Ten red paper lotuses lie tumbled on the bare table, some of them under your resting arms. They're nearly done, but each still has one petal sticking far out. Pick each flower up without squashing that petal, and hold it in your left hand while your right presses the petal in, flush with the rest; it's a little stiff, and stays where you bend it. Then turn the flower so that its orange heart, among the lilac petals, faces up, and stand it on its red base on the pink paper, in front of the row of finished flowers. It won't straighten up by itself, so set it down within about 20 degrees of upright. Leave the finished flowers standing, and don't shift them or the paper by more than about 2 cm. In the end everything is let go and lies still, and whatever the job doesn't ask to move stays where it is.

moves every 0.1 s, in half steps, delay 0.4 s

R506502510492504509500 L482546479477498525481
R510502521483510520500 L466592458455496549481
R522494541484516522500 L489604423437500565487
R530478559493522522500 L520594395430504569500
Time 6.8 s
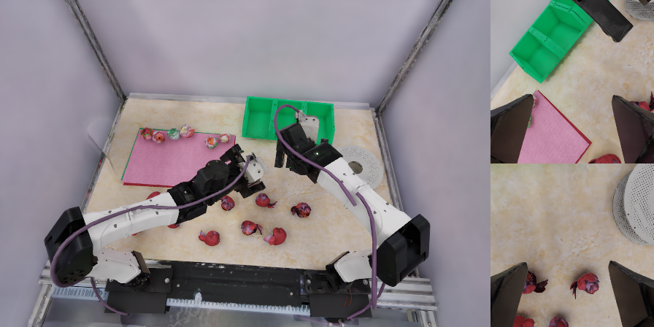C558 R548691374518571568598494481089 L510683366567526569555544429088

R517476544499516517500 L547594367427508571500
R502478524502508511500 L543604354425508572500
R495484510502502509500 L529616353425504578500
R492486507502502506500 L521616355426504580500
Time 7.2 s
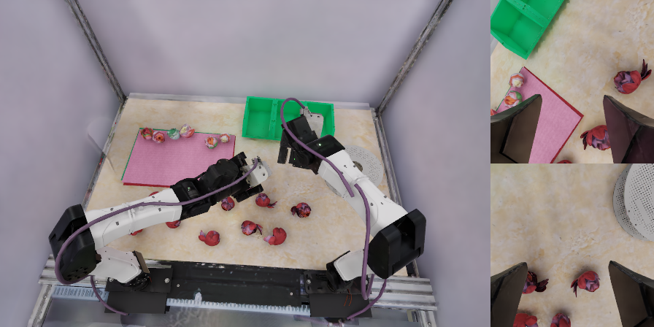C558 R551693378517577562597498476089 L509693361560551562546541421070

R495484510504502505500 L523606374432504572500
R495484510504502505500 L524594390440504565500
R496484511 L518572423454502548500
R498492507 L516550452466500534500
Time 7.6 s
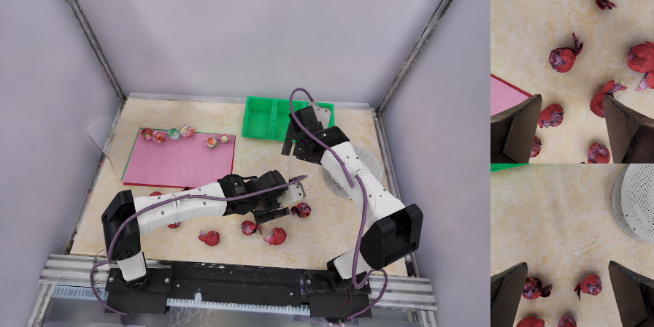C558 R553692381517579560596502471089 L522708342540585535528525407070

R497498503 L501522470479500521500
L496500480486498512500
L488488484491498508500
L488486486493498504500
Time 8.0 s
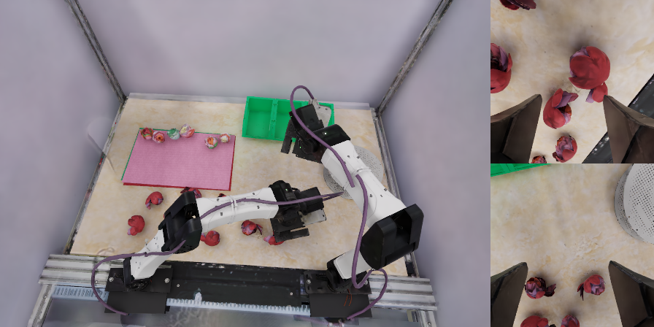C558 R552690382516578561595504470089 L532725330514598510520507402070

L492490488494498502500
L491492489495498504500
L492494491495498504500
L493492492
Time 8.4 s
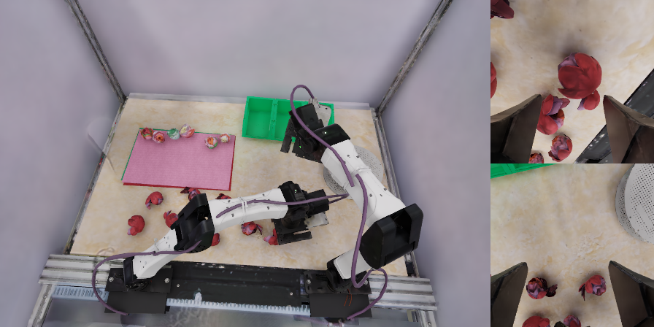C558 R552690382516578561595504470089 L532727328509599505519503402070

L498494494
L499498496
hold
hold
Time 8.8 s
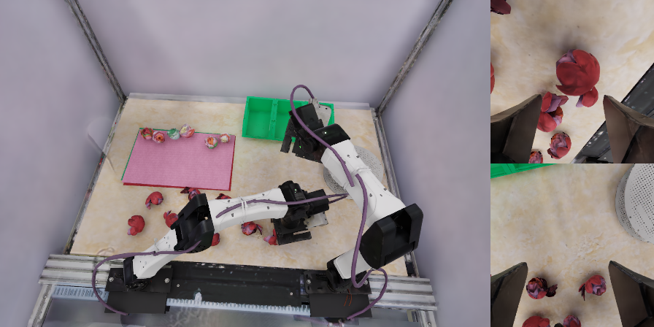C558 R552690382516578561595504470089 L532727328508600504519502402070

hold
L518522503502502496500
L536540506502502490500
L532564504502502493500
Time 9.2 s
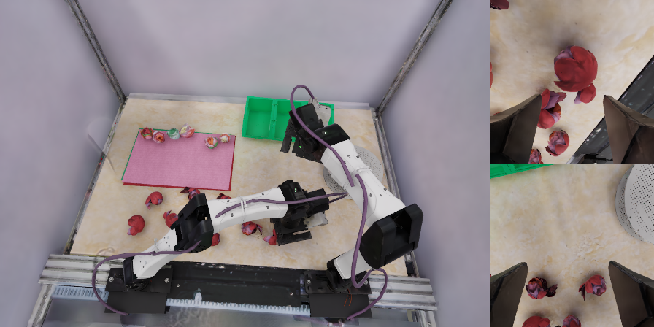C558 R552690382516578561595504470089 L532726327508600503520501402070

L523582502
L506576498500502500500
L499562496500502503500
L507534499
L507520499
L504514499
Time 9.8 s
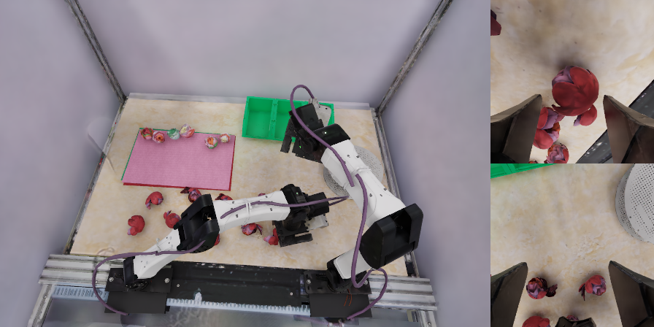C558 R552690382516578561595504470089 L533734327508600503520501402070

L503512497
L500512497
L500510497
L502504499
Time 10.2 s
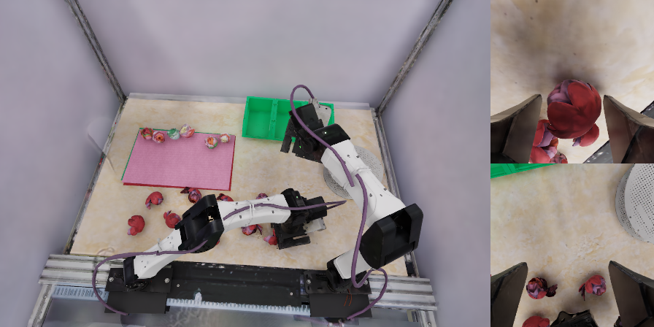C558 R552690382516578561595504470089 L533739327507600502520501402070

hold
L503498503
hold
hold
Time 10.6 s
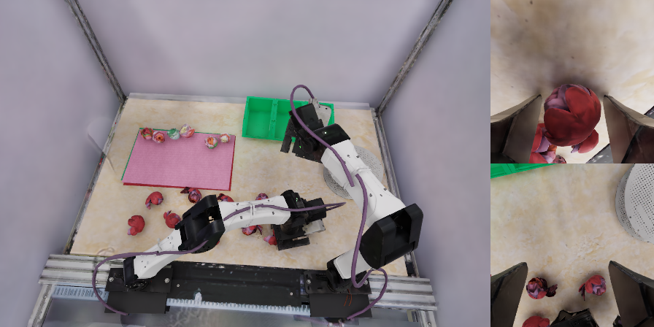C558 R552690382516578561595504470089 L533740327507600502520501402070

hold
L498498501500500500460
L498498501500500500460
L498498501500500500467
L498498501500500500484
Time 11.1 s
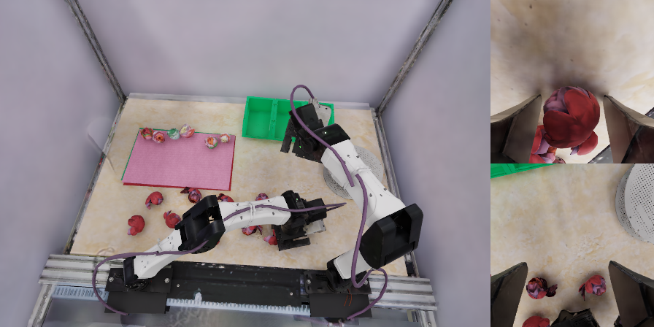C558 R552690382516578561595504470089 L534741327508600502520501402070

L498498501500500500484
L498498501500500500484
hold
hold
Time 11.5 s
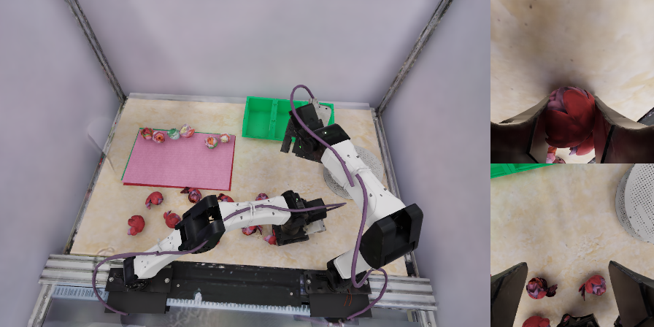C558 R552690382516578561595504470089 L534741327508600502520501402040

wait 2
R472502482488486523500 L521474509505500490490
R443506465475474548500 L541450514507498481490
R414482453468464576500 L536390527517498449490
R397452449466462595500 L526332539526496420490
R376418451468460607500 L475292548531494402490
R361406449467458615500 L466256564537492384490
R349402445466456617500 L457264579538492375490
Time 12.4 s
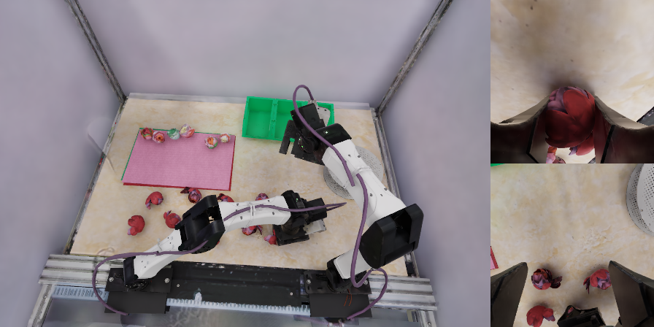C558 R549691380504583556596512474089 L535740327510599503520501402040

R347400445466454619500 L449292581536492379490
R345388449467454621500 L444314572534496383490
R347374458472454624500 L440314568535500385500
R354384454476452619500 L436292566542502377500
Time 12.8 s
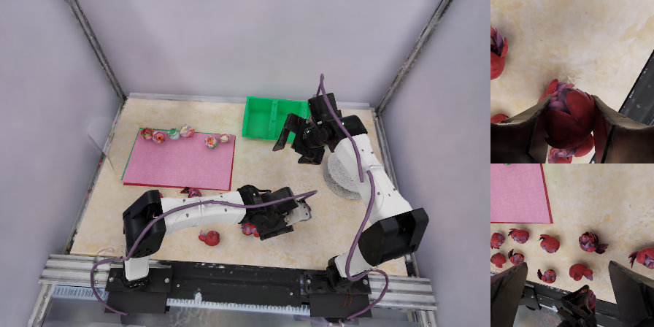C558 R535682375459581542584551484089 L522717330544589514524504403041

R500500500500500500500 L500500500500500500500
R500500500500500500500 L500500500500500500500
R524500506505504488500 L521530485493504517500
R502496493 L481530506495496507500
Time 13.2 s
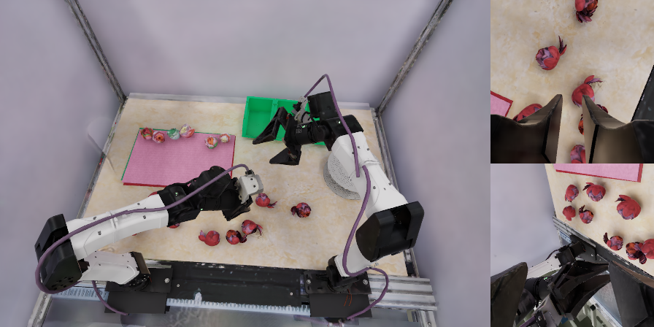C558 R515670370418552522549585483089 L506695340579554530535502406024

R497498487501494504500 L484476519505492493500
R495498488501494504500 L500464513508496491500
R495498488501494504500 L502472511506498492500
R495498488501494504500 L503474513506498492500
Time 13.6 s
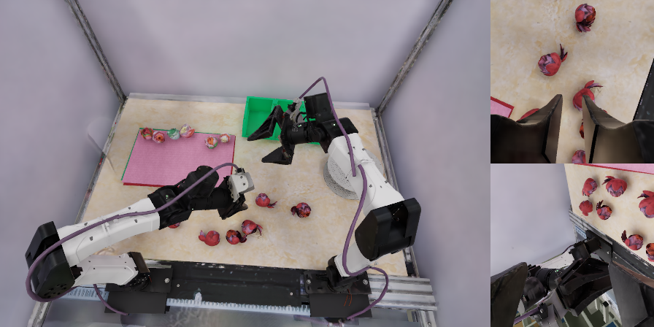C558 R513670371415549521545587481089 L505696340581552529533500406024

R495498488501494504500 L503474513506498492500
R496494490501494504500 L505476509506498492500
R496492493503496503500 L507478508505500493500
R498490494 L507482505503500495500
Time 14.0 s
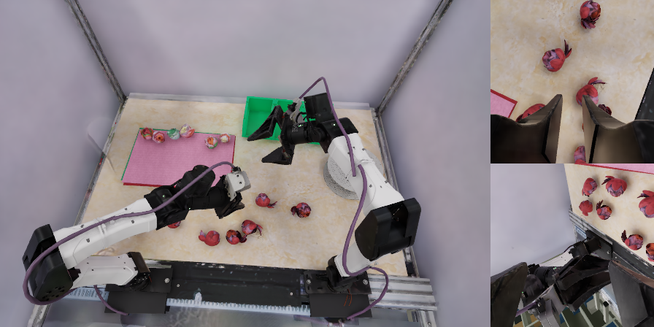C558 R513670371415549521545587480089 L503695341580551530535500406024

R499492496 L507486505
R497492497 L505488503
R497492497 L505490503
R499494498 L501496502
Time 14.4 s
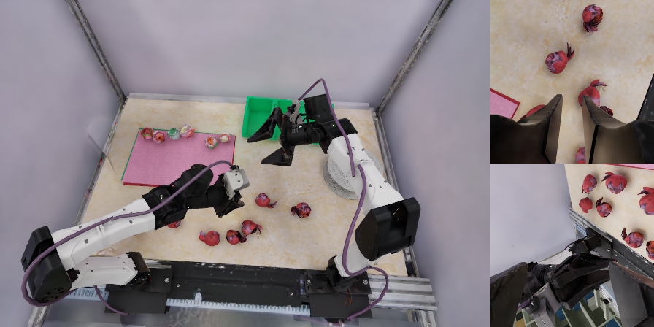C558 R513670370415548519545587480089 L503694341581549531536501407024

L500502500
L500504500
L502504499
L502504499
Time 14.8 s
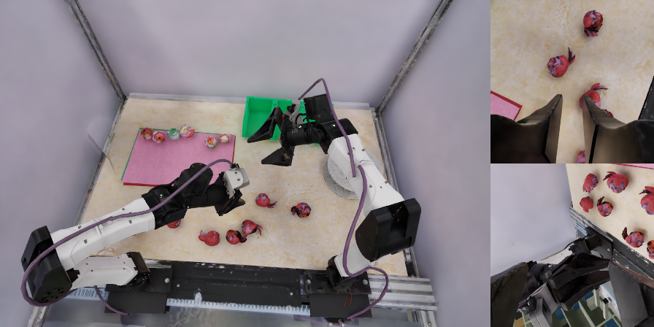C558 R513670370414548519544588481089 L504692342582548532536501407024

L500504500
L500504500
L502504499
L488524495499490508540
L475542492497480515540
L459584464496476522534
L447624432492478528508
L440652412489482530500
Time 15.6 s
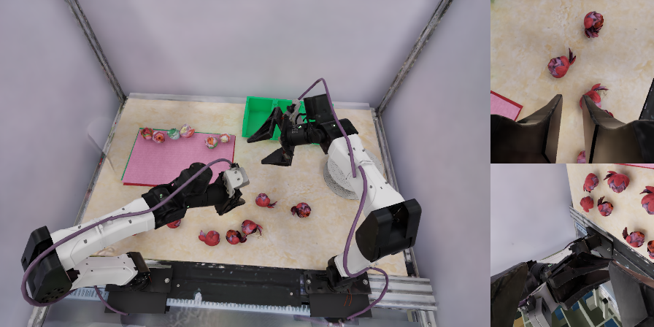C558 R512669370414548519544588481089 L504692342582547533536502407030

L447648417491486526500
L457624442493488522500
L466604461494490518500
L479568481498490513500
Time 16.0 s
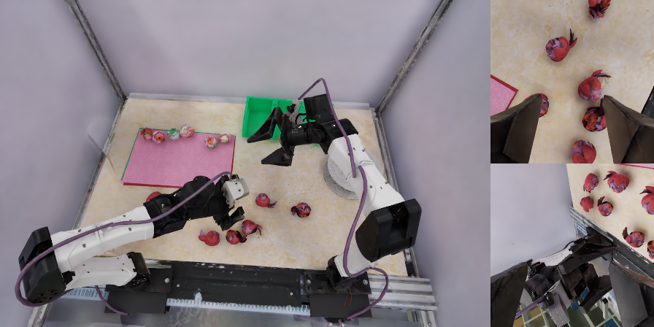C558 R512669370414548519544588481089 L500702336575555537541505409070

L484550490498492510500
L485538492499494508500
L483532493498496507500
L485530492498496507500
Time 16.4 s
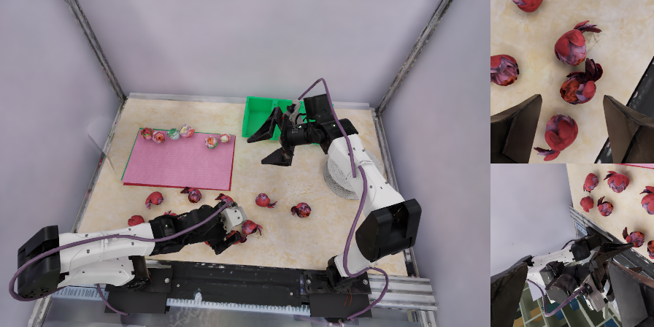C558 R512669370414548519544588481089 L494720326567565535542506409070

L484530490498496507500
L484530490498496507500
L484530490497496508500
L485526492498498507500
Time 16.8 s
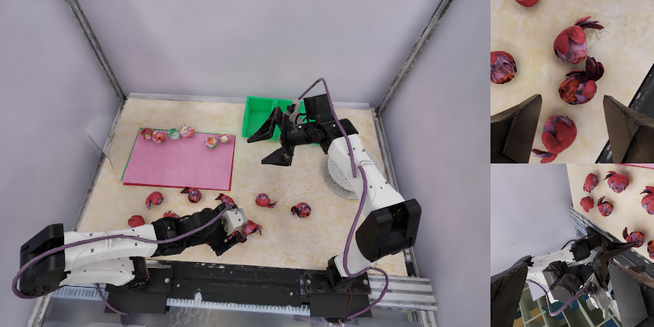C558 R512669370414547519544588481089 L494721326566565537543507410070

L490516498
L493510498
hold
hold
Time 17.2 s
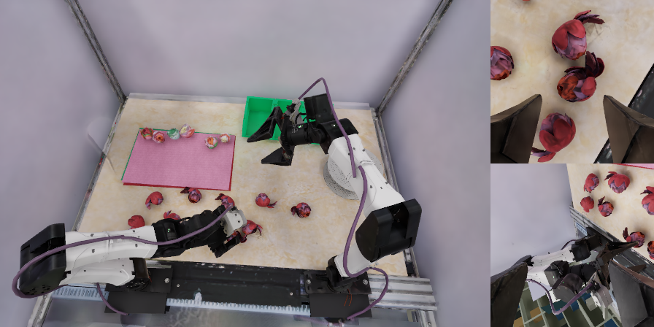C558 R512669370414547519544588482089 L493724325565567537544507410070

hold
L525504508499508496500
L548508516498514491500
L553534518498514494500
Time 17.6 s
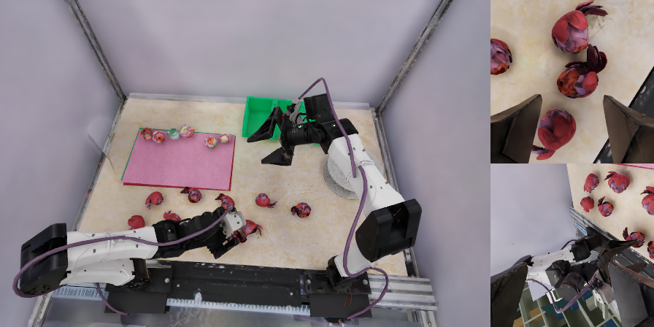C558 R512669370414547519544588482089 L492725325564568537544507411070

L550546521500512494500
L534542515502508496500
L518540511500506500500
L507522508
L507506508
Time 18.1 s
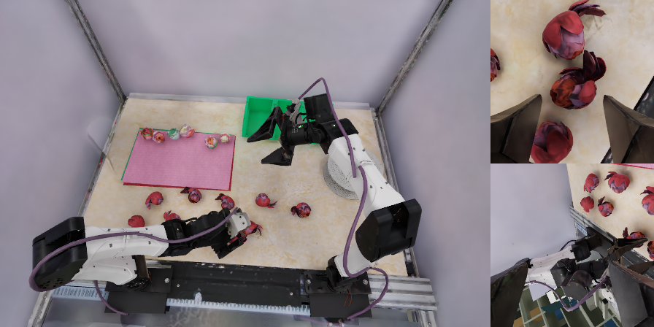C558 R512669370414547519544588482089 L496732326563570533542505409070

L505496506502504496500
L502498506
L500500506
L498500504
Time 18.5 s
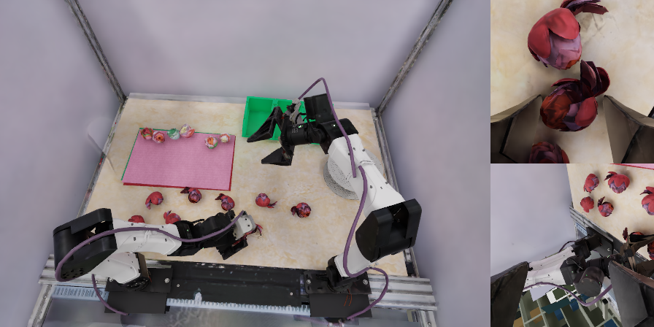C558 R512669370414547520544588482089 L498738326563571532541505409070

L498500504
hold
hold
hold
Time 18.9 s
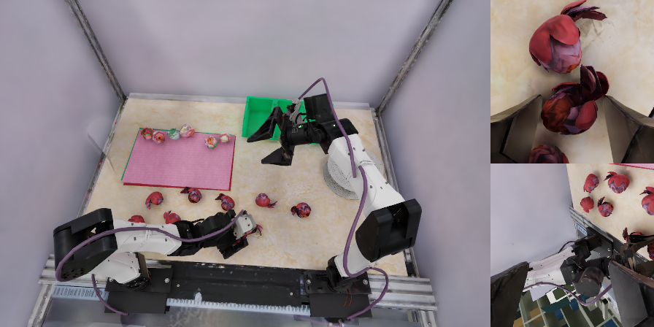C558 R512669370414547520544588482089 L499738327564570532540505409070

hold
R502508493523482499500 L498500501500500500460
R505514488546462495500 L498500501500500500460
R512530487570444492500 L500500500500500500466
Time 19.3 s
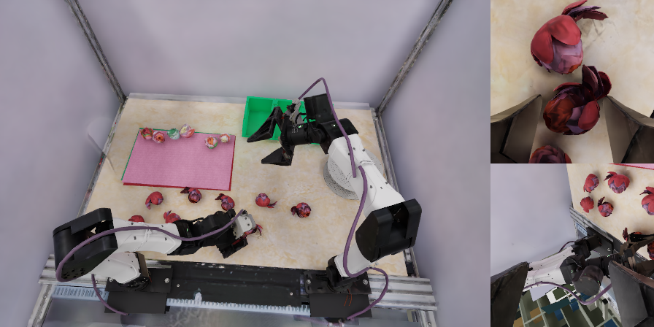C558 R512669370414547520544588482089 L499738327564570531539505408070

R519542489582430490500 L499500498500500500483
R526562491589424489500 L499502498500500500483
R532572494590422488500 L499500498500500500483
R534576494592420490500 L478490490501508510490
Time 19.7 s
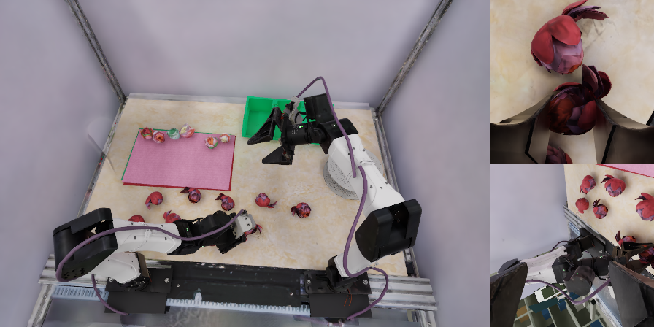C558 R513670370414547519547588496089 L499738327564570531539505408042

R536574498594420490500 L456478480504516520490
R533574501596420491500 L479414494531546499490
R530576501594420490500 L512350514560572475490
R523576502593422491500 L534338552581588459490
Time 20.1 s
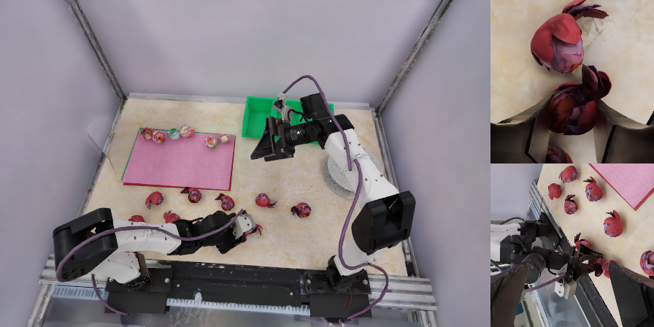C558 R515677369413548508546575548089 L498738327564570531539505408042

R518582503589424489500 L538360578594592459490
R510586496575434488500 L540404595596590467490
R502590487559442486500 L544428597599590470490
R493578477539456487500 L553444595596592473490
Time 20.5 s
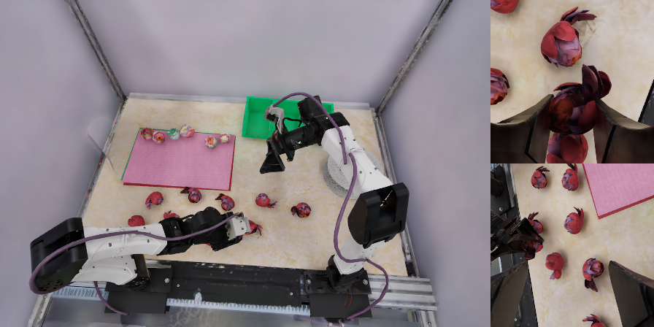C558 R519686370415552499523539589089 L496726328573563528521518404042

R488560476525468492500 L561440598597592469490
R493544480512480495500 L569434599590584467490
R498530483503490497500 L568440592583576468490
R501522486499494498500 L561452561566560475490
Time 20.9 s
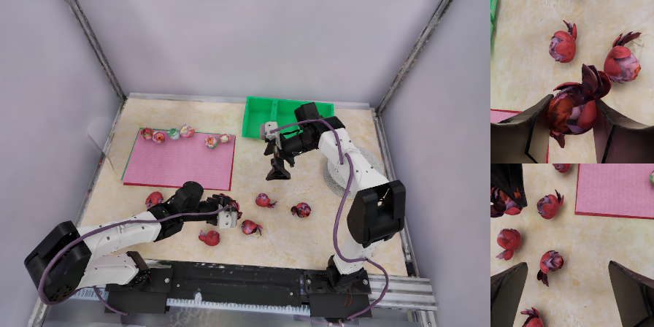C558 R520695370418557495494501600089 L497717346588544520493552415042

R503522485496496498500 L551464538548546479490
R504520483493498498500 L535472512529530485490
R503520482493498498500 L524476503518520490490
R504520480492498499500 L516478500509512492490
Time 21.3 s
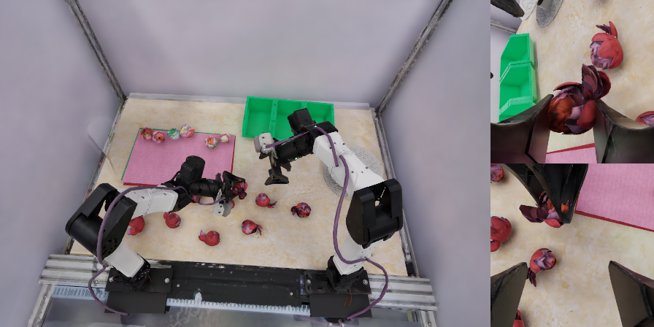C558 R518699369420560492484491598089 L505715364595531502475580445042

R504516483492498499500 L511478501506510495490
R502508490 L510482502502508496490
R502502493 L508486501500506497490
R502502493 L507490499
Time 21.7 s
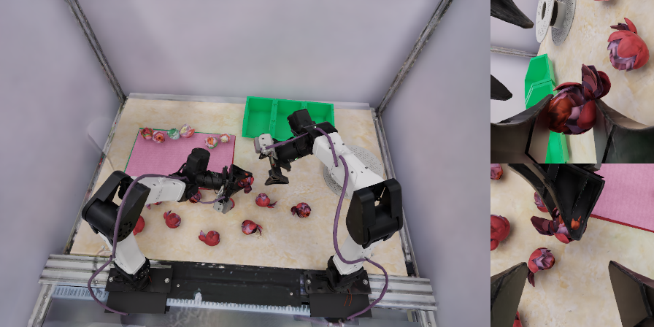C558 R518700369421560492483491598089 L509714368596526493473588461042

R500502494 L504494499
R500500494
R499500496 L500504497
L500506497
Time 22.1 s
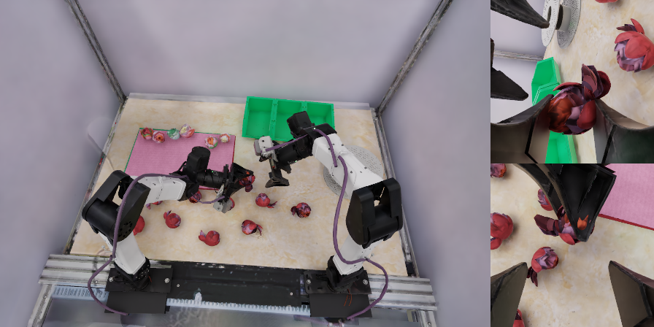C558 R519701368421561491482492598089 L510712368597525492474590465042

L499504498
hold
hold
hold
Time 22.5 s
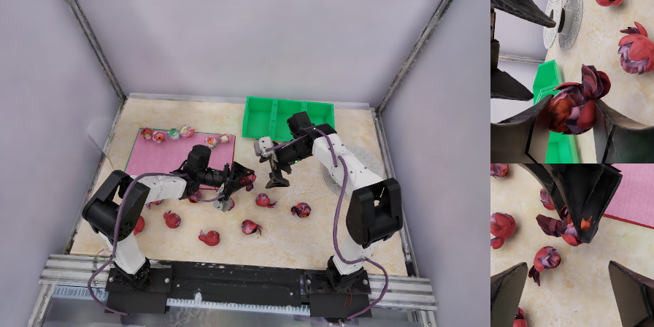C558 R519702367421561490482493598089 L511711368597524490474590464042

hold
R484508506
R468516512496498501500
R447530512
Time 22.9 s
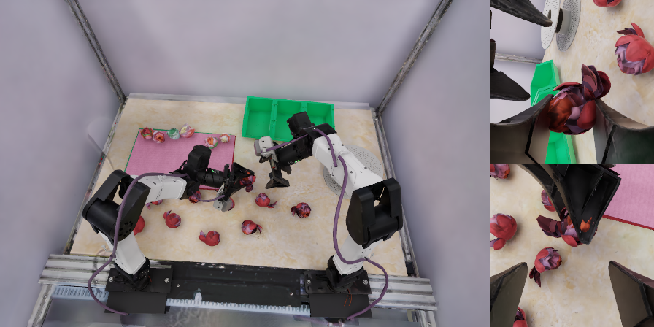C558 R519701367421560490482493598089 L510711368596525490473589463042

R431538512496496501500
R429534506500496503500
R435534501501498502500
R453528498500500500500
R467524499
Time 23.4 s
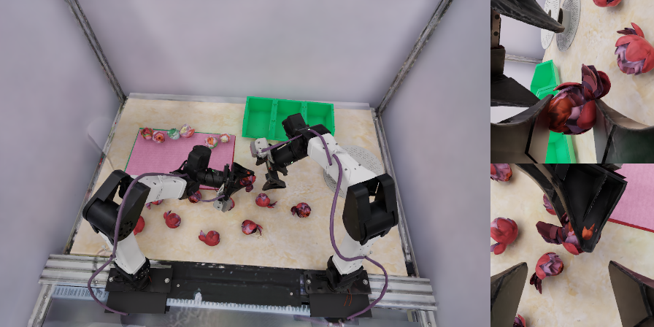C558 R515705367421560486480498598089 L510711368596525490473589463042

R482514507
R491508511
R494506511
R495506510
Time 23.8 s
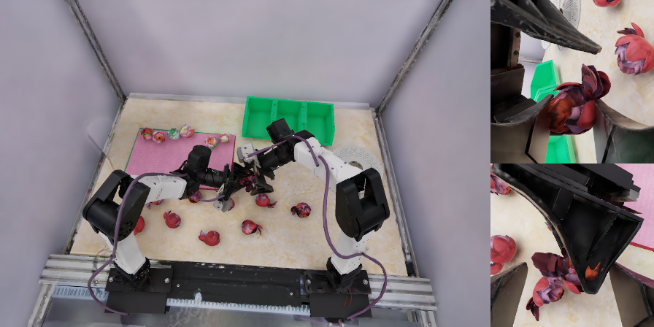C558 R506710365421559481477500597089 L510711368596525490473589463042

R497506508
R495506507
R498506504
R501506504
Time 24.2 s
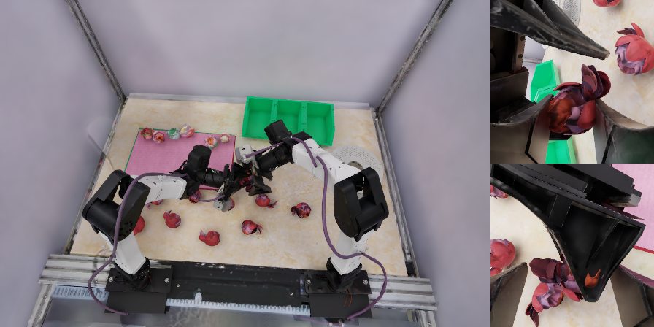C558 R505711365421559482478500597089 L510711368596525490473589463042

R503504503
R503502503
hold
hold
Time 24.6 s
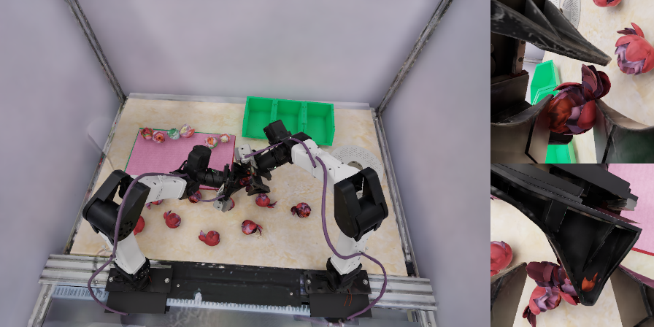C558 R504711365421559483478499598089 L510711368596525490473589463042

hold
hold
R500498500500498500467
R500498500500498500467
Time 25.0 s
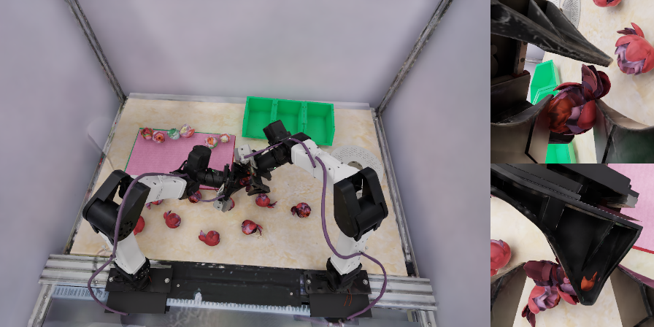C558 R504712366421560483478499598089 L510711368596525490473589463042

R500498500500498500477
R500502500503494500486
R500504497506492500489 L498500501492498499490
R500504497506492500491 L498502501490498501490
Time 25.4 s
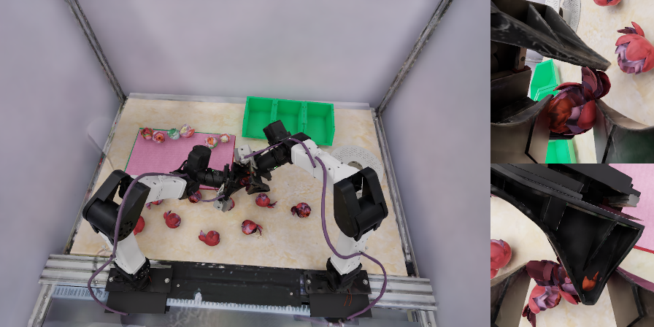C558 R504711366421560484479500598075 L510711368596525490473590465042

R500504494506490500493 L497500503490496501490
R499504496506490500493 L497500503492496499490
R500504494507490499493 L498500501492498499490
R502504487492494497483 L498500501492498499490
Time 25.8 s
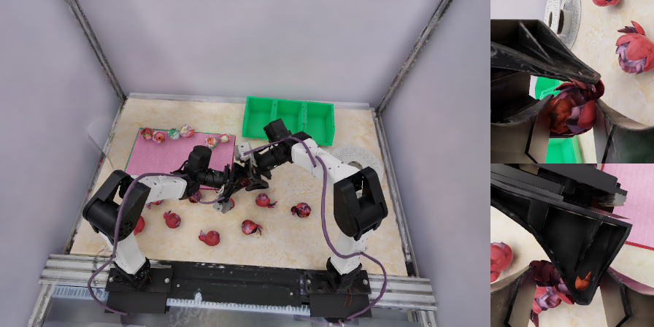C558 R504711366421559484482502598063 L511711367596525490473591468042

R506504479476496494490 L498500504493498501490
R503502485465498490490 L498500504494498500490
R501500489460498490474 L498500504
R500500494460500490467 L498498504
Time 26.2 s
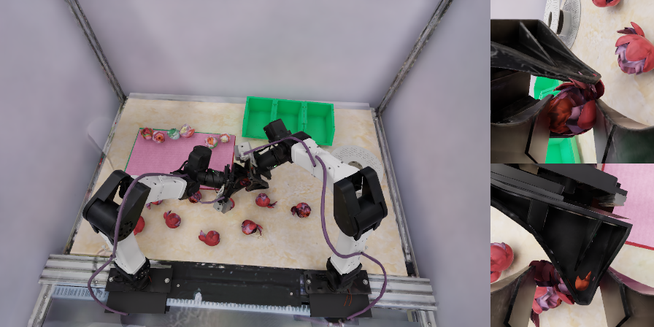C558 R504711366421559484482503598063 L511711367596525490473590467042

R499498496459500493476 L501496504
R499496498468500496480 L503496503507502499490
R498496504473502497483 L504494499511504498490
R503496497479504497483 L509494495514506498490
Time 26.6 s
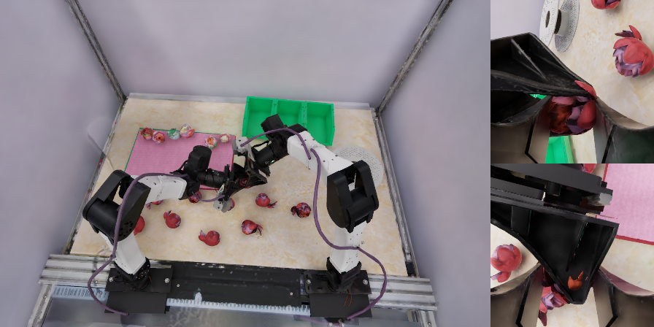C558 R503711368423560477485517597046 L510712367596525490473588461042

R505494493480506496483 L510494494517506498490
R506494489482506497490 L513492491519508497490
R508494491483506496490 L513494491519508497490
R506494492483506496490 L512494492519508497490
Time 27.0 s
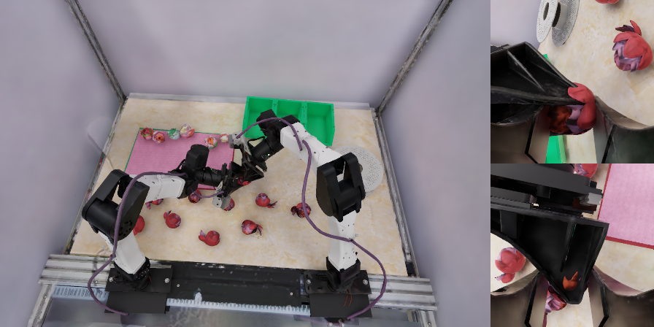C558 R501711370424558470483526595039 L508712369597525492474586455042

R506494492483506496490 L512492492519508497490
R506494492485506497490 L512492492517508498490
R506494492486506499490 L512494492516506497490
R503494495487508500490 L510494494514506498490
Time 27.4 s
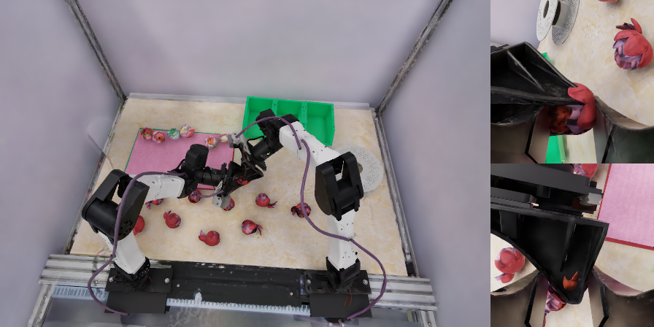C558 R501711370425558470482526595039 L508712369597525492474586455042

R500494497490506501490 L509494495511504498490
R499494498491506502490 L506494498510504496490
R499494498491506502490 L506494498510504496490
R497494500491506502490 L506494498509504498529
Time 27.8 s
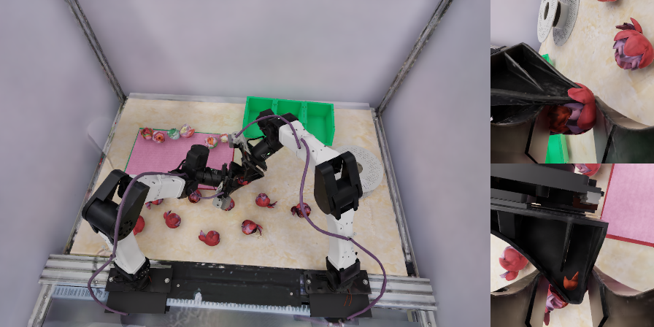C558 R502711369426559468483529594038 L509712369596525492474587458042

R497494500491506502490 L506494498509504498529
R497494500494504502490 L506492498509504498524
R493504498 L504482502506502495500
R492504499 L504482502506502495500
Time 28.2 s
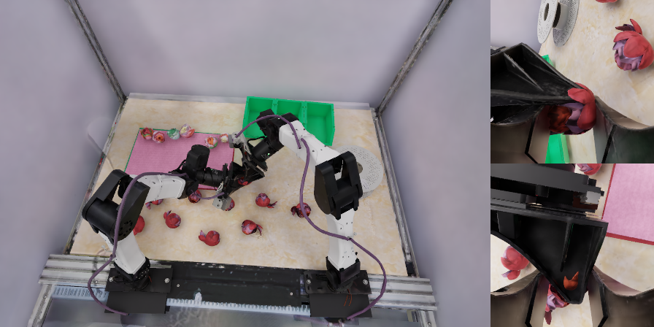C558 R502711369426559468483530594038 L509712369596525492473587459043

R492504499 L504482502506502495500
R492504499 L504482502506502495500
R492504499 L504482502506502495500
R492504499 L504482502506502495500
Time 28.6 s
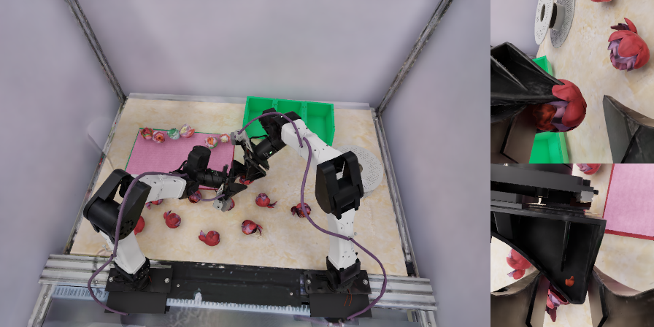C558 R504710369425558468486534593038 L509714368596527491472587460069

R492504499 L476494484497508500500
R492504499 L447506466490514504500
R492504499 L388508459468492525500
R494504502 L333508451444468546500
R468498549515524505490 L305498415429448561500
R454500600530548504487 L289506384417434572500
R401494606539558509487 L299540341400428581500
R362470600547558512487 L302566317387422587500
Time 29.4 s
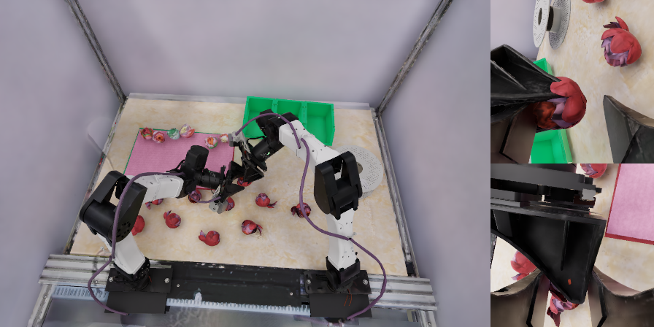C558 R501710367425556465484536592036 L505713366595530489468588464070

R327452591553554515490 L317568322389416583500
R311446587553550518490 L331552334398416578500
R317458594550554518490 L373532372416428562500
R325478606546556516490 L406524404431440549500
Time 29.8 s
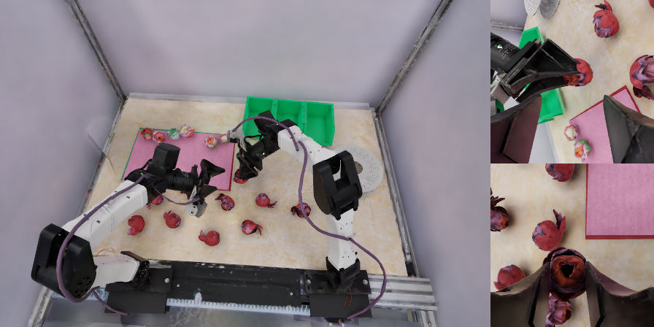C558 R497717375422560482506537593035 L483698357588548506461578451070

R326494613546558513490 L428536432440450538500
R326494608546558513490 L443540449448458529500
R330488597548552516490 L449540462456462522500
R335482584551548522490 L456536467460466518500
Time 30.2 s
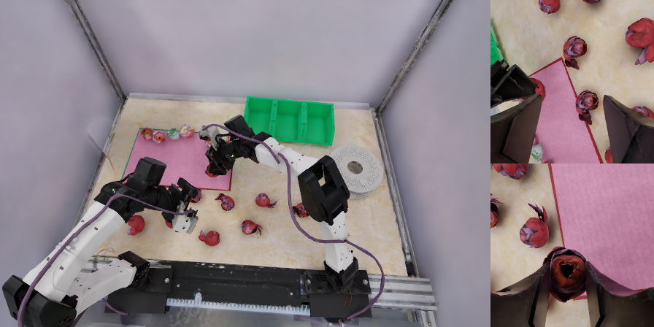C558 R471717382420560508526523594035 L468697339570570511459553426070

R372484563547536520490 L460532469463470516500
R404486545541528520490 L461532470463470516500
R447476530532518515490 L461530470464470513500
R464458526527510513490 L462530472464470513500
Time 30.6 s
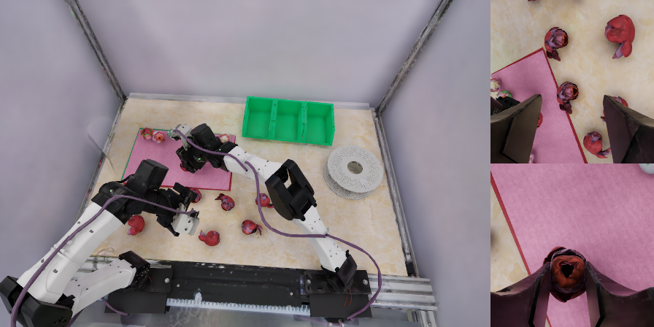C558 R446726394426558534548511587035 L465697336563577510461544419070

R473448521525506513490 L465526472468474512500
R473448518523502512490 L471522475472478511500
R473448515523502512490 L477514480480482507500
R472448514523500512490 L487508485484486503500
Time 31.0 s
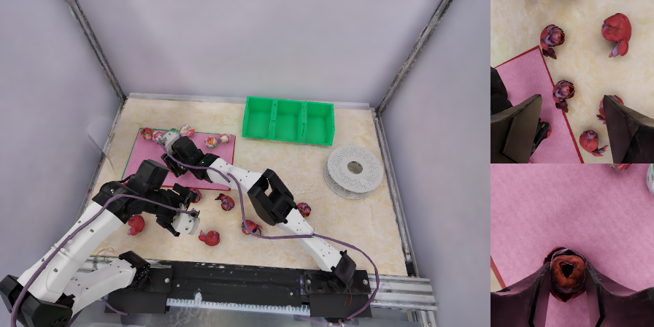C558 R435735397429553547558505582035 L464698335562578509461540417070

R472448514523500512490 L494504490490492501500
R474448512522500510490 L499500496
R474450509520498511490
R474454507516498510490 L503498503
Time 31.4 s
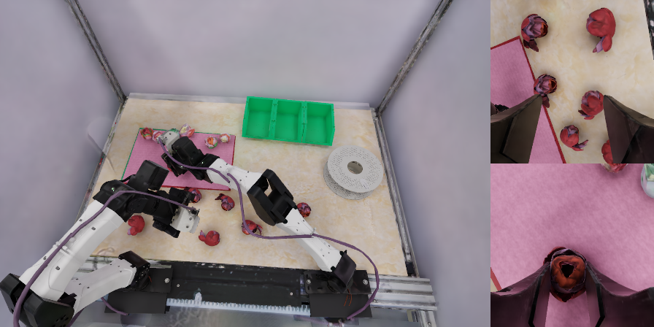C558 R435735398430552548559505580035 L460701332557582506466530411070

R480462504513498509490 L504498502
R490472506510498505490 L504500502
R498486507 L504498502
R504496505 L504498502
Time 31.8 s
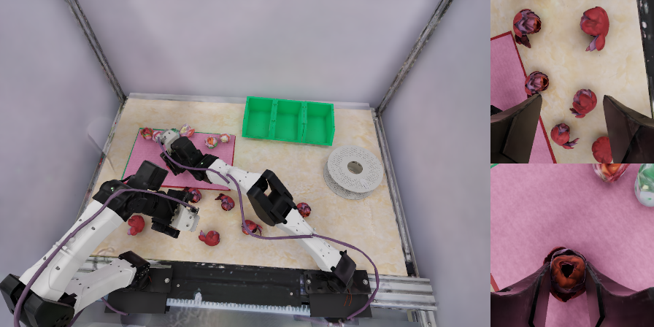C558 R433732399429549551560502580035 L459701331556582505469526408070

R505498503 L504498502
R505498503 L504498502
R504498502 L504498502
R505498503 L504498502
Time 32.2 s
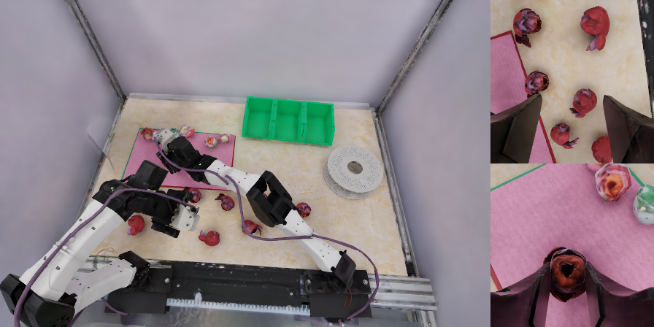C558 R431729399427544553559500581035 L459701331556582505470526408070

R504498502
R504498502
R504498502
R504498502
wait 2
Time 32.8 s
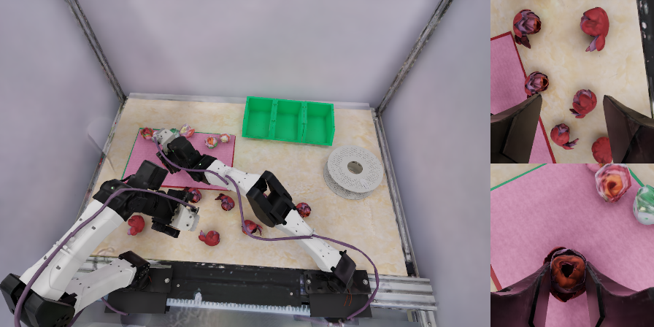C558 R431729399427544553559500581035 L460701331557582504469526408070

hold
hold
hold
hold
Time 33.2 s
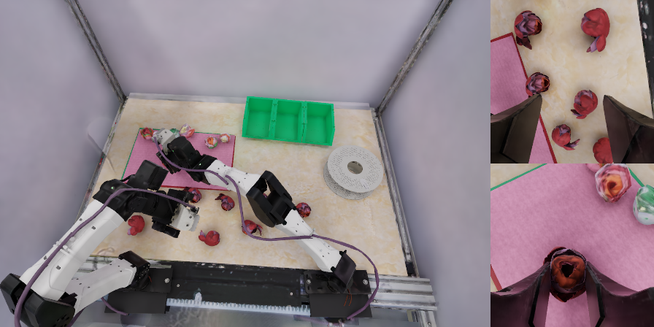C558 R431729399427544553559500581035 L460701331557582505469527409070

hold
R500496500
R500496500
R497492503505500506490
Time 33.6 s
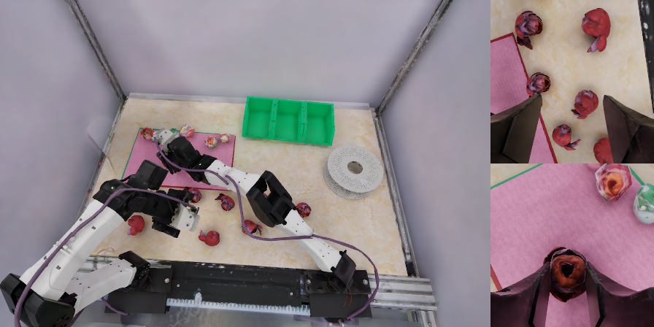C558 R431729399428544553559500581035 L460701332557582505469527409070

R494490505510500512490
R495494504510500512490
R497496503508500509490
R497488503508500509490
R497484503507500508490
R500492500507500505490
R498490501505500503490
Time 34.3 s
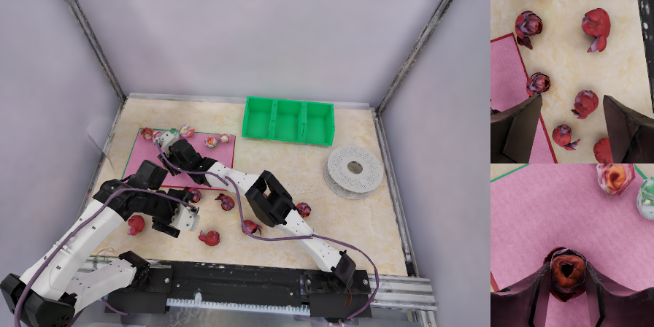C558 R431732399427544553559500581035 L460701332557582505469527409070

R498492501505500503490
R498494504505500506490
R498498504505500506490
R500504503504500505490
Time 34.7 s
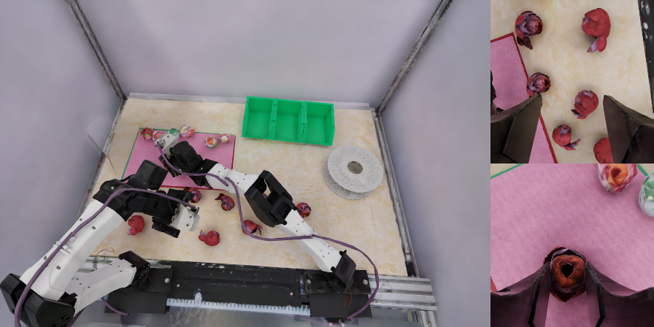C558 R431733399427543553559500581035 L460701332557582505469527409070

R498508501
R498510501
R498518501
R500526500
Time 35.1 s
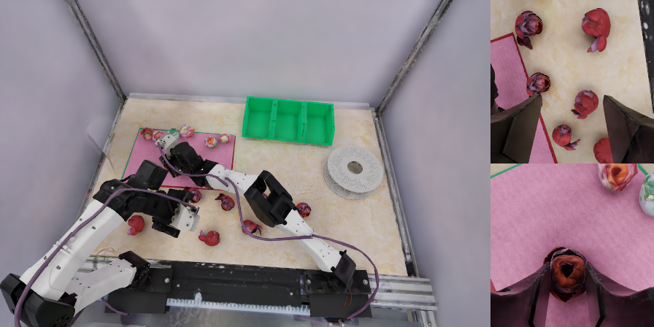C558 R431734399427542554559499581035 L460701332557582505469527409070

R502530499
R503538497
R503544497
R503540497
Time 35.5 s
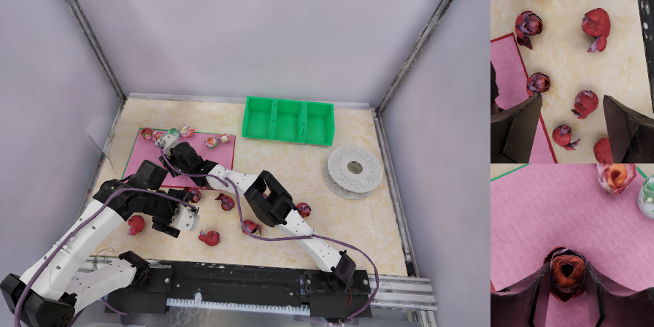C558 R431733399426540554559499581035 L460701332557582505469527409070

R502538499
R503542497499500496490
R503542497
R505542496
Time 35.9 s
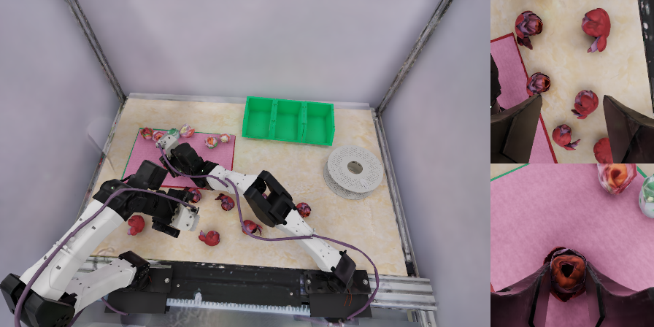C558 R431734399426539554559499581035 L460701332557582505469527409070

R505542496
R505542496
R503542497
R503540497
R505534496
R506532495498500494490
R508532493496500493490
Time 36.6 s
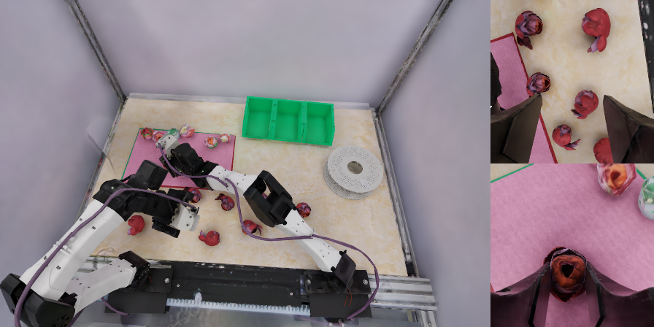C558 R431734399426539554559499581035 L460701332557582505469527409070

R509530495496500493490
R500500500500500500490
hold
hold
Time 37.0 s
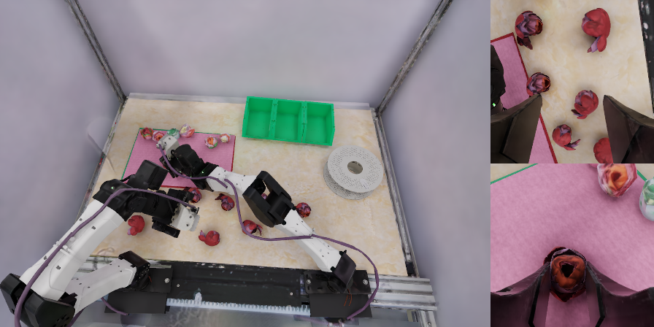C558 R430734399425537555559499581035 L460701332557582505469527409070

hold
R500502500500500500524
R500500500500500500524
R500500500500500500520
R498486501
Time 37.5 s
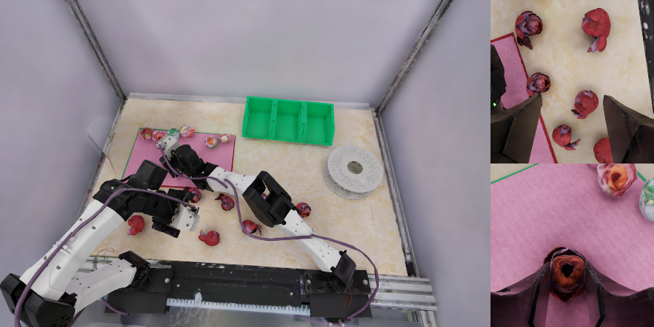C558 R430734400425536555559499581035 L460701332557582505469527409070

R498484501
R498484501
R498484501
R498484501
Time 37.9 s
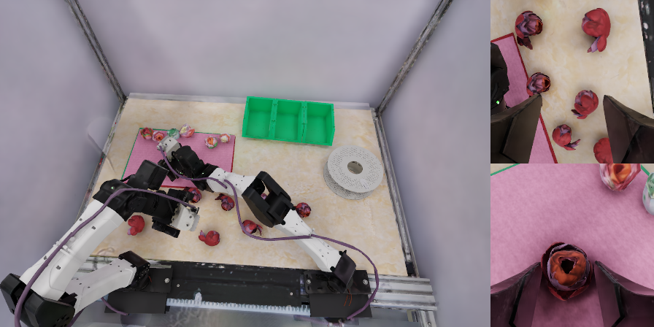C558 R430737399425537555559499581057 L460701332557582505469527409070

R498484501
R502486499499500498500
R505486496497500497500
R510454494 L495512512505486522500
R516422488496500495500 L489522528508472543500
R519358489500496513500 L538556504507488566500
R516296494506492534500 L581584480504508578500
R561298497505492546531 L596604467501518578500
R606320501503492550531 L584606475505514570500
R647374502498496544521 L547580496511504549500
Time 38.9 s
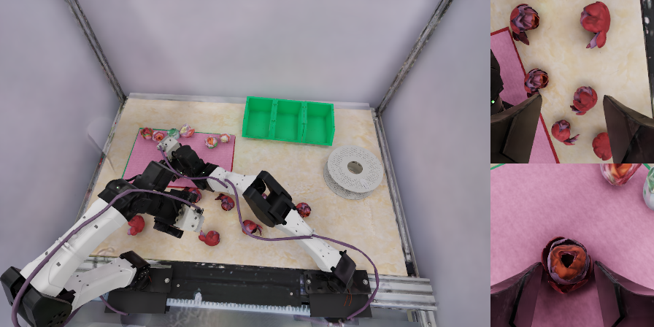C558 R432736398427542554559499581057 L461703332548587506468524408070

R655412509496498541500 L525554505512500532500
R624436506497498537500 L507526508510498518500
R594446498498496534500 L500508506508498509500
R547442499502496530500 L497500505507498505500
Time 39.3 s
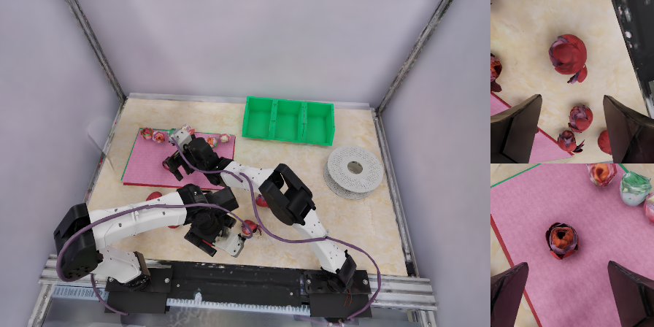C558 R447722394423539551557507582088 L476720324509599495447501415070

R516436497507494526500 L494498502507498505500
R490428501510494523500 L493500504507500505500
R484426503513494521500 L493500504507500505500
R483426504511496519500 L493500501
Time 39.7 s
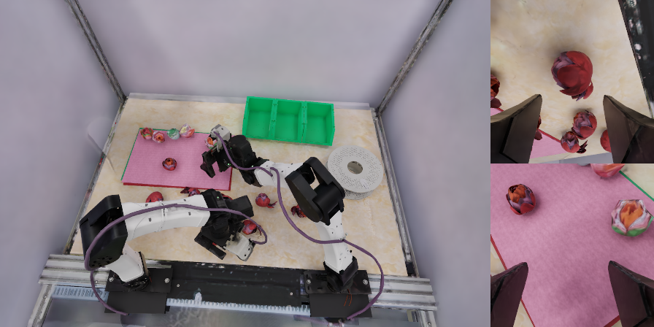C558 R473724396423538552561518577088 L479726325500600497446497416070

R484430503513496518500 L494500500
R484432503512496516500 L494500500
R484432503512496516500 L494502500
R485438505510496515500 L496502498
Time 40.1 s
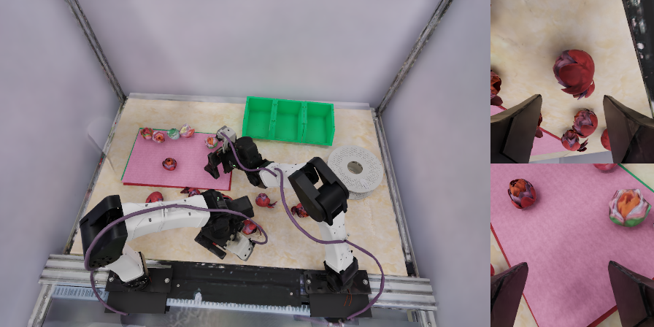C558 R475724395421536550559521578088 L479725325499600499447499415070

R490454504508498512500 L496502498
R493478504504500507500 L497502497
R497498503 L497502497
R500508503
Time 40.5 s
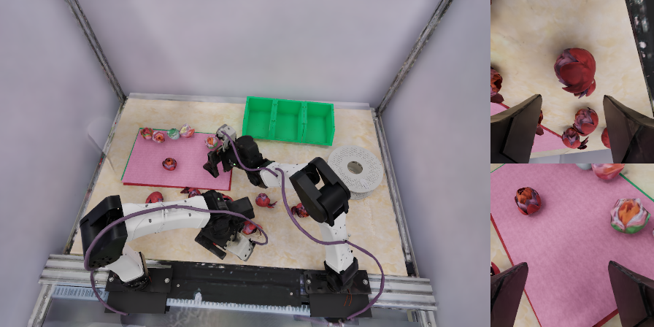C558 R474720395420532550558521579088 L479725325499600501447500415070

R501510502
R500510500
R500510500
R501510502
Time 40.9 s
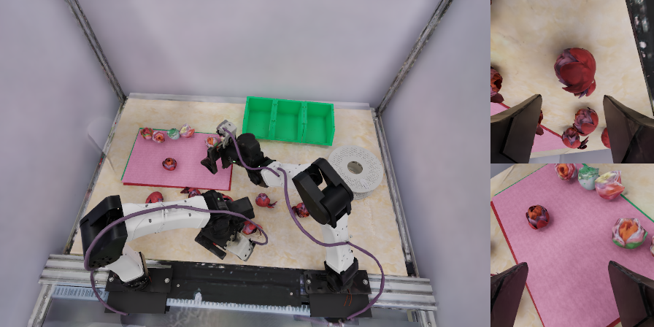C558 R473714396418526551556522580088 L479725325499600501447500415070

R501510502
R501510502
R501508502
R501508502
R501508502
R501508502
R501508502
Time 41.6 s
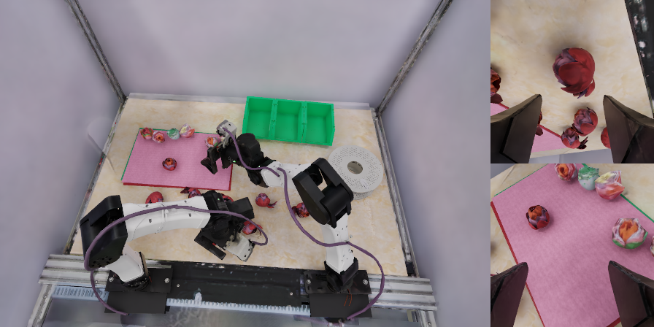C558 R473714396418526551556522580088 L478726325498600500447499415070

R500508500
R500508500
R500508500
R501506502
R500504500
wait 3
L513520502500496494500
L525542508504492489500
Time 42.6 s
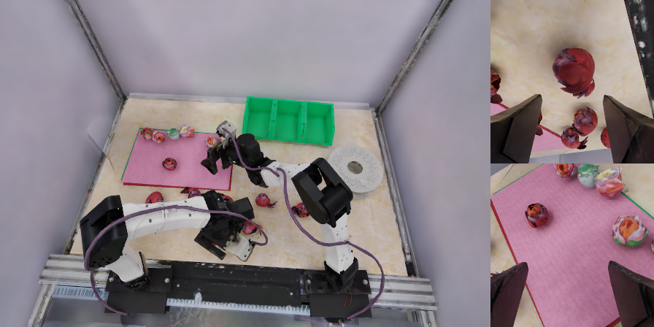C558 R473715396418527551556522580088 L478726325498600500447499415070

L521566506503492492500
L518578506502494496500
L506572500498496501500
L499560498498498504500
L500534500
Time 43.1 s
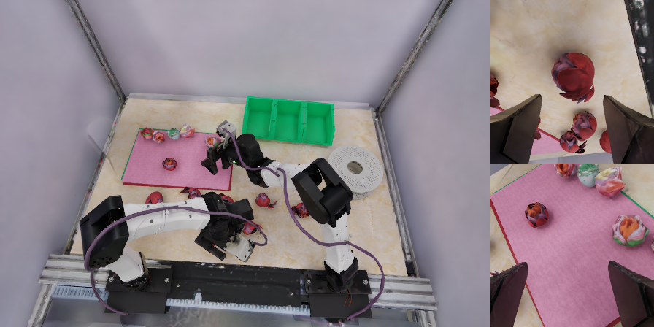C558 R473715396418527551556522580088 L479729325500600501448500415070

L504518502
L505510503
L505508503
L501508502
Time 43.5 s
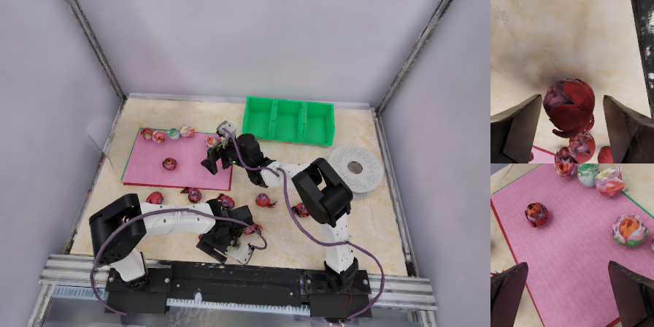C558 R473715396418527551556522580088 L478738324498600500450499414070

L500506500
L498504501
hold
hold
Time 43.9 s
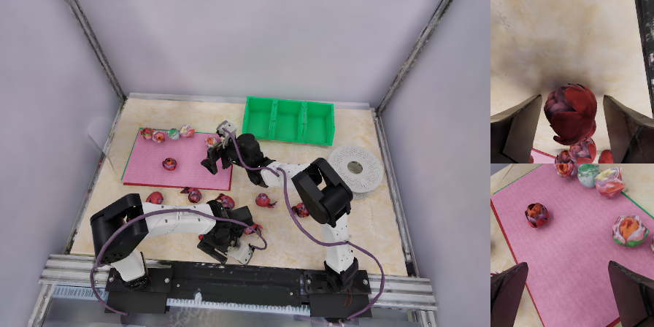C558 R473715396418527551556522580088 L478740324499600500450499414070

hold
R505482472502478509500 L498500501500500500460
R510462444504456517500 L498500501500500500460
R552446407502442524500 L498500501500500500467
R595428381504436529500 L498500501500500500482
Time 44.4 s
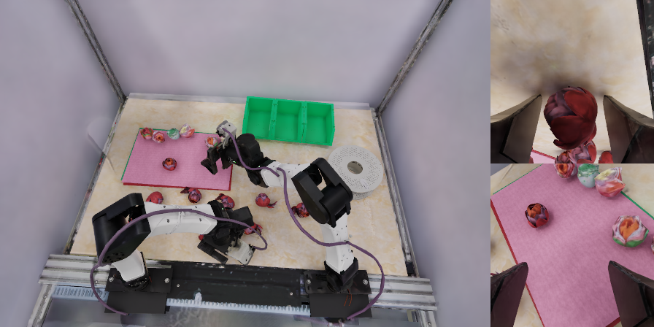C558 R473715396418527551556522580088 L478740324498600500450499413070

R621398361506436532500 L500500500500500500482
R621374356511434538500 L500500500500500500482
R610372352514434538500 L496476501500506503490
R606390353512436535500 L492452499498510504490
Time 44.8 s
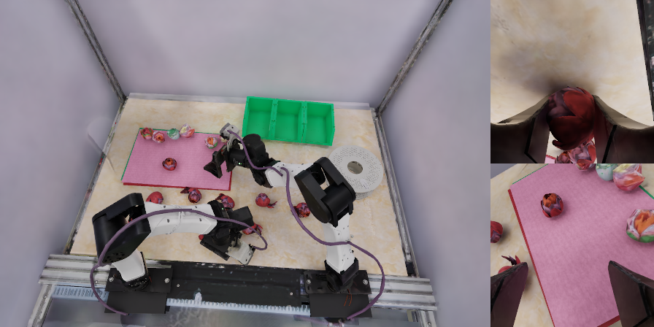C558 R477716390411525537543528586088 L478740324498600500450499413042

R580422375507446526500 L520404517511532472490
R557444395504454520500 L551358535525552437490
R524474424500464513500 L570328551535566403490
R506496442498474507500 L568328555541572391490
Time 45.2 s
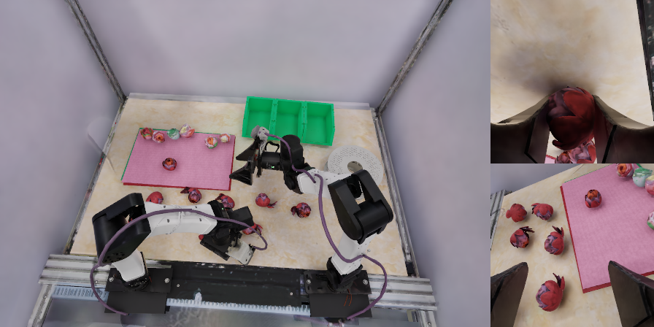C558 R497700374402508516518530594088 L478740324498600500450498414042

R499504459497482503500 L559352560545574393490
R499514472494490500500 L565366560549578394490
R500520476492492497500 L568366563555578392490
R500520479492494497500 L571350563562578385490
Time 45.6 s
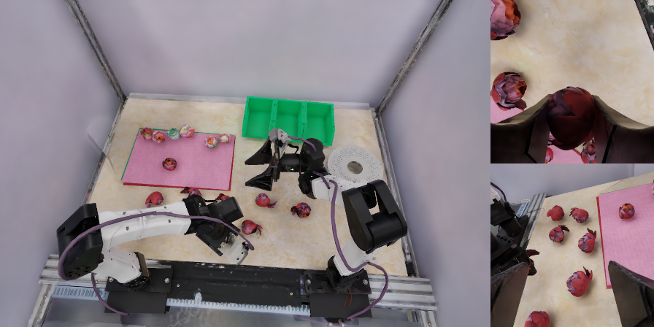C558 R505690363400497498497527596088 L482722328527596507437523426042

R500520479492496497500 L566342564569576385490
R499520480490496498500 L559334562575572385490
R500518482490496498500 L553358555571564399490
R498512486493496498500 L544386544565556413490
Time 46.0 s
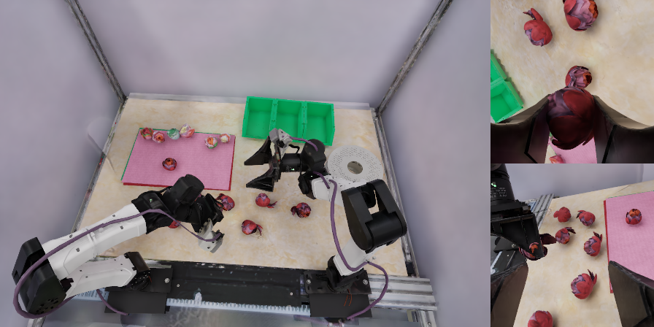C558 R505689362400495494493525597088 L485708339570571510442564449042

R498504491 L537428521547544435490
R499502496 L528454505535534452490
L519466494522524468490
L509474492514516480490
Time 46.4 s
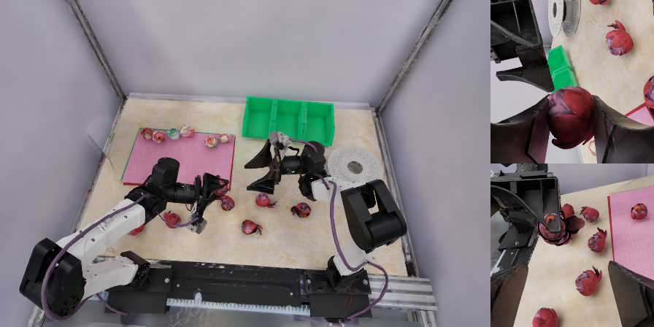C558 R505691360400496493492528596088 L491695352596529502472593477042

L502470496512508487490
L499472498511504491490
L497482500506502495490
L498486501
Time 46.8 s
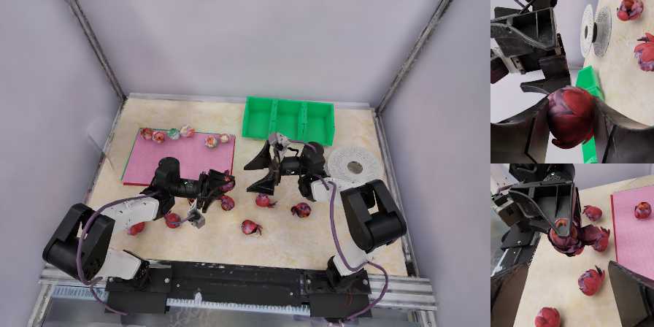C558 R505691359400496492491529595088 L496695354599510490489599489042

L498490501
L497490503
L497490503
L497492503
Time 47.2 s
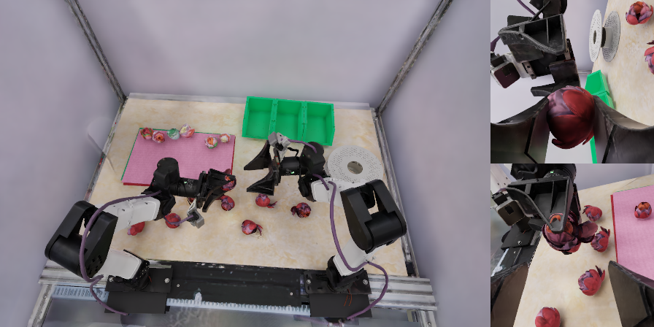C558 R505691359400496492491529595088 L496693354599506488493599493042

L498494501
L500496500
L500496500
hold
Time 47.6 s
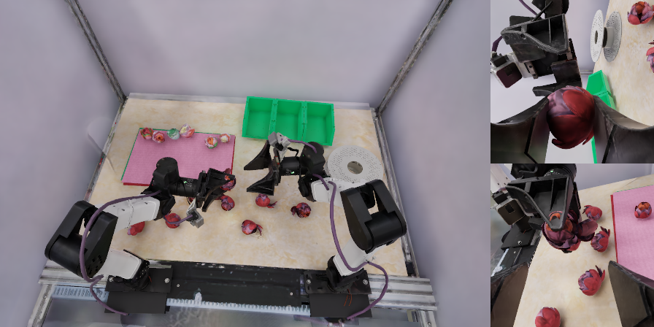C558 R505691359400496492491529595088 L496692354599506488493600493042

hold
R484506506506506495500
R467514510509512489500
R446506507512512490500
R433488508519512491500
R428474512523508496500
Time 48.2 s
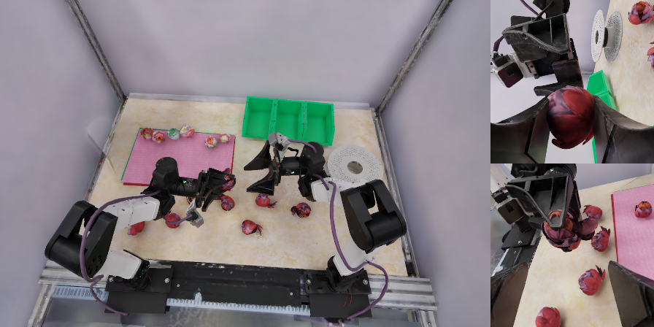C558 R505692359400497492491529595088 L496692354599505487494600493042

R428468512523506499500
R445468513520504501500
R461476513515504503500
R479482518513504502500
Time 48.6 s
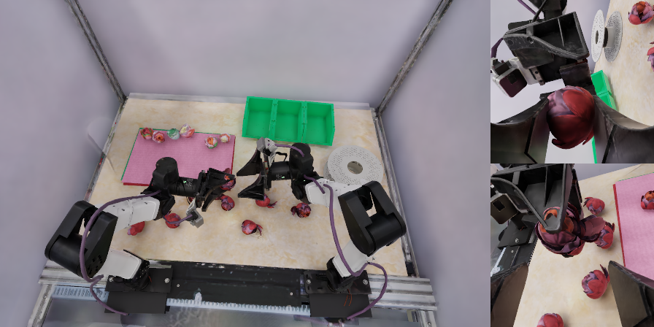C558 R497696357400503493494531595088 L496692354599505487494600493042

R487486519511504504500
R489482518511504504500
R490480516511502504500
R490478516512502505500
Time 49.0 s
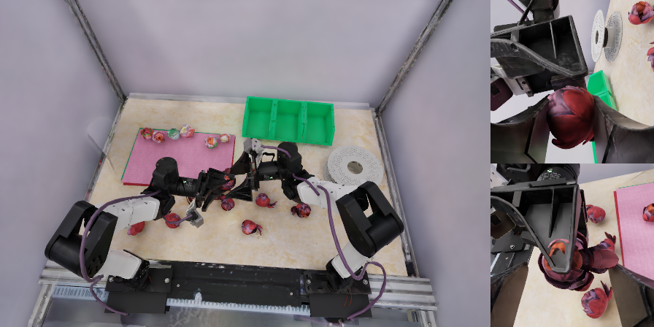C558 R490694355400504493494527596088 L496692354599505487494600493042

R491478513512502505500
R492482512511502504500
R494488508508500503500
R497492505505500503500
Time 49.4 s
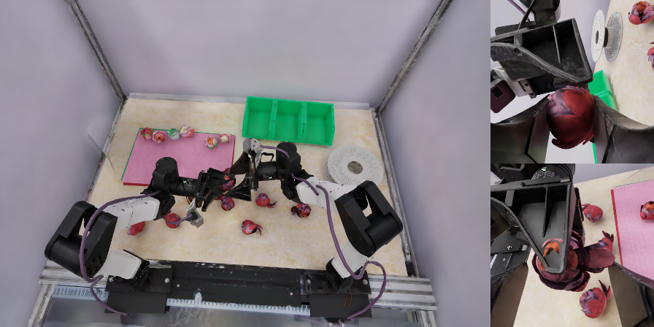C558 R489694356400505494496527596088 L496692354599505487494600493042

R500496503
hold
hold
hold
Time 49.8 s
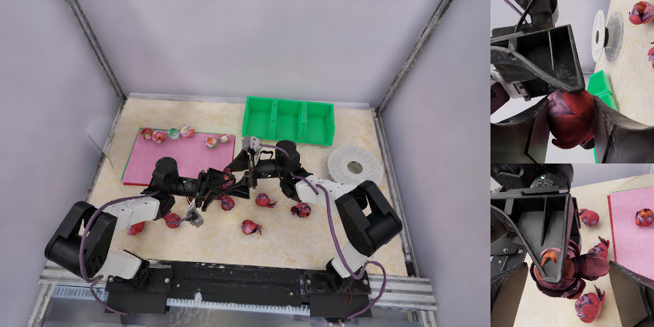C558 R488692358400504495496523597088 L496692354599505488494600494042

hold
hold
hold
R502502499499500498468
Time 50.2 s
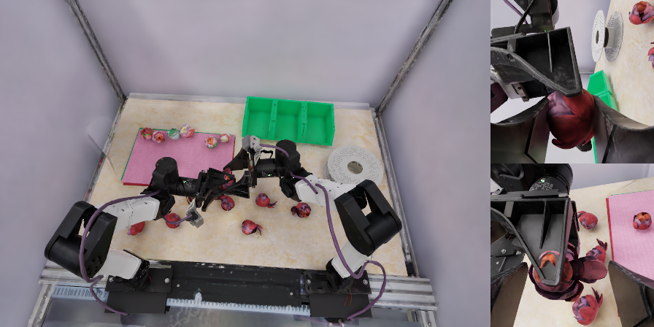C558 R488692358400503495496522598088 L496692354599505488494600494042

R502502499499500498468
R502502499499500498477
R500502497
R500502497
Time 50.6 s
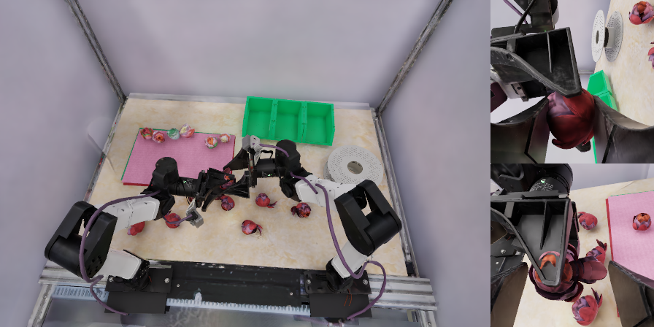C558 R488692358400503495495521598083 L496692354599505488494600494042

hold
R501502502511508498483
R502502506526514496490
R503498497533518495468
R501496486534518497474 L503496495
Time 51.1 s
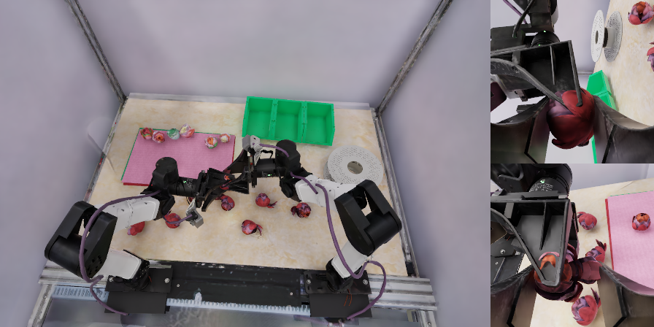C558 R488692358400503495496521598060 L496692354599505487494600493042

R501498486527516498480 L502496493
R501500486519510497484 L502496493
R501502492511506498487 L502496496
R499504493510502499487
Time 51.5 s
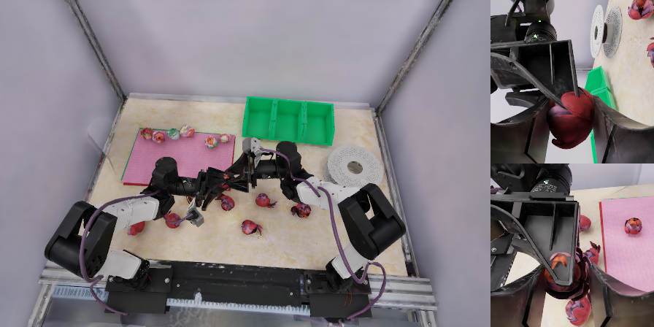C558 R488691358400503499499511599040 L495692355599506490493599493042

R499504493509502498487
R499506493509502498490
R499506493507502499490
R499506493507500499490
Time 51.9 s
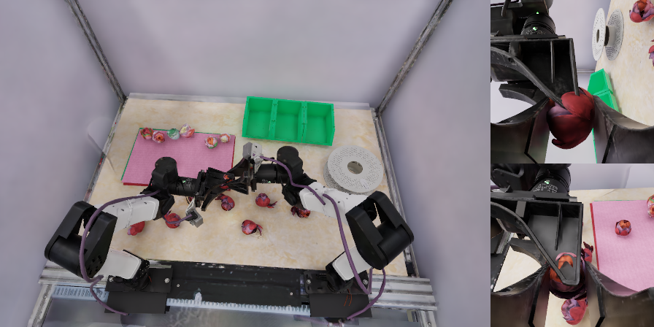C558 R488690356400504504504504600035 L495692354599505488494600494042

R500506494507500499490
R499506496507500499490
R500506497507498499490
R499506498 L501502504
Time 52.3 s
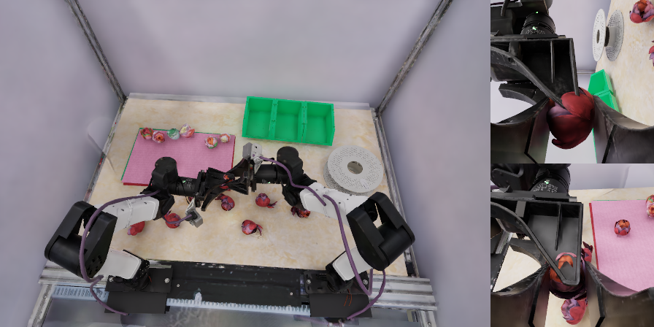C558 R489689356400504505505504600035 L495692354599505487494600495042

R499506498 L501502504
R499506498
R499506498 L500502503496500501528
R499506498 L501502502497500500528
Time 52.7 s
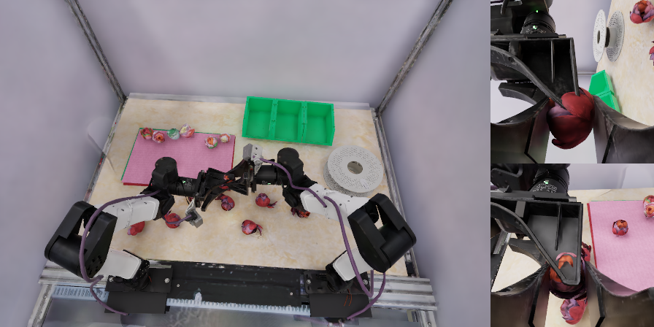C558 R489689356400504506506502600035 L495692354599505487494600495042

R499504498 L500502500498500501524
R500496503491500502490
R503494503489502502490
R503492503489502502490 L499498498507502499500
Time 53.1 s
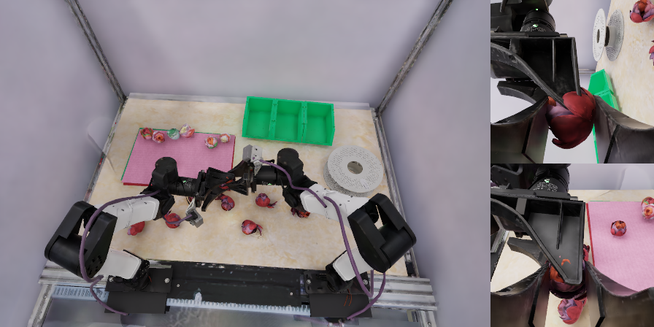C558 R489690356400505505505498600035 L495692354599505488494600494057

R501492504491502502490 L500498500507502499500
R501492504494502502490
R501492504
R501492504 L474516483493508501500
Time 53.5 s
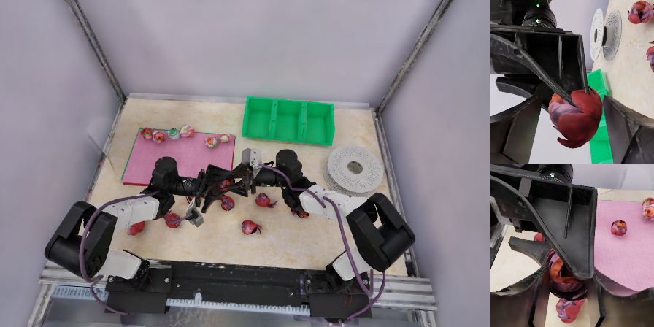C558 R488691355400505504504497600035 L495692355599506488493599491069

R500492506 L451532468483516504500
R498492504 L404534493461490507500
R498492504 L368536521441458511500
R492510533499520493490 L350558516422436514500
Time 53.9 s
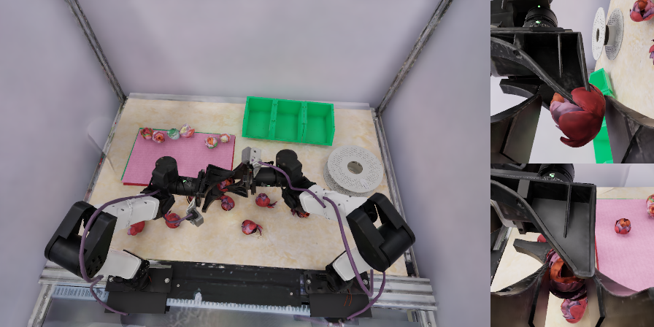C558 R488691355400505504504501600035 L496692355599506488494600494069

R484526564494538484490 L354586499407428514500
R453548599490550477490 L359616490397424515500
R428570618487552469490 L360630491393420513500
R408590627484550466490 L359630495391414512500
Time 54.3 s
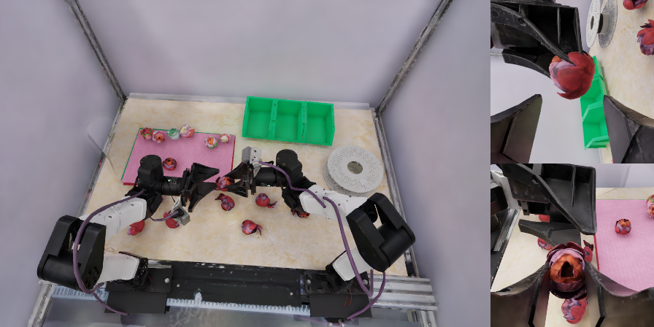C558 R488691355400505504504501600035 L481692357600507498493598484069

R411602630484550463490 L357630494392412509500
R417604627484552463490 L364620493396410508500
R420604625487550464490 L367606496400408507500
R420608619487550464490 L391584496415418505500
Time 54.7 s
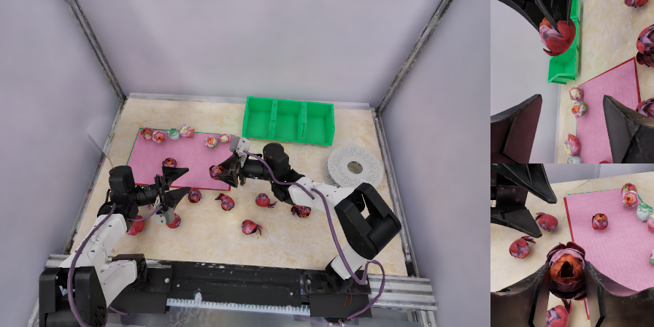C558 R480695368403513522523504597035 L458699360593518533501587450069

R425614615486548465490 L408568497423426503500
R430612600487544469490 L441550496445446500500
R434606586489540475490 L466532498459462498500
R455590555493532480490 L483520496475476498500
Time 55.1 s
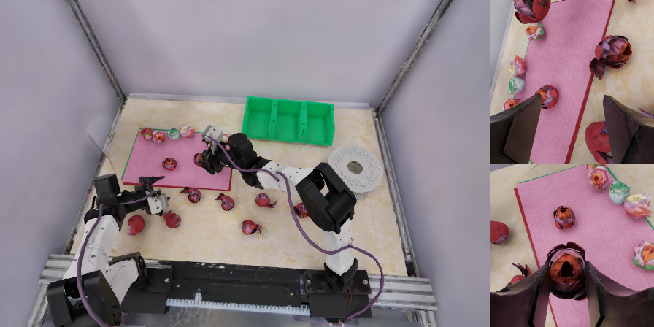C558 R464709389414528541544505589035 L438713360571543556525559424069

R468572530495522485490 L492514499483486496500
R487548506495514488490 L497512500489492496500
R492524499499508493490 L499510498490494495500
R496506495500506494490 L500508500492496497500
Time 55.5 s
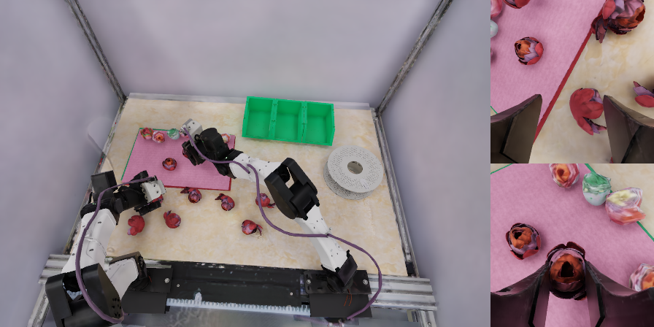C558 R450725407426539555561503580035 L430719360555558560543542420069

R495498494 L500508500493496495500
R493498492 L501506502495496497500
R492498491 L502504499
R492498491
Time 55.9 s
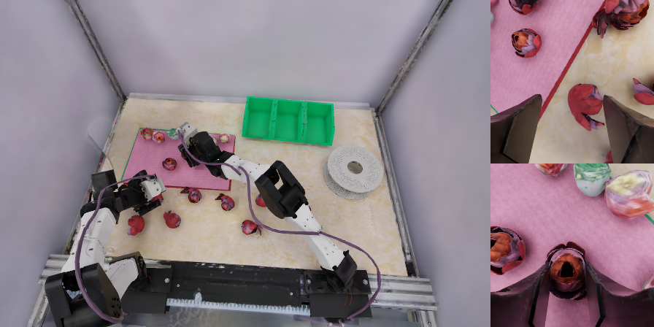C558 R448733409432544559566501575035 L429719360553560559545539420069

R492498491
R492498491
R495500494
hold
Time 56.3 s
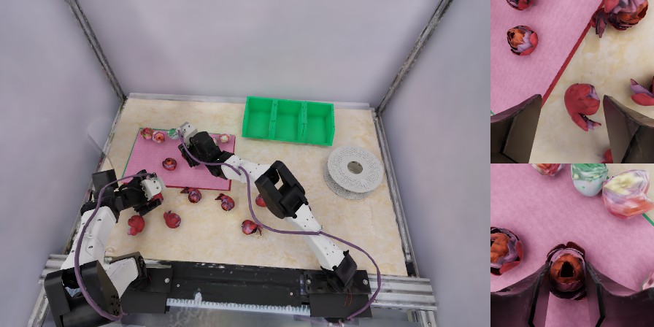C558 R448733410433544559566501575035 L429720360553561558547536419069

R504502505
R504502505
R503500503
R503502503
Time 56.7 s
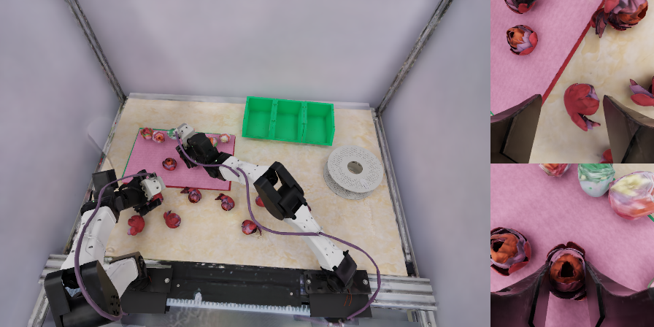C558 R446733408433544560566500575035 L429720360553562558548535420069

R503502503
R503502503
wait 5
R504508502499500498490
R504516499499500496490
R505520496
R503522495498500494490
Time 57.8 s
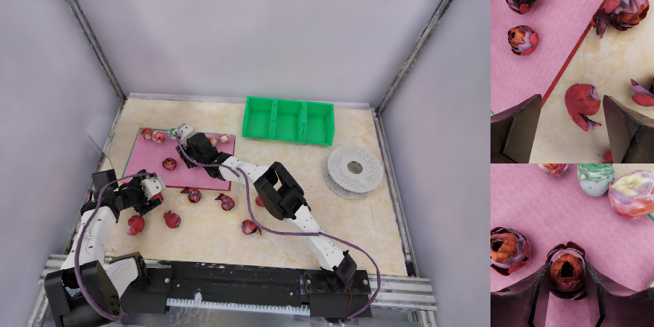C558 R446733408433545560567500575035 L429720360553561559548536420069

R505516496
R504514499
R506514500
R507514499
R506514498
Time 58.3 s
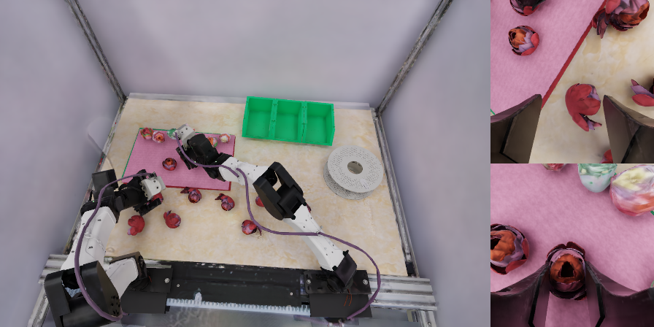C558 R447735408434545559567500575035 L429720360553561559548536420069

R506514498
R506512498
R506512498
R506512498
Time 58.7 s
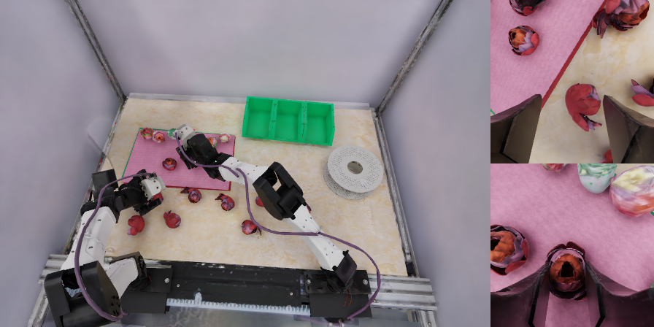C558 R446735408434545560567499575035 L429720360553561559548536420069

R506512498
R506512498
R506512498
R506512498
R506510498
R506510498
R505510496
R505510496
R505510496
R506510498
R504510499
R503510497
R503510497
R503510497
R503510497
R503508497
R503510497497500497524
R504508499497500497524
R503508497499500498520
R493492501
R492492499
R492492499
R492492499
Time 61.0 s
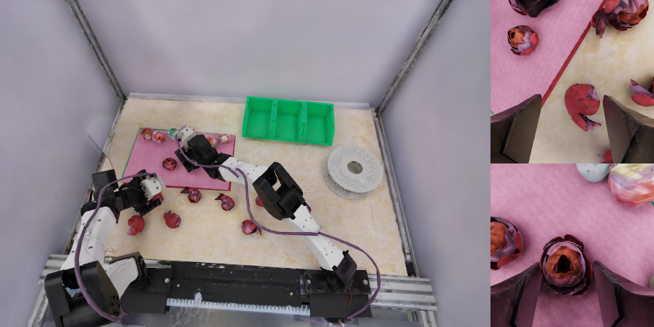C558 R448737408436549560567498574057 L429720360553561559548536420069

R492492499
R493492501
R496492495500498503500
R501492492497498500500
R505460488 L481518484475478508500
R511428482496498498500 L464534468448454516500
R507354486498502525500 L463524463427440526500
R496280493504506557500 L464502470417432532500
R538282480503514574531 L466488479412430536500
R576288472504520587531 L465490478409426539500
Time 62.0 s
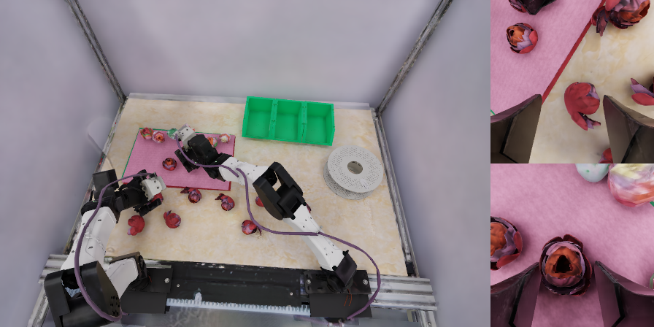C558 R449737408437550559568498574057 L429721359550565558549534420069

R597326472502522582521 L467504481412428539500
R586354486504522578500 L473512487419434538500
R537372503511514565500 L478520493437448531500
R503390503513504552500 L482524497451460526500
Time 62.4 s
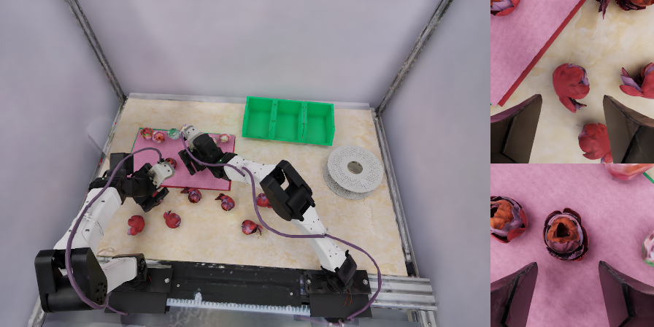C558 R457732400439554557572507569077 L427721359528588540564514424069

R472382508519498544500 L484516490468474517500
R462374511522494541500 L488506489479484513500
R462370514526494539500 L491498489488490508500
R463370516526494539500 L493492492492492507500
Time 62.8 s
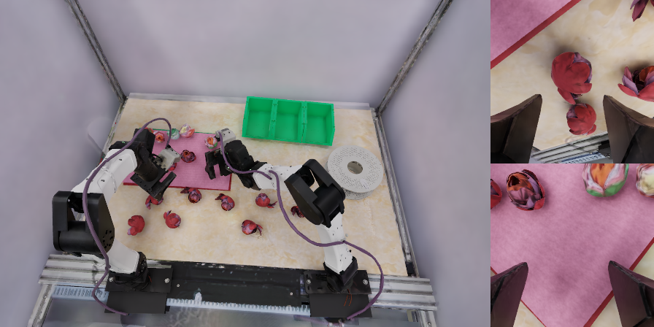C558 R478731395440551562579525555088 L426724361507599510580500440069

R463372516524494537500 L495492494494494505500
R465374514524494534500 L495492497494496505500
R466378516523496533500 L495492497493496504500
R473398515524496527500 L495494497493496504500
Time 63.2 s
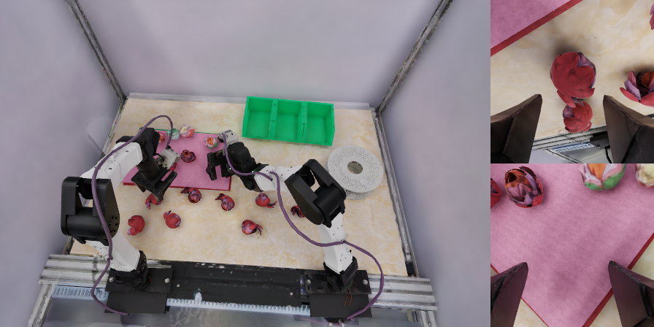C558 R478731395439549562579528554088 L425727361502600502584499446069

R481432514517498520500 L495496497494496502500
R488468510510498512500 L496498493495498504500
R492494507504500505500 L498500494
R497502505
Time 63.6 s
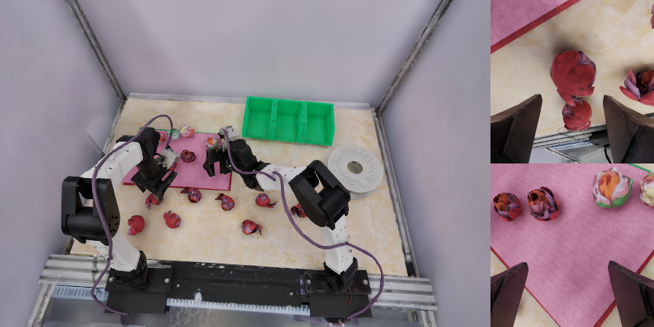C558 R476722395434541563575533557088 L425726361501600501585500447069

R500508503
R500510503
R501512502
R501512502
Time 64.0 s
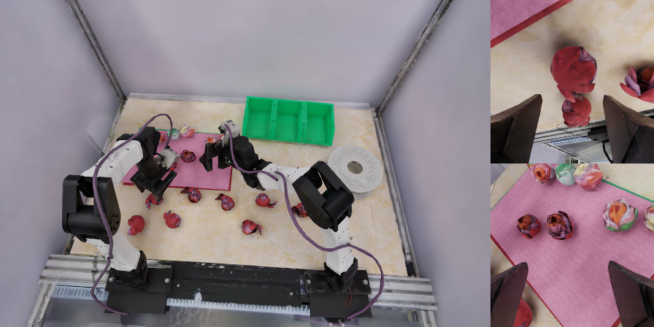C558 R473714396431532565572535560088 L424726360499600499585500448069

R501512502
R501512502
R501512502
R501510502
R500508500
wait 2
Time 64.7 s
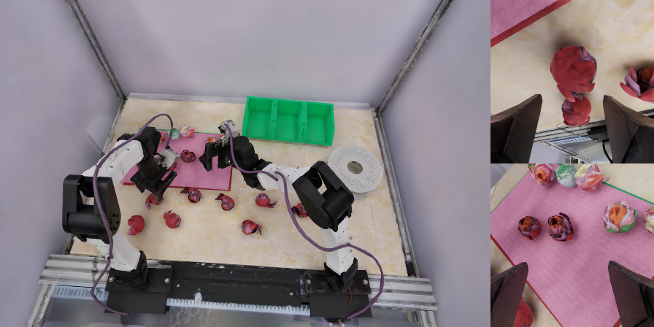C558 R473714396431532565572535560088 L424726360499600498585500448069

hold
L506520516506494498500
L515542529511490498500
L512566524509490498500
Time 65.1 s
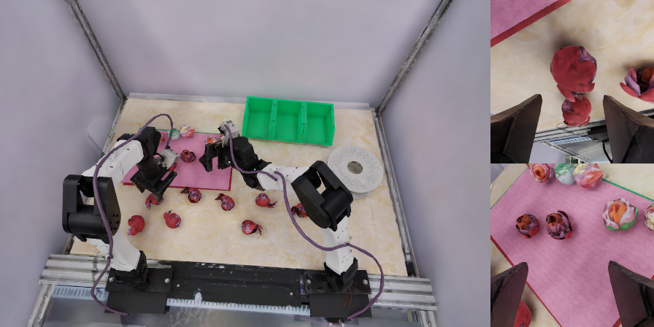C558 R473715396431532565572535560088 L424726360499600498585500448069

L511582509504494499500
L502576487496496498500
L500562479493496498500
L500538484
L500522487
L499514490
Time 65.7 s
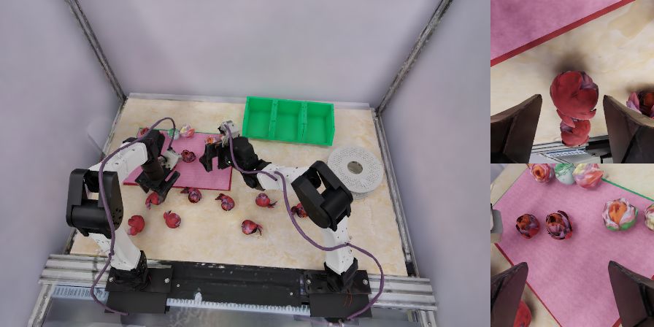C558 R473715396431532565572535560088 L426734363499600500587501450069

L500510487
L500510484
L500510484
L500508487
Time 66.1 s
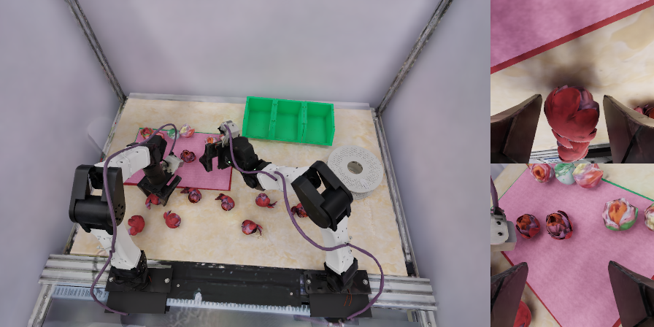C558 R473715396431532565572535560088 L426739362499600499587500451069

L500504494
hold
hold
hold
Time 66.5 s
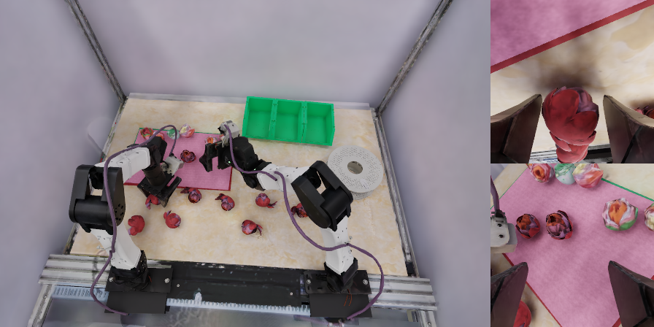C558 R473715396431532565572535560088 L426740361499600498587500451069

hold
hold
L496504498
L492510497
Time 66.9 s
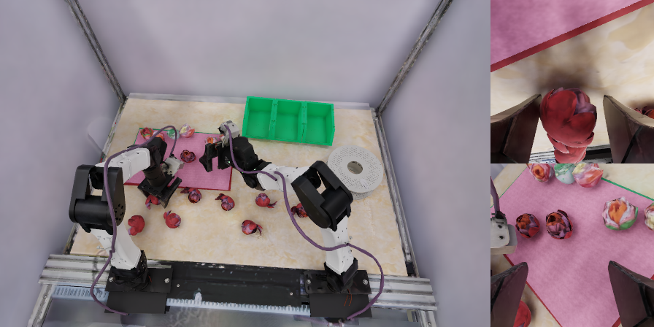C558 R473715396431533565572535560088 L426740360500600498587499451069

L492508497
L493506501
L494502505
L495500504
L494500502
L494500502
L495500504
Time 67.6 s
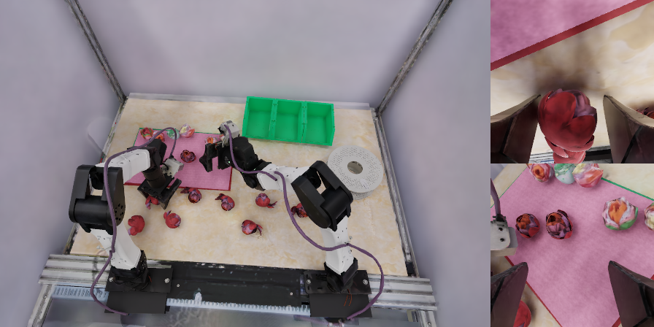C558 R473715396431533565572535560088 L426741360500600498588499452069

L497500503
R482456489505482527500 L495500504501502502460
R466416476510466552500 L495500504501502502460
R478364471513452579500 L497500503500502500466
R502336469512446593500 L498500501498502501485
R519332479510448594500 L500500500498502501486
R515330484510450592500 L500500500498502501486
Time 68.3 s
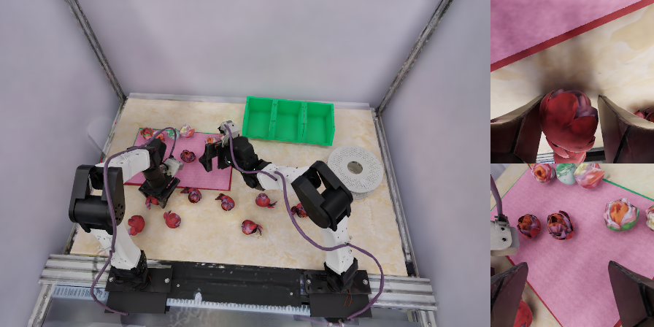C558 R472713396428530563569537561088 L425741360500600498588499452048

R490370488510456573500 L508476493496496498490
R470400496510462557500 L515452487493492492490
R468432491509472537500 L528418505510466475490
R480456489507482523500 L539388524527440458490
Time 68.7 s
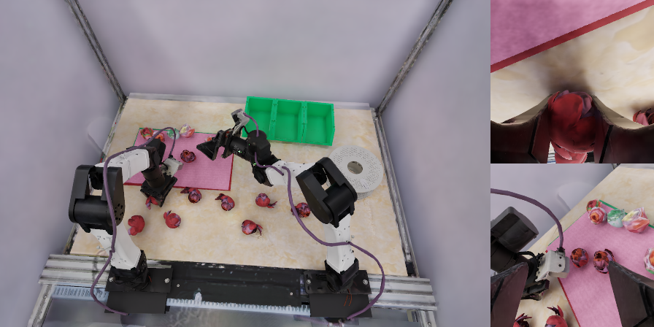C558 R472693397413494549537557573088 L425741360500600498588499452038

R491476484505488512500 L545364543537418442490
R494484484504492507500 L551348559541408431490
R495492485504494505500 L564348571530408419490
R495496488 L575354575518414408490
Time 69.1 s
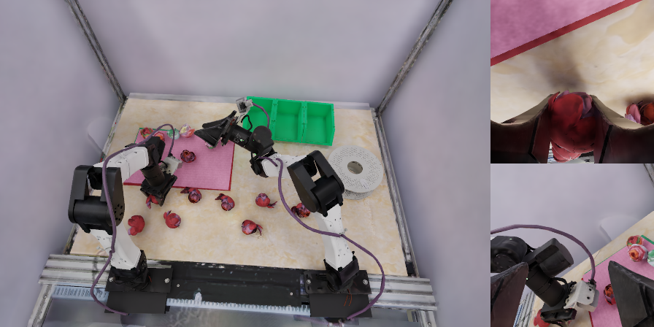C558 R468680400412468536510561578088 L427738360505600498590495457038

R495500488 L582352585506422400490
R495500488 L584344591499428392490
R494500490 L585338598487440387490
R495500491 L585344601477450382490
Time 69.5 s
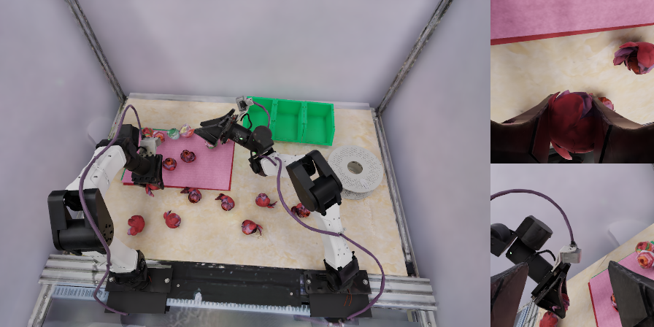C558 R468678399413465533506561579088 L431719367529593522596472494038

R495502494 L583352600462468380490
R497502497 L583354593454480379490
L579362588449494386490
L575370581445506394490
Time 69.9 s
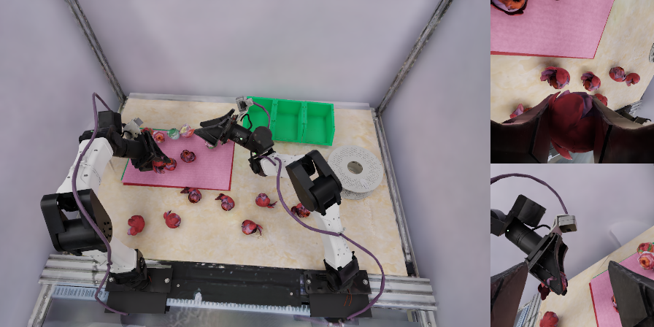C558 R468677399413464532504560580088 L440700381556574537570433526038

L569396562452516414490
L568418545461522430490
L555442521472520450490
L539452509481516463490
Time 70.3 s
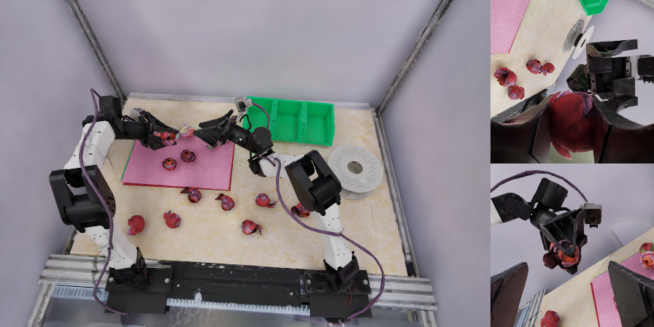C558 R467677398412463531504559580088 L449686397582545534524417551038

L524456500492512475490
L516460497498510483490
L515464495502510487490
L513466494505508490490
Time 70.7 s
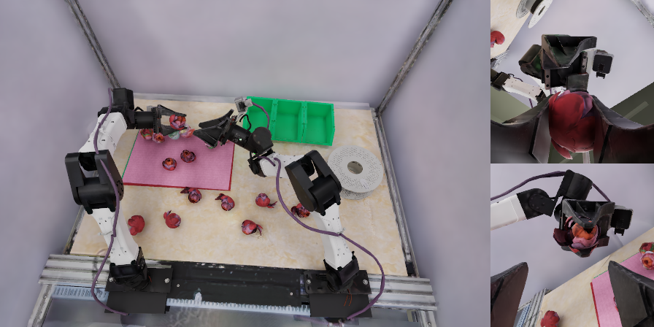C558 R467677398412463531504559580088 L457681405594525523503426567038

L513470494503508492490
L515472493501508492490
L512474492502506493490
L509482495500506494490
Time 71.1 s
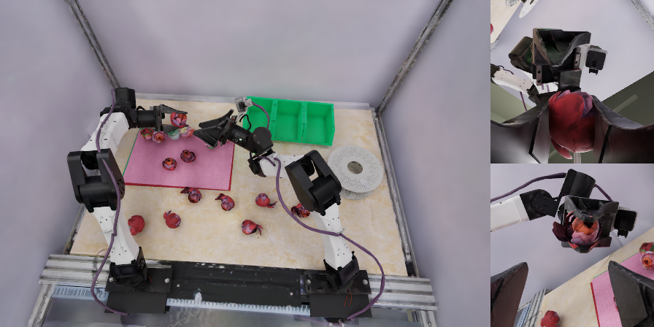C558 R467677398412463531504559580088 L457679406595521521500428569037

L503494497
hold
hold
L499506498
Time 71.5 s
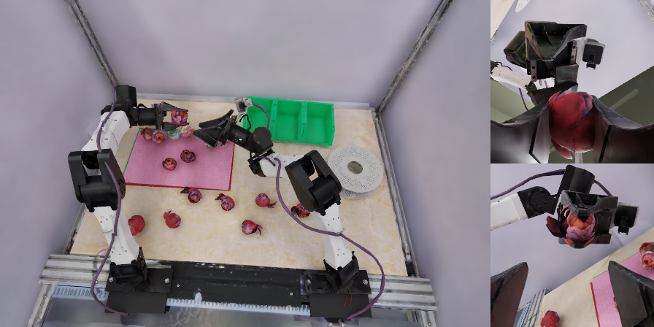C558 R467677398412463531504559580088 L459676406597518519500427568037

L497506500
L498506501
L498504501
hold
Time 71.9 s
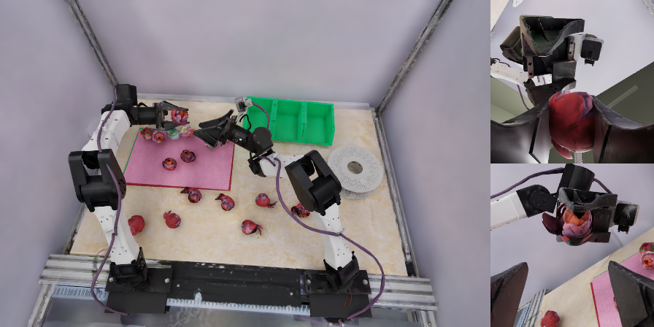C558 R467677398412463531504559580088 L459675405597516518500427568037

hold
hold
hold
hold
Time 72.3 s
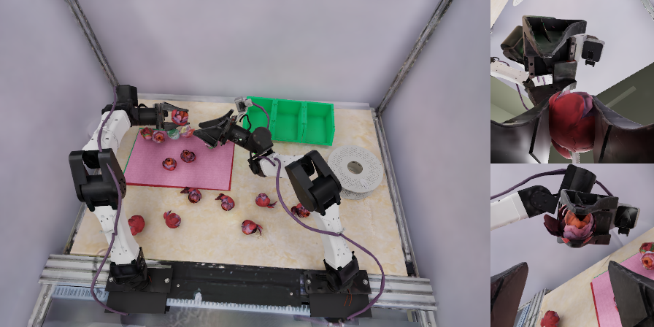C558 R467677398412463531504559580088 L459676405597517517500428570037

hold
R484502512500504497500
R469502522500508494500
R447490530502508496500
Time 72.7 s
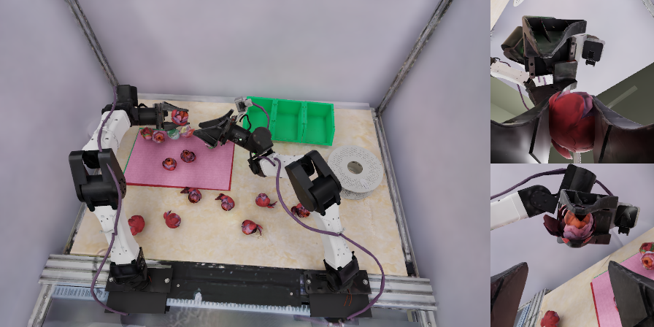C558 R467677398412463531504559580088 L459676405597516517500428569037

R433480529505508496500
R429470525509506498500
R432466522508504501500
R450470519508504501500
R466478516508504501500
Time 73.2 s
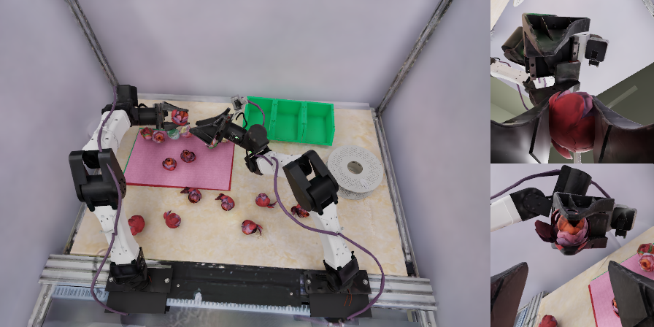C558 R463677400412464533505560580088 L459676405597516517500427569037

R485490510504504499500
R492494507504504499500
R495494504
R497492503506504500500
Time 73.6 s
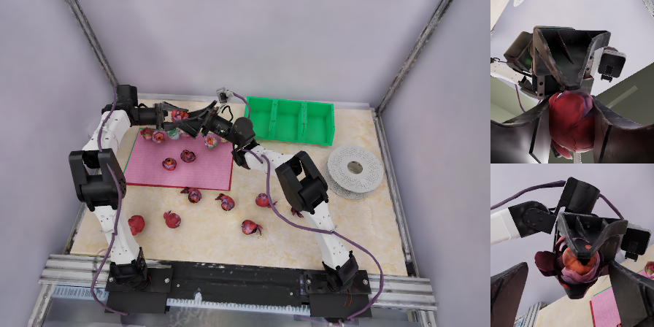C558 R453672403413462531504557582088 L459676405597516517500427569037

R496490501506502500500
R496490501506502500500
R496490501
R497494500
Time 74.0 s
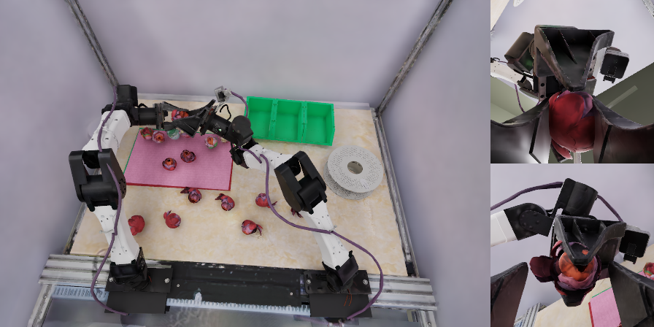C558 R452672404413463532505558581088 L459676405597516517500427569037

hold
hold
hold
hold
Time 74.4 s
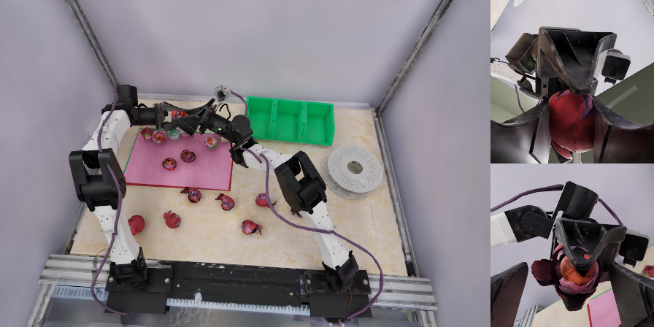C558 R452671404413462532506556583088 L459676405597517517500427569037

hold
hold
R500498500500500500468
R500498500500500500468
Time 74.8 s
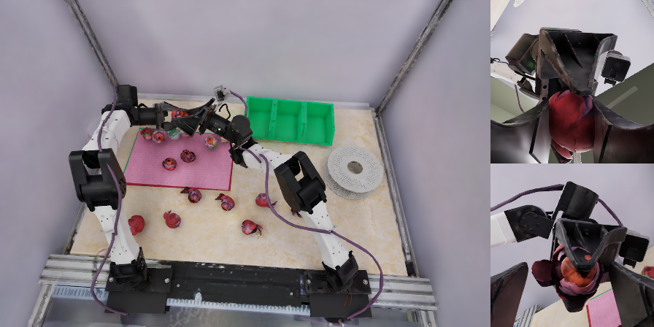C558 R452671404413462532506556583088 L459676405597517518500427569037

R500500500500500500478
hold
hold
hold
hold
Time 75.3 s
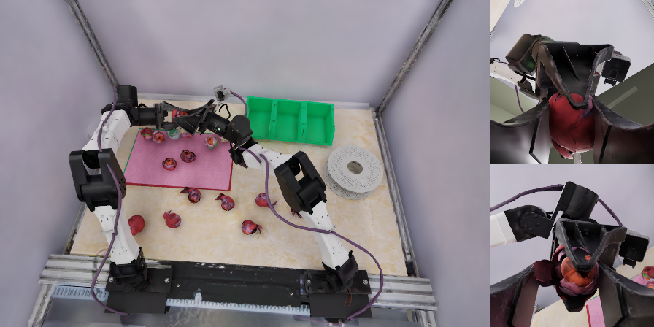C558 R452671404413462532506556583059 L459676405597517518500427569037

R502496499491488508477
R503494497481478514477
R504498505482476516467
R505498506486478515479
R505498503492482509483 L504500499
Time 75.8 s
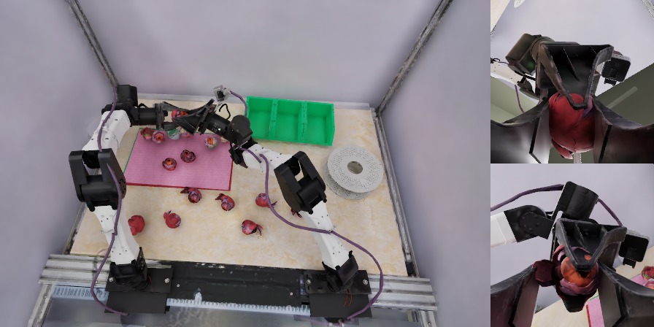C558 R452671404413462532506556583057 L459676405597517518500427569037

R506494498495488507487 L505498496
R507492496495490504487 L508496493
R509492495495492504487 L508496493
R507492496495492504490 L508496493
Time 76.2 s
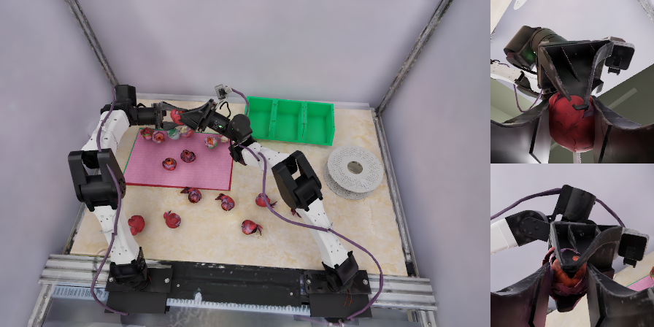C558 R451672407414459530498561579034 L458676406597518519500428569037

R507492496495492504490 L506496492
R507492496495494504490 L505496493
R507492496495494504490 L505496493
R505492496 L503496495
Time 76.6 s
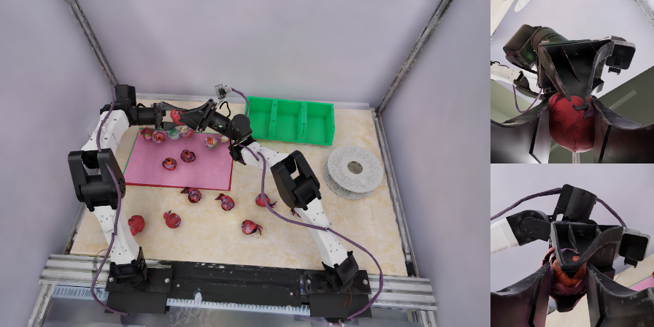C558 R451672407414458529497561579034 L458676406596519520500428569037

R502496499
hold
hold
hold
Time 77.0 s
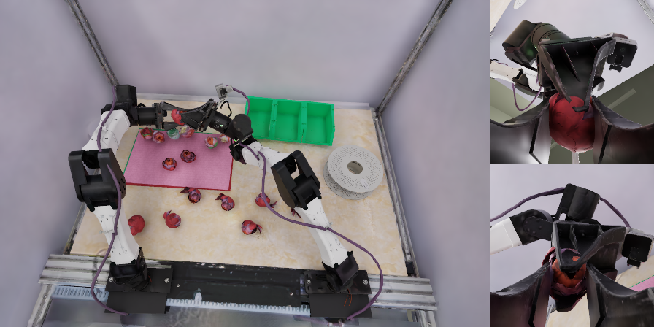C558 R452672407413458526494562578034 L459676406597518518500428570037

hold
L498504501
L498504501
L498504501
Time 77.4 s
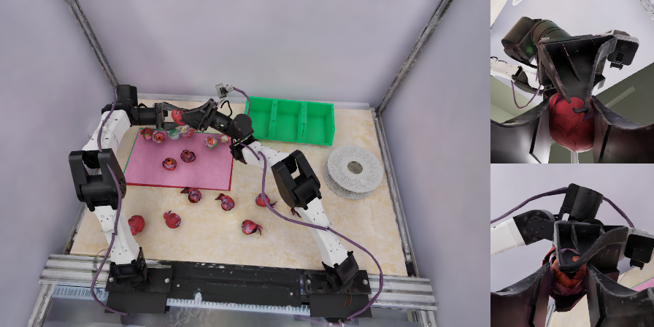C558 R452671406413457526492562578034 L459675405597517517500429570037

L498504501
L498504501
L498504501
hold
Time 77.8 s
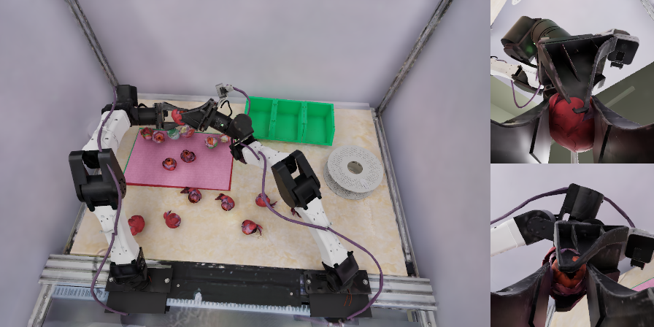C558 R452671406413457525492563577035 L459675405597516517499429570037

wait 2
L498502501504498502534
L498502501503498503534
L498500501498498501527
R500502497507504496490 L498492501490496501500
R499504496507502496490 L498490501487496500500
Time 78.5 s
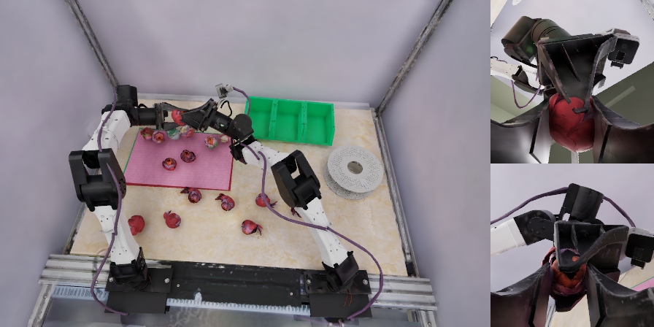C558 R452671406413458525492563577035 L459676405597516517500428569040

R499504496507502496490 L498490501486496499500
R500504494507502496490 L498492501487496500500
R500502494506500498490 L498494501489498499500
R500502494 L497498500492498499500
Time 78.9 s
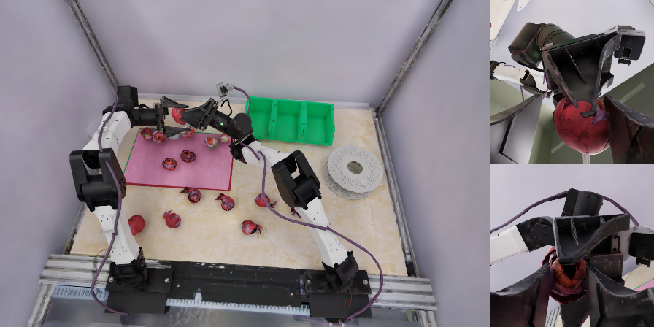C558 R452671407414457527491566575035 L459677405597516518501423564070

R500502494 L479498463487504500500
R500500494 L459498427484510500500
R500498494 L412512438518504527500
R500496494 L366542465549494550500
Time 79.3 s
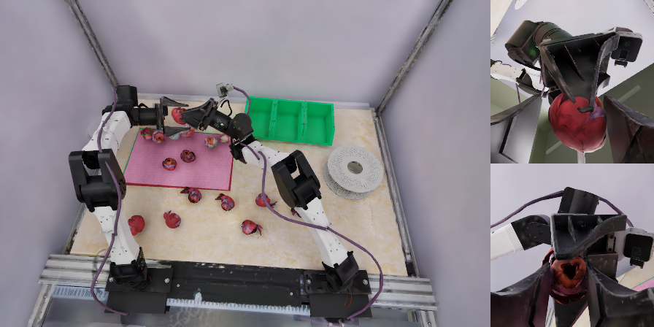C558 R452671407414458527493564577035 L459676405597517518500426567070

R490534504509510474490 L356580437555494566500
R479574513515522447490 L367600395548500574500
R459608493518528423490 L396594349542512580500
R443612467524530411490 L412572328546520584500
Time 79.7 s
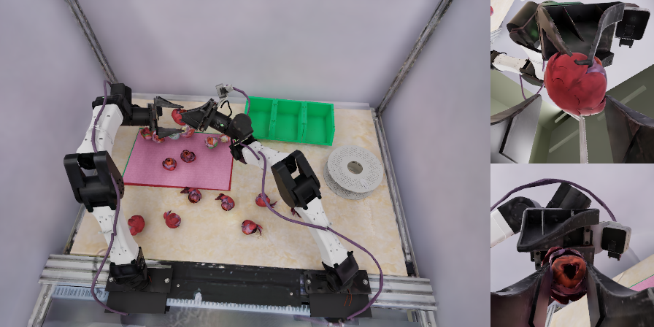C558 R452672407413458527493564577035 L454671399596522518506423564070

R430616447527530408490 L416568327547530589500
R425626441528528407490 L412582330542534591500
R433648447527530408490 L411590339533538590500
R446666462524532405490 L417590342526542588500
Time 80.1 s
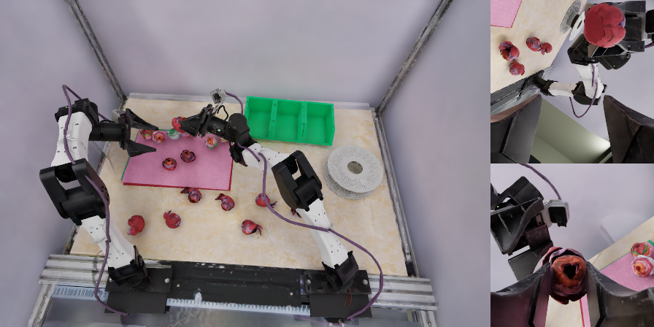C558 R449685407408478532514560579035 L434682384583547530530417547070

R452658475526530414490 L438572376519544574500
R450664482526528420490 L456554406513542560500
R460664484519522433490 L474538448506536540500
R468652488514518446490 L484534472500528524500
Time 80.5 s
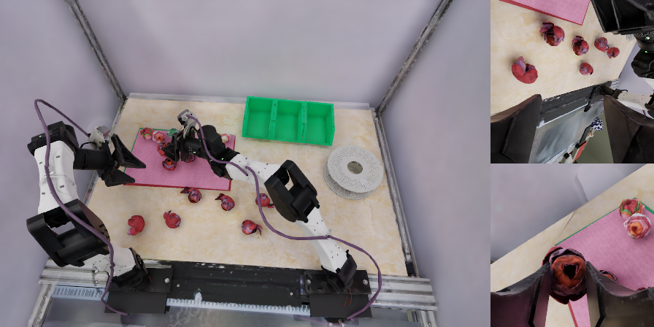C558 R434702392409513539541538583035 L423688358560572536568431524070

R487608500508514464490 L490528488494520511500
R499564517507512478490 L493526492493514504500
R505524524505510490490 L498524494493510501500
R504502526505510496490 L498522494493508498500
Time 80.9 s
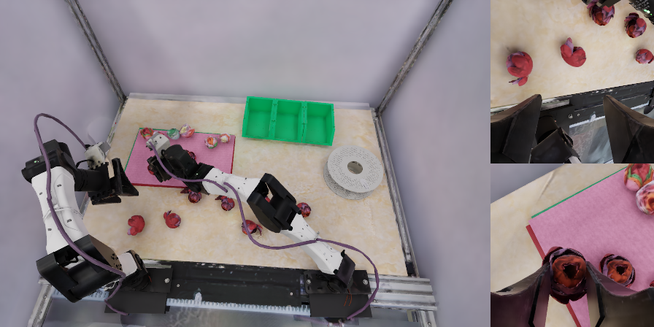C558 R423721384420536548555511583035 L418692344541583537588453506070

R503500521503508500490 L499522496493508498500
R503506519502506499490 L499518498493506498500
R502510517 L499514498493504498500
R502510514 L500510500
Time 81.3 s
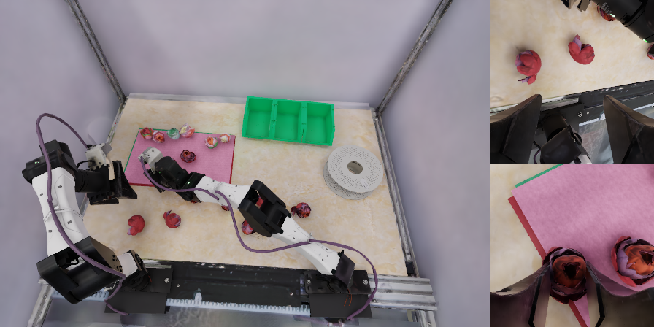C558 R422732382426545551557501582035 L417693343539585535590457503070

R502510514 L502504499
R505512512
R505510509
R504504507
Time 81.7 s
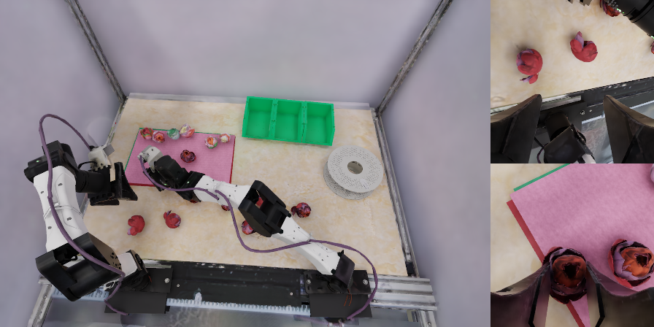C558 R421731383427544552558501581035 L417696343540586532590457501070

R501496504
R500494503
R498496501
hold
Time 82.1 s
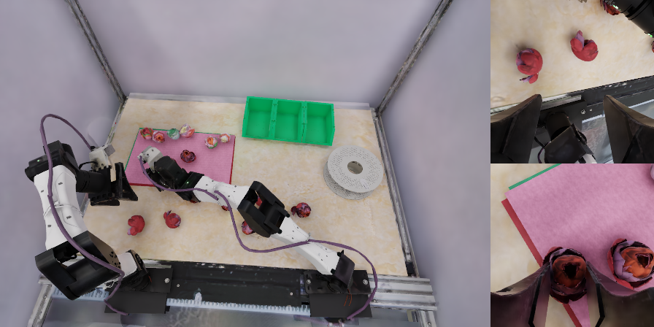C558 R421733384428545553559500581035 L417696343541586532590457501070

R498496501
hold
hold
hold
hold
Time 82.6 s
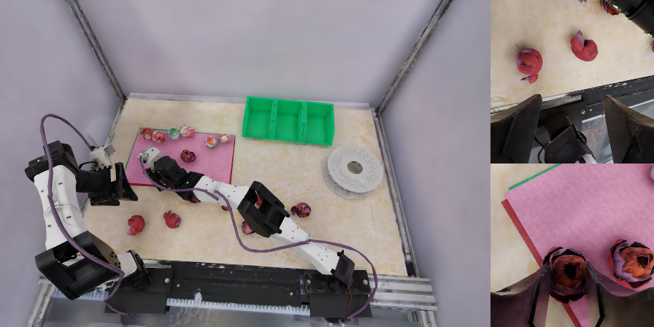C558 R421733384428545553559500581035 L417696343541586532590457501070

hold
R500504503506502500490
R501504504513502500490
R503514500513502497490
R506528495512500495490
R508532493506500495490
R505524490505498496490
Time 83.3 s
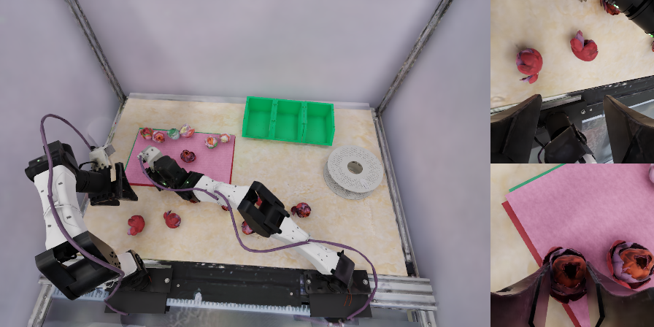C558 R421732384428544554559500580035 L417696343541586532590457501070

R501512492
R501510492
R501512492
R501510492
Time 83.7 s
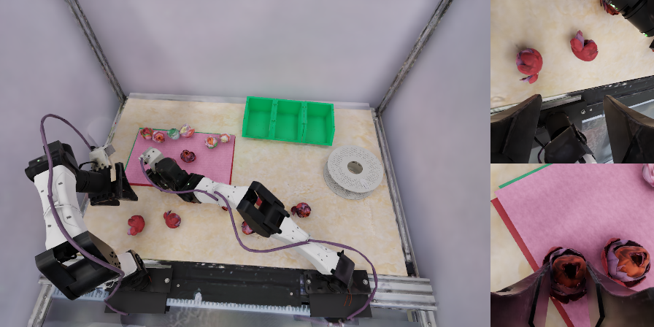C558 R422734385429543556561496579035 L417696343541586532590457501070

R501510492
R502510490
R502510490
R504510489498498494490
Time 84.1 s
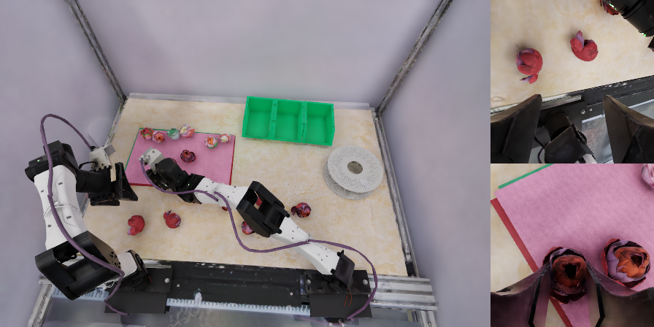C558 R422734386429542556560495580035 L417696343541586532590457501070

R504510489498500494490
R504510489496500495490
R502510490496498495490
R502510490496498495490
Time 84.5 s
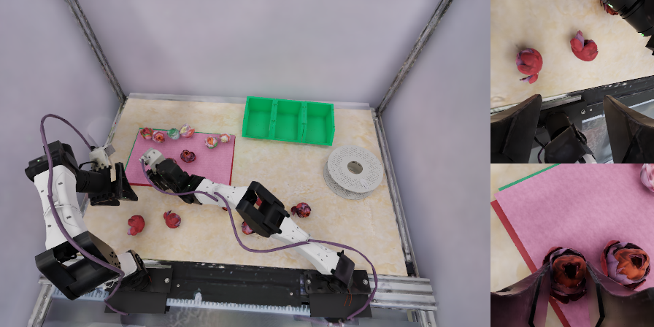C558 R422734386428540557560494580035 L417696343541586532590457501070

R502510490496498495490
R503510492496498495490
R503510492496498495490
R503510492496498495490
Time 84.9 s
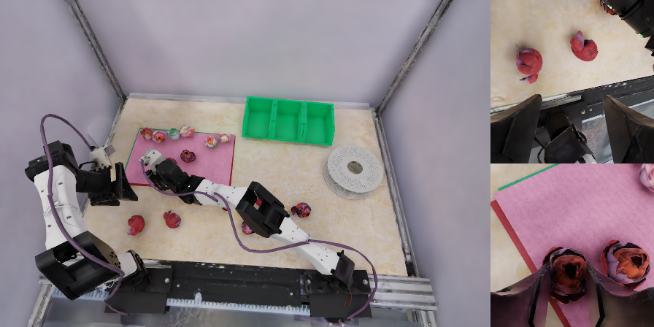C558 R422734386429540558561494579035 L417696343541586532590457501070

R503508495
R502508496
R503508497
R502508499
R502508499
R502508499
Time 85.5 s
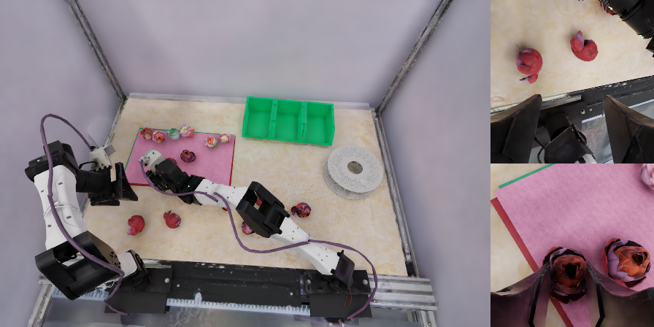C558 R422734385429541557560494579035 L417696343541586532590457501070

R502506499
R502506499499500498524
R502506499499500498524
R502506499499500498520
R491484508504500507500
R491486508504500507500
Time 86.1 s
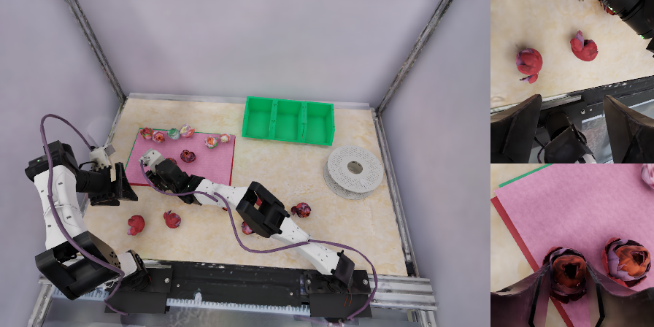C558 R422735385429542557560494579036 L417696343541586532590457501070

R492486507504500507500
R492486507504500507500
R492486507504500507500
R492486507504500507500
R497486505503500503500
R501488502500502500500
R507454499
R515422495499502498500
R519362510515502508500
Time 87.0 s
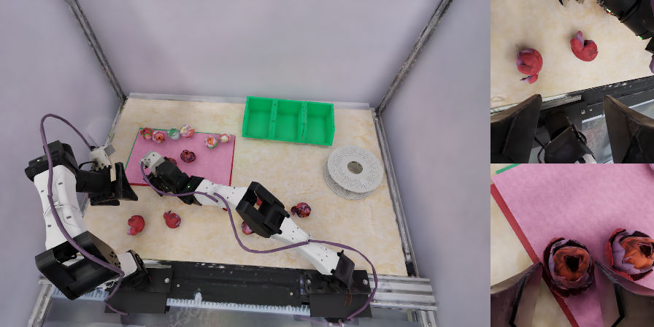C558 R423737384430545556560493580057 L417696343541586532590457501070

R524302527530502519500
R561286553542504524531 L495506504504516510500
R596286578546506526531 L492512509506532519500
R633316596547510523521 L518524524509560532500
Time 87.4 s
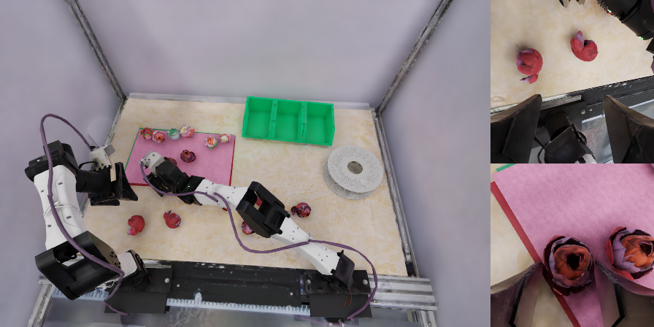C558 R425737383431548555559493580057 L417696343541586532590457501070

R653340619547512523500 L538536538510582539500
R658360622547512520500 L564546550512600545500
R655372609545510519500 L571554558514604546500
R647370597548506519500 L575558565516606547500
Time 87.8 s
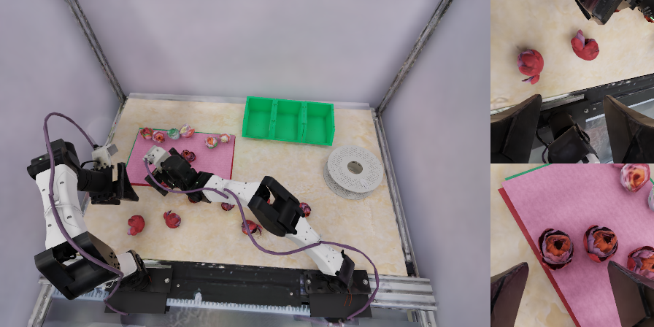C558 R434721383429542557557486581088 L418696343540587529591460494070

R645364591550504521500 L576560569518606545500
R642366588551506519500 L577562574521608545500
R642372588550510518500 L578562578522608544500
R622388577544510515500 L577566574520606541500
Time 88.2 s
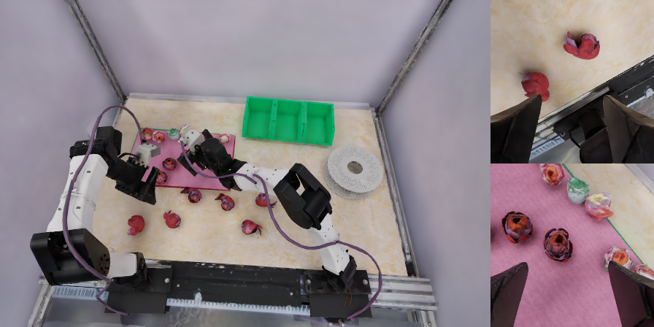C558 R461714400434532567564477574088 L431703347535593510581475447070

R600402561540510513500 L576566572520604538500
R561418537532506509500 L560562557515588532500
R534428521526504509500 L544554544512574526500
R513428509522502507500 L520538530510550518500
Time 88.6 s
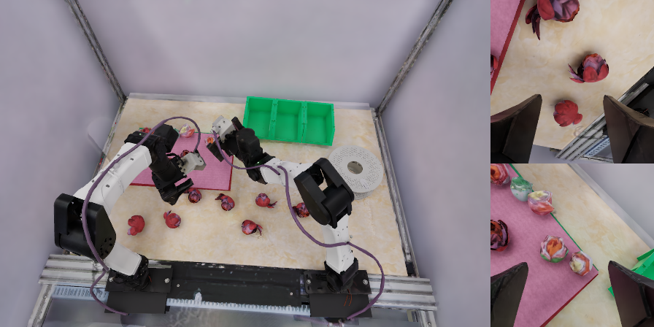C558 R485707412436520574568470567088 L447713355519598498542490410070

R511428509521502509500 L504526520508534512500
R511430509518502508500 L496512517507520508500
R511432509518502508500 L494510511505512506500
R511432509518502508500 L492510507502508506500
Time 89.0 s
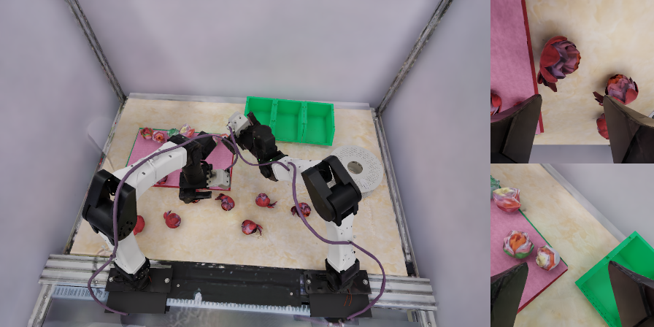C558 R494705418439515578570466562088 L458723360503600495501495400070

R511432509518504508500 L494510505502506506500
R509438508515504508500 L493510504501506504500
R507454505511502506500 L493510504501506504500
R505478506505502503500 L493510501
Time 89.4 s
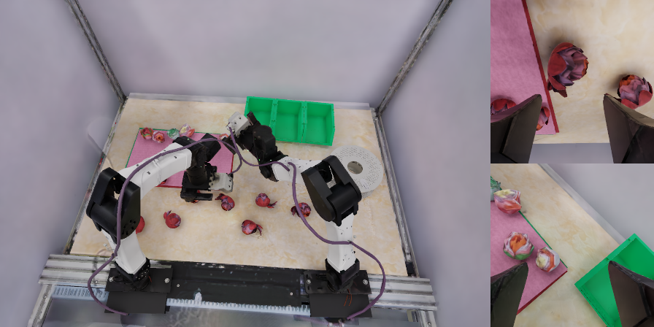C558 R494705418438513577570465562088 L459724362501600498492498400070

R505502506 L494510500
R505512506 L495508497
R504514505 L496506495
R503514503 L497502497
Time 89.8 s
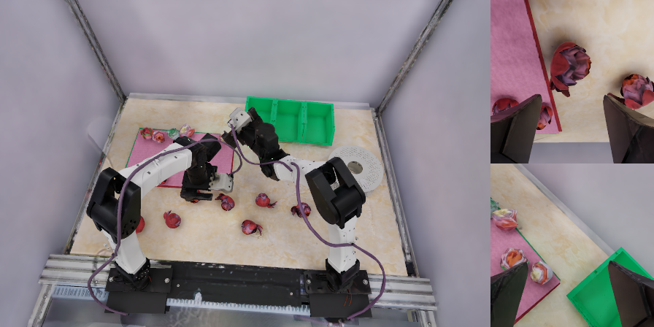C558 R494695418438505578572463559088 L459724363500600499490499400070

R500514503 L497500497
R498512501
R498512501
R498512501
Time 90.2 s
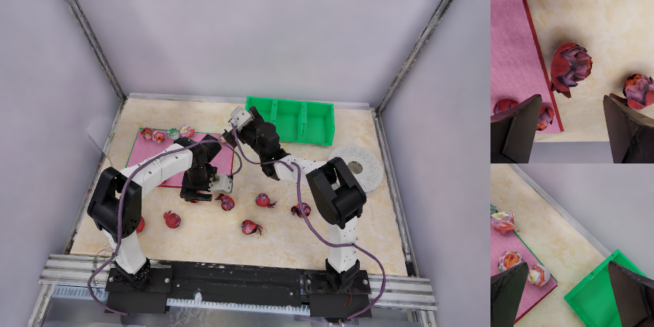C558 R495695419438504579572463559088 L458725363499600499489499401070

R498512501
R498512501
R498512501
R498512501
R498508501
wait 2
R500494500
R498494501
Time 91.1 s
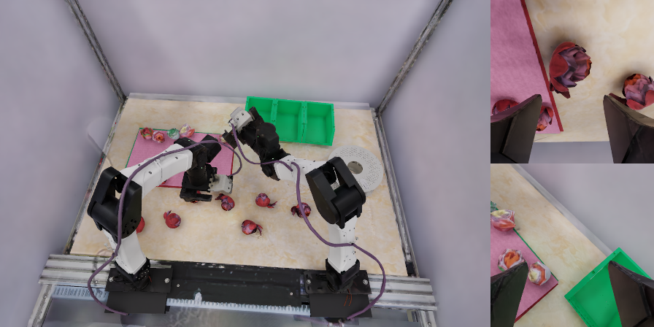C558 R495696419438505578572463559088 L458725363498600499489499401070

R498494501
R498494501 L512520511505502496500
R500494500 L524540522509508495500
R500494500 L520564517506506495500
R500494500 L516578513503506497500
R500494500 L507574499498504501500
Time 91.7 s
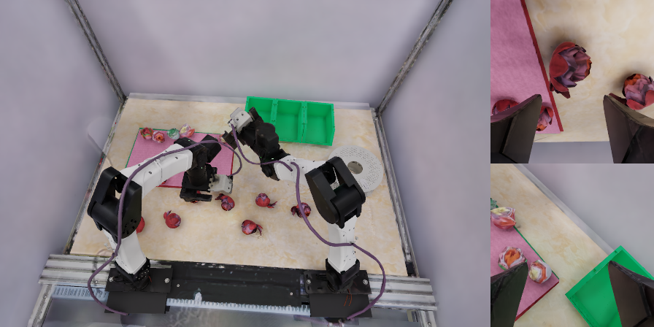C558 R495697419438506578572463559088 L458725363498600499489499401070

R500494500 L503560495497504503500
R500494500 L506534498
R500496500 L507518502
R500496500 L508510503
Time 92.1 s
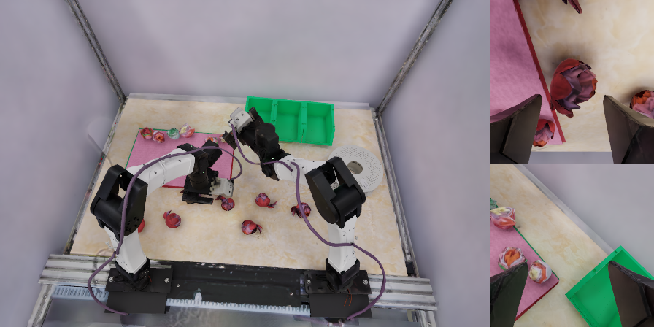C558 R495697419438506578572463559088 L459734363499600500488500401070

R500496500 L507508502
R500496500 L506508498
L505508496
L503506497
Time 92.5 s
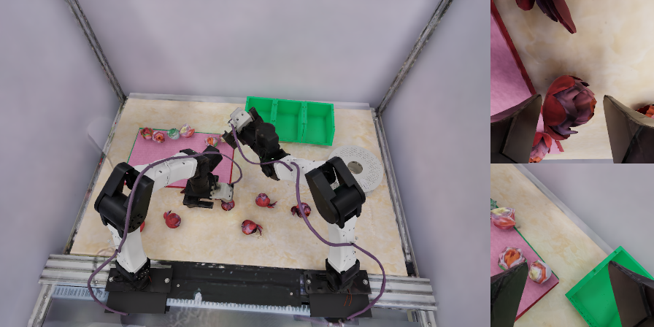C558 R495697419438506578572463559088 L459738363499600499487499401070

R500496500 L502506499
hold
R500496500
hold
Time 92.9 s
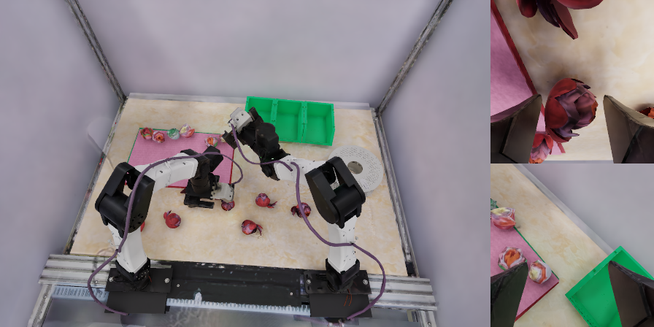C558 R495697419438506578572463559088 L459739363499600499486499401070

hold
hold
hold
hold
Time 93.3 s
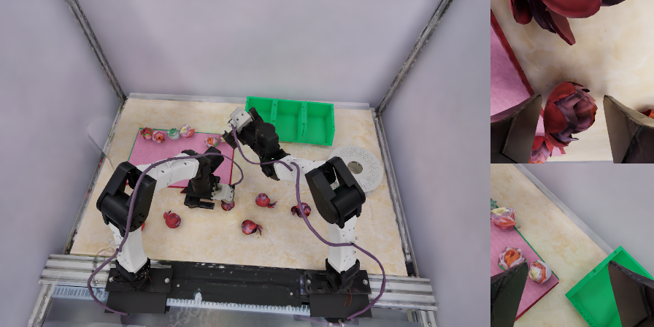C558 R495697419438506578572463559088 L459740363498600499486499401070

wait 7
L500498500500500500460
L500498500500500500460
L500498500500500500467
L501498502500500500483
L501498502500500500483
L501498502502500499483
hold
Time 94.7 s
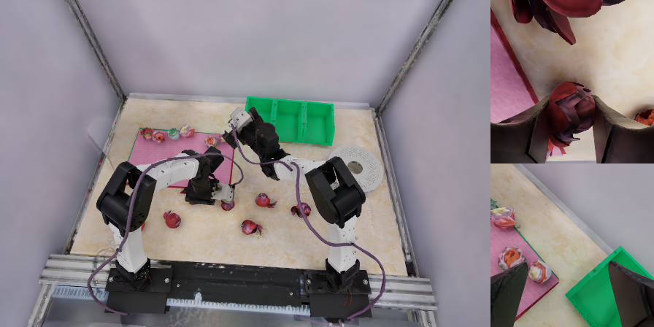C558 R495697419438506578572463559088 L459740363498600499486499401042

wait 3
L491474471486496502490
L482448439473492505490
L488396437461468489490
L500350445455442470490
R496490477502492506500 L509332468454416455490
R492484454505484512500 L503338476450400451490
R493496400502478514500 L514370483441396450490
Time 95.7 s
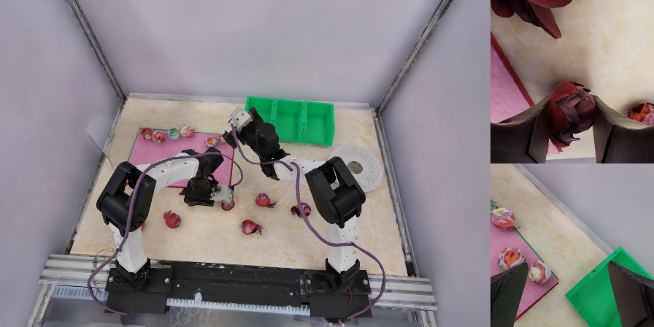C558 R495697419438506578572463559088 L458738360496600493486493401041

R496516355496474514500 L535394491434396448490
R493532324492470515500 L566420522435396446490
R479532310492468515500 L587444549432396443490
R470538315492466515500 L602468573435402443490
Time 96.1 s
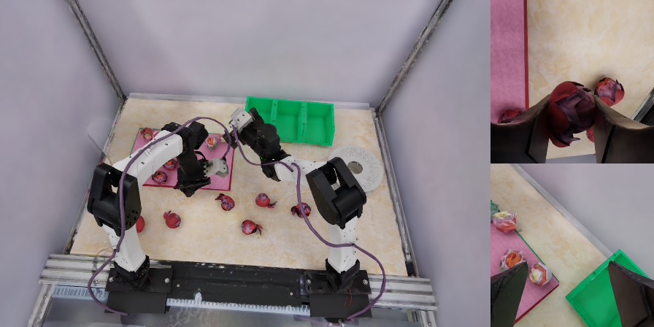C558 R495695416437503577571464560088 L459717361521596482518478404041

R468544322489468512500 L610478590442406445490
R462550355487470509500 L599488581454424453490
R460552384485472505500 L585494564463438460490
R468540432489482502500 L557492535474458470490
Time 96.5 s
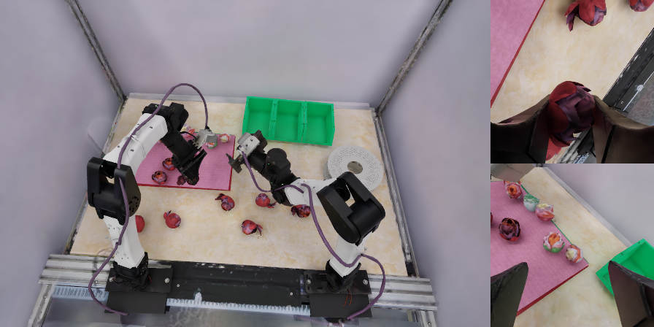C558 R496699392427501569565469569088 L465708367552582477551449431041

R480536464490488501500 L537498513476472478490
R490538479490492498500 L521492506483484483490
R494542484489494496500 L514486507490490485490
R496544483489494494500 L510486505494494487490
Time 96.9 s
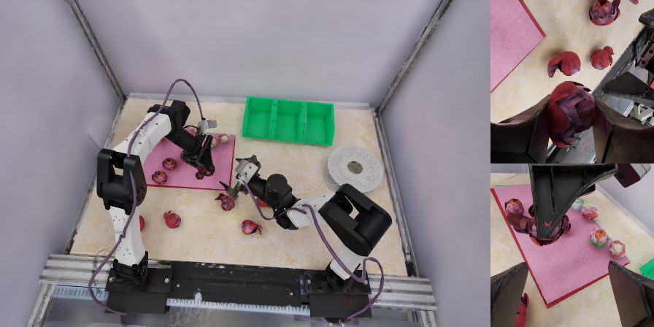C558 R490702371418500557556474579088 L477709376571568484560429463041

R497542484489496494500 L508488503495496488490
R497544484489496494500 L507488502495496488490
R497544484489496494500 L507488502494496490490
R498540486489496494500 L506490500495496491490
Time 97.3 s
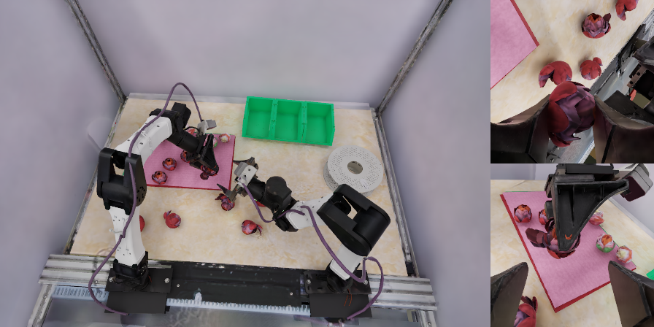C558 R488702369417497556554475580088 L479710377575565485560425472041

R498532486492496494500 L503494500498498494490
R499518490495498497500
R500512494
R500510497
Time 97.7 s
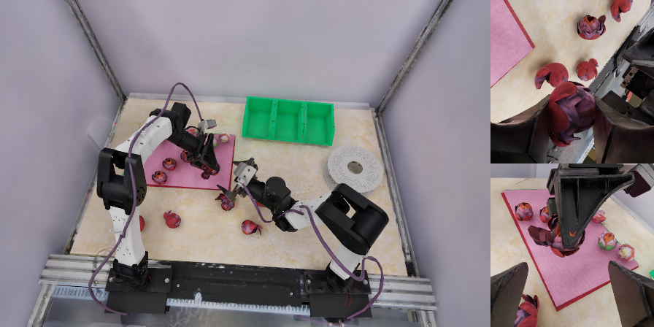C558 R488704369417499555554476581088 L480709377577562485558423474041

R503506500
hold
hold
hold
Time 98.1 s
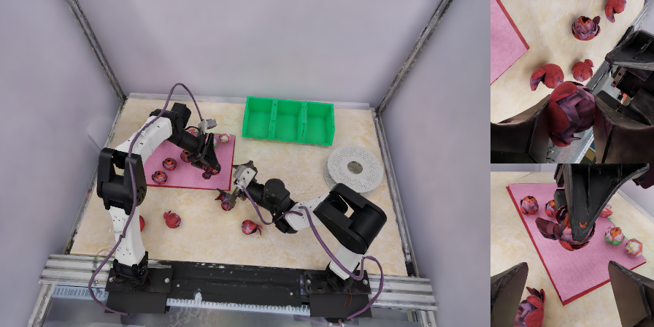C558 R488706367416501554552477582088 L481709377578560485556421475041

hold
hold
hold
hold
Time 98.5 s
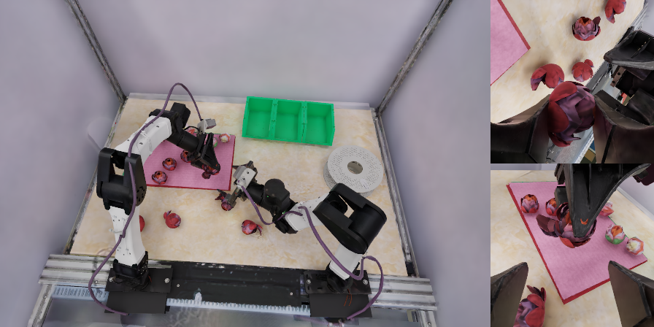C558 R488707367416502554552477582088 L481709377578560485556421475041

hold
hold
R488506510499504493500
R476514521497510484500
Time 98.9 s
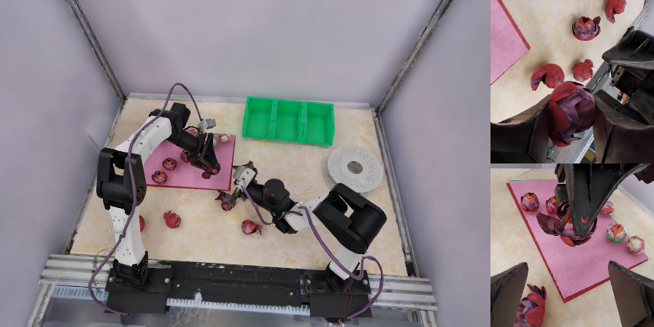C558 R488707367416503554552478582088 L481709377578560485556421475041

R454508532497510484500
R434494543500508487500
R431494549503508492500
R434496552503506492500
R450498540503504495500
R464494531505504496500
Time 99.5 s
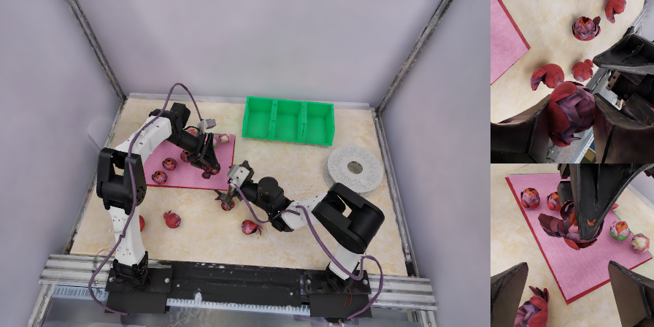C558 R484708369417508555552478582088 L481709377578560485556421475041

R480490520506504498500
R485488513507502499500
R488488510506502500500
R489486512507502502500
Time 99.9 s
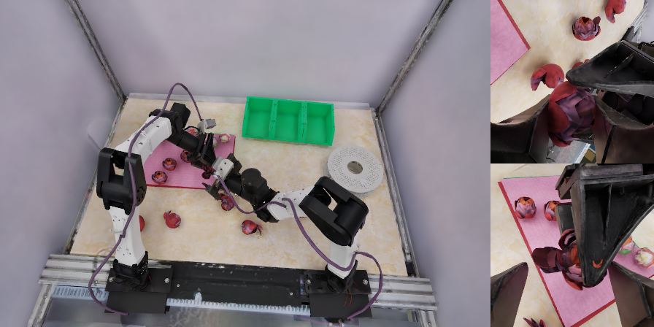C558 R475709375418511556553477582088 L481709377578560485556421475041

R488486510507502502500
R489484512507502502500
R491484508507502502500
R494486505
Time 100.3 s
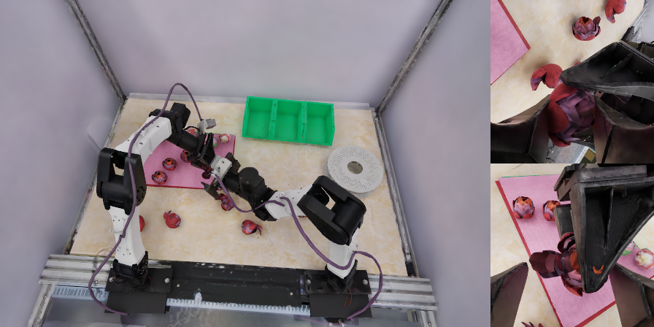C558 R474709375418511556553476582088 L481709377578560485556421475041

R497492503
R500494503
R500494503
R500496503
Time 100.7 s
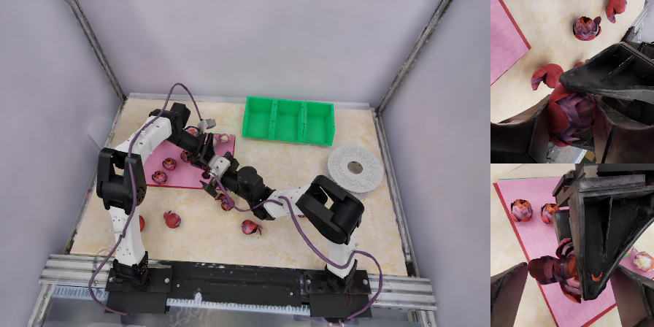C558 R473708376418510557553475581088 L481709377578560485556421475041

R500496500
hold
hold
hold
hold
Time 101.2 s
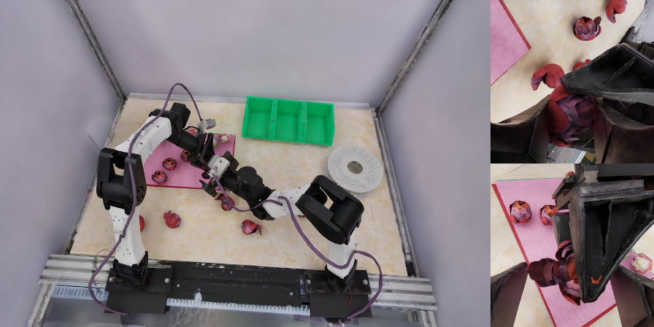C558 R473708376419510557554474580088 L481709377578560485556421475041

hold
hold
R500502500499500498468
R500502500499500498468
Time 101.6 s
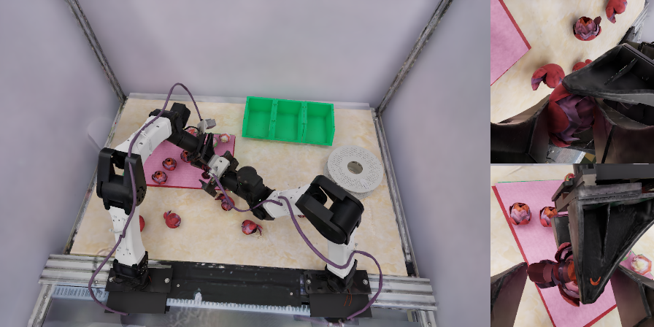C558 R472707377419509557554474580088 L481709377578560485556421475041

R500502500499500498477
R496502493500496497491 L503496503494496500490
R496502493502494496492 L504496502494494500490
R496502493502494496493 L504496502493494501490
R496502493502494496493 L504496502493494501490
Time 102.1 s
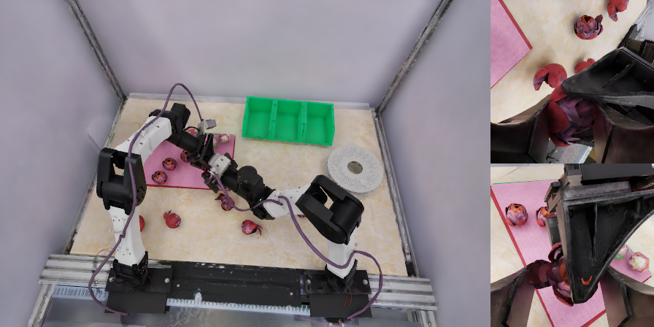C558 R473707378420509559556476579065 L480709377578561485555422472041

R494504487489488502483 L503496500494494500490
R490508482475480508490 L504496502494496500490
R490504482465476514472 L503496500
R491498481458474518477 L503494500
R498496489459476517469 L504494499
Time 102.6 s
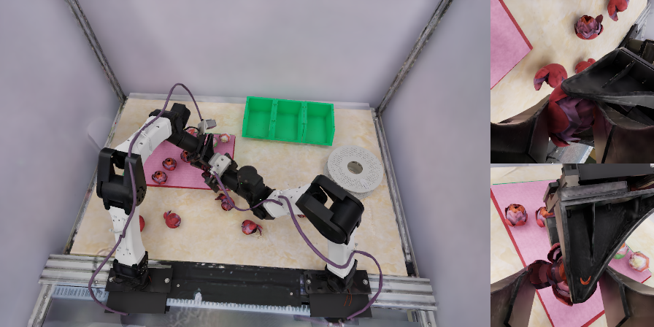C558 R473707378420509560556476579062 L480709377578561485556422473041

R501494492465480514476 L504494499
R501496492475486511481 L504496499503504497490
R500496494481490509482 L504496499507506496490
R502496496484494506482 L504498499509508495490
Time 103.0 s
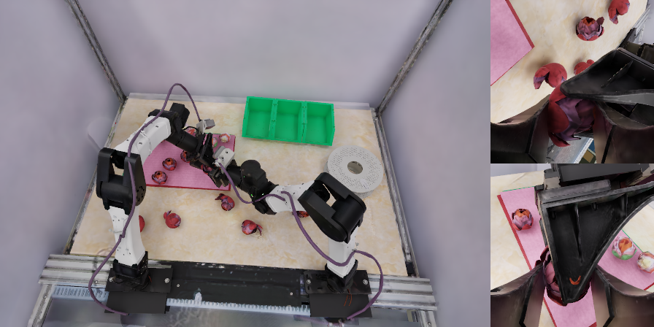C558 R474706380417509554553488584043 L480709377578561486558422477041

R502496496485496505490 L504498499509508495490
R502496496487496506490 L504498499510508496490
R502496496487496506490 L504498499509508498490
R502496496487496506490 L503498500507506496490
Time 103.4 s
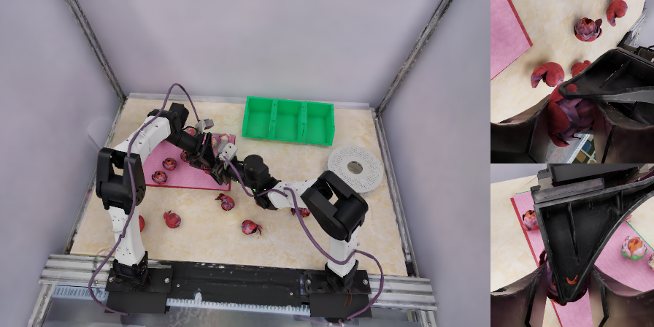C558 R474706380414510549549495587039 L480709377578561486559421481041

R502496496487496506490 L503498500506506498490
R502496496488498505490 L503500500504504499490
R502498496488498505490
R500498494490498504490
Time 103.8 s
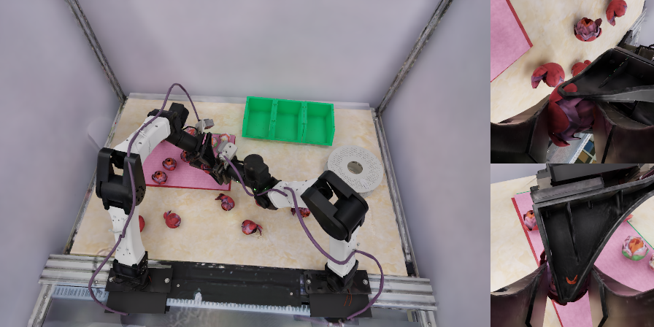C558 R474706380413510549549496587038 L480709377578561486558421479041

R500498497490498504490 L503502500504504499490
R499500496493500504490 L503502503507504499490
R500500497494500502490 L504502505507504499490
L502502506509504498490
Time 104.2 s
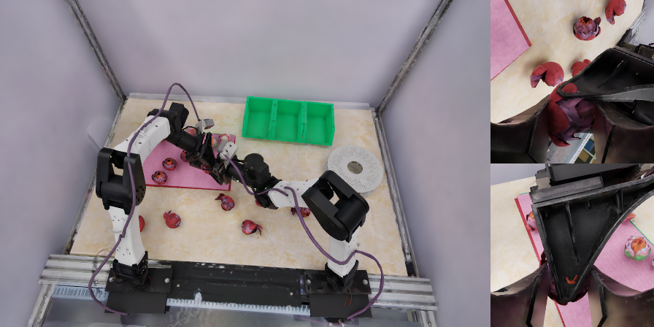C558 R474706379413511548548498588037 L480709377578561485557421480041

L502502506509504498490
L502502506507504499490
L502502506507502499490
L502502506506502498490
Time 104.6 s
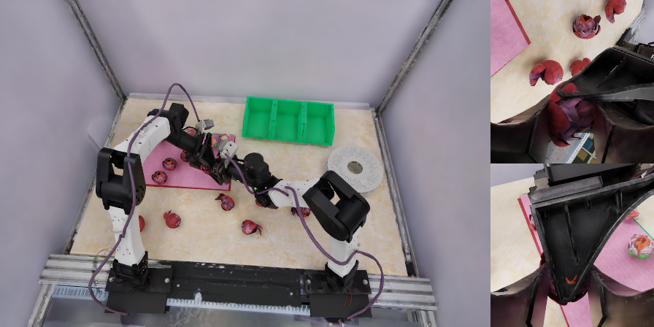C558 R474706379412511547547501588037 L479709376578561485558421480041

L502502506
L501502504
L501502504
hold
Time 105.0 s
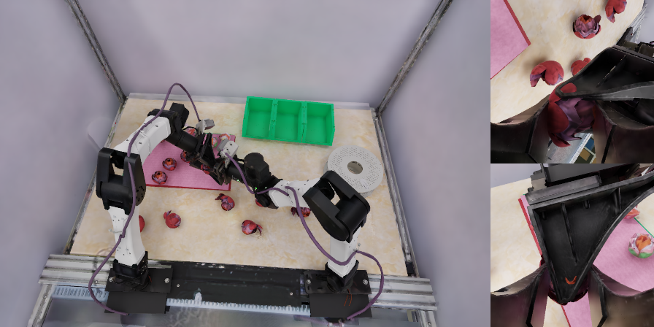C558 R474706379412511547547502588037 L480709376578561485557421478041

hold
hold
hold
L498500501497498500529
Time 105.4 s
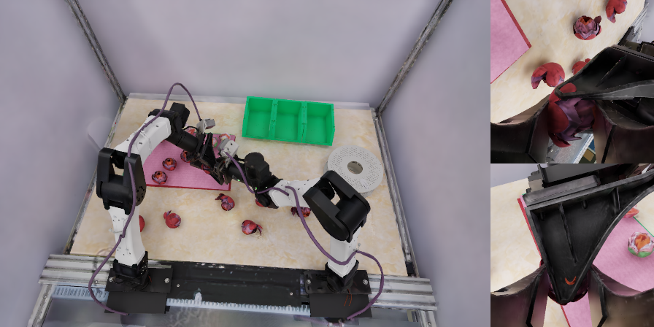C558 R474706379413512547548502588037 L480709377578561485557421476041

L498500501497498500529
L497500500496496501525
R498498501509502498487 L496498493485490505500
R498498501509502498487 L495498491481490506500
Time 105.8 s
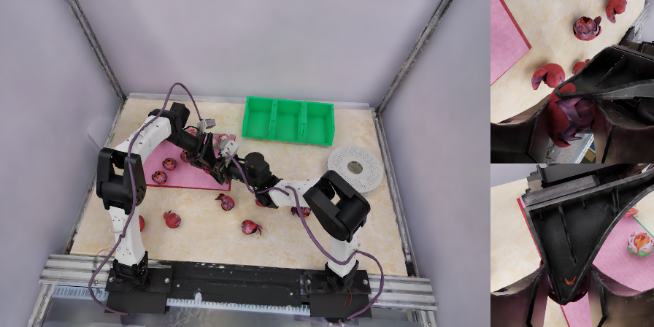C558 R474706379413512547548503588037 L480709377578560485556421474043

R498498501509502498487 L495498491481490506500
R498498501509502498490 L495498491483490504500
R498498501509502498490 L496500493485492505500
R498498501506502498490 L496500493488494505500
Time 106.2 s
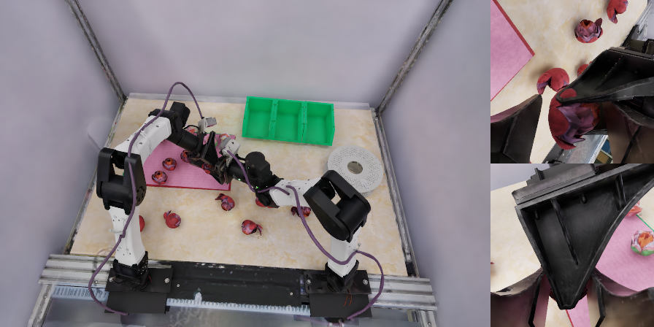C558 R474706379412512546547506588035 L480709378579560487553422467069

L470488481484498509500
L444474466481504511500
L407474496492476533500
R509500511 L372484529505448554500
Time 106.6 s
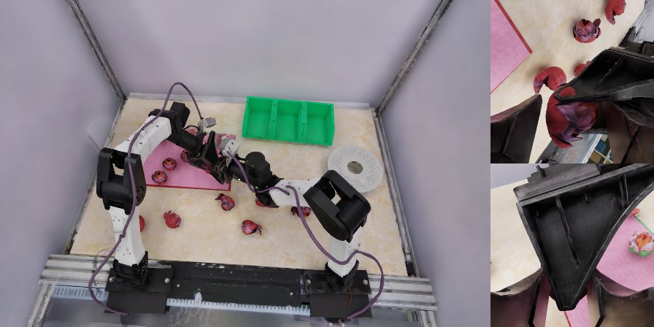C558 R474706379412512547547503588035 L481709378579560486555421472069

R519534537487518485490 L354514484504426578500
R521568555474530467490 L353524431502416591500
R499586596469540458490 L365546384500412598500
R476594632468546454490 L374562376498410599500
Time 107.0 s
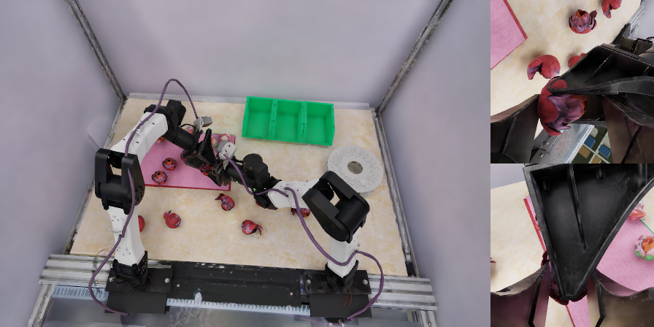C558 R472705377411511545545502589035 L476705377577563486560422481069

R463616643472544458490 L391584386500414595500
R465638634472540461490 L402596392499420591500
R480644594474532467490 L424592418500438577500
R491632563479524473490 L440582443502454564500
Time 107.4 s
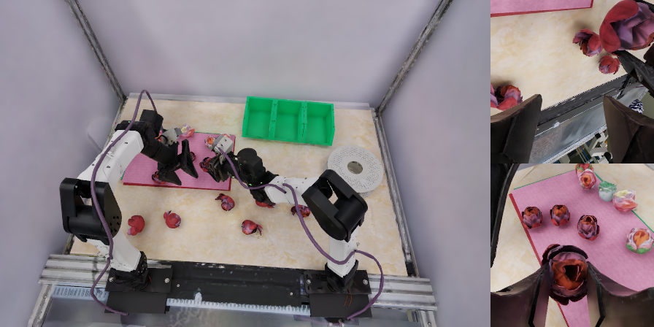C558 R470707384417520552553503585035 L457707363549587507586450511070

R508600530483518480490 L455560475504470547500
R510570518488514486490 L462544493504480536500
R510540512492510494490 L466526506508488525500
R505524512495508497490 L468520506507494520500
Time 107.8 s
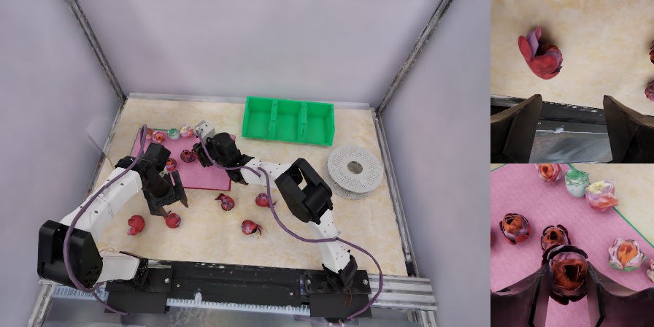C558 R461721403429535561566501575035 L449719342512599510590485540070

R504520510495508497490 L470518502504498517500
R504520510495506497490 L472514501503500519500
R504520510495506497490 L472514501502500517500
R504522510495506497490 L470514499502502517500
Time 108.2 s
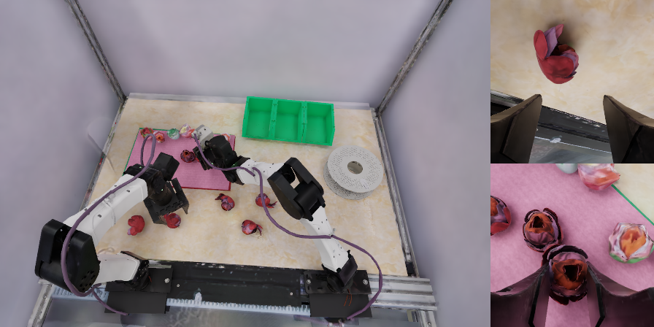C558 R462730405434542562568499573035 L448723340501599511587494549070

R505524506495506497490 L473514499502502514500
R508522503495506497490 L479510500500502513500
R507514502496504498490 L486504502502502509500
R504504502 L493500504
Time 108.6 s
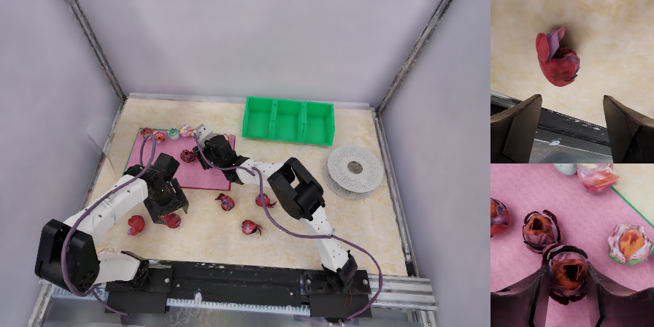C558 R462729406434542563569499572035 L447724340499599512587495550070

hold
R500496503
R500496503
R500496503
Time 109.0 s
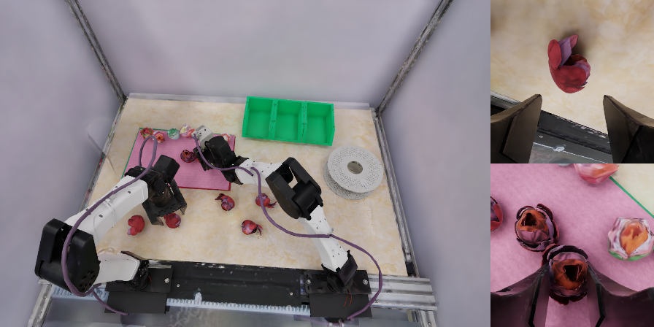C558 R462733406437544563571500571035 L444725340493599512586500550070

R500496503
R500496503
R500496503
hold
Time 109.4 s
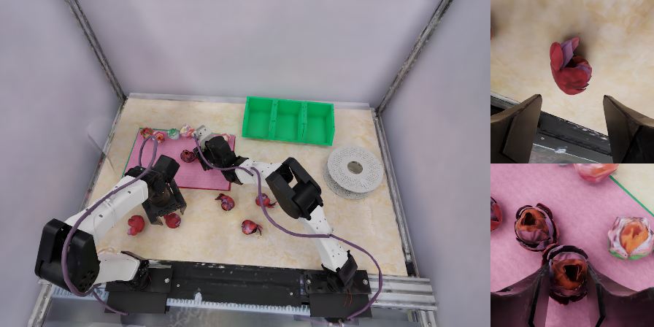C558 R463733406437545563571500571035 L444725340493599513587500550070

R500496503
R498496501
R498496501
R498496501
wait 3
R503504500500500494490 L500506524519506507500
R507512499501500489490 L498514549538512517500
R507518499501500483490 L500540543538516517500
R512530495500500479490 L501556528532516512500
R508534491497500479490 L492560515519508507500
R504536486496498480490 L485558510511504506500
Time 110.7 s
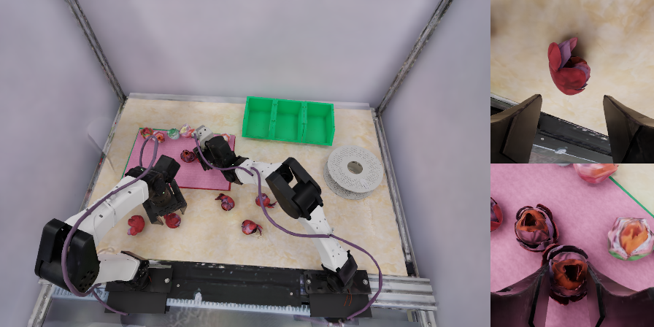C558 R462732406437544564571500571035 L444726341492599515588500548070

R501532486496498483490 L485538513508500506500
R500528484497496487490 L486524512505498506500
R500524482498496489490 L489508512507498505500
R499522480496496490490 L489502512505498503500
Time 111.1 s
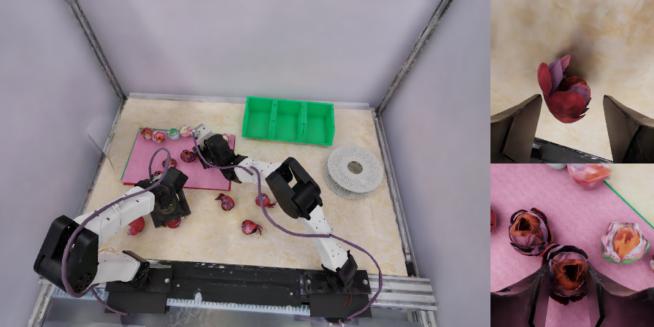C558 R463732408439545565572496570035 L444736341488596524592501540070

R499522480496496490490 L488502508504498505500
R499522480496498490490 L487502506504498505500
R498520483496498493490 L488502505504496505500
R500518487498498494490 L488502505
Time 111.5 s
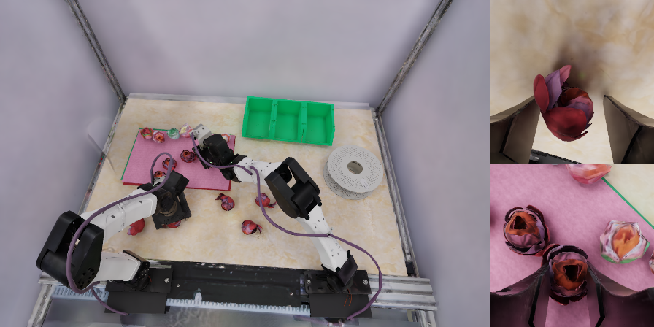C558 R463733408440547565572494570035 L444739341488596525592502539070

R503514495 L493500504
R507508499 L494500502
R506504500
R506504500
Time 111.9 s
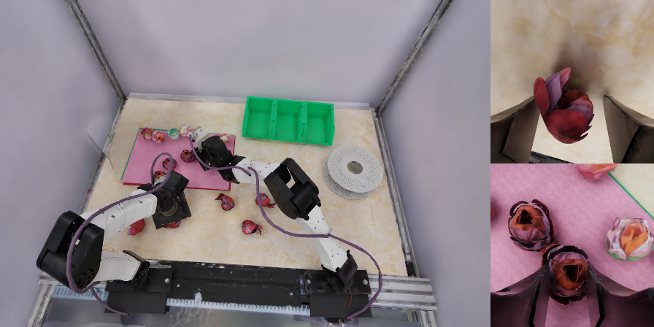C558 R462734406441549564570493571035 L444740342487596526592502539070

R504502502
R504502502
R504504502
R504502502
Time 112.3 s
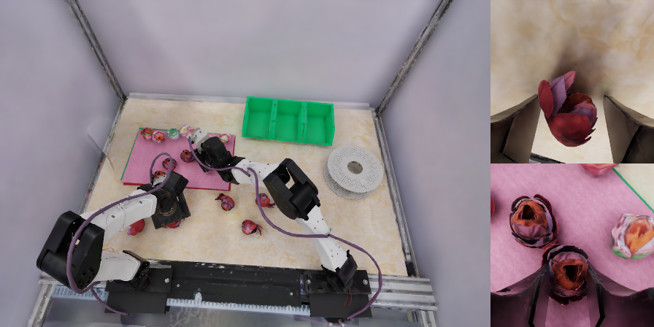C558 R462735406441550564570492571035 L443740342486595526592503540070

R504502502
R503502500
R503502500
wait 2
R501500502500500500524 L501498502500500500460
R500500500500500500524 L501498502500500500460
R500500500500500500520 L501498502500500500466
L501498502500500500482
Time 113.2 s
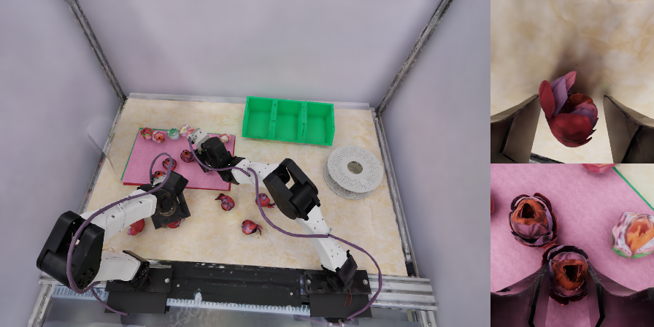C558 R463736406441550563570492571035 L442740342485595526592503540070

L501498502500500500482
L501498502500500500482
hold
hold
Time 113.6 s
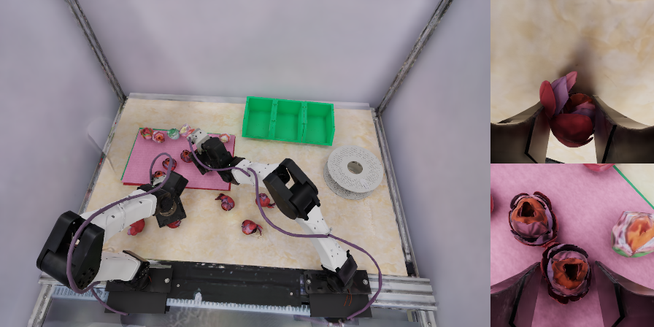C558 R463736405441550563570492571057 L442740342485595526592503540042

hold
R505498496497500497500
R508500491495500494500
R514468485493500495500 L505478472487506498490
R517432483495500494500 L507458444475514495490
R494362466494476524500 L537400463482524458490
R463294450496452556500 L563352490490532421490
R477256430495434583531 L568320533501530394490
R505248417493426599531 L564312559503528381490
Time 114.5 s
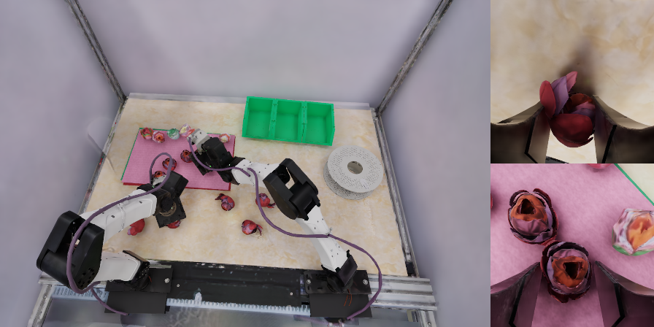C558 R463737405442552563570492571057 L442739341485596524592504540042

R536266398490420601521 L560326570500530378490
R544280386491416603500 L562334578502532374490
R533312382492418594500 L565342587505534371490
R527338381492422586500 L562340597511532369490
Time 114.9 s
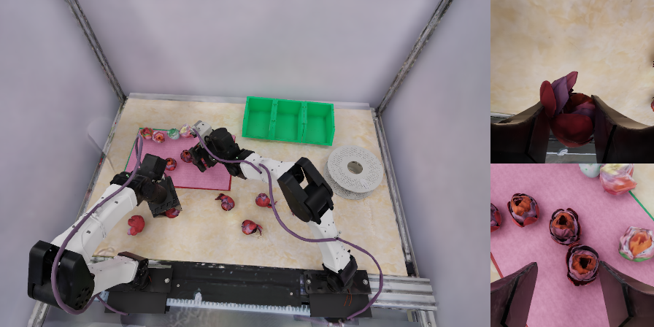C558 R463717398423542548556508582077 L447717346518595527589473536042

R506382405494436566500 L558360598515528379490
R490426430493448551500 L551378593518524389490
R483474456492464528500 L546414563515520413490
R483490477493476517500 L538438541512516431490
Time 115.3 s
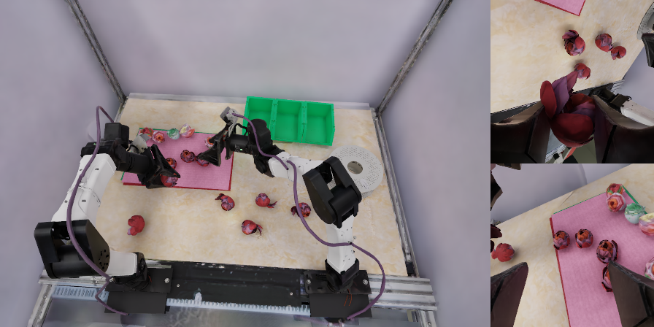C558 R471693389402503521521534592088 L450695363565571526564430533042

R488476484501486510500 L529458515509514452490
R490460488505490509500 L523476496502514466490
R491466489505494506500 L519488489500514476490
R491476489504494505500 L517490486500512482490
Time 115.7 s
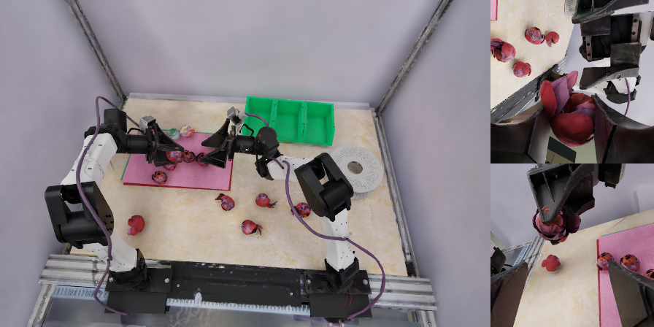C558 R470686380402481500492541591088 L456683377590536524529408528042

R492478491503494503500 L514494488501512483490
R492480491503494503500 L514496488500510484490
R491482492 L512496487501512486490
R492490494 L512496487501510486490
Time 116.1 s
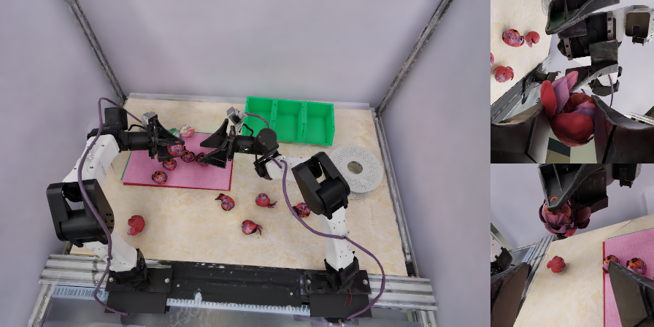C558 R470685380402478497488540591088 L458680379594526524519405525042

R495496494 L511496488500510487490
L506496492502508490490
L503494497502504493490
hold
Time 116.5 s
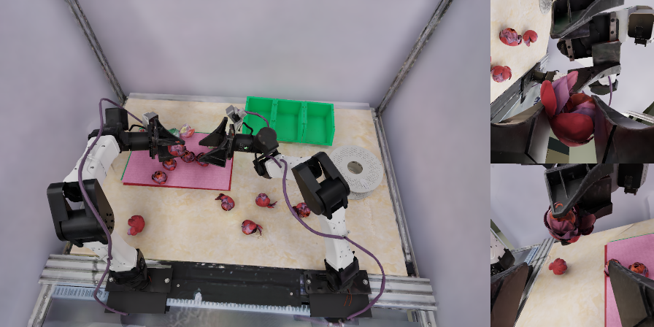C558 R469682379403477495486539591088 L458680379595524523518405526042

hold
hold
hold
hold
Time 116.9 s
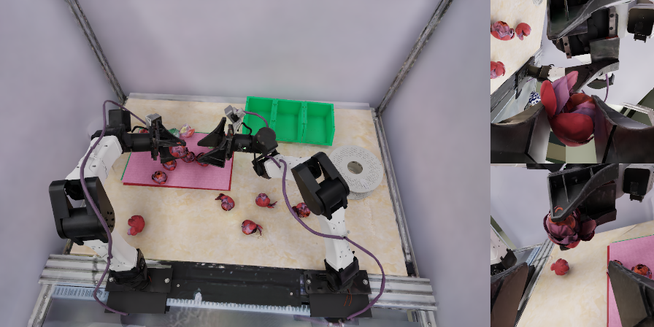C558 R469682378403477494485539591088 L459679378596519519514404526042

R482504507495506494500
R466506513491512489500
R444496511492512488500
R431484509495512491500
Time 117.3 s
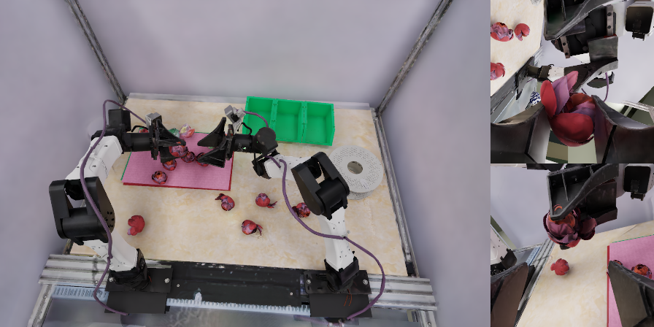C558 R469682378403477494485539591088 L459679378597518519513404524042

R429472506500510494500
R430472505502508496500
R448486508500508497500
R464502510500506497500
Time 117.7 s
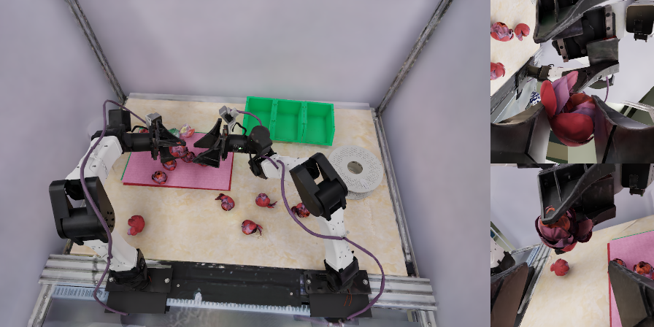C558 R464683378402480496487543590088 L459679378597518519513404524042

R482520513497506497500
R489520512499504496500
R494516511499504496500
R495510510
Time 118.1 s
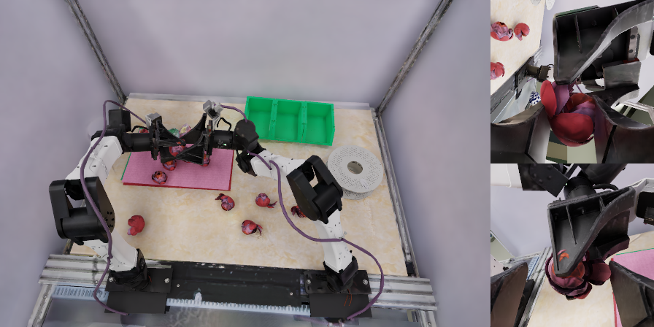C558 R454675377402480496488540591088 L459679378597518519513404525042

R495510510
R497510508
R497508508
R497508505
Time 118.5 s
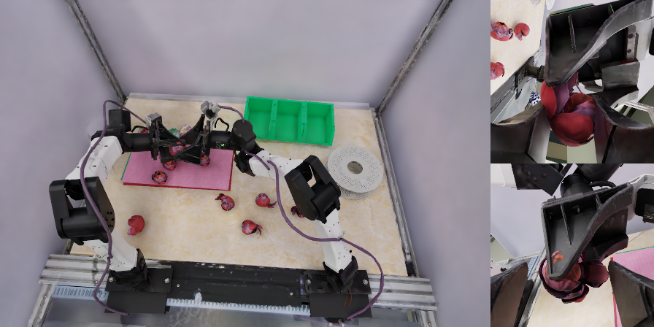C558 R453677377402481496488542590088 L459679378597518519513404525042

R497506503
hold
hold
hold
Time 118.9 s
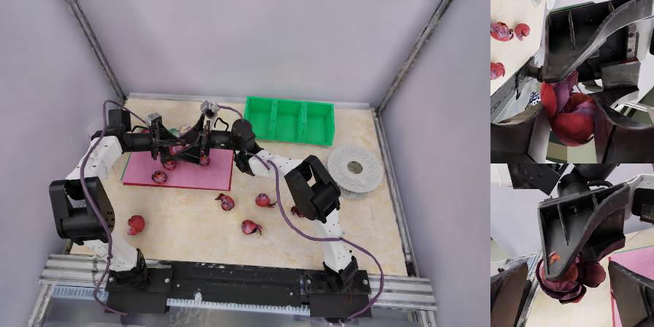C558 R452677378402481497490541591088 L459679378596518519513404525042

hold
R500498497500500500468
R502498499500500500468
R500498500500500500477
hold
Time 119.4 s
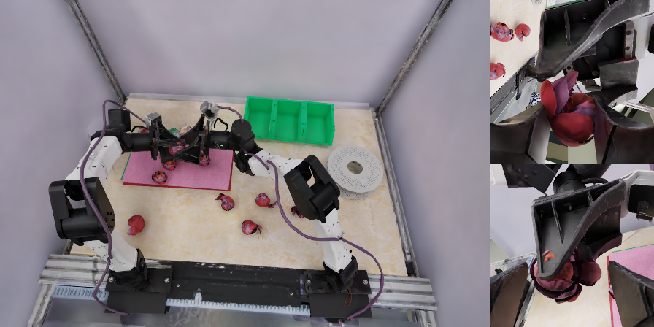C558 R452678378402482498491541591088 L459679378596518519514404524042

hold
hold
hold
R501498504511510498481
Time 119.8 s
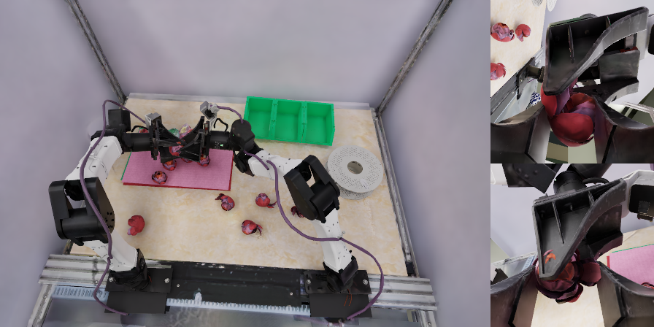C558 R452678378402482498491541591058 L459679378596519520514404524042

R502498509524520495481
R503492500529524494466
R506488495529526494476 L505496493
R506490492519522494481 L506494492497504497490
R505490490513514497485 L505496493497504497490
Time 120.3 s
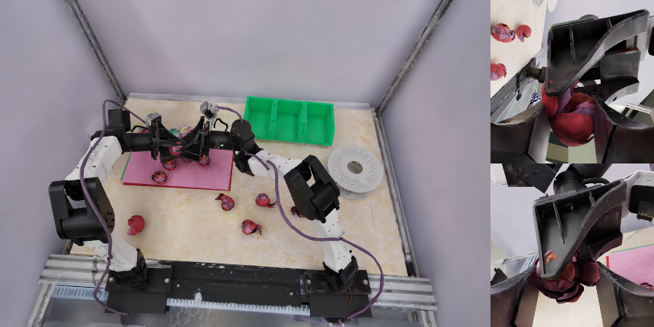C558 R452678378402482498491539592051 L459680378596520520515404524042

R505492493509510498487 L505496493
R503494495508506501487 L503496495
R503492495507506499487 L503496495
R503492495506506500490 L503496497
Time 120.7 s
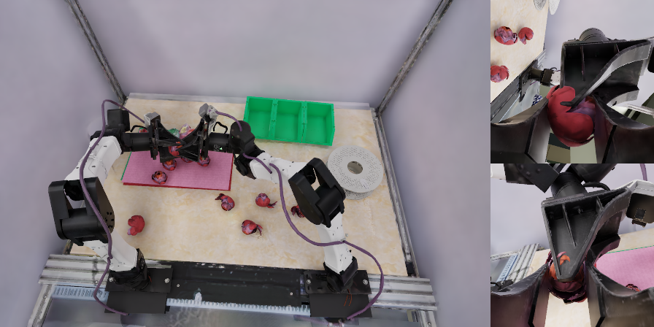C558 R452677377401484504499529596035 L459680378596520521515404523042

R503492495507506502490 L503496497
R505492496507506502490 L503496497
R505492496507506502490 L503496497
R505492496507506502490 L503496497
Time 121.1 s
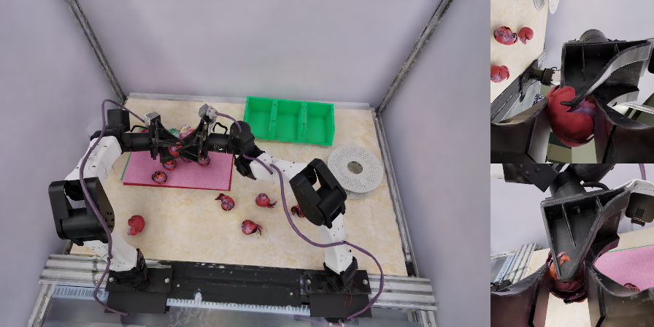C558 R452677377401485505500529596035 L459680378596519520515404522042

R505492496507506502490 L503496497496502498528
R505492496507506502490 L503496497496502498528
R505492496507506502490 L503496500499502498524
R509488498 L495496510
R509480498 L489498515508496501500
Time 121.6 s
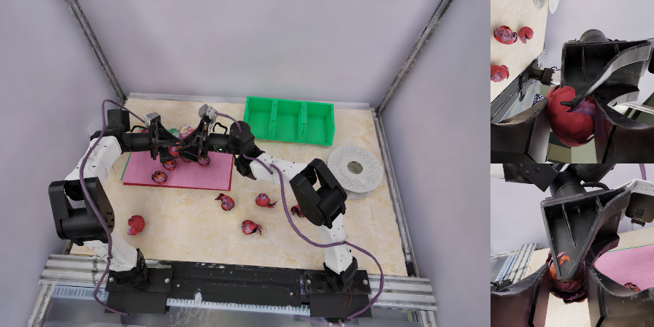C558 R452677377401485505500529596035 L459680378596519520515404523043

R507474496504498505490 L489502515507496502500
R506480495 L492504512507496502500
R503492497 L492504509504498502500
L492504509
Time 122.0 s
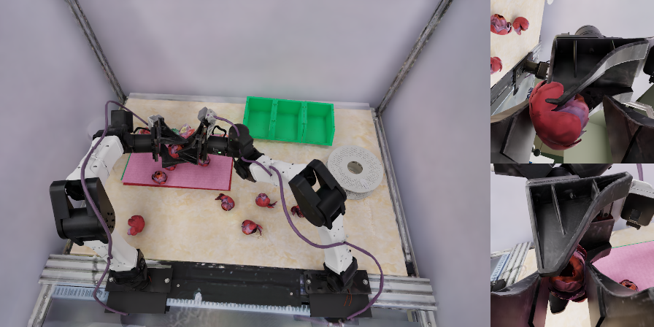C558 R452679377401486508504527596035 L461679376597519517514405527069

R502508499 L474500467500504503500
R500508500 L459500425495512504500
R501508502 L409530444509502535500
R501508502 L372564471522492563500
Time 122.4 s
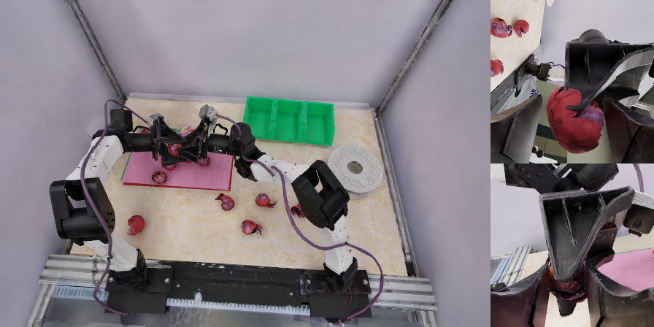C558 R452675376402484507503525597035 L460679377597518518514404525069

R498550523499518477490 L361596449525490587500
R496590541499536456490 L369620415520494599500
R478632545500548439490 L391634377506502605500
R463650540502554432490 L401636358501506608500
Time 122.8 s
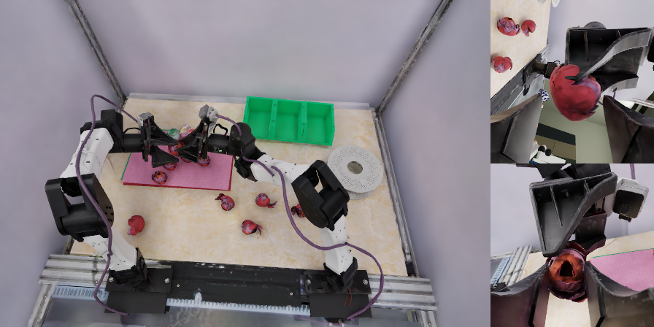C558 R452675376402484507503524597035 L451678374595524521520404519069

R448662526505550429490 L400640362493514609500
R443672528506548431490 L395648369485520608500
R448696534506544434490 L413634387480528596500
R458712534502542435490 L431618398480534584500
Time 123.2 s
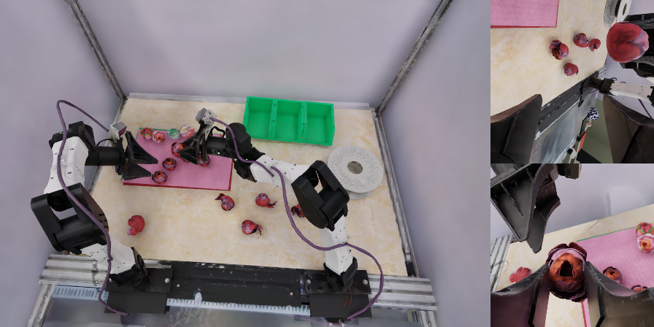C558 R452686381402500520519524595035 L432692365575557533557418512069

R468690525503532445490 L456580427485532563500
R473652515503524458490 L477550449491530548500
R481598509506516474490 L487528469495522531500
R485560507507510483490 L490520477496516522500
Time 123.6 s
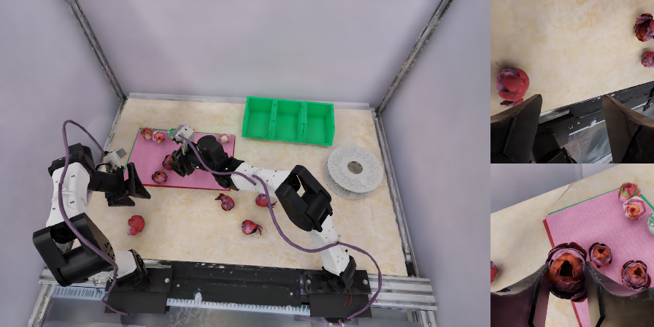C558 R441707382411525538542513590035 L421710347545586526587451510069

R490530506506506489490 L490518477493510514500
R491514505505504493490 L493516477492508512500
R490510501506502495490 L495516478492508509500
R490512498503500495490 L496516477492506509500
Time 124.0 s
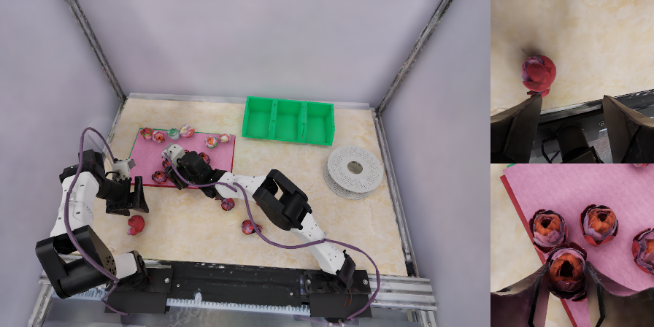C558 R438730383422543546553505585035 L419716342530593520595469500069

R490514498503500495490 L497512481492506507500
R489514496503498495490 L497506487495504504500
R490514495 L499502493
R495516494 L500500494
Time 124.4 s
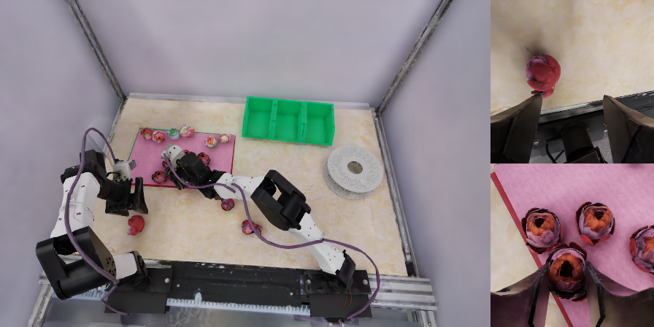C558 R438731384424543549555503583035 L418717341528594518596472498069

R500512497 L503500495
R501504502 L502500496
R501496504 L502500496
R500494506 L503500497
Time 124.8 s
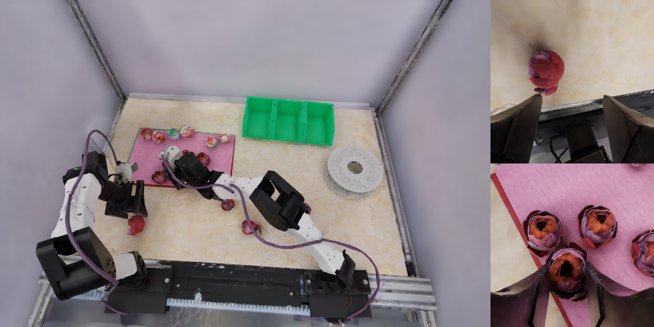C558 R437732384424543549555501584035 L417719339525595516597475496069

R500496503
hold
hold
hold
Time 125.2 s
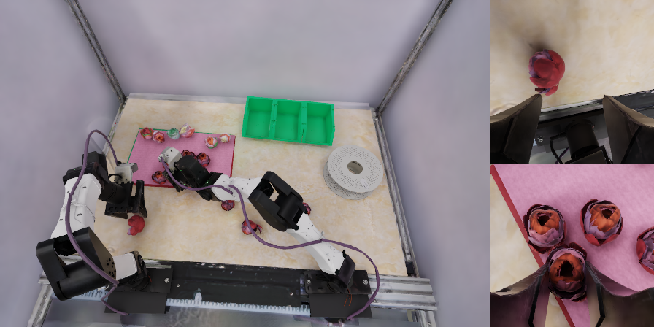C558 R437733383425545549554500584035 L417719339525595516597475496069

hold
R500502503500502503490
R500504503500500506490
R503514500
R507524499498502504490
R509528498
R510530496
R510528496
R510522496
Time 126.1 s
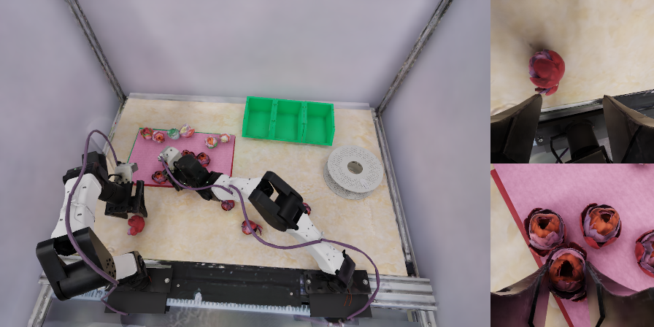C558 R436732384424543549554500584035 L417719339525595516597475496069

R509520498
R509520498
R509516498
R504512499
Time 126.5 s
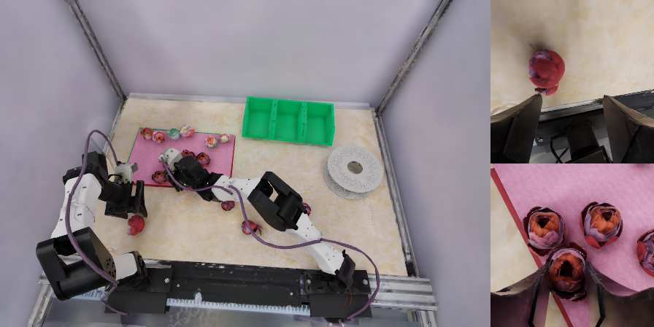C558 R436734384424543549554500584035 L417719339525595516597475496069

R504510499
R503510497
R503510497
R503510497
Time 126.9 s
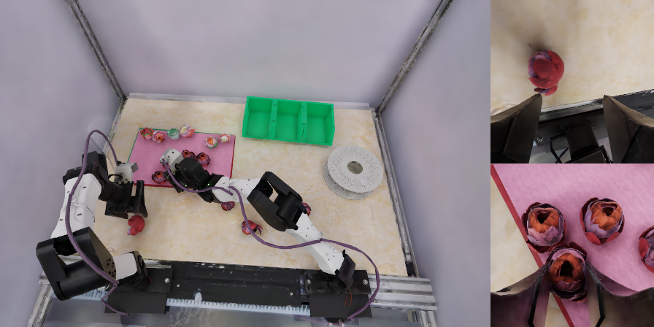C558 R437735383424542549555501584035 L418719339526595516597475496069

R503508497
R503510497
R503508497
R504508499
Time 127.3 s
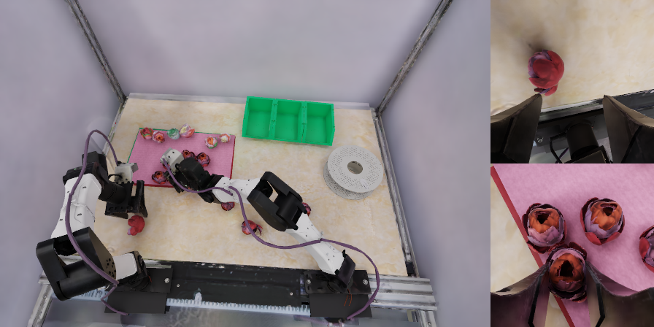C558 R436735383424542549555501584035 L418719339526595516597475496069

R504508499
R503508497
R503508497
R503508497
R504508499
R503508497
R503508497
R503508497
R503508497
R503506497497498497524
R503506497497498497524
R503506497499500498520
R497492503
R497492503
R497492503
R497492503
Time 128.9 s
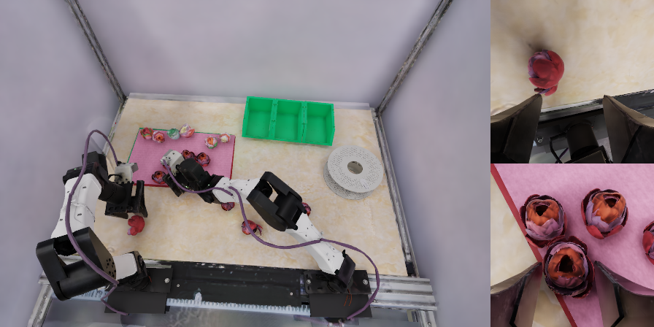C558 R437737382425544549555501584057 L418719339526595516597475496069

R497492503
R497492503
R502494499499500498500
R507496496496500495500
R512462492496500495500 L482500492493516517500
R518430487495500494500 L464502483488534532500
R525376486498500504500 L455506494487552546500
R526322488502502517500 L449508512489566554500
R567312479505504527531 L459518520492562546500
R601318471505506533531 L469530519493552538500
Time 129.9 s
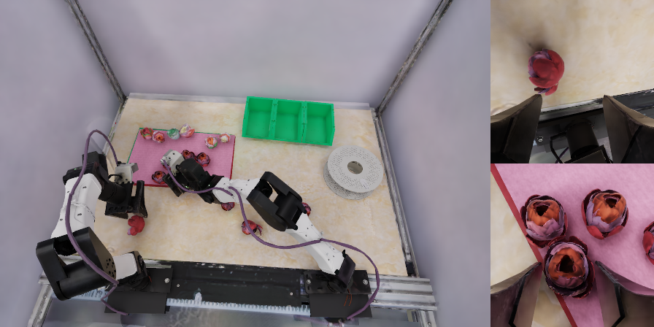C558 R438737382425545548555501584058 L417719339524596514597476494069

R636362462501508528521 L475526514498534525500
R636394467502510527500 L480522507499522517500
R604418476504508526500 L483512504500512513500
R577432479504506523500 L485504510504508510500
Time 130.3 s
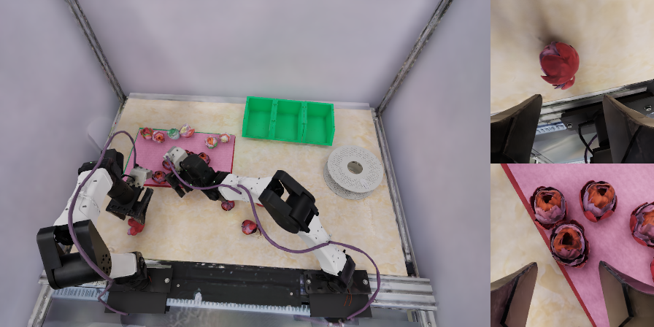C558 R447727377427549547556504583077 L415722337509600500595491469069

R533432493507502523500 L488502510502506509500
R508430501510500521500 L489502509504506507500
R489426509513498521500 L489502509504506507500
R485428510511498519500 L489502509504506507500
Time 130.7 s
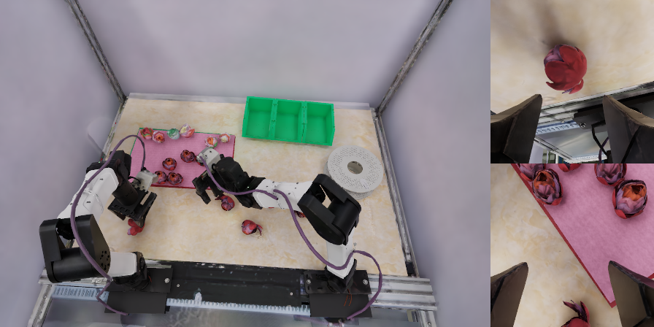C558 R472721370429550549561510579088 L414725336504600497592495460069

R485430510511498519500 L491500508502506506500
R486430512513500518500 L494500505501504504500
R486430512513500518500 L497500503
R486430512513500518500
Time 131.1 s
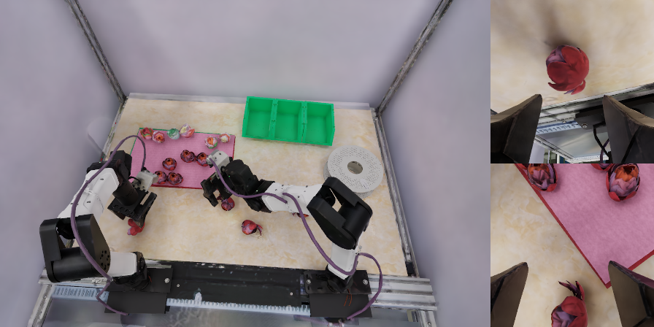C558 R476721368429550549562512578088 L413726337502600497591497459069

R486436512512500516500
R489454509508500512500
R492480507504498505500
R495498504
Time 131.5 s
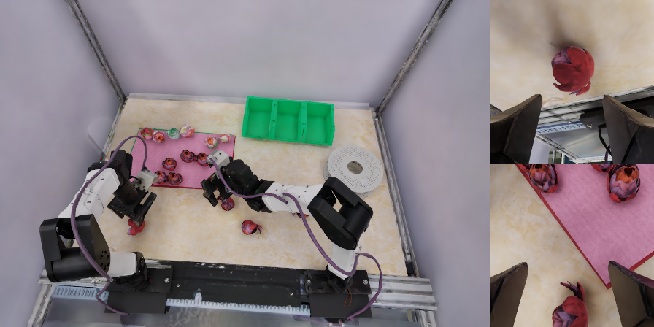C558 R476720368428548549561512578088 L412726338500600498590499457069

R497502503
R497502503
R497502503
R497502503
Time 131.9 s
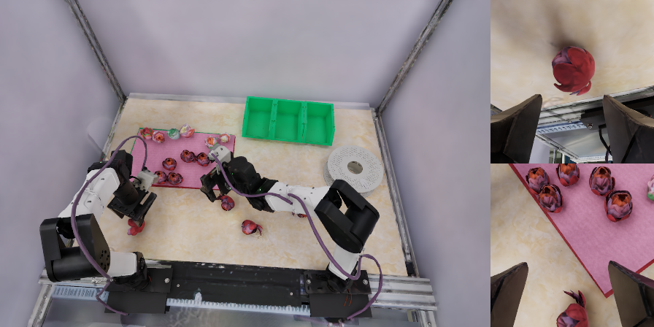C558 R475713369425541551560513579088 L412726338500600498590500457069

R498504501
R500510500
R502514499
R503514497
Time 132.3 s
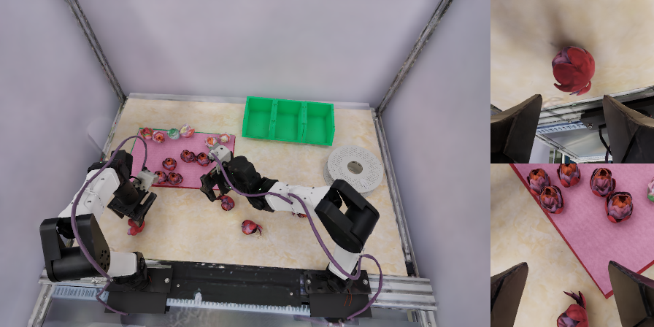C558 R474712369424540551560513579088 L412726338500600498590499457069

R503512497
R502510499
R502508499
R500506500
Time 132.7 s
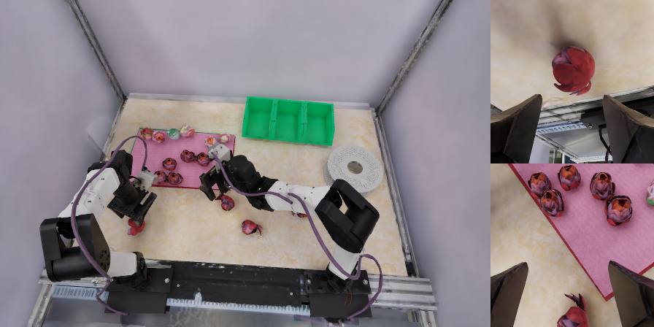C558 R474711370424540551560513579088 L412726338500600498590499457069

R500502500
hold
hold
hold
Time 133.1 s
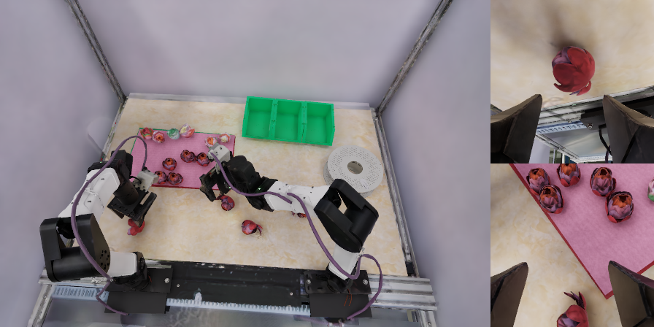C558 R474713369424542551560513579088 L412726338500600498590499457069

L500522518507502499500
L500542534514506501500
L501568528511506501500
L502582514506506500500
L502572499500504500500
L501558492496502498500
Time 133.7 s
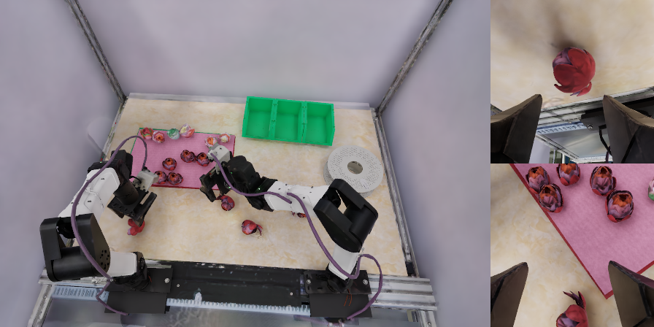C558 R474713369425542551560513579088 L412727339499600499590500457069

L500534494
L500518500
L500510500
L499506498
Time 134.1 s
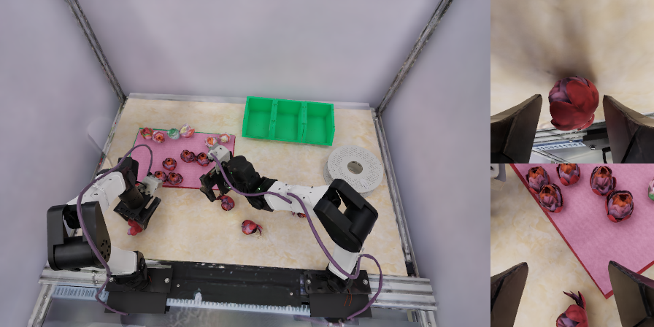C558 R474713369425542551560513579088 L412737339500600498590499456069

L499506496
L500506494
L500504494
L499504496
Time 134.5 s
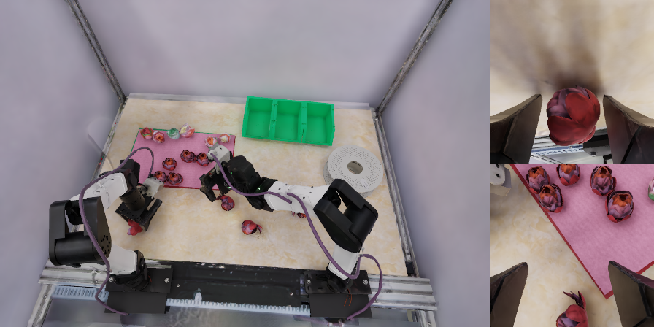C558 R474713369425542551560513579088 L412740339500600498590499456069

hold
hold
hold
hold
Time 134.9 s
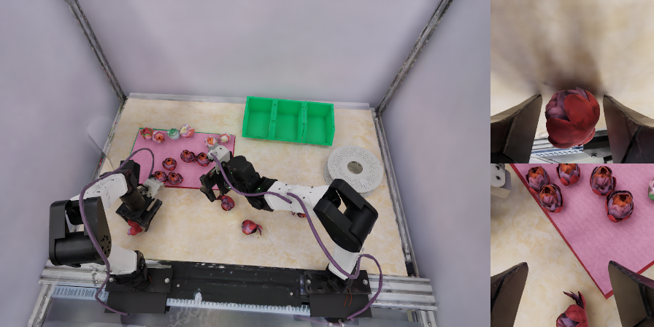C558 R474713369425542551560513579088 L413740338500600498589499455069

R499502474471492509500 L502500499500500500460
R498506449442484518500 L502500499500500500460
R513474451414482532500 L500500500500500500467
R531436463396482542500 L500498500501500502483
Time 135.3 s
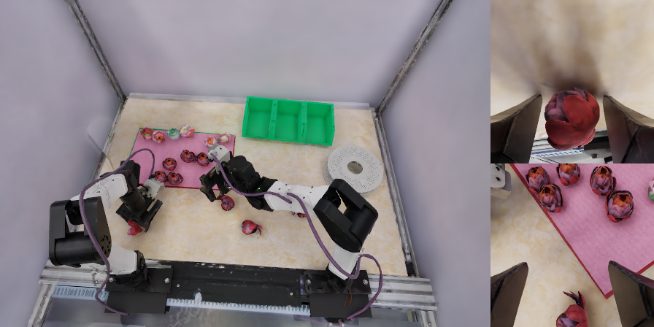C558 R474713369425542551560513579088 L413741338500600498589499455069

R545394479388484551500 L500498500501500502483
R552364481385484557500 L500498500501500502483
R550352475385482560500 L511472482493504492490
R547348472385478560500 L522446465486510483490
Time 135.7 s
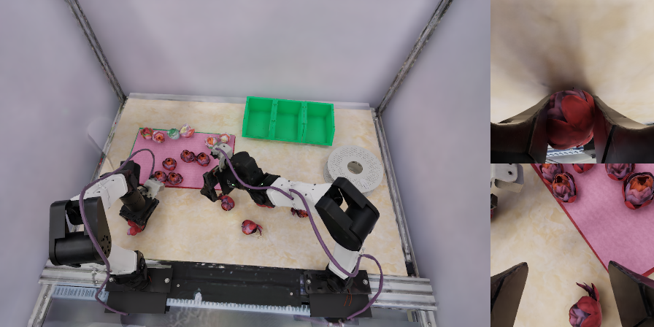C558 R475713367419546537555535576088 L413741338500600498589499455041

R541350478388476560500 L549398495511516464490
R538356486392476559500 L568354533541518446490
R522394489404478551500 L593332568564520434490
R511428491417480542500 L609328578570522429490
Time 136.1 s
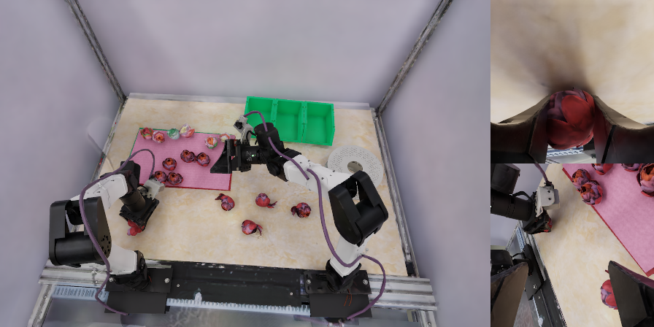C558 R484697373408535518539579548088 L413740337501600496589497454041

R495468485436482526500 L629342579567528424490
R491500481451486516500 L639348581565530425490
R491516481466488506500 L645344591571532423490
R494520481476492502500 L651330602579534424490
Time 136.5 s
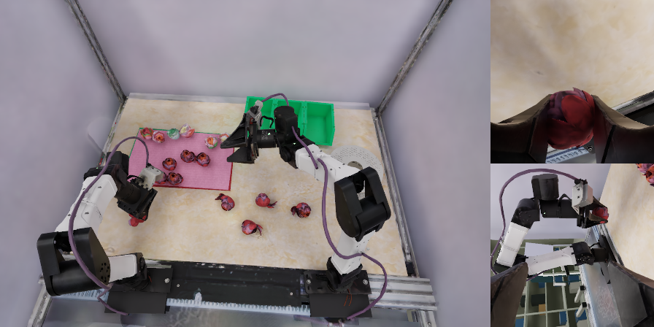C558 R489677375401511503511599508088 L421721343522596517583490446041

R494518481483492499500 L654312608588534421490
R494516481487492498500 L654296608594534419490
R494518481489492496500 L654298589597536419490
R494520481490494498500 L650310566594540419490
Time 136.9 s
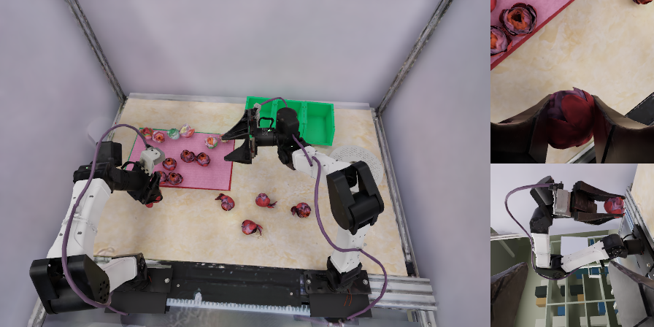C558 R489674376400501498501599488088 L439703354554575537571483432041

R494520484490494498500 L631360545575538430490
R495518485490494498500 L620396531563536438490
R496514490493496498500 L596440523543530452490
R499508496 L570476514527524464490
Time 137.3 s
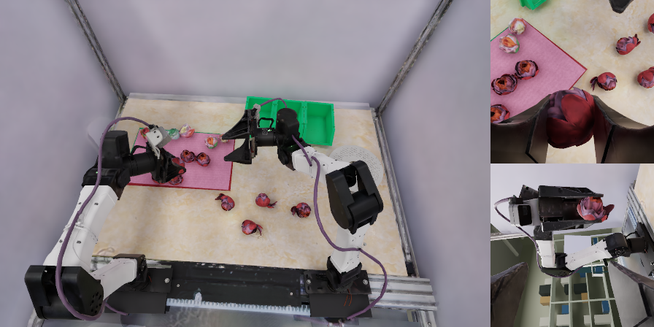C558 R489674375400500498501599486088 L459684368580535549555490417041

R500506497 L542472506520514475490
L515456503520508483490
L509448498519504489490
L506462498513504491490
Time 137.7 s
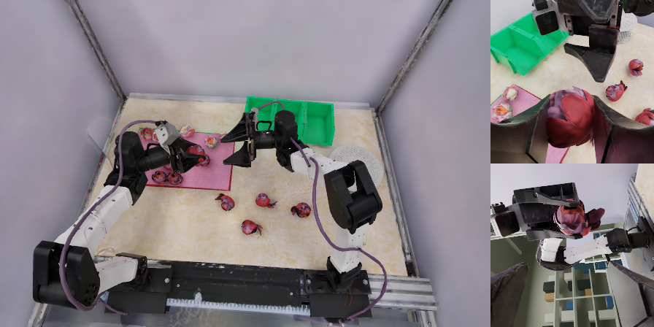C558 R488676373400501495502598483088 L474678373591507541542495409041

L504472499509502495490
L504476499507502496490
L504482499
L503486500
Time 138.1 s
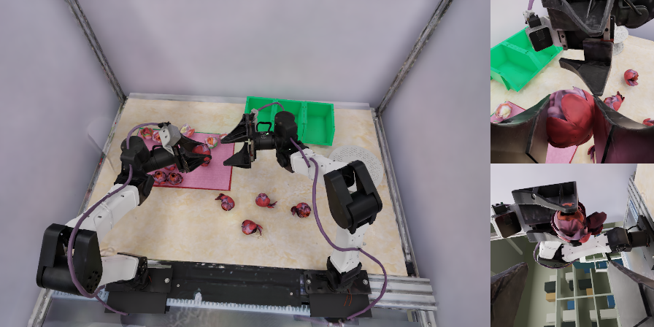C558 R488676373400501495502598482088 L477676374593498538538497407041

L503488500
L501490502
L501492502
L501492502
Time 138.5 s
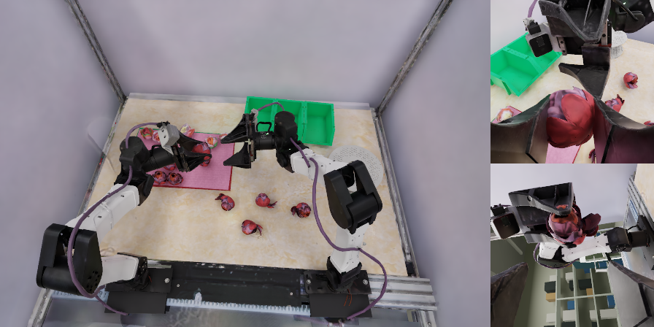C558 R488676373400501495502598482088 L478675374593496537537499407041

L500492503
L500494503
hold
hold
hold
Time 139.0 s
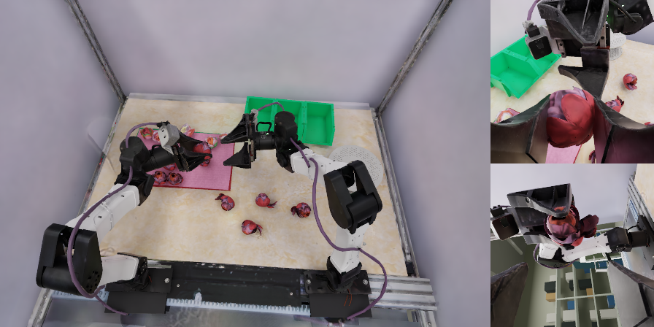C558 R488676373400501495502598482088 L478674374593495537537499407041

hold
R481504506502504496500
R464508510502508490500
R443506510502508490500
R430498513503508492500
R427492513506506495500
R428490512506506498500
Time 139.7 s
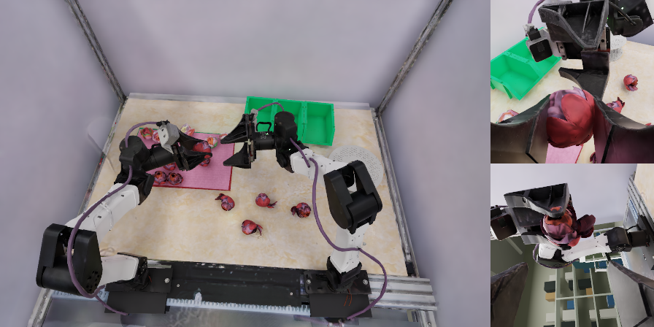C558 R487677373400502495503598482088 L478673374593495537537500407041

R448490510506504498500
R465488512504504499500
R486486515504504499500
R493484517506504500500
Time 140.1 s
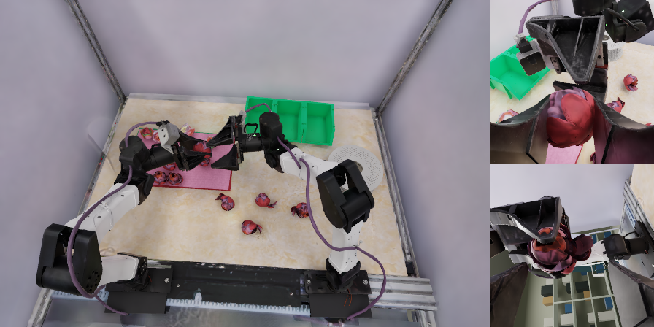C558 R477678372400505495506598483088 L478673374593495537537500407041

R496486514506504500500
R498486513
R498486513
R496486511
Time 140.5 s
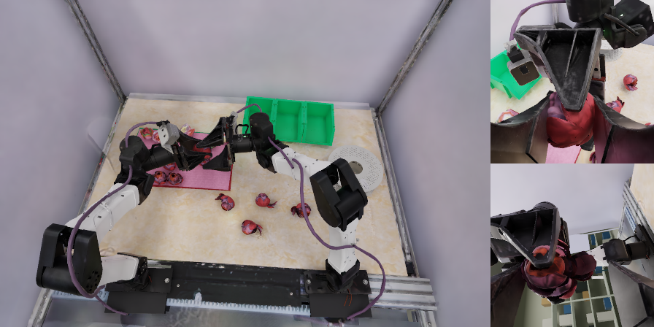C558 R471678371400506495507598483088 L478673374593495537537500407041

R498486510
R498492507
R501498504
hold
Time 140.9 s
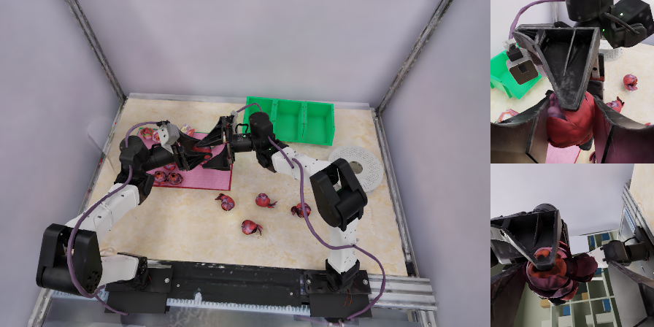C558 R471678372400506496507598484088 L478673374593495537537500407041

hold
hold
hold
R501498502500500500468
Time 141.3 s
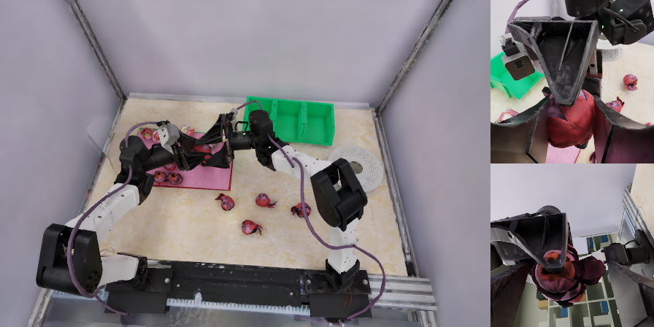C558 R471677373400506497507599485088 L478673374593495537537500407041

R501498502500500500468
R501498502500500500477
hold
hold
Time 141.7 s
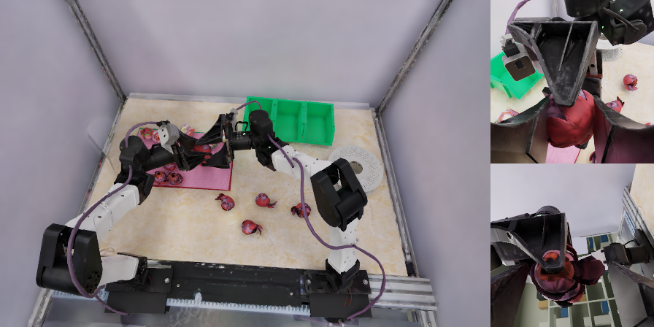C558 R471677373400506497507599485083 L478673374593495537537500407041

hold
hold
R503508500509498492480
R503520500520496483480
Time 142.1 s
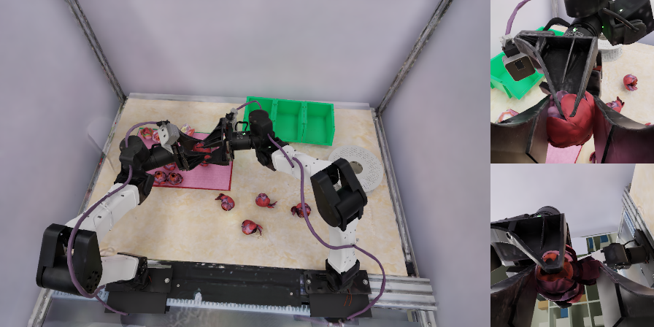C558 R471677373400507497507599485059 L478673374593495537537500407041

R501506504528496484465
R500496503529494485476
R500494500522496489481 L500496500
R499494498515498493485
R497500497507500496487
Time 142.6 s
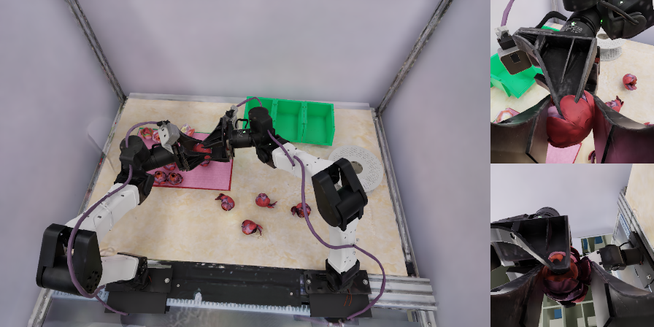C558 R471676374400509497510599491043 L478674374593496537537499407041

R499502496506500498487 L500504497
R499502496504500499487 L500504497
R499502496 L500504497
R499502496 L500504497
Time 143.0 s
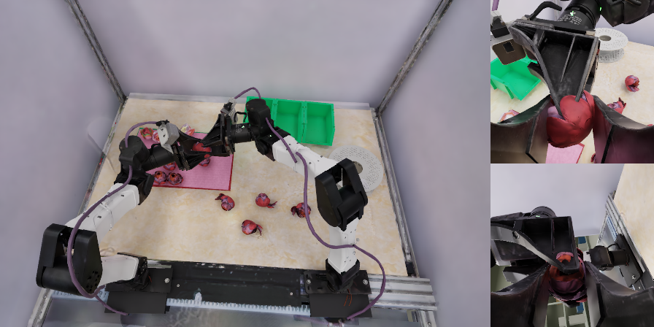C558 R471674375401514496514599501035 L478673374593495537537500407041

R499502496 L500504497
R499502496 L500504497
hold
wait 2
R499500496
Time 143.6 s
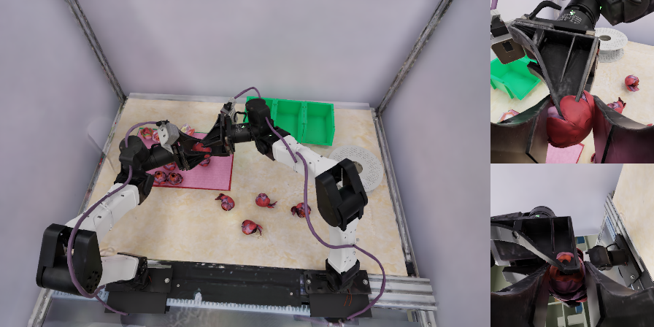C558 R471674375401514496514599502035 L478673374593495537537500407041

hold
hold
hold
hold
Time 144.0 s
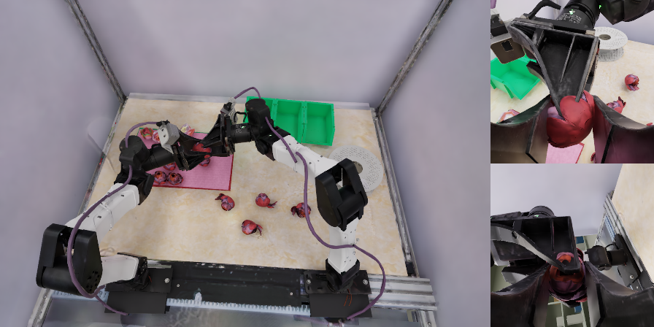C558 R471675375401515496515599502035 L478673374593495537537500407041

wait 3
L500500500499500498529
L500500500499500498529
L500500500499498498525
R503494500
R505494503 L498498504
R505494503
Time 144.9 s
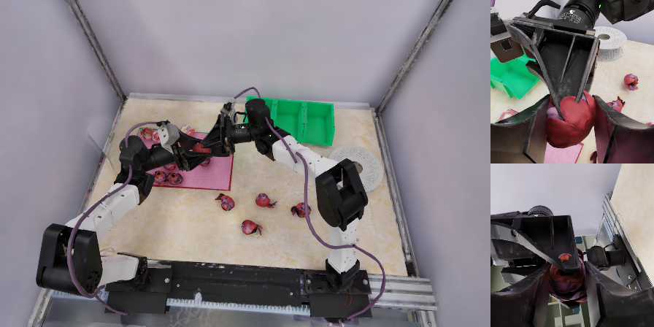C558 R471675374401515496515599504035 L478673374593495536536500407056

R505494503
R505494503
R505494503
R504496502 L483504477500510500500
R502496499 L468510451497520503500
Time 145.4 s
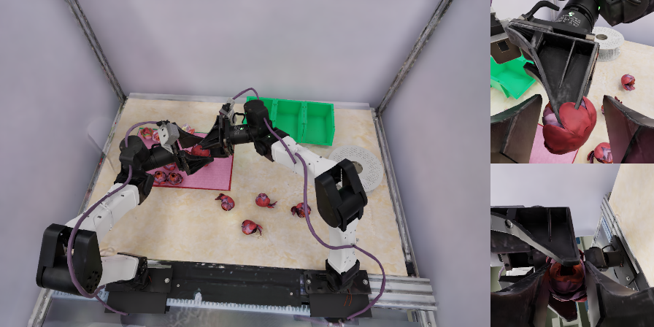C558 R470676374401516496515599505035 L478673373593495536536498407069

R502496499 L432554424474512512500
L403590409453498522500
R503528513523506483490 L426608381443494528500
R504558526545512466490 L464616360441496530500
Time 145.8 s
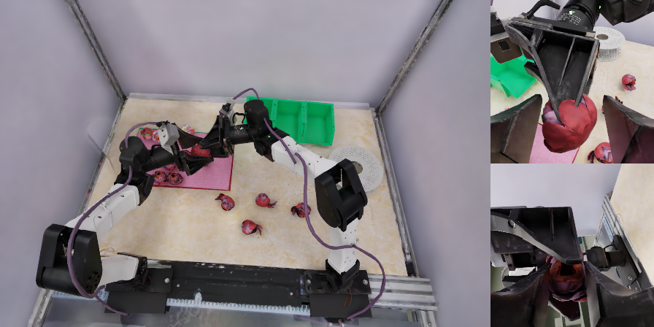C558 R470675374401515496515599503035 L477674372593495536536498407069

R491578550574520454490 L506624347438502529500
R474582570596524446490 L521630350435502529500
R456596583609526440490 L528620365441504530500
R441616585614526436490 L526610380445504529500
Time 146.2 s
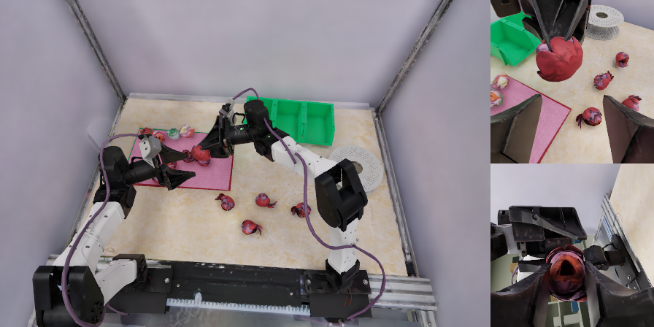C558 R470677374402517497517598506035 L464680361591507540541491409069

R437650589610528432490 L519580412457506524500
R440674596607532428490 L515556437466508519500
R447682591603530432490 L507534468475504511500
R449678578598528436490 L501522483482502507500
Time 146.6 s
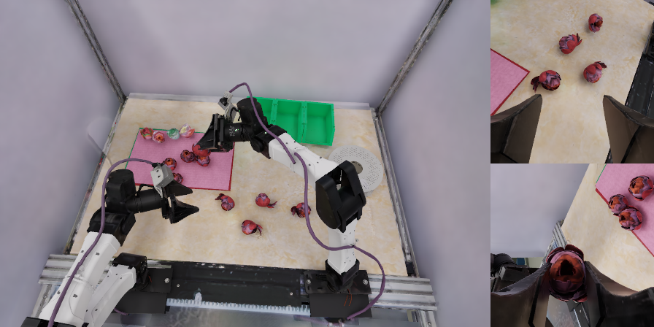C558 R467683382407532519537582543035 L469693339591526533539477411069

R462670551579522445490 L501514489485500505500
R474662531560516453490 L501512492487502503500
R490628516541512465490 L502508490489502502500
R498594513529510475490 L502508490489502502500
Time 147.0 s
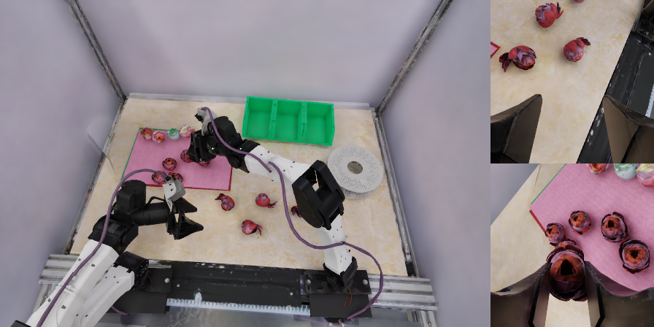C558 R457705390421543545561541568035 L471700330589536527538472412069

R502554511519508486490 L502506490490502501500
R501532510513506491490 L502502493494502500500
R500528503509504492490 L502496496
R499534498505504490490 L502494499
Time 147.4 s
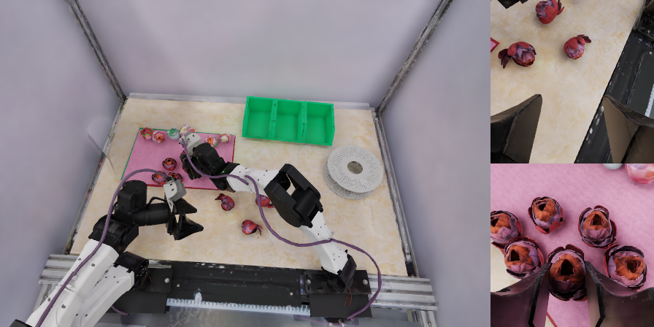C558 R452728392432545558568509572035 L471701330589538526539470413069

R500536497503504492490 L502494499
R499538496502502490490 L502494499
R499536496501502492490 L502494499
R500530494499500493490 L503494500
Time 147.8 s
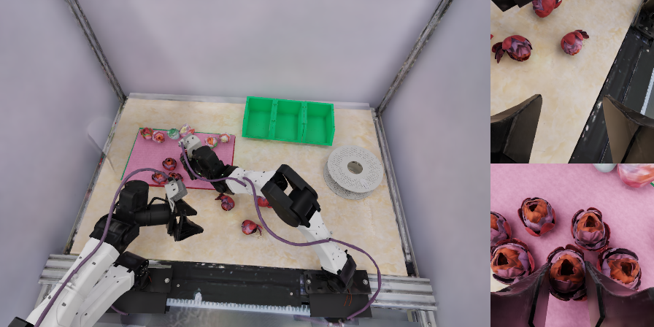C558 R452728394434543562570504572035 L471702329588540525539467414069

R500514497 L503496500
L501496502
R500494503 L501494502
R498494501 L501494502
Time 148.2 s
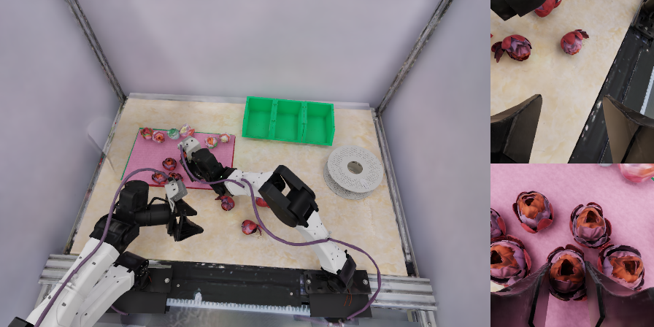C558 R452732393436544563571501571035 L471702329588540525539467414069

R498494501 L500494503
R498494501 L500496503
R498494501 L500496503
R498494501
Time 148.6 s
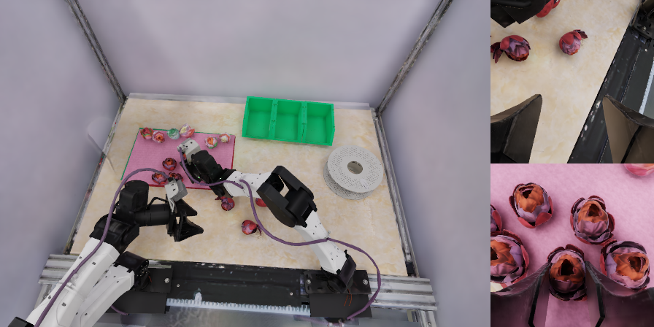C558 R452734393437545563571500571035 L471702328589539524538466414069

R498494501
R498494501
R498494501
R498494501
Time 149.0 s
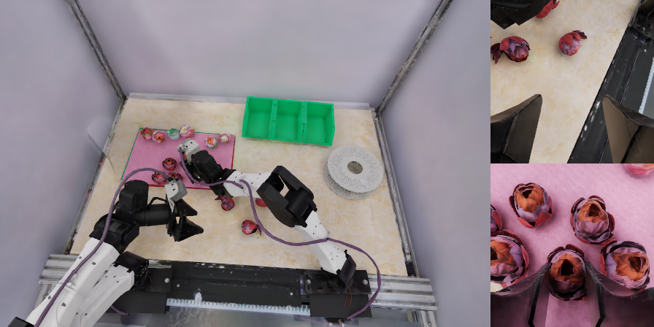C558 R452734393437545563571500571035 L471702328589539524538467414069

R498494501
R498494501
R498494501
R500494500
R498494501
R497494503505500506490
R495494507511502509490
R500506503509502508490
R505524496505500503490
R511536491
R512538490
R509532492
R509532492
R509532492
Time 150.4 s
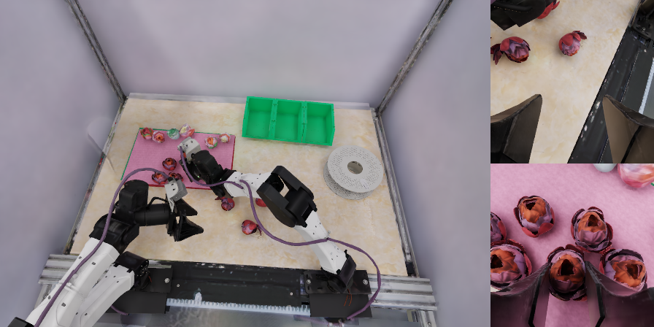C558 R451732394435540565571501571035 L472701328589539524538467414069

R509532492
R508530493
R505522496
R502514499
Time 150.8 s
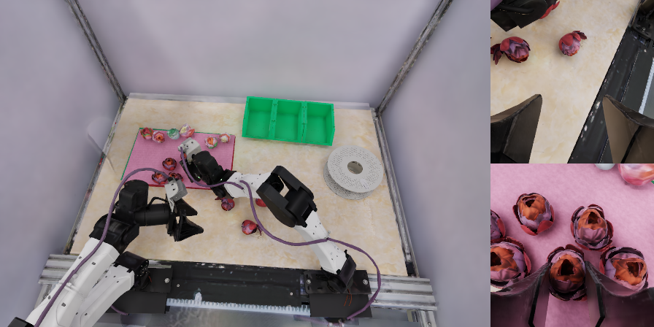C558 R451732394435540565571501571035 L472701328589539524538467414069

R503512497
R503512497
R505512496
R505512496
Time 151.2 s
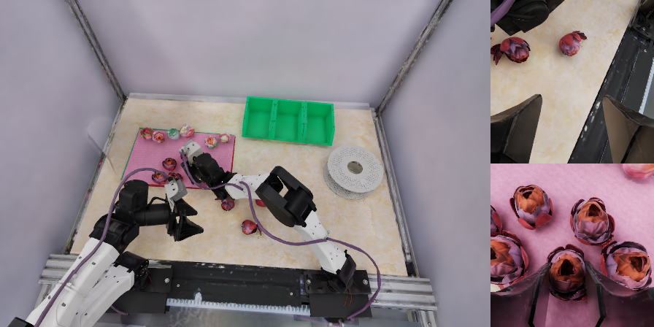C558 R452734393435540565571500571035 L472701328589539524538467414069

R505512496
R505512496
R503510497
R503510497
R503510497
R503510497
R503510497
R503510497
R503510497
R503510497
R503510497
R503508497
R503510497497500497524
R503508497499500498524
R503508497499500498520
R497490500
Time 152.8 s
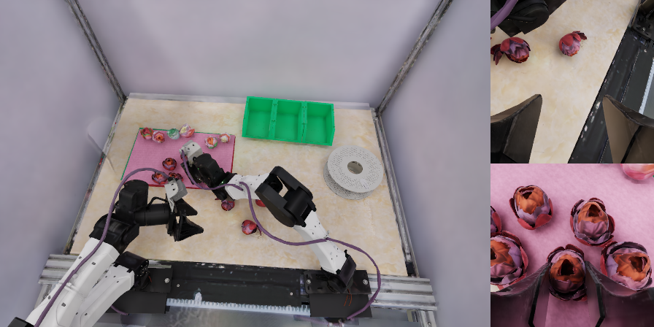C558 R452734394435539565571500571035 L472701328589539524538467414069

R497490500
R497490500
R497490500
R497490500
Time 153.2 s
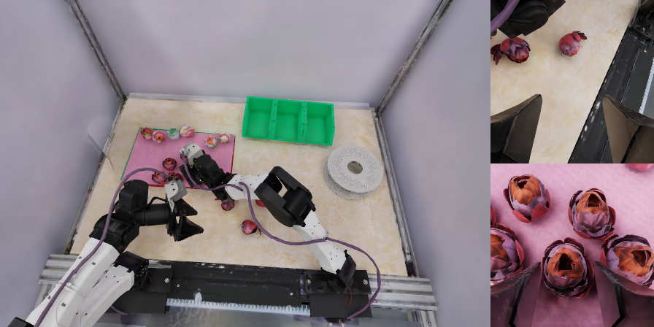C558 R453737393436542565571499571057 L472701328589539524538467414069

R497490500
R500492497499500498500
R505494493496500495500
R511462488495500494500
R515430484495500494500
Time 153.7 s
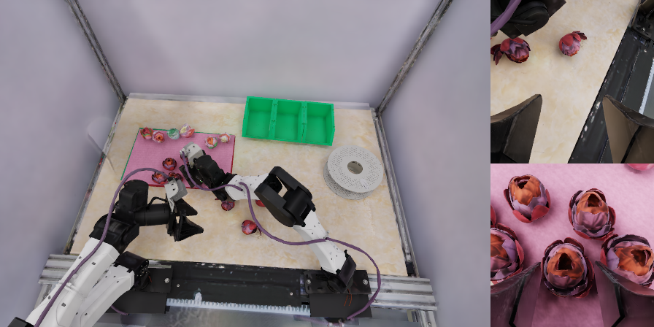C558 R453737393436541565571499570057 L472701328589539524538467414069

R525392483496500490500
R529354491501498492500
R545308512509500498531
R557276530514502501531
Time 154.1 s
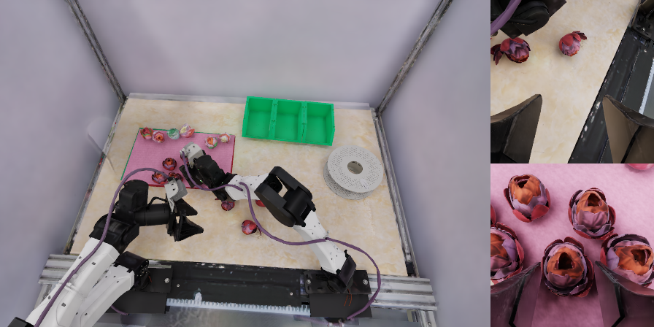C558 R453737392437543564571499571057 L472701328589539524538467414069

R575262547517504504521 L516500534504484510500
R587260557518506506500 L532498565507468518500
R600268564518508506500 L586510563504476529500
R605278557518506506500 L626522555499484533500
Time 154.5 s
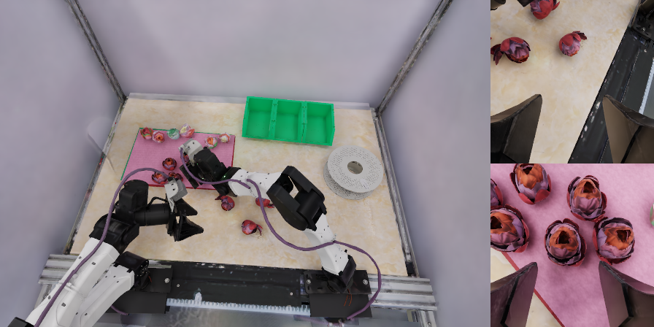C558 R459727388441553560569496572077 L472701328589539524538467414069

R593292549519504507500 L650534548494490536500
R582302543521504509500 L652540551494488536500
R560328536522504510500 L646534556499484535500
R543352529522504513500 L648528555500486534500
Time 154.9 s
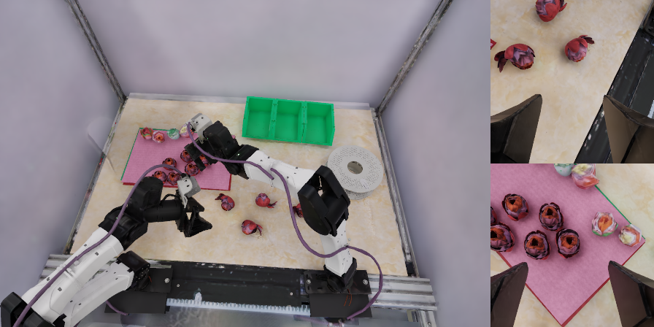C558 R472700395444551565572491569088 L480703332584548525542471414069

R527384516519502513500 L645534549500488537500
R519404510516500513500 L635548540495490544500
R513408509516500513500 L621560533492490549500
R512404511519502516500 L611566528492492552500
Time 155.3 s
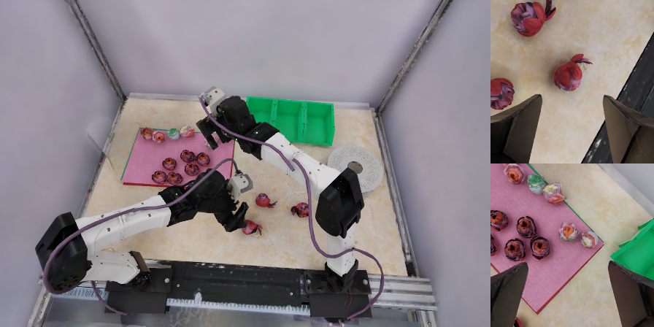C558 R483681401447549569574487566088 L506711337572567519545475414069

R512402514519502518500 L599564523494494548500
R510402515519502518500 L588560519495494544500
R509406513517502517500 L560550512496494532500
R506424510515502514500 L539538509498494523500
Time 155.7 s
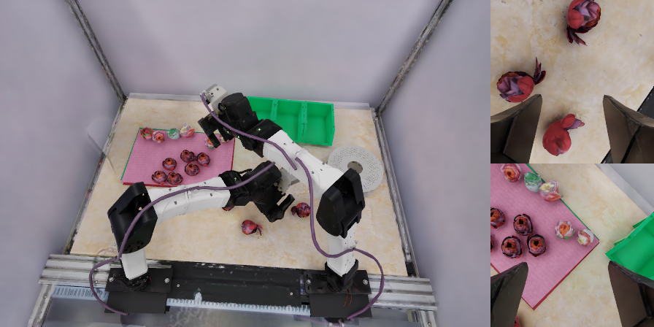C558 R484680401447550569573486566088 L534716345560577519549483415069

R501458504509500508500 L500528497497496518500
R494496502 L485516495497496515500
R493520504 L478510493498496513500
R495526504 L481508493499496511500
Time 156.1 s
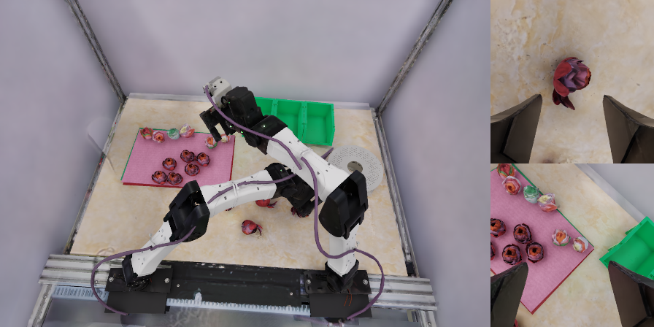C558 R486671403446544572575486565088 L556723350551584519551488415069

R495526504 L483510493501496510500
R495526504 L485510495499496508500
R495524504 L489508494499496508500
R495524504 L492508494
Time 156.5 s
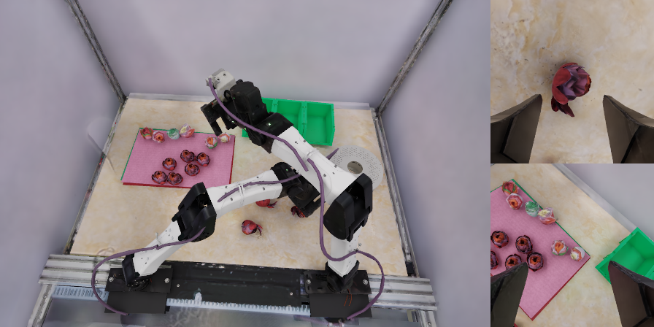C558 R486665403444538574575486564088 L556724351548586518551489415069

R497522503 L496506495
R499514498 L497504497
R500506497
hold
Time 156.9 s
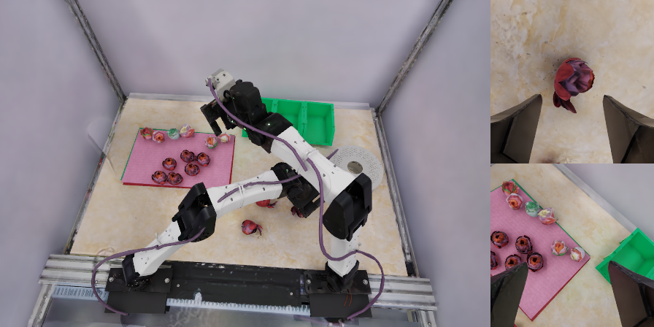C558 R486666403444539573575486564088 L555725350545587519553491416069

hold
hold
hold
R502496499
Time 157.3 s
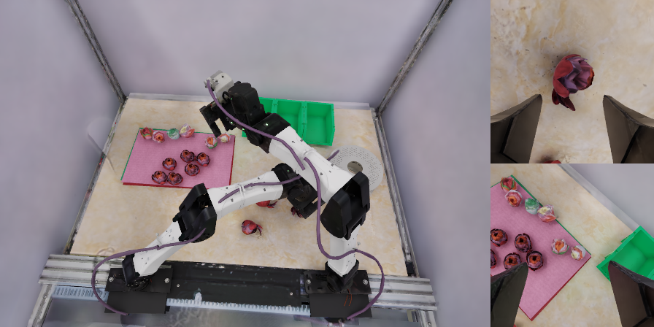C558 R485668404445540573575486565088 L554725350544588519554492416069

R503494500
R503494500
R502494499
R502494499
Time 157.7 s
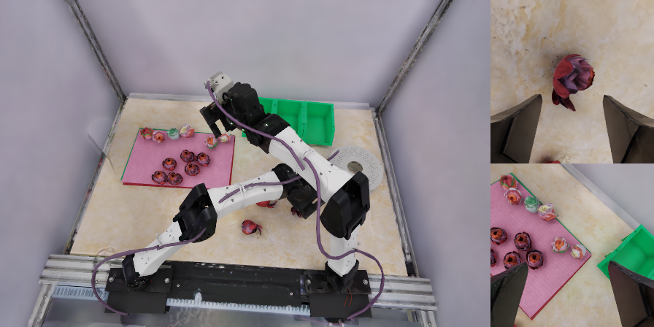C558 R485669403445541573575486565088 L554726350544588519554492416069

R502494499
R503494500
R502496499
R502496499
R502496499
R502496499 L518514503502500496500
R502496499 L532528504502500493500
R502496499 L534554505500500494500
R502496499 L530572504499500498500
R502496499 L520562499
R502496499 L513548497498500501500
R500496500 L511520498
R500496500 L509506498
R500496500 L509500498
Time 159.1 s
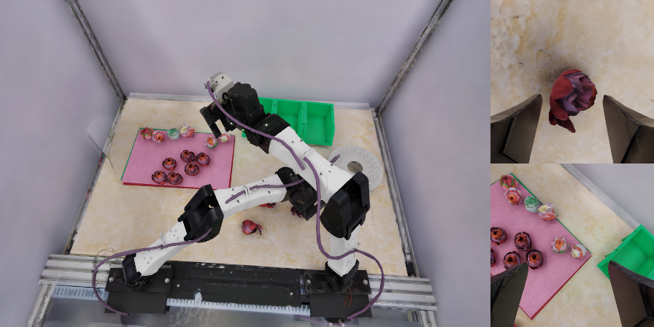C558 R485669403445541573575486565088 L557734351543588519554491416069

L510498496
R500496500 L509498498
L509498498
L507498496
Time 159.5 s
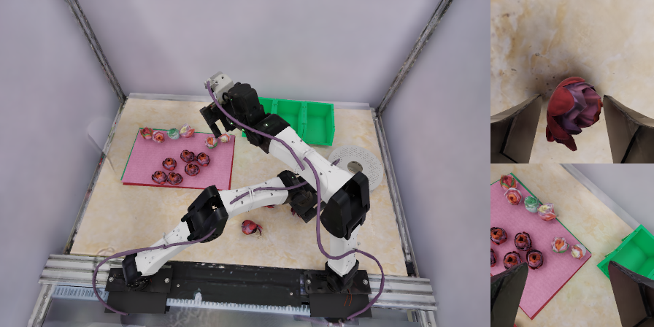C558 R485669403445541573575486565088 L557738351542589518554492416069

L505500496
R500496500 L502500496
hold
hold
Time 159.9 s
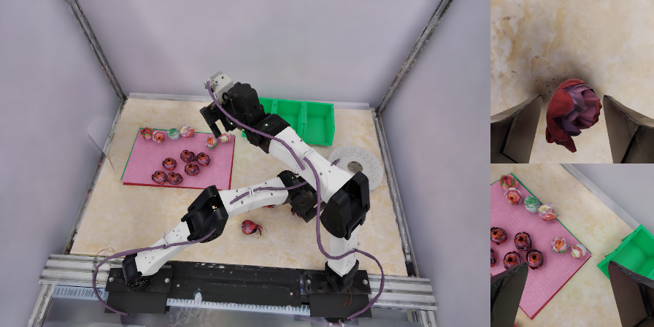C558 R485669403445541573575486565088 L558738351543588519554491416069

L497502500
L496502501
L497502500
L497502500
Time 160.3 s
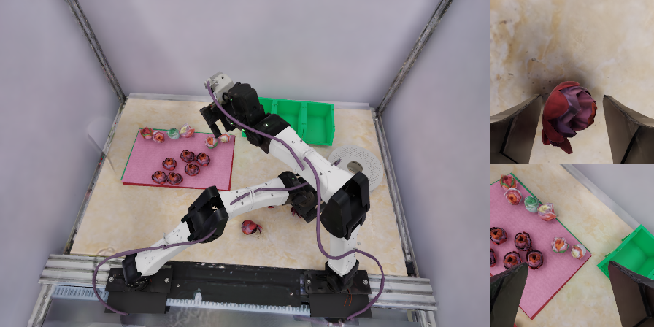C558 R485669403445541573575486565088 L559738351544588519554491416069

L497502500
L497502500
L497502500
L497502500
L497502500
L497502500
L497502500
L497502500
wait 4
L500500500500500500460
L500500500500500500460
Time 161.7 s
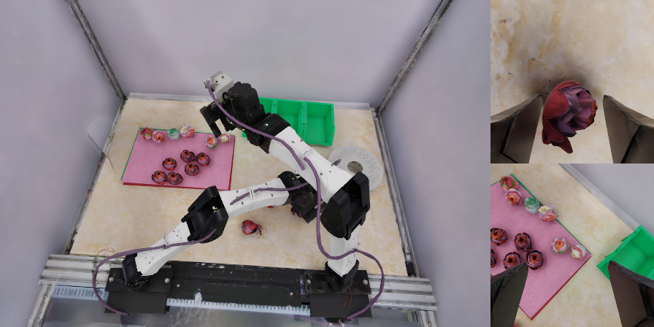C558 R485668403445540573575486565088 L559738350544588519554491416069

L500500500500500500467
L500500500500500500483
L500500500500500500482
L500500500500500500482
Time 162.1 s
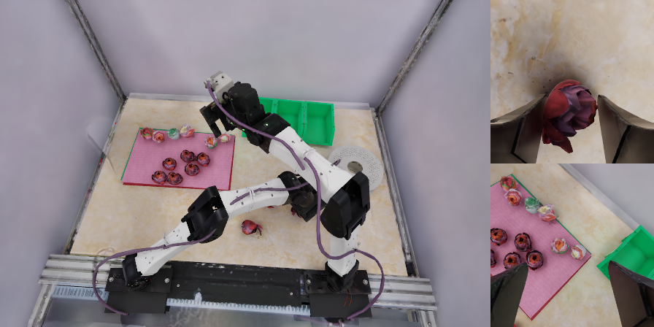C558 R485668403445540573575486565088 L559738350543588519554491416050

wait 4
L495478491496498498490
L490456485492496497490
L462414475484490487490
L436372468478486477490
L389348464469480474490
L375332471467476465490
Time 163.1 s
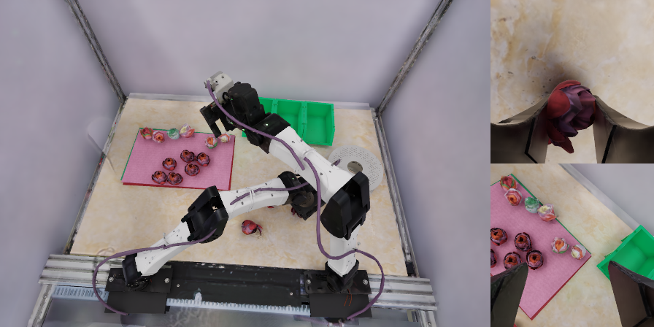C558 R485668403445540573575486565088 L558738350543588518554491416042

L361344486465472462490
L351370486461472465490
R504496505501488510500 L350398489454472465490
R508490509500476518500 L349412488447472466490
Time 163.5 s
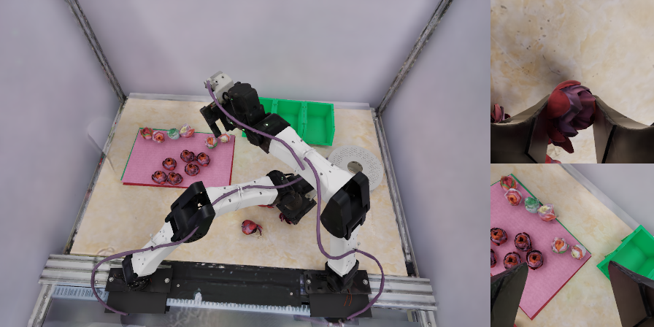C558 R485668403445540573575486565088 L544731342541591509560481422042

R558506524499474527500 L358426519439464460490
R601528537499476530500 L363434547434458457490
R620570505495482528500 L401466596432450458490
R614592470492486528500 L434494628431446459490
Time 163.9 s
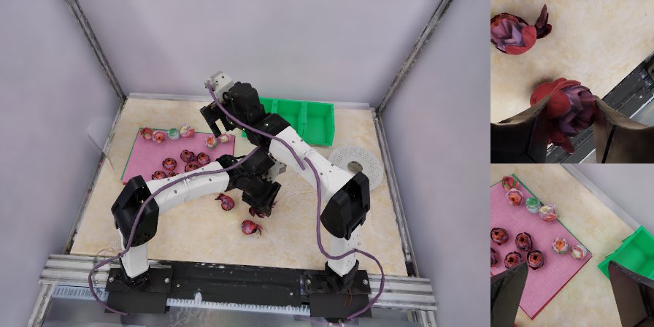C558 R486668403443540572574488566088 L518714342550586500569460439042

R567606413491484526500 L488518621440456464490
R529598380492482528500 L526530610448466468490
R497586365495486528500 L541516563467480473490
R483582361497490527500 L541496536479490476490
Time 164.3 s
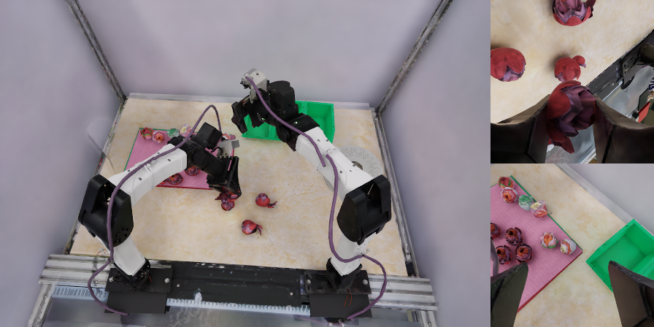C558 R506674408436536568573498569088 L496707357565576495573436476042

R463576365496490522500 L527478516491496481490
R447576369494488521500 L519472510498500483490
R447568398492490515500 L514472507501500486490
R453566424491492511500 L511476504502502487490
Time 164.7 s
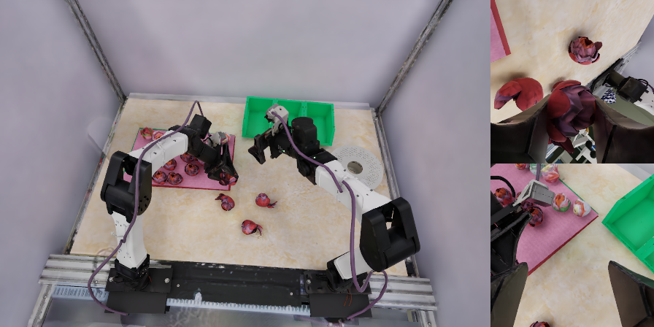C558 R516691389430534563569509571088 L495718372572569490569429510042

R468548459492496507500 L511478504501502489490
R481540482493500504500 L510478502501502489490
R491536492493502501500 L508480503502502490490
R495538494492500499500 L505484503502502493490
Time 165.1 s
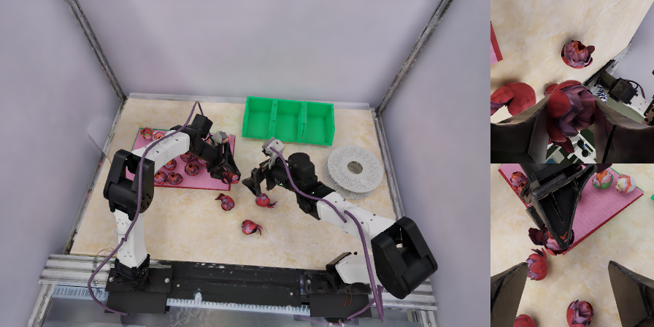C558 R509701368423531556562517577088 L497717374574566490567427513042

R496542490490500498500 L504490502
R496544490489500496500 L501494502
R496544490489500496500
R496544490489500496500
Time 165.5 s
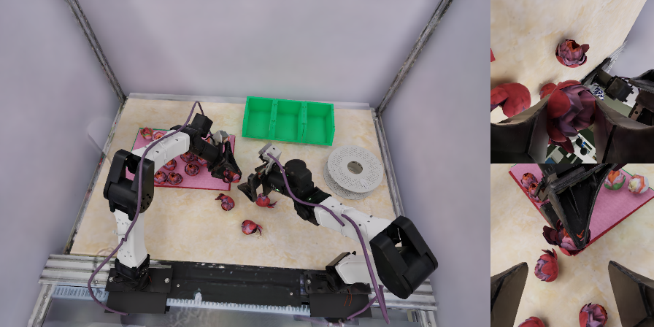C558 R506702366421528555561518577088 L498716374576564489565425513042

R498540489492500497500
R498526491495500497500
R497506497
R498496501
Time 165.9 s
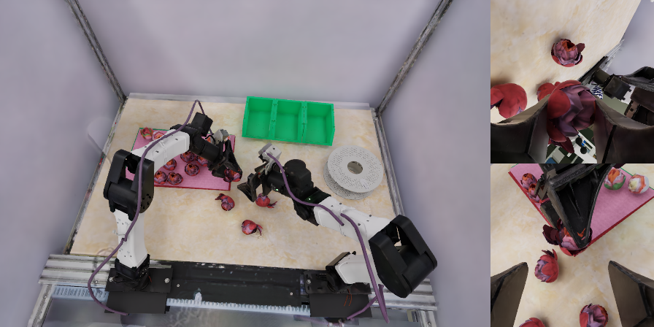C558 R506703366421528555561519577088 L499714374577562489563424512042

R500494503
R500496503
hold
hold
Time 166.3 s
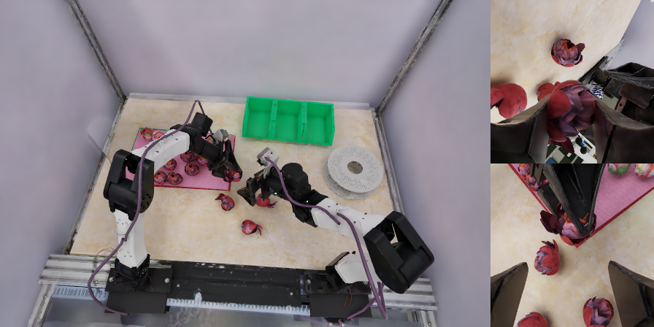C558 R506708364422532554561521576088 L499714374577562489563424512042

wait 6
R485496516503500503500
R471492530505502506500
R452498542505502506500
R440498547505502506500
R434498543504500507500
R436500542502500506500
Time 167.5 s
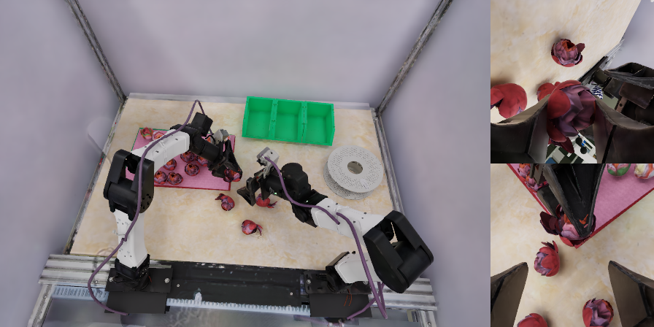C558 R505708365422532554561521576088 L499714374577562489563424512042

R451496532502500506500
R464492523504500505500
R481486511504500505500
R487484509504500505500
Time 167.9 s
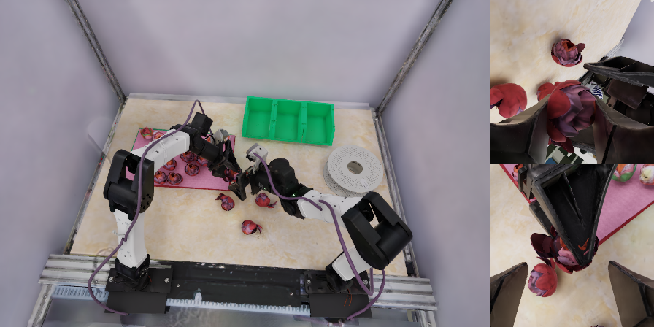C558 R497712371422532553561521576088 L499714374577562489563424512042

R490486506
R490486504
R490488504
R491488502
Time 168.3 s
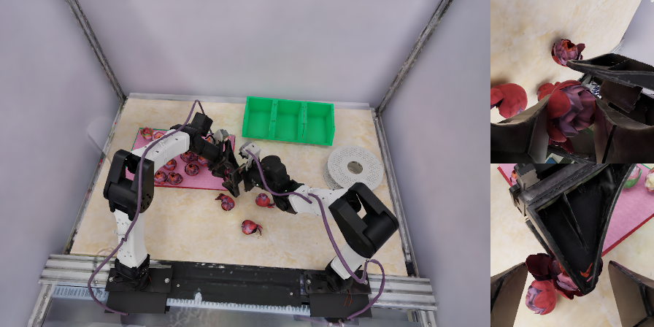C558 R493713374422532553561521576088 L499715374577562489563424512042

R491490502
R496494501
hold
hold
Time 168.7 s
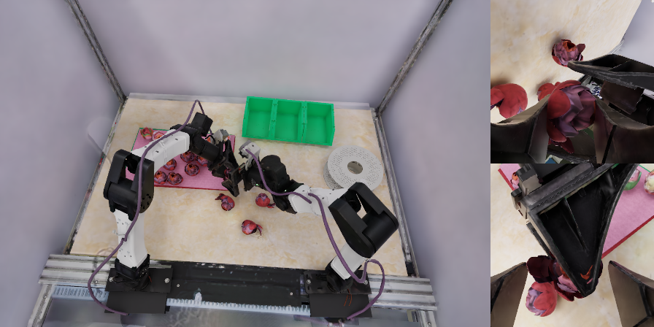C558 R492713374422531554561521577088 L498715374577563489564424512042

hold
R500500500500500500468
R500500500500500500468
R500500500500500500477
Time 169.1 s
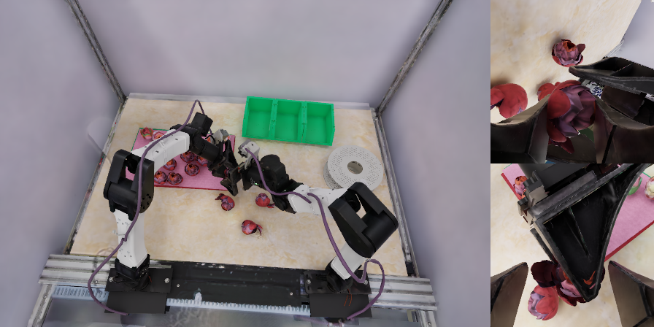C558 R492712374421530554560521577088 L498715374577563489564424512042

hold
hold
hold
R500500500500500500507
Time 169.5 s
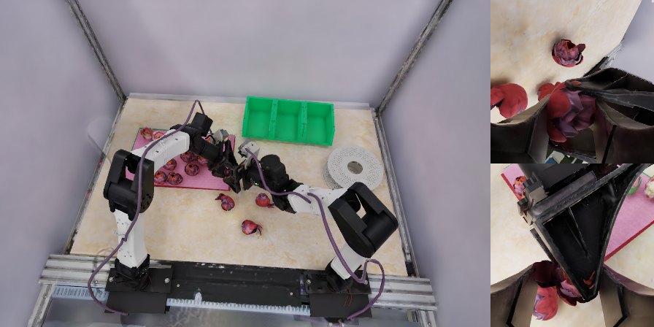C558 R492712374421530554561521577060 L498715374577563489564424512042

R497496497489494509490
R495492494477490520490
R501494504473490524463
R505494509471490525467
R502494506480492520476 L504496502
R503496503486494512485 L506494500
R502494499489496509487 L506494500503502495490
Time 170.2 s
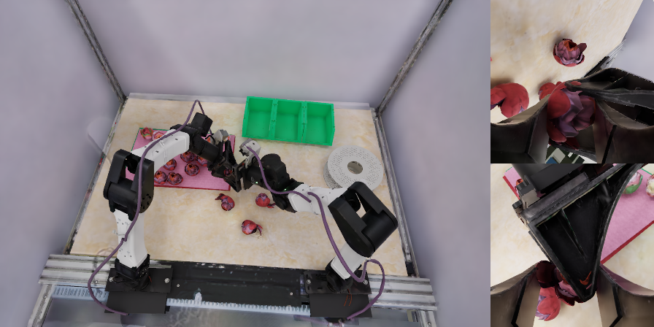C558 R492712375421530553560527575050 L498715374577563489564424512042

R502494499489496509487 L504492502503502495490
R502494499491498508487 L504494502503504495490
R502494499491498508490 L504492502505504493490
R502492499491498508490 L504492502505504493490
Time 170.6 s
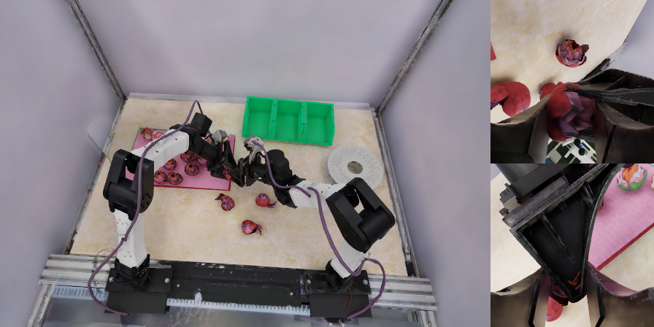C558 R492712377418528549557535574035 L497715374576564490565426515042

R502492499491498508490 L504492502505504493490
R502492499492498507490 L506492500505504493490
R502494499492498507490 L506494500506504495490
R500494500494500505490 L504494502506504495490
R500494500494500505490 L503494503506504495490
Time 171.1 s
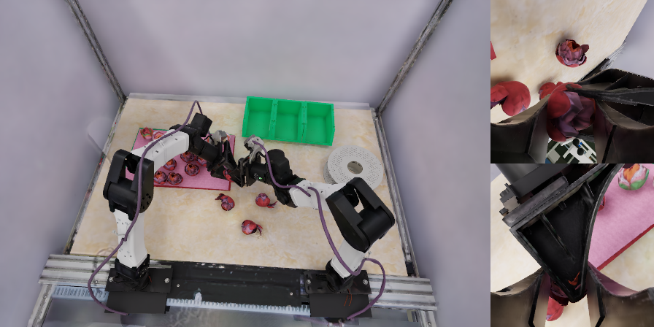C558 R492712376417528549556536574035 L497716374576565489565426516042

R499496498495500504490 L503496503509506495490
R499496498 L504496502507506496490
L501496502507506496490
L501498502507504496490
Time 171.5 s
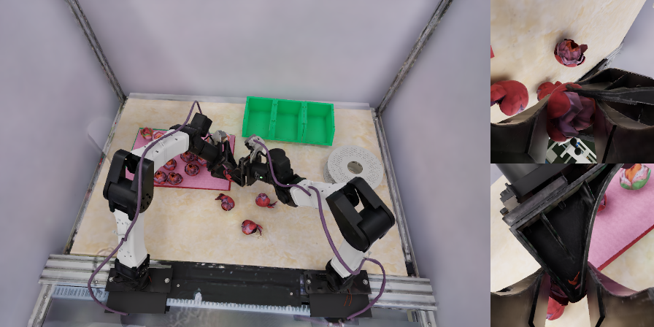C558 R493712376417528548555538574035 L498715374576564489565426517042

L503498503507504496490
L503498503507504496490
L503498503507504499490
L501498502507504499490
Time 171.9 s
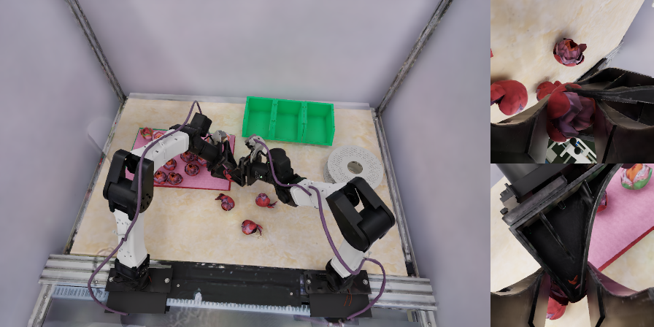C558 R493711376416528547554539574035 L498715374576564489564426517042

L501498502507502499490
L501498502504502499528
L501500502504502499528
L500500500500498503523
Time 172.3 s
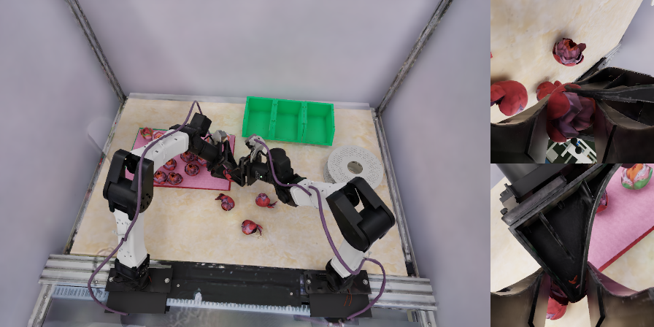C558 R492711376416527547554540574035 L498715374577563489564425516042

R501506502513498491490 L493506492481488514500
R503510503516498488490 L491510489472482516500
R505510506516498488490 L491510489470482518500
R505510506516500488490 L491510489472482516500
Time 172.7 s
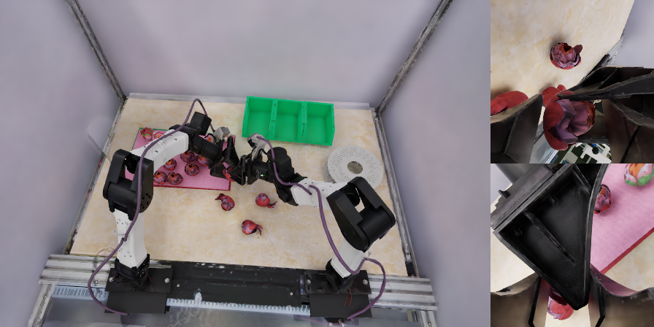C558 R492710376415527546553548570035 L499714376581558491559419501069

R505510506516500488490 L492508491473484515500
R504508505513500491490 L495504494478486511500
R504508502509500492490 L470492478478494511500
R504506502506500495490 L446478462478504511500
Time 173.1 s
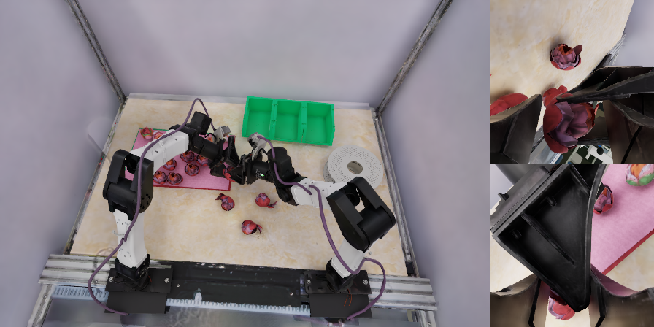C558 R492710376415526546553548570035 L499714375580559491559419501069

R504506502 L395470488508510522500
R508506506 L351460517537518531500
R520528536503518479490 L332478526560520538500
R528550563507530459490 L327506520566518546500
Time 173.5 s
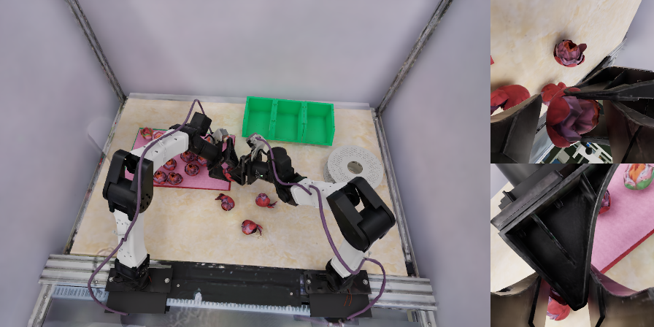C558 R492710376415526546553543573035 L497715374577563489564424510069

R504558605514532449490 L363534494548516543500
R472552633520528446490 L410550475531516536500
R449560639522524452490 L453544482518514524500
R436572621522518458490 L475536492509508513500
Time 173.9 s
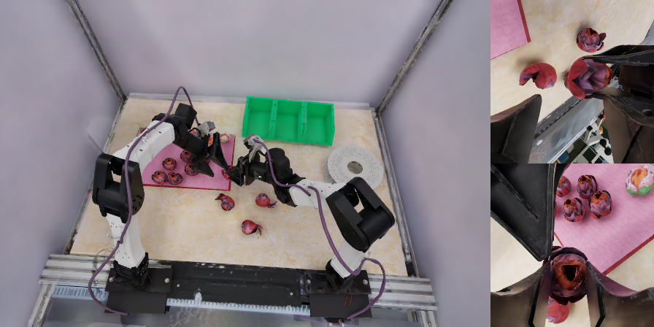C558 R492711377417527549556537574035 L480708376568574497573432495070

R445588574511510467490 L490522506508506506500
R457592539505504475490 L497516508507504502500
R474570507498500486490 L498514507506504500500
R476542494498498494490 L501514507504504499500
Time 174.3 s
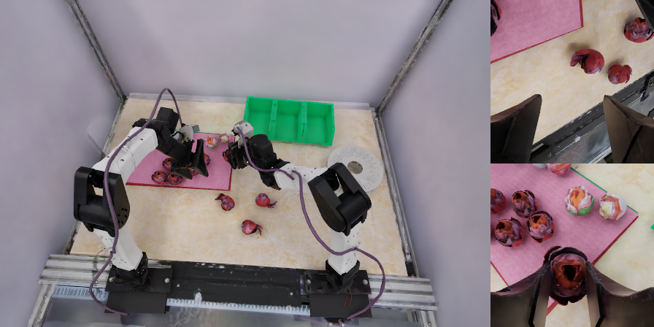C558 R489718400435537567575513565035 L466711372554584505583447482070

R472508492 L501512507504504499500
R469492492501494504490 L500512506
R468490491500492506490 L501510504
R468490491500492506490 L500506503
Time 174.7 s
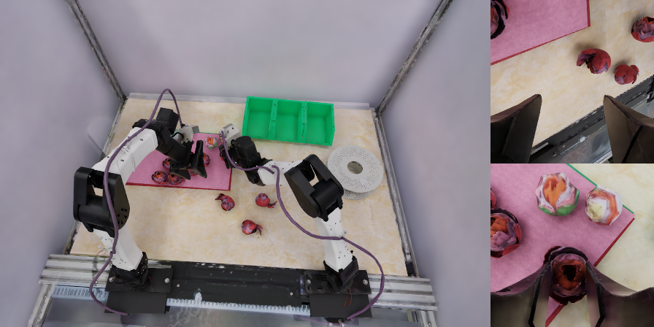C558 R486733408446545571579499561035 L465712372552585506584450481070

R467490492500492506490 L501502502
R468490491500492506490 L501502502
R471492491500492506490
R481500490497494505490
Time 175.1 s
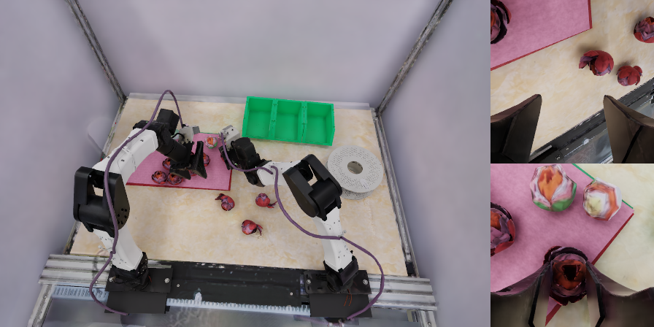C558 R487734408447546571580498560035 L465713372552585506584450479070

R491504492
R495504497
hold
hold
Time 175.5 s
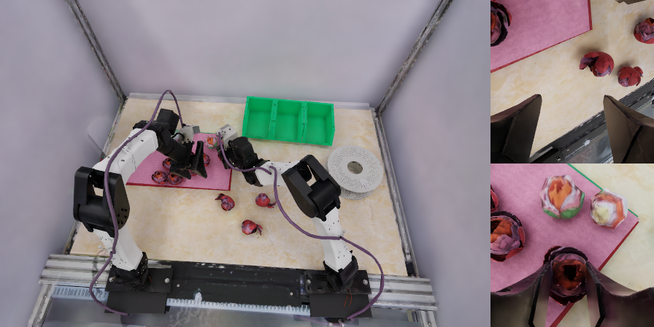C558 R484733408445544571579498562035 L465713373552585507584450478070

hold
hold
hold
hold
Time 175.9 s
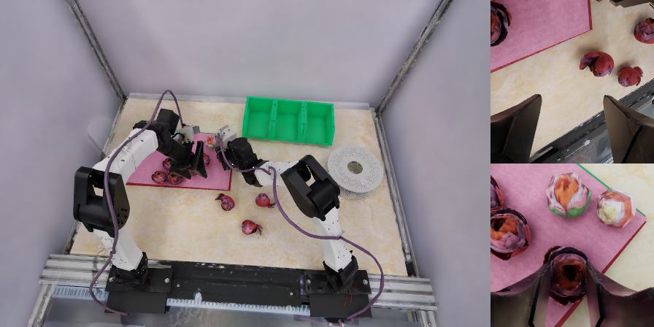C558 R483733407444544570578499563035 L465713373552585507584450478070

R504506502502502496490
R505512503503502492490
R504518502502500490490
R503522500502500490490
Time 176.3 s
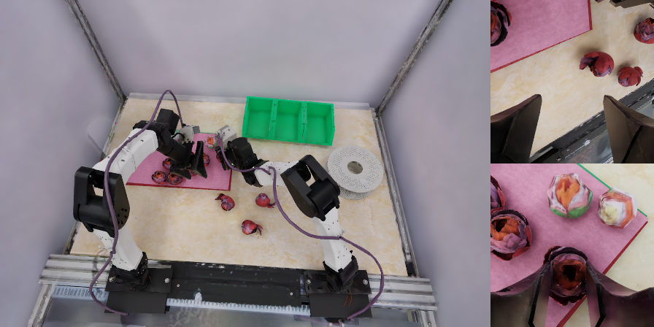C558 R483733407443544569578500563035 L465713373552585507584450478070

R503518497502500490490
R505516496503500492490
R505516496501500492490
R506516495501500492490
R506516495501500492490
R506516495501500492490
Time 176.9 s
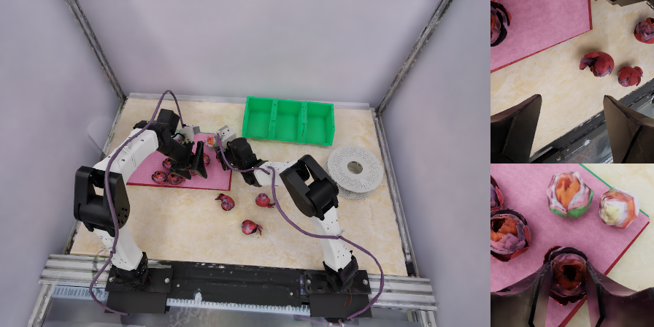C558 R482734408443545569577500563035 L465714373553585506584450478070

R506516495501500492490
R506514495500500494490
R506514495
R507514496
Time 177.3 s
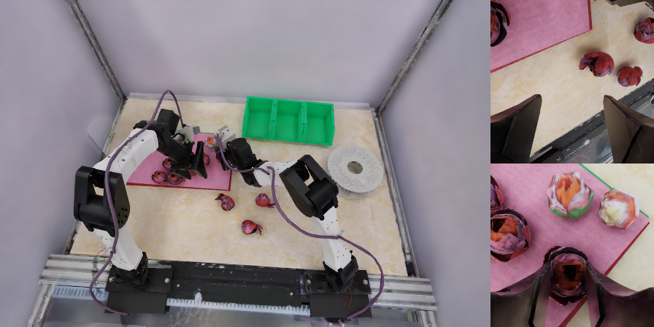C558 R482734408444544570577499563035 L465714373553585506584450478070

R507514496
R506514495
R506514495
R506514495
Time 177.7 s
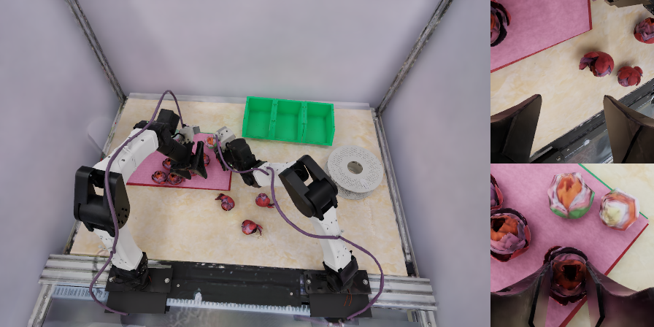C558 R482734408444544570577496564035 L465714373553585506584450478070

R506514495
R506514495
R506512495495502497490
R506512495495502497490
R506512495495502497490
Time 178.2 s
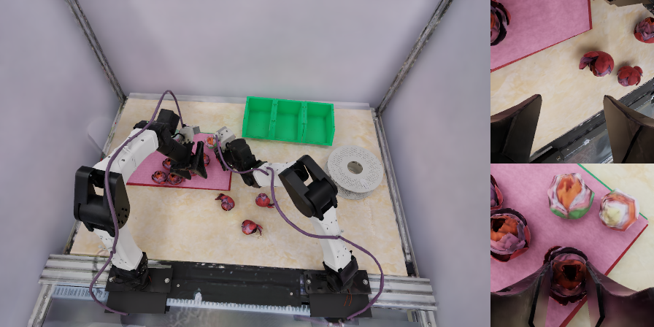C558 R482734408444544570577496564035 L465714373553585506584450478070

R506512495495502497490
R506512495495502497490
R506512495
R506512495
R506512495
R506512495
R505512496495500497524
R505510496495500497524
R505510496496500498520
R497492503
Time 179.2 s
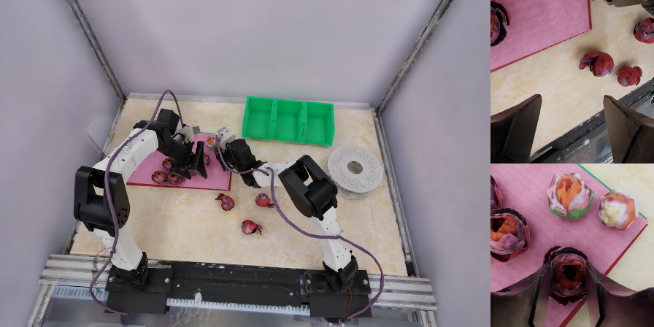C558 R482734408444543571577496563035 L465714373553585506584450478070

R496492501
R496492501
R496492501
R496492501
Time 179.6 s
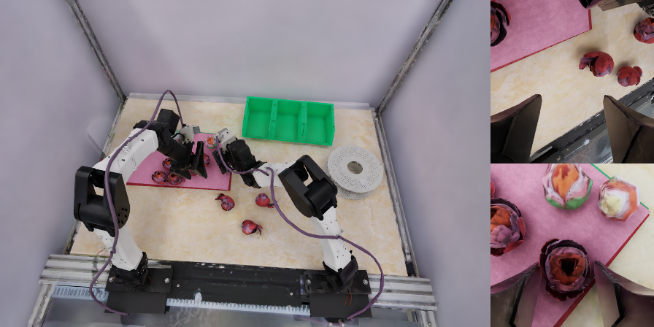C558 R483737407447547570578496562057 L465714373553585506584450478070

R497494503
R500496497499498498500
R505498490495498497500
R508466485493498495500
R514434480493498495500
R515402466486484493500 L483500477506522510500
R511370461485470495500 L466500455511544519500
R525322486490460504531 L467486422522566531500
R537276518495458512531 L473468399534578539500
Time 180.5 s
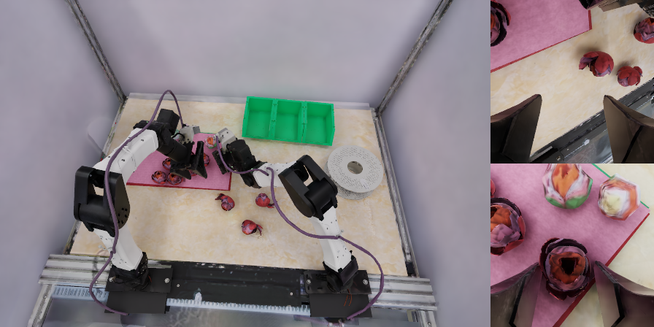C558 R484737406447549569578496562057 L465714373553585506584450478070

R556248549501458520521 L520460395544590541500
R570246553503458521500 L554466400547596542500
R563272543506460519500 L599496431541596541500
R556300534507462515500 L624526459534592542500
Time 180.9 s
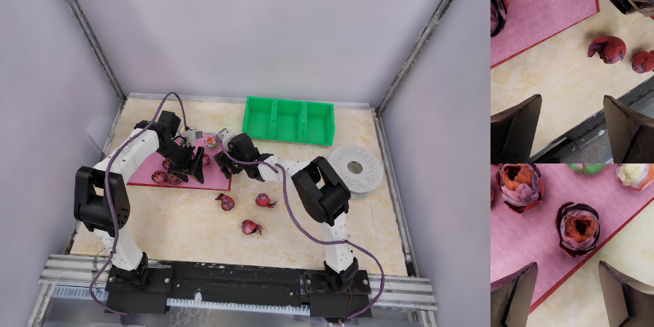C558 R489730398444564553570502572077 L463714367547588500582456463070

R533342532513468512500 L635540500531580539500
R516384537515476511500 L637552524530572538500
R501436520512482508500 L627558541526562536500
R494454508511488506500 L624556546526558533500
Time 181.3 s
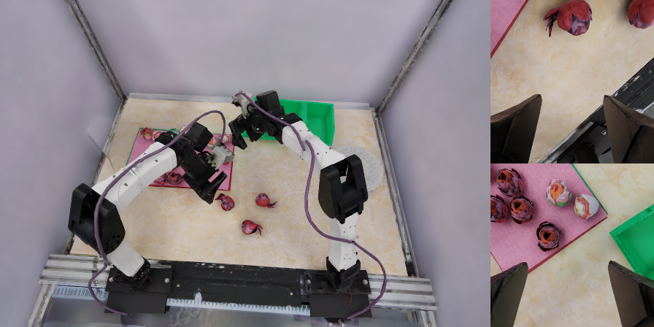C558 R502699410434561544560509579088 L477708351533594499556479420070

R491452502514490507500 L610552548525552526500
R491440508518492508500 L595548545523546520500
R491436513522494510500 L557538533517534517500
R489434518522494510500 L529526525515524514500
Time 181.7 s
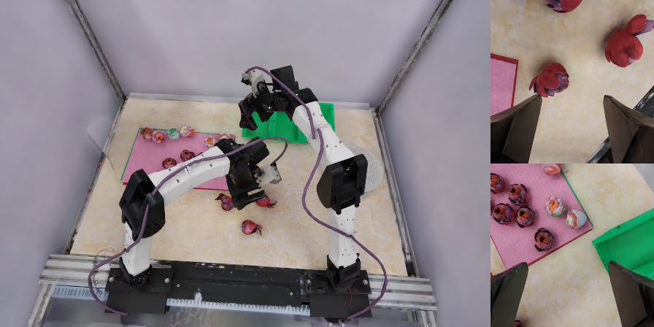C558 R506687415428558538553510584088 L503717353519598500523495403070

R489440518522496510500 L499514511510514512500
R492446515518498508500 L490502506508510509500
R495470510512498505500 L491498505507506508500
R500480503505500503500 L491498502507506508500
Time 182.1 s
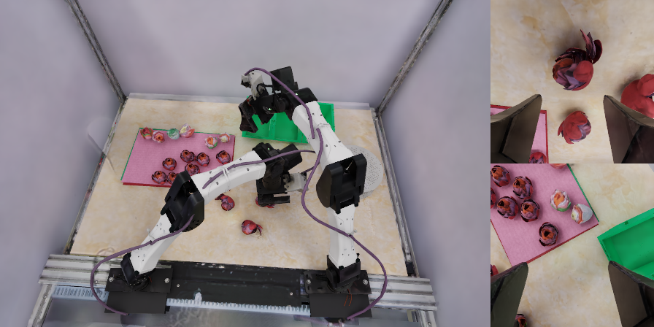C558 R506687414428559535551511585088 L522725359515599505503504400070

R501484502 L493498504507504508500
R503488500 L494500502505504506500
R503488500 L496500501505504506500
R503490500 L496502501
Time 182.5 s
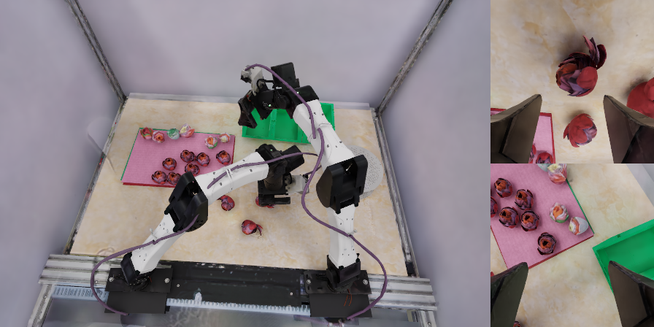C558 R505682416425554538549507587088 L522726360512599505500506400070

R504490499
R504494499
R503498497
R502498496
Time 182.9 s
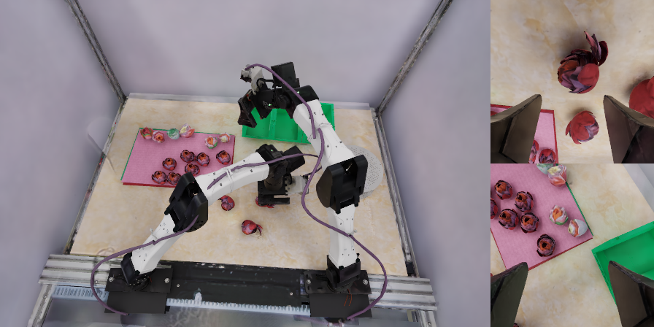C558 R504681416425554538549506587088 L521726360510599507498508400070

R502498496
R500498497
hold
R500504497
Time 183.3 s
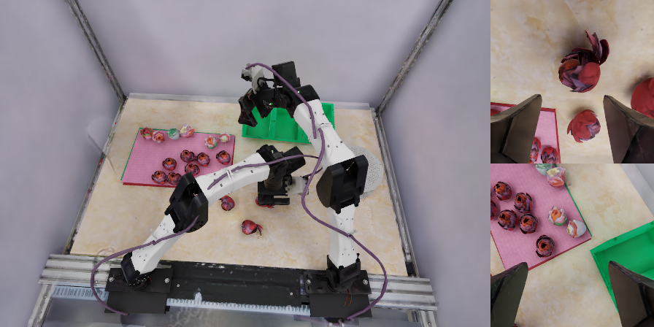C558 R505681416425553539549506587088 L521726360510599509497509400070

R500506497
R500506497
R500506497
R500506497
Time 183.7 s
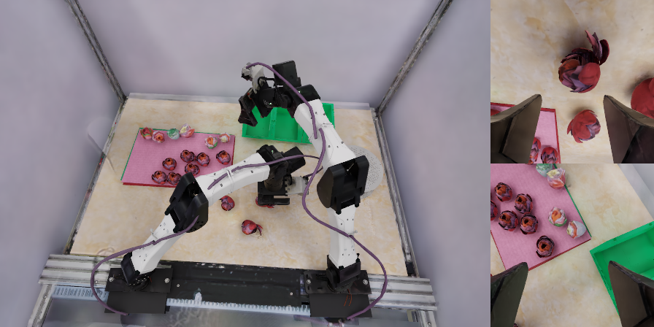C558 R505680416425553539549505587088 L521726360509599508497509400070

R500506497
R500506497
R500506497
R500506497
R500506500
R500506500
R500506500
R500506500 L514520501499500498500
R500506500 L530538504
R500504500 L525562502497500500500
R500504500 L521570500497502500500
R500504500 L510552494499502498500
R498504501 L505536493499502498500
L509518495
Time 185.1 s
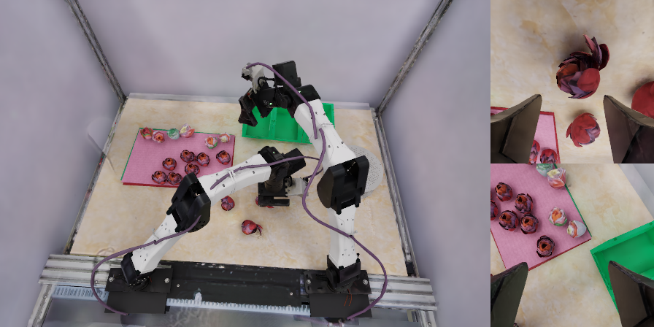C558 R505680416425553539549506587088 L521730360507599507497507400070

L513504500
L514498501502500493500
L511498498
L510498499
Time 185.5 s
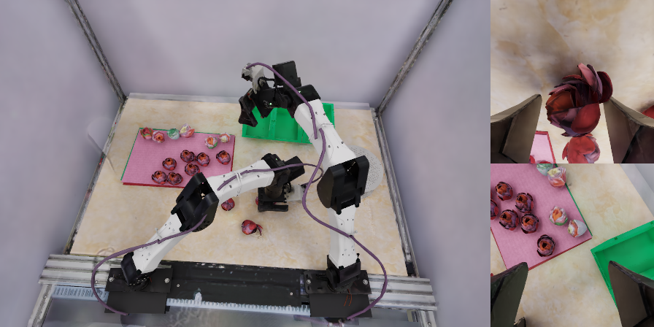C558 R505680416425553539549506587088 L520739359504600504497504400070

L509496498
L510492499
L507492499
L506492498
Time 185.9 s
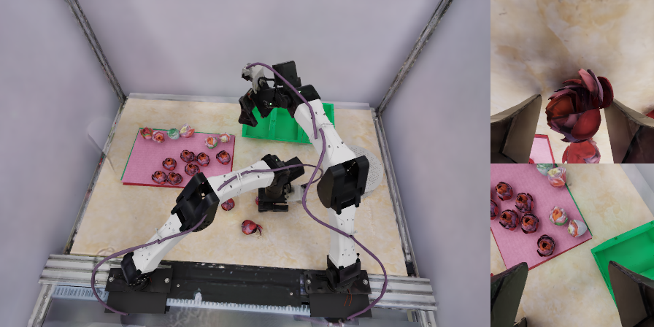C558 R505680416425553539549506587088 L521740360505600504497504400070

L506494498
L506494498502500499460
L507494499502500499460
L504492502502500499466
L500492506502500499484
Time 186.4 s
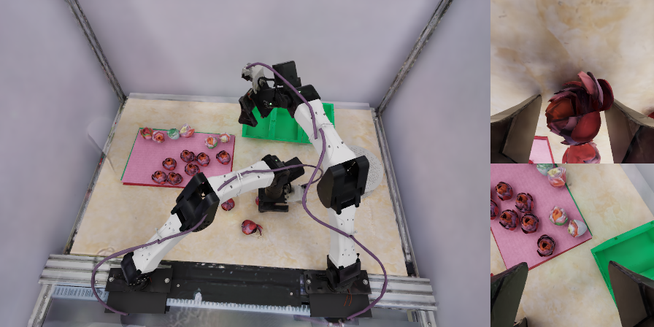C558 R505680416425553539549506587088 L521740360505600504497505400070

L498492507502498499484
L498492507502498499484
L497494505
L497494505
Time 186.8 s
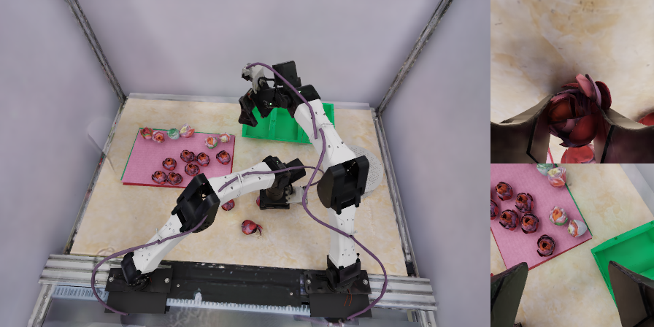C558 R505680416425553539549506587088 L522741359506600504496504400040

L497494505
L498494504
L513470512506504492490
L530446522511510485490
R494502487511478506500 L529384533533530458490
R486504472523456514500 L527326540552550434490
R495540417517438517500 L473304524563566420490
R510554367510430518500 L450292522568576407490
R503522326510430521500 L429328516568580404490
R488484312514432525500 L425362512569584409490
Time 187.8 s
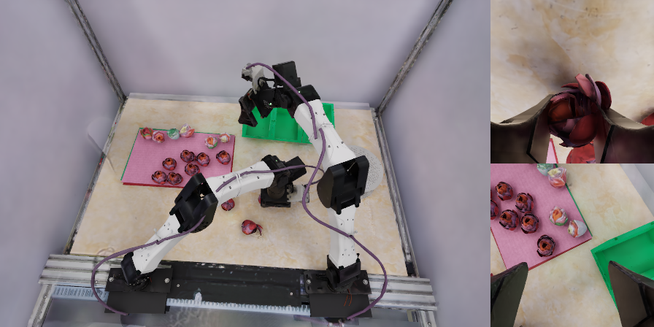C558 R505681415423553537547506588088 L523737359512599508491509401040

R463450313516434528500 L433388505572586409490
R444440313515436527500 L436392497575588409490
R429444329510442523500 L443402507576574416490
R429454344504448520500 L446412515572562424490
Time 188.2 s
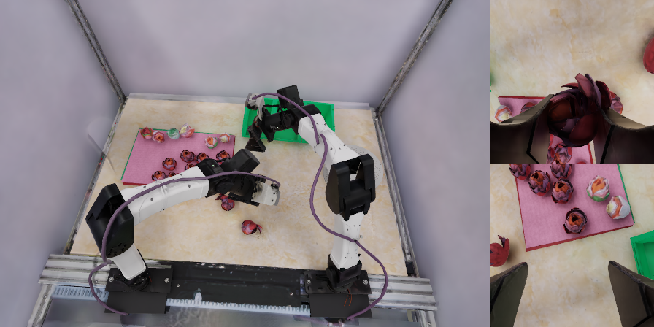C558 R508698398415552512523514596088 L505709358554581523473542413040

R447470387500460516500 L472446514557548443490
R462482419499470511500 L492476509540538460490
R483490446497480508500 L513492497526530475490
R493492458495486507500 L518506493512522487490
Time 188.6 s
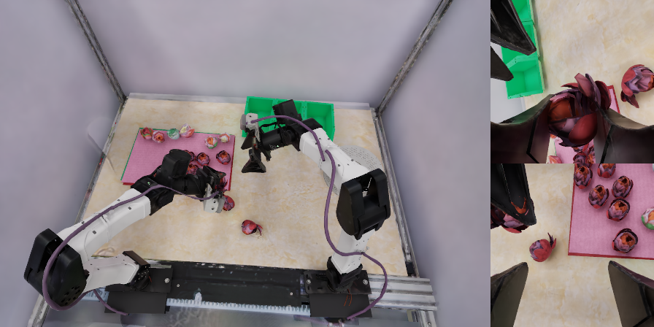C558 R500692374410544492495508600088 L487698360586546523477574437040

R498492464494488505500 L512510495506514492490
R498492464494490505500 L507510499505510496490
R498492464494490505500 L506514500502508499490
R498492467494490505500 L504518502
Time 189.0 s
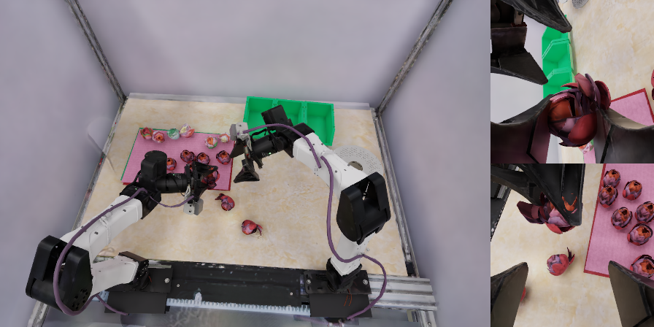C558 R494690366410541483484505599088 L483695362595526518485588454040

R498492470495490504500 L504518502
R499490477498494504500 L503518503
R500492484 L501514502
R502492493 L501506502
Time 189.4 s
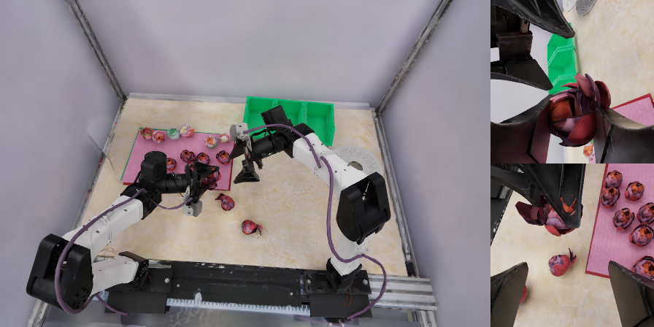C558 R494690365410540482483506598088 L484693362596523515486589457040

R500494500
R500498506
R498502507
R498502507
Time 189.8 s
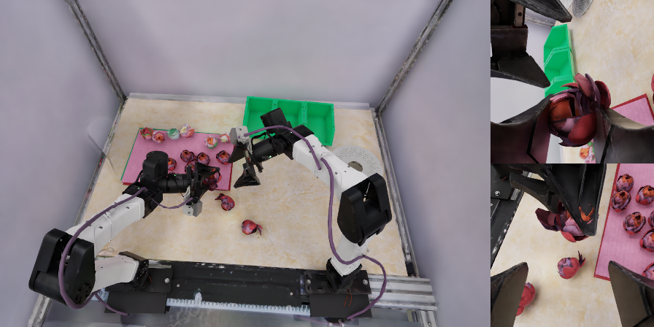C558 R494690362410538478479508597088 L484696362596524513484589456040

R498502507
R500502506
R500502506
R498502504
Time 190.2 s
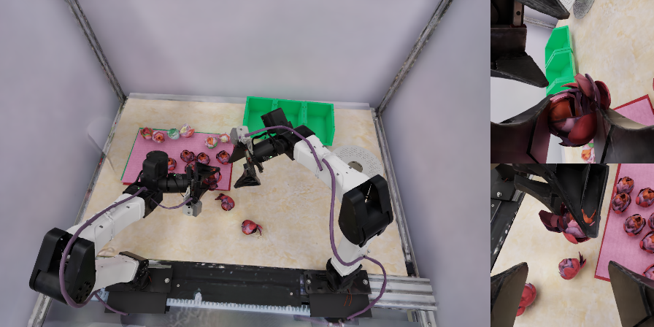C558 R494689361410538478479507597088 L484695362596523513484589457040

R500502503
R500504503
R500504503
R500504503
R501504502
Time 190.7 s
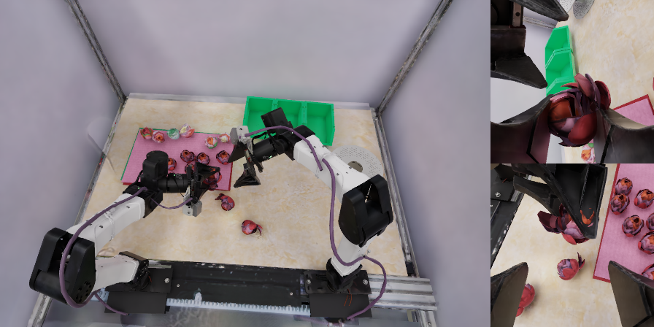C558 R494689362410538478479507598088 L484695362596523513484589457040

R501504502
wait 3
R478502508503504503500
R456502514507508508500
R434512504507508508500
R425520493504506507500
R426524485502504506500
R429526485503502503500
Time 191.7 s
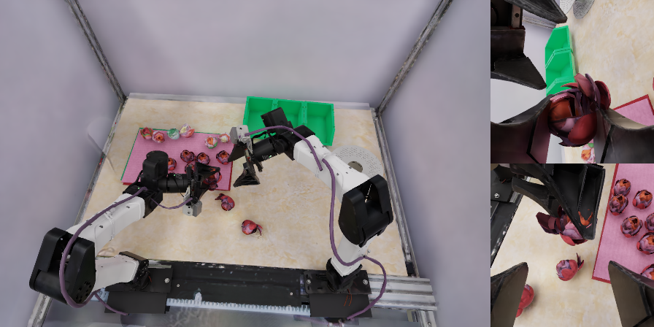C558 R493688362409537479480506598088 L484695362596523513484589457040

R448528492
R463526497499502498500
R481518503
R491512508
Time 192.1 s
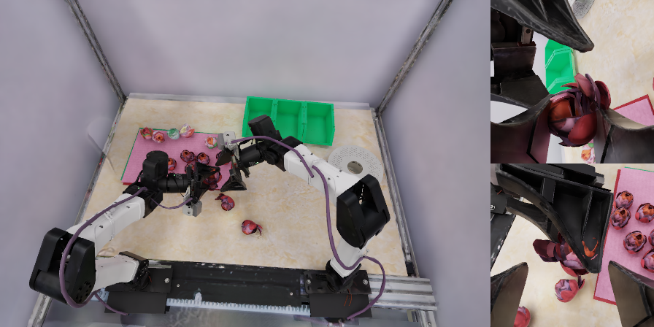C558 R482691359409535479479505598088 L484695362596523513484589457040

R494508505
R495506504
R495508504
R495508504
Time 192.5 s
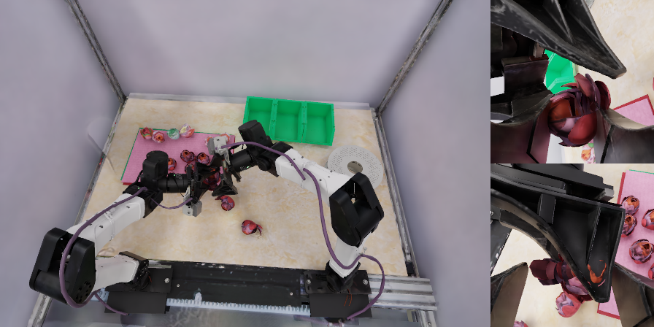C558 R477694357409535479479506598088 L484695362596523513484589457040

R497508503
R497506500
R499504498
hold
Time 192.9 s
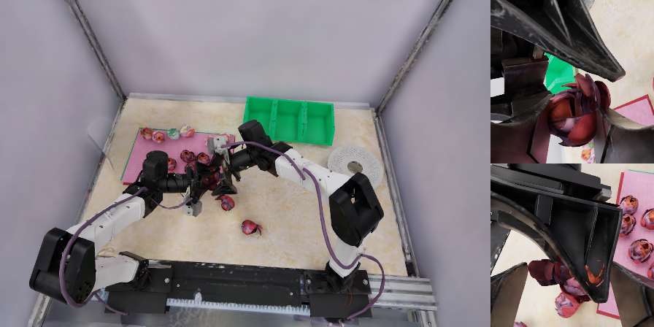C558 R477694358408534479480506598088 L484695362596523513484589457040

hold
hold
hold
hold
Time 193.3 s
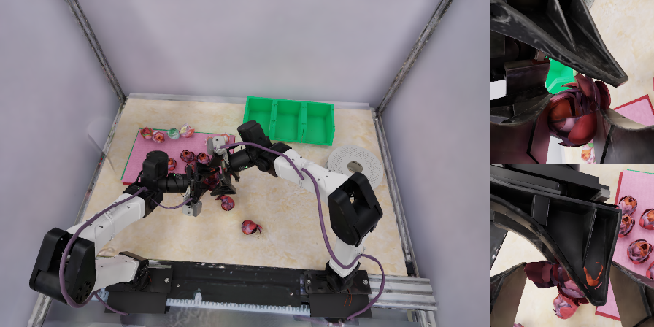C558 R476695358408535480480505598088 L484695362596523513484589457040

hold
R500500500500500500468
R500500500500500500468
R500500500500500500477
R500500497501496502492
R500500497504496502493 L498500504496496498490
R500500497504496502493 L498500504496496498490
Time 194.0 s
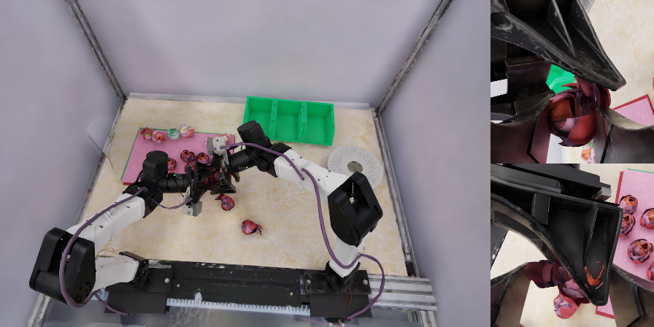C558 R477695358408535480481506598072 L484696362597523512484589458040

L498498504496496498490
R504502489487494498483 L498500504496496498490
R507504483471492494490 L498498504494496500490
R505500488460492490490 L498498504494496500490
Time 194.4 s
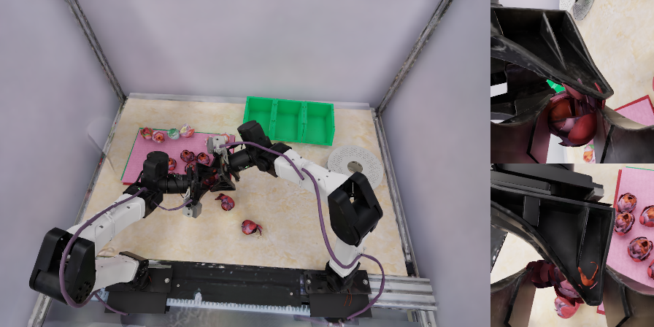C558 R477695358408535481482507598063 L485696361597523512484590459040

R503496492451492489474 L498494504
R500494497452492491468 L498494504
R499490498452494491476 L498492504
R498490501462496493476 L500490503506502498490
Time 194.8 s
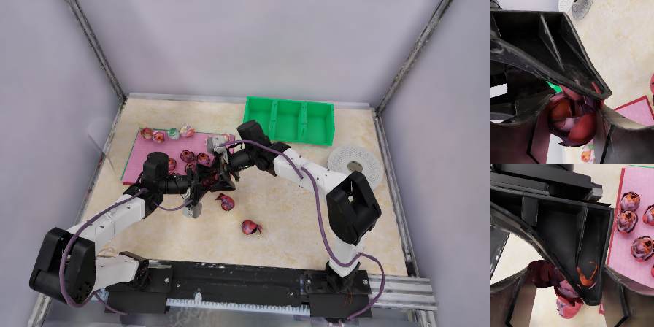C558 R476695358409535478481512598059 L485696361597523512484589458040

R498486507469498495477 L503488500511504498490
R503484503476500497479 L507484496514506498490
R504484502480500496480 L507484496514508498490
R506484498482502497483 L507484496514508498490
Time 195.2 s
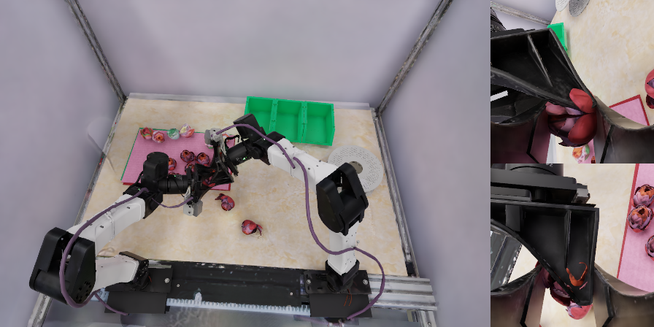C558 R475696360411534470479528594043 L484698362596524514485586452040

R506484498482502497483 L507484496514508498490
R507484496482502497483 L509484495514508498490
R507484496482502497490 L509484495514508498490
R506484495482502497490 L507486496514508498490
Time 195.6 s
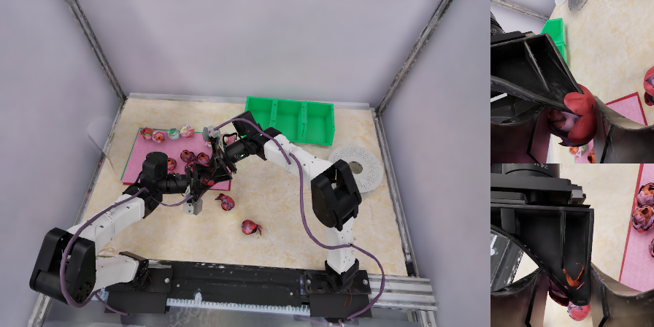C558 R475696361412533467477532592039 L483698363596525516486585450040

R505486493482502497490 L506488495514508498490
R503488492483502499490 L508490493511508498490
R503488492483502499490 L508490493511508498490
R504490489483502499490 L508490493511508498490
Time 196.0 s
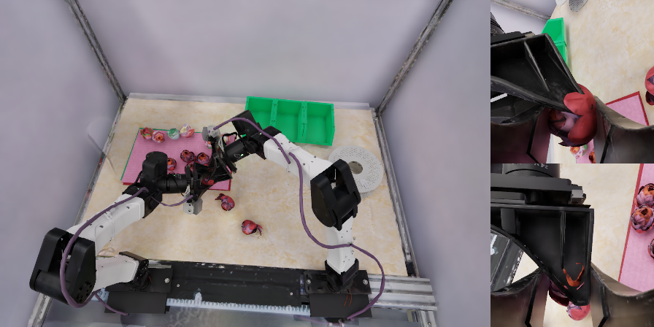C558 R475696361412533467477532592038 L483698363596525516486586451040

R504490489485502497490 L508492493511508498490
R502492490486502499490 L508492493511508498490
R502494493492500499490 L506494495511506501490
R500494494 L506494495511506501490
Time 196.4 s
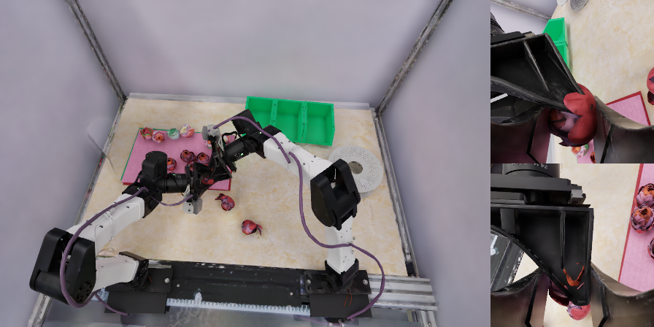C558 R475695362412533466478533592038 L483697363596524516486586451040

R500494494 L506496495511506501490
R500494494 L505496496511506501490
R500496494 L505496496511504501490
R499496496 L505496496511504501530
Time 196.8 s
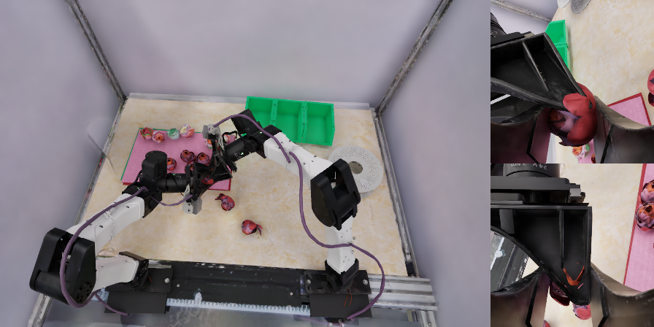C558 R475695361412533466479538590038 L483697363596524515486586451040

R499496496 L505498496511504501530
R497500500507498502490 L503500497507502499525
R494520500516500497490
R493522501516500497490
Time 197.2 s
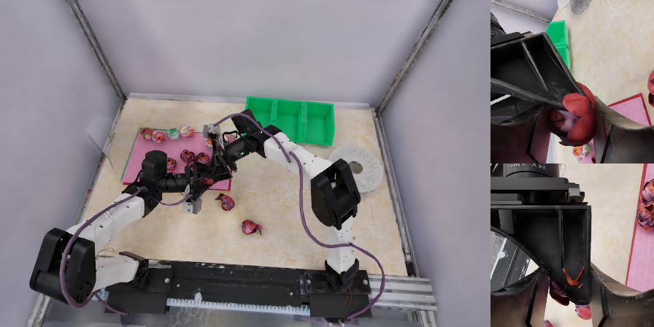C558 R475694361412532465480540589038 L483696363596524514486587452042

R494522502517500496490
R494522502517500496490
R494522502516500497490
R494522502516500497490 L500500500494498500500
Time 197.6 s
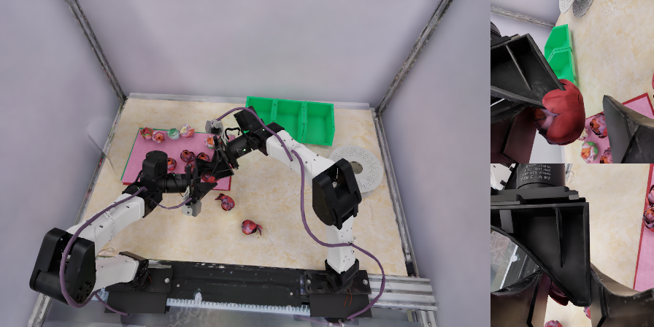C558 R476691361411528464479545587037 L484696362596523513484589458069

R495520504514500498490 L477518467483508504500
R494518505514500498490 L454536431470518508500
R494516505514500498490 L401536440448492526500
R499510517517504498490 L357532457429462546500
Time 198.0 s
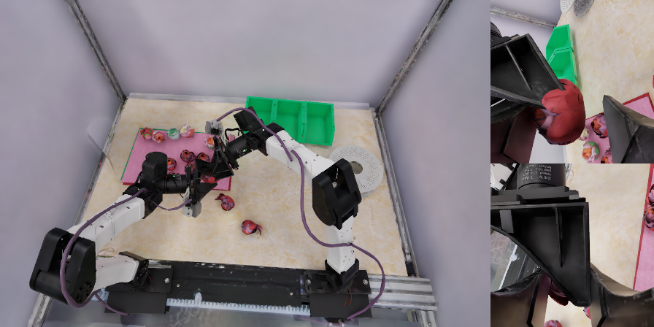C558 R476692361411528464479545587036 L484696362596523513485590459069

R496506575531534499490 L363538460409440563500
R486502615541560499490 L376560446392430577500
R486516646550588497490 L408578421382434581500
R487510672558606497490 L432584406382438578500
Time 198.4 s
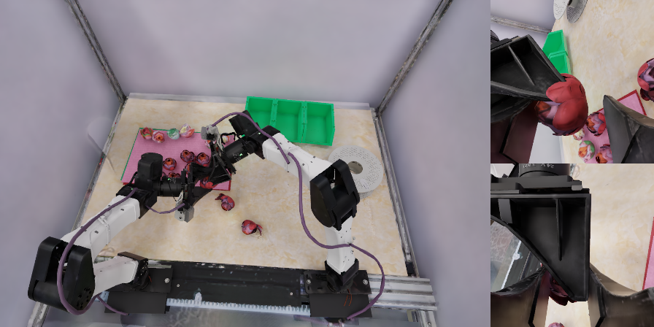C558 R474693357413530461477545586035 L478696358596526510480589458069

R491520685561614497490 L456584406396452566500
R489530689561618497490 L462580422409460557500
R481550665554606498490 L459566443429468543500
R477576642547594499490 L459548456445474534500
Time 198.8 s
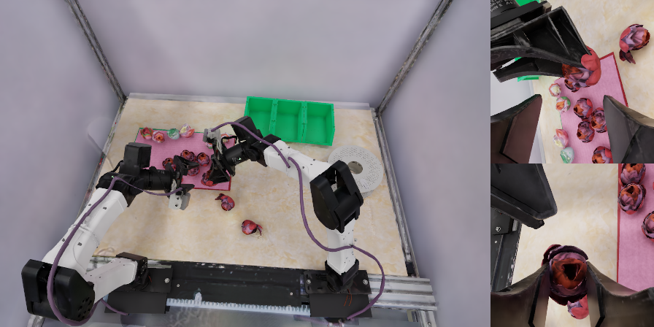C558 R474704366410542485502536593035 L468692359583552522474570434069

R483596602533572498490 L460536460458478525500
R489594570523554499490 L463530460464482520500
R494546548520536504490 L465532462465484517500
R489502539519524510490 L465530462466486516500
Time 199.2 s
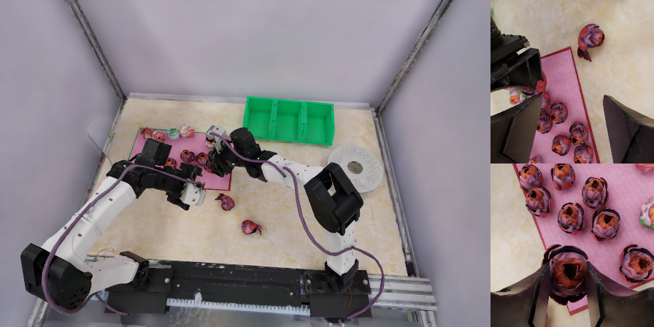C558 R473716385420548537548511587035 L469697353569571513470544415069

R489478533516516513490 L466530463468486515500
R492482528512512511490 L466528463469486516500
R491482523510508512490 L470526465472488514500
R491482521509508511490 L474522467476492512500
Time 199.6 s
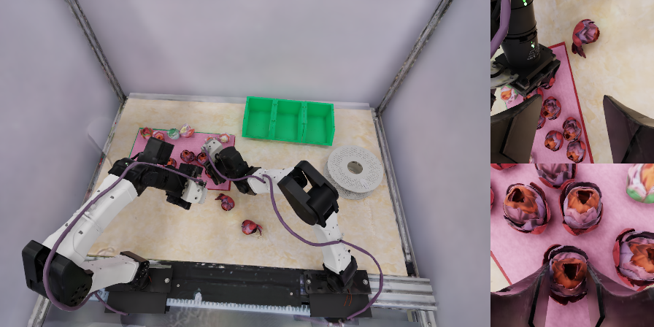C558 R473735391435551556565501576035 L468698353566574512471540413069

R490482519509506511490 L480516470481494509500
R490482519509506511490 L485512476487498506500
R489482518509506511490 L488508484490498504500
R491482513508504509490 L494504490
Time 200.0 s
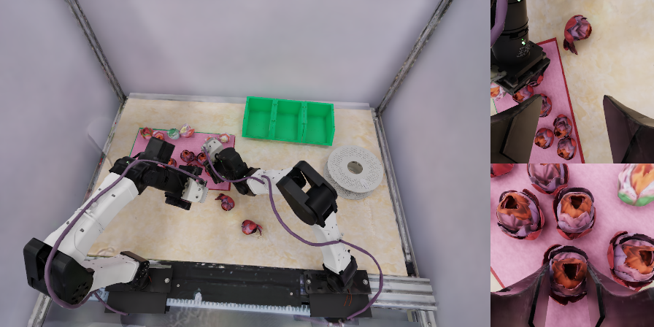C558 R473735392436550559568500574035 L467700351563577510473534410069

R492484509505502506490 L499502496
R494488505
R497494503 L503498503
L503498503
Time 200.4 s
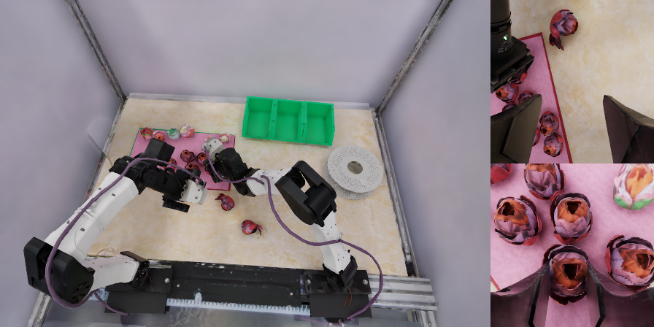C558 R472734394436547561569500572035 L464701348560579506474526407069

L503498503
hold
hold
R500502503505500496490
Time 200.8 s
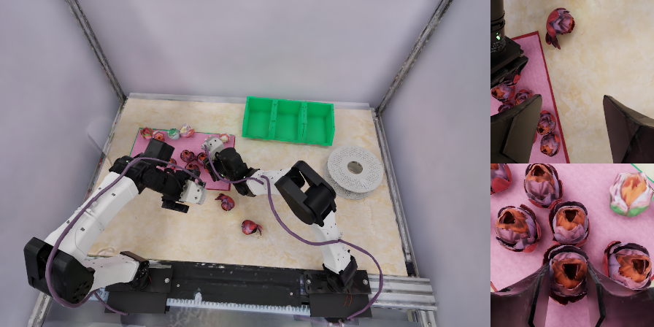C558 R472733395436544563570500571035 L464702348560580505474525407069

R501506504509500492490
R501514502509500489490
R500522497509498489490
R500518497508498491490
R503512500506500495490
R506506500505500496490
R506506500
R507508499
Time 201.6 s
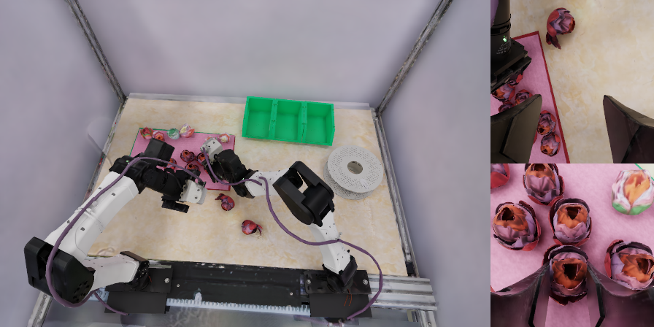C558 R471735394437545564570497571035 L464702348560580505474525407069

R507508499
R507508499
R506508498
R504508499
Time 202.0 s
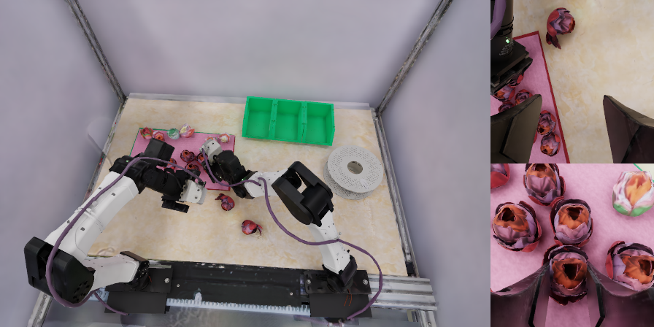C558 R471735395437544564570496571035 L464702348560580505474525407069

R504506499
R504506499
R502504499
R502504499
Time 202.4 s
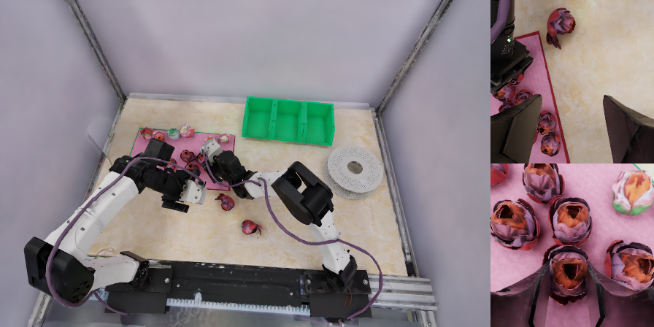C558 R471735395438544565570494571035 L464702348560580505474525407069

R502504499
R502504499
R502504499
R502504499
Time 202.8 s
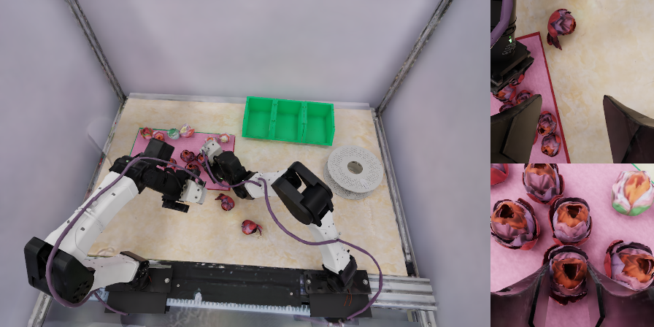C558 R471735395437543565570494571035 L464701348560580505474525407069

R502504499
R502504499
R502504499
R502504499
R502504499
R502504499
R502504499
R502504499
R502504499499500498524
R502504499499500498524
R502504499499500498520
R497494503
R497494503
R497494503
R497494503
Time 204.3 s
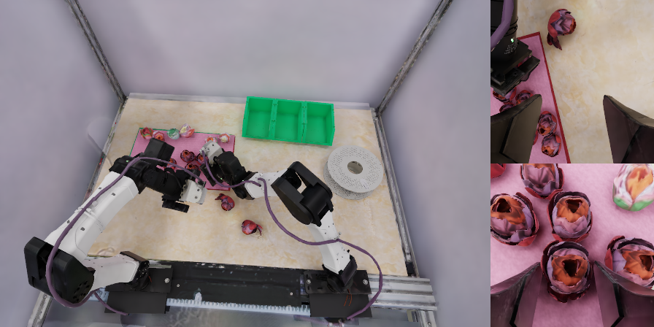C558 R472737394438545564570493571057 L464701348560580505474526407069

R497494503
R497494503
R503496497499500498500
R506500492495500494500
R512468487495500494500
R517436483493500492500
R524384498506500495500
R527334519524500500500
R557316559541504504531 L504514507494496518500
R591326593546510505531 L507528518489490536500
R628362614547514502521 L548558525479498555500
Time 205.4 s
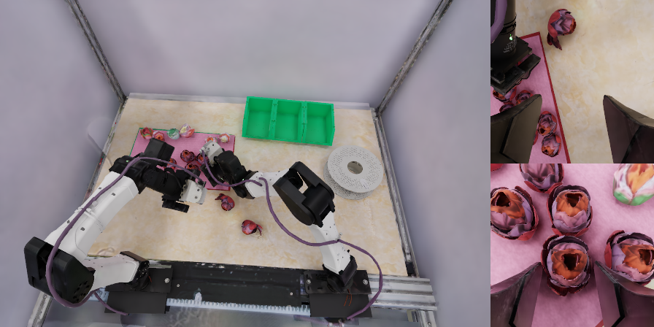C558 R474736393440550563569493572057 L464701348560580505474526407069

R651392623546516498500 L584584517469506569500
R648414610543516497500 L598602519469510569500
R632416598543512497500 L591604522475508563500
R604416577540510500500 L554586517485502550500
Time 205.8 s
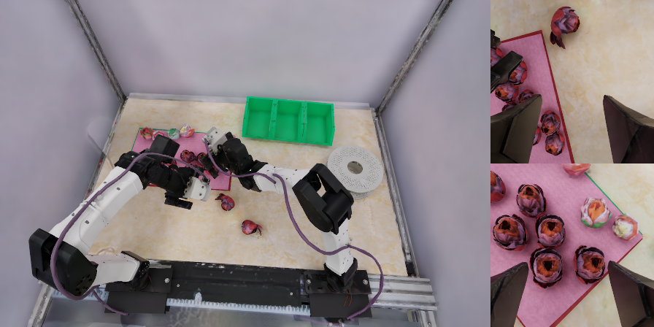C558 R481716399441541570571484569088 L467703351555583503472522407069

R585416564538508501500 L529564509490500538500
R547430536531504502500 L502536496495498528500
R526446517524500503500 L488514489497498521500
R507456505518498503500 L483504486497498515500
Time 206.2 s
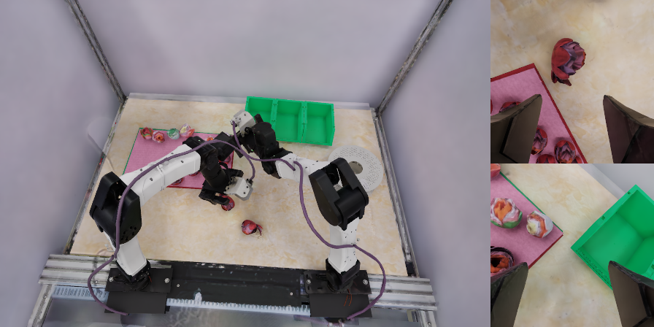C558 R505711417453534581578472557088 L487719356530594486459499409069

R501458502514496504500 L483500483499498514500
R503458503514498504500 L484500485498498513500
R501458502512498505500 L484500485498498513500
R501458502512498505500 L484500485498498513500
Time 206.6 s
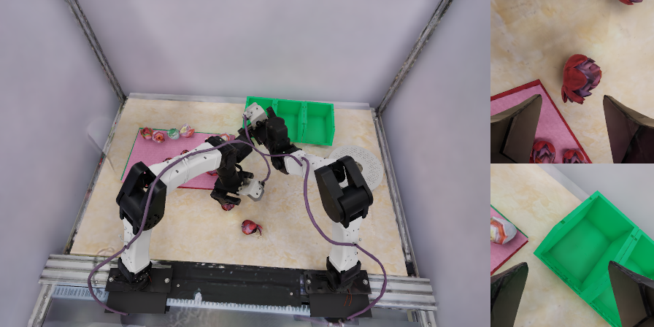C558 R514707424457527586579466550088 L491725359521596483459493409069

R503458500512498505500 L487502485499500511500
R503462500511498504500 L491502489499500508500
R503466500510498502500 L493502495
R500470500508498503500 L494502500
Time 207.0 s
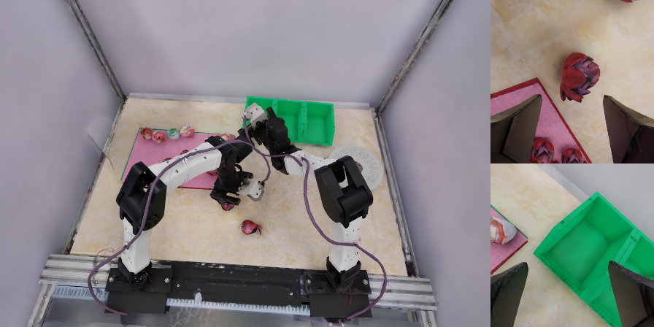C558 R514707424456526586579466550088 L490725358520597483459492409069

R500482500
hold
R503510500
R503512500
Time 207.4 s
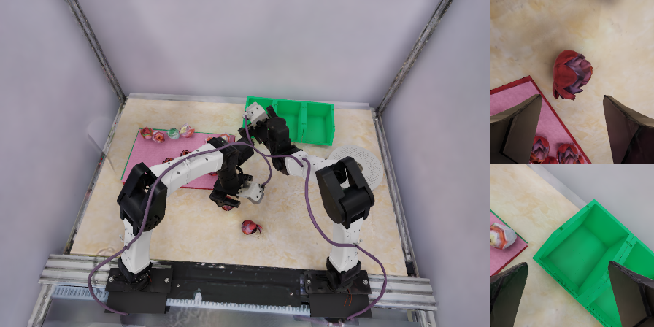C558 R513703424455522587579465550088 L489725357516597483460490409069

R503510500
R503510500
R503510500
R503508500
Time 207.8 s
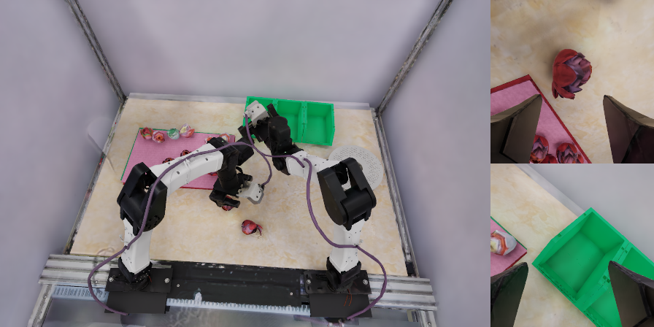C558 R513701424454519587579464550088 L489725357515597483460490409069

R501508502
R501508502
R500508500
R500508500
R500508500
R500508500
R500506500
R500506500
R500506500 L511520504503504495500
R500506500 L522540507508510491500
R500506500 L518564500506510492500
R500506500 L515578495503508495500
R500504500 L509568489500508497500
L508554488499506498500
L508528491500506497500
L510512494500506497500
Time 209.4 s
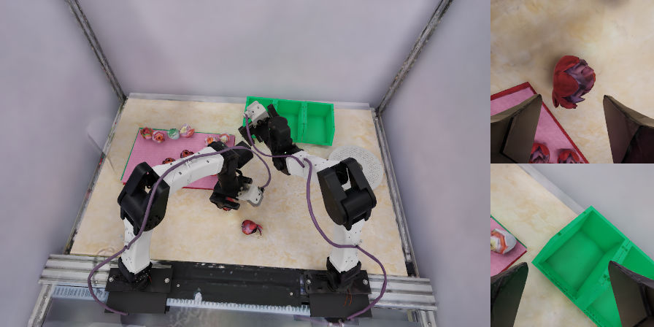C558 R513701424454520587579464550088 L489731357516597483459491409069

R500504500 L509506495
L508504493
L508504493
L508504493
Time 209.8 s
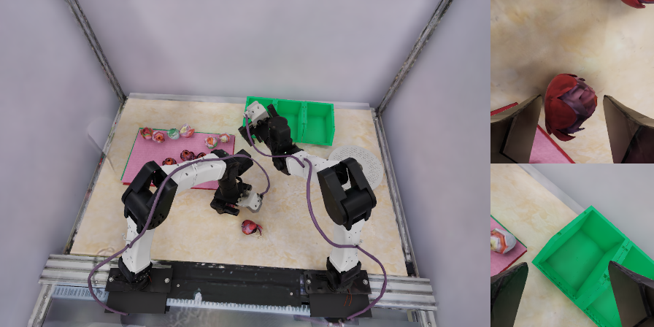C558 R513701424454520587579465550088 L488738355515597482458490410069

L506502495
L503502495
L500502497
L497502497
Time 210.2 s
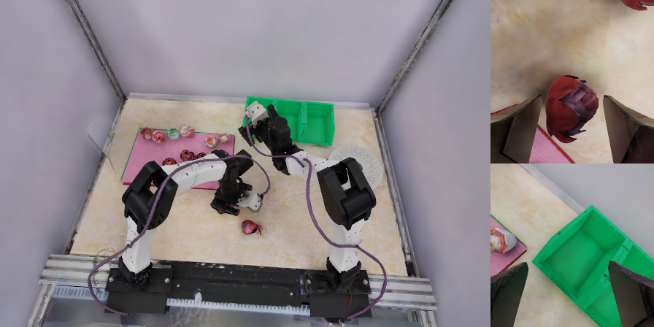C558 R513702424454520587579465550088 L489739355515597482457490410069

hold
hold
hold
hold
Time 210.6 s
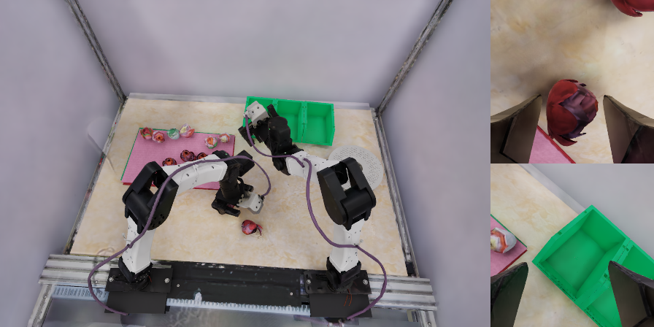C558 R513702424454520587579465550088 L490739355515597482456490411069

hold
L500500500500498500460
L500500500500498500460
L500500500500498500466
L500500500500500500485
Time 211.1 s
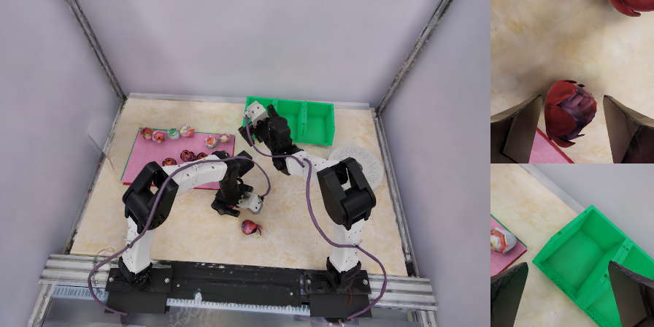C558 R513702424454520587579465550088 L489739355515597481456490411069

L500500500500498500486
L500500500500498500486
hold
hold
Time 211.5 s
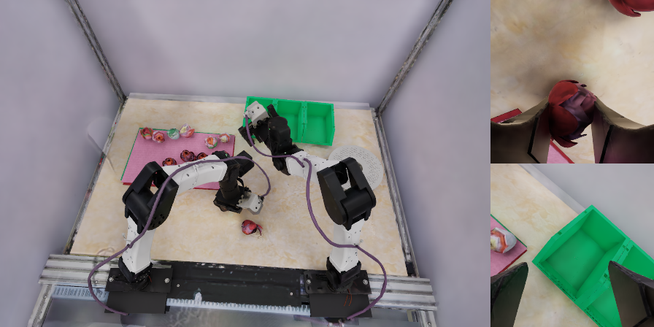C558 R513702424454520587579465550088 L489739355515597481456490411039

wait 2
L499474493494494500490
L498450483489490499490
L504400499486464478490
L511352519486440456490
L508322543483418441490
L501304562479406433490
R486482481510486505500 L502320567468406432490
R472464458520470511500 L503344561454410434490
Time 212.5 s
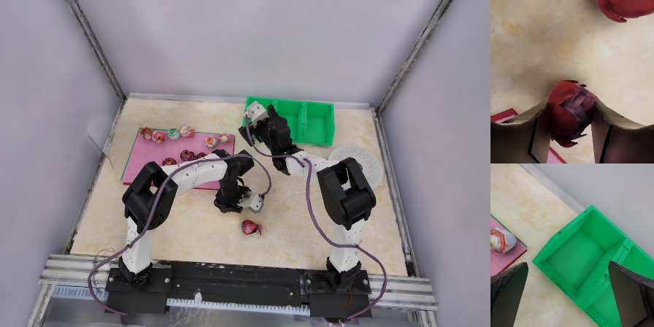C558 R513702424454520587579465550088 L490736353519596477461486409039

R465464404525456513500 L503374558438418437490
R459446364530450516500 L504388563431424438490
R453422335535446520500 L506410569424434439490
R442406328541444523500 L509438572415442441490
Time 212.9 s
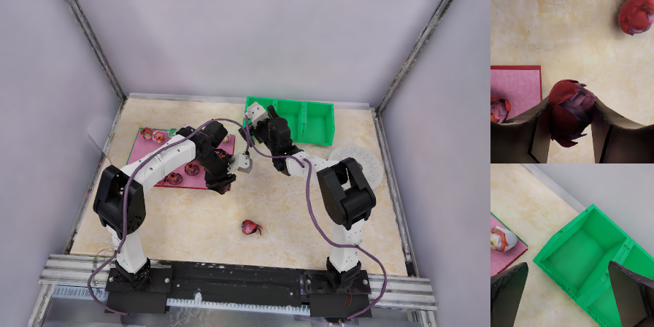C558 R513704422453521586578465552088 L488713363554583486502482402039

R425414330539442524500 L512474566410454448490
R423436337534444521500 L512490563413464454490
R425456377527452516500 L516494549430476462490
R431466411522460513500 L518494540448486468490
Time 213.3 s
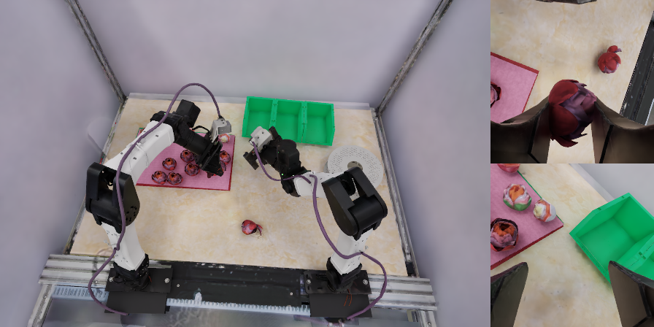C558 R512709402436518575568467565088 L486701372578561489530448420039

R448462455518472511500 L517484525471492475490
R465470480512482508500 L513474521486496481490
R477482491508490503500 L506470519498498486490
R482482494507492505500 L503470519504498489490
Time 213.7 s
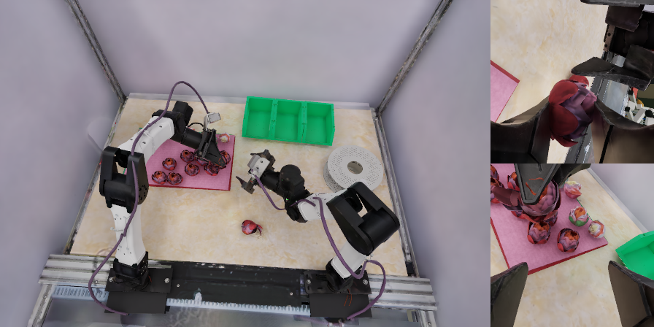C558 R502707378419507558552464578088 L487706380589541483532415458039

R483478496507494505500 L502476517505498490490
R483476496507494505500 L500480516503498492490
R485476497507494505500 L499480514503498492490
R486476496507494505500 L499482514505498493490
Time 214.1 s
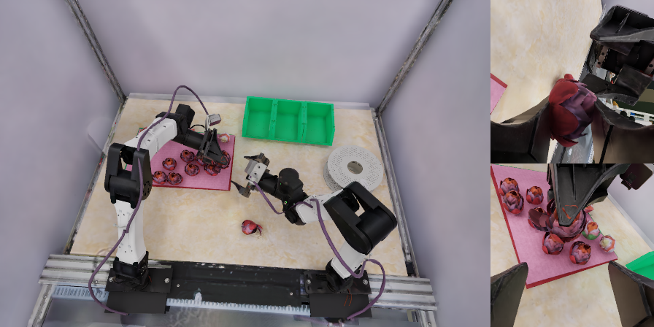C558 R498706375415503552547463580088 L489706381592534481528409469039

R486478496507496505500 L498486513505498496490
R489480499505496503500 L497494508
R491482502 L498498504
R497488505
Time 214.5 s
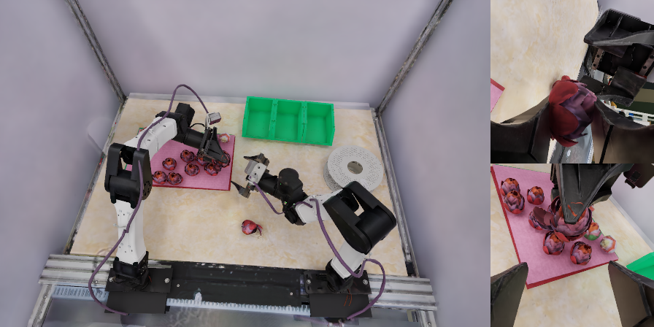C558 R498706375414503551546463580088 L489705382593532481526408469039

R500496503
hold
R503502500
R503502500
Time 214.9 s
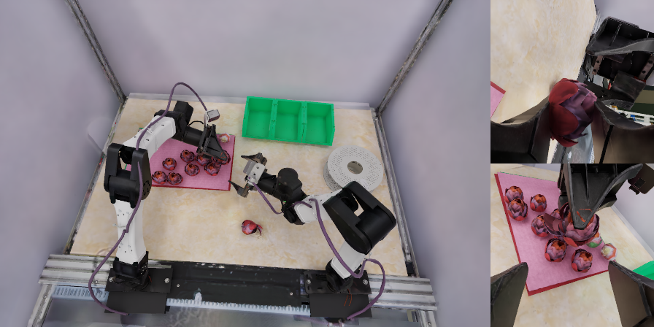C558 R496703374413500549545462581088 L489703383593531483524409468039

hold
R503502500
hold
hold
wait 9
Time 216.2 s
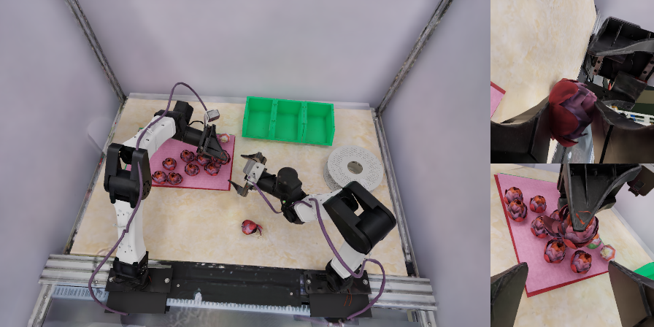C558 R496703374413500549545462581088 L489703383593531483524409468039

hold
hold
hold
R489506512496504495500
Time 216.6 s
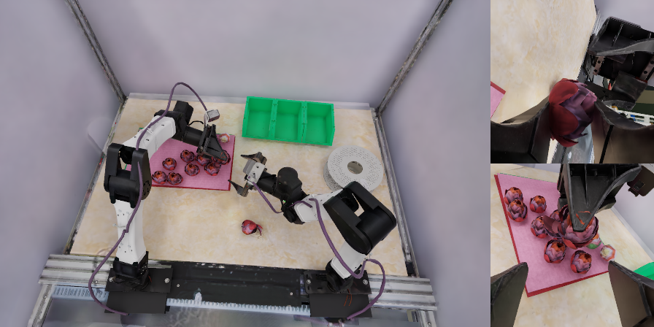C558 R496703374413500549545462581088 L489703383593531483524409468039

R478512524493508492500
R458506537493508492500
R437500544495506494500
R429510543495502494500
R429520540495502494500
R445522529495500494500
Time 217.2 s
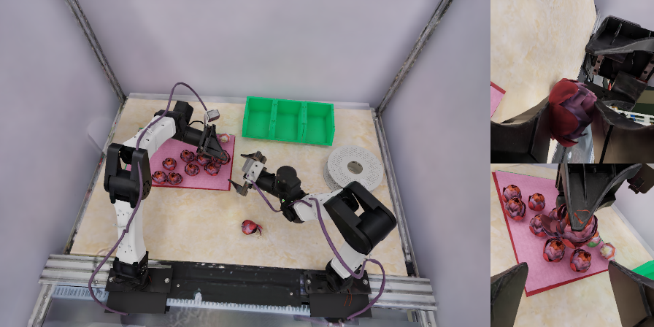C558 R495702376414502550546462580088 L489703383593531483524409468039

R459518520
R475516508
R483514504
R486516502
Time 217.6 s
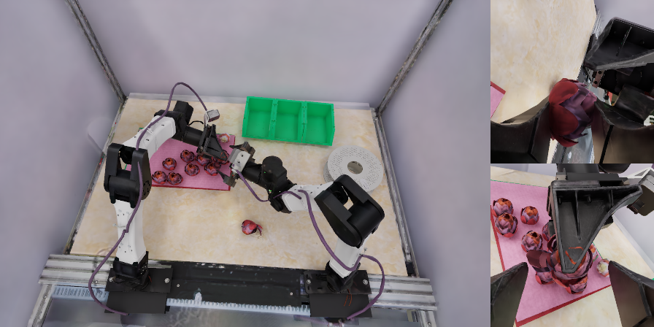C558 R485700383414502551546461580088 L489703383593531483524409468039

R486518502
R486516502
R487514500
R493508501
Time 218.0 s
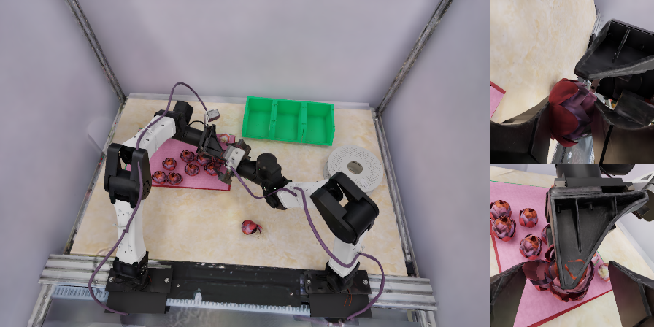C558 R483700384414503551546462580088 L489703383593531483524409468039

hold
R500494503
hold
hold
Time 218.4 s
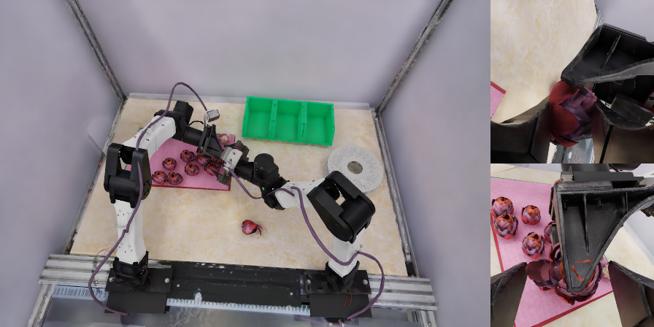C558 R481703384414505551545462581088 L489703383593531483525409468039

hold
R500498500501500502468
R500498500501500502468
R500498500501500502477
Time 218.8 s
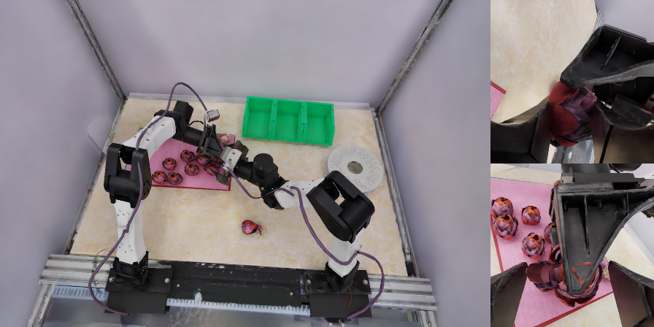C558 R481702384414505551545462581088 L489703383593531483525409468039

R503496503
R503496503
R503496503
R500500497485494505476
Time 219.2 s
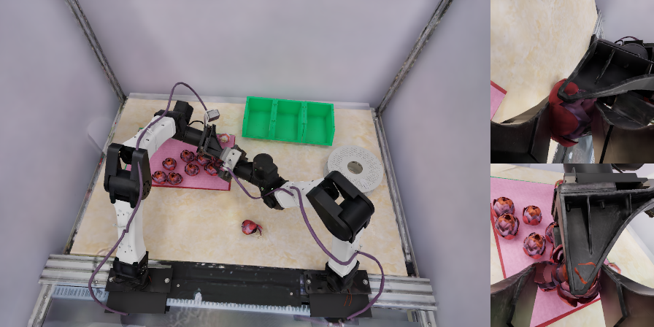C558 R481703384414505550545462581060 L489703384593531483525409467039

R499502493471486509490
R504492502471488509464
R505486506475488508472 L500496497
R504490502483492504480 L500496497
R503490500487494503482 L502496496
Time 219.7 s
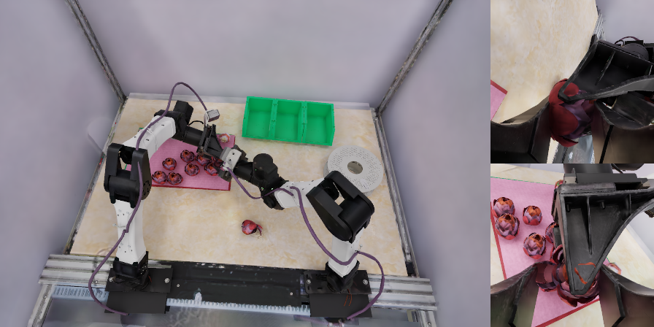C558 R481702384414505550545463581054 L489704384593532483525409467039

R503492497491496502483 L502496496
R503492497491496502483 L502496496
R503492497493496501490 L503496497
R503492497493496501490 L503496497
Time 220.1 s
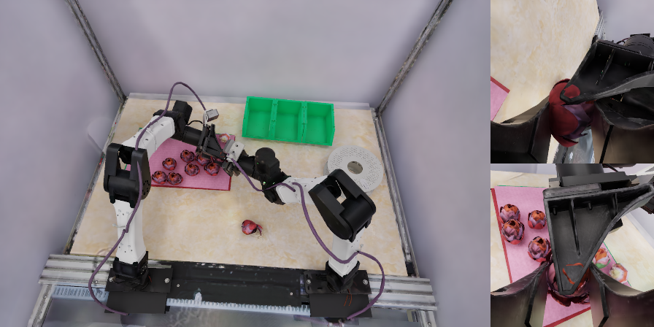C558 R481701386412506547544472585039 L488704384593532484526409467039

R502494496496498501487 L503496497
R502494496496498501487 L503496497
R502494496498498501487 L503498497
R503496497
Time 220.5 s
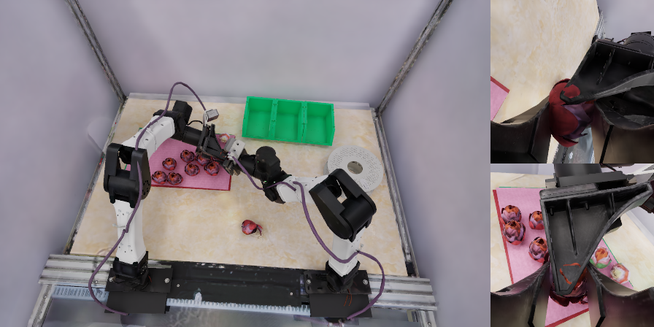C558 R481701386412506547544474586035 L488704384593532484526409468039

R502496499
hold
hold
hold
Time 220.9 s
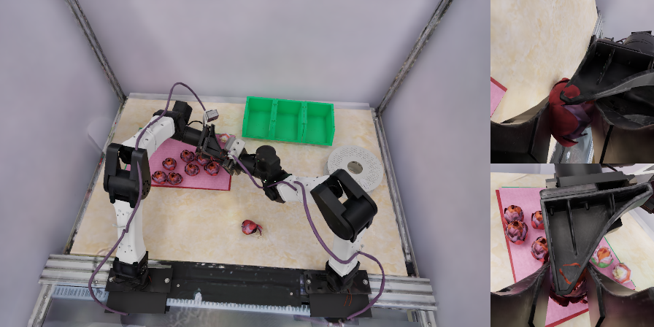C558 R481701385411507546543475587035 L488704384593532483526408469039

hold
L501500502504502499532
L501500502504502499532
L501500502503502500526
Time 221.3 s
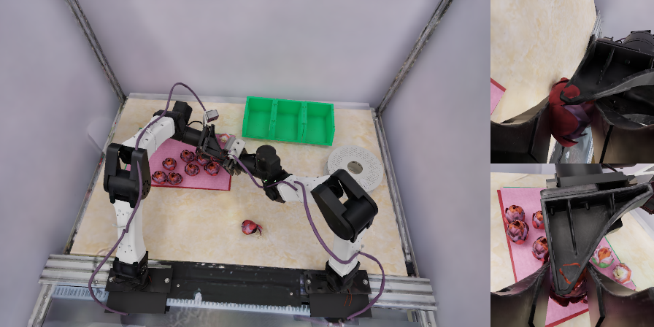C558 R481701385411507545542476587035 L488703383593531483525408470039

L497502505
L494502505
L495502507
L495500507
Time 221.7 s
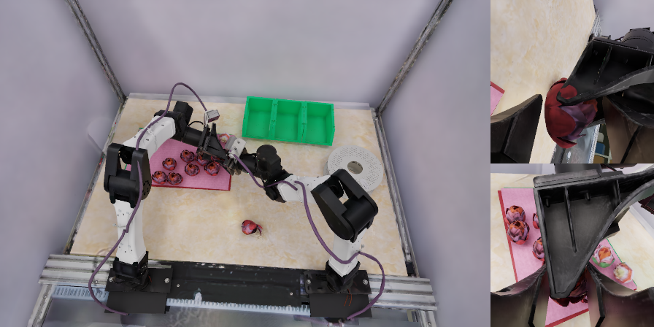C558 R482701385411507545542477588035 L489703383594530482524408468069

L495500507
L497504505
L469498479491504505500
L438490453485510507500
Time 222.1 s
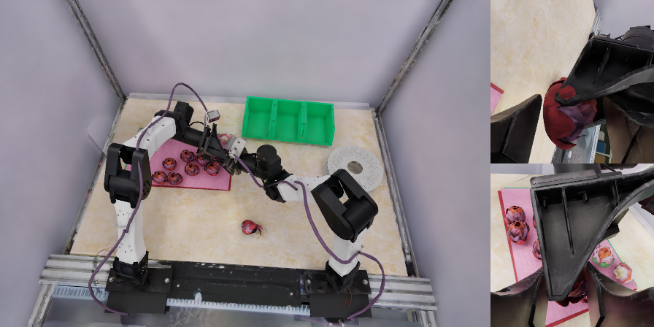C558 R482701385411507545543477588035 L489703382594530482523408467070

L389490472501508526500
L351498496521504543500
R505538512478522487490 L337494461531502560500
R503572513456538477490 L343488413533506569500
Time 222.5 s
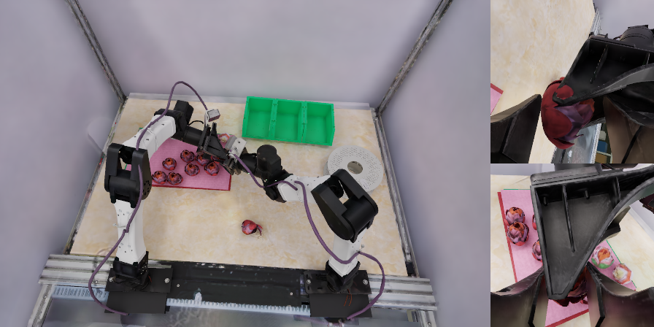C558 R482700385411506545542477587035 L488702382593531481523409466070

R457600500442542473490 L371472363531510573500
R408612479437538475490 L393448349536512569500
R380630469442528479490 L423454377534510558500
R386664466444520477490 L443474404525506547500
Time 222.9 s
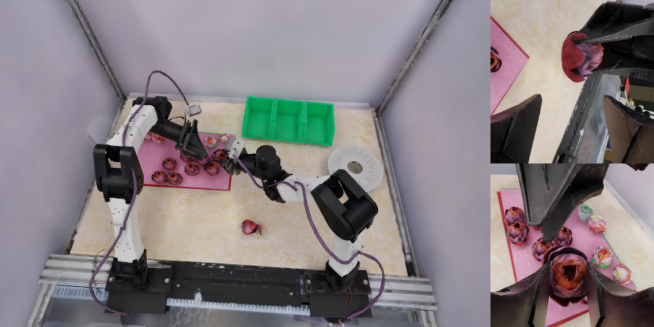C558 R482701386413509548545477586035 L468701382587547486538417460070

R434670475453518477490 L464502444510504533500
R466652485465514480490 L478518466501502523500
R487604491475510487490 L487520482497502515500
R488566492483506493490 L490516485498500510500
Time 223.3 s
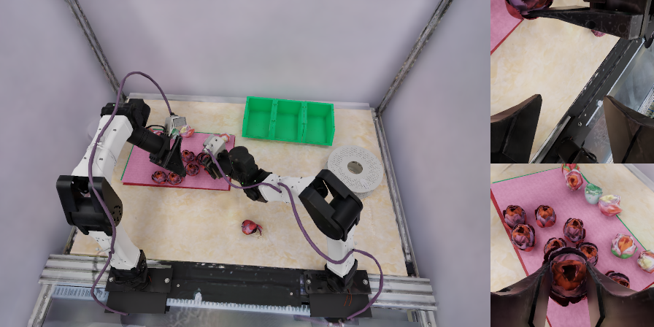C558 R467709384421525556556491583035 L455690363570571495556440444070

R487538491489502496490 L494510487499500508500
R485528489490500498490 L494510487498500507500
R485528486490500498490 L496506490501500507500
R485528486490500498490 L498500494
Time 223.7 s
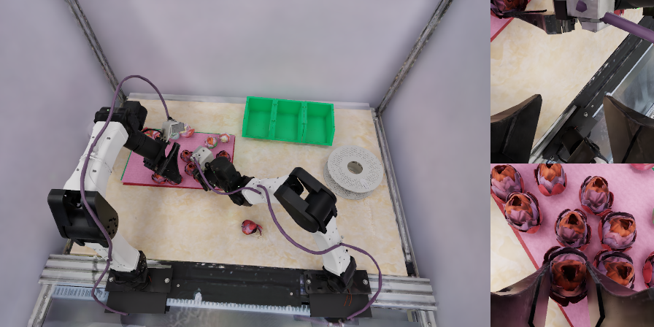C558 R463729383428541556561497580035 L452690359564577496561447441070

R485530486492498497490 L497496497
R485530486492498497490
R488530486492498497490
R494526487493498495490
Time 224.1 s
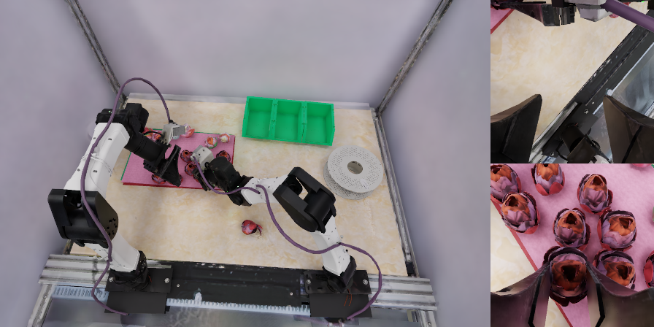C558 R463729383429541557562498579035 L451692357561579494562447442070

R499514493
hold
R498494501
R498494501
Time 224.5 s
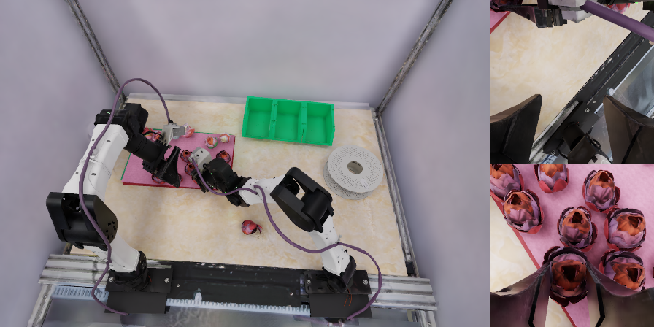C558 R461732382429543556561500579035 L451691356561579495562449441070

hold
R498496501
hold
hold
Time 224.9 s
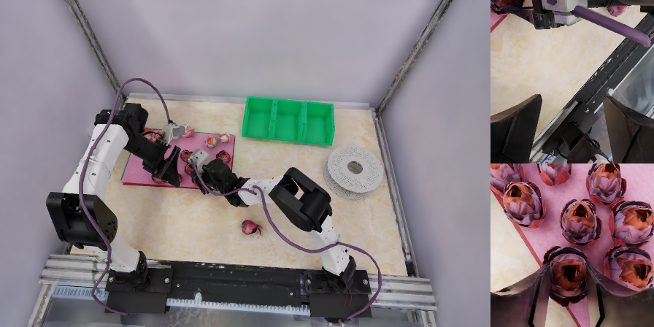C558 R461733381429545555561500579035 L451691356561579495563449441070

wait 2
R503506500500500497490
R504516499499500493490
R503520500498500491490
R502524499498500491490
R503524497498500491490
R506522498499500493490
R506518498499500493490
R504514499
R504514499
R503512497
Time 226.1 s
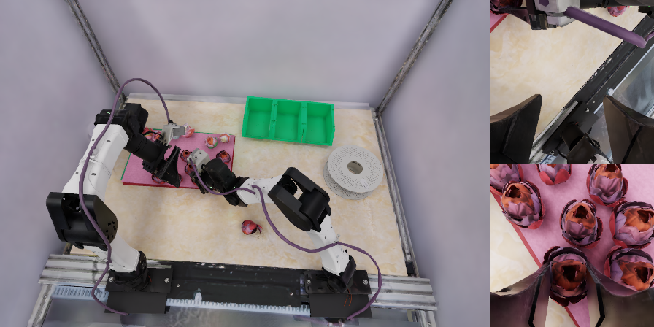C558 R461734382430546554561500579035 L451691356561579495563449441070

R503508497
R503508497
R503508497
R503508497
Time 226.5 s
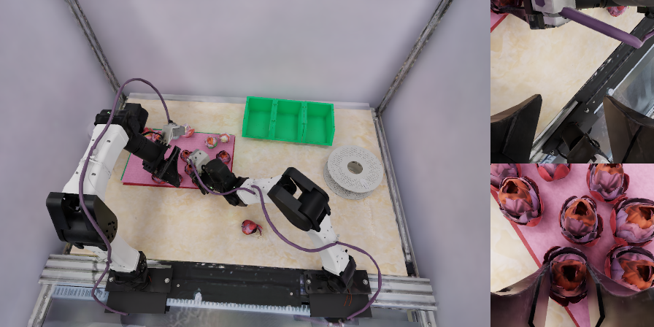C558 R461735382430547554561499579035 L451691356561579495563449441070

R503508497
R503508497
R504508499
R503506497
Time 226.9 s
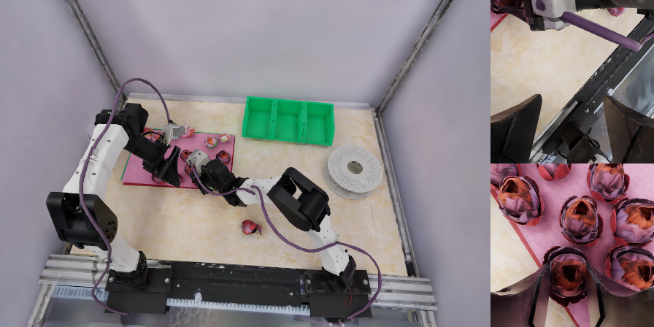C558 R461735382431547555561498579035 L451691356561579495563449441070

R503506497
R503506497
R503506497
R503506497
R503506497
R503506497
R503506497
R502506499
R502506499
R503506497
R502506499
R502506499497500500524
R502506499497500500524
R502506499498500501520
R497488503
R498488504
R498488504
R498488504
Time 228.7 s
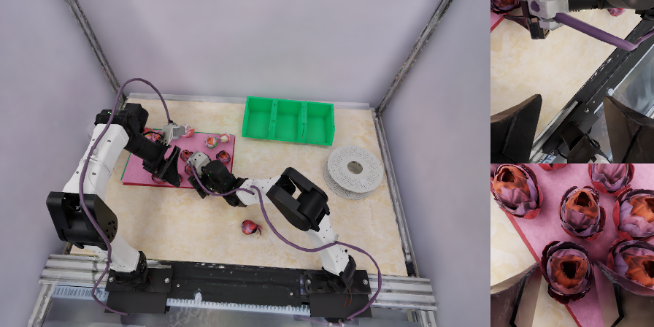C558 R462737381432550554561498579057 L451692356561579495563449441070

R498488504
R498488504
R503492500500502500500 L485504489513506512500
R510494496496502495500 L469508479528512526500
R516462491495500494500 L474510427544532536500
R519430486493500492500 L484508377558550545500
R526386493499500496500 L520516367558576543500
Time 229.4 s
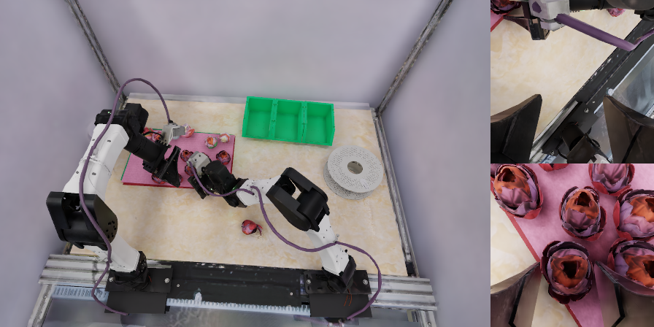C558 R461737381432549554561498579057 L451691356561579495563449441070

R524344506505498503500 L544528388550590539500
R541322544513500509531 L571554436532598541500
R561320574516502513531 L589578465522598547500
R587334604518504511521 L611590491519590550500
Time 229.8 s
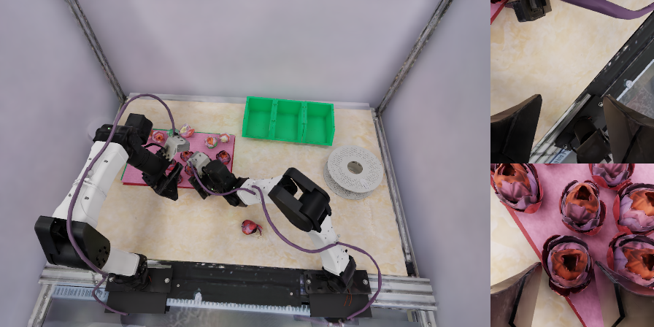C558 R463736379433553552561498579057 L451692344550586501557467424070

R601346614516506510500 L627592507521584548500
R598356608518506508500 L640586527527570540500
R591360599518504508500 L649578544532560531500
R575372581521502509500 L641574550534546521500
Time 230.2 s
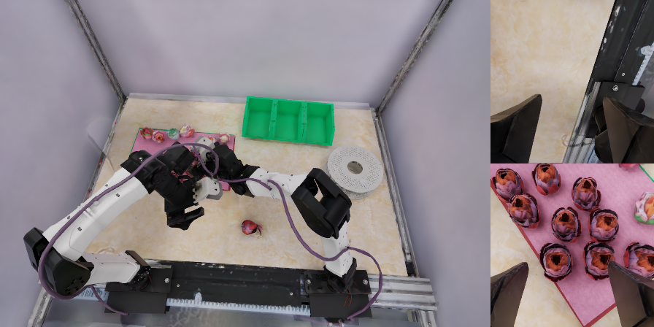C558 R469716385432548555562498578088 L466698328533594489511485402070

R562382568521502509500 L632570552534538515500
R538406538518500506500 L604560547530530511500
R519422518514498504500 L578552541526524509500
R504434502513494502500 L542532530521518509500
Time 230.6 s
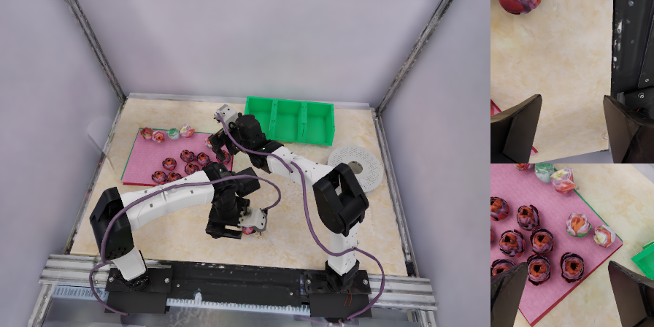C558 R486700404436542564569497572088 L489713327508599485475487404070

R500438497511494504500 L517518523517512507500
R500436500513496502500 L503504516514508507500
R501434502514496504500 L498498513512506505500
R501436502514496504500 L498498513511506504500
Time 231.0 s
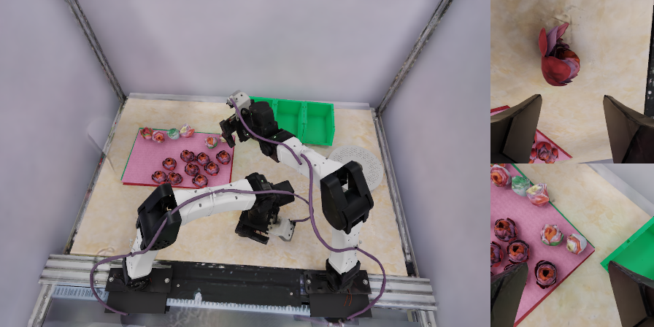C558 R493695412437539567572496569088 L507724332501600493462494408070

R501438502512496505500 L494500511510506505500
R500452500508498503500 L494500511510506505500
R500478500 L494500511510506505500
R500506500 L494500508507506505500
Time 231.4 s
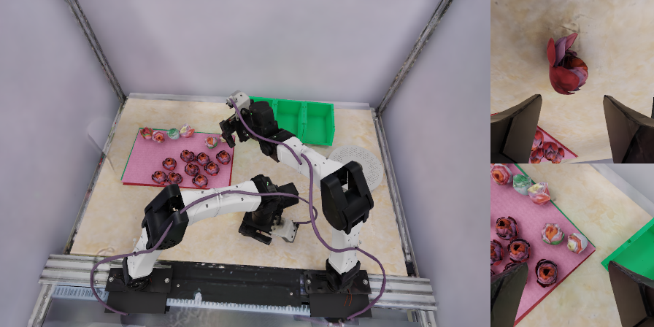C558 R493694411437539567571496570088 L509725333500600496461496408070

R502524499 L495500504505504503500
R500524500 L497502503
R500520500 L497502500
R498518501
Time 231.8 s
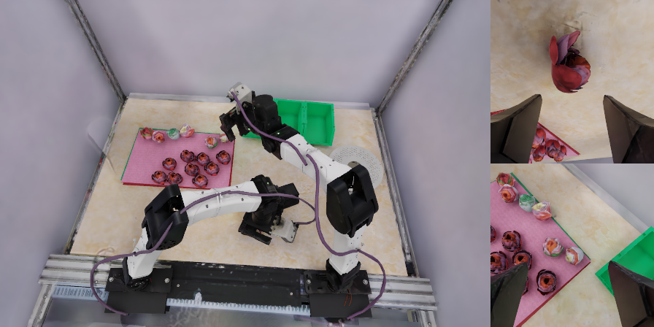C558 R493684412435532568570493571088 L509725333499600498459498409070

R498518501 L496502498
R498516501 L497502497
R500516503 L496502498
R500516503 L497502497
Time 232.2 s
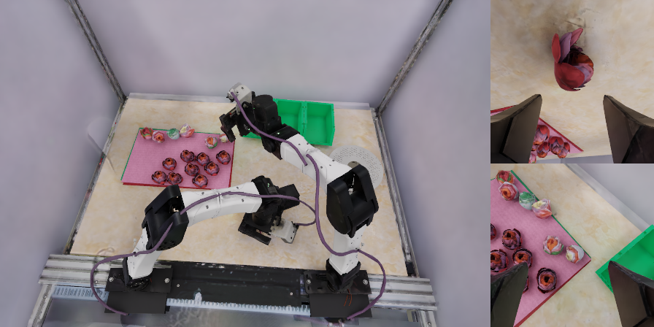C558 R493684411435533568570493571088 L509725334498600500458500409070

R500514503 L497502497
R498512501
R500504500
hold
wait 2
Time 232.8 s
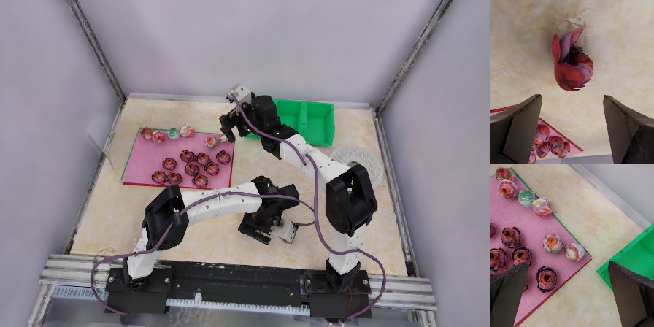C558 R493686411435535568570493571088 L509725334498600500458499409070

L514520501500504494500
L527540503502508490500
L523564502502508493500
L517576498500506494500
L507570496500504500500
L500558497497502503500
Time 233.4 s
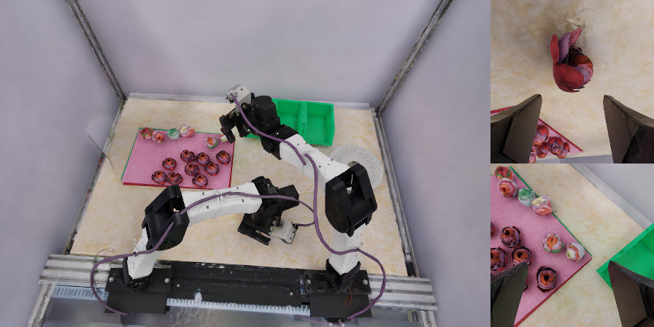C558 R493686411435535568570494571088 L508727334498600500458499409070

L506532500
L507516502
L506508500
L504506499
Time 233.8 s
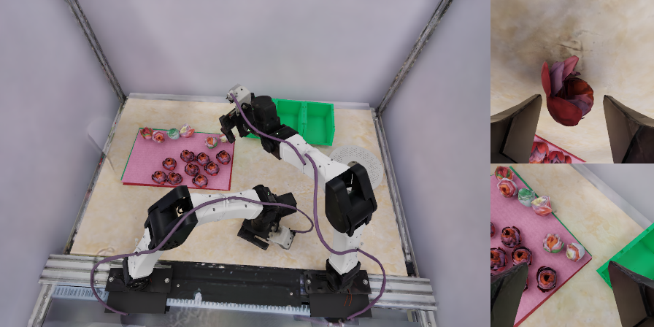C558 R493686411435535568570494571088 L508737333497600500456499410070

L503506500
L503504500
L502504499
L500504500
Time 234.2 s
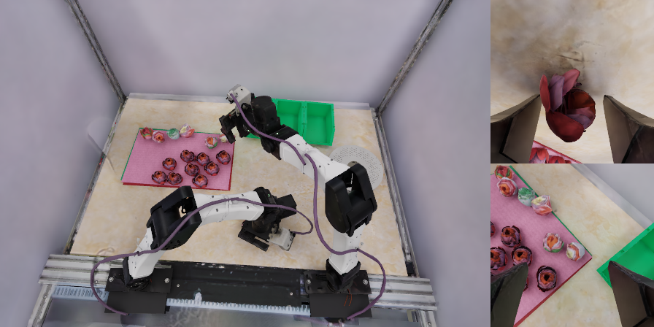C558 R493687411435535567570494571088 L509739333498600500455499410070

hold
hold
hold
hold
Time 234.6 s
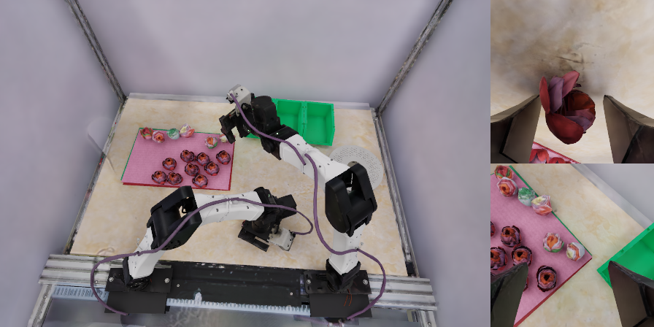C558 R493687411435535567570494571088 L509739333498600500455499411070

hold
L498500501500500500460
L500500500500500500460
L498500501500500500467
L500500500500500500483
L498500501500500500483
L500500500500500500483
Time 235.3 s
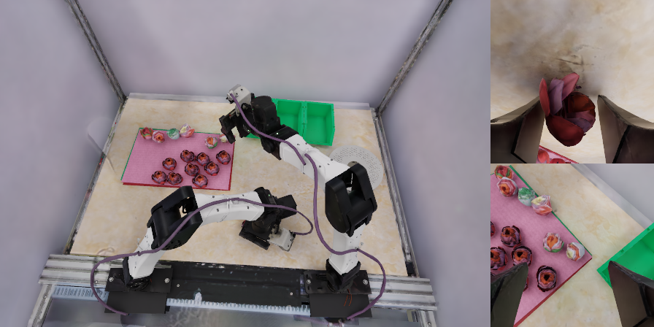C558 R493687411435535567570494571088 L509740333498600499455498411049

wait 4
L495476488494496502490
L489452475487492503490
L490402482476472478490
L490352495466454455490
L461316513461434436490
L427296529457420426490
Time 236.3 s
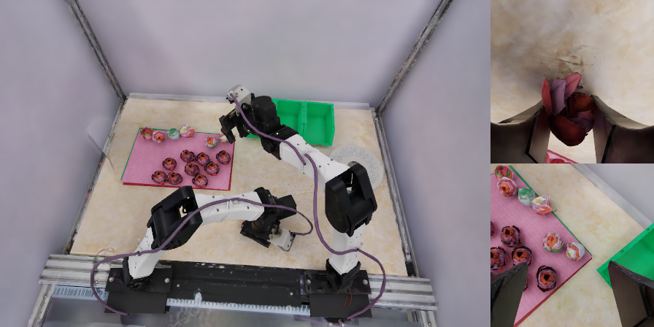C558 R493687411435535567570494571088 L509740333498600498455497411041

R481464484525476510500 L399310527450418427490
R462430472547454520500 L395332519446420428490
R458428412562432526500 L401352517443424428490
R463422365570418529500 L405362516442426426490
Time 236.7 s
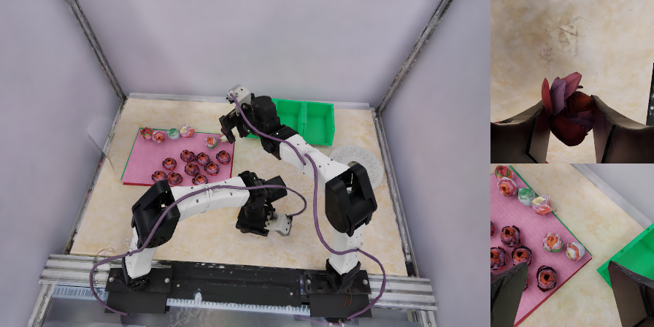C558 R493687411435535567570494571088 L505724334517597486472491404041

R466426323573412529500 L412364523446426422490
R462420309577410531500 L416364531449424420490
R452426309577412531500 L428380536456426424490
R446444309572414528500 L439392542463430429490
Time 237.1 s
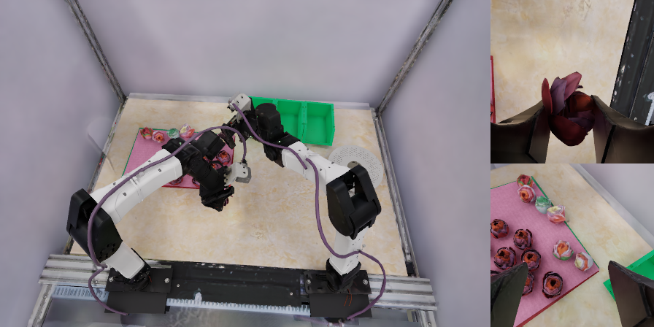C558 R490686404422523558557489581088 L485700343557581484511474404041

R436462331559422523500 L467422526472446443490
R435478358548430516500 L487442516482460455490
R447488411533450511500 L506458498491478468490
R454510450520466504500 L511466491499490477490
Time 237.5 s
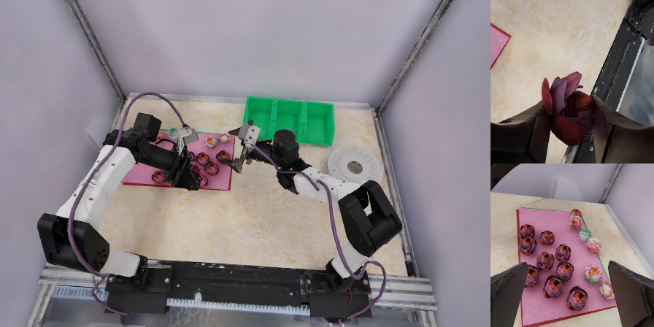C558 R487681379404498527526469591088 L468686353583556503538446425041

R467522481507480499500 L509466492503496485490
R477514491503488497500 L506470495505498488490
R483504496503494500500 L506472498505500490490
R485500497 L503472497506500492490
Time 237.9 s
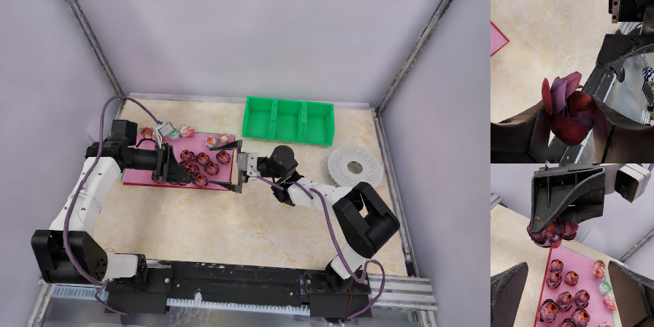C558 R479675359401485493502449586088 L464682355589542516543431442041

R483502499 L503472497506500492490
R483506499 L503472497508500493490
R484508500 L503474497508500493490
R490512501 L502480499506500495490
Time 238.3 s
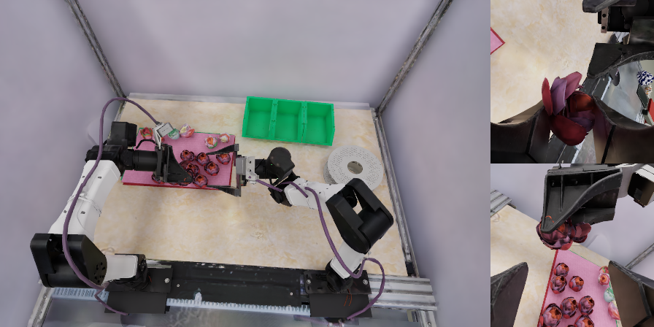C558 R477677357402485488498447585088 L465682354590540517542429443041

R496512501 L500490500
R498508501
R500506500
hold
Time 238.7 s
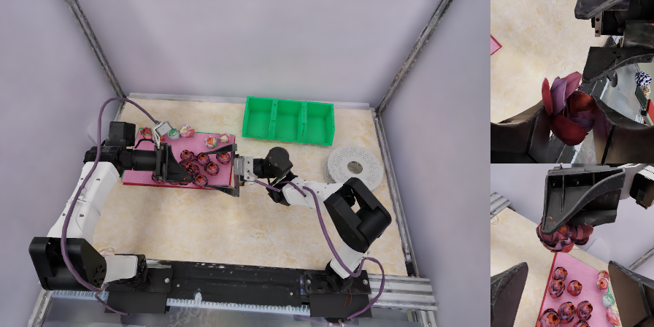C558 R476676357402484487497446584088 L465679354591537517540429442041

hold
hold
hold
hold
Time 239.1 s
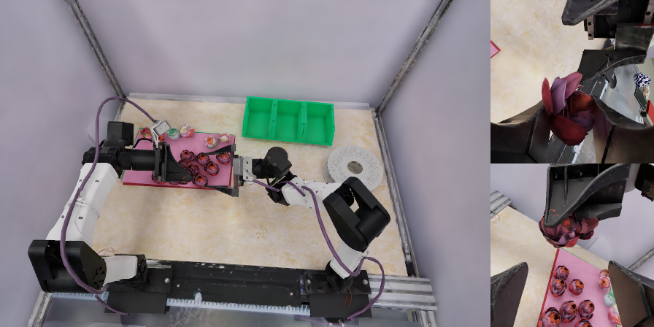C558 R475677357402485487497447585088 L465678354592536518539429441041

R481502503499502496500
R464504504498504494500
R442500503498504494500
R432498503498506494500
R430498502499506496500
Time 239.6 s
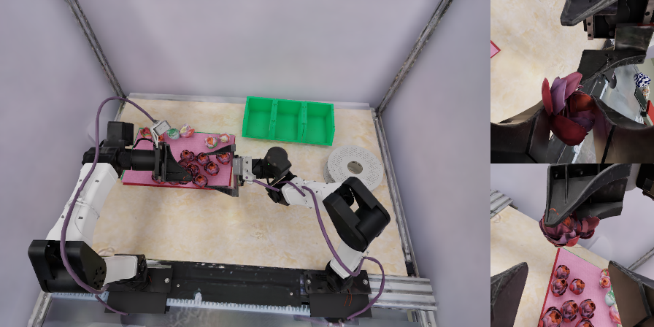C558 R475678357402486487496447585088 L465678354592536518539429441041

R431494499500506497500
R449494502500506500500
R467496505
R488500510500506500500
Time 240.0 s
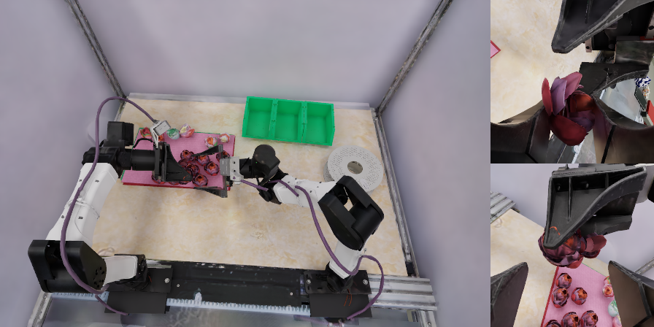C558 R466676355402488484493447584088 L465678354592536518539429441041

R496500511500506500500
R499498511
R498496510
R499496508
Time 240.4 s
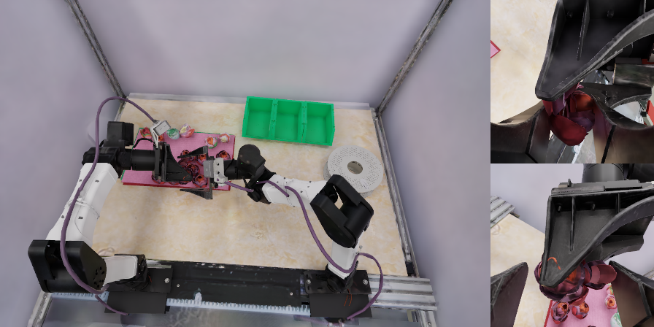C558 R458676353402488484492447584088 L465678354592536518539429441041

R499496508
R499498508
R500498506
R500498503
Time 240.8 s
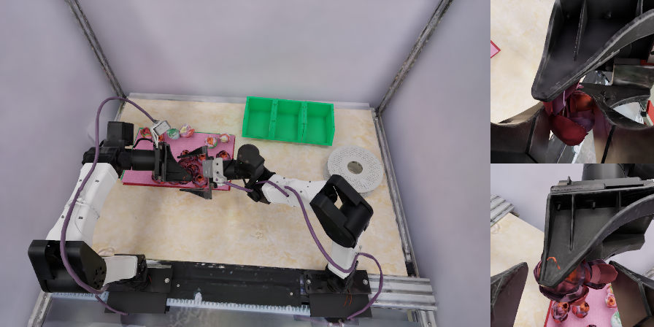C558 R458676353402489484493447584088 L465678354592536518539429441041

hold
hold
R500496500
hold
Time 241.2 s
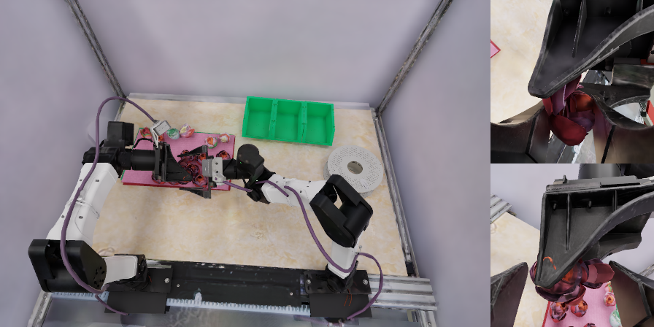C558 R458676354402489486494447584088 L465678354592536518539429441041

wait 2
R502498499500500500468
R502498499500500500468
R502498499500500500477
R500500497500498500495
hold
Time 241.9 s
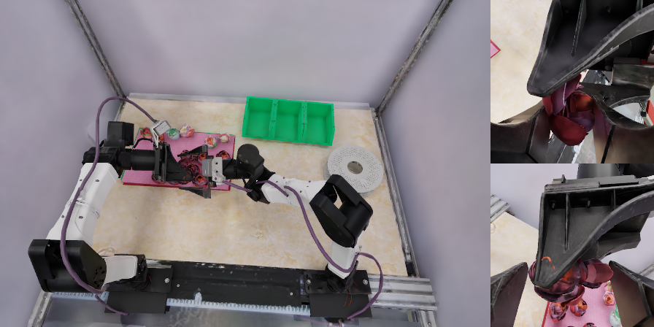C558 R458676355402489486495447585083 L465678354592536518539429441041

hold
R500500497500498500507
R503492500514508507490
R503482503527516513490
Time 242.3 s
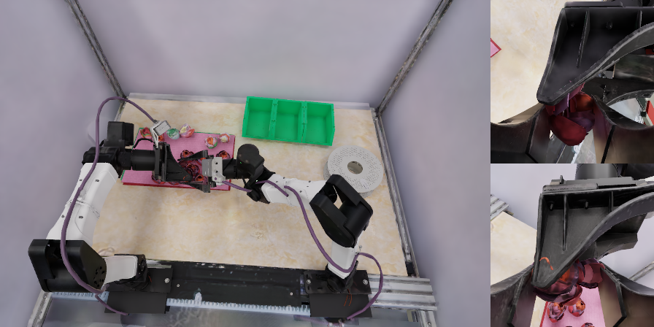C558 R458676355402488487495446584059 L465679354592536518539429442041

R504482499537522518490
R508484493542526522475
R508490488538526520467 L503498497
R507496486533524517473 L505496496
R507498486522516510479 L505496496
R504502486514510507481 L505496496
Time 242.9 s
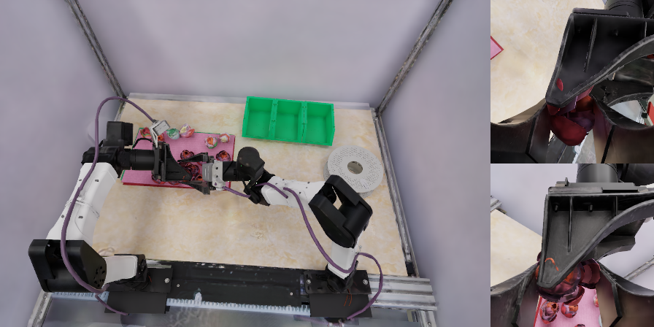C558 R457676354402486489500439579051 L465679355591537519540429442041

R504502486508506503483 L505496496
R504502489505504503483 L505496496
R504502489507504502483 L505496496
R502502487506502500490 L505496496
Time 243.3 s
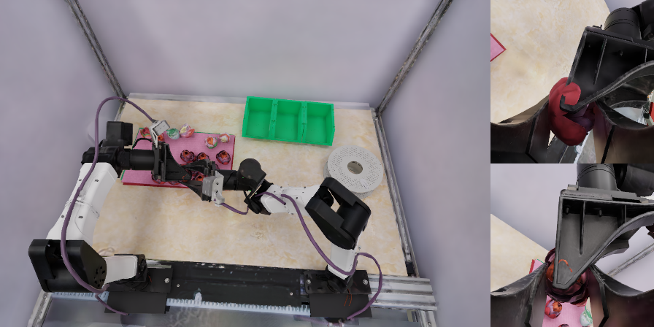C558 R458676353402481495510430570039 L464679355591537519541430441041

R504502489506502500490 L505496496
R502502487506502500490 L503496495
R502502487 L502496496
R501502489 L500496497
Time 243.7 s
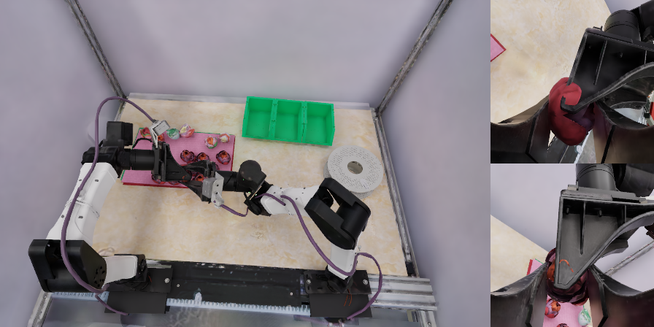C558 R458676353402480496511429570038 L464679355591537519541430441041

R499502490 L500496497
R499502493 L499496498
R499502493
R499502493
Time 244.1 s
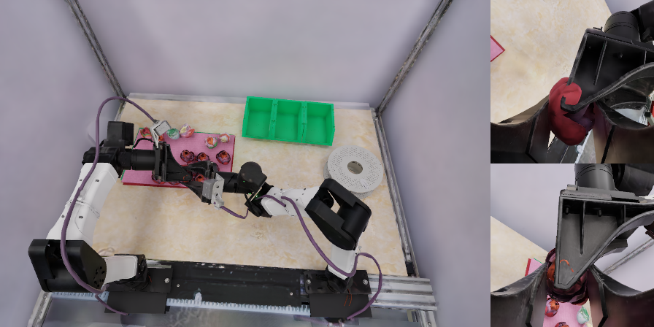C558 R458676353402480498514429569038 L465679355591537519540431440041

R499502493
R499502493
R499504493
R498504494
R499504496
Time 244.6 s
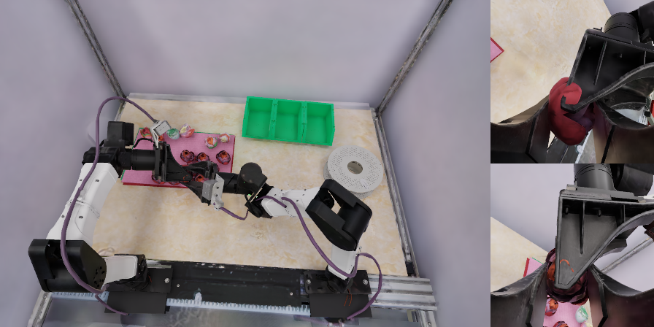C558 R458676353402480499514429569038 L465679354591536518540431440041

R499504496
R498504494 L502500499497500500529
R498504494 L502500499497500500529
R499504496 L500500500500500500525
R500506506489500499487 L495504510512500505500
R501508507485500497487 L495506515518502506500
R501508507483500499487 L495506515519502507500
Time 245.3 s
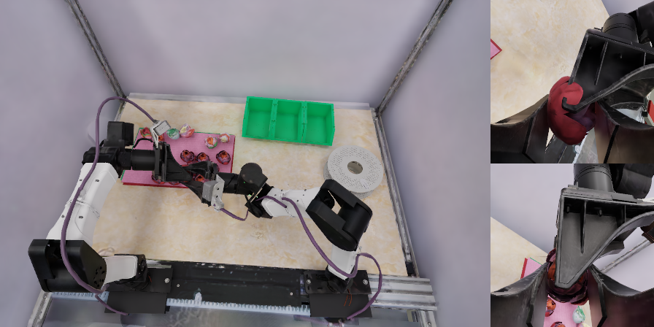C558 R458675352402479498514426565036 L465678354592535517539428443056

R501508507483500499490 L496506514519502507500
R501506507486500499490 L496506514517502507500
R499506508489502499490 L496506514514500507500
R501504510494502500490 L475500477507508505500
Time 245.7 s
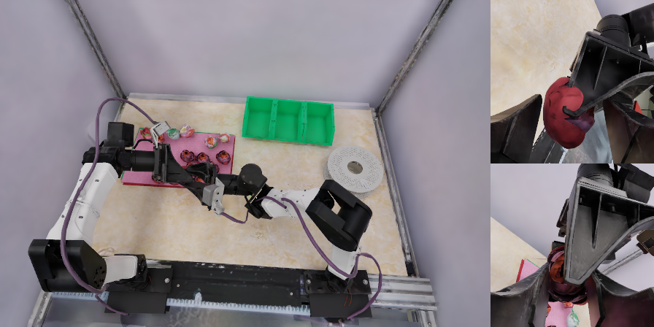C558 R458675351402479496513423563035 L466678352592535516538424447069

R501502510 L456494440501516504500
R501500510 L425482459502500506500
R502498511 L406472486504482505500
R508516530480522496490 L448482495496492501500
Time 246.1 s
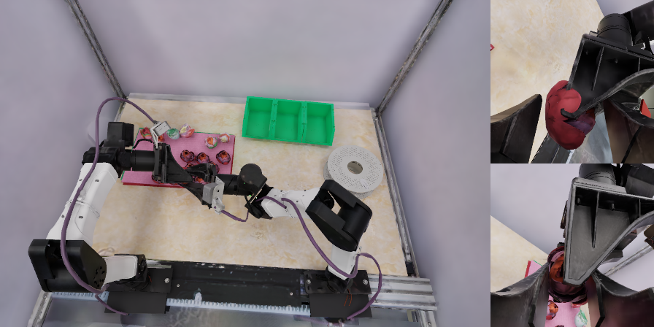C558 R458676350402480495512427567035 L465678353592535516537427442069

R513532552460538490490 L499496493486510496500
R534570573436554484490 L528506484482520494500
R554598581421564481490 L526508478482514494500
R572618586415570478490 L512496477488506495500
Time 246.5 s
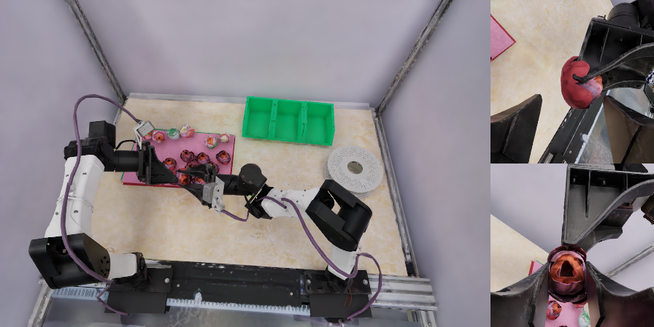C558 R458676350402480495511428568035 L453676353589538524544435438069

R581624594414572479490 L507488478489502496500
R586626600418574481490 L507488478489502496500
R588634601421574481490 L509488479489502496500
R581644597426570482490 L507490481490500495500
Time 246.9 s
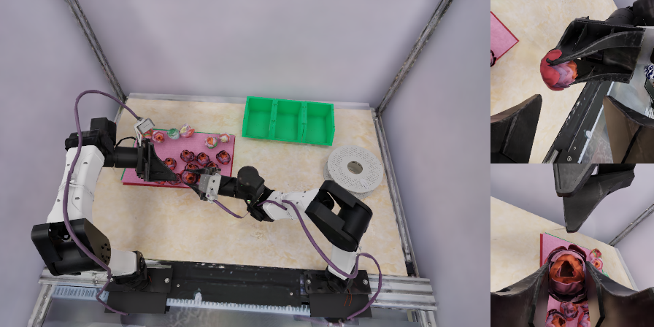C558 R461690358402494520521449583035 L454678355590539518541434437069

R569650589432564482490 L507492486492500497500
R544618573449550486490 L505494490
R527582562465540493490 L505494493
R511538543483526499490 L505494496
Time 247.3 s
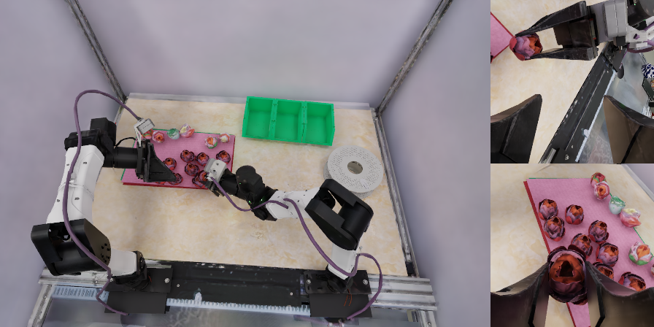C558 R472710370415519548545480587035 L454677354591539517540432438069

R503512531494516502490 L502496499
R501492526501510504490
R499480527504508505490
R498480525507506505490
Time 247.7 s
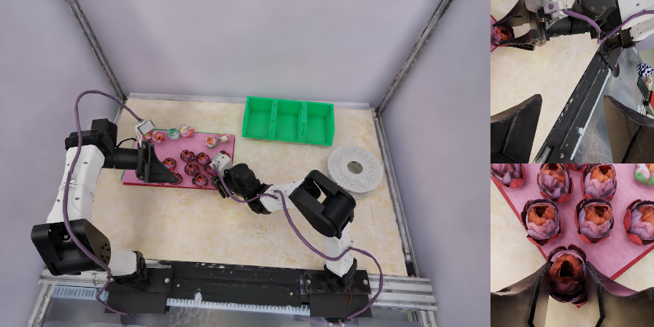C558 R479732378431544557563498578035 L454677353591539515539430440069

R498480525505506503490
R498480525507504505490
R498480525507504505490
R498482523505504503490
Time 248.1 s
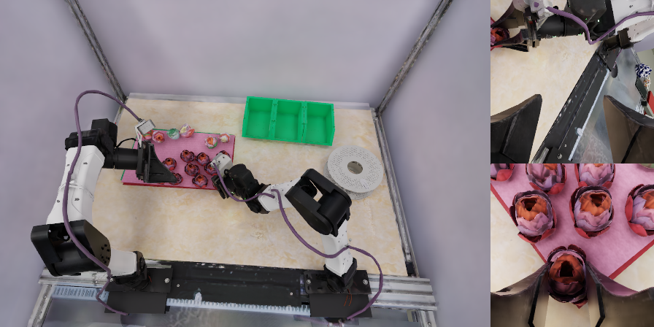C558 R479735378433547558566501575035 L455676352591538515539430440069

R499484517505504503490
R498488510
R498494504
R498494501
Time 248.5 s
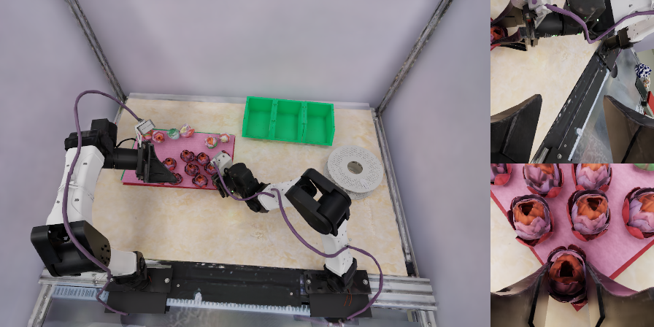C558 R479735380434546559567501574035 L455676352591538515539430440069

R498494501
R498496501
hold
hold
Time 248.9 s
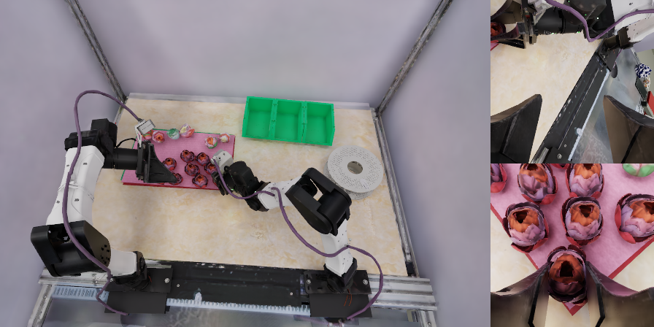C558 R479733381434545560568501573035 L455676352591538515539430440069

hold
hold
hold
R498500501504500502490
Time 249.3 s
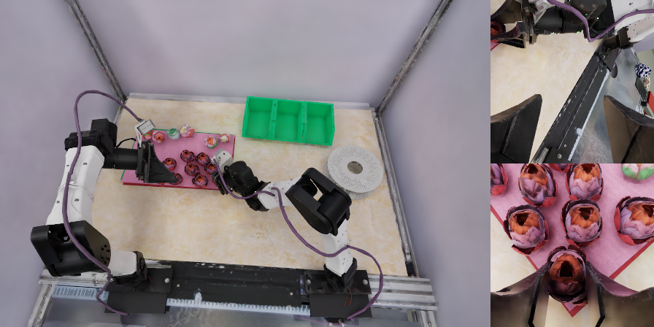C558 R479733381434544561568501573035 L455676352591538515539430440069

R497500503508500506490
R502514499505500503490
R509534489
R514538485
R514534485498498494490
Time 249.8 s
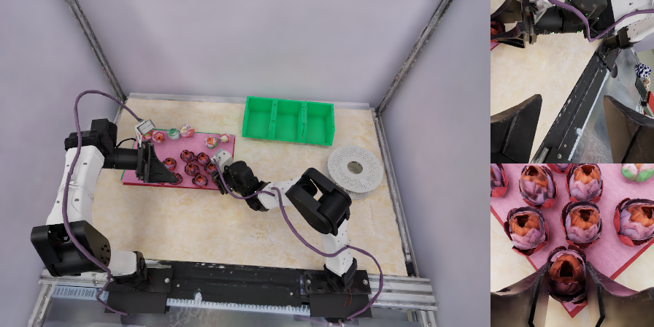C558 R479732382433543561568501573035 L455676352591538515539430440069

R509520489
R506512492
R508514491
R508514491
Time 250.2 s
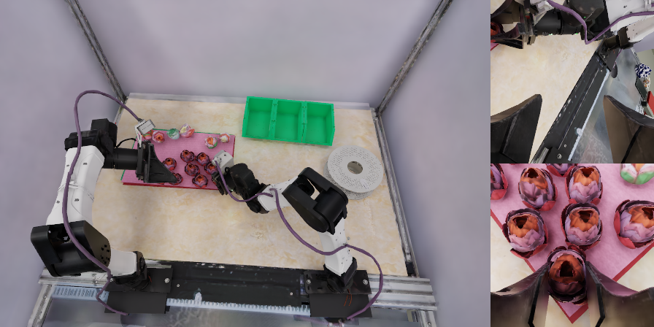C558 R479734382433540562568501573035 L455676352591538515539430440070

R508514491
R505512493
R502506496
R502506496
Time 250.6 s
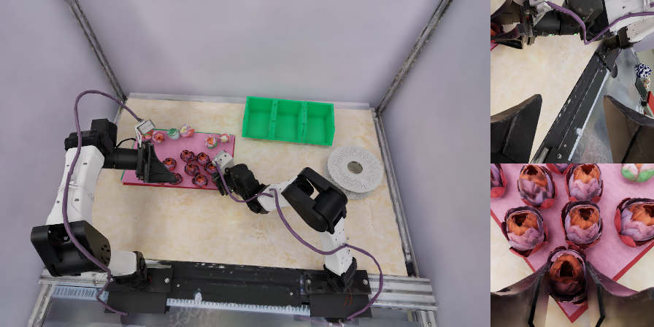C558 R479734382433540562568500573035 L455676352591538515539430440070

R502506496
R502504496
R500504497
R502504499
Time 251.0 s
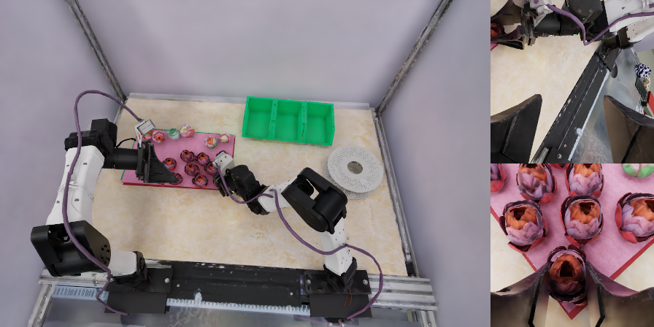C558 R479735381433541562568499574035 L455676352591538515539430440070

R502504499
R502504499
R502504499
R502504499
R502504499
R502504499
R502504499
R502504499
R502504499
R502504499
R502504499
R502504499499500498524
R502504499499500498524
R502504499499500498520
R497494503
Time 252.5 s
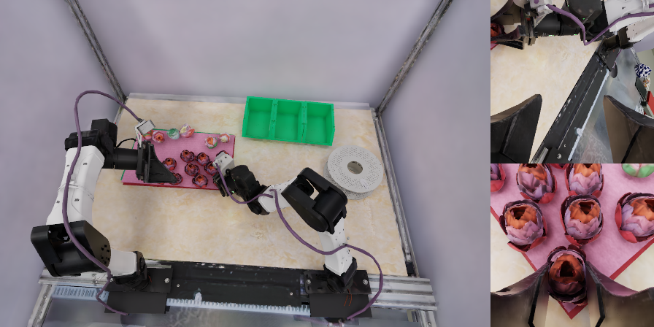C558 R480735381433541562568499574035 L455676352591538515539430440070

R495490504
R495490504
R495490504
R495490504
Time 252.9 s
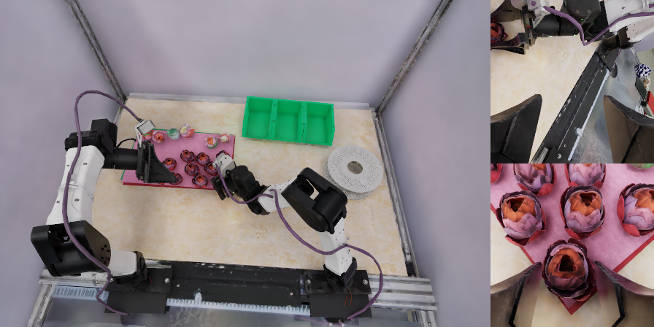C558 R480737381434543561568499574058 L455676352591538515539430440070

R495490504
R502496499500500500500
R508502493495500494500
R512472487493500492500
R518438481493500492500
R526398475493500492500
R529362475
R545346461500502500531
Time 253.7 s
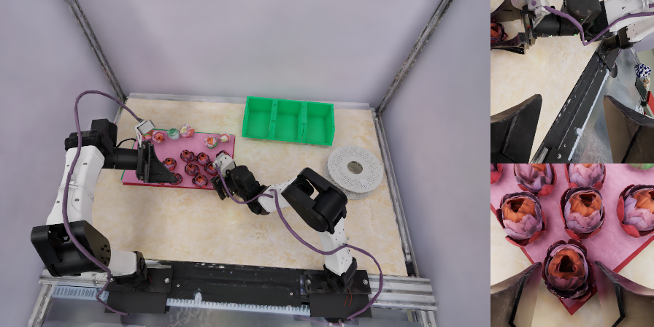C558 R480737380434544561568499574058 L455676352591538515539430440070

R561346445501502502531
R567372440501502502521
R567406437500500500500
R549458450496500495500
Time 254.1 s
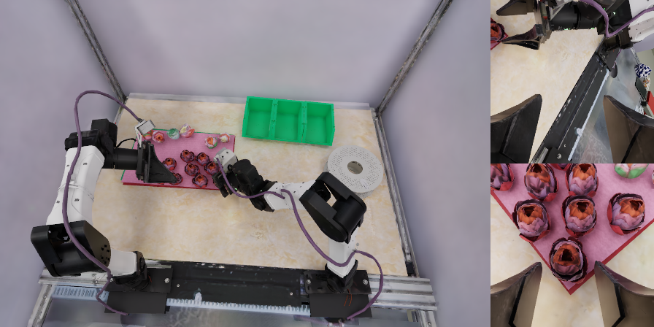C558 R484724378435546560568499574062 L455676352591538515539430440070

R534494463493500492500
R519514476492500491500
R513518481493500492500
R508508485496500495500
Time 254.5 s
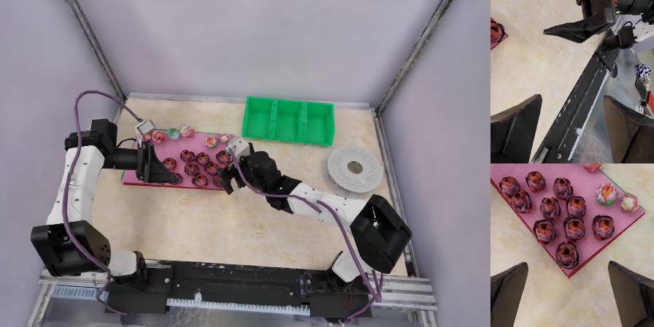C558 R492699371432537563568499573088 L455676352591538515539430440070

R507502486
R505500488
R505500488
R504498489
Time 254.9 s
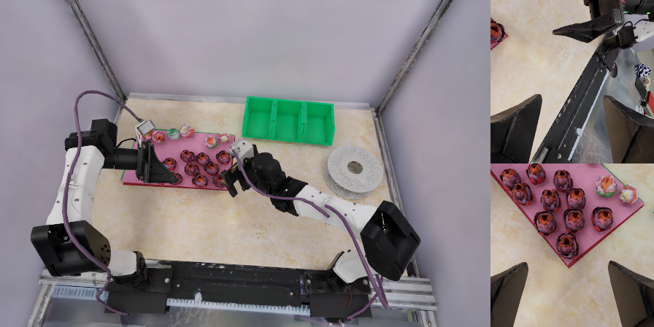C558 R494699369433540562568499573088 L455676352591538515539430440070

R502496490
R500498494
hold
hold
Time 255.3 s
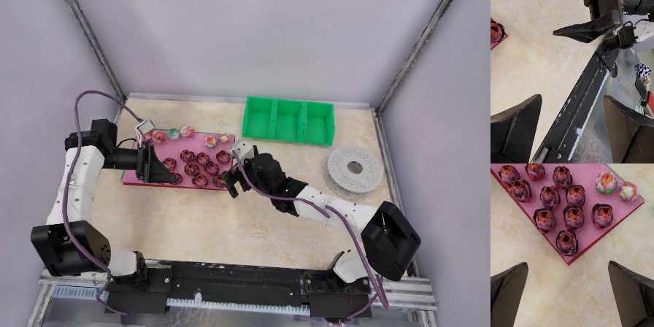C558 R495700368433541562568499573088 L455676352591538515539430440070

hold
hold
hold
hold
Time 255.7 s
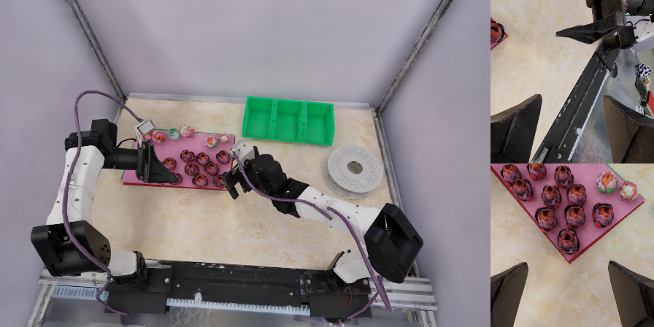C558 R495699367433541562568499573088 L455676352591538515539430440070

hold
hold
hold
hold
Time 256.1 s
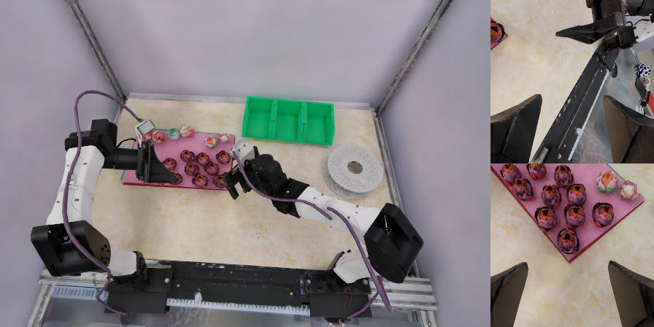C558 R495699367433541562568499573088 L455676352591538515539430440070

hold
hold
hold
hold
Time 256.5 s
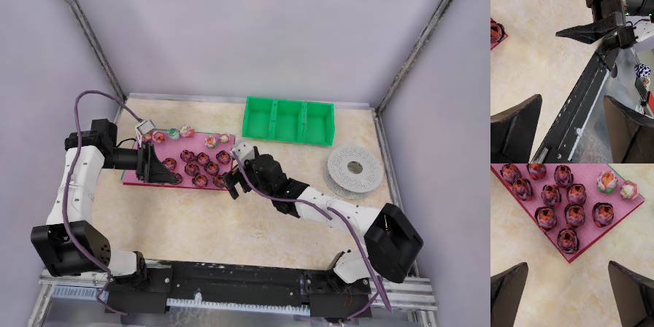C558 R495699367434541562568499573088 L455676352591538515539430440070

hold
hold
hold
hold
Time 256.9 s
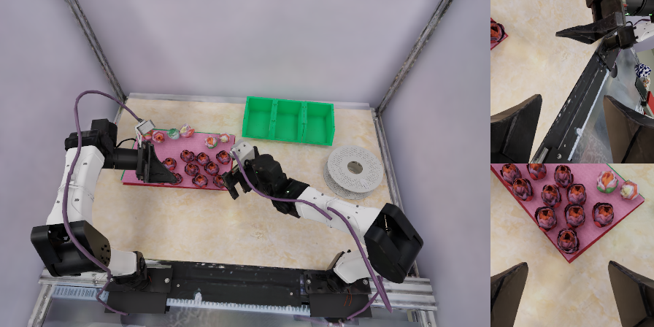C558 R495699367434541562568499573088 L455676352591538515539430440070

done
